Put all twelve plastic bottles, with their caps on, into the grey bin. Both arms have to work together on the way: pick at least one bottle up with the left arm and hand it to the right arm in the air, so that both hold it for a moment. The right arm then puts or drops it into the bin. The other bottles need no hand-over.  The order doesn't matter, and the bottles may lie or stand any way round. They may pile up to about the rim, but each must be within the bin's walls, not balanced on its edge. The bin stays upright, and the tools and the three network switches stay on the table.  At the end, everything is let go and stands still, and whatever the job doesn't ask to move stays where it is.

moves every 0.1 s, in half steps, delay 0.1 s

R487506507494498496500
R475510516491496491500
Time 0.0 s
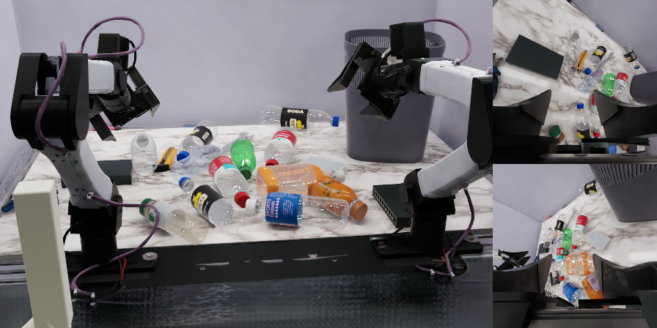C522 R551591571463533587579560511090 L437606566491551586579451537090

R441526535480494478480
R415526551475492468480
R394526567475496458486
R393530577478500452500
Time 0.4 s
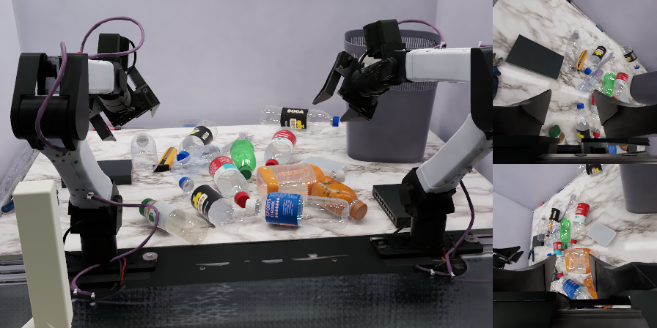C522 R539599575460549578584553510071 L437606566491551586579451537090

R399540580482506448500
R405540578486510449500
R403540578490512449500
R401544576490512449500
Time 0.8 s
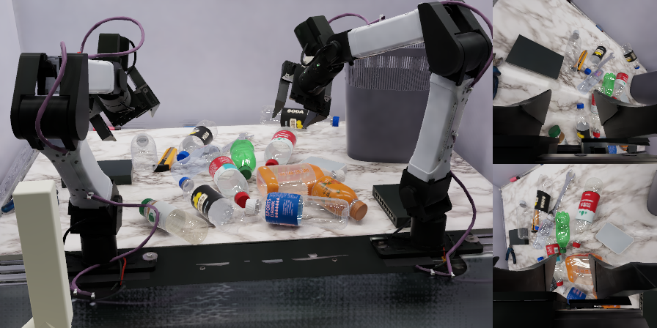C522 R518610586471568568594532508071 L437606566491551586579451537090

R396542571496512450500
R394542569500512450500
R421550558504512456500
R450560550503512464500
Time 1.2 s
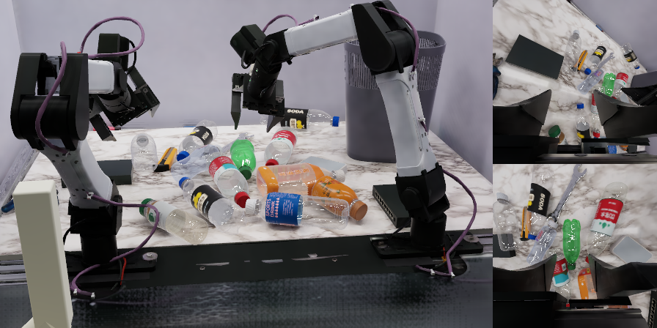C522 R496619598487575565599510508071 L437606566491551586579451537090

R499548532502512476500
R524526526503512486500
R529498518506510495500
R525486518508510497500
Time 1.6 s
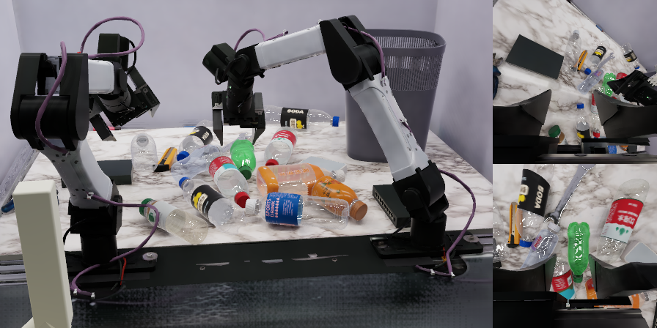C522 R490629601496577564600499508071 L437606566491551586579451537090

R521486516508508497500
R515482513508506499500
R513482513508506499500
R513482513508506499500
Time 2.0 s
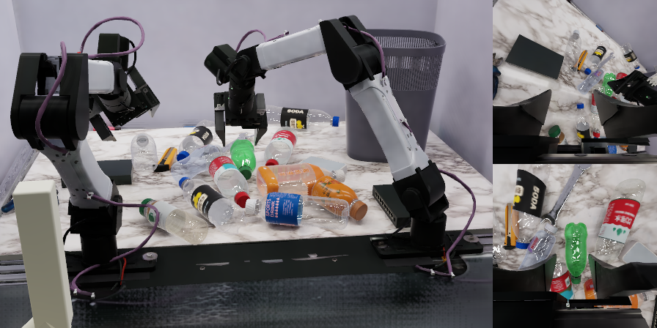C522 R491630601497577564600498507071 L437606566491551586579451537090

R511480513508506501500
R509482511506504501500
R505484506
R502484502
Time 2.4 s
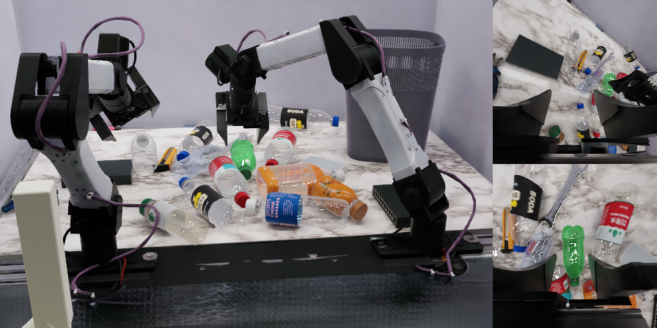C522 R493630603500576565600496504071 L437606566491551586579451537090

R498484500
R496488498
R496494498
hold
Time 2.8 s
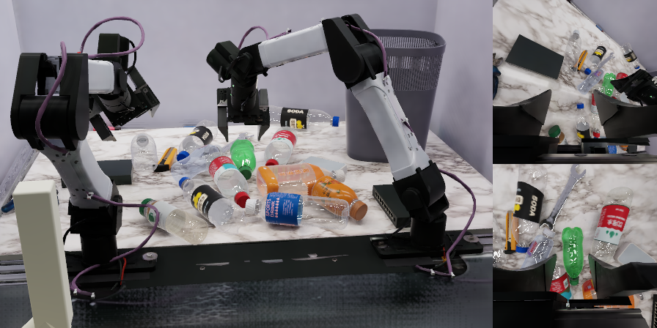C522 R493627603499575567600497504071 L437606566491551586579451537090

R498504498
R498504498
R496504498
R498504498
R498504498
R498504498
R498504498
R498504500
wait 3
R498514504498500496505
R495526508499498494505
R493544515499498490500
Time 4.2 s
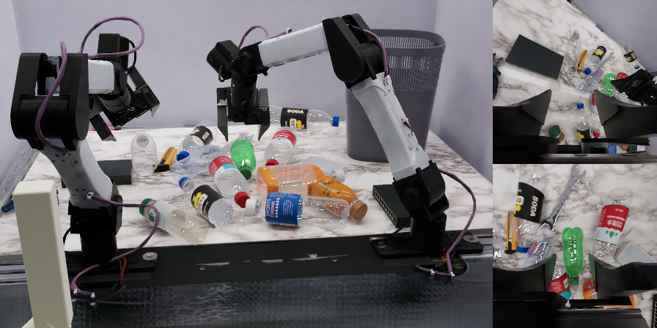C522 R493627603499575567600497504073 L437606566491551586579451537090

R492562523499498486500
R493574530501498486500
R497576534501498488500
R499562534503500492500
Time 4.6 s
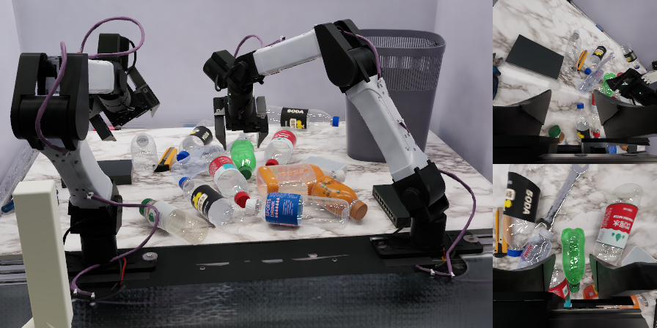C522 R492636605502576565600493506075 L437606566491551586579451537090

R501554534504502494500
R503544532
R506536529
R506528521
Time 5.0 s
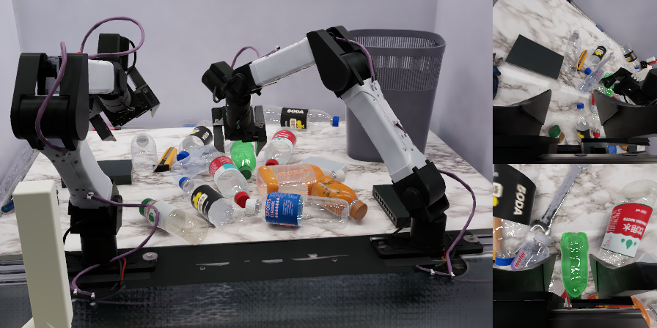C522 R492641607502575566600492506075 L437606566491551586579451537090

R507522517
R507520515
R509522513
R509522511
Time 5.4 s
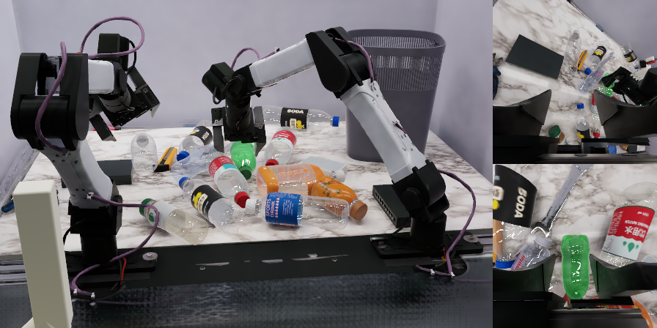C522 R491641608502574567600493506075 L437606566491551586579451537090

R509522511
R509520509498502496460
R505512508500500498460
R499498506500500500460
R498496504500500500460
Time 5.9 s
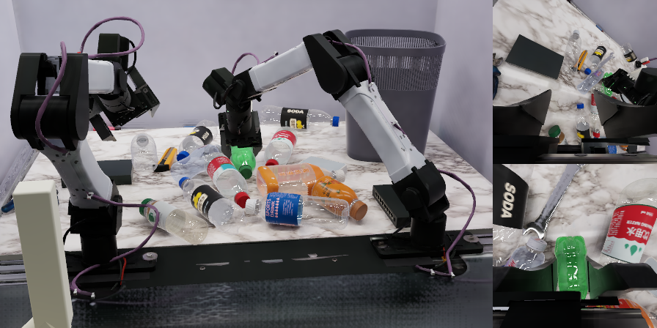C522 R493645609504575566599490505048 L437606566491551586579451537090

R496496502500500500460
R498498498500500500460
R502500494 L508504503496510506500
R502500494 L518508506493518511500
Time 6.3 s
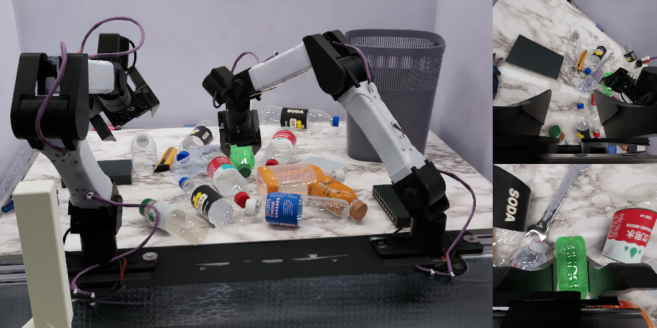C522 R492644610504574567599491505048 L437606566492551586579452537090

R502500494 L539518513486542525487
R502500494 L557520519481564537487
R501482490 L576524531480586546490
R501462486 L587532536478600552500
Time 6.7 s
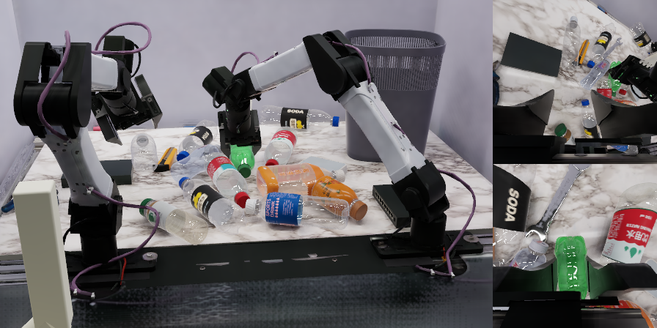C522 R492644610504574567599491505048 L442612568502561580591466523078

R502410480 L590532528479610556500
R500358478 L589526520479616556500
R519304494508500505490 L577536519486602547500
R542274502514502505490 L564550522491586537500
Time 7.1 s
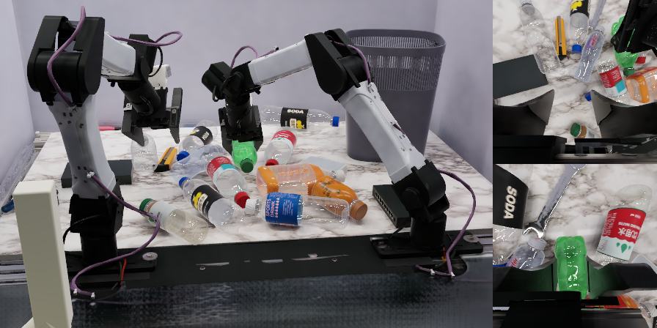C522 R493638609506576565599487505048 L453618573521573566598488483077

R582274509516504501490 L539550513494552524500
R607292513516504497490 L521534508499526512500
R633320519517506493490 L511500511508512503500
R641336518517504489490 L509486511510506499500
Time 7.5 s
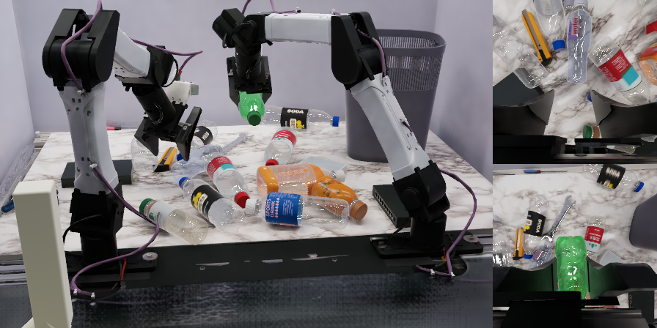C522 R501607612505570571600491503048 L457626574527580554591497460077

R635338513519502490490 L509488509508506499500
R627330513525500492490 L510490505506506499500
R623322512529500494490 L510490505506506499500
R625320513533500495490 L510490503506506499500
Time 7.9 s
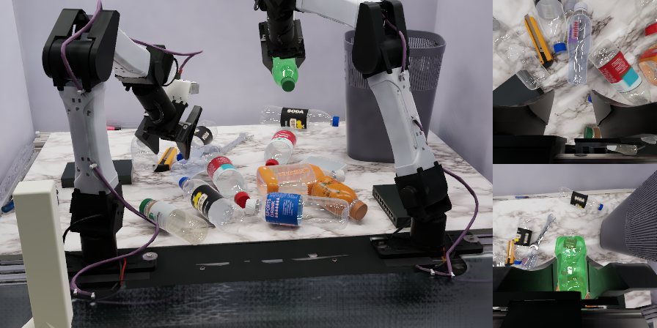C522 R521586617510563577599486498048 L457626575527579555591498459077

R625322515535502495490 L508492503504504498500
R627328517537502495490 L508492501
R631336523539502493490 L506494499
R632342527541500491490 L504494498
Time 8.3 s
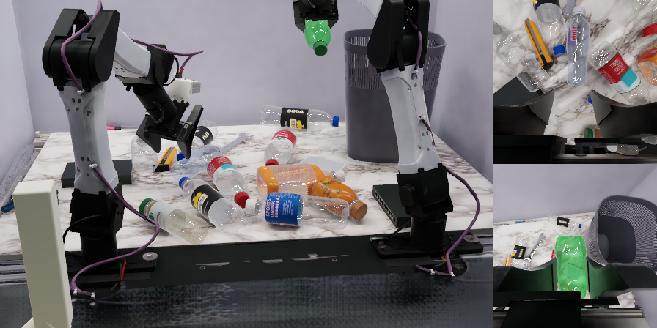C522 R544560623517548586598484490048 L458626575528578556590498457077

R635350536541498489490 L500496500
R635352546545496490490 L498496500
R642380558541498485490
R647418571534502481490
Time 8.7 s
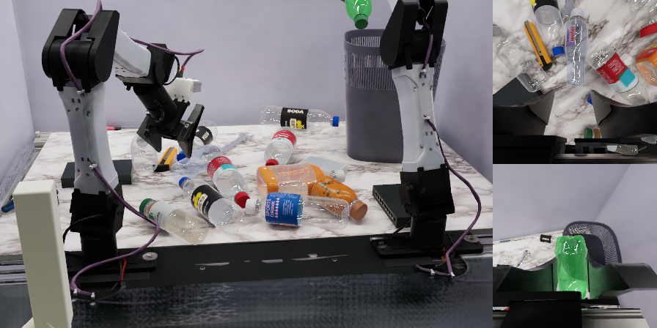C522 R567545628525535590596480481048 L459625575529578556590498457077

R640488580514506479490
R631538587500510480490
R609590586485510485490
R596618578477508490490
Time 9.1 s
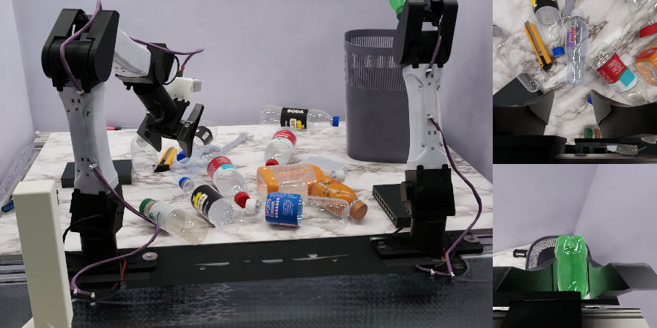C522 R596547639540530587590469469048 L459625575529578556590498457077

R561626561474502496490
R534626551474498500490
R505616539478492504490
R489604533481490506490
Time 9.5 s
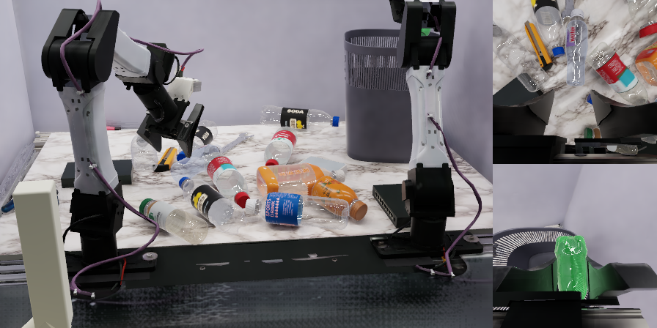C522 R606566644546542578587461470048 L459625575529578556590498457077

R488584527485490507490
R490566525491492507490
R490542523498492506490
R490530519499494506490
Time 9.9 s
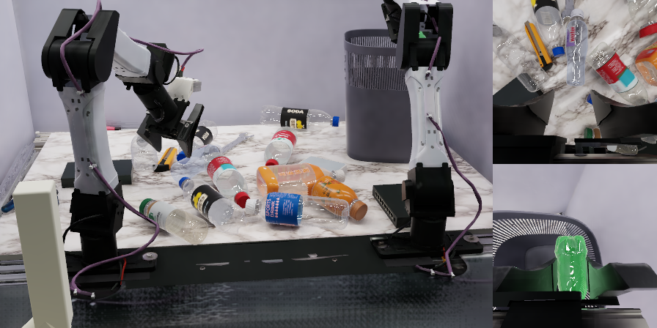C522 R605580645544552573588459476048 L459625575529578556590498457077

R490514519503494506490
R492506521506494504490
R492504519506494504490
R492502519506494504490
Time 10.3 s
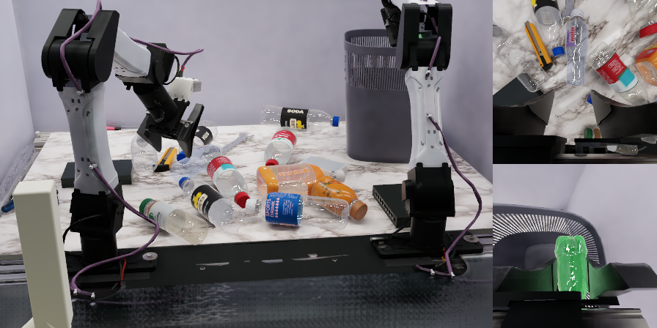C522 R605582645544553572588459476048 L459625575529578556590498457077

R492502519506494504490
R493502517506494504490
R495498514506496504490
R497494508506498502490
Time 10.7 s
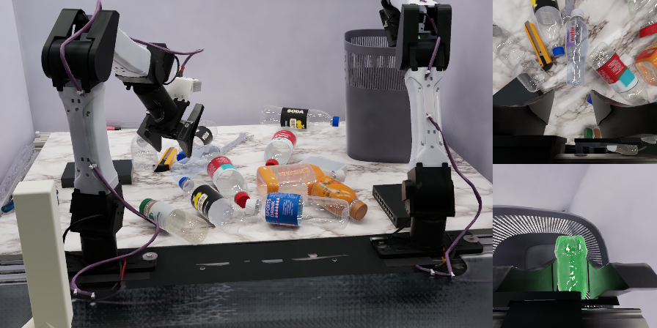C522 R604583647542553574589460478048 L459625575529578556590498457077

R500494502
hold
hold
R501502494
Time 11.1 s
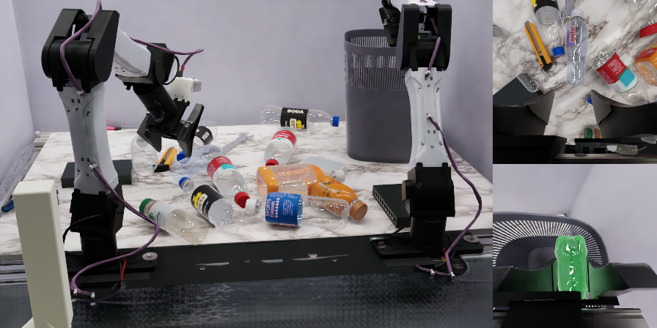C522 R604582648541551575590462478048 L459625575529578556590498457077

R501500494
R501498494
R500492496
R500492496
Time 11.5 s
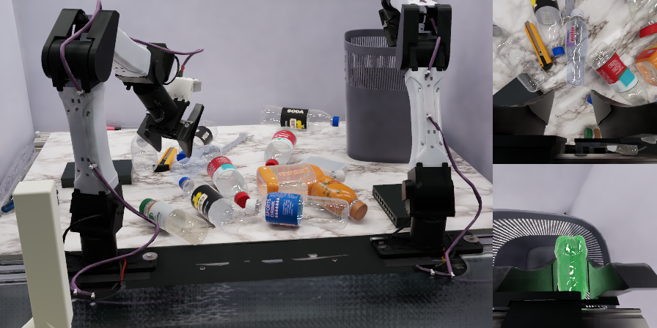C522 R604583648541552575590461478048 L459625575529578556590498457077

R500490496
R500490496
R500492496
R500492496
R500492496
R500492496
R500492496
R500492496
R500492496
R500492496500500500535
R502494498500500500535
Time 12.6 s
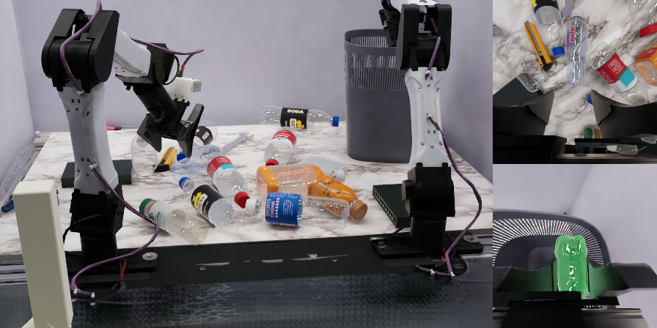C522 R604583648541552575590462478049 L459625575529578556590498457077

R502498498500500500533
hold
hold
hold
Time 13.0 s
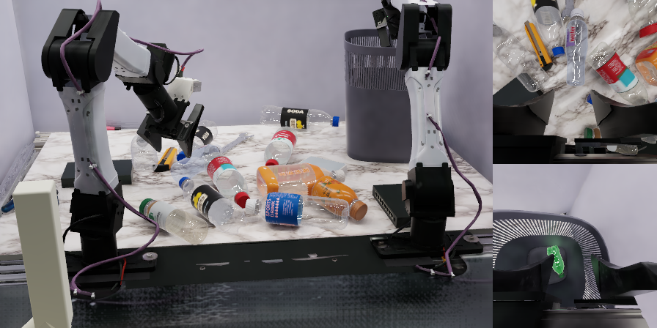C522 R604582648541552575590462477082 L459625575529578556590498457077

hold
R493484489 L507516507500502500500
R486468481 L517534515
R462432447503500512500 L524560526500504498500
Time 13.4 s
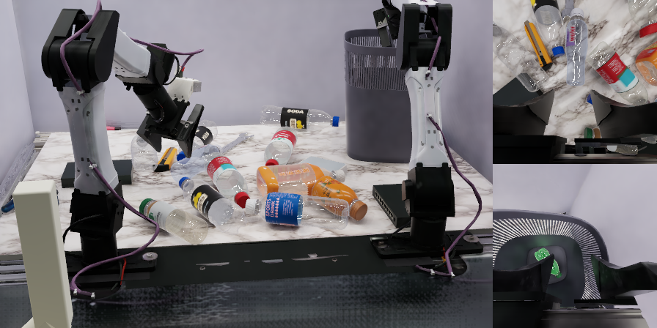C522 R604582647541552575590462478082 L459625575529578556590498457077

R439398419508500525500 L531582537
R403402385520502554500 L531584539
R368416370529500581500 L529572541504504496500
R351440365534498595508 L525542538508502497500
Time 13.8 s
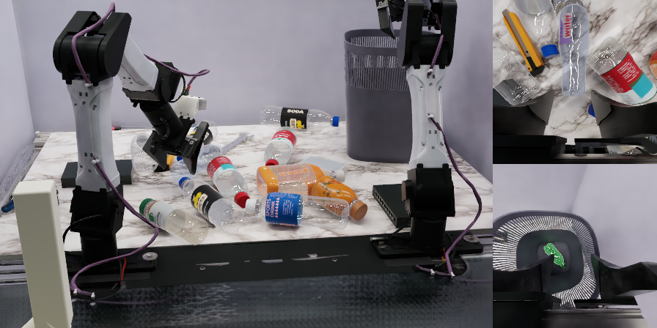C522 R598568635537552577593474473082 L461638577529580553589497455077

R350446379536496599508 L519524536510500495500
R350466399537496606506 L516512525508500497500
R349488409535492609500 L513506517506500497500
R353524413527492613500 L511508511
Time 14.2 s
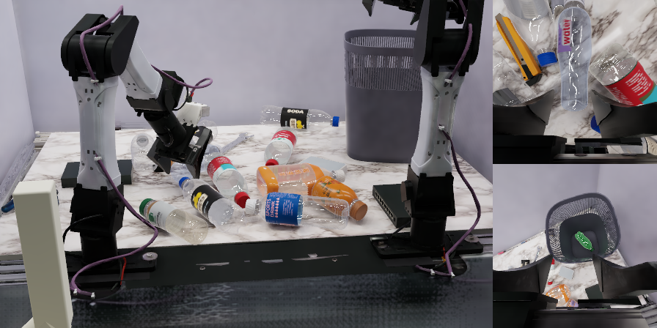C522 R579555610514548587593522472089 L463641581530578555589498455077

R356536418526490615500 L509508507
R360540420526486619500 L510510505
R363538416526482623500 L510510505
R370526447525480612500 L508510503498500500460
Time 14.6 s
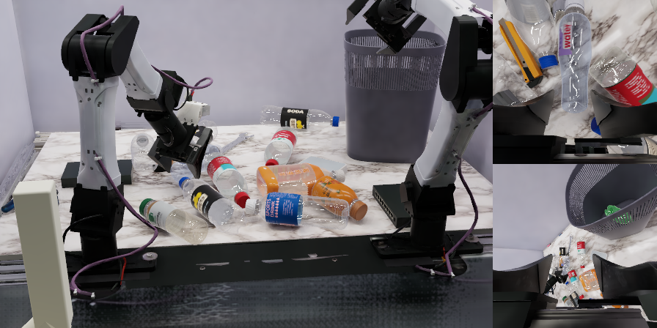C522 R560564587487537592565573480089 L463642582530577556589498455077

R375512477524480600500 L506506502498500500460
R407492526517486564500 L502500502500500500460
R435488553511492535500 L500496504502500500460
R466484551507498515500 L500496504502500500460
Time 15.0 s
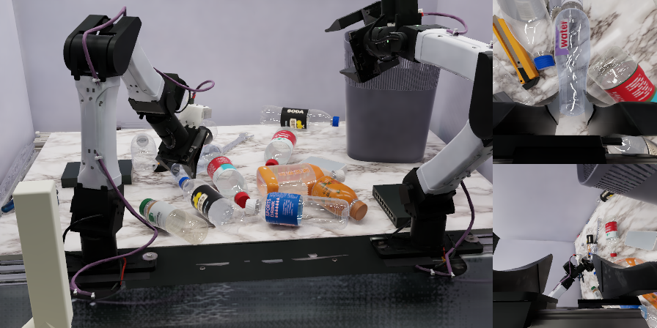C522 R546565582469521593535593490089 L464643582531578555589497455042

R477488536505498506500 L500496504502500500460
R486488523506498504500 L498478500
R489480517508498503500 L496460498
R489484515508498503500 L491404489
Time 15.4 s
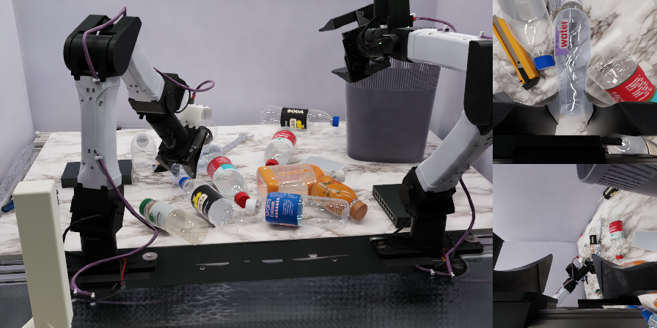C522 R545566586469522593533594489089 L464643582531578555589497455042

R487488513506496501500 L486348481
R489492513 L535316489501498468490
R491498511 L585316495496496433490
R494502505 L624368484478500406490
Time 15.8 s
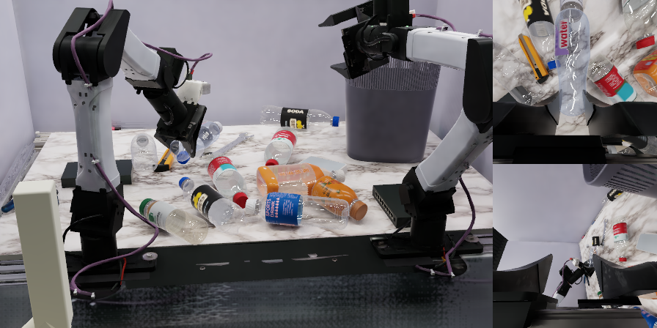C522 R545564588469519593532594492089 L466624582535574558589493455042

R494502499 L643412470463506392490
R496502498 L650418465455512388490
R496502498 L655400473457516386490
L655382475457520390490
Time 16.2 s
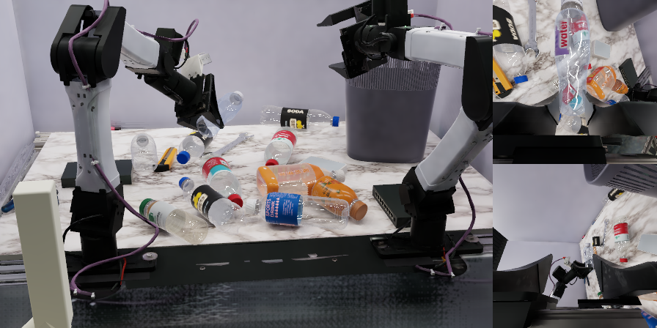C522 R544564588468519593532595492089 L483611580565557550576448461042

L652368479459524396490
L644358480458528402490
L638346484458530406490
L630334485459534410490
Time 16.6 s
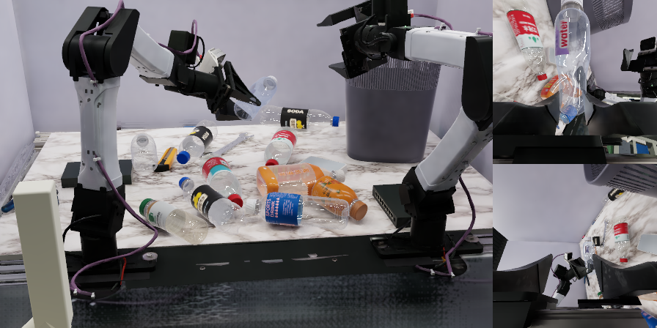C522 R544564588468519593532595492089 L508598578591526532534409477042

L624324484459538412490
L602338481466536423490
L580356477470534433490
L544390480482524452490
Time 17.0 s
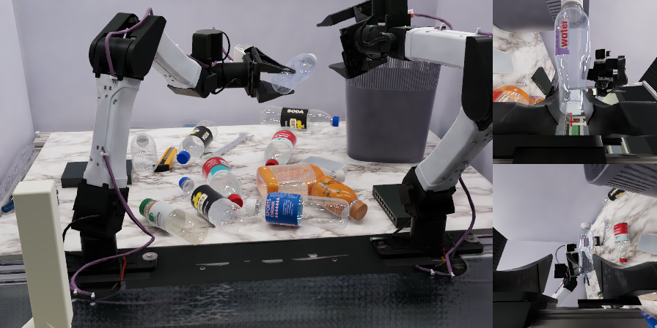C522 R544564588468519593532594492089 L526581578599496515496400496042

L519414488493514467490
L501436492500506480490
L496452498505502488490
L496466500505500492490
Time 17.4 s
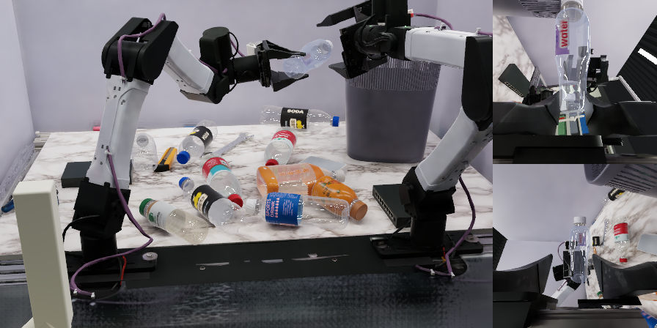C522 R544564588468519593532594492089 L529574576598485510484401503042

L498472502506500495490
L498474502506500495490
L498474502508500495490
L498478502508500497490
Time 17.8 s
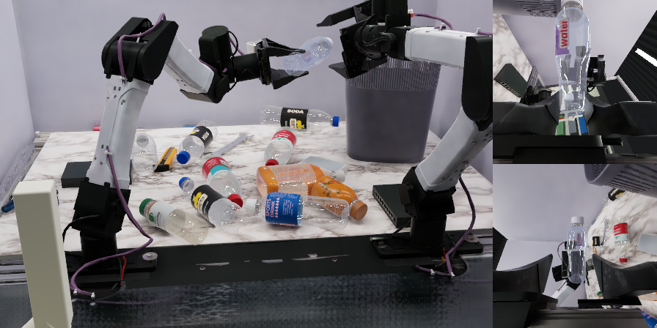C522 R544564588468518593532594492089 L529572576598483509483402503042

L498488502
L498496502
hold
hold
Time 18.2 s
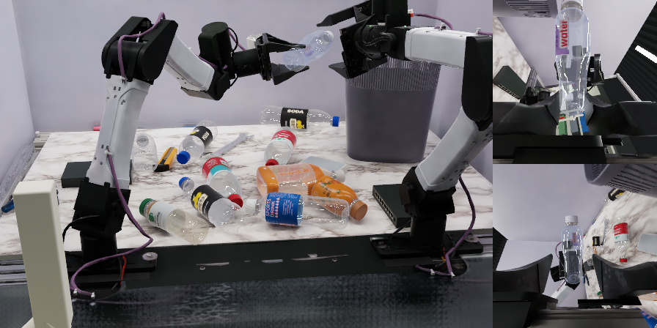C522 R544564588468518593532594492089 L529571576598482508482402501042

R493506513
R484508527
R470514546
R463510557
R465500559506504502500
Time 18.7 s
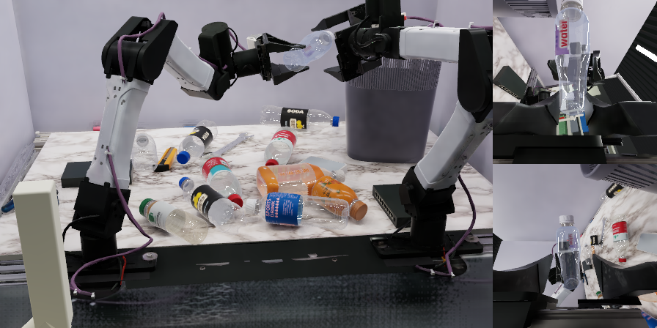C522 R540568592466523591534593489089 L529571576598482508482402500042

R473488556510506505500
R484478543512508505500
R493474532514508505500
R500476520512508505500
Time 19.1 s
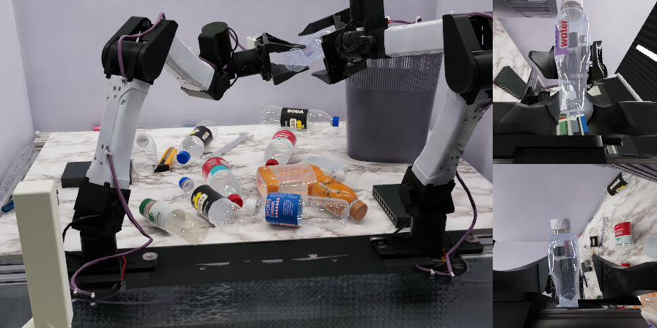C522 R535571599466524591535593488089 L529571576598482508482402500042

R503478512510506505500
R505480510508506505500
R505482508508506505500
R505484508506506504460
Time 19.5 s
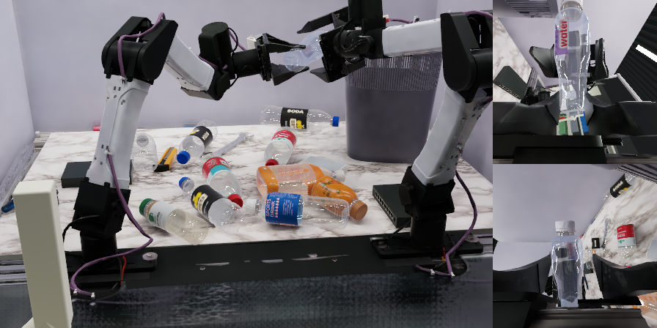C522 R535570600466522591534594490089 L529571576598482508482402500042

R505486508506506504460
R503490506504504504460
R506494504502504502460
R504496504502504502460
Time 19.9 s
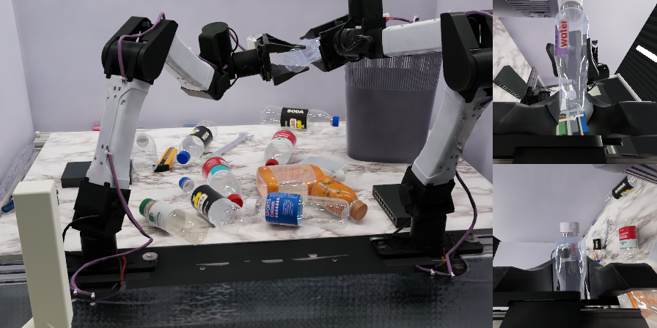C522 R535569601467520592533594492048 L529571576598483508482402500042

R504496504502504502460
R504496504502504502460
R504496504502504502460
R504496502
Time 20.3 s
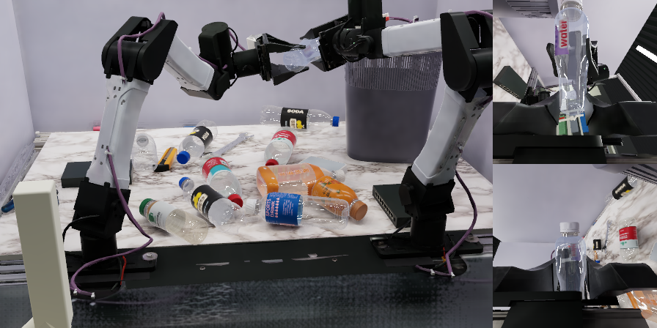C522 R535568601467520592533594492047 L529571576598483509482402500042

R504496502
R502496500
hold
hold
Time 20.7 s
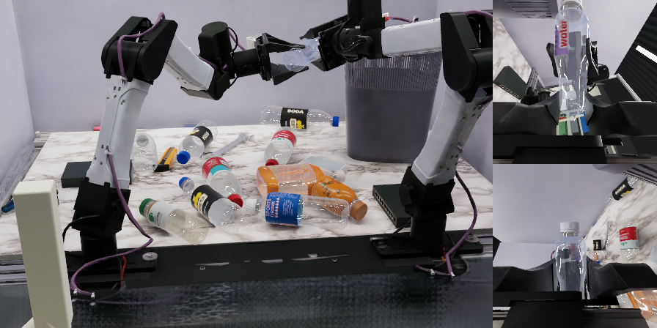C522 R535568601468519593533594492047 L529571577598482509482402500042

L500500498500500500540
L500500498500500500540
L500500498500500500540
R498508496 L500500500500500500513
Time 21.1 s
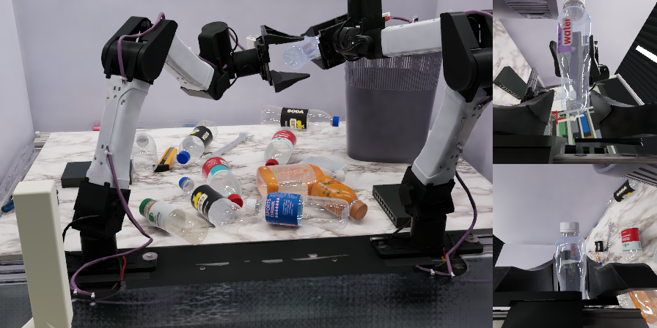C522 R535567601469517594531595493047 L529571577598482509482402500079

R497514494496494496490 L500500500500500500508
R497514494494494496490 L500500498500500500505
R497514494494494496490
R499514494494496496490
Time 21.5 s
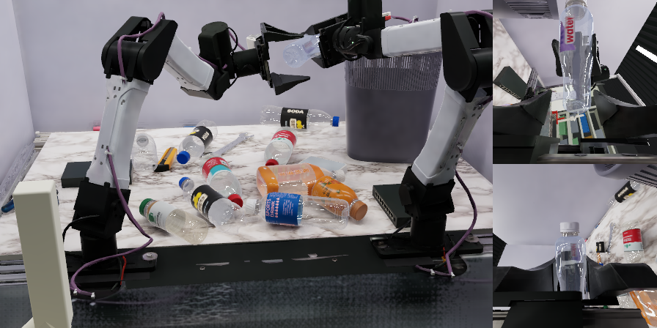C522 R535566602469517594530595493047 L529571577598482509482402500089

R498514496496496496490
R498512496496498496490 L482504504
R500508496 L463506507
R507494509499498490490 L414516515500498502500
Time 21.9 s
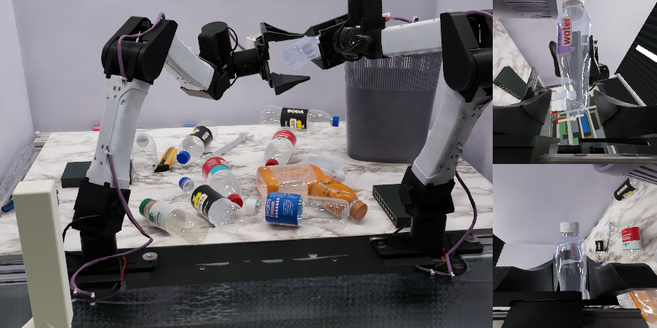C522 R535567601468519593531595492047 L528570576598482508482402499089

R512478521501498486490 L370528523
R534442547504500472490 L340530523508478519500
R550414570505500460490 L332526512523464534500
R573408588502500448490 L351526481532458547500
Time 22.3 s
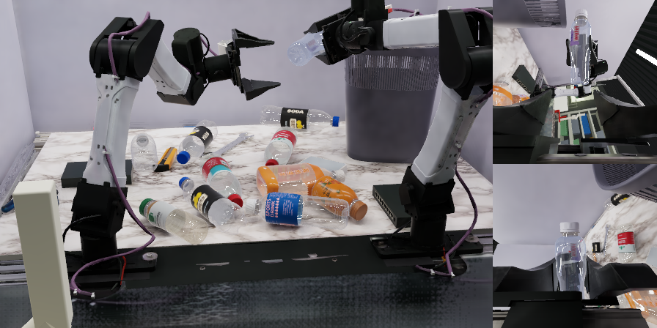C522 R538563605470521593538592492047 L509576582598486516487401498089

R588422594497502442490 L372532465535460555500
R597446592495500439490 L383566460527460562500
R599462593495500441490 L384606468514458569500
R604468595501498444490 L371624477504450577500
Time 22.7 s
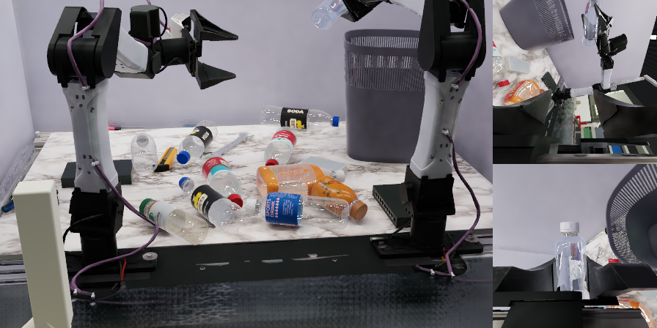C522 R553545622480521596559581494047 L489570575594500535511404473089

R610460600509498445490 L359622478501444582500
R618486602508498428490 L348608471500442590500
R622512605504500410490 L340600464498440596500
R580592575478494400490 L331598458493444602500
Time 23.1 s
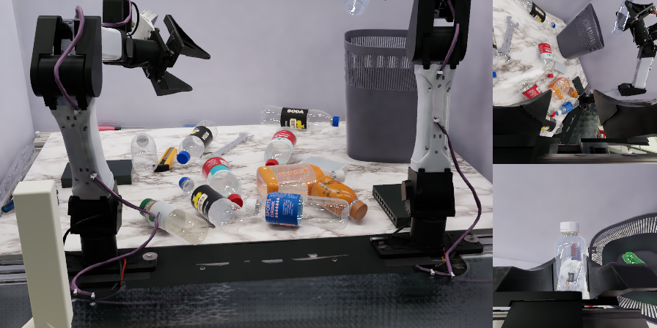C522 R572538639489521597579561496047 L470578571574525562551419472089

R542658544453490396490 L323590455491448604500
R513694517440492423490 L314576450489454607500
R501686506442492449490 L310566446489458611500
R502654504456496474490 L330552447485464601500
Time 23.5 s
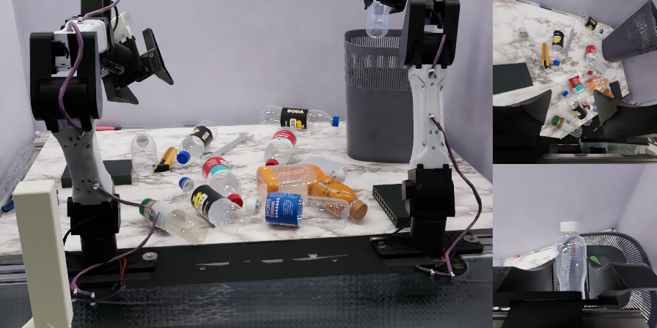C522 R579558647497540592597523494047 L446587565537550578587452490089

R508632505465502489490 L351542453482470589500
R508610505472504496490 L396532467483480561500
R505592506478504498490 L429526480485486539500
R505564506484504499490 L459518488488492521500
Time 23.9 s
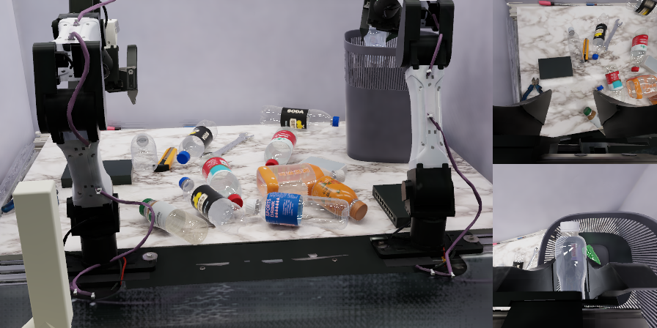C522 R578576647497556583599515493047 L428591559504560580599489503089

R505544506490504499490 L476514494491496511500
R505530506494504499490 L484512495491496507500
R505522506496504500490 L488510495494496503500
R505520506496504498490 L490510497494496501500
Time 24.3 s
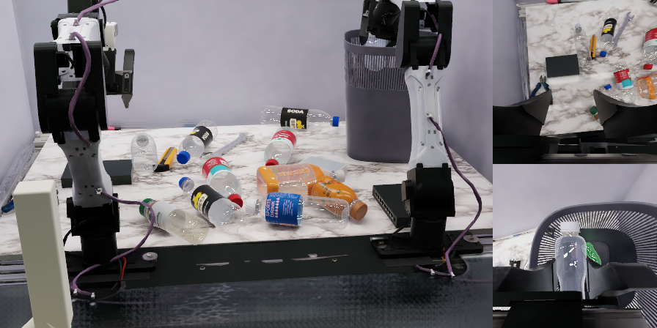C522 R578581647497559581599515492047 L425592558500562579600496504089

R505520506 L492510497494496501500
R505520506 L494510498494498501500
R505520506 L496508498
R505520506 L498506500
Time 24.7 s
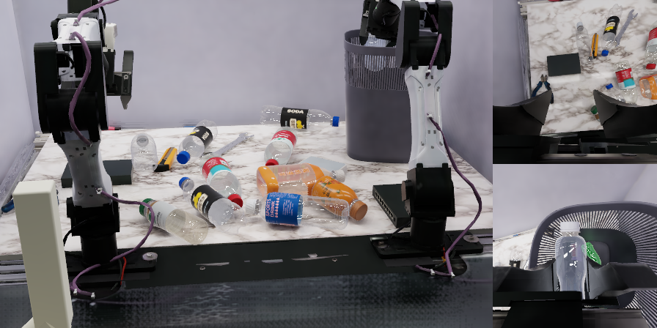C522 R578581647497559581599515492047 L425592558498563578600497505089

R504516504 L498504502
R502510504
L500496502
R500496502 L502494502
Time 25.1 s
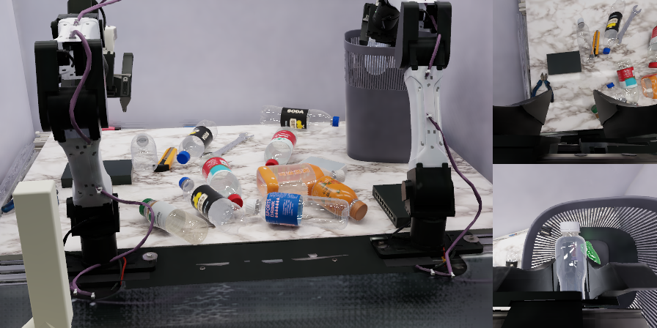C522 R579584647499561579599514490047 L424594558498564576600497505089

R498494502 L502496502
R498494502 L502496502
R498494502
R498494502
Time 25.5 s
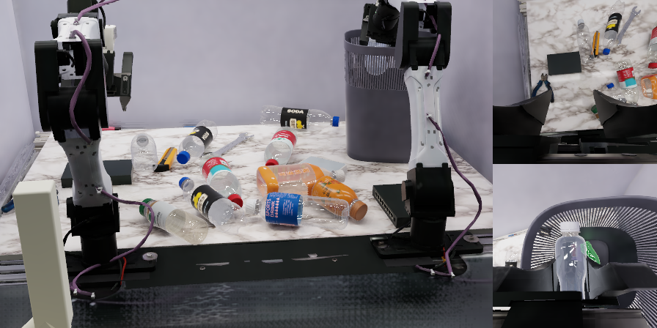C522 R579584647499561579599514490047 L424593558498564577600497505089

R498494502
R498494502
R498494502
R498496500
R498496500
R498496500
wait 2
R500498498500500502536
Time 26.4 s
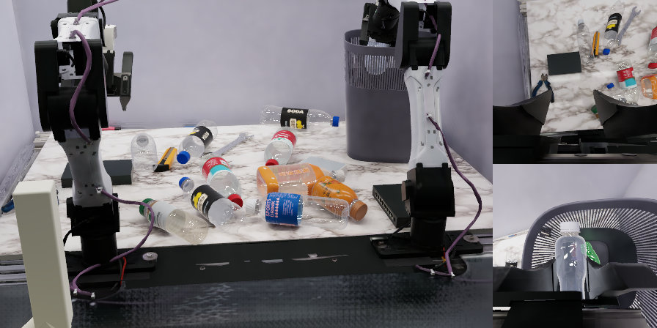C522 R579584648499561580599514490047 L424593558498564577600497505089

R498498498500500502536
R498498498500500502533
hold
hold
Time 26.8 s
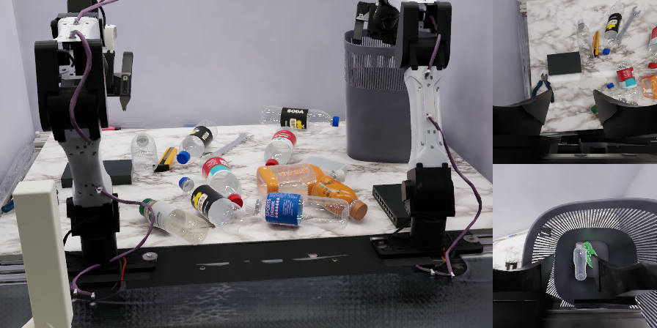C522 R579584648499561580599514490082 L424593558498564577600497505089

hold
hold
R499482488
R502464480
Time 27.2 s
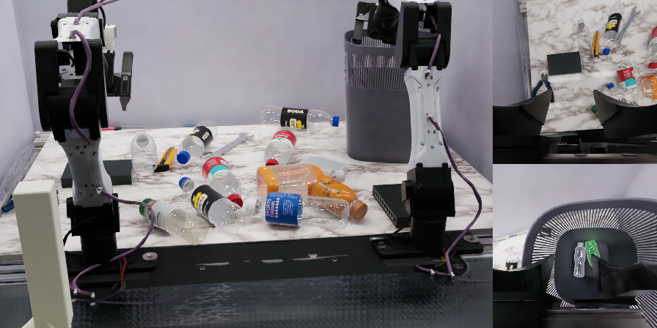C522 R579584648499561580599514490082 L424593558498564577600497505089

R505424446
R507384414502500498500
R495366369504496498500
R482356332504494496500
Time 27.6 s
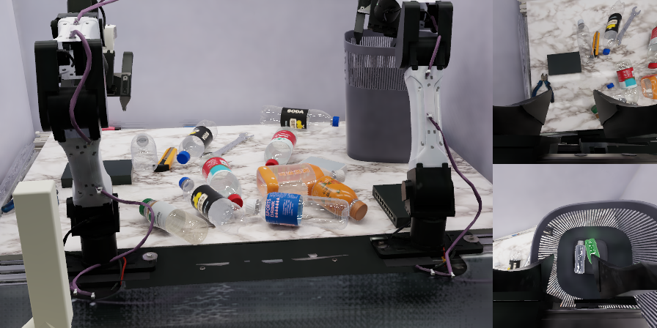C522 R579577643499561579599514490082 L424593558498564577600497505089

R450382309501488494500
R420420309495482494500
R384492330481476490500
R372544355471476488500
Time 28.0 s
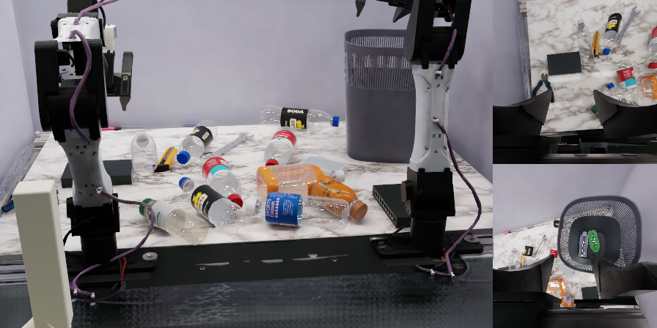C522 R570555616494555583599514498082 L424593558498564577600497505089

R376578375465478483500
R384588382468482479500
R394582383474484478500
R400574381480484476500
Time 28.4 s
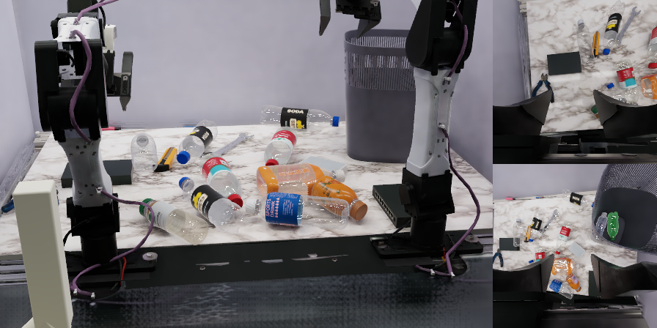C522 R545564596483566573598509515082 L424593558498564577600497505089

R407568384486484479500
R411570386488484479500
R413578388490484481500
R411580392491482485500
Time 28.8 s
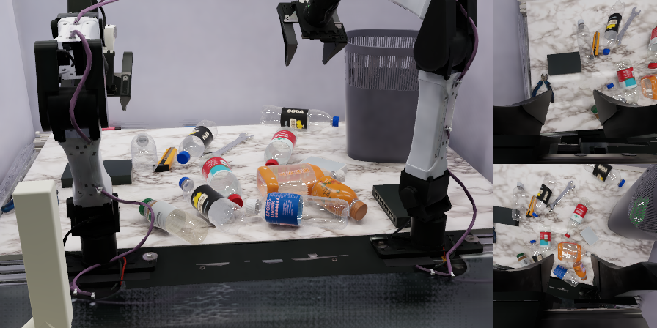C522 R522578573477575562594501533082 L424593558498564577600497505089

R410580396495482490500
R406576402499484494500
R400572405502484498500
R396574405502484500500
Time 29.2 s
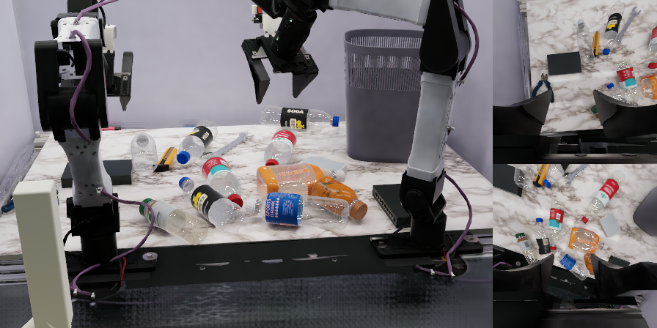C522 R508590555473580554588499547082 L424593558498564577600497505089

R389580408502484500500
R387588408502484498500
R386590404506484499500
R384588400508484501500
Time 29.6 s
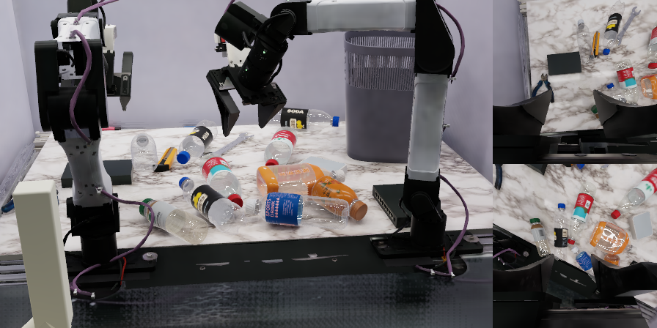C522 R490602536464580548580500560082 L424593558498564577600497505089

R386590398512484503500
R386596398514484505500
R404596424514488505500
R420594449512494505500
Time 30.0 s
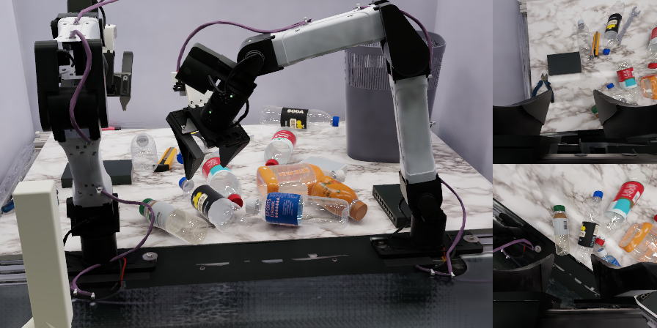C522 R472616516456579544571500571082 L424593558498564577600497505089

R451568492510502503500
R474542520510506503500
R492520527510508501500
R502512526508508499500
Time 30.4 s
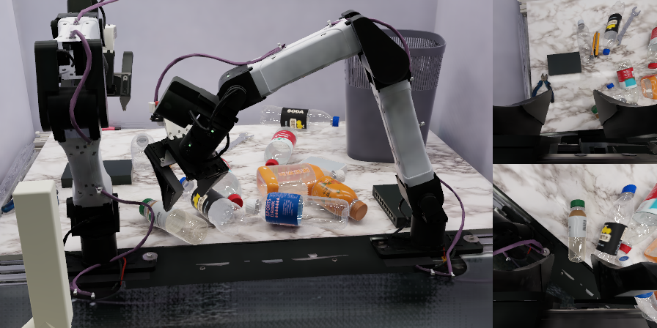C522 R464626509453577542568501574082 L424593558498564577600497505089

R506510525508506497500
R510512523508506495500
R510514521509506493500
R512514521509506493500
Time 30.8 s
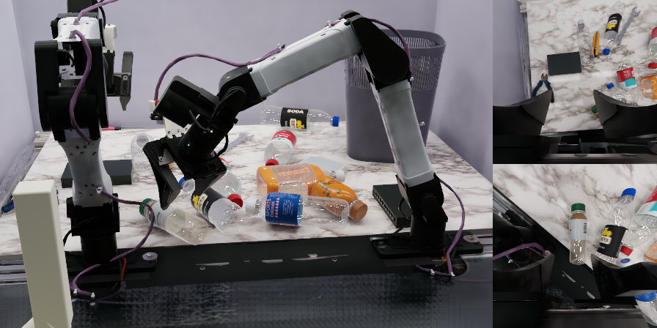C522 R463625510451576543568502573082 L424593558498564577600497505089

R512514519507504493500
R511514513505504492500
R509512507502502494500
R508510501
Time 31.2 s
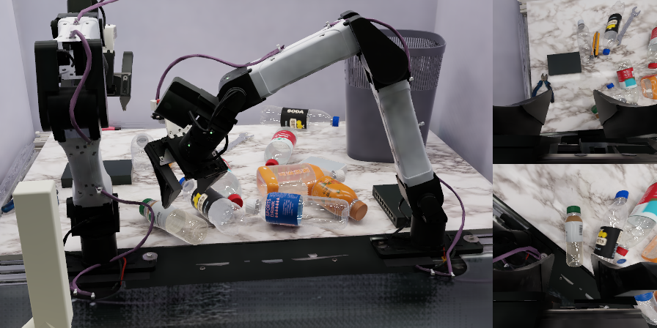C522 R464626513453575546570500571082 L424593558498564577600497505089

R506504499
R504502496
R502500496
hold
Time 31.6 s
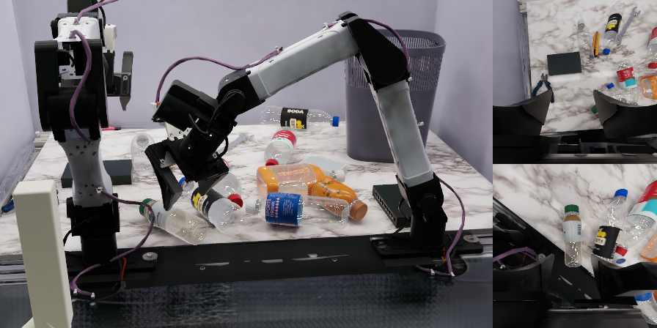C522 R464627513454576547570498571082 L424593558498564577600497505089

hold
hold
hold
hold
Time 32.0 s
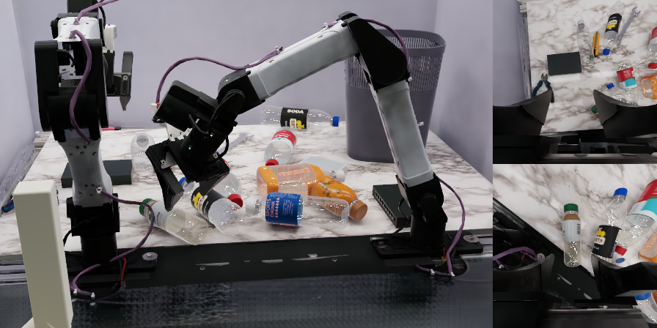C522 R465627513455576547570498571082 L424593558498564577600497505089

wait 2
R490514505500498500500 L501508516496498496500
R481530512502496502500 L503518534495498494500
R468556521 L510542577487496485500
R457572529502496504500 L515562610482492478500
R457574531500496504500 L524576643480490474500
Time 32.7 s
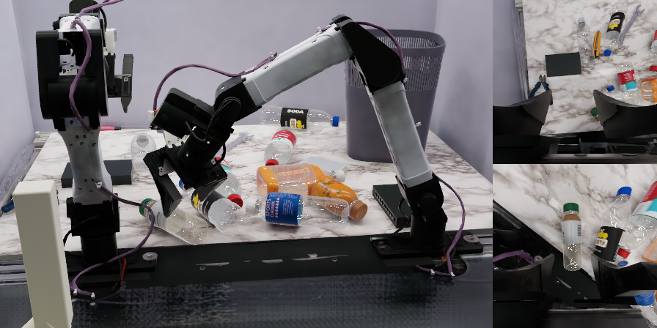C522 R463634515456576548570496571082 L424599567500570572599493508089

R460568525499496506500 L527584657482488472500
R467544513497494508500 L528574665488484471500
R469526505497494510500 L527562673493482469500
R476510502497494510500 L528556645500484474500
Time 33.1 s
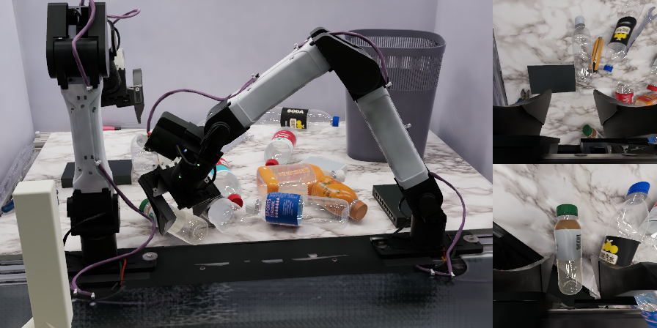C522 R460644519457576549570494571082 L426614592504578562597482516089

R480502500497496510500 L528558615502488478500
R486502499497496508500 L527546555503494484500
R490504499498496506500 L524524526505498490500
R492504499498496504500 L519502510506500495500
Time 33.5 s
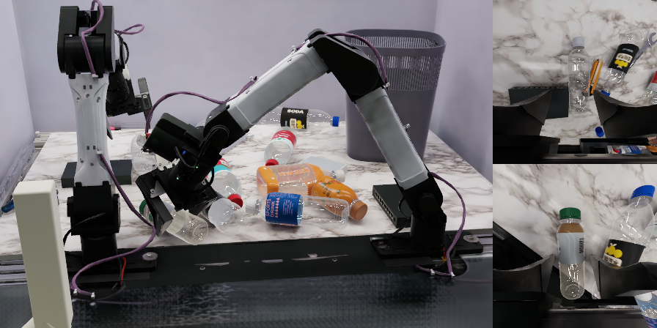C522 R458644519455575548570496571082 L428623606506578562595476521089

R492502499498496504500 L516496501504502496500
R492500499498496504460 L515502493
R494502499498498504460 L513506489
R496502500498498502460 L513506487
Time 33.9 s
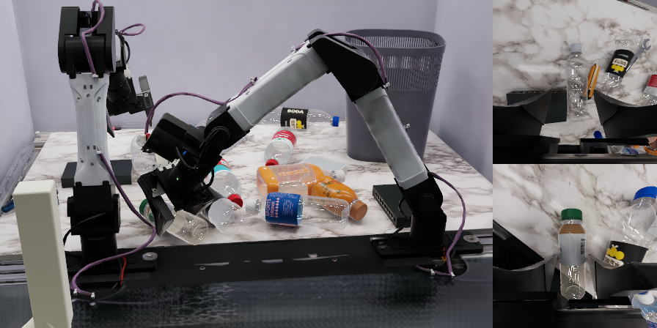C522 R457644519454575547569497572050 L428622608506576565594474521089

R498500498498500500460 L513506487
R500500498498500500460 L513506487
R500500500500500500460 L509504489
R504482496 L505500490
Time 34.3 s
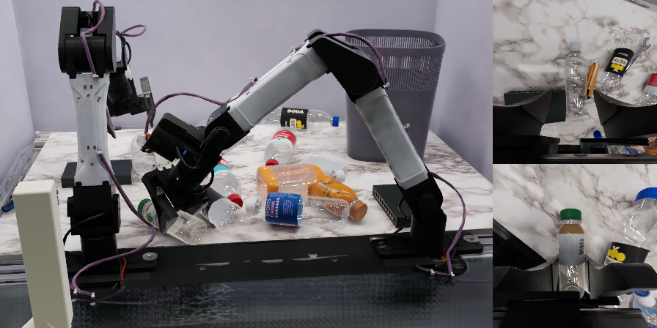C522 R457644519453575547569498573049 L430623607507577564594474521089

R506462495 L502496494
R515408491 L500494496
R523354490 L500494496
R544314530502508500490 L498492498
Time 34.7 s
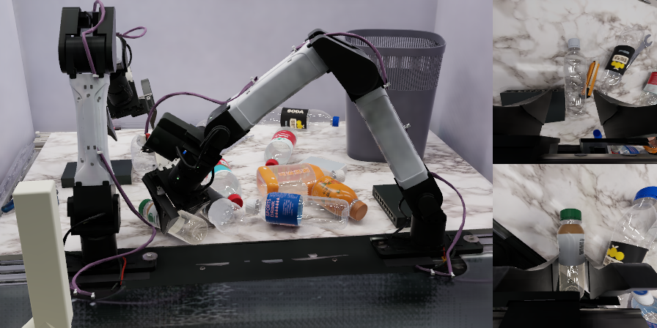C522 R458643519455576547569496573049 L430624607508577563594473520089

R556288573504516504490 L498492498
R585310610504522502490
R611348636504526494490
R629384633505524488490
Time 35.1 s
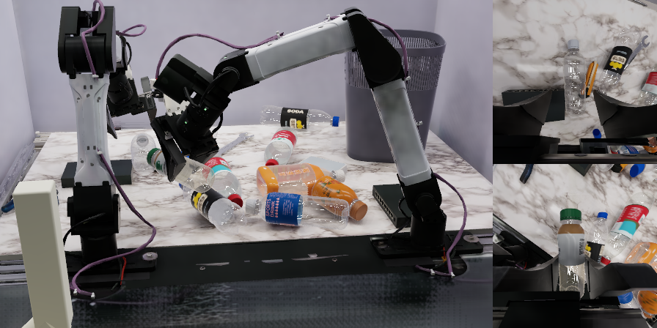C522 R464617530456574551574499567049 L430622606508576564594473520089

R632396620505522486490
R629390609507520491490
R627380609508520495490
R629374611512520497490
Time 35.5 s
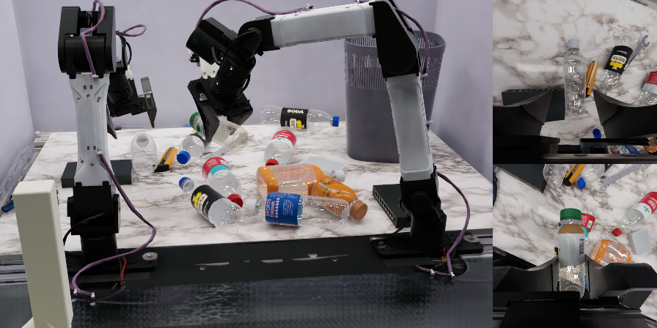C522 R482606552469576557583492555049 L430622606508576564594473520089

R629374609512520497490
R627376607514520497490
R626378603514520497490
R626380601518520500490
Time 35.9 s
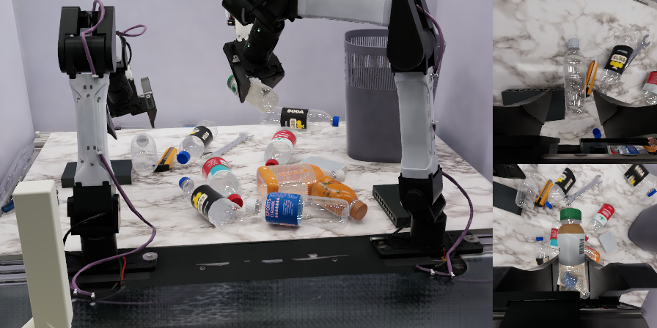C522 R502589576480572566591489540049 L430623606508577564594473520089

R626380601518518500490
R622382601522518502490
R618380602524516504490
R609392606526516506490
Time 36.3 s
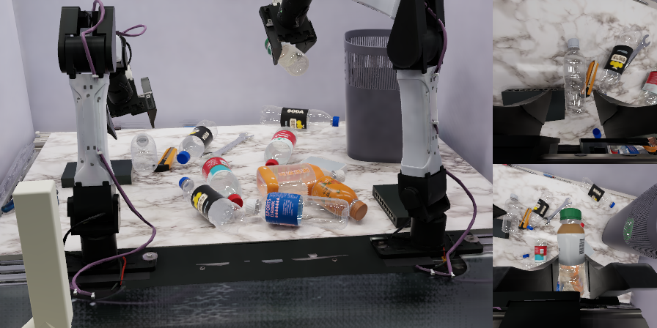C522 R520574593487565575596488527049 L430623606508577564594473520089

R605404609526514506490
R605412607528512506490
R607408607532512507490
R620410602534514507490
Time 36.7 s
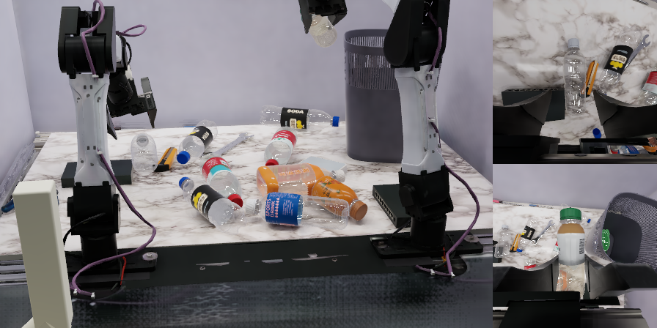C522 R539561612495556583598488514049 L430623606508577564594473520089

R628410599533514509490
R648442581521520508490
R659472564509522509490
R655524541493524511490
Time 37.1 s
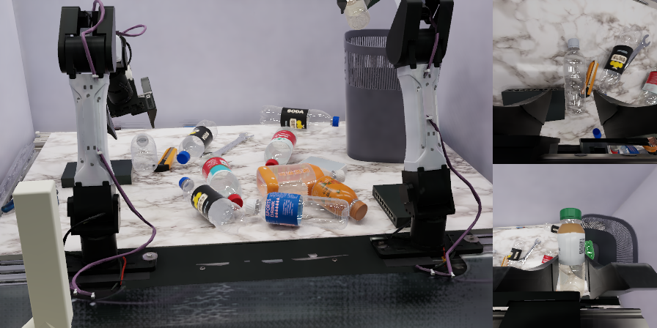C522 R564553628505547588600491499049 L430623606508577564594473520089

R646564524479526516490
R597598520475516514490
R550620528477508514490
R504614528485500511490
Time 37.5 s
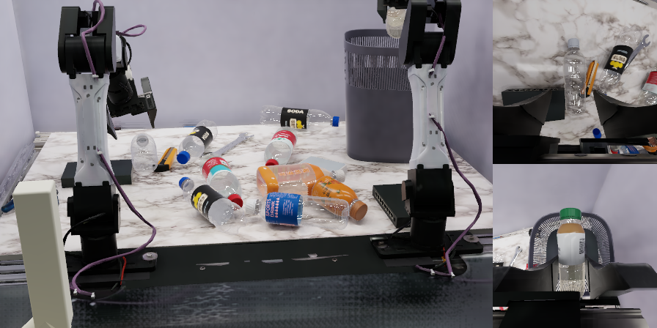C522 R590564634517556581598493483049 L430623606508577564594473520089

R481586533497496508490
R481536531511498507490
R484504527520500506490
R484474521524500504490
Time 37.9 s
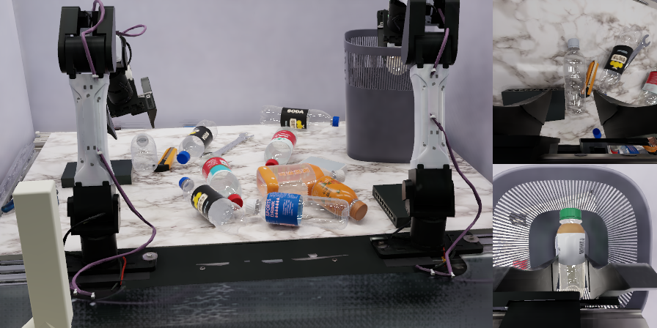C522 R591588636515569571599494485049 L430623606508577564594473520089

R487456515522500504490
R487436509524500504490
R485430507524500504490
R486432503522500504490
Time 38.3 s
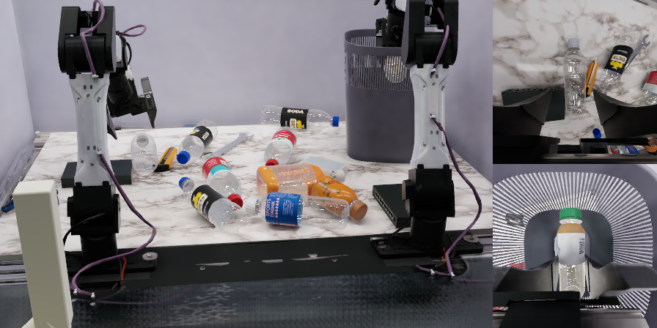C522 R591592638515568572599494485049 L430623606508577564594473520089

R486434499520500504490
R486436497518500504490
R488442497516500503490
R490460501512500501490
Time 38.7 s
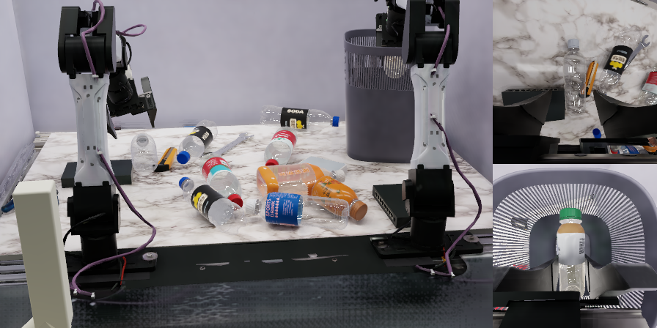C522 R590587638514565575599496485049 L430622606508577564594473520089

R496482504506500501490
R499500506
R502508504
R502508504
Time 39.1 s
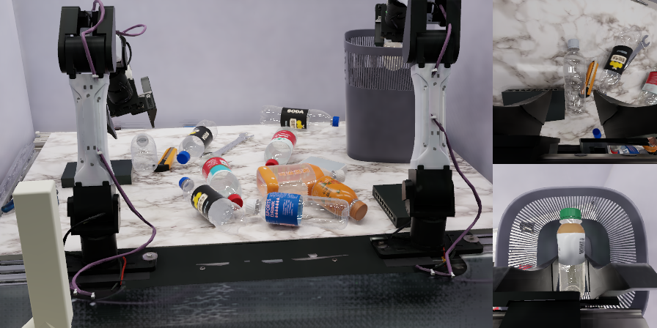C522 R589582638514561578599497485049 L430622606508577564594473520089

R502506504
R502506504
R502508504
R502514502
R502518500
R502518500
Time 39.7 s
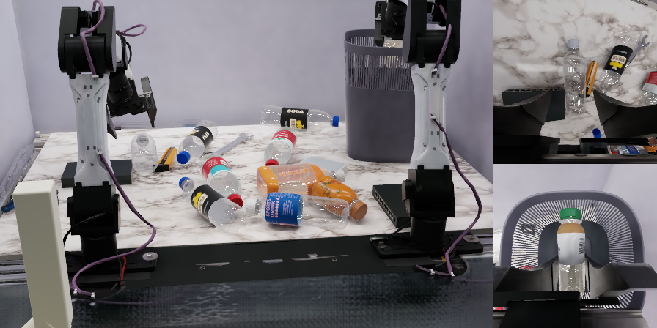C522 R589581638514560579599497485049 L430622606508577564594473520089

R502516500
R500512500
R500510498
R500506498
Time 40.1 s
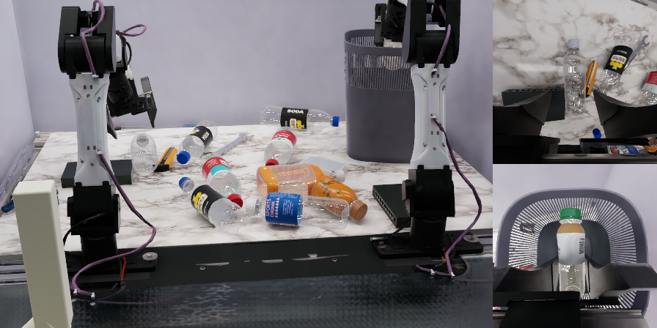C522 R589583639514561578599497485049 L430622606508577564594473520089

R500502496
R500502496
R500504496
R500502496
R500502496498500500530
R500504498498500500530
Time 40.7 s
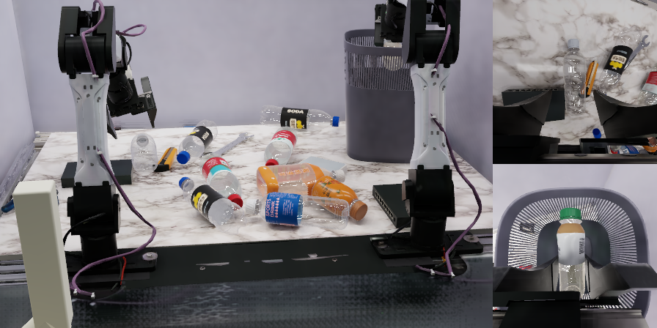C522 R589583639514561578599497485049 L430622606508577564594473520089

R500502498498500500528
hold
hold
hold
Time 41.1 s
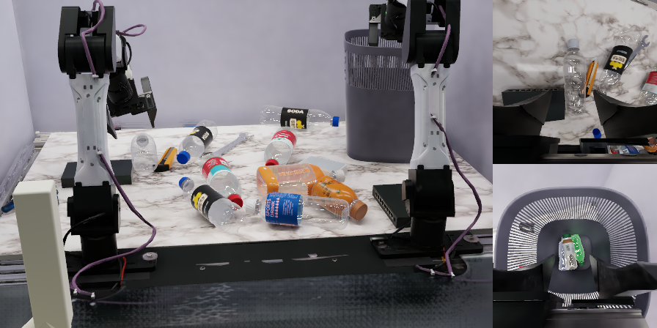C522 R589583638514562578599497485077 L430622606508577564594473520089

hold
R499482492
R495464484
R490420457504492500500
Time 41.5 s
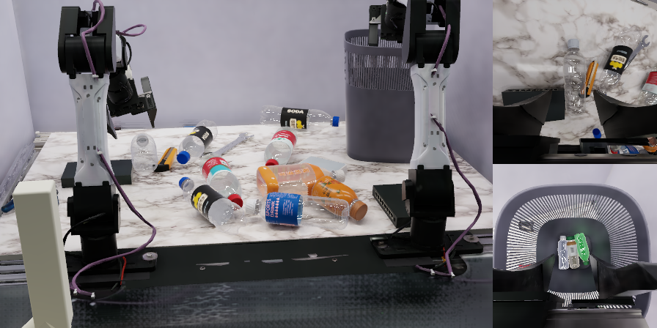C522 R589583638514563577599497485077 L430622606508577564594473520089

R484380432508486501500
R463364392508462495500
R444352355511438489500
R425384321502418480474
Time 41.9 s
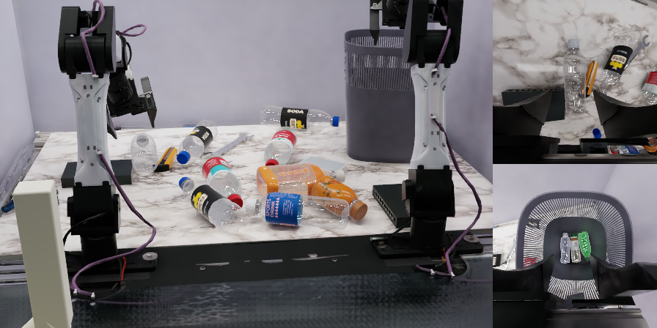C522 R586572630508562578600497493077 L430622606508577564594473520089

R416422308492404471474
R413494316477398464482
R414558326463394459500
R420616351457392458500
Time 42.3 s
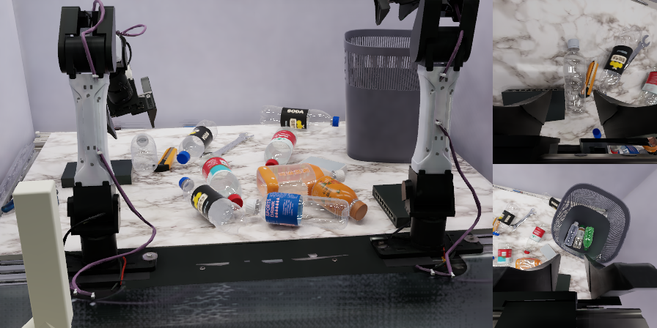C522 R575558603484563576593484533052 L430622606508577564594473520089

R429642368459390462500
R437652390470392471500
R441650411480394478500
R444650429487396487500
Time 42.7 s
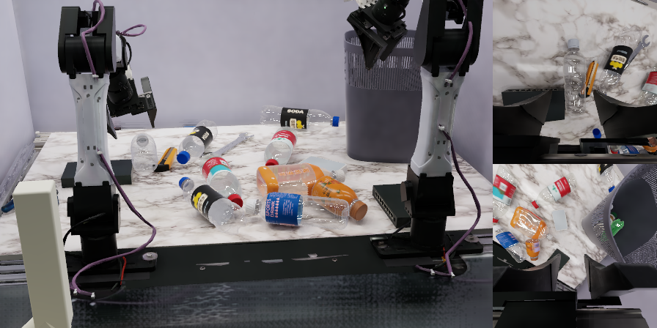C522 R566582581465583544562485577052 L430622606508577564594473520089

R446646447493394491500
R447650463494392498500
R448656472494390501500
R451646482494408505500
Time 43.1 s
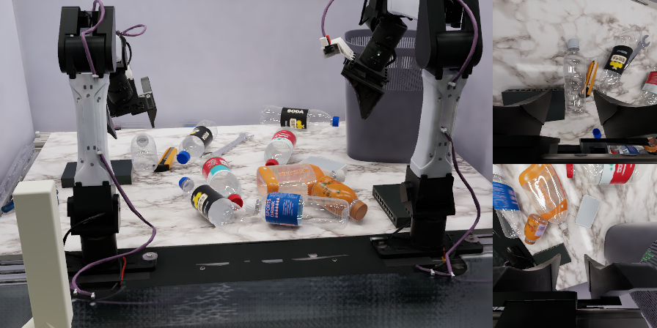C522 R560606570457589513517493598052 L430622606508577564594473520089

R455636486493428507500
R466584495501458508500
R472542502505478510500
R480514502505490508500
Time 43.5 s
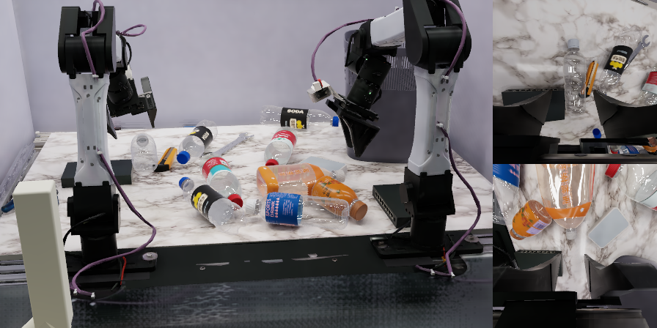C522 R557626567456590495483498598052 L430622606508577564594473520089

R486506497501496508500
R489506487497496508500
R490506481496498506500
R492506479494498505500
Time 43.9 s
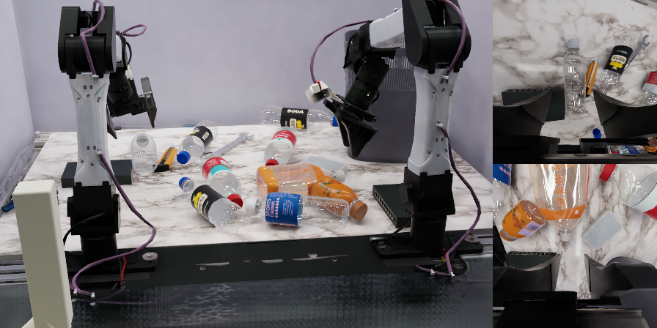C522 R556626570456590497482494598052 L430622606508577564594473520089

R492504479494498505500
R493502483494498505500
R495498488
R497498492
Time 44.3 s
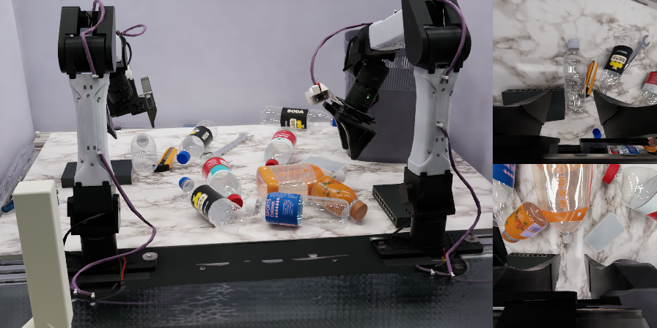C522 R555627568454589496482495598052 L430622606508577564594473520089

R499498494
R501498494
R502498496
R502498496
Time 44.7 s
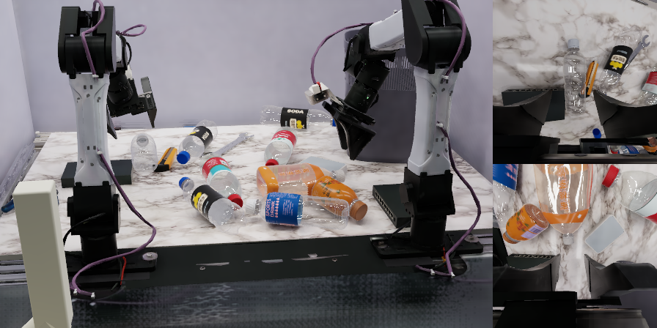C522 R554627568453588495481495598052 L430622606508577564594473520089

R502498496
hold
hold
hold
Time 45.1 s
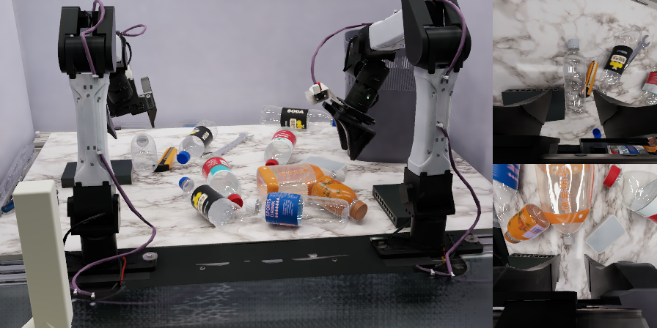C522 R555627567453588494481496598052 L430622606508577564594473520089

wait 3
R496512498 L505518508500498498494
R493524491498498500500 L511536517498496498494
R485544487498496500500 L516562527498494498495
R481556490498496500500 L521580536498494498500
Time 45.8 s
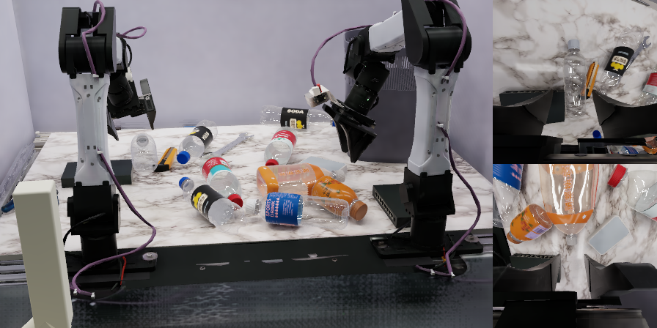C522 R554629565453588492480498598052 L430625608508577563594473521084

R476566500 L523576536
R477568510 L519566536
R479568516 L510544527506496502500
R480566518 L504526522506496502500
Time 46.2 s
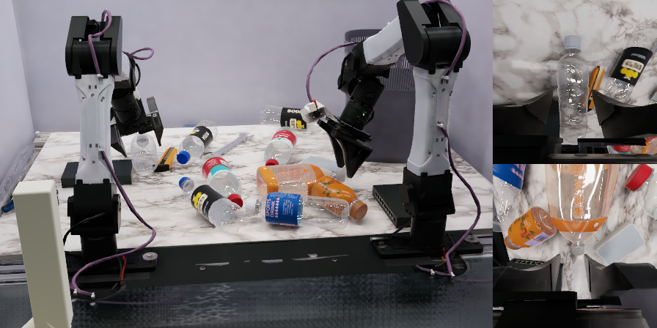C522 R552638561454588489476500597052 L434639613509578561593471523084

R484552519 L503512514506498502500
R487540517 L503506508
R491526515 L502504502
R493520511 L502504500
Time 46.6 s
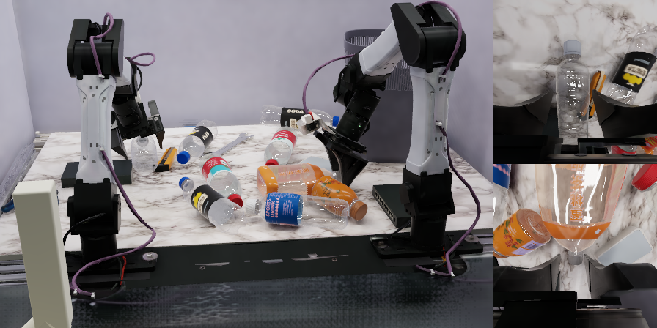C522 R550642562454588490476498597052 L434640614508577563593471523084

R495518510 L502504498
R497518508 L502506498
R498518506 L502506496500498502460
R498516504 L502506496498498502460
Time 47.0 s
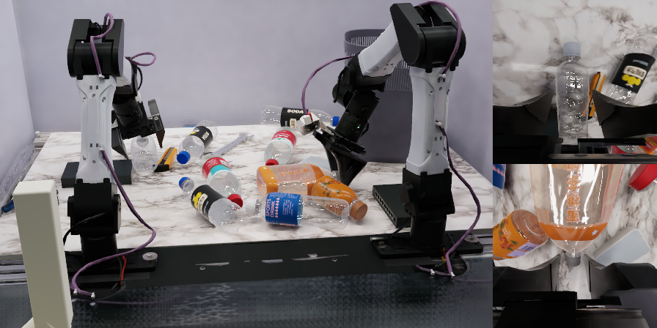C522 R550643563453588491477498597052 L434639615508576564593471523078

R498510502 L501508494498498502460
L501508492498500500460
L499508492498500500460
L501506494498500500460
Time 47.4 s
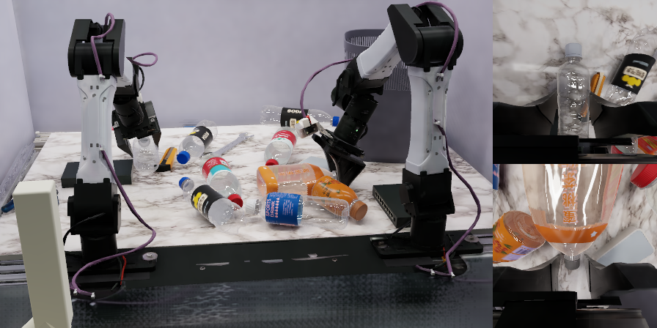C522 R549645564453588491479498598052 L434639615507576565593472523059

R502500500500498500460 L501504492
R502500498500498500460 L501504492
R502500500500498500460 L501504492
R502500500500498500473 L501504492
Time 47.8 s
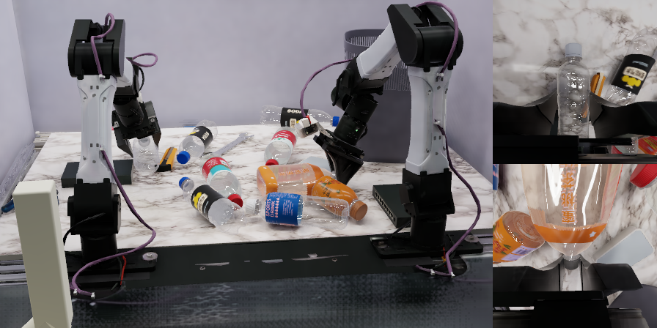C522 R549645564453588491479498598028 L434640615507576565593472523059

R502500500500498500473 L501504492
R500500500500498500473 L501504492
L501504492
L501504492
L499486490
L497468486
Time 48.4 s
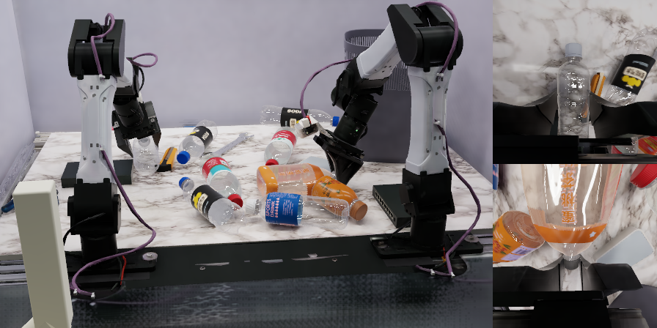C522 R549645564453588491478498598028 L434640615507576565593472523059

R502480504 L492416475
R506462504 L486364471496502502490
R509412507 L525320490516494479490
R513364507 L566282526540486457490
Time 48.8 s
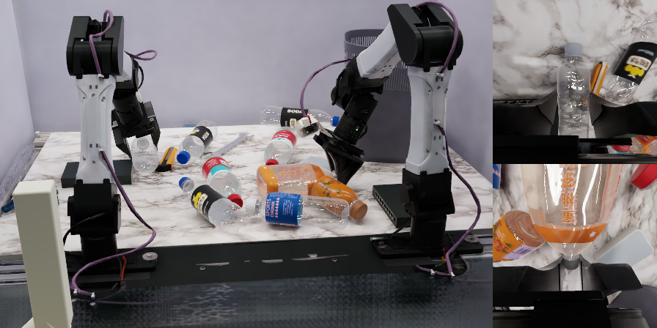C522 R549643564454588490477499597028 L435633609507582557593474526059

R532324499510512505490 L609296535552482432490
R550302482515522509490 L641320538556482412490
R570308450519534512490 L658344533554486402490
R576318430519542514490 L656352529553488398490
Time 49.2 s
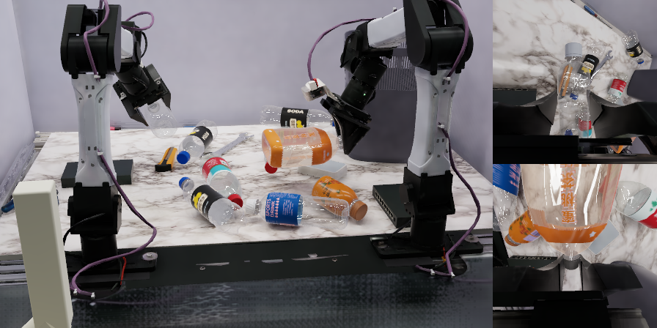C522 R554621567451587500483490598028 L447614610520567571580447529059

R576330412523550516490 L645328536557488398490
R572336404525556518490 L639296542565486401490
R555326420530564521490 L633272541569486399490
R541314441534570523490 L627264537569486397490
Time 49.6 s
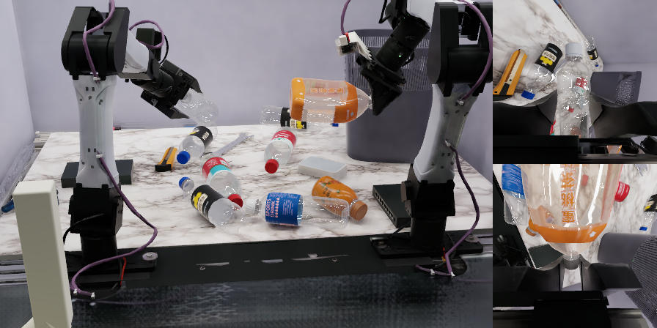C522 R568592557450581531512471595028 L472603611539542582542413524059

R514310497530574529490 L620266526567486391490
R500316544523576534490 L611270517566488387490
R496352598513586541490 L589298512559490397490
R500388637504598545490 L570332508550492408490
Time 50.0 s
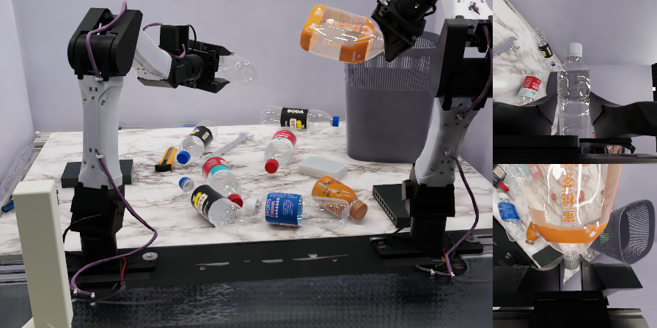C522 R568565558454567558540458581028 L490582613545508589503400507059

R514440666498612544490 L531368509540492431490
R527460679498622544490 L505378508536490451490
R540474686502628542490 L489384507535492467490
R549466685510632543490 L486390505532492477490
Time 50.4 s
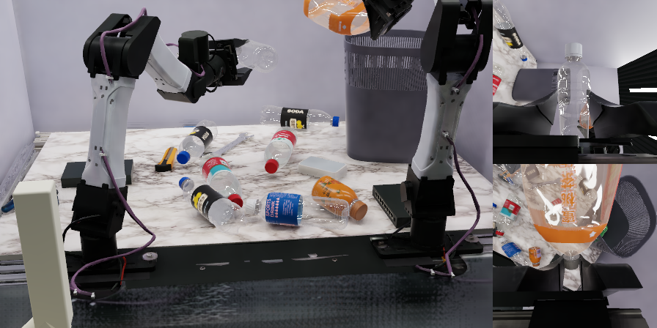C522 R566562582471569566577476559028 L498577614542490590477403500059

R551476683515628541490 L490404503530496482490
R549492675517624540490 L494416501525498486490
R541518628511598531490 L496422500525498488490
R533536585508572521490 L496422500525498490490
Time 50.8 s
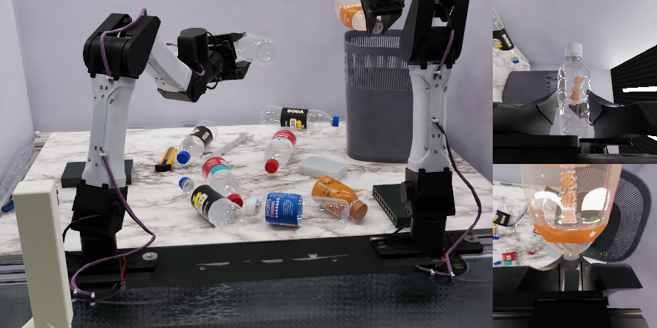C522 R571566611499571570599491510028 L497573614539485591473404496059

R525516534511544513490 L496430500523498490490
R519490516516526505490 L496452498517500493490
R513468511520516504490 L498478498508500497490
R512460501518512502490
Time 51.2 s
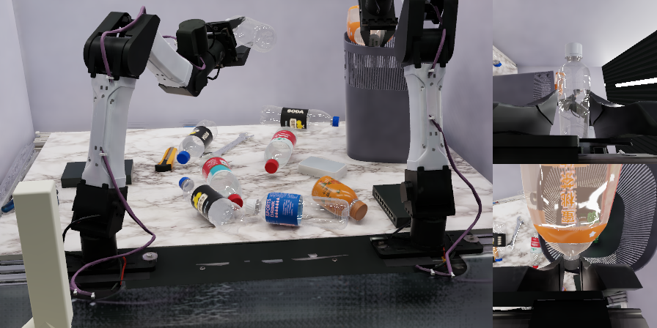C522 R573576618508574566600496492028 L497564614538474589468406487059

R510456497518512502490 L500506502
R510456497518510502490 L500508502
R510456497518510502490 L500506502
R510456497516510501490 L500504502
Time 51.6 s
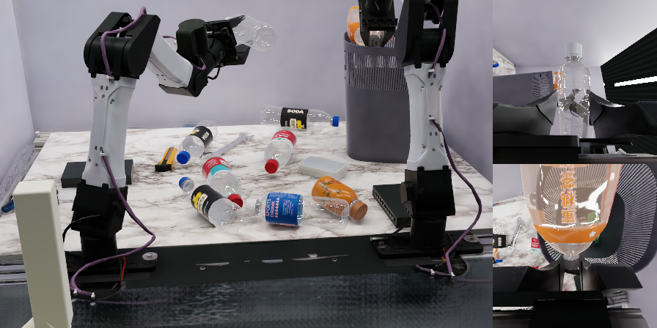C522 R573576618509574567600496491028 L497563614538473589468406486059

R510458497516510501490 L500504502
R510464501514508499490 L500504500
R508474505512506499490 L500504500
R505486508506504499490 L502504500
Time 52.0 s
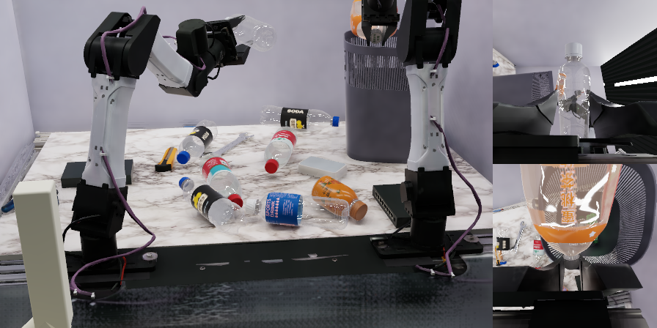C522 R574570617511570571599498487028 L497563614538473589468406486059

R501500510 L500504500
R499506508
R499506508
R497506508
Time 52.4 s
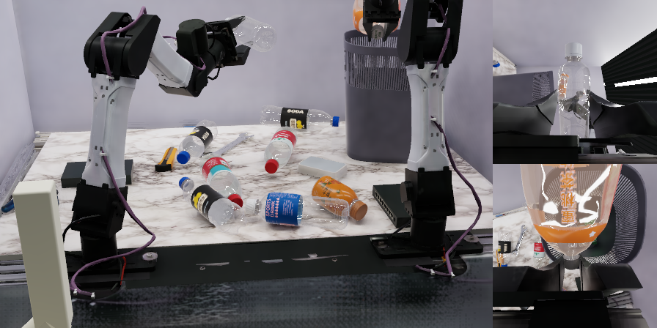C522 R574569617512569572599497486028 L497564614538474589468406487059

R497506508
R498510506
R498512502
R500510498
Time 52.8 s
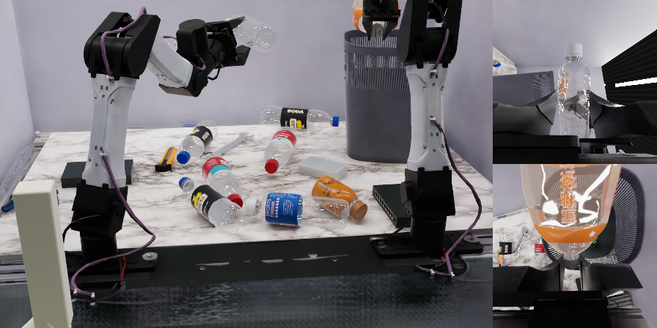C522 R574569619512569572599497486028 L497564614538475589468406487059

R500506496
R500504496
R498504496
R498504496
R500504496
R500504496
R500504496
R498504496498498500529
R500504496498498500529
R500504498498498500527
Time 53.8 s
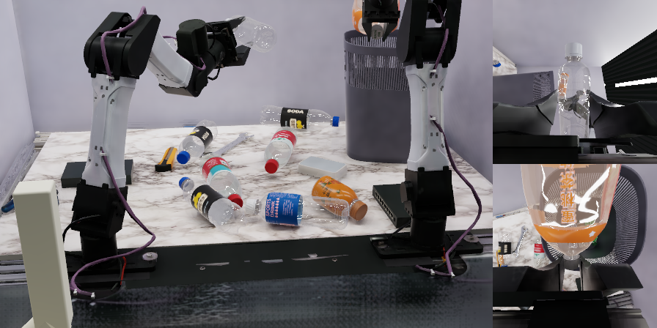C522 R574570619512569572599497486053 L497564614538475589468406487059

R498504498
hold
hold
hold
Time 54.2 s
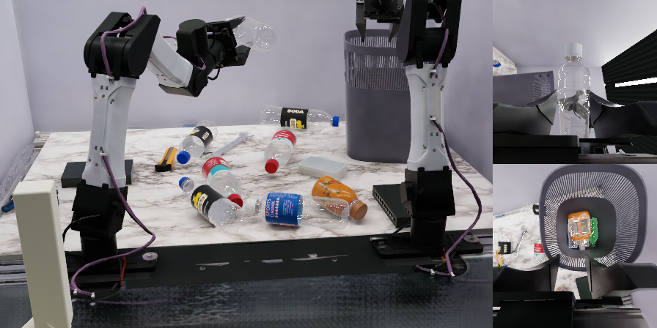C522 R574570618512569571599497486055 L497564614538475589468406487059

R497484490502498500500
R495466484506498502500
R469426457511492517500
R447386433517486532500
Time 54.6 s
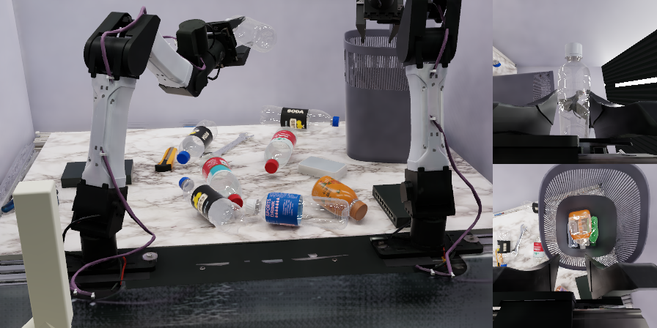C522 R574570617511570570599498487055 L497564614538475589468406487059

R399394431513476563500
R359430434501466588500
R333468438487456603534
R322488445479450607534
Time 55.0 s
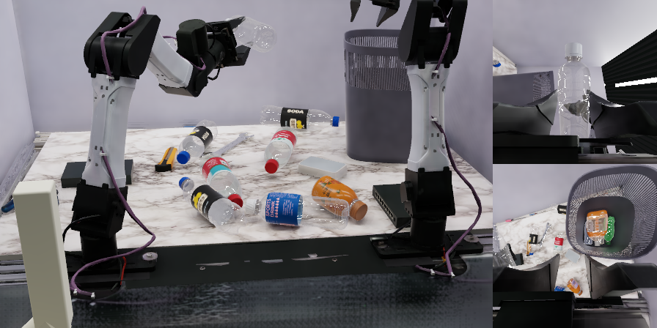C522 R562557609486566574597523498060 L497564614538475589468406487059

R322496465475444608524
R325490477477442608500
R333478484476436612500
R337470482474430612500
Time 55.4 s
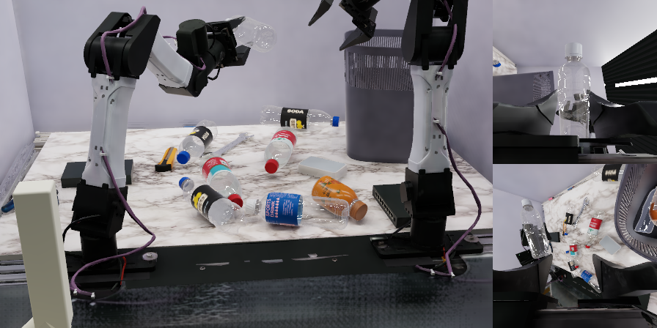C522 R539564603441561553575566507089 L497564614538475589468406487059

R347460483484438593500
R357466486490448571500
R398472491498468544500
R436470497506484525500
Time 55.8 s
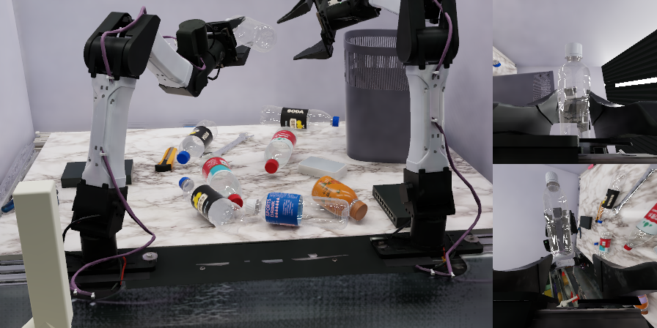C522 R518564600411536527540591512089 L497564614538475589468406487059

R473470506509494515500
R491476509507498509500
R496484506503498506500
R496488504
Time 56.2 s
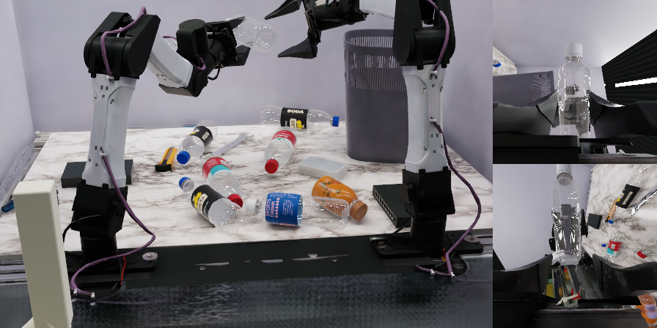C522 R512562599408530524534593515089 L497564614538475589468406487059

R496488502
R496488502
R496490502
R498492502
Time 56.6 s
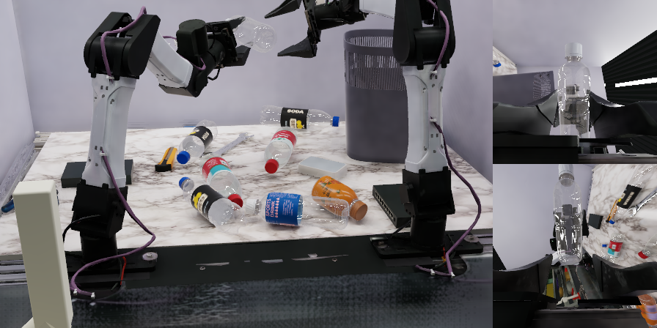C522 R512561600407528524533593515089 L497564614538475589468406487059

R498496502
hold
hold
hold
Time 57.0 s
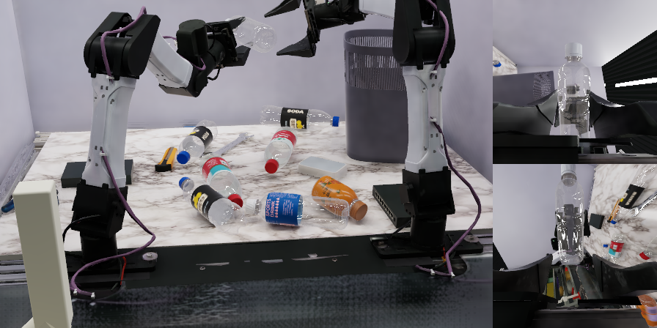C522 R512561600407527523531594515089 L497564614538475589468406487059

R500496500
R500496500
hold
hold
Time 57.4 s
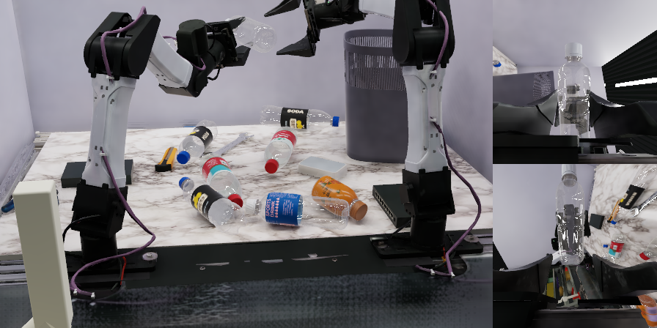C522 R512560600407527523531594516089 L497564614538475589468406487059

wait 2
R484502499
R470506499500504500500
R448512500
R430522502500506500500
R431532504498508498500
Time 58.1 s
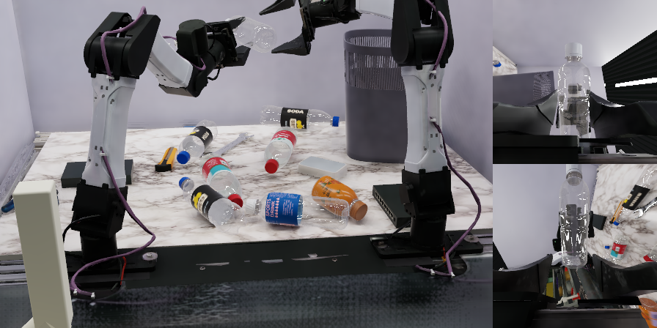C522 R507559599406526523530594518089 L497564614538475589468406487059

R439538511496510498500
R460538519496512496500
R474534520496510496500
R487528517496510496500
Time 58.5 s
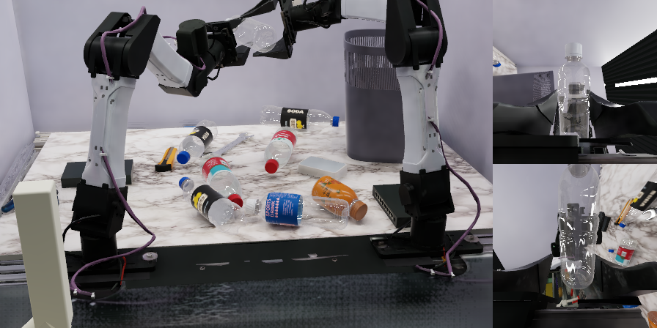C522 R498561598406526523530594518089 L497564614538475589468406487059

R495524514496508498500
R497520510498508498500
R497518508498506498500
R499522506496506496460
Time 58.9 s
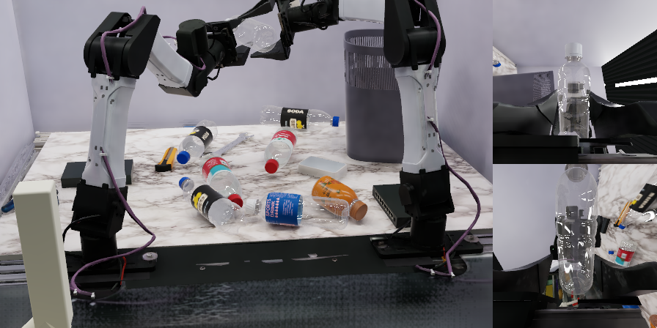C522 R497562599406525524530594517089 L497564614538475589468406487059

R499520506496506496460
R500518504496504496460
R498510500498502498460 L504512504
R498508500498500498460 L504512504
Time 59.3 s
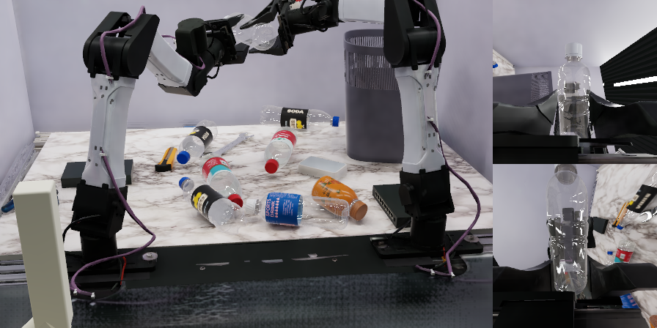C522 R497563600407527525531594516054 L496563614537473589467407485059

R498508500498500500460 L504510504
R498506498498500498460 L502510504
R498506498 L502508504
R498506498 L504508502
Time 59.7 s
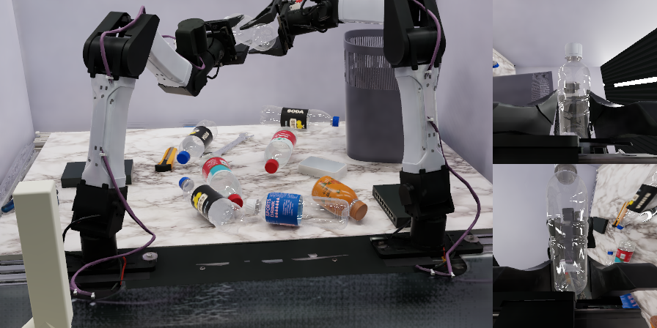C522 R497564600407526525531594515054 L496563614537474589468406486059

R500504498 L504508502
R500504498 L504508502
R500504498 L502506502
R500504498 L502506502
R500504498 L502506502
R500504498 L502506502
R500504498 L502506502
L502506502
L502504502
L502504502
L502504502
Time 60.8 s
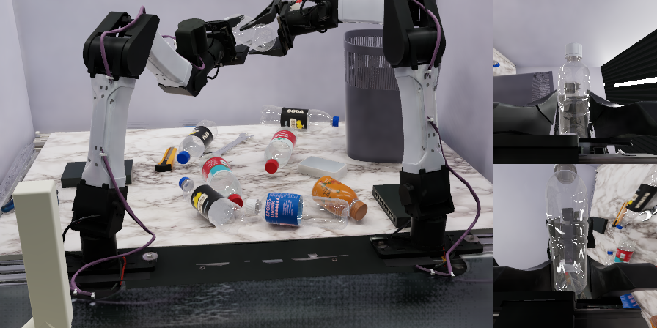C522 R497564600407527526531594515054 L496563614537474589468406486059

hold
hold
hold
hold
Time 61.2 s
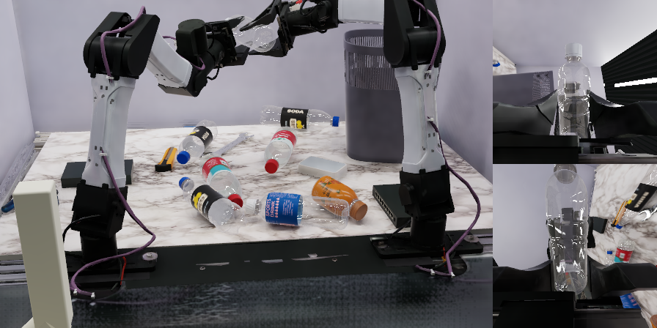C522 R497564600407528526532594514054 L497564614538475589468406487059

hold
L500498502502498500532
L500498502502498500532
L500498502502498500529
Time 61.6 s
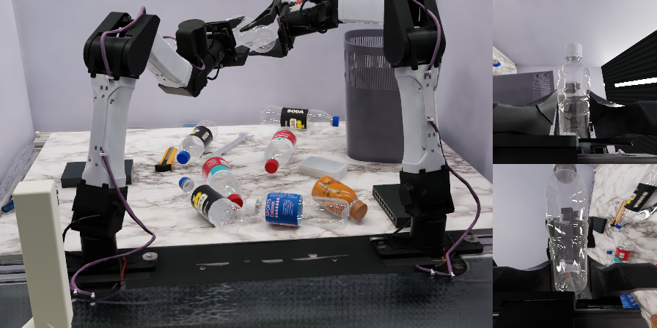C522 R497565599408529525533593514054 L497564614538475589469406487074

R501486506504502504490 L500494500
R507478511505504506490 L498492498
R505476510507504507490 L498490498
R503476508505504506490 L498490498
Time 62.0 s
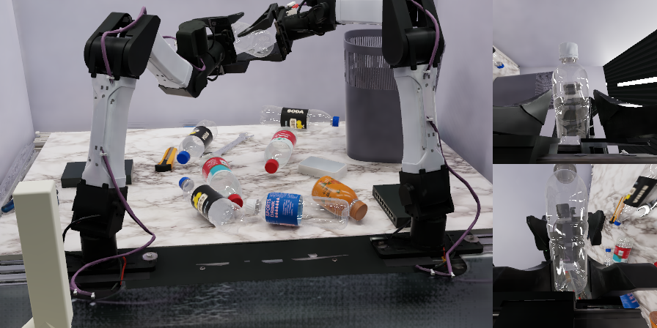C522 R496567598408531523534593513054 L497565615538475589470405486090

R521474512510508503490 L487496485
R539476515512514497490 L476502470
R584470525523526484490 L442530429499500506500
R624460529534538473490 L409550390499500514500
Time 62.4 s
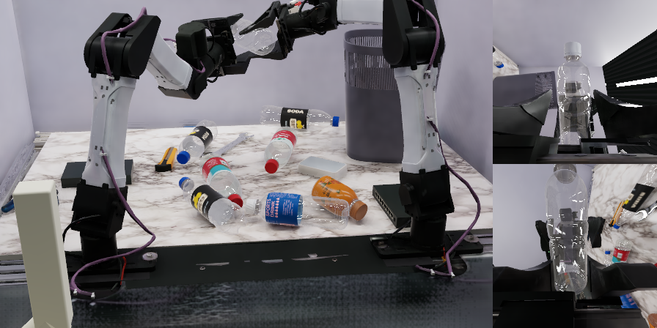C522 R499566602409530529535592515054 L496570613538478590470405489090

R658450529543546462490 L417548415497502554500
R676444531548550452490 L437534463502504591500
R678452529545550446490 L468542497500512616500
R676460529541550443490 L484584503489516630500
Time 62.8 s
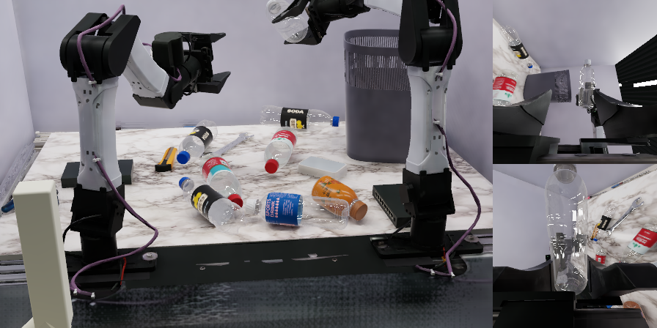C522 R520559608423534554552583522054 L484575604539488591493401490090

R679470525537550441490 L480616496479516635500
R681474521533550439490 L469628489474516636500
R682474526531550436490 L455624486476518638500
R682472531530548434490 L445620485476520638500
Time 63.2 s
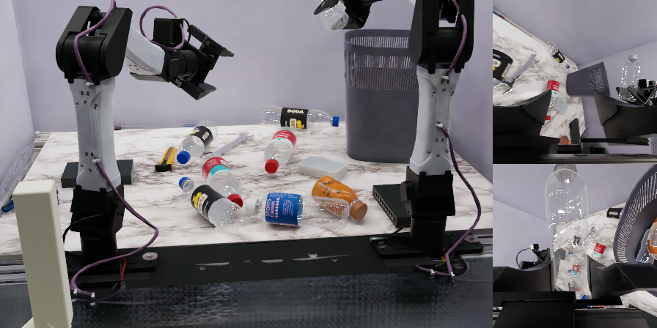C522 R546554615449538577576562519054 L483586606542520589550413495090

R684480536526546432490 L439628487474524640500
R685488540522544430490 L433644488468526642500
R691498542516544427490 L431648480460530643500
R697510547510546427490 L426636474458532645500
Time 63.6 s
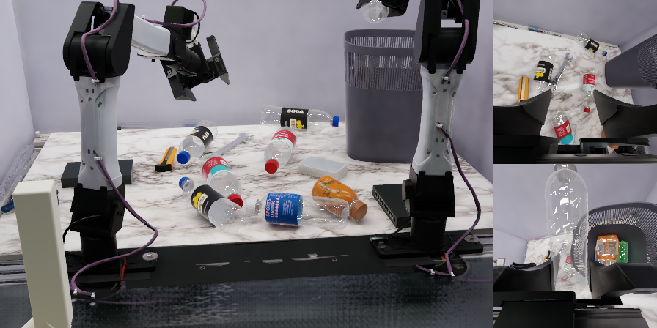C522 R573551622481536591594535506054 L477600608529549582590458494090

R683536544504542432490 L425626482461528627500
R668554536501538438490 L426620492467524608500
R603570517502522456490 L438592497476514568500
R546584504500510474490 L454560500487506537500
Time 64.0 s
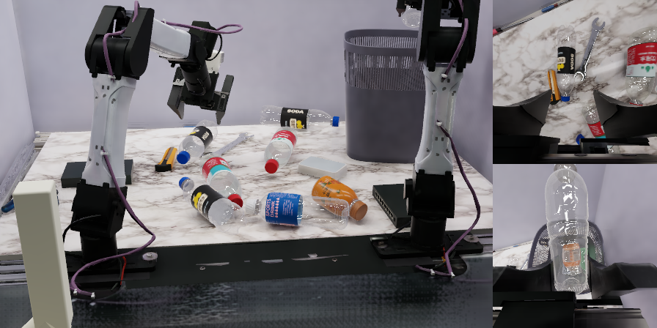C522 R602560628512536592599504485054 L470621608502573568597514481090

R510556497503502486490 L470518499497502516500
R499502494511500491490 L480496500501500506500
R500454496519500492490 L484496499
R501446494519500494490 L484496497
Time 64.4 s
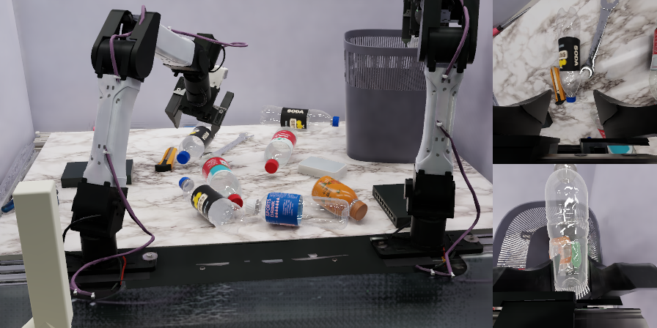C522 R603573629514541590599500485054 L469624608500574567596519479090

R501460492513500493490 L484498497
R501476494508500495490 L484498497
R499482494506500497490 L486498497
R501484492504500496490 L486498495
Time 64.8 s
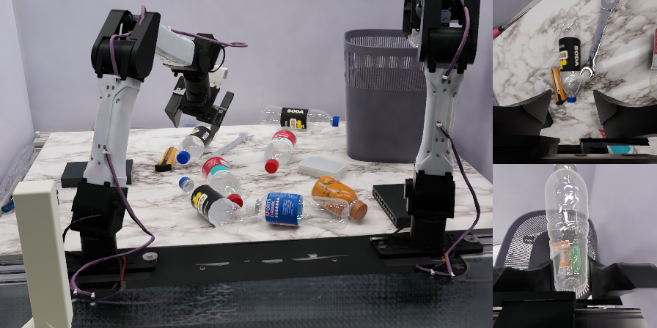C522 R603569629514536592599500485054 L468624608500574567596520479090

R501488494 L490498495
R500496496 L494498496
L498492498
R500508500 L500490498
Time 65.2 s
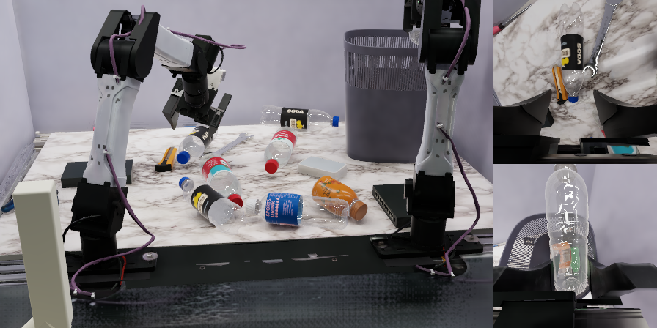C522 R603566628515534593599498485054 L467625608498575566596521479090

R500506500 L500490498
R500504502 L500492498
R500504502 L500496498
R500504502
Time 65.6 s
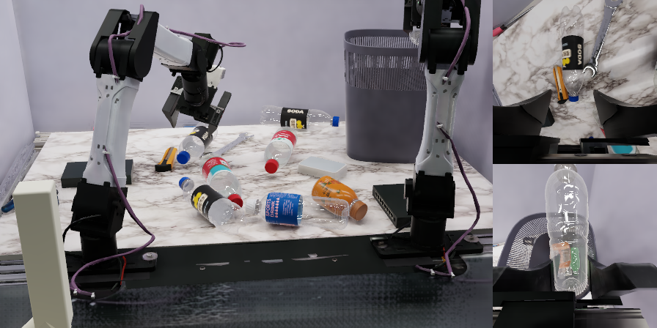C522 R603566628515534593599498485054 L467624608499574567596520480090

R500504502 L500504498
hold
R500504500
hold
R500504500
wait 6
R498504500500500500537
R498504500500500500537
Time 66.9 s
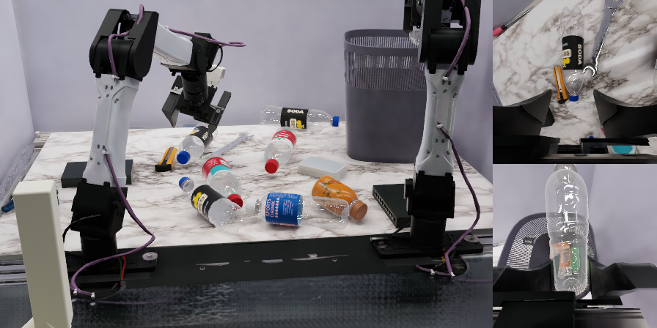C522 R603566628515534593599498485055 L467624608499574567596520480090

R500504500500500500534
R500504500
hold
hold
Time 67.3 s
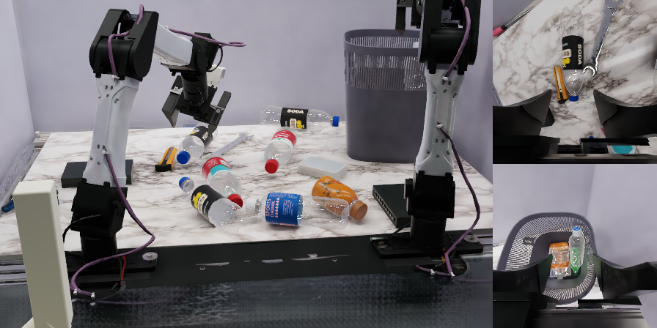C522 R603567628515534593599498485089 L467624608499574567596520480090

hold
R495484488
R492468473
R470448429496494498500
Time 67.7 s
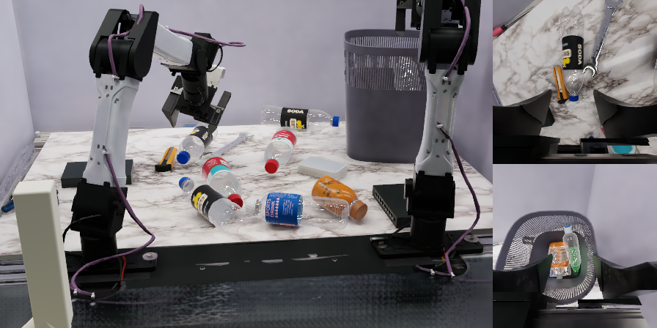C522 R603567628515535593599498485089 L467624608499574567596520480090

R448428385492488495500
R410446350485474489500
R385478336479462484500
R375532337471452482500
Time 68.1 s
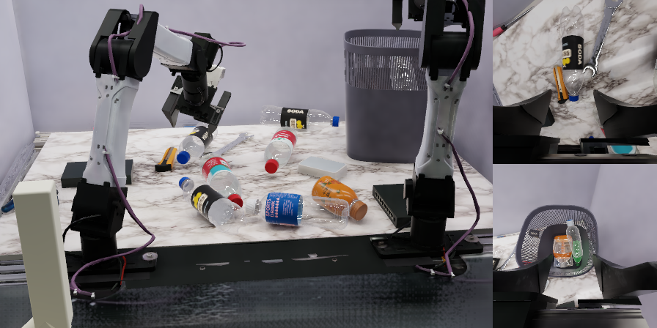C522 R595559613510536593599495491089 L467624608499574567596520480090

R378588347460450481500
R387622360452448480500
R391628366452446478500
R397626367456444478500
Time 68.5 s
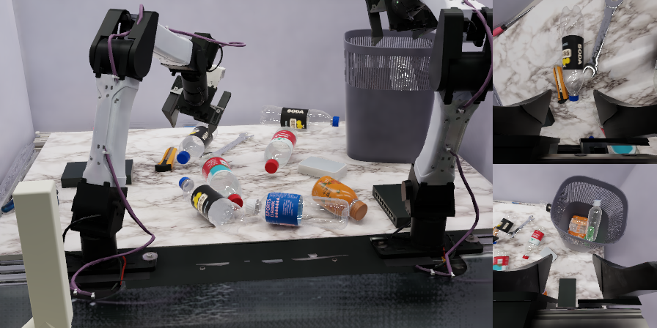C522 R575567590491547588598486517089 L467624608498574567596520480090

R401620365460444479500
R409616364462444479500
R415614364464444479500
R421616363464444479500
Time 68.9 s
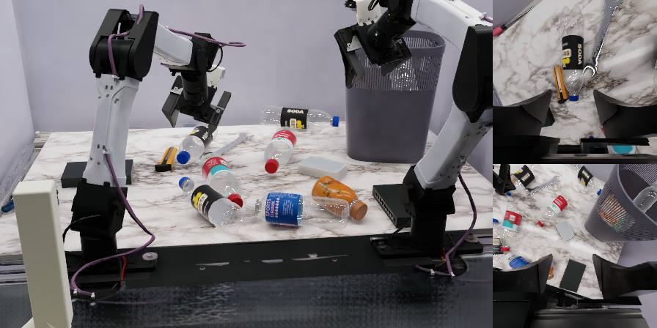C522 R557585568471564571585483550089 L467624608498574567596520480090

R427618363464444479500
R429614364466442479500
R429610366466440479500
R427610365468440479500
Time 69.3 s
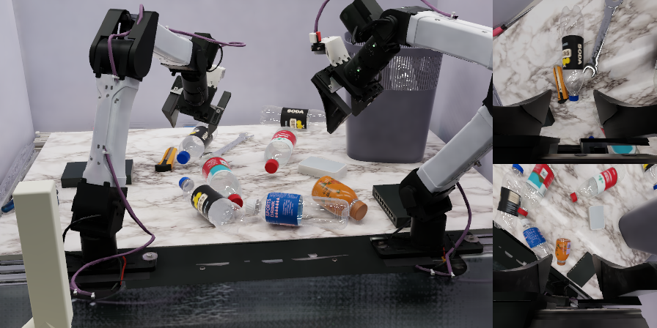C522 R541605543455578544556487582089 L467624608498574567596520480090

R425610363467440481500
R437608392473454486500
R444602423479470490500
R461568467488490499500
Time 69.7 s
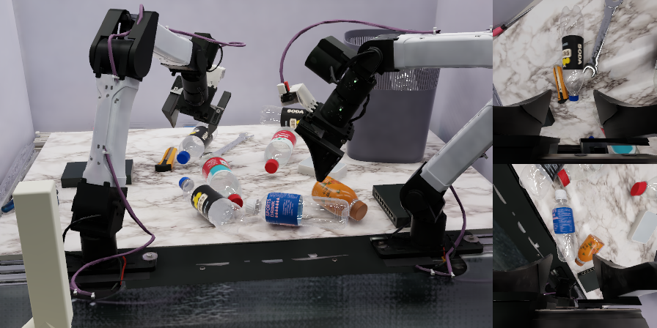C522 R533620524454587520527493596089 L467624608498574567596520480090

R470538493494502503500
R478510504497506508500
R486502505496506506500
R494504498494504501500
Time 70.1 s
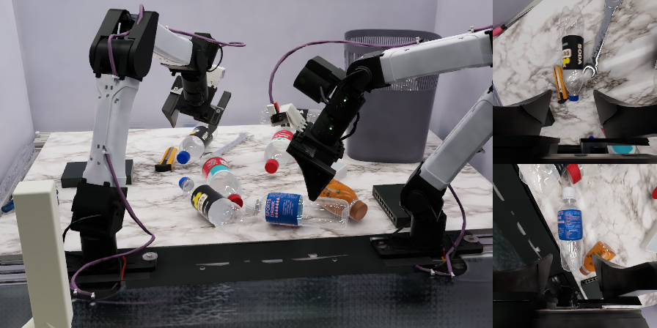C522 R529627523453586517525494597089 L467624608498574567596520480090

R501506494494504499500
R502508494492504497500
R503508492492504497500
R502506494494502498500
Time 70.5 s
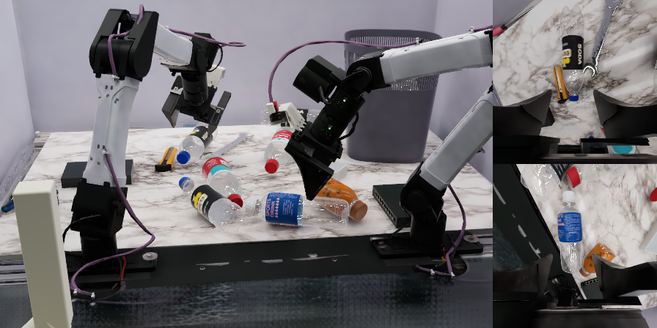C522 R528627522452586517526495597089 L467624608498574567596520480090

R502504494
R504502496
R504502498
R504502498
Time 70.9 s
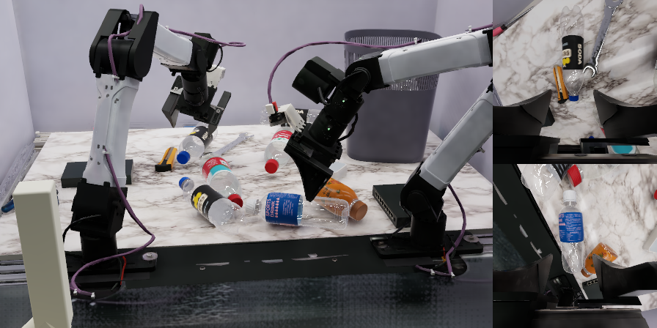C522 R528627522452586516526497596089 L467624608498574567596520480090

R504502498
R504502498
R504502498
R504502498
R504502500
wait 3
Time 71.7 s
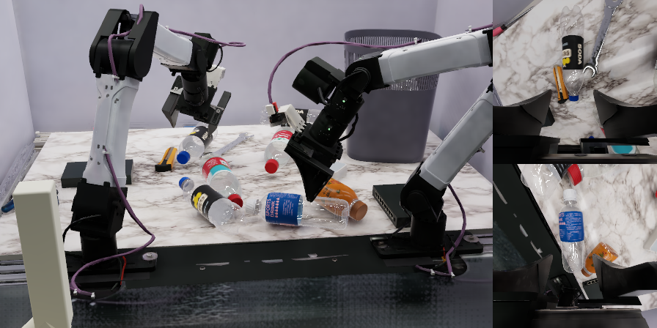C522 R528627522453587516526497596089 L467624608498574567596520480090

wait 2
R494520499
R488538499
R480562500500500500500
R465572505
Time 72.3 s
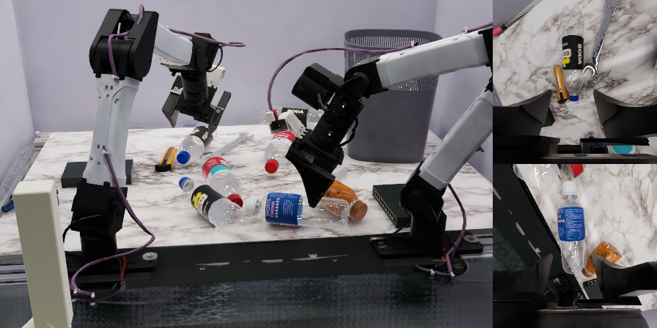C522 R530632521456589514526498596089 L467624608498574567596520480090

R455564512503502508500
R448552516507502513500
R450528518509502517500
R452514516508502519500
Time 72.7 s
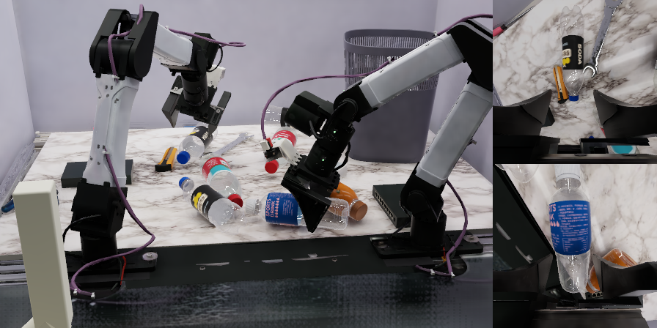C522 R529645521460591512527499596089 L467624608498574567596520480090

R463500513509500517500
R469494511507500513500
R475492508505500510500
R479492506505500508500
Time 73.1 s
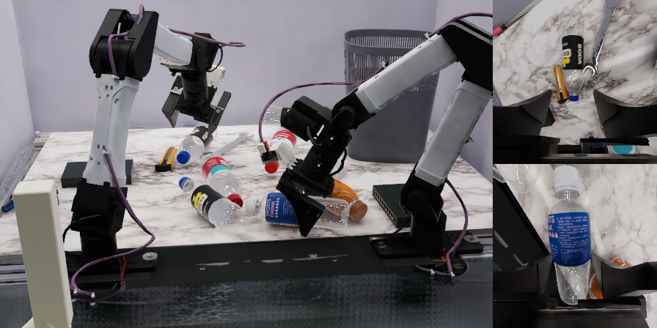C522 R526646522456589513527499596089 L467624608498574567596520480090

R481492506505500506500
R484492505505500506500
R486492505503500506460
R490494505504502504460
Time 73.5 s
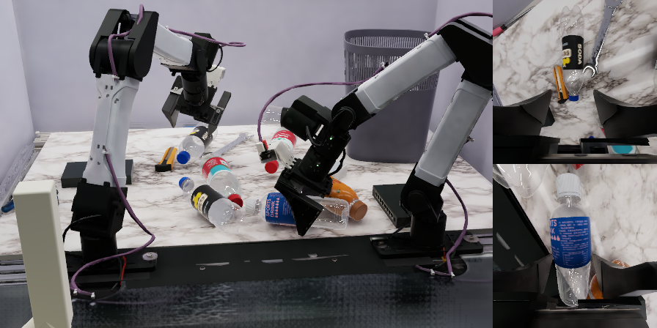C522 R524646522455588514526499596084 L467624608498574567596520480090

R494496505502502502460
R496496504502502502460
R498498502500500500460
R498498502500500500460
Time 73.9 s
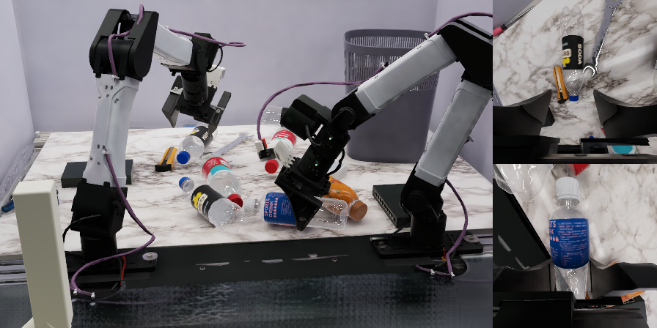C522 R524646522454587515527498596056 L467624608498574567596520480090

R500480500
R502462500
R508410499
R512362497
R524332528506512502490
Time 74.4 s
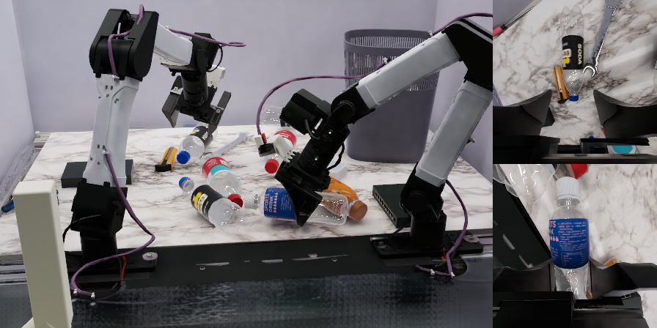C522 R523640523453587515527498596056 L467624608498574567596520480090

R541330558508524499490
R573362586509538491490
R595386606511546487490
R605400607513546487490
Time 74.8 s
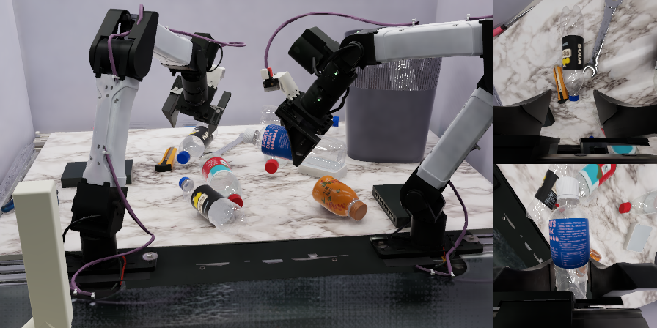C522 R525610537450581531545493589056 L467624608498574567596520480090

R605402607515544487490
R599398607515542489490
R593396608517542491490
R589394610517540493490
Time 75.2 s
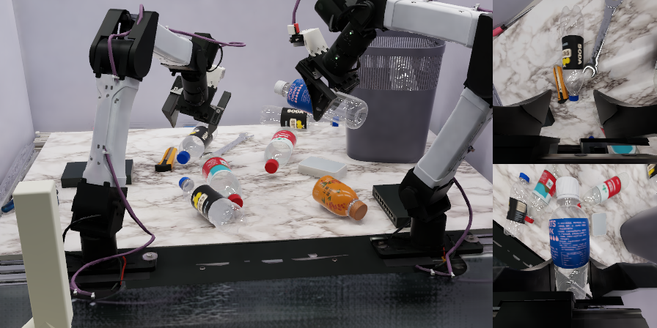C522 R538593558462577551568486572056 L467624608498574567596520480090

R585394610518538496490
R583392611520536500490
R581392611522534502490
R581390609526534504490
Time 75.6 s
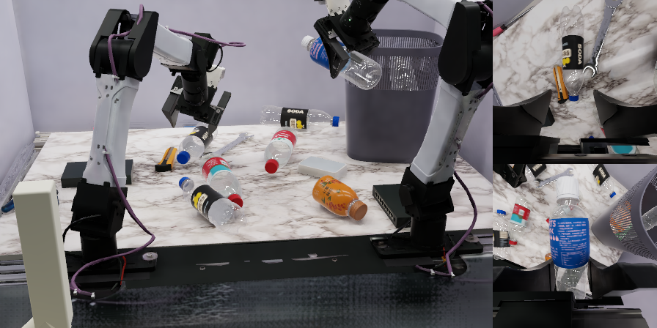C522 R548577576473571565581481555056 L467624608498574567596520480090

R581386609528532504490
R585384608532532507490
R591382608535534509490
R597398617535538513490
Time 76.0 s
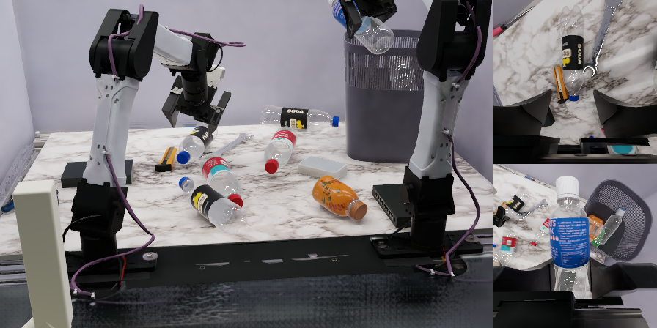C522 R561560596485559579591478534056 L467624608498574567596520480090

R599408629535542517490
R600446651530548525490
R601480663524552530490
R595536659515550533490
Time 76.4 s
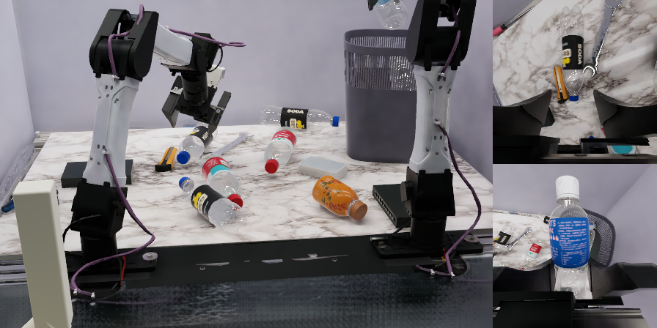C522 R579550621501546589598484507056 L467624608498574567596520480090

R590568648511548533490
R560588591506534525490
R534590547505522516490
R513574509505510508490
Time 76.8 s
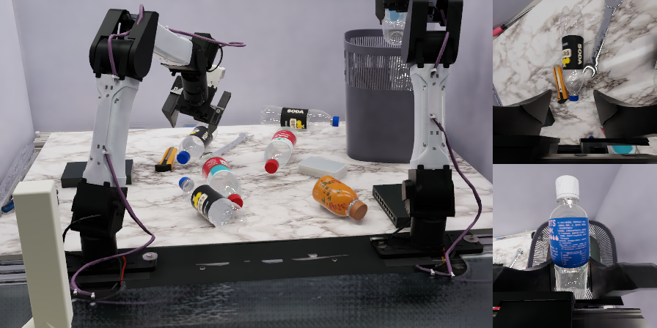C522 R589566639512551585599495489056 L467624608498574567596520480090

R505534488514504503490
R505480484524504500490
R505454486530502499490
R506442495528502498490
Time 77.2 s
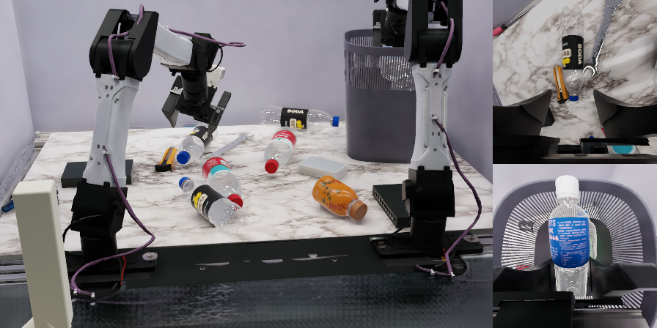C522 R589585637512557581599497487056 L467624608498574567596520480090

R506450499522502498490
R506456501516502499490
R506462499514502499490
R506464497512502499490
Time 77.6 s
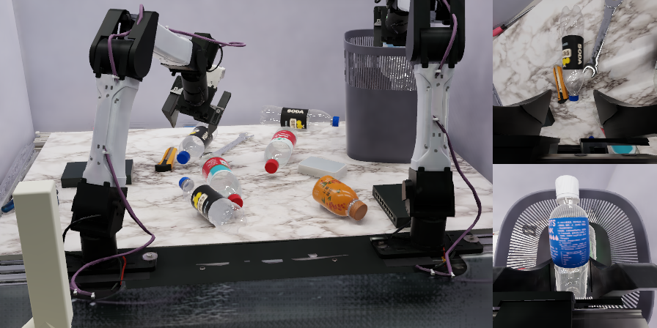C522 R589583637513553584599498487056 L467624608498574567596520480090

R506466495512502499490
R506466495510502499490
R506470495508502499490
R506480499
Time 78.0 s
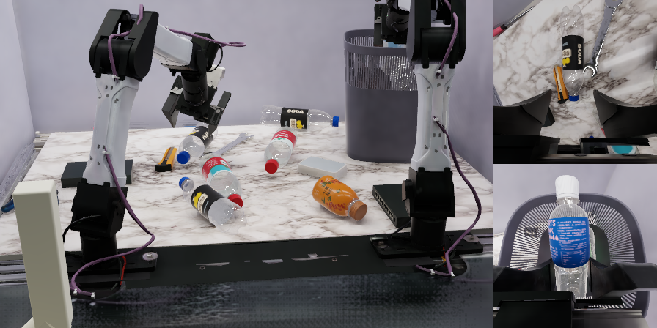C522 R589580637513550585599498486056 L467624608498574567596520480090

R504494500
R504504502
R504504502
R502504502
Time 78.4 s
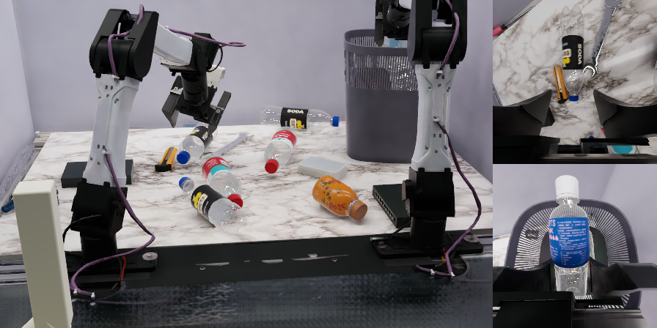C522 R589578637514548586599498486056 L467624608498574567596520480090

R502504502
R500504502
R500504502
R500504502
R500504502
R500504502
R500508502
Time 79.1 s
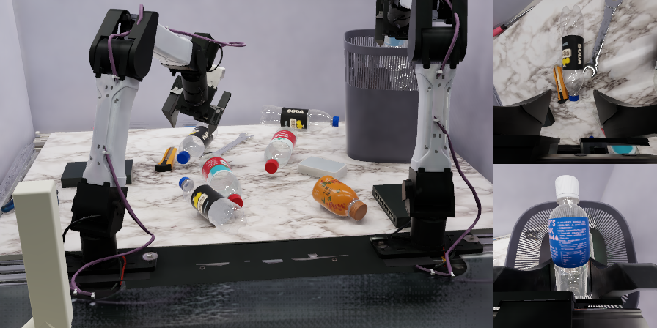C522 R590577637514548587599498485056 L467624608498574567596520480090

R500510500
R500512500
R500512500
R500512500
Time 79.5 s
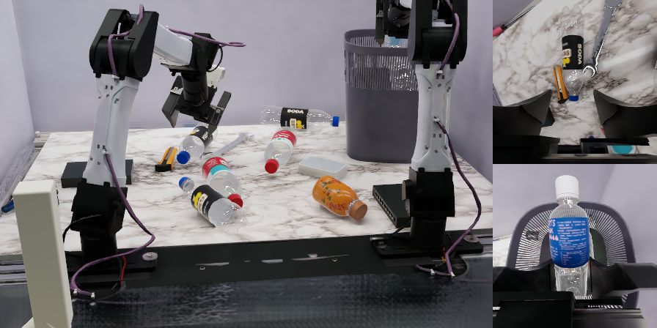C522 R590577637514548587599498485056 L467624608498574567596520480090

R500508500
hold
hold
hold
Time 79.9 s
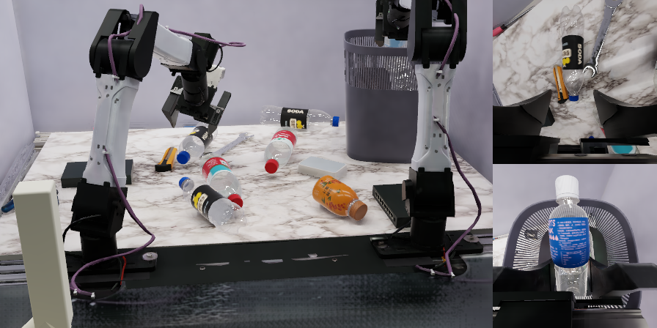C522 R590578637514549586599498485056 L467624608498574567596520480090

hold
R498498500500500500535
R498500500500500500535
R500500500500500500532
hold
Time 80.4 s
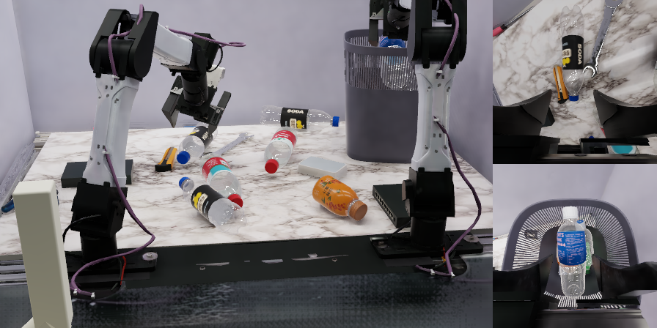C522 R590578637514549586599498485088 L467624608498574567596520480090

hold
hold
hold
R495484488
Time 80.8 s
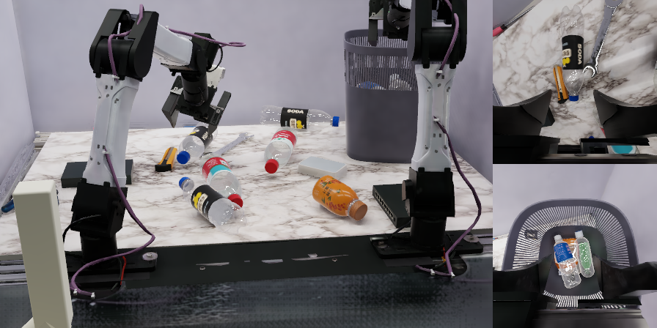C522 R590578637514549586599498485089 L467624608498574567596520480090

R492468477
R479432442
R466396409500500498500
R435386368496502498500
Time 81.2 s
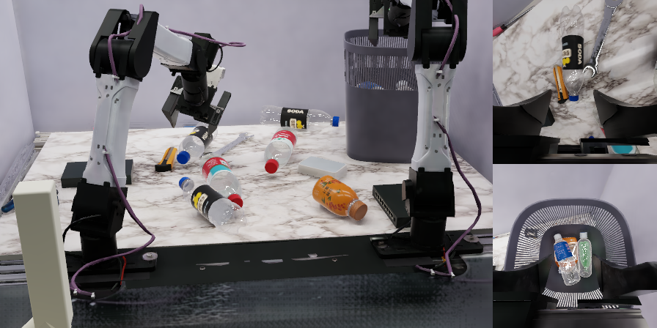C522 R590576635514551585599497485089 L467624608498574567596520480090

R405380337494504498500
R378426325488506501500
R372480327480510504500
R373558361471516508500
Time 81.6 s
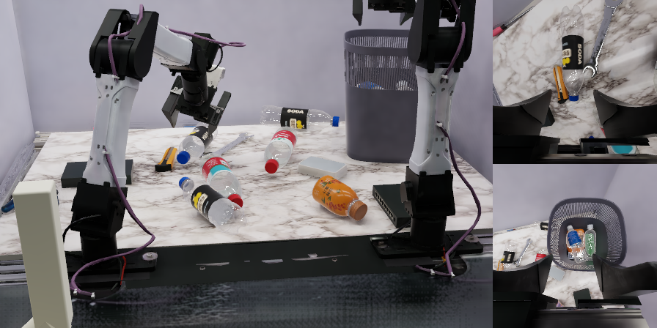C522 R572558615512550586599497488089 L467624608498574567596520480090

R374612395465520507500
R386656444461522505500
R395668481464522501500
R406670514470522499500
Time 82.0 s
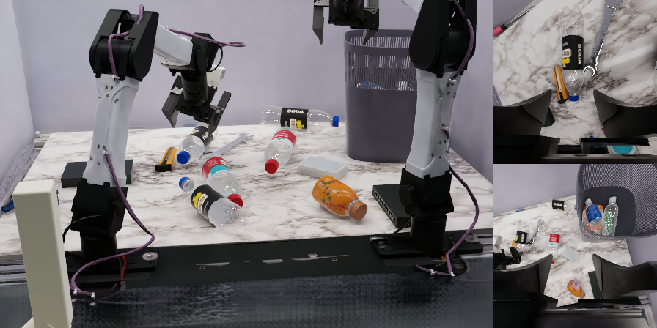C522 R548570599509562578599499489089 L467624608498574567596520480090

R411672529474520498500
R407664536480516498500
R398654540486512501500
R392652543492510503500
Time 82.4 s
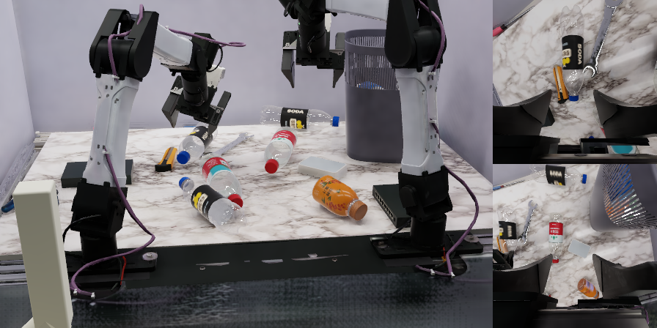C522 R534597603516574565598494483089 L467624608498574567596520480090

R392650545494510505500
R414628547499510508500
R436606549505508508500
R467558537509506509500
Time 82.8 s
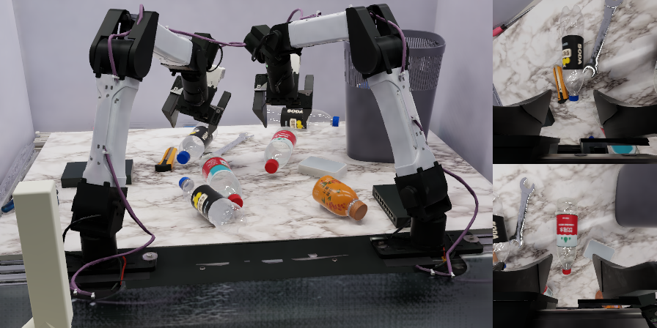C522 R519623609517579558598492482089 L467624608498574567596520480090

R484524527511504507500
R495506514508504505500
R504506504
R508510497
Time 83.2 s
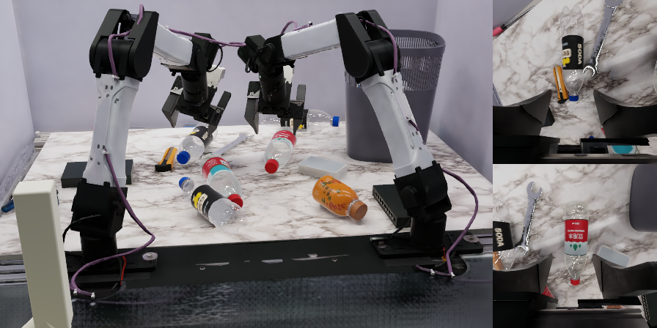C522 R515627613515577562598497481089 L467624608498574567596520480090

R510512495
R510512495
R510512495
R510510495
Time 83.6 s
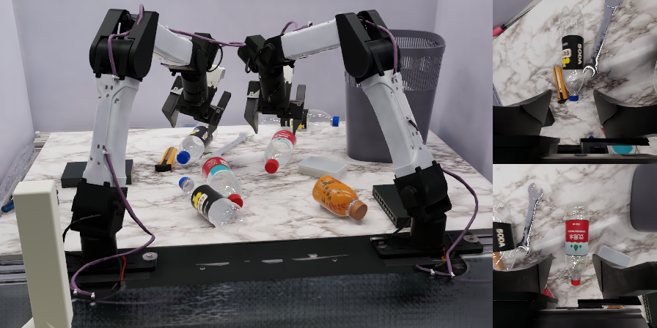C522 R515627613514577562598497480089 L467624608498574567596520480090

R508506497
R506502499
R504498500
hold
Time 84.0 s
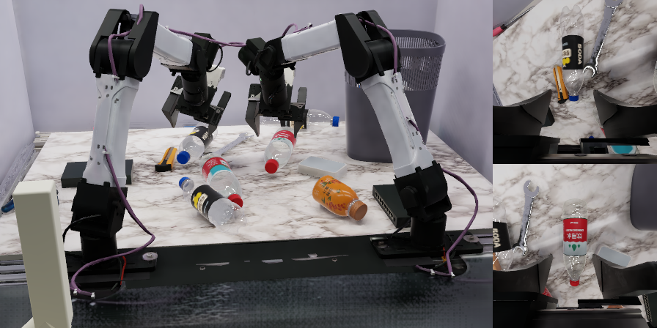C522 R516629613516578561598496479089 L467624608498574567596520480090

R502496500
R502496500
hold
hold
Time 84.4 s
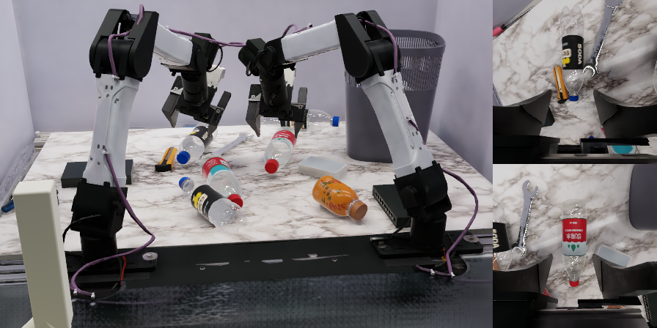C522 R516629613516577561598496479089 L467624608498574567596520480090

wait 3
R503514506
R507530515502504500500
R510556525
R509574535502504500500
R505586537
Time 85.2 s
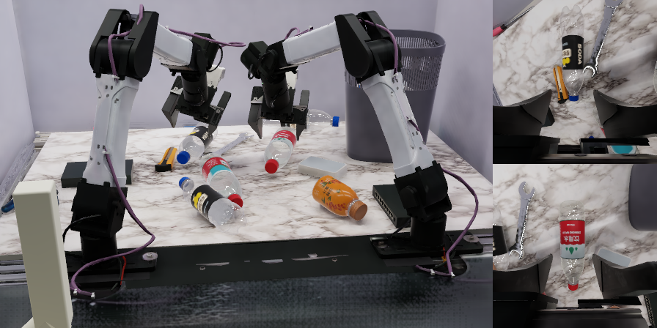C522 R518631614517577562597497477089 L467624608498574567596520480090

R503590534
R498570524
R494548520
R493528513
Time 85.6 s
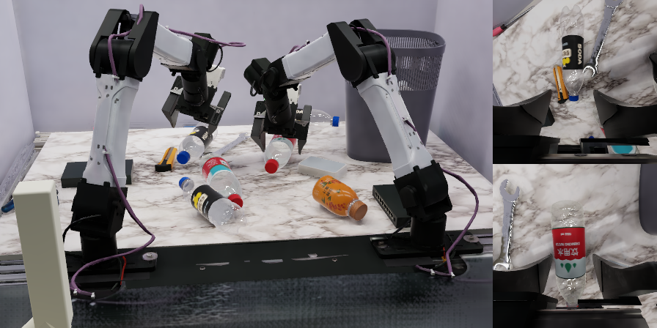C522 R519642619519577561597497474089 L467624608498574567596520480090

R493522507
R496524504
R496526500496496498500
R498526498494496498500
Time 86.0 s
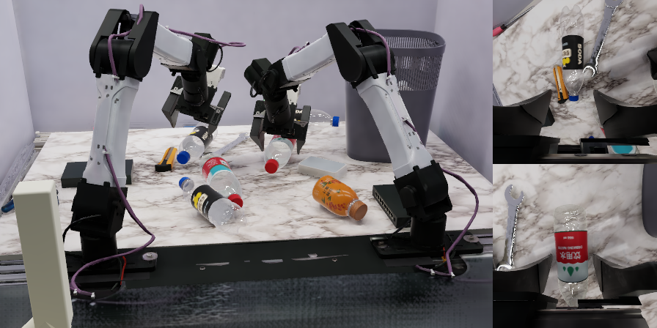C522 R519642620518576563597499474089 L467624608498574567596520480090

R498526498494496498500
R498524498494496498460
R498514498496496498460
R496504500498496500460
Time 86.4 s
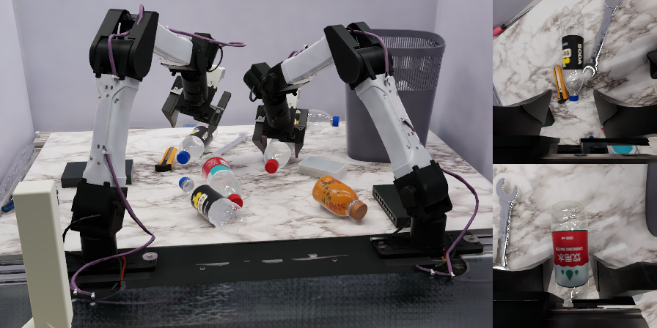C522 R519645620519577562597496475066 L467624608498574567596520480090

R496498500500498502460
R496498500500498502460
R496500500500498502460
R496500500
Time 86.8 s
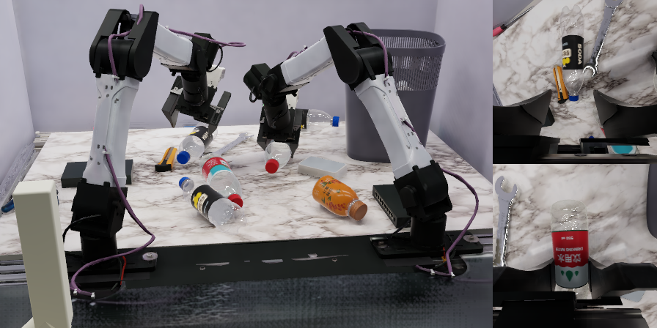C522 R519645620518577562597496476054 L467624608498574567596520480090

R494480496
R495462492
R495412484
R494364477
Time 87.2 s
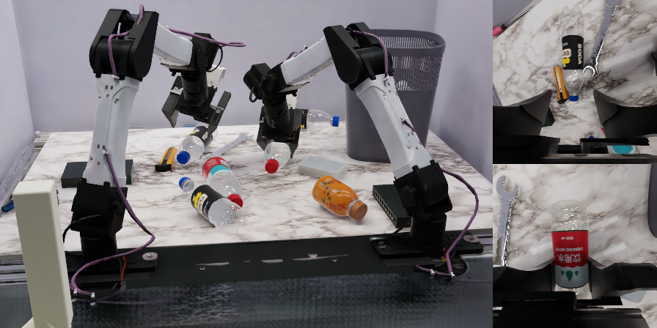C522 R519645620518577561597496476054 L467624608498574567596520480090

R503308490506500504490
R514268505513502507490
R533256511519502510490
R552266506519500508490
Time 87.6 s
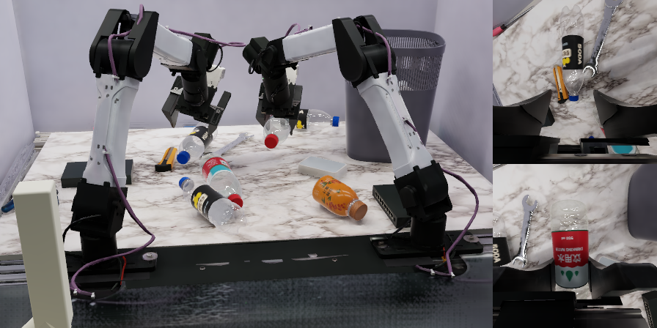C522 R518625622516576563597498477054 L467624608498574567596520480090

R576290502520500504490
R588302499520500502490
R588304499526496502490
R585298497532494505490
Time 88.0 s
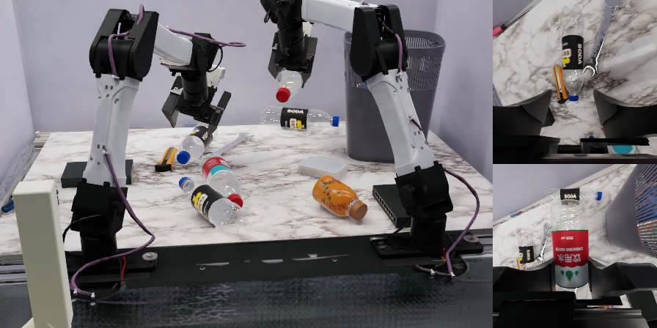C522 R527596627514569571597505476054 L467624608498574567596520480090

R586292499538492505490
R586288501544490506490
R594292506548488504490
R600302504550488502490
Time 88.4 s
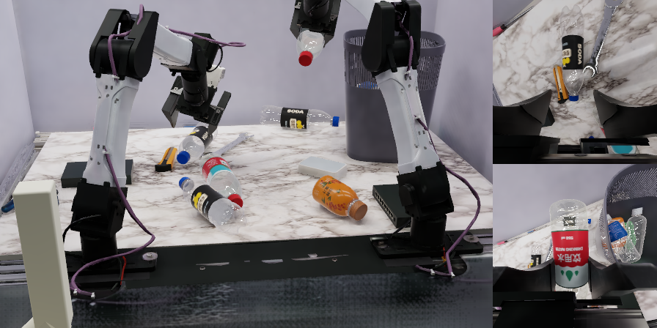C522 R539570631512557581597511478054 L467624608498574567596520480090

R614308508552488498490
R622306510558486497490
R638326526559488489490
R649348539560488481490
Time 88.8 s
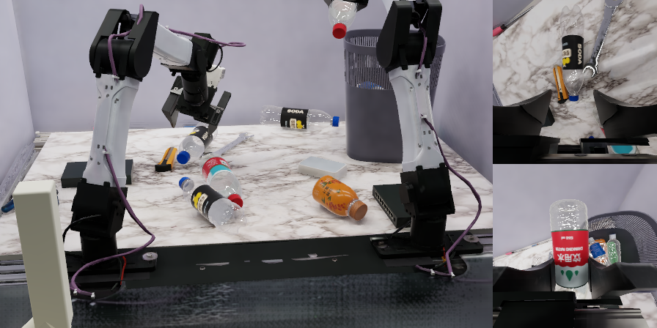C522 R562548636511540591598513483054 L467624608498574567596520480090

R635424560546492474490
R614502576533496471490
R568566568518496475490
R541586558518496479490
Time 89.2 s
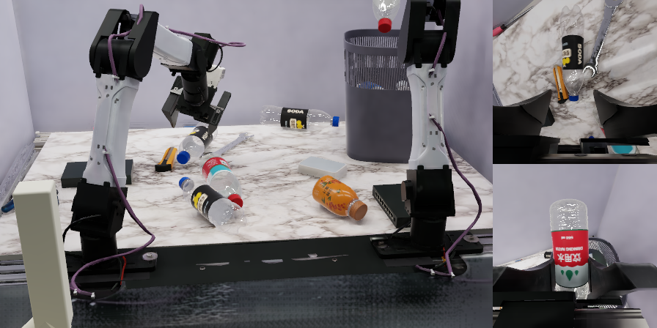C522 R586550645517530594598504481054 L467624608498574567596520480090

R512560527523494486490
R500516502533496493490
R497468486541496495490
R496456478540498497490
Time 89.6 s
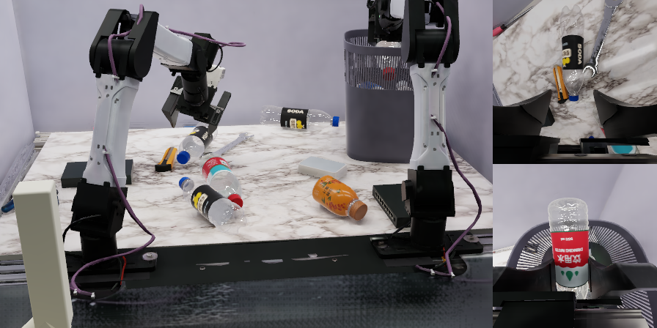C522 R588579649517536592599496483054 L467624608498574567596520480090

R496462482534498499490
R495466486530498501490
R495452492528498500490
R495436494528498500490
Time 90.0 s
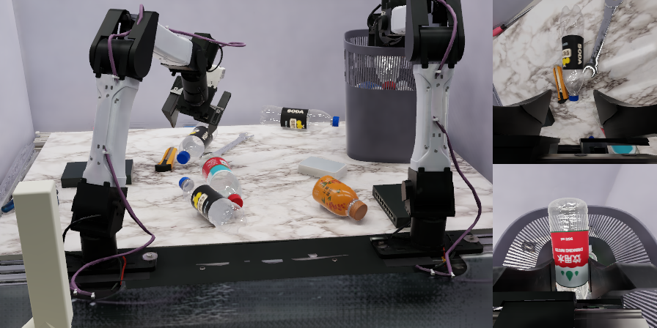C522 R588586646517532593599496483054 L467624608498574567596520480090

R496424496526498500490
R496424496524498500490
R497428494522500500490
R497434494520500500490
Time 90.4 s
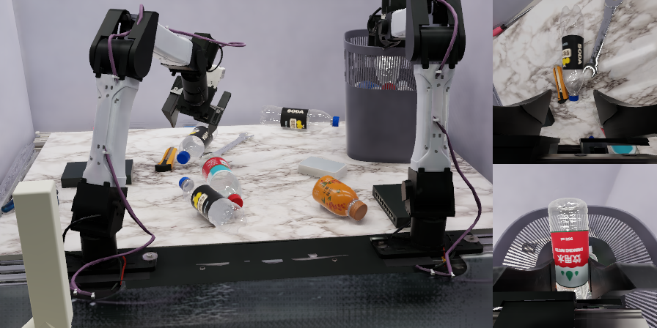C522 R588585646517529594599497484054 L467624608498574567596520480090

R497438494518500500490
R497442494516498501490
R496458496512498501490
R496482500
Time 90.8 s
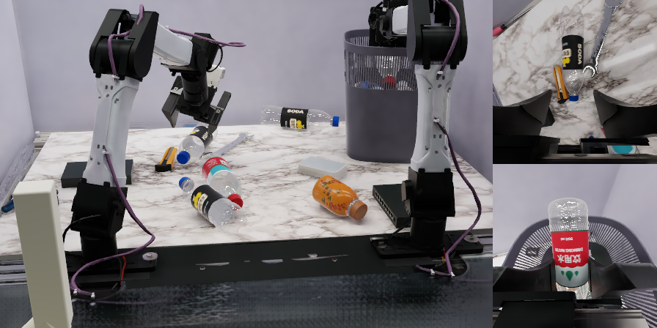C522 R588578645517522596599498483054 L467624608498574567596520480090

R498504504
R498514504
R498514504
R498514504
R498514504
R500514502
R500514504
R500514502
R500514502
R500512502
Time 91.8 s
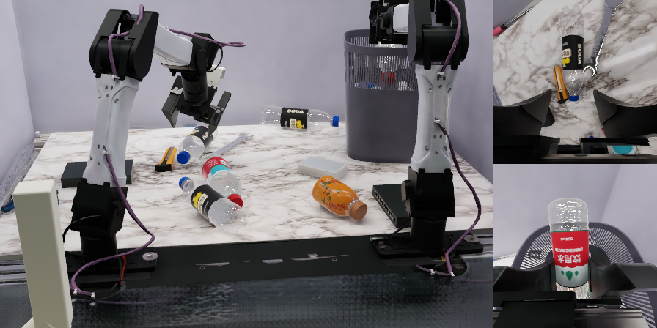C522 R587575645516519597599499484054 L467624608498574567596520480090

R500510502
R500506500
hold
hold
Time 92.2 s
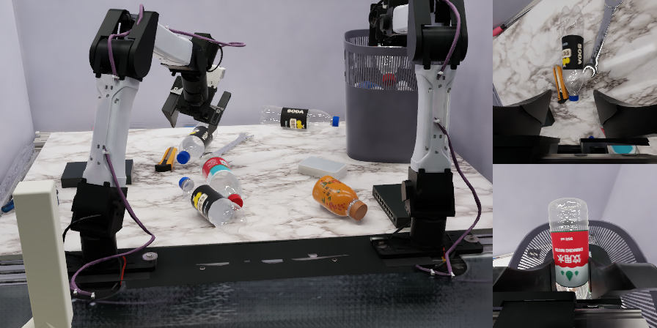C522 R587577645516521597599498484054 L467624608498574567596520480090

hold
hold
R500496500
R500496500502500500537
R500496500502500500537
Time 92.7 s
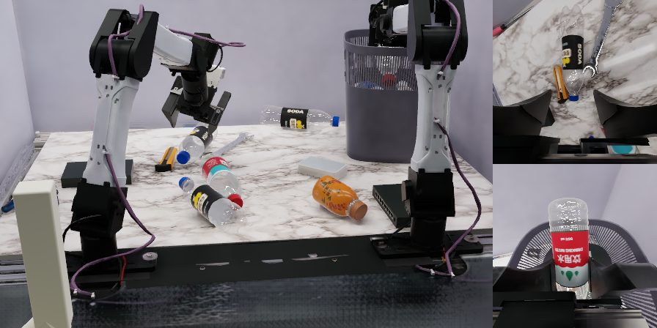C522 R587577645516521596599498484054 L467624608498574567596520480090

R500496500502500500534
R500496500
R500496500
R500496500
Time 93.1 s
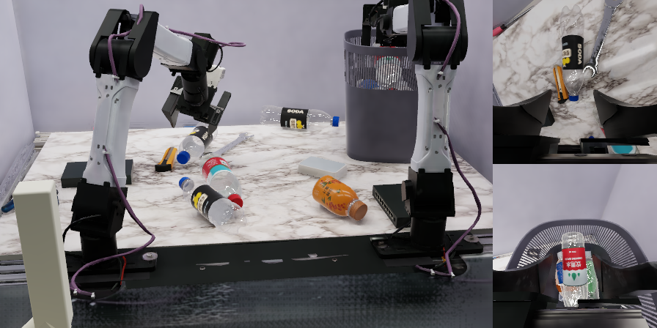C522 R587577645516521596599498484089 L467624608498574567596520480090

R500496500
R495480490
R492466479500500498500
R472420478499498490500
R458374474498496482500
R419350507499488462500
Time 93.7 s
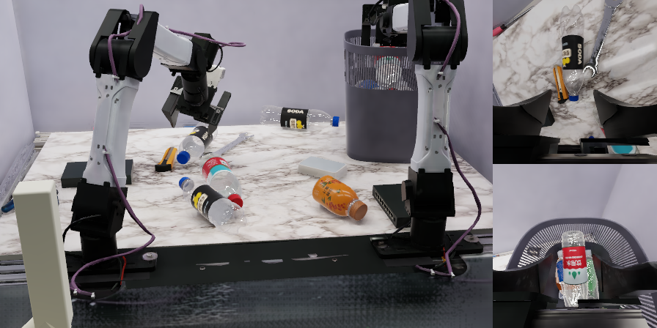C522 R585572645515522596599496486089 L467624608498574567596520480090

R396370537495482445500
R375470554481476420486
R365576559462474400486
R372660541453474390490
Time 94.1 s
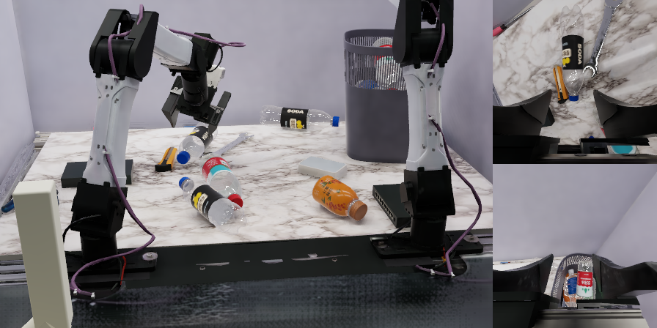C522 R562548651505510599596471498076 L467624608498574567596520480090

R383668526459472388500
R406654514473474397500
R419644513480476406500
R432654518485480418500
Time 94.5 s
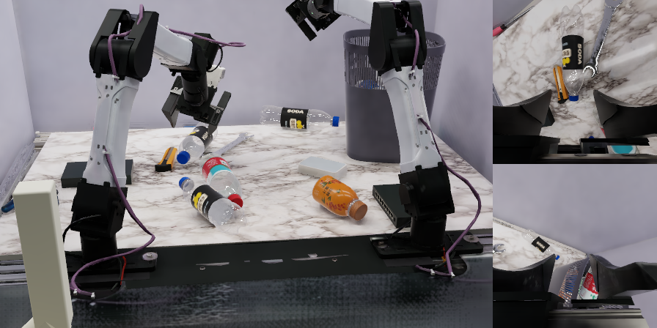C522 R542575653496529596569432524076 L467624608498574567596520480090

R440668525486482427500
R460682523483478436500
R476682524483472444500
R500682526482466454500
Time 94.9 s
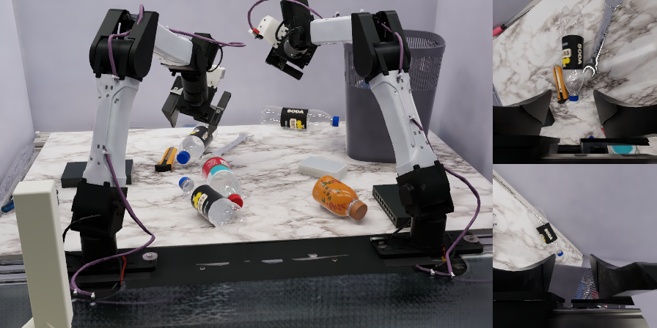C522 R533604655494541591540417540076 L467624608498574567596520480090

R512680529481458462500
R519656542486462473500
R522632554489468483500
R510580549497480492500
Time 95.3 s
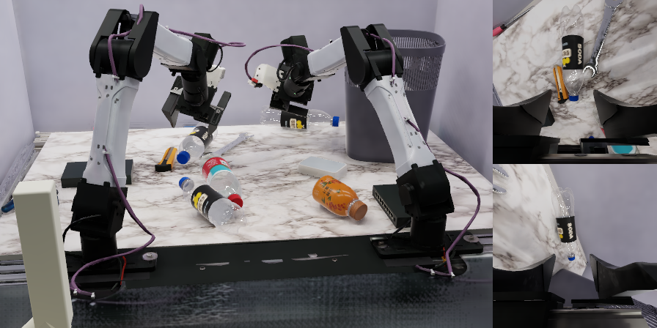C522 R537631658487552584519418554076 L467624608498574567596520480090

R495532540502488496500
R486488527508492501500
R486468521510496503500
R491478513506496502500
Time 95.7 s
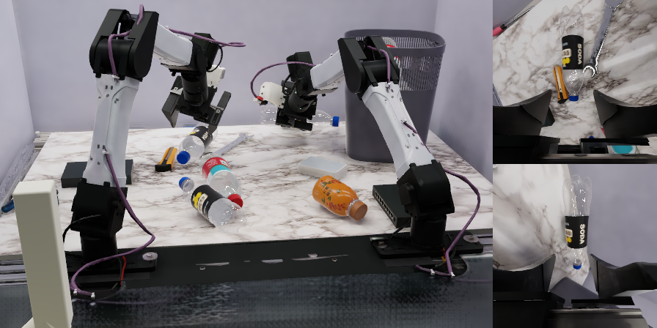C522 R537636662484553583516418555076 L467624608498574567596520480090

R493488507
R496492506
R496494504
R496496504
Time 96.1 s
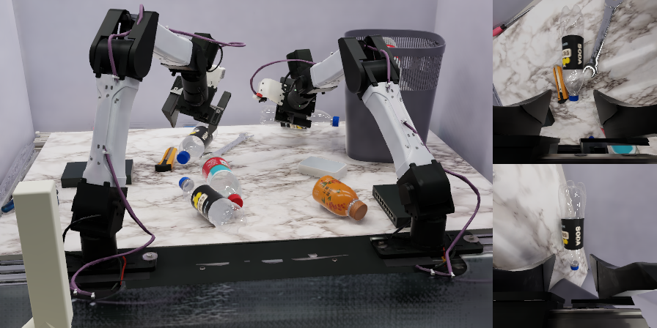C522 R537635663483552584516418555076 L467624608498574567596520480090

hold
hold
R502504500
R502508498
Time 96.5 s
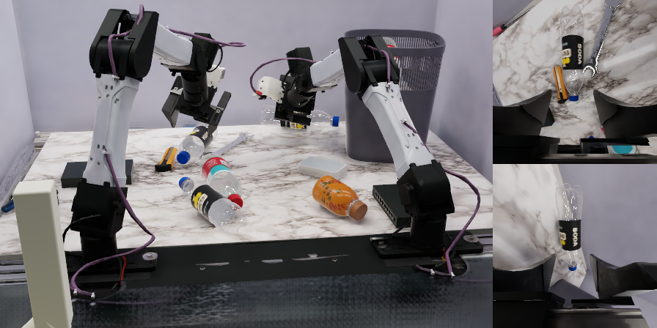C522 R536634664483551584516417554076 L467624608498574567596520480090

R500508498
R500508498
R500508498
R502506498
hold
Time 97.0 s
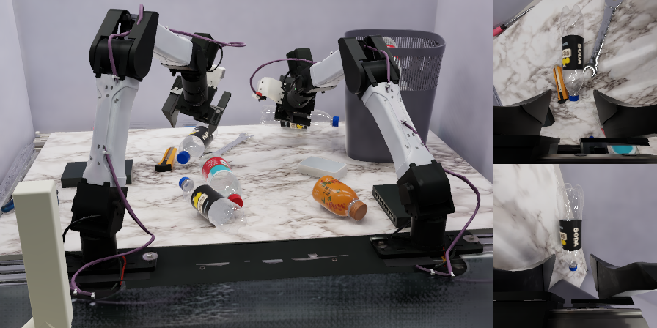C522 R536634664483551584516417554076 L467624608498574567596520480090

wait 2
R501516506
R503532514
R503552530
R504564545
R507548555502500498500
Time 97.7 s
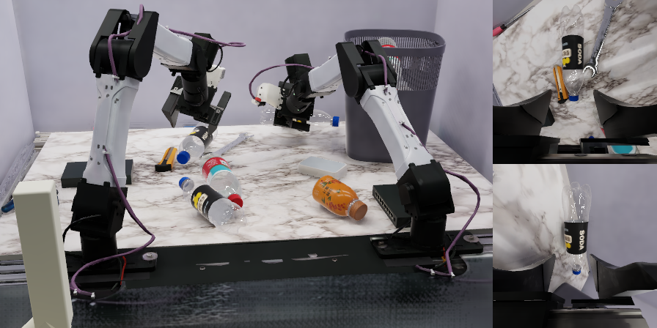C522 R535642666483553583515418556076 L467624608498574567596520480090

R511524557
R516518546
R517518532
R514520519492502497500
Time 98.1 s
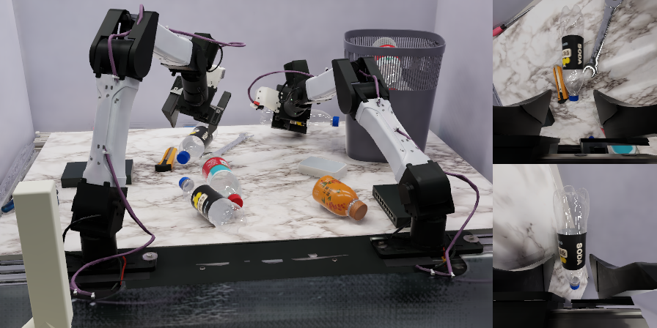C522 R535643675482549586516416551075 L467624608498574567596520480090

R513520513492502497500
R511520507492502497500
R514520503492502497500
R514520501490502497500 L497510508498500496500
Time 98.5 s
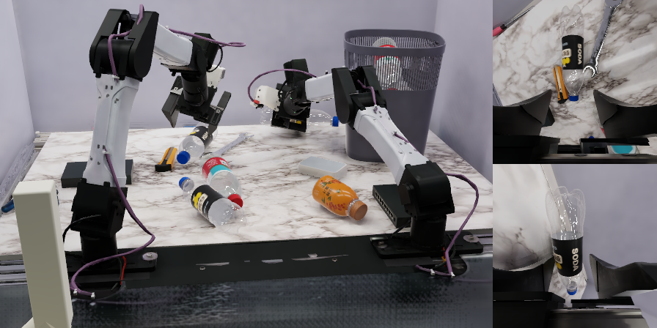C522 R535643678482548586516415551075 L467624608498574567596520480090

R516520499492502497500 L495522514499500494500
R516520497492502499500 L492540523499500490500
R516520495492502499500 L489552531499500488500
R516520495492502499500 L491560535499500490500
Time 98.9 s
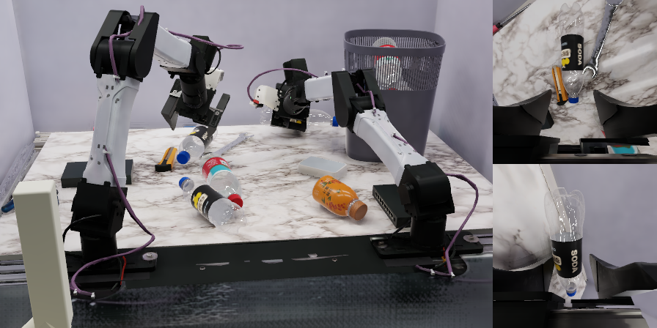C522 R535643679483549586515416551075 L466626609500575566596518479090

R516520495492502499500 L495566534499500492500
R514520495492502499500 L499560530
R514520495492502497500 L502550528
R513518493492502497460 L502530524504502496500
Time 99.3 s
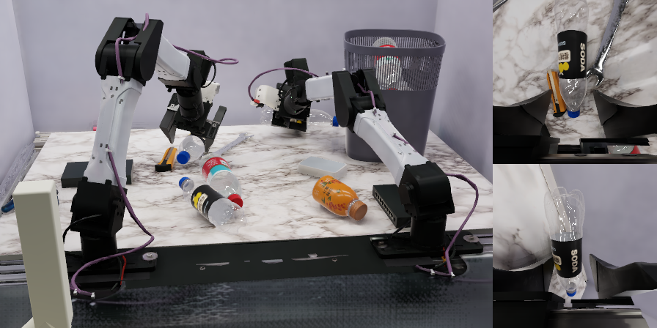C522 R535643679482549585516416552075 L465637613502577564597515479090

R510518495494502498460 L500514522506500497500
R502512496498502500460 L500504518506500497500
R494500499502500500460 L499500514
R492500499502500500460 L499502510
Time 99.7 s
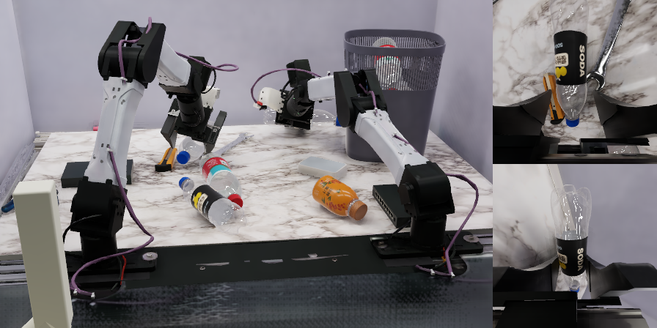C522 R538645678483552584515417554052 L465639615503576565597514480090

R492502499500500500460 L497502508
R493490491 L497504508
R491478483 L498504506
R495436459 L498504506502500500460
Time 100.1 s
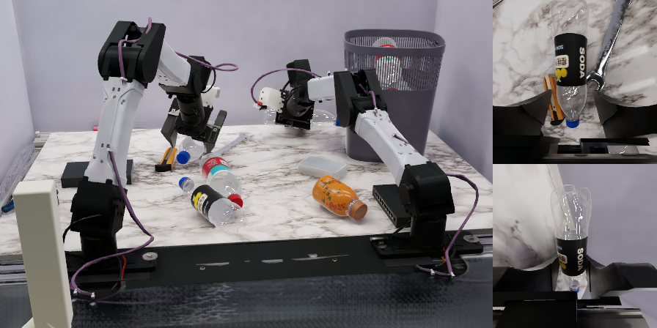C522 R538645678484551584515417553052 L465640616503575566597514480090

R499392436 L500502504502500500460
R476340432501502510490 L500500502502502500460
R442288447512504521490 L500500500500502500460
R405254456527506536490 L500500500500500500460
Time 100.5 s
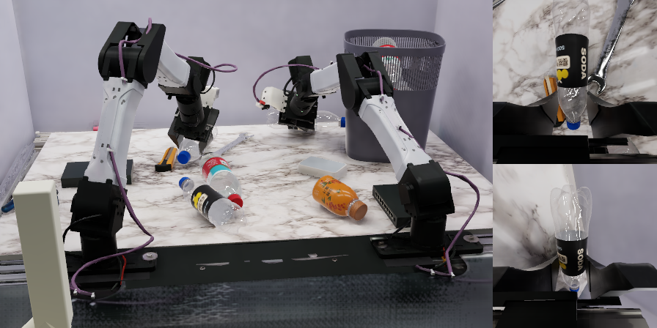C522 R539642669485558580515422560052 L465640616503575566597514480052

R388246450530510547490 L500500498500500502460
R390240443531512557490 L501482494500500502460
R405240438531514565490 L501464490
R439232439530516571490 L500412480
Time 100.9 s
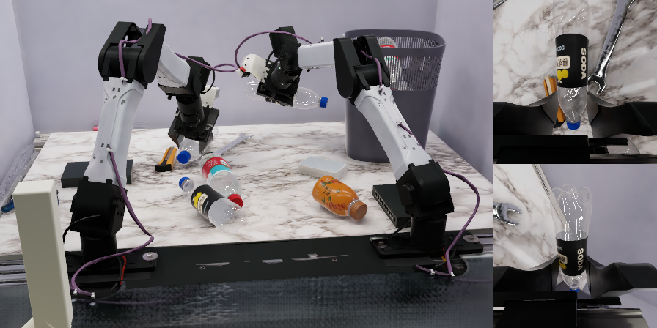C522 R521619661477551583529422556052 L465640616503575566597514480052

R465220441528518575490 L498358472
R505212446528516577490 L540314475506508482490
R530210448525514578490 L583282489517516459490
R555220442524512574490 L629298491523526438490
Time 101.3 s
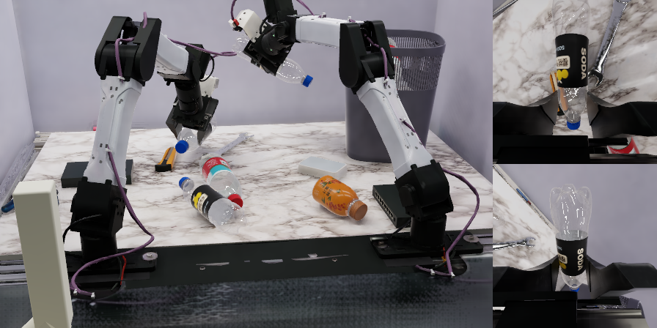C522 R513588653470536588558433547052 L466624615507575566597511478052

R575228440522510572490 L662334480521536423490
R594242434522510566490 L677362469517544419490
R603254426521508564490 L681364469517548417490
R621274418519510562490 L677344473519548415490
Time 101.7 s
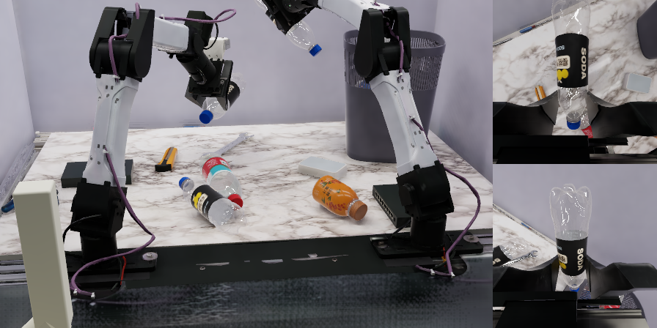C522 R523562650469525592576449540052 L484609614536564568593485465052

R638286413517514564490 L673324473521546415490
R661352425498520568490 L671308474523548414490
R676406439482524573490 L674300479525548414490
R668482458465526577490 L677308477525554414490
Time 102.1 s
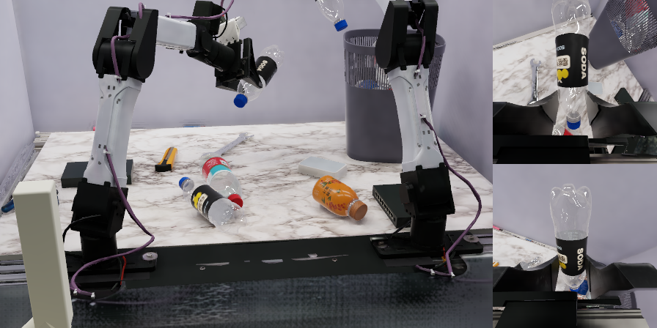C522 R550540644476517596593477527052 L508590612571536560570455445052

R651542471451526580490 L679330473521558415490
R604586477454518572490 L659364465516556427490
R568606482463514563490 L636382459513552437490
R518600481481504540490 L590400459512538455490
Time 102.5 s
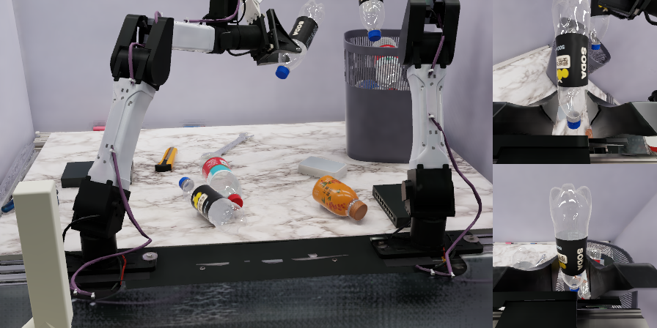C522 R575552643486535593599511511052 L529576613589507546540441430052

R487546483506498523490 L553410464511526467490
R473478484531492509490 L524424472510516479490
R475434486546492502490 L512436479509510485490
R483422489546494500490 L511452483507506491490
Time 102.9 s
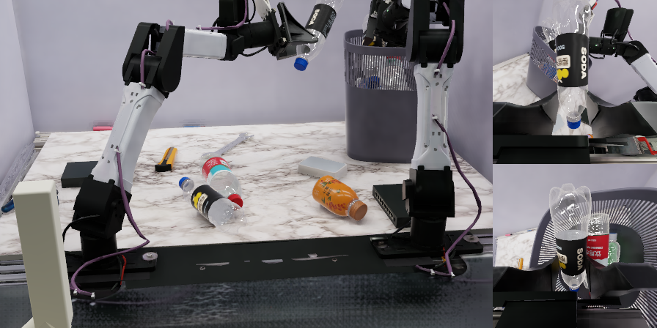C522 R578580639483552584596526503052 L537569610593493535524439425052

R487428491542494498490 L509466485505506492490
R488428499538496499490 L509470487502504494490
R488426501534496499490 L509472489504504494490
R490418503532496499490 L509480491
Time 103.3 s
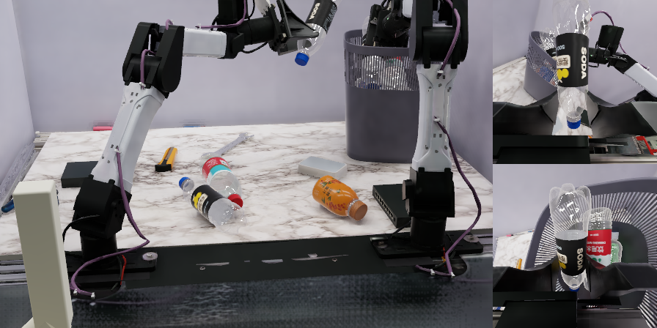C522 R577582637483547587596526505052 L537566609594490534521439423052

R488412503530496499490 L507490493
R488414501528496498490 L504500496
R488416499528496498490 L502504500
R488416497528496498490 L498504502
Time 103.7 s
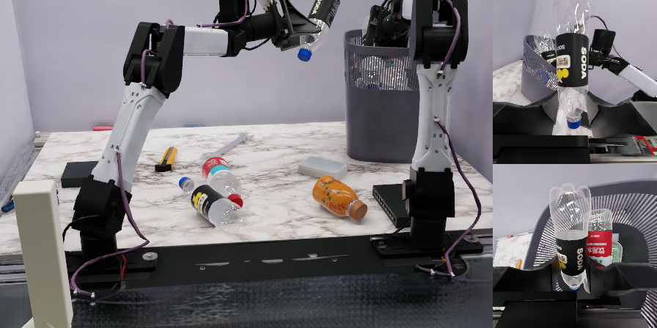C522 R577582638483545588596526505052 L538564608594487532518440422052

R490422497526496498490 L498504502
R492442499520496498490 L498504502
R496474502510496499490 L498504502
R499506506 L498504502
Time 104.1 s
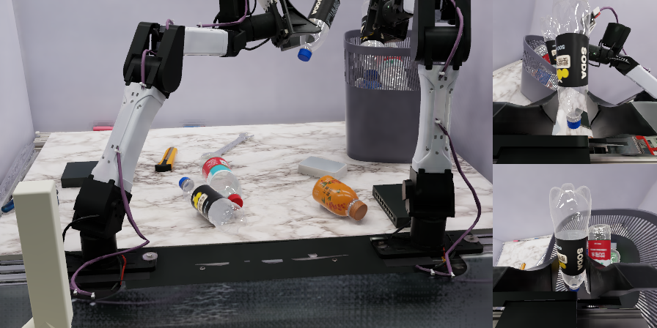C522 R576569637482532593596525510052 L538564608594487532518440422052

R501520506 L500504502
R502522504494500499490 L500504502
R504520504494500499490 L498504502
R504520504494502499490 L500504502
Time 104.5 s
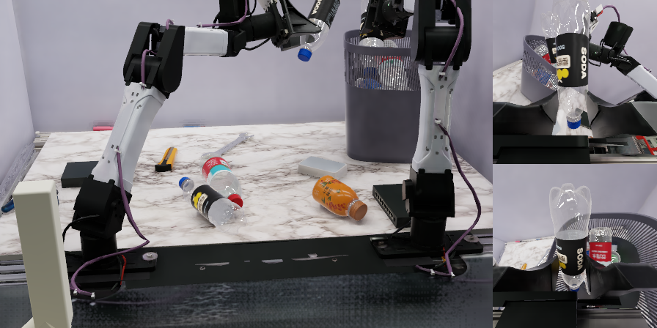C522 R575569637481532593596525511052 L538564608594487532518440422052

R504520504494502499490 L500504502
R502518504 L500504502
R504512502 L500504502
R502506500 L500504502
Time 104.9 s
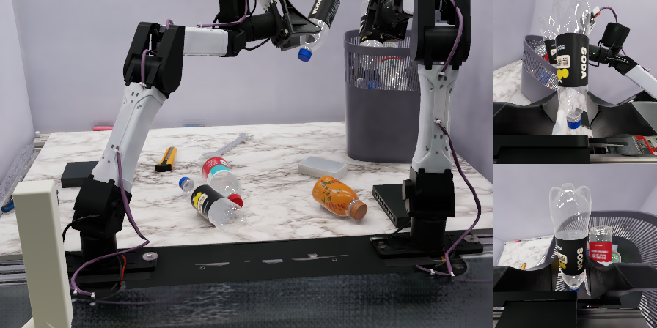C522 R575571638481534592596525511052 L538564608594487532518440422052

L500504502
hold
hold
hold
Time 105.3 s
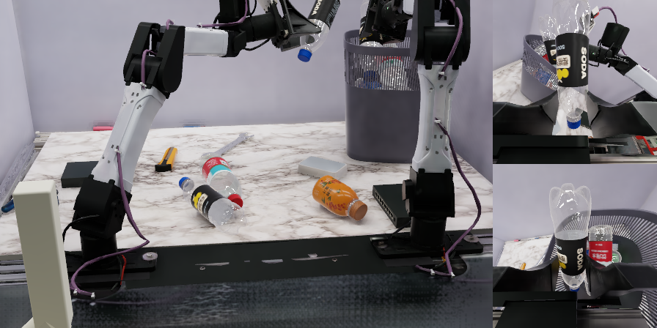C522 R575572638481535592596525511052 L538564608594488532518440422052

hold
R500496500
R502496500
R500494500
R500494500502500500535
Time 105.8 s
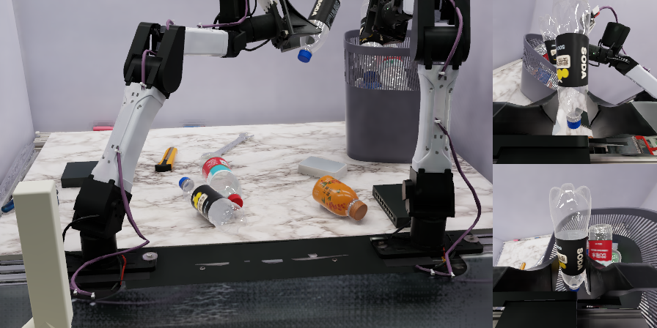C522 R575572638481535592596525510052 L538564608594488532519440422052

R500494500502500500535
R500494500502498500532
R500496500
R500496500
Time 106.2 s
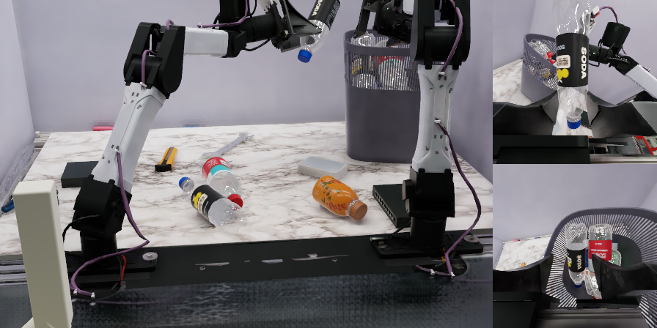C522 R575572638481535592596525510085 L538564608594488532519440422052

R500494500
R500496500
R503480486
R506466474
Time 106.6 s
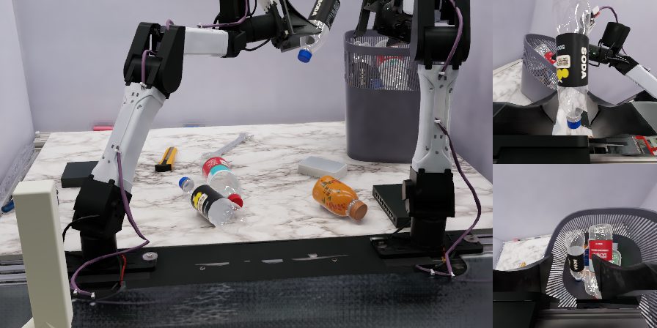C522 R575572638481535592596525510086 L538564608594488532519440422052

R506434430500500500500
R505402388500500502500
R484374338500502518500
R462360310503504532500
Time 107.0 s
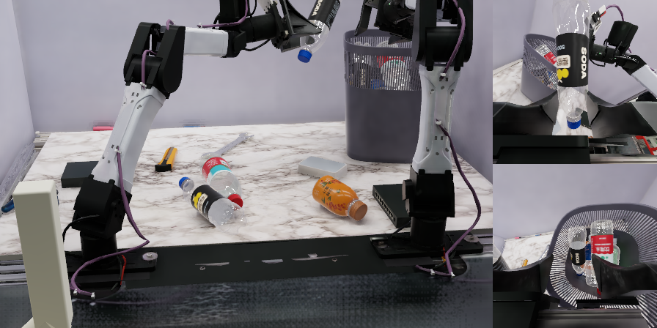C522 R575567630481537591596526509086 L538564608594488532519440422052

R396386335504500552500
R338434374498496566500
R327506459487494559500
R355548532480500546500
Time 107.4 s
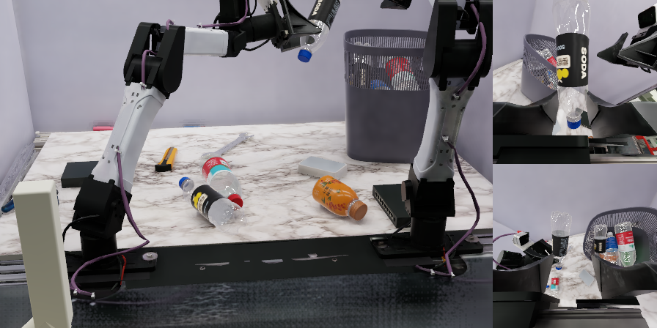C522 R554540601467521592587545521086 L538564608594488532519440422052

R438556571482512527500
R492548574487518513500
R514524545495516508500
R516500523501512506500
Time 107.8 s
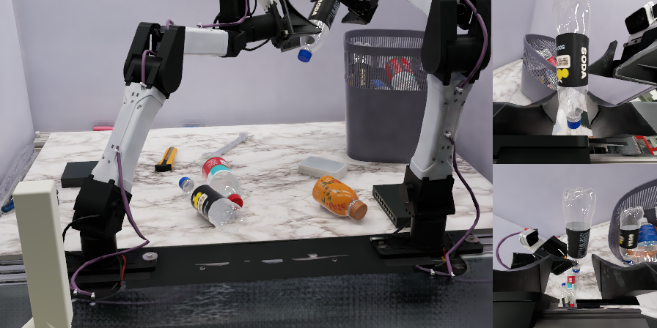C522 R545549610467528590583554514086 L538564608594488532519440422052

R513492515503510506500
R511496511503508506500
R511498511502508504500
R511498511502506504500
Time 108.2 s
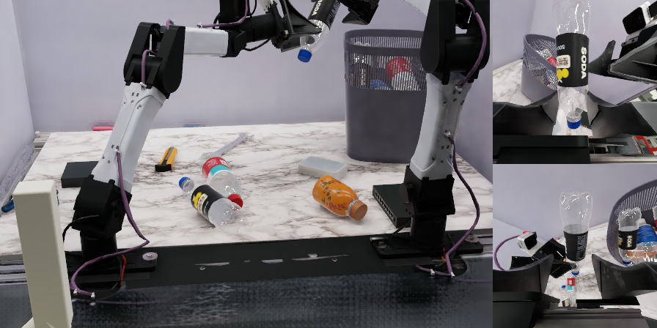C522 R545548611468526591583554514086 L538564608594488532519440422052

R509502509500506504500
R505504506
R502508502
R500510502
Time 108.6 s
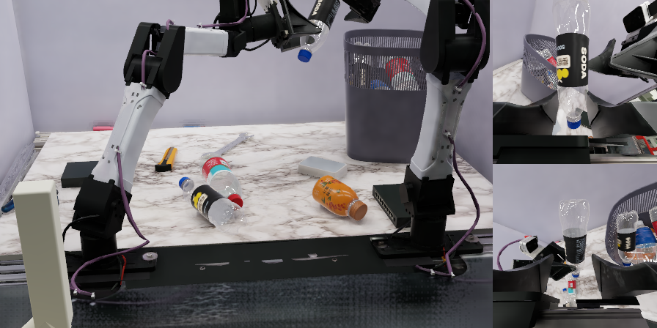C522 R547547612470524592582556512086 L538564608594488532519440422052

R498512500
R498508500
R498504500
hold
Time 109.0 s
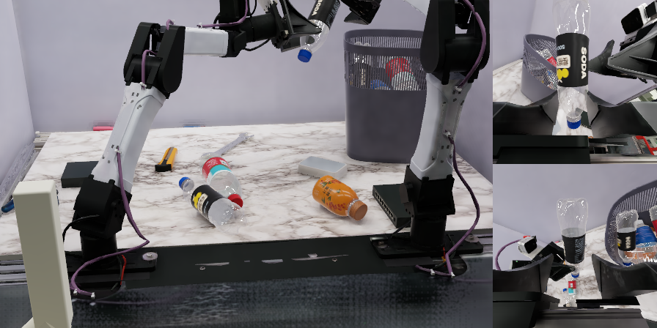C522 R547548612470524592582556511086 L538564608594488532519440422052

hold
R493508513
R488514527
R480520548
R475522562
R475510562
R471490556510498501500
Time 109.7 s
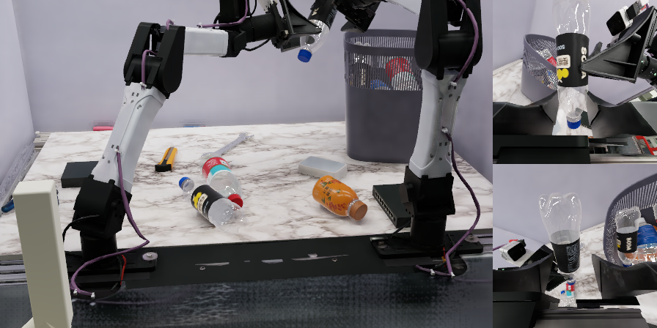C522 R545555619471529591583556508086 L538564608594488532519440422052

R477472538512498503500
R484464527514500503500
R489462513512500503500
R490462505510500503500
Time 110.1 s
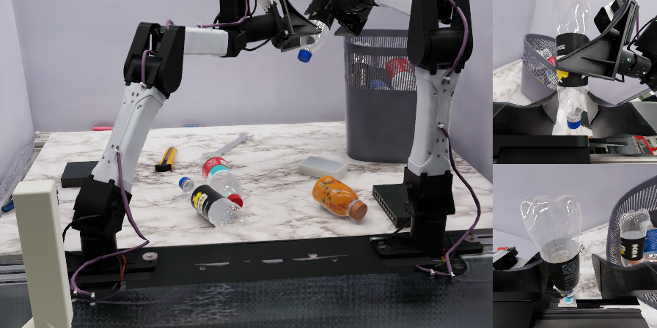C522 R543558626472529591583556508086 L538564608594488532519440422052

R490464503510498503500
R492468503508498503500
R492472501508498501460
R492474501506498501460
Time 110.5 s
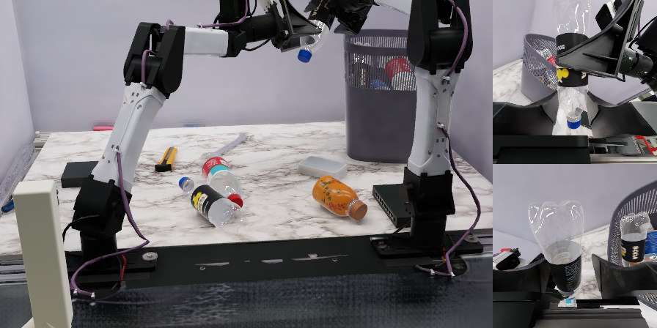C522 R543556626472527592583556509080 L538564608594488532519440422052

R492476501506498501460
R498488502504500500460
R500492500502500500460 L500504500
R502494500502500500460 L500506500
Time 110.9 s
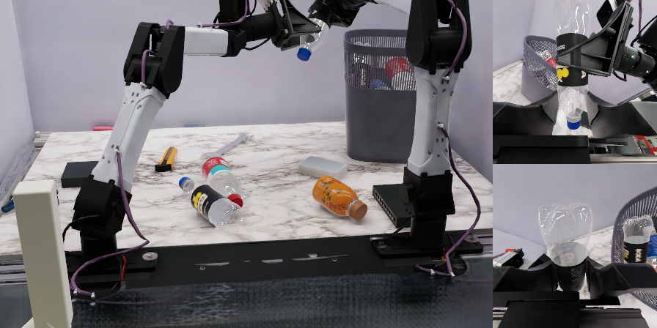C522 R541554626471525592582556511050 L538564608594487532518441422052

R500494500502500500460 L500506500
R500496500 L498506500
R500496500 L500506500
R502496500 L500506500
R502496500 L500506500
R500496500 L498506500
R498496500 L500506500
R498496500 L500506500
R500496500 L500506498
L500506500
R500496500 L500506500
R498496500 L500506500
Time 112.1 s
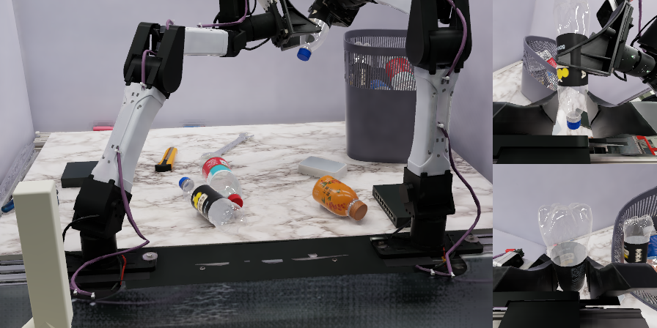C522 R541554626471525592582556511050 L538564608594487532518441422052

R498496500 L500504500
L500504500
R502496500 L500506500
L500504500
R500496500 L500504500
R498496500 L500504500
L500504500
L500504500
L500504500
L500504500
L498504500
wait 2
R500496500
L500504500498500502539
R500496500 L500504500498500502539
L500502500498500502536
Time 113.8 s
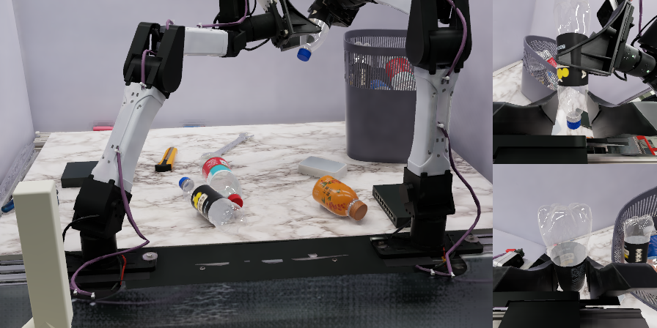C522 R541552626470523593582556512049 L538566608594490532520438424087

R502508496 L500482498506500497500
R502520494492500497490 L500468498513500493500
R502524494490500497490 L500466498513500493500
R501524494490500497490 L500468498513500493500
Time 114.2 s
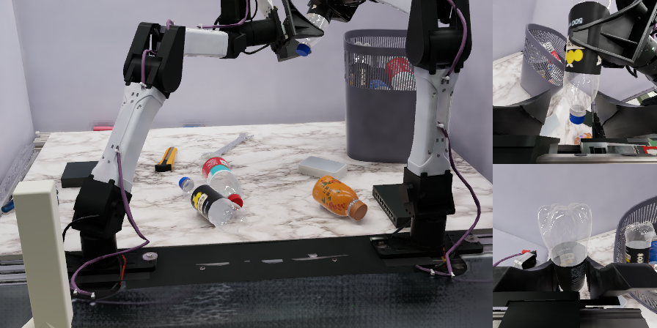C522 R541550627470521593581556513049 L538568608594493533521436426089

R510508499492502497490 L480468496512500495500
R520492506494506496490 L462470495510500495500
R543450518501514494490 L413472483506500499500
R564416529505520492490 L368470471
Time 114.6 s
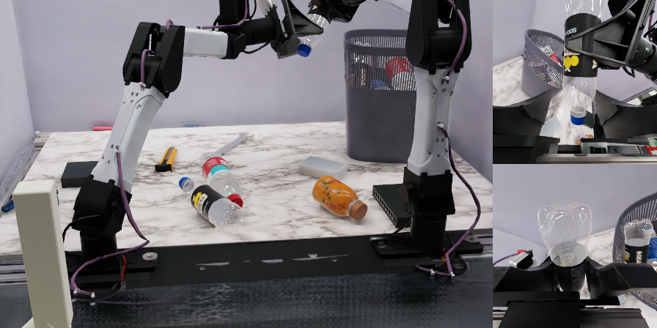C522 R542548626471522593582556512049 L536568608594491532520438424089

R593396536511526493490 L329476461499486512500
R610394533511528493490 L313480454498474524500
R632416529512528481490 L325504435493468536500
R646434530511528471490 L340538422486466543500
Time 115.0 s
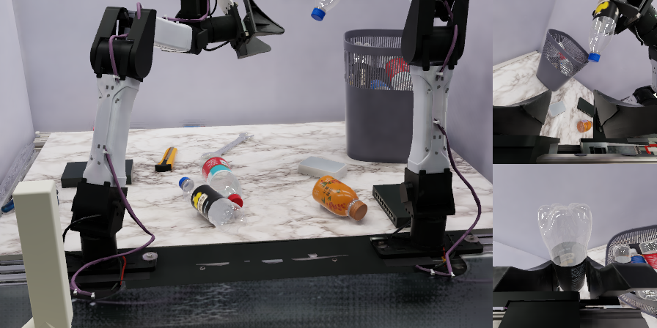C522 R555526630482510598583555509049 L511565604591497542531439427089

R663498542500526450490 L348578419478462548500
R670548553490524433490 L350608423472458552500
R657612564472518425490 L341618430467450553500
R641646568460510422490 L333614430469446556500
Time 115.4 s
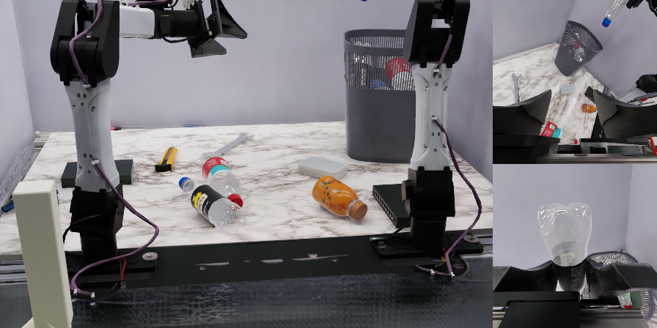C522 R581517636502504600593537497049 L489567590581514557554445437089

R613668560452500432490 L330602427471444558500
R596672548449494441490 L326596423473442558500
R562666525447492461490 L324598419471442558500
R535662511448490478490 L323604413469442558500
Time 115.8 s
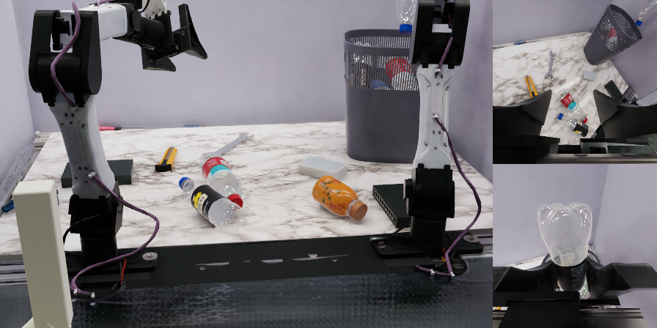C522 R601543645511525596599503487049 L461575578551537577584461463089

R510652501449490492490 L321608407465444557500
R500648496450492500490 L320608402463444557500
R498632496456494502490 L341596410466452551500
R499618492459494505490 L364586420466458545500
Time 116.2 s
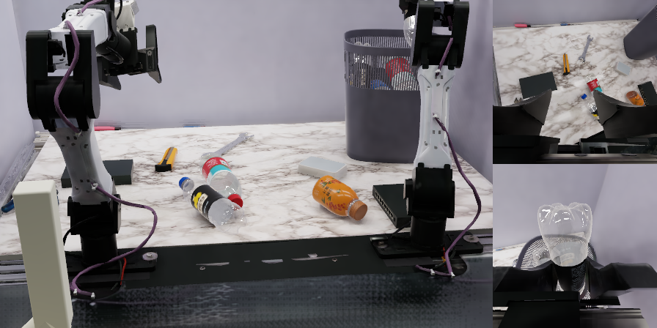C522 R603560645510543590599497490049 L436585565516553583598482493089

R499590494470496503490 L410566444471474532500
R498568496476496502490 L447552465476484520500
R498550498484496501490 L474542480481492510500
R498538498488496501490 L487536485486496505500
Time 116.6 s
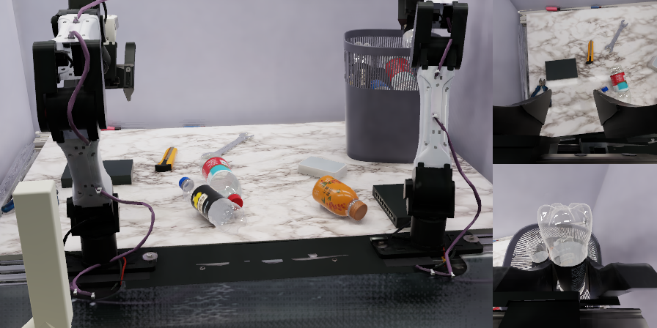C522 R602567644510551585599498490049 L426589560501559581600494504089

R498528500490496501490 L491534487486496503500
R498528500492496501490 L493530487488496501500
R500528500492496501490 L495528490488496499500
R498524502494496501490 L497526492490498499500
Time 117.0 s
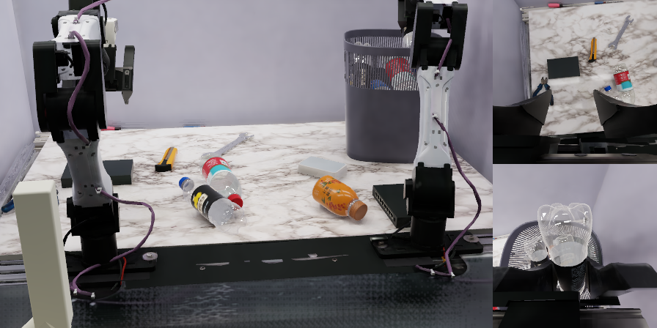C522 R602569643509553584600497491049 L425590559498561579600496505089

R498522502494496501490 L497518494492498499500
R500520502 L498512498
R502516500 L498506500
R502508500
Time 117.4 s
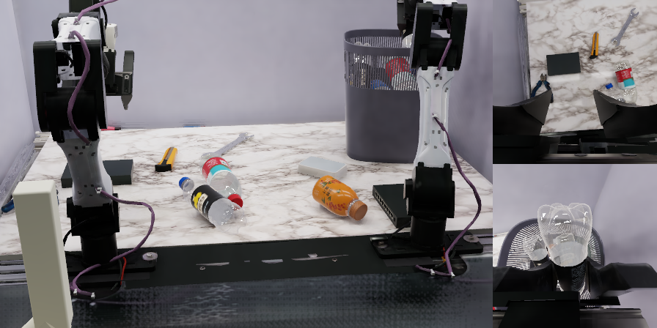C522 R602571644508555583600497493049 L425593558498564577600496506089

hold
R502494498
R502494498
R502494500
R500494500
R500492500
R500492500
R500492500
R500492500
R500492500
R500492500
R500492500
R500494500
R500494500
R500494500
R500494500502502498537
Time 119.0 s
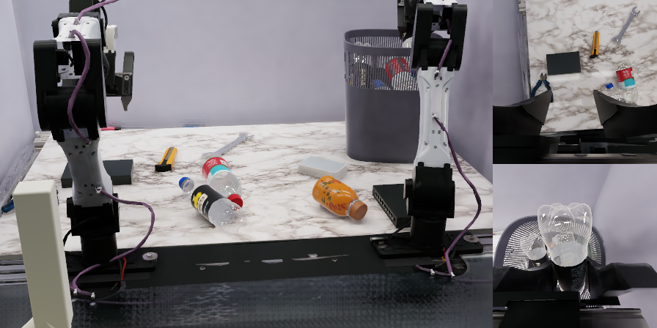C522 R602573643507556582600498493049 L425593558498564577600496506089

R500494500502502498537
R500494500502502498534
R500496500
R498496498
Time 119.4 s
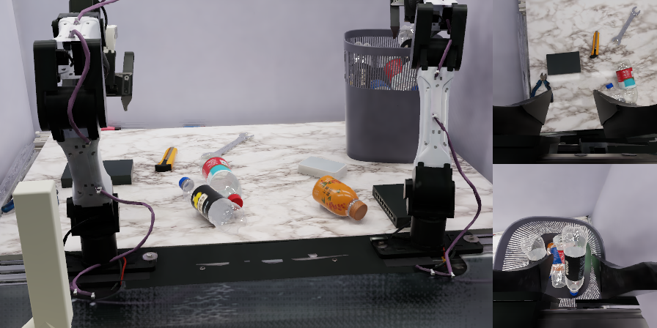C522 R602572644507556583600498493085 L425593558498564577600496506089

R498496498
R498494496
R495478486504500500500
R492462475506500499500
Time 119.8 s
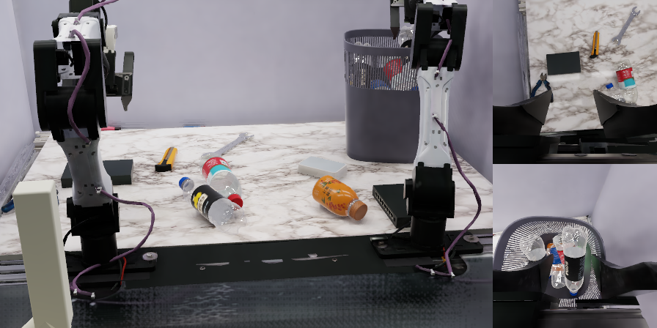C522 R602573644508556583600498492085 L425593558498564577600496506089

R464434447506498499500
R440408423508496497500
R394428405498492498500
R354462393486490501500
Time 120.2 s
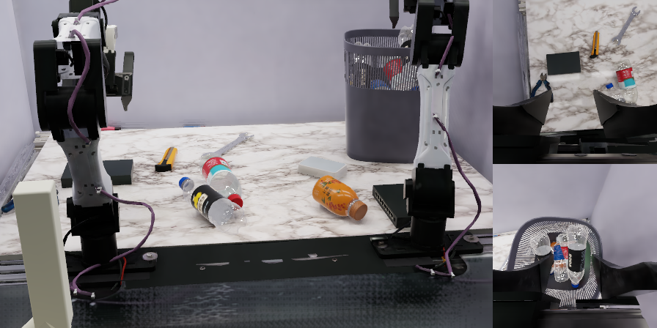C522 R598562637508551586600496493085 L425593558498564577600496506089

R338504396474488502505
R344538402464490501505
R357560406460494499500
R366566402460496497500
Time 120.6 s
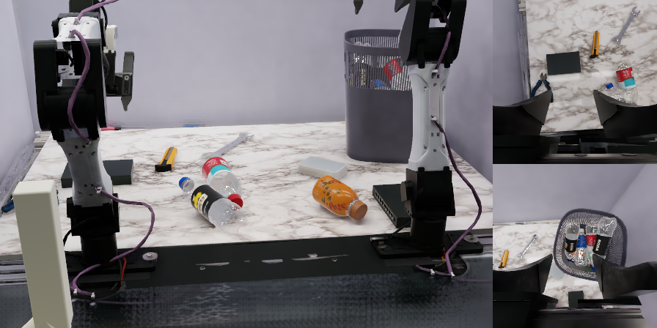C522 R567555620497554584600495507089 L425593558498564577600496506089

R366566398462494497500
R368560397464494497500
R374570403464496497500
R377588407460498495500
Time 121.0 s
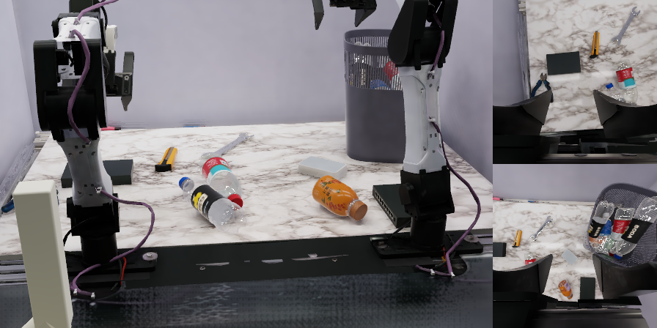C522 R545560607490564576598496517089 L425593558498564577600496506089

R385612414455500490500
R391630416451502486500
R396650425449504482500
R398670429448504478500
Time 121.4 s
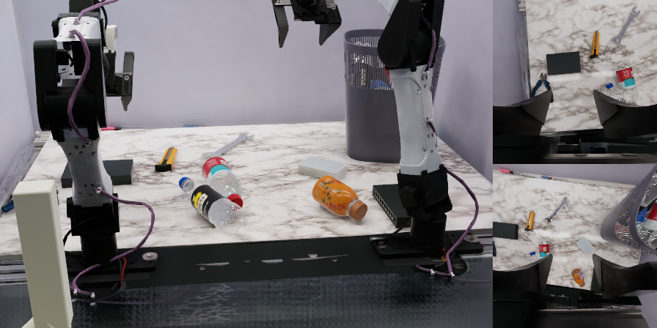C522 R523570592484574565597499525089 L425593558498564577600496506089

R400674427450506478500
R400666427456506478500
R398656425463506481500
R396652425467506483500
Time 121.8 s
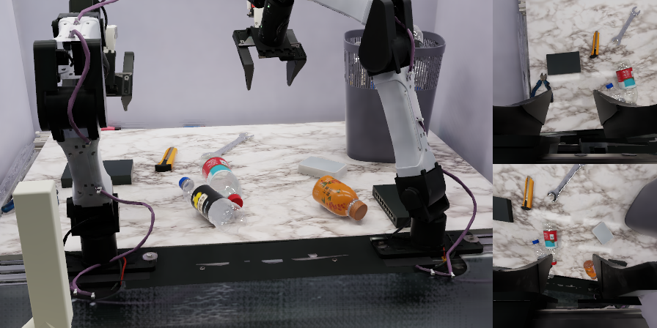C522 R503594579488588546596497529089 L425593558498564577600496506089

R392656425473506488500
R390660428477506490500
R410654444481508492500
R427644462484508495500
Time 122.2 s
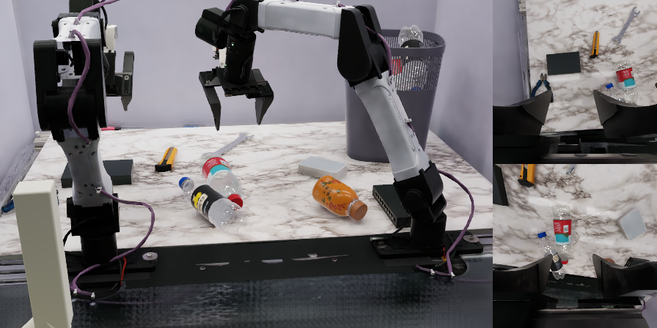C522 R486614567491592537595496532089 L425593558498564577600496506089

R463610485488508495500
R488578501492508495500
R499550506494506496500
R506538502493506493500
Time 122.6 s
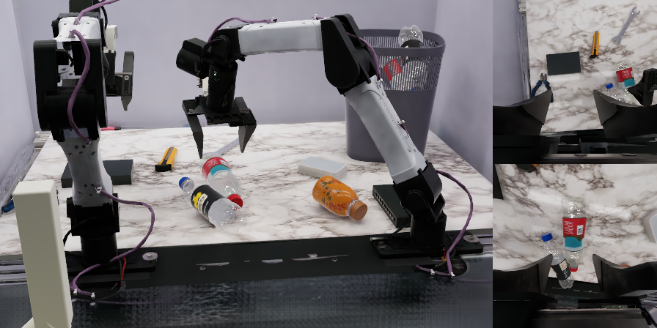C522 R480624565490593536595498531089 L425593558498564577600496506089

R510534501493506493500
R512534497491506491500
R514534497491504491500
R514534495491504489500
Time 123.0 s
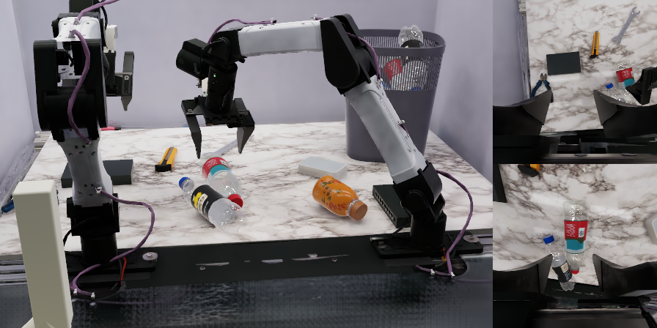C522 R480624566489592537595499530089 L425593558498564577600496506089

R514532495491504489500
R513530493493502489500
R511520491495502492500
R509506493
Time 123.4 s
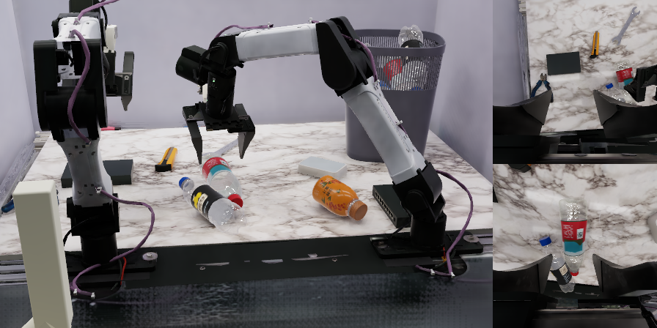C522 R481628566492594534596497529089 L425593558498564577600496506089

R506498497
R504496498
R502496498
R500496498
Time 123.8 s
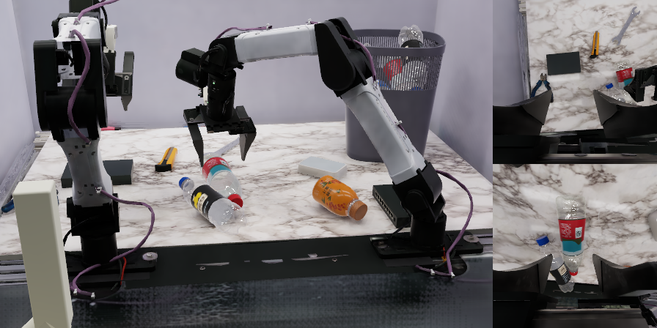C522 R481629565494594533596496528089 L425593558498564577600496506089

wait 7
R500496502
R502496502
R502496502
hold
R498494502
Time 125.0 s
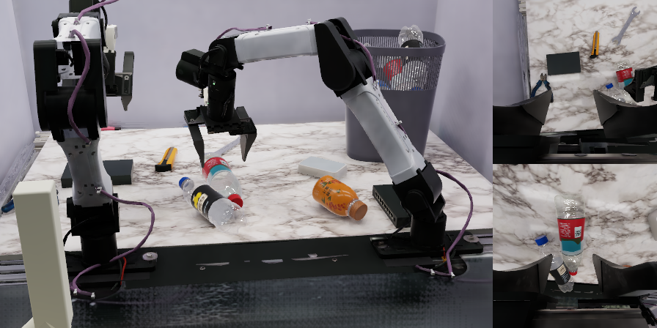C522 R482629565495594533596495528089 L425593558498564577600496506089

R498494502
R498494502
R495512510
R493528517
R490556525502502502500
R485580533
R487592535
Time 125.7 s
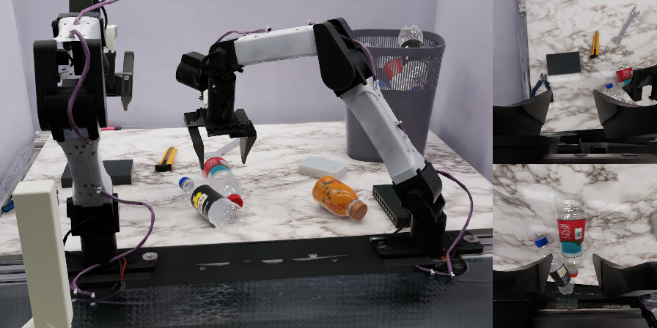C522 R482632566494594533596496528089 L425593558498564577600496506089

R485598533
R488586525
R488568519
R489546515
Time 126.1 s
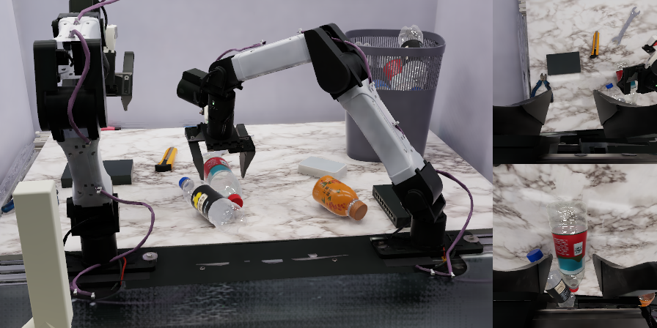C522 R481641569495594534596496526089 L425593558498564577600496506089

R491534513
R495532510
R499534508
R499534508
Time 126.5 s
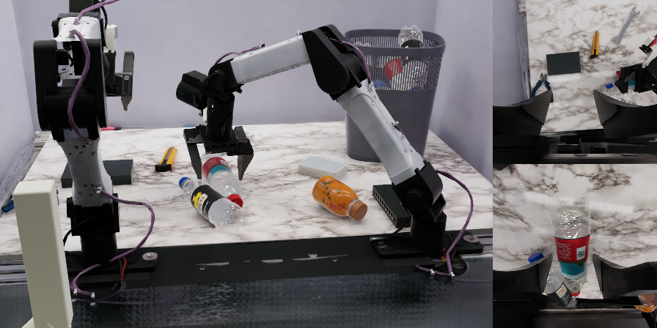C522 R480642569493594535596498526089 L425593558498564577600496506089

R501534508
R501530506496498496460
R502520502498498498460
R500506500498500500460
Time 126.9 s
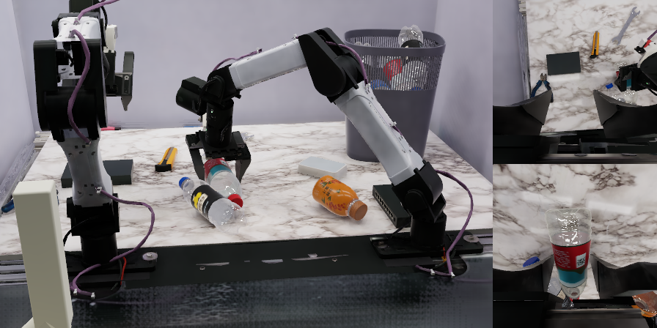C522 R480647570495594534596495527055 L425593558498564577600496506089

R496498498500500502460
R496498498498500502460
R498498498498500502460
R498480496
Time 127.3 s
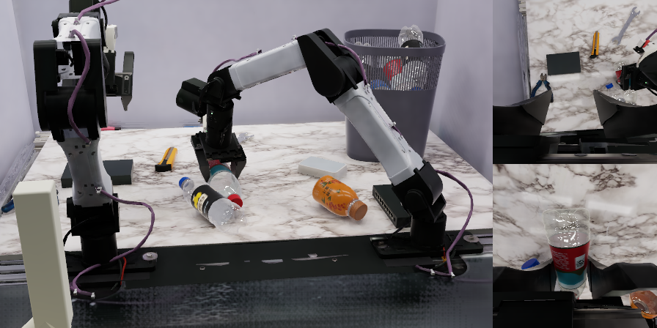C522 R480647571494594534596496527055 L425593558498564577600496506089

R499460494
R499408492
R499356490
R523316512508502503490
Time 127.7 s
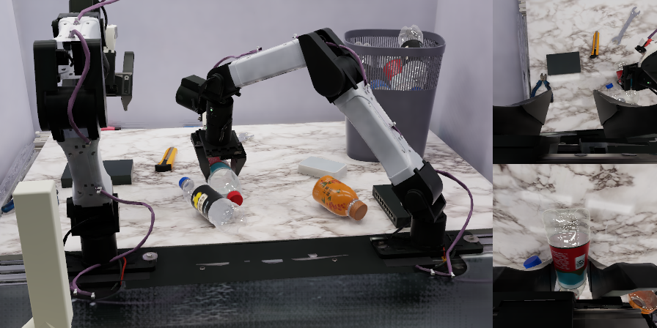C522 R480642571494594533596496527055 L425593558498564577600496506089

R556306527512502503490
R601322539518504498490
R630320557524506498490
R639316568534508501490
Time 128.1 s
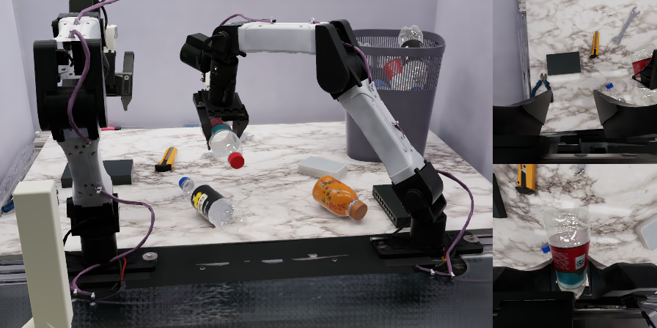C522 R483620576492592537596498526055 L425593558498564577600496506089

R639316570540508503490
R637324566542506502490
R635334564544506500490
R635340562544506500490
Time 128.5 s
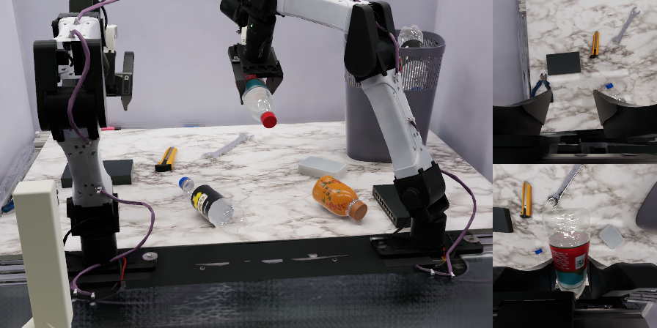C522 R502597588491585552598498521055 L425593558498564577600496506089

R633336563548508500490
R629328565552508502490
R625318567556508505490
R623314569562508507490
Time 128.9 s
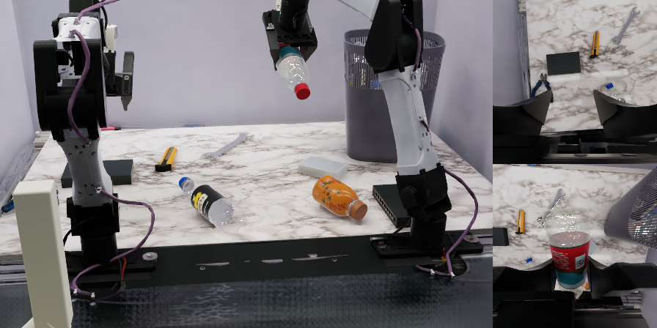C522 R522579599495575565599494515055 L425593558498564577600496506089

R621312568563508509490
R619312566565506510490
R615308566569504510490
R615308564572504508490
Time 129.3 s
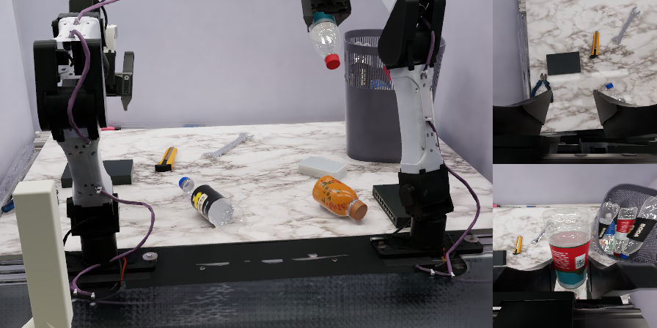C522 R542559612499558581599493507055 L425593558498564577600496506089

R617306562574504506490
R628340581568514506490
R634376602560526507490
R612468620533532509490
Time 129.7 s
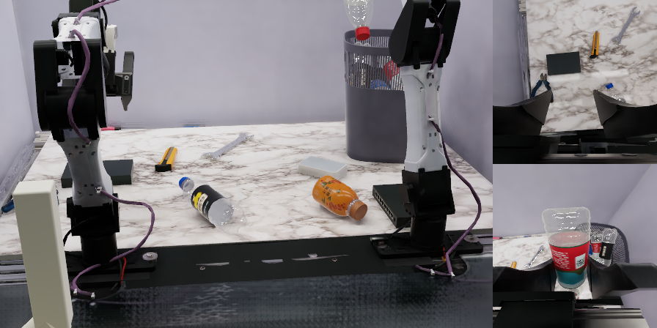C522 R564539624506534594600494496055 L425593558498564577600496506089

R585546630511534511490
R545600604491524511490
R526612570483518513490
R509586533487510511490
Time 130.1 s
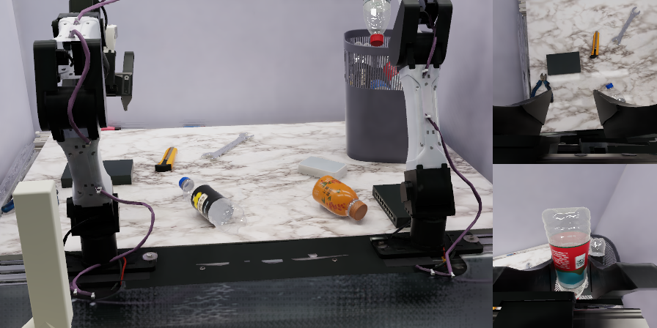C522 R578551643519536591598495482055 L425593558498564577600496506089

R507562515491508511490
R505542508495506510490
R502520504501506510490
R501498506507504509490
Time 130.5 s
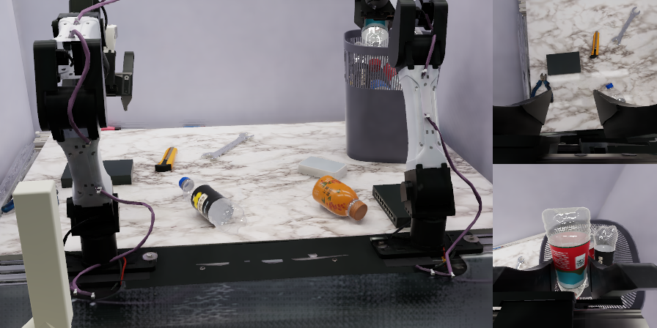C522 R579569645521549585598494480055 L425593558498564577600496506090

R499488506509504507490
R500468504513502507490
R498458504515502507490
R498460504515502507490
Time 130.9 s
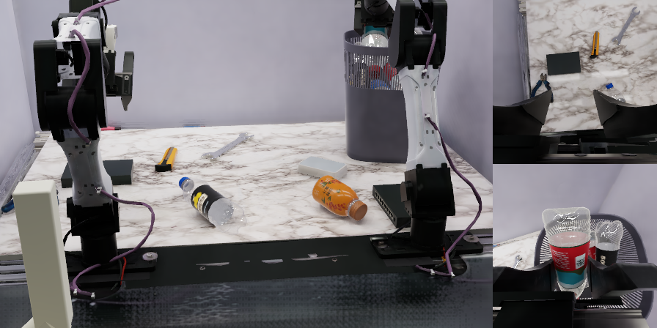C522 R579573645521552583598493479055 L425593558498564577600496506090

R498460504515502507490
R498460504515502507490
R498464502514502505490
R500468498510502505490
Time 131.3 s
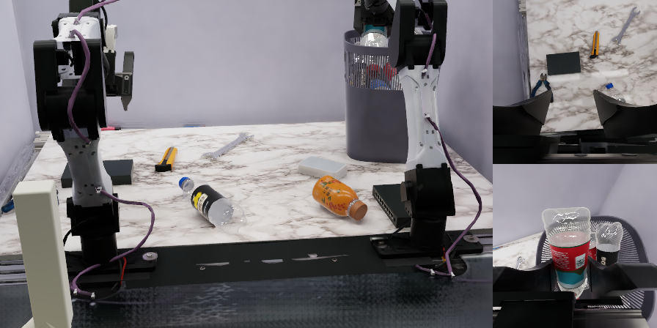C522 R579572646521550584598495478055 L425593558498564577600496506090

R501472494508500503490
R501476492
R501480494
R500490496
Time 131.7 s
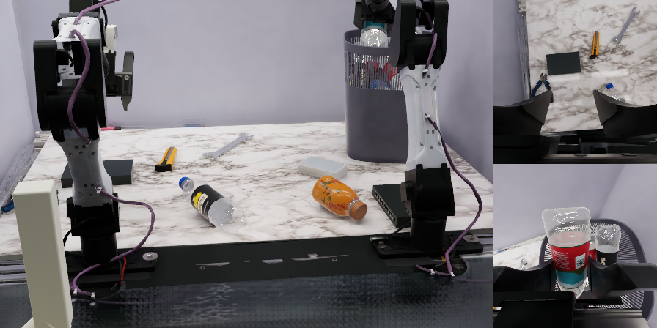C522 R579567646520547586597498478055 L425593558498564577600496506090

hold
R500514502
R500516502
R500512502
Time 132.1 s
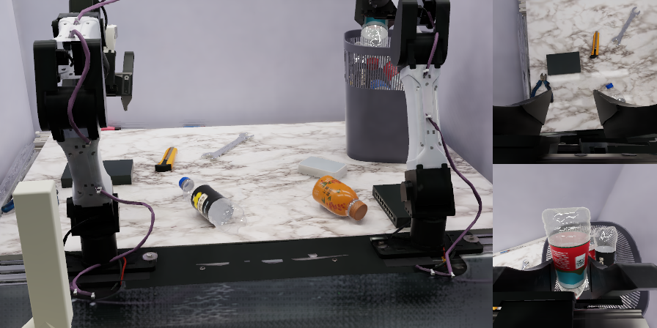C522 R579566646520546587598499478055 L425593558498564577600496506090

R500510502
R500510502
R500510502
R500510502
R500510502
R500508502
R500508502
R500508502
R500508502
R500508502
R500508502498500500536
R500508502498500500536
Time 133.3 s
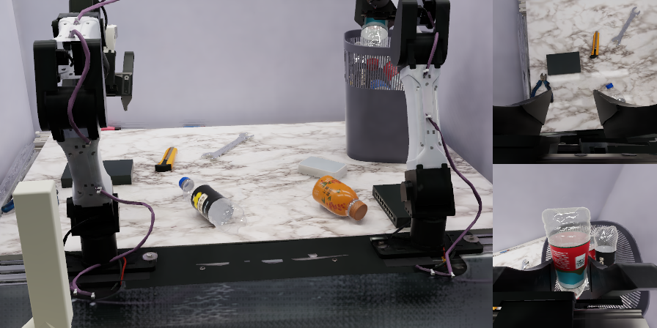C522 R579566646520546587598499478056 L425593558498564577600496506090

R500506502498500500533
R500504500
hold
hold
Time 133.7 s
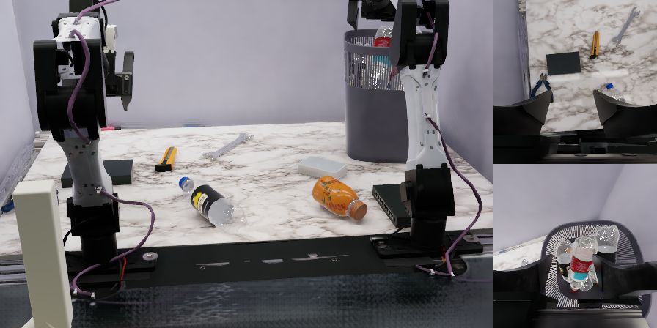C522 R579568646520547586598498478089 L425593558498564577600496506090

R500496498
R495482488
R490468477
R467442439496498498500
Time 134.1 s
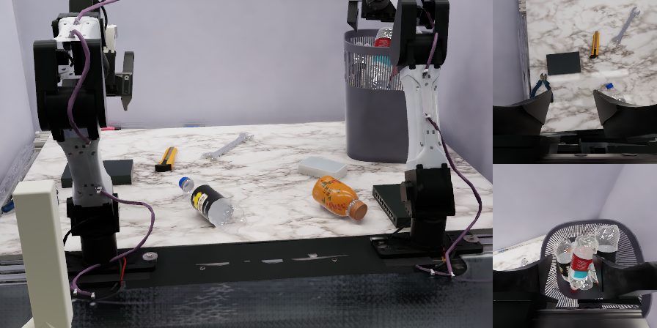C522 R579568645520548586598498478089 L425593558498564577600496506090

R444422407494496496500
R408444374485490491500
R382468350479486488500
R381496335475486486500
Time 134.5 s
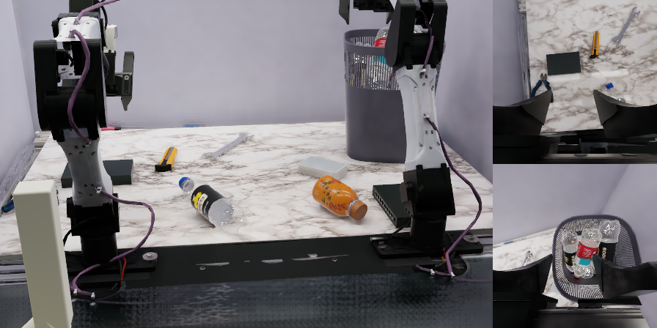C522 R566562633516552584599493486089 L425593558498564577600496506090

R392514334475488486500
R403534345477488488500
R408546356477488490500
R409558364478488494500
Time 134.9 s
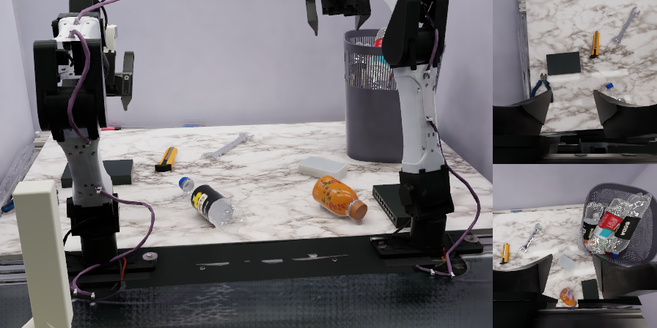C522 R547565612508561579599487500089 L425593558498564577600496506090

R409558368480488498500
R413564370480488500500
R414566372482488500500
R416570374482490500500
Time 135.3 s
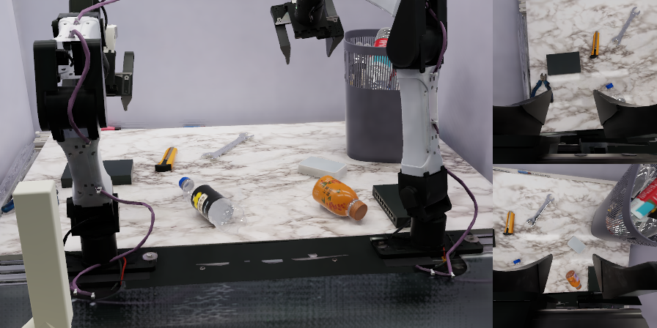C522 R528578591500571570598485516089 L425593558498564577600496506090

R418576375482490500500
R422578377484490501500
R424580379486490501500
R422578383488490505500
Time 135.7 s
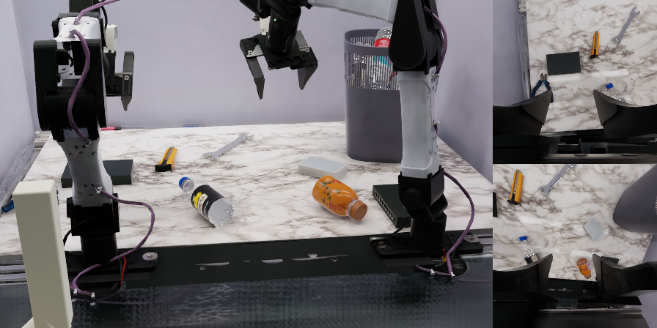C522 R512593570494580559594485530089 L425593558498564577600496506090

R413574386491490509500
R405578386491488511500
R398584383489486511500
R392596380487486511500
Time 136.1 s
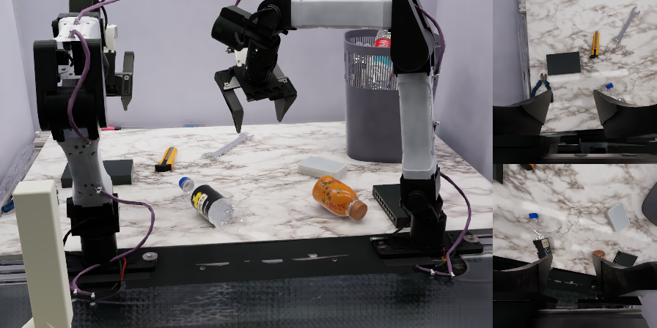C522 R497606548486584552590489543089 L425593558498564577600496506090

R392608380487486511500
R410608404489490511500
R426602429491494511500
R454572470495500510500
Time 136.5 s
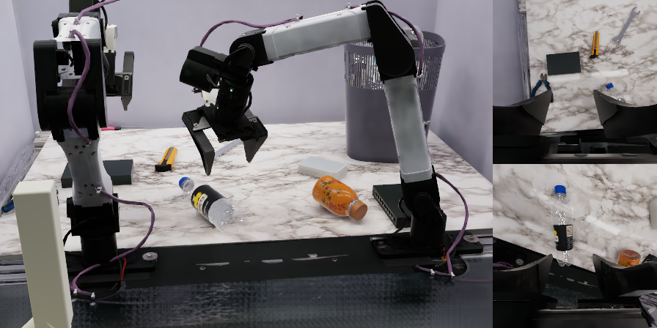C522 R484620532480587546585492552089 L425593558498564577600496506090

R474544500499506510500
R487520507501506508500
R495508508501506506500
R501506506
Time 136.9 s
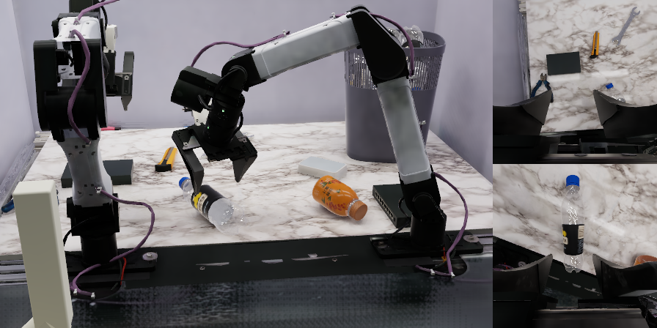C522 R479627529477587544585496553089 L425593558498564577600496506090

R506508504
R508508503
R508508503
R508506503
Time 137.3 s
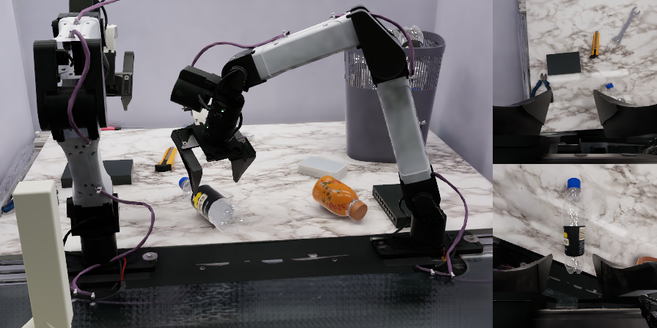C522 R479628530476586544585497552089 L425593558498564577600496506090

R506502502
hold
hold
R500496502
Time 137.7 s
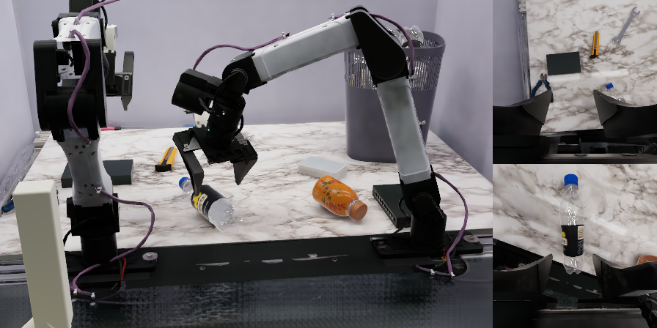C522 R479628530477587544586497551089 L425593558498564577600496506090

R500496502
R500496502
R500496502
R500496502
R500496502
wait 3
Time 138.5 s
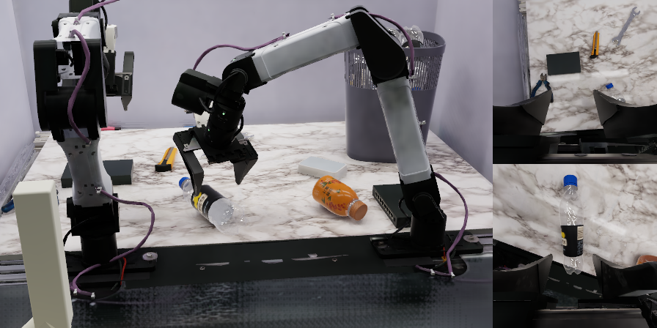C522 R479628530477587545586496551089 L425593558498564577600496506090

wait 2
R496514506
R493532509
R489560517
R486584525
R484592525
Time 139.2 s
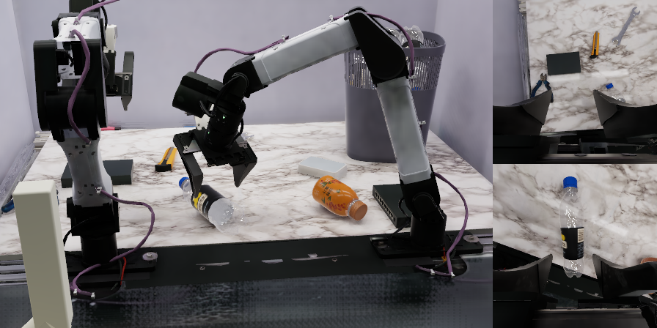C522 R479631531476586546587498550089 L425593558498564577600496506090

R482592521
R485568513
R485548509
R490532505
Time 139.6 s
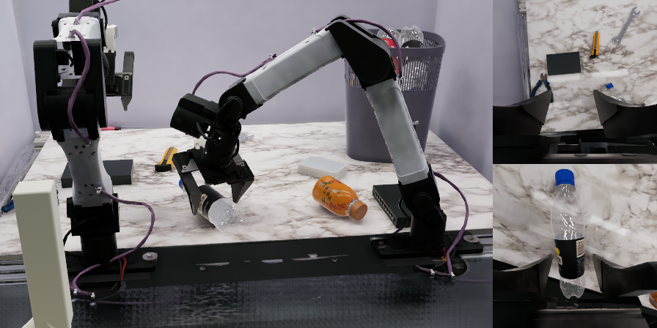C522 R477642535478586546587497548089 L425593558498564577600496506090

R494526501
R500526498496496496500
R502528496497496494500
R504528496497496494500
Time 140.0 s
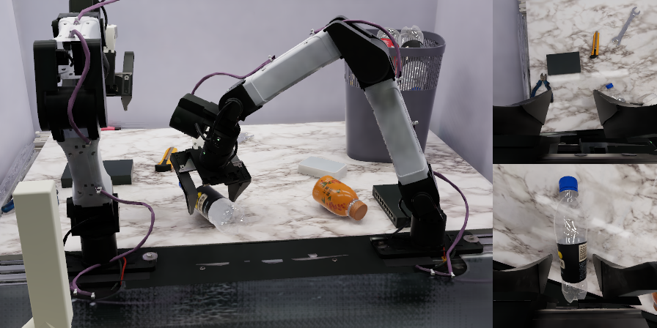C522 R476642536475585547587499549089 L425593558498564577600496506090

R504528496497496494500
R504524496497496494460
R504516496496496496460
R500504496496496498460
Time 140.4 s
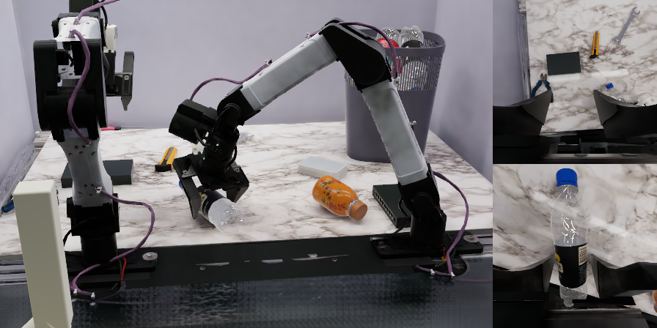C522 R476645536477586546587496549066 L425593558498564577600496506090

R500500496496498500460
R500500496498498500460
R500500496498500500460
R500500496498500500460
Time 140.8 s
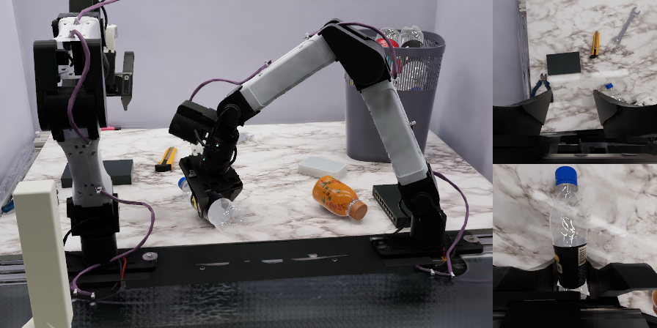C522 R476645536477586546586496550049 L425593558498564577600496506090

R500500496498500500460
R501480494
R503462490
R505408486
R509356485
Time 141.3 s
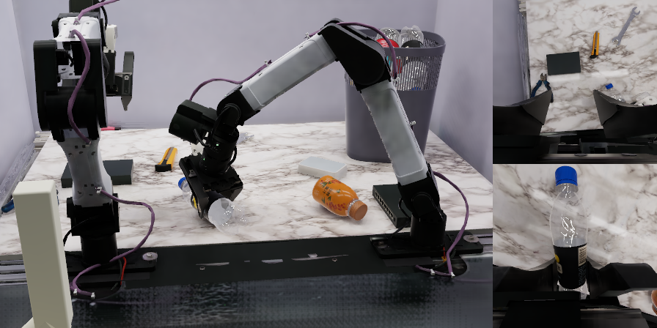C522 R477645535478587545586496550049 L425593558498564577600496506090

R532316521504506504490
R560294555509514507490
R601314583512520503490
R630344605514524495490
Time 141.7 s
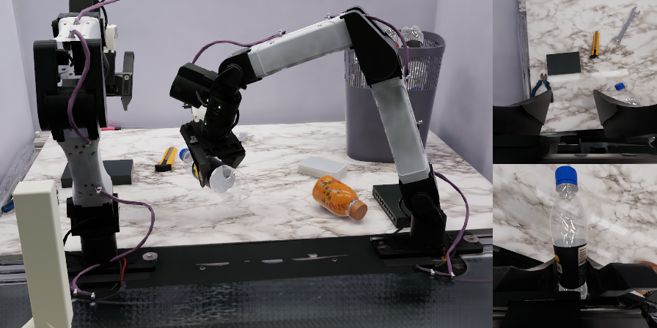C522 R479624538477587545587498549049 L425593558498564577600496506090

R646374607515526491490
R648384601517524489490
R644380599521524492490
R640370600526522496490
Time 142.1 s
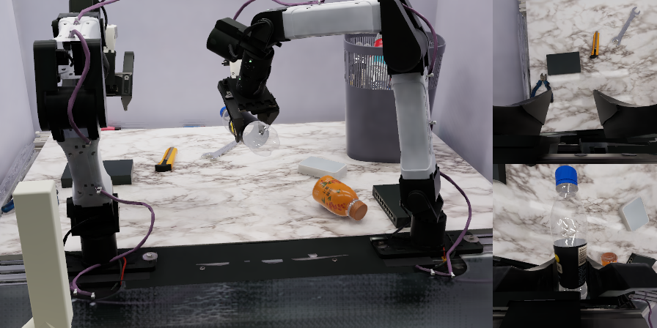C522 R498608555486586549593495535049 L425593558498564577600496506090

R638362602530524499490
R638360602532524499490
R636360600532524497490
R636362598534524497490
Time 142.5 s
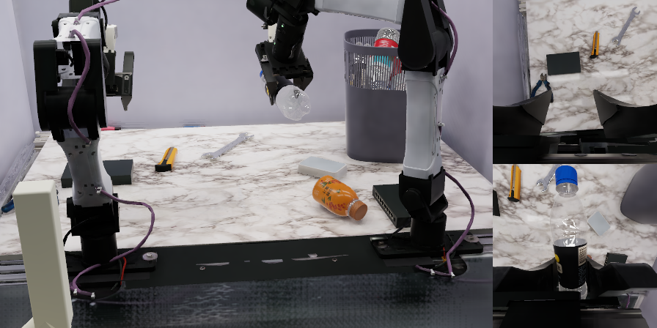C522 R518592572493581558597493522049 L425593558498564577600496506090

R641366590535524495490
R645368585535524495490
R650368579537524495490
R648368577539526495490
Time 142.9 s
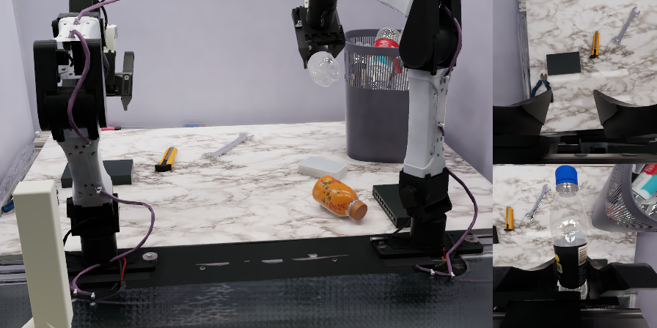C522 R538576589502573568599491507049 L425593558498564577600496506090

R644378580539524495490
R635382586541524495490
R626396603540524497490
R616406622542522500490
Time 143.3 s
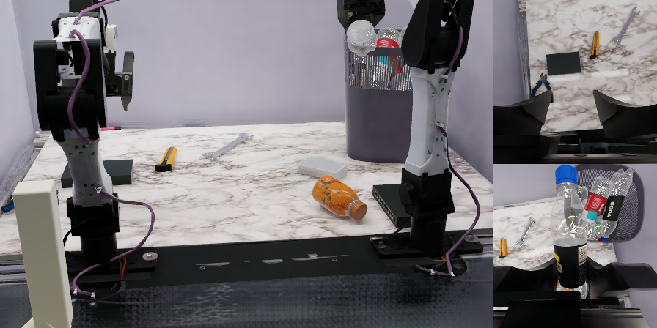C522 R565558604516560578599490487049 L425593558498564577600496506090

R615414634544522500490
R617414640548522500490
R626430643552522500490
R634444646554522499490
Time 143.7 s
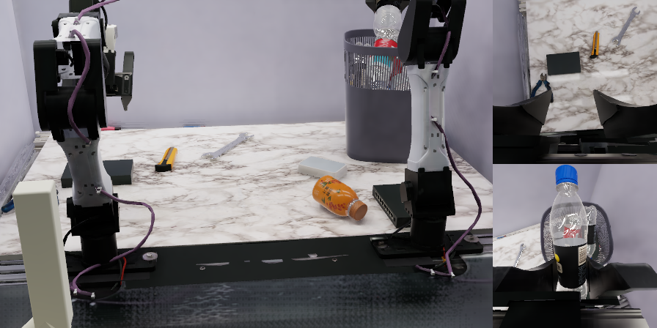C522 R583553622526550582596492474049 L425593558498564577600496506090

R590490604544514498490
R540524568534506497490
R496540528526498498490
R480500504532496499490
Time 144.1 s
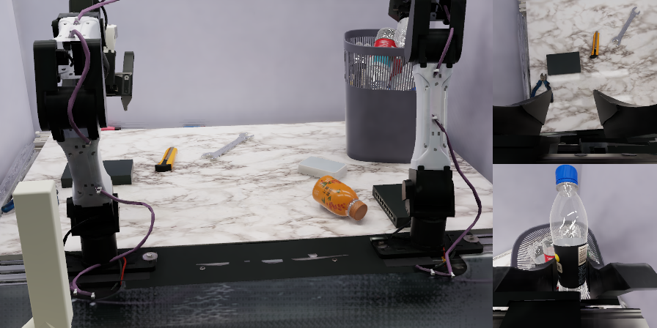C522 R600566637534546582593494464049 L425593558498564577600496506090

R484446497542498498490
R490420495544500498490
R494416499540500497490
R494428503532500497490
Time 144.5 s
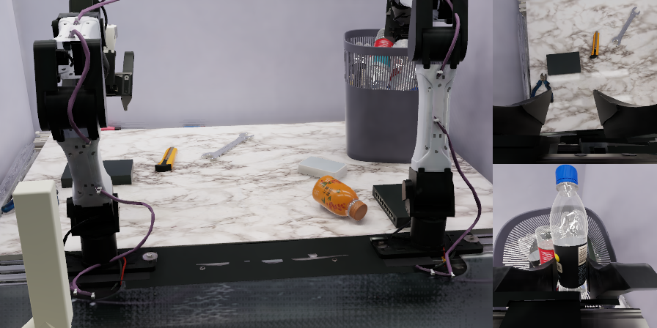C522 R598574636533544584594495466049 L425593558498564577600496506090

R494434503526500498490
R494438501524500498490
R494436499522500498490
R494438498522500498490
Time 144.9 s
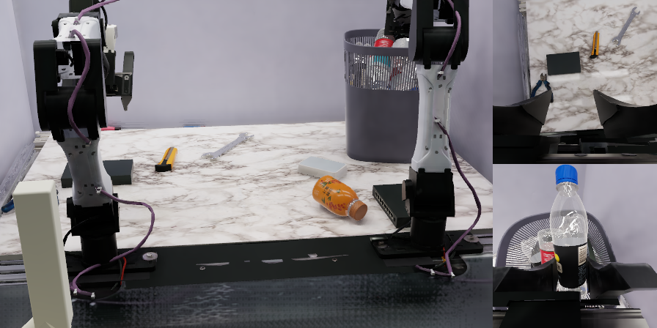C522 R598573636533540585594496466049 L425593558498564577600496506090

R494440498520500498490
R496454498516500499490
R500476500508502499490
hold
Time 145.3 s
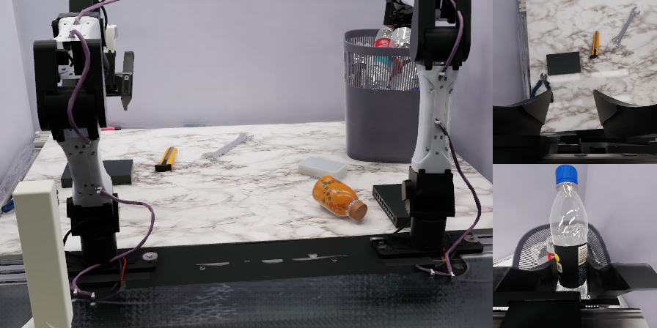C522 R597564636532531589594499466049 L425593558498564577600496506090

R504516502
R504518502494502499490
R502518502494502499490
R502516502
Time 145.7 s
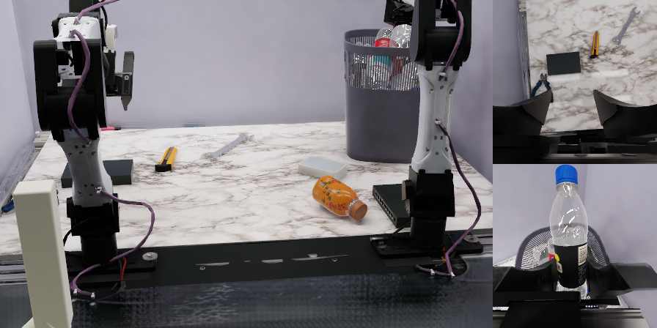C522 R597563636533530590594499466049 L425593558498564577600496506090

R502516502
R500516502
R500516502
R500514502
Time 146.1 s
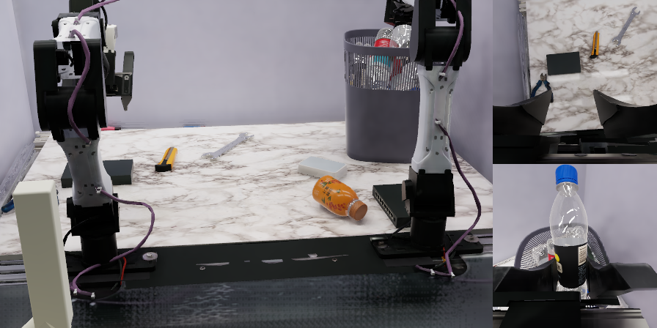C522 R597563636534530589594499465049 L425593558498564577600496506090

R500510500
R500504500
hold
R500496500
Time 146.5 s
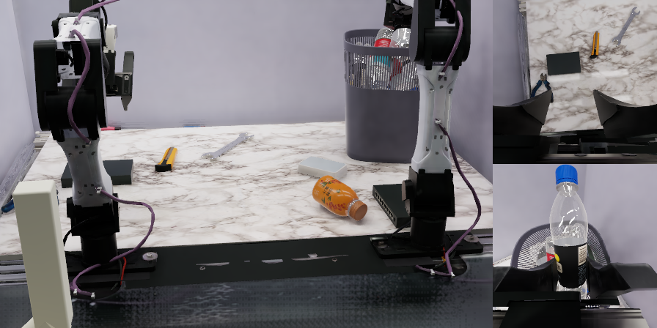C522 R597565636534533588594498465049 L425593558498564577600496506090

R500496500
R500494500
R500494500
R500494500
R500496500
R500494500502500500538
R500494500502500500538
R500496500502500500535
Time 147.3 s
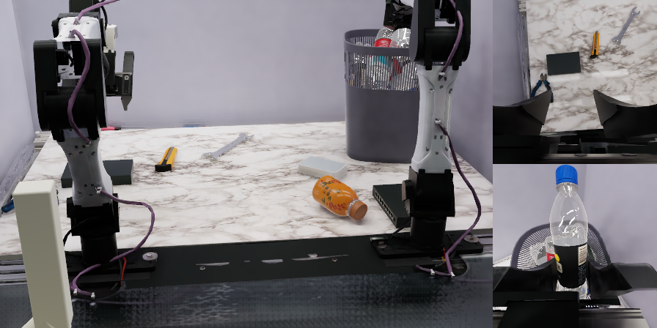C522 R597566636534533588594498465066 L425593558498564577600496506090

R500496500
R500496500
R500496500
R500496500
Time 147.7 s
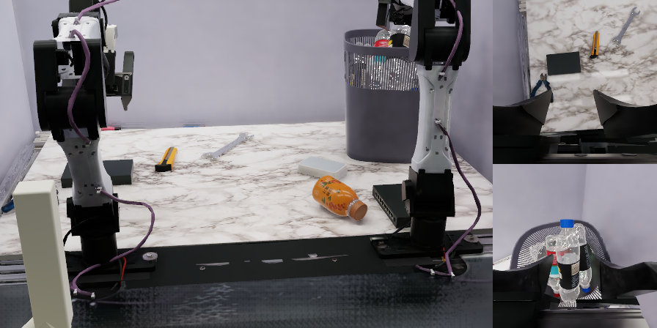C522 R597566636534533588594498465085 L425593558498564577600496506090

R493482487
R488468473500498500500
R468448427496492500500
R450426379494486499500
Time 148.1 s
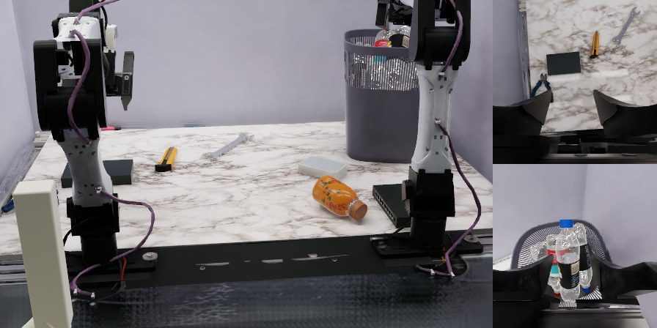C522 R596566636533533588594498466085 L425593558498564577600496506090

R426446333488472499500
R412482308482460498500
R410554310468452497500
R410610326458450494500
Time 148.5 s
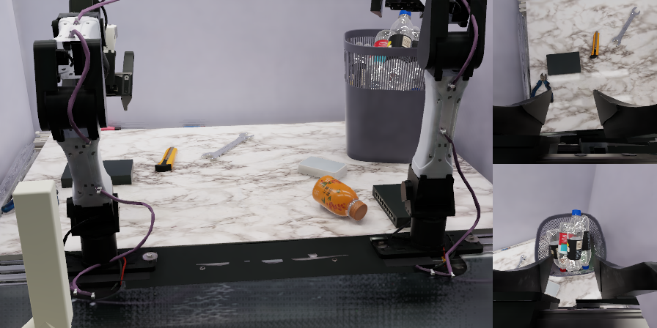C522 R584554608520533592598497480085 L425593558498564577600496506090

R415646346453450492500
R418658351453450490500
R426652351457452488500
R432644352461452489500
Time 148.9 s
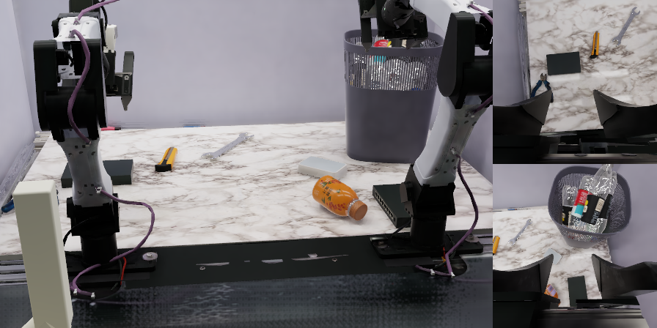C522 R572571587502548588600492502085 L425593558498564577600496506090

R440644352463452489500
R446650355461454487500
R448656353459450486500
R449656349459448486500
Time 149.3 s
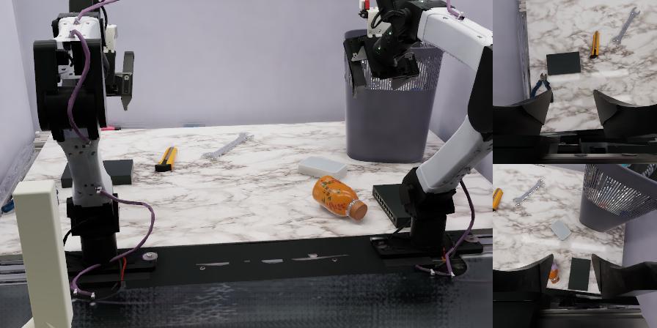C522 R561593562482561577594488531085 L425593558498564577600496506090

R453658345457444490500
R457660340457442490500
R465652373460452493500
R470644405464464495500
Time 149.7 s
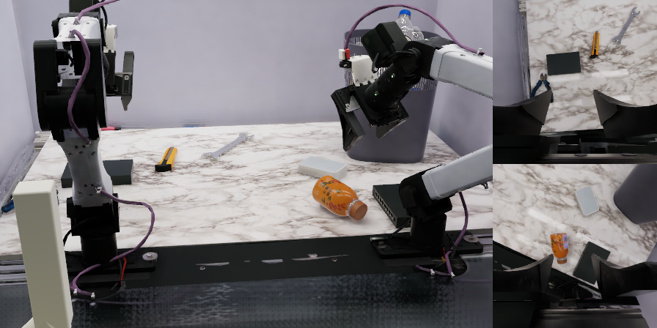C522 R553612541464571561581490558085 L425593558498564577600496506090

R484604454474486496500
R489564489484500501500
R486524503494504505500
R488512505496504506500
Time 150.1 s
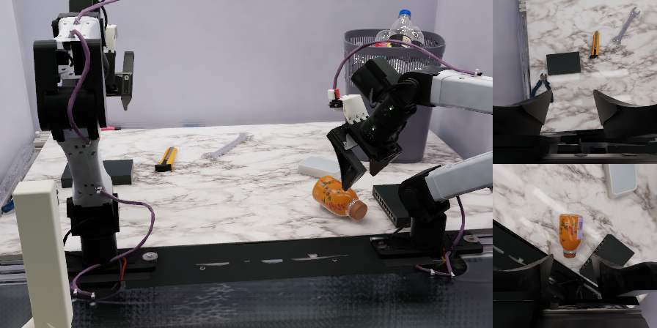C522 R551626533461578549573494568085 L425593558498564577600496506090

R494518498494504501500
R499520494492502499500
R501522492490502499500
R503522490490502499500
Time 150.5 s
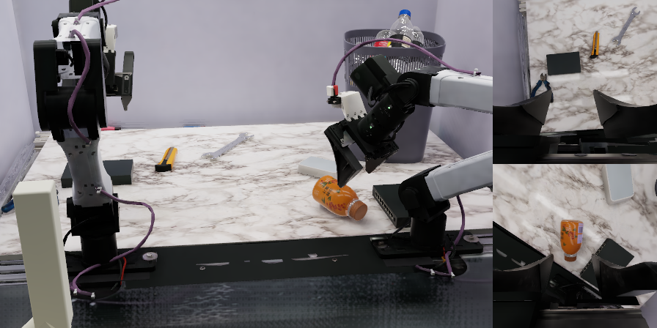C522 R549625535459576550574495568085 L425593558498564577600496506090

R503520490490502499500
R501512494494502499500
R500504496
hold
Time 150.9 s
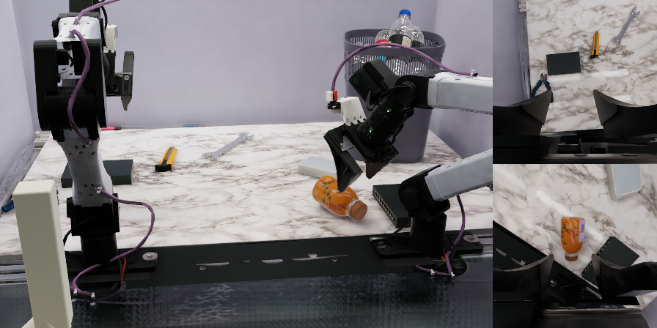C522 R549628533460578548574497567085 L425593558498564577600496506090

hold
hold
R496514504500504500500
R491528507500510500500
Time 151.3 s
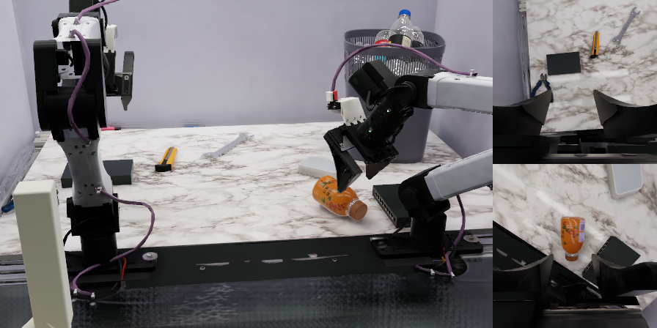C522 R549628533460578548575497567085 L425593558498564577600496506090

R487546515498514500500
R482554523500518500500
R479554532504516500500
R477550536508512503500
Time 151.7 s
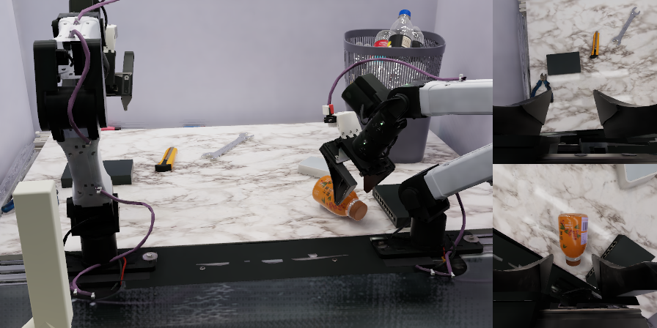C522 R548637533464581545577499563085 L425593558498564577600496506090

R477538538512508505500
R477528540513506507500
R479512536513504507500
R481504531512504505500
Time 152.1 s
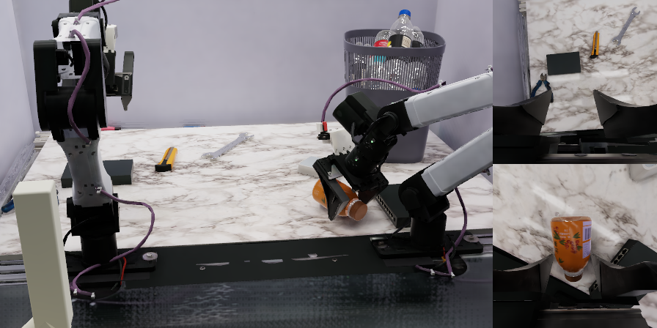C522 R546646536465582546579500561085 L425593558498564577600496506090

R488494525512502505500
R494492520510502503500
R499494514508502501500
R501494512506502501500
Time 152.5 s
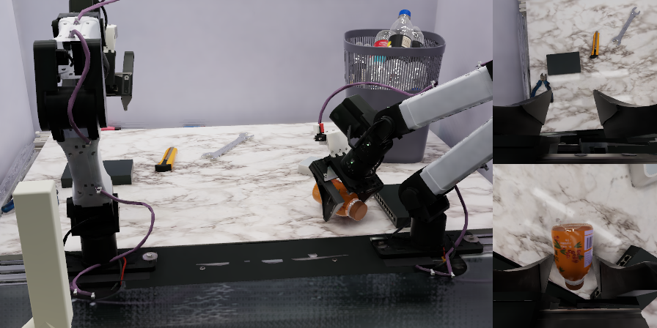C522 R544646538464581547579500561085 L425593558498564577600496506090

R501494512506502499500
R503496510506502499500
R503496508506502499460
R503496506504502498460
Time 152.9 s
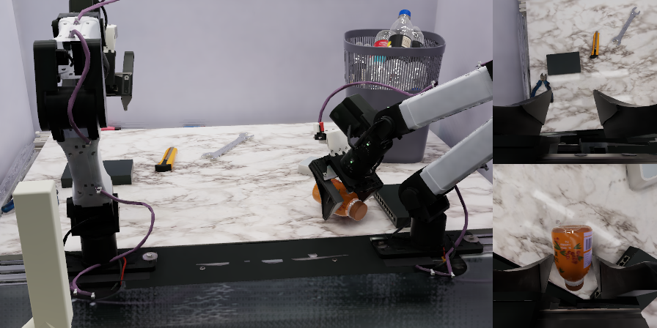C522 R544646538464580548579499561080 L425593558498564577600496506090

R504498504502502498460
R502498502502500500460
R500498502502500500460
R500498500500500500460
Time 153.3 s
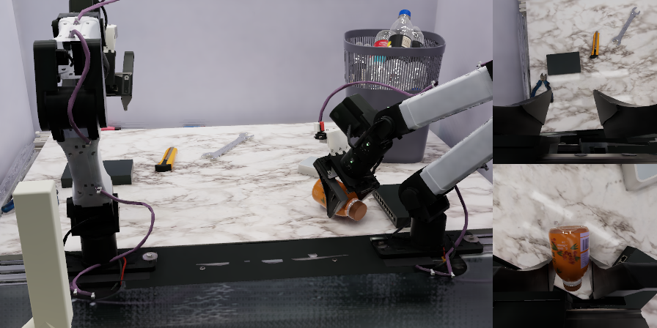C522 R544646539465580549580498560061 L425593558498564577600496506090

R502482498
R502466496
R509414487
R512366481
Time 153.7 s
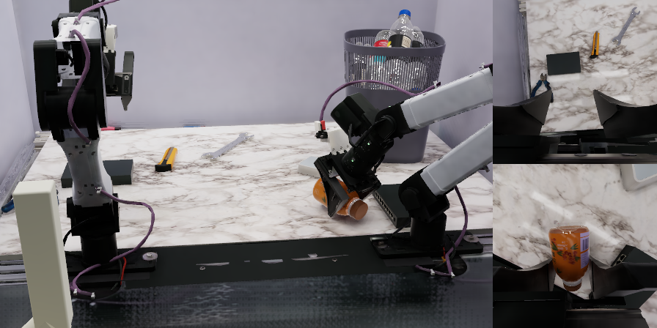C522 R545644539465580549580498560061 L425593558498564577600496506090

R520326500502506500490
R533320511498516496490
R556338529493528489490
R571352542491536485490
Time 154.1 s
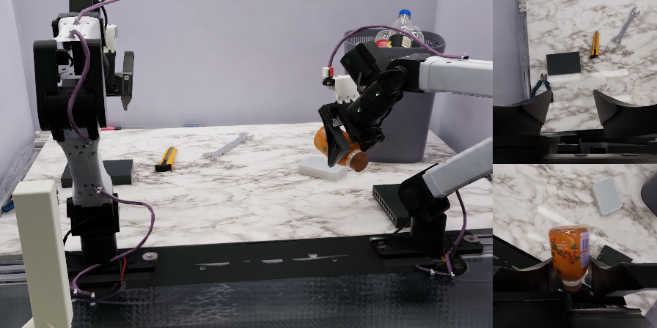C522 R544614543462572558583499556061 L425593558498564577600496506090

R579364557491538485490
R577366565495538488490
R571372582499536492490
R560378593500534496490
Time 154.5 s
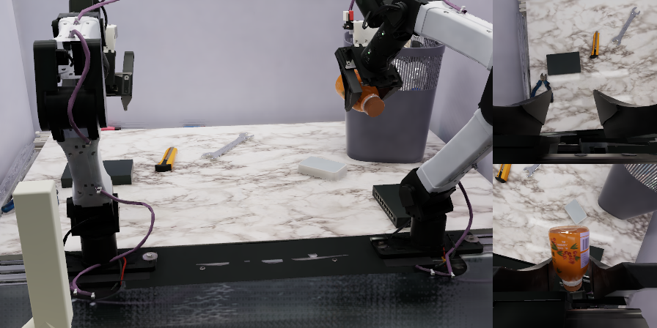C522 R556590557479572566594496533061 L425593558498564577600496506090

R559390607502532498490
R558398617504530500490
R566410622506528502490
R574410621508528503490
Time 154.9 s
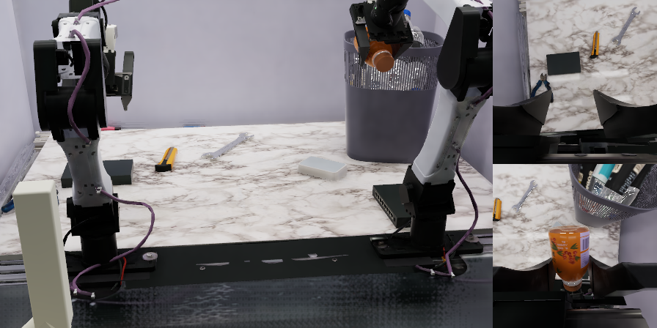C522 R566572579496570571599494511061 L425593558498564577600496506090

R580420625512526503490
R583430630514526503490
R589450632516524503490
R597458637520522504490
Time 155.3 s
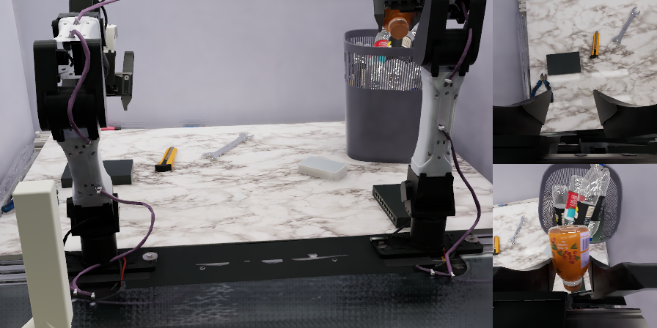C522 R582559602510563577599494492061 L425593558498564577600496506090

R614476644524524504490
R631484658532524503490
R593520616528514502490
R546546572522504502490
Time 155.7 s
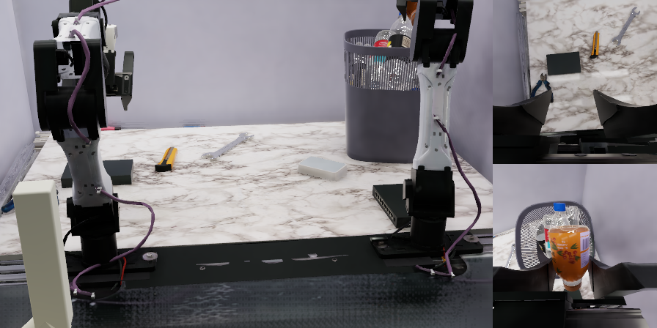C522 R603558624524557579596496474061 L425593558498564577600496506090

R496548522516496501490
R474508502522490500490
R476452502532492499490
R484436503530494499490
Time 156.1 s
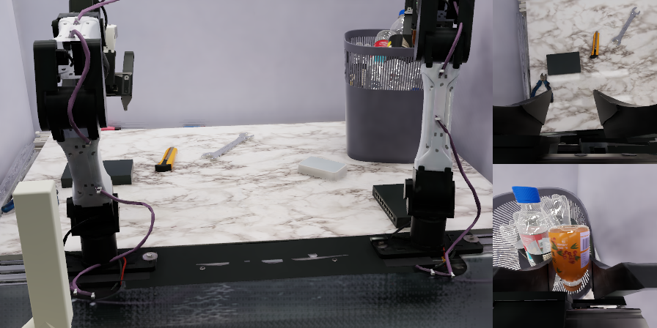C522 R607576627525560576596496472061 L425593558498564577600496506090

R485440509524494500490
R485458509518494500490
R486472505512494501490
R484474505510494501490
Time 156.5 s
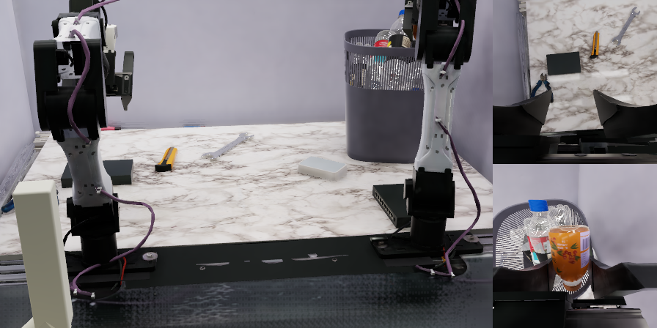C522 R607572628525554580596497472061 L425593558498564577600496506090

R486472501510494501490
R488470501510494501490
R490474499508496501490
R492482499506496501490
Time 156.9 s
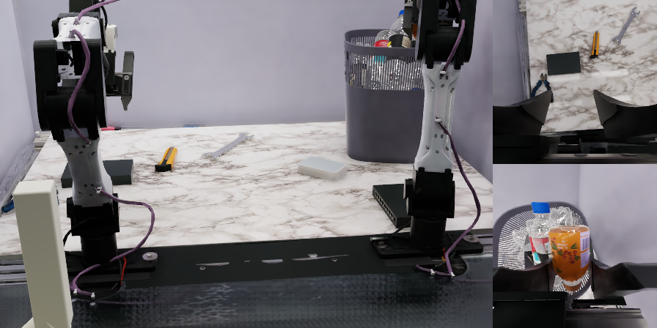C522 R607570628525552582596498473061 L425593558498564577600496506090

R494492501
R496500502
R498504502
R500506502
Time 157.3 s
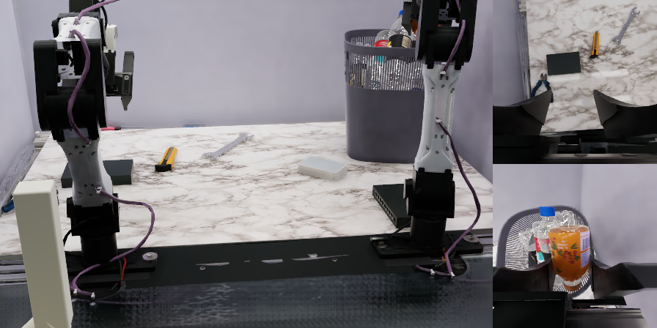C522 R606567628523550583597499474061 L425593558498564577600496506090

R502504500
R502504500
R502504500
R502504500
R502504500
R502504500
R502504500
R502504500
R502504500
R502504500
R502504500
R500504502
R500504502
R500504502498500500529
R500504500498500500529
R500504500498500500527
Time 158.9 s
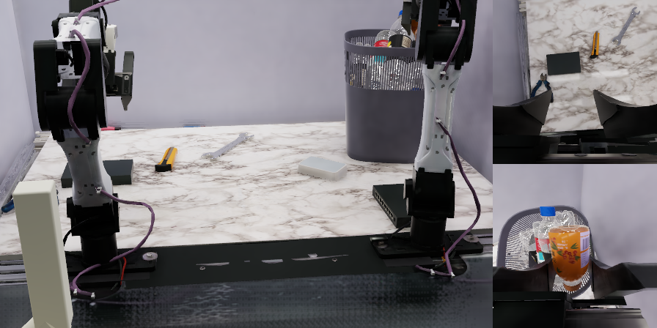C522 R605567628523550583597499474074 L425593558498564577600496506090

hold
hold
hold
hold
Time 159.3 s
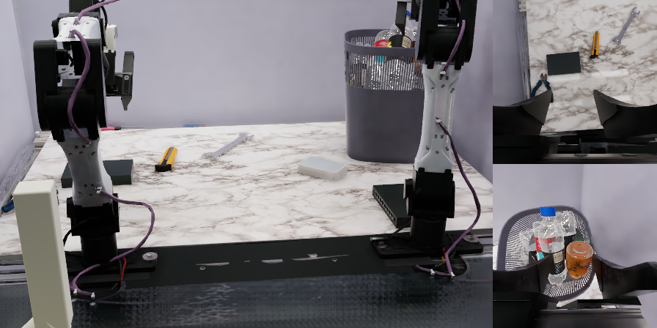C522 R605567628523550584597499474088 L425593558498564577600496506090

R495490492
R490476481
R458450456496504502500
R427434434494508501500
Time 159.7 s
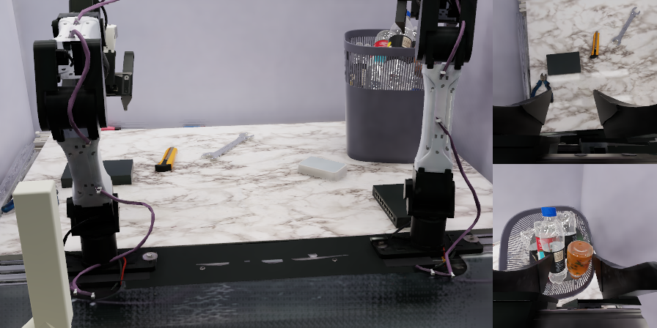C522 R605565627523550583597498474088 L425593558498564577600496506090

R382458430490514501500
R357492432490522499500
R354518427492528499500
R366522428496534496500
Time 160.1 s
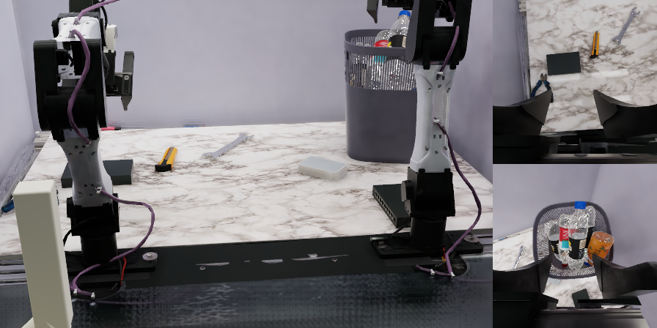C522 R582559622521552582597497477088 L425593558498564577600496506090

R384516426504536496500
R394506427514536497500
R394512427518534496500
R394516429524534496500
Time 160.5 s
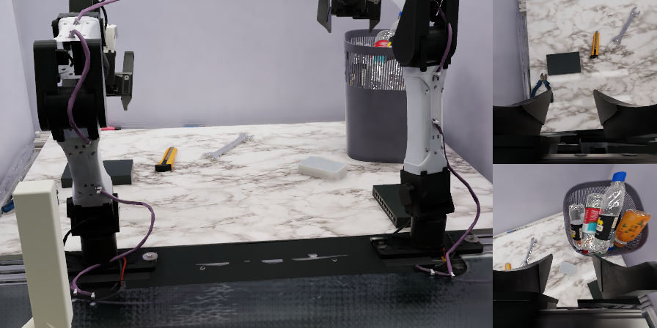C522 R555563613525552581596495473088 L425593558498564577600496506090

R391520431531532495500
R391528437533532493500
R410530450533530493500
R425532466533528493500
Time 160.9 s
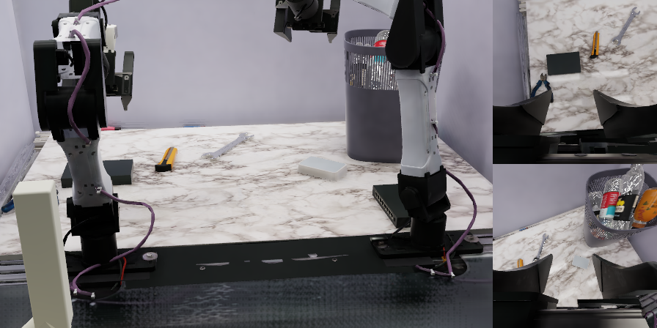C522 R531566601529543586595497470088 L425593558498564577600496506090

R469524483525526492500
R502512494521524494500
R522500502514520495500
R526498502512516495500
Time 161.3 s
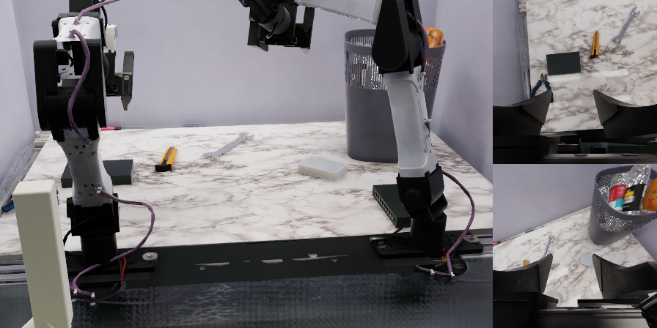C522 R520570598533535587594498465088 L425593558498564577600496506090

R522500500508512495500
R520502500506512495500
R520502500506510495500
R520502500506510495500
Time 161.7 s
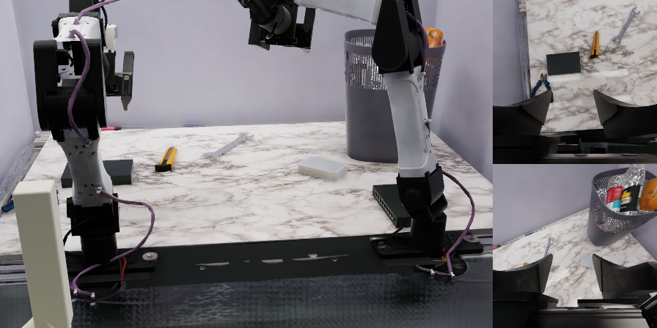C522 R521569598535533587593499463088 L425593558498564577600496506090

R518502500504508494500
R512498497504506498500
R508492499
R506494499
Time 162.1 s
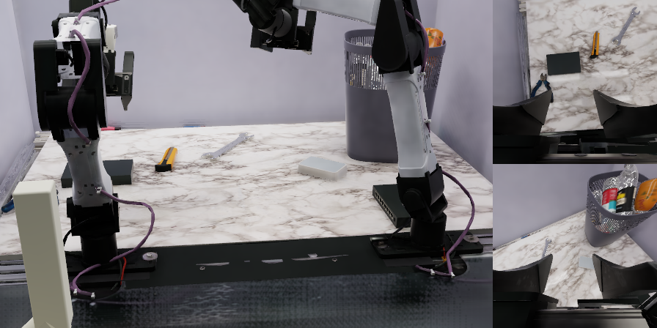C522 R522570598539531587591497460088 L425593558498564577600496506090

R504496498
R502496498
R502496498
R502496498
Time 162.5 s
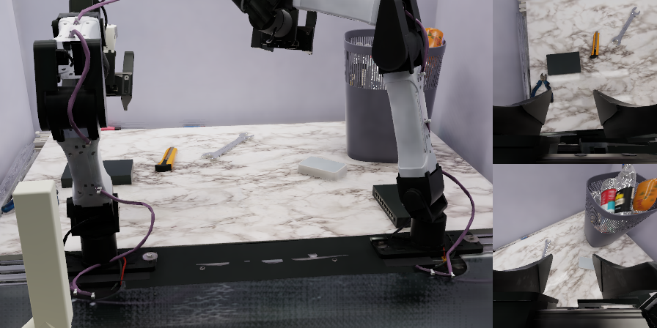C522 R523570598540530587591497459088 L425593558498564577600496506090

R502496498
R502496498
hold
hold
hold
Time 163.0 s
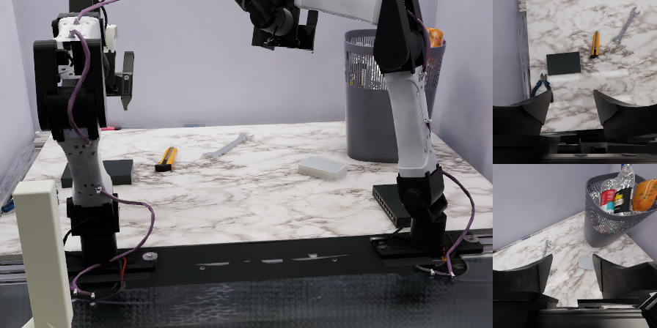C522 R523569598540530587591498459088 L425593558498564577600496506090

hold
hold
hold
hold
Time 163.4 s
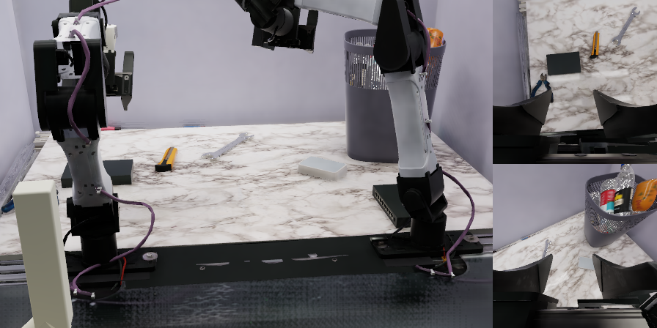C522 R523569598540530587591498459088 L425593558498564577600496506090

hold
hold
hold
hold
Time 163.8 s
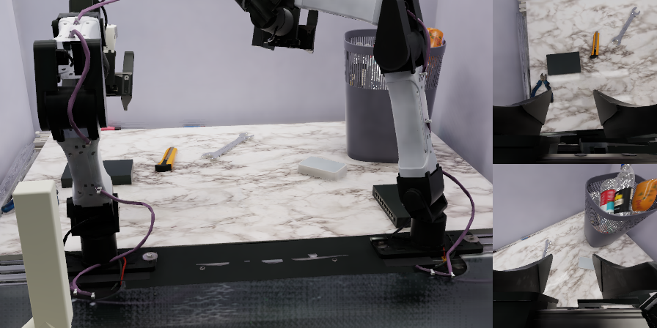C522 R523569598540530587591498459088 L425593558498564577600496506090

hold
hold
hold
hold
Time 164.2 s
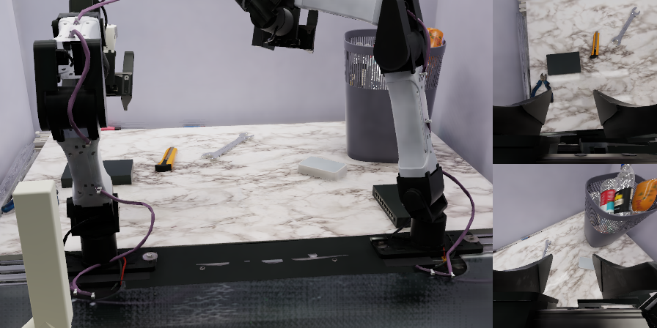C522 R523569598540530587591498459088 L425593558498564577600496506090

done
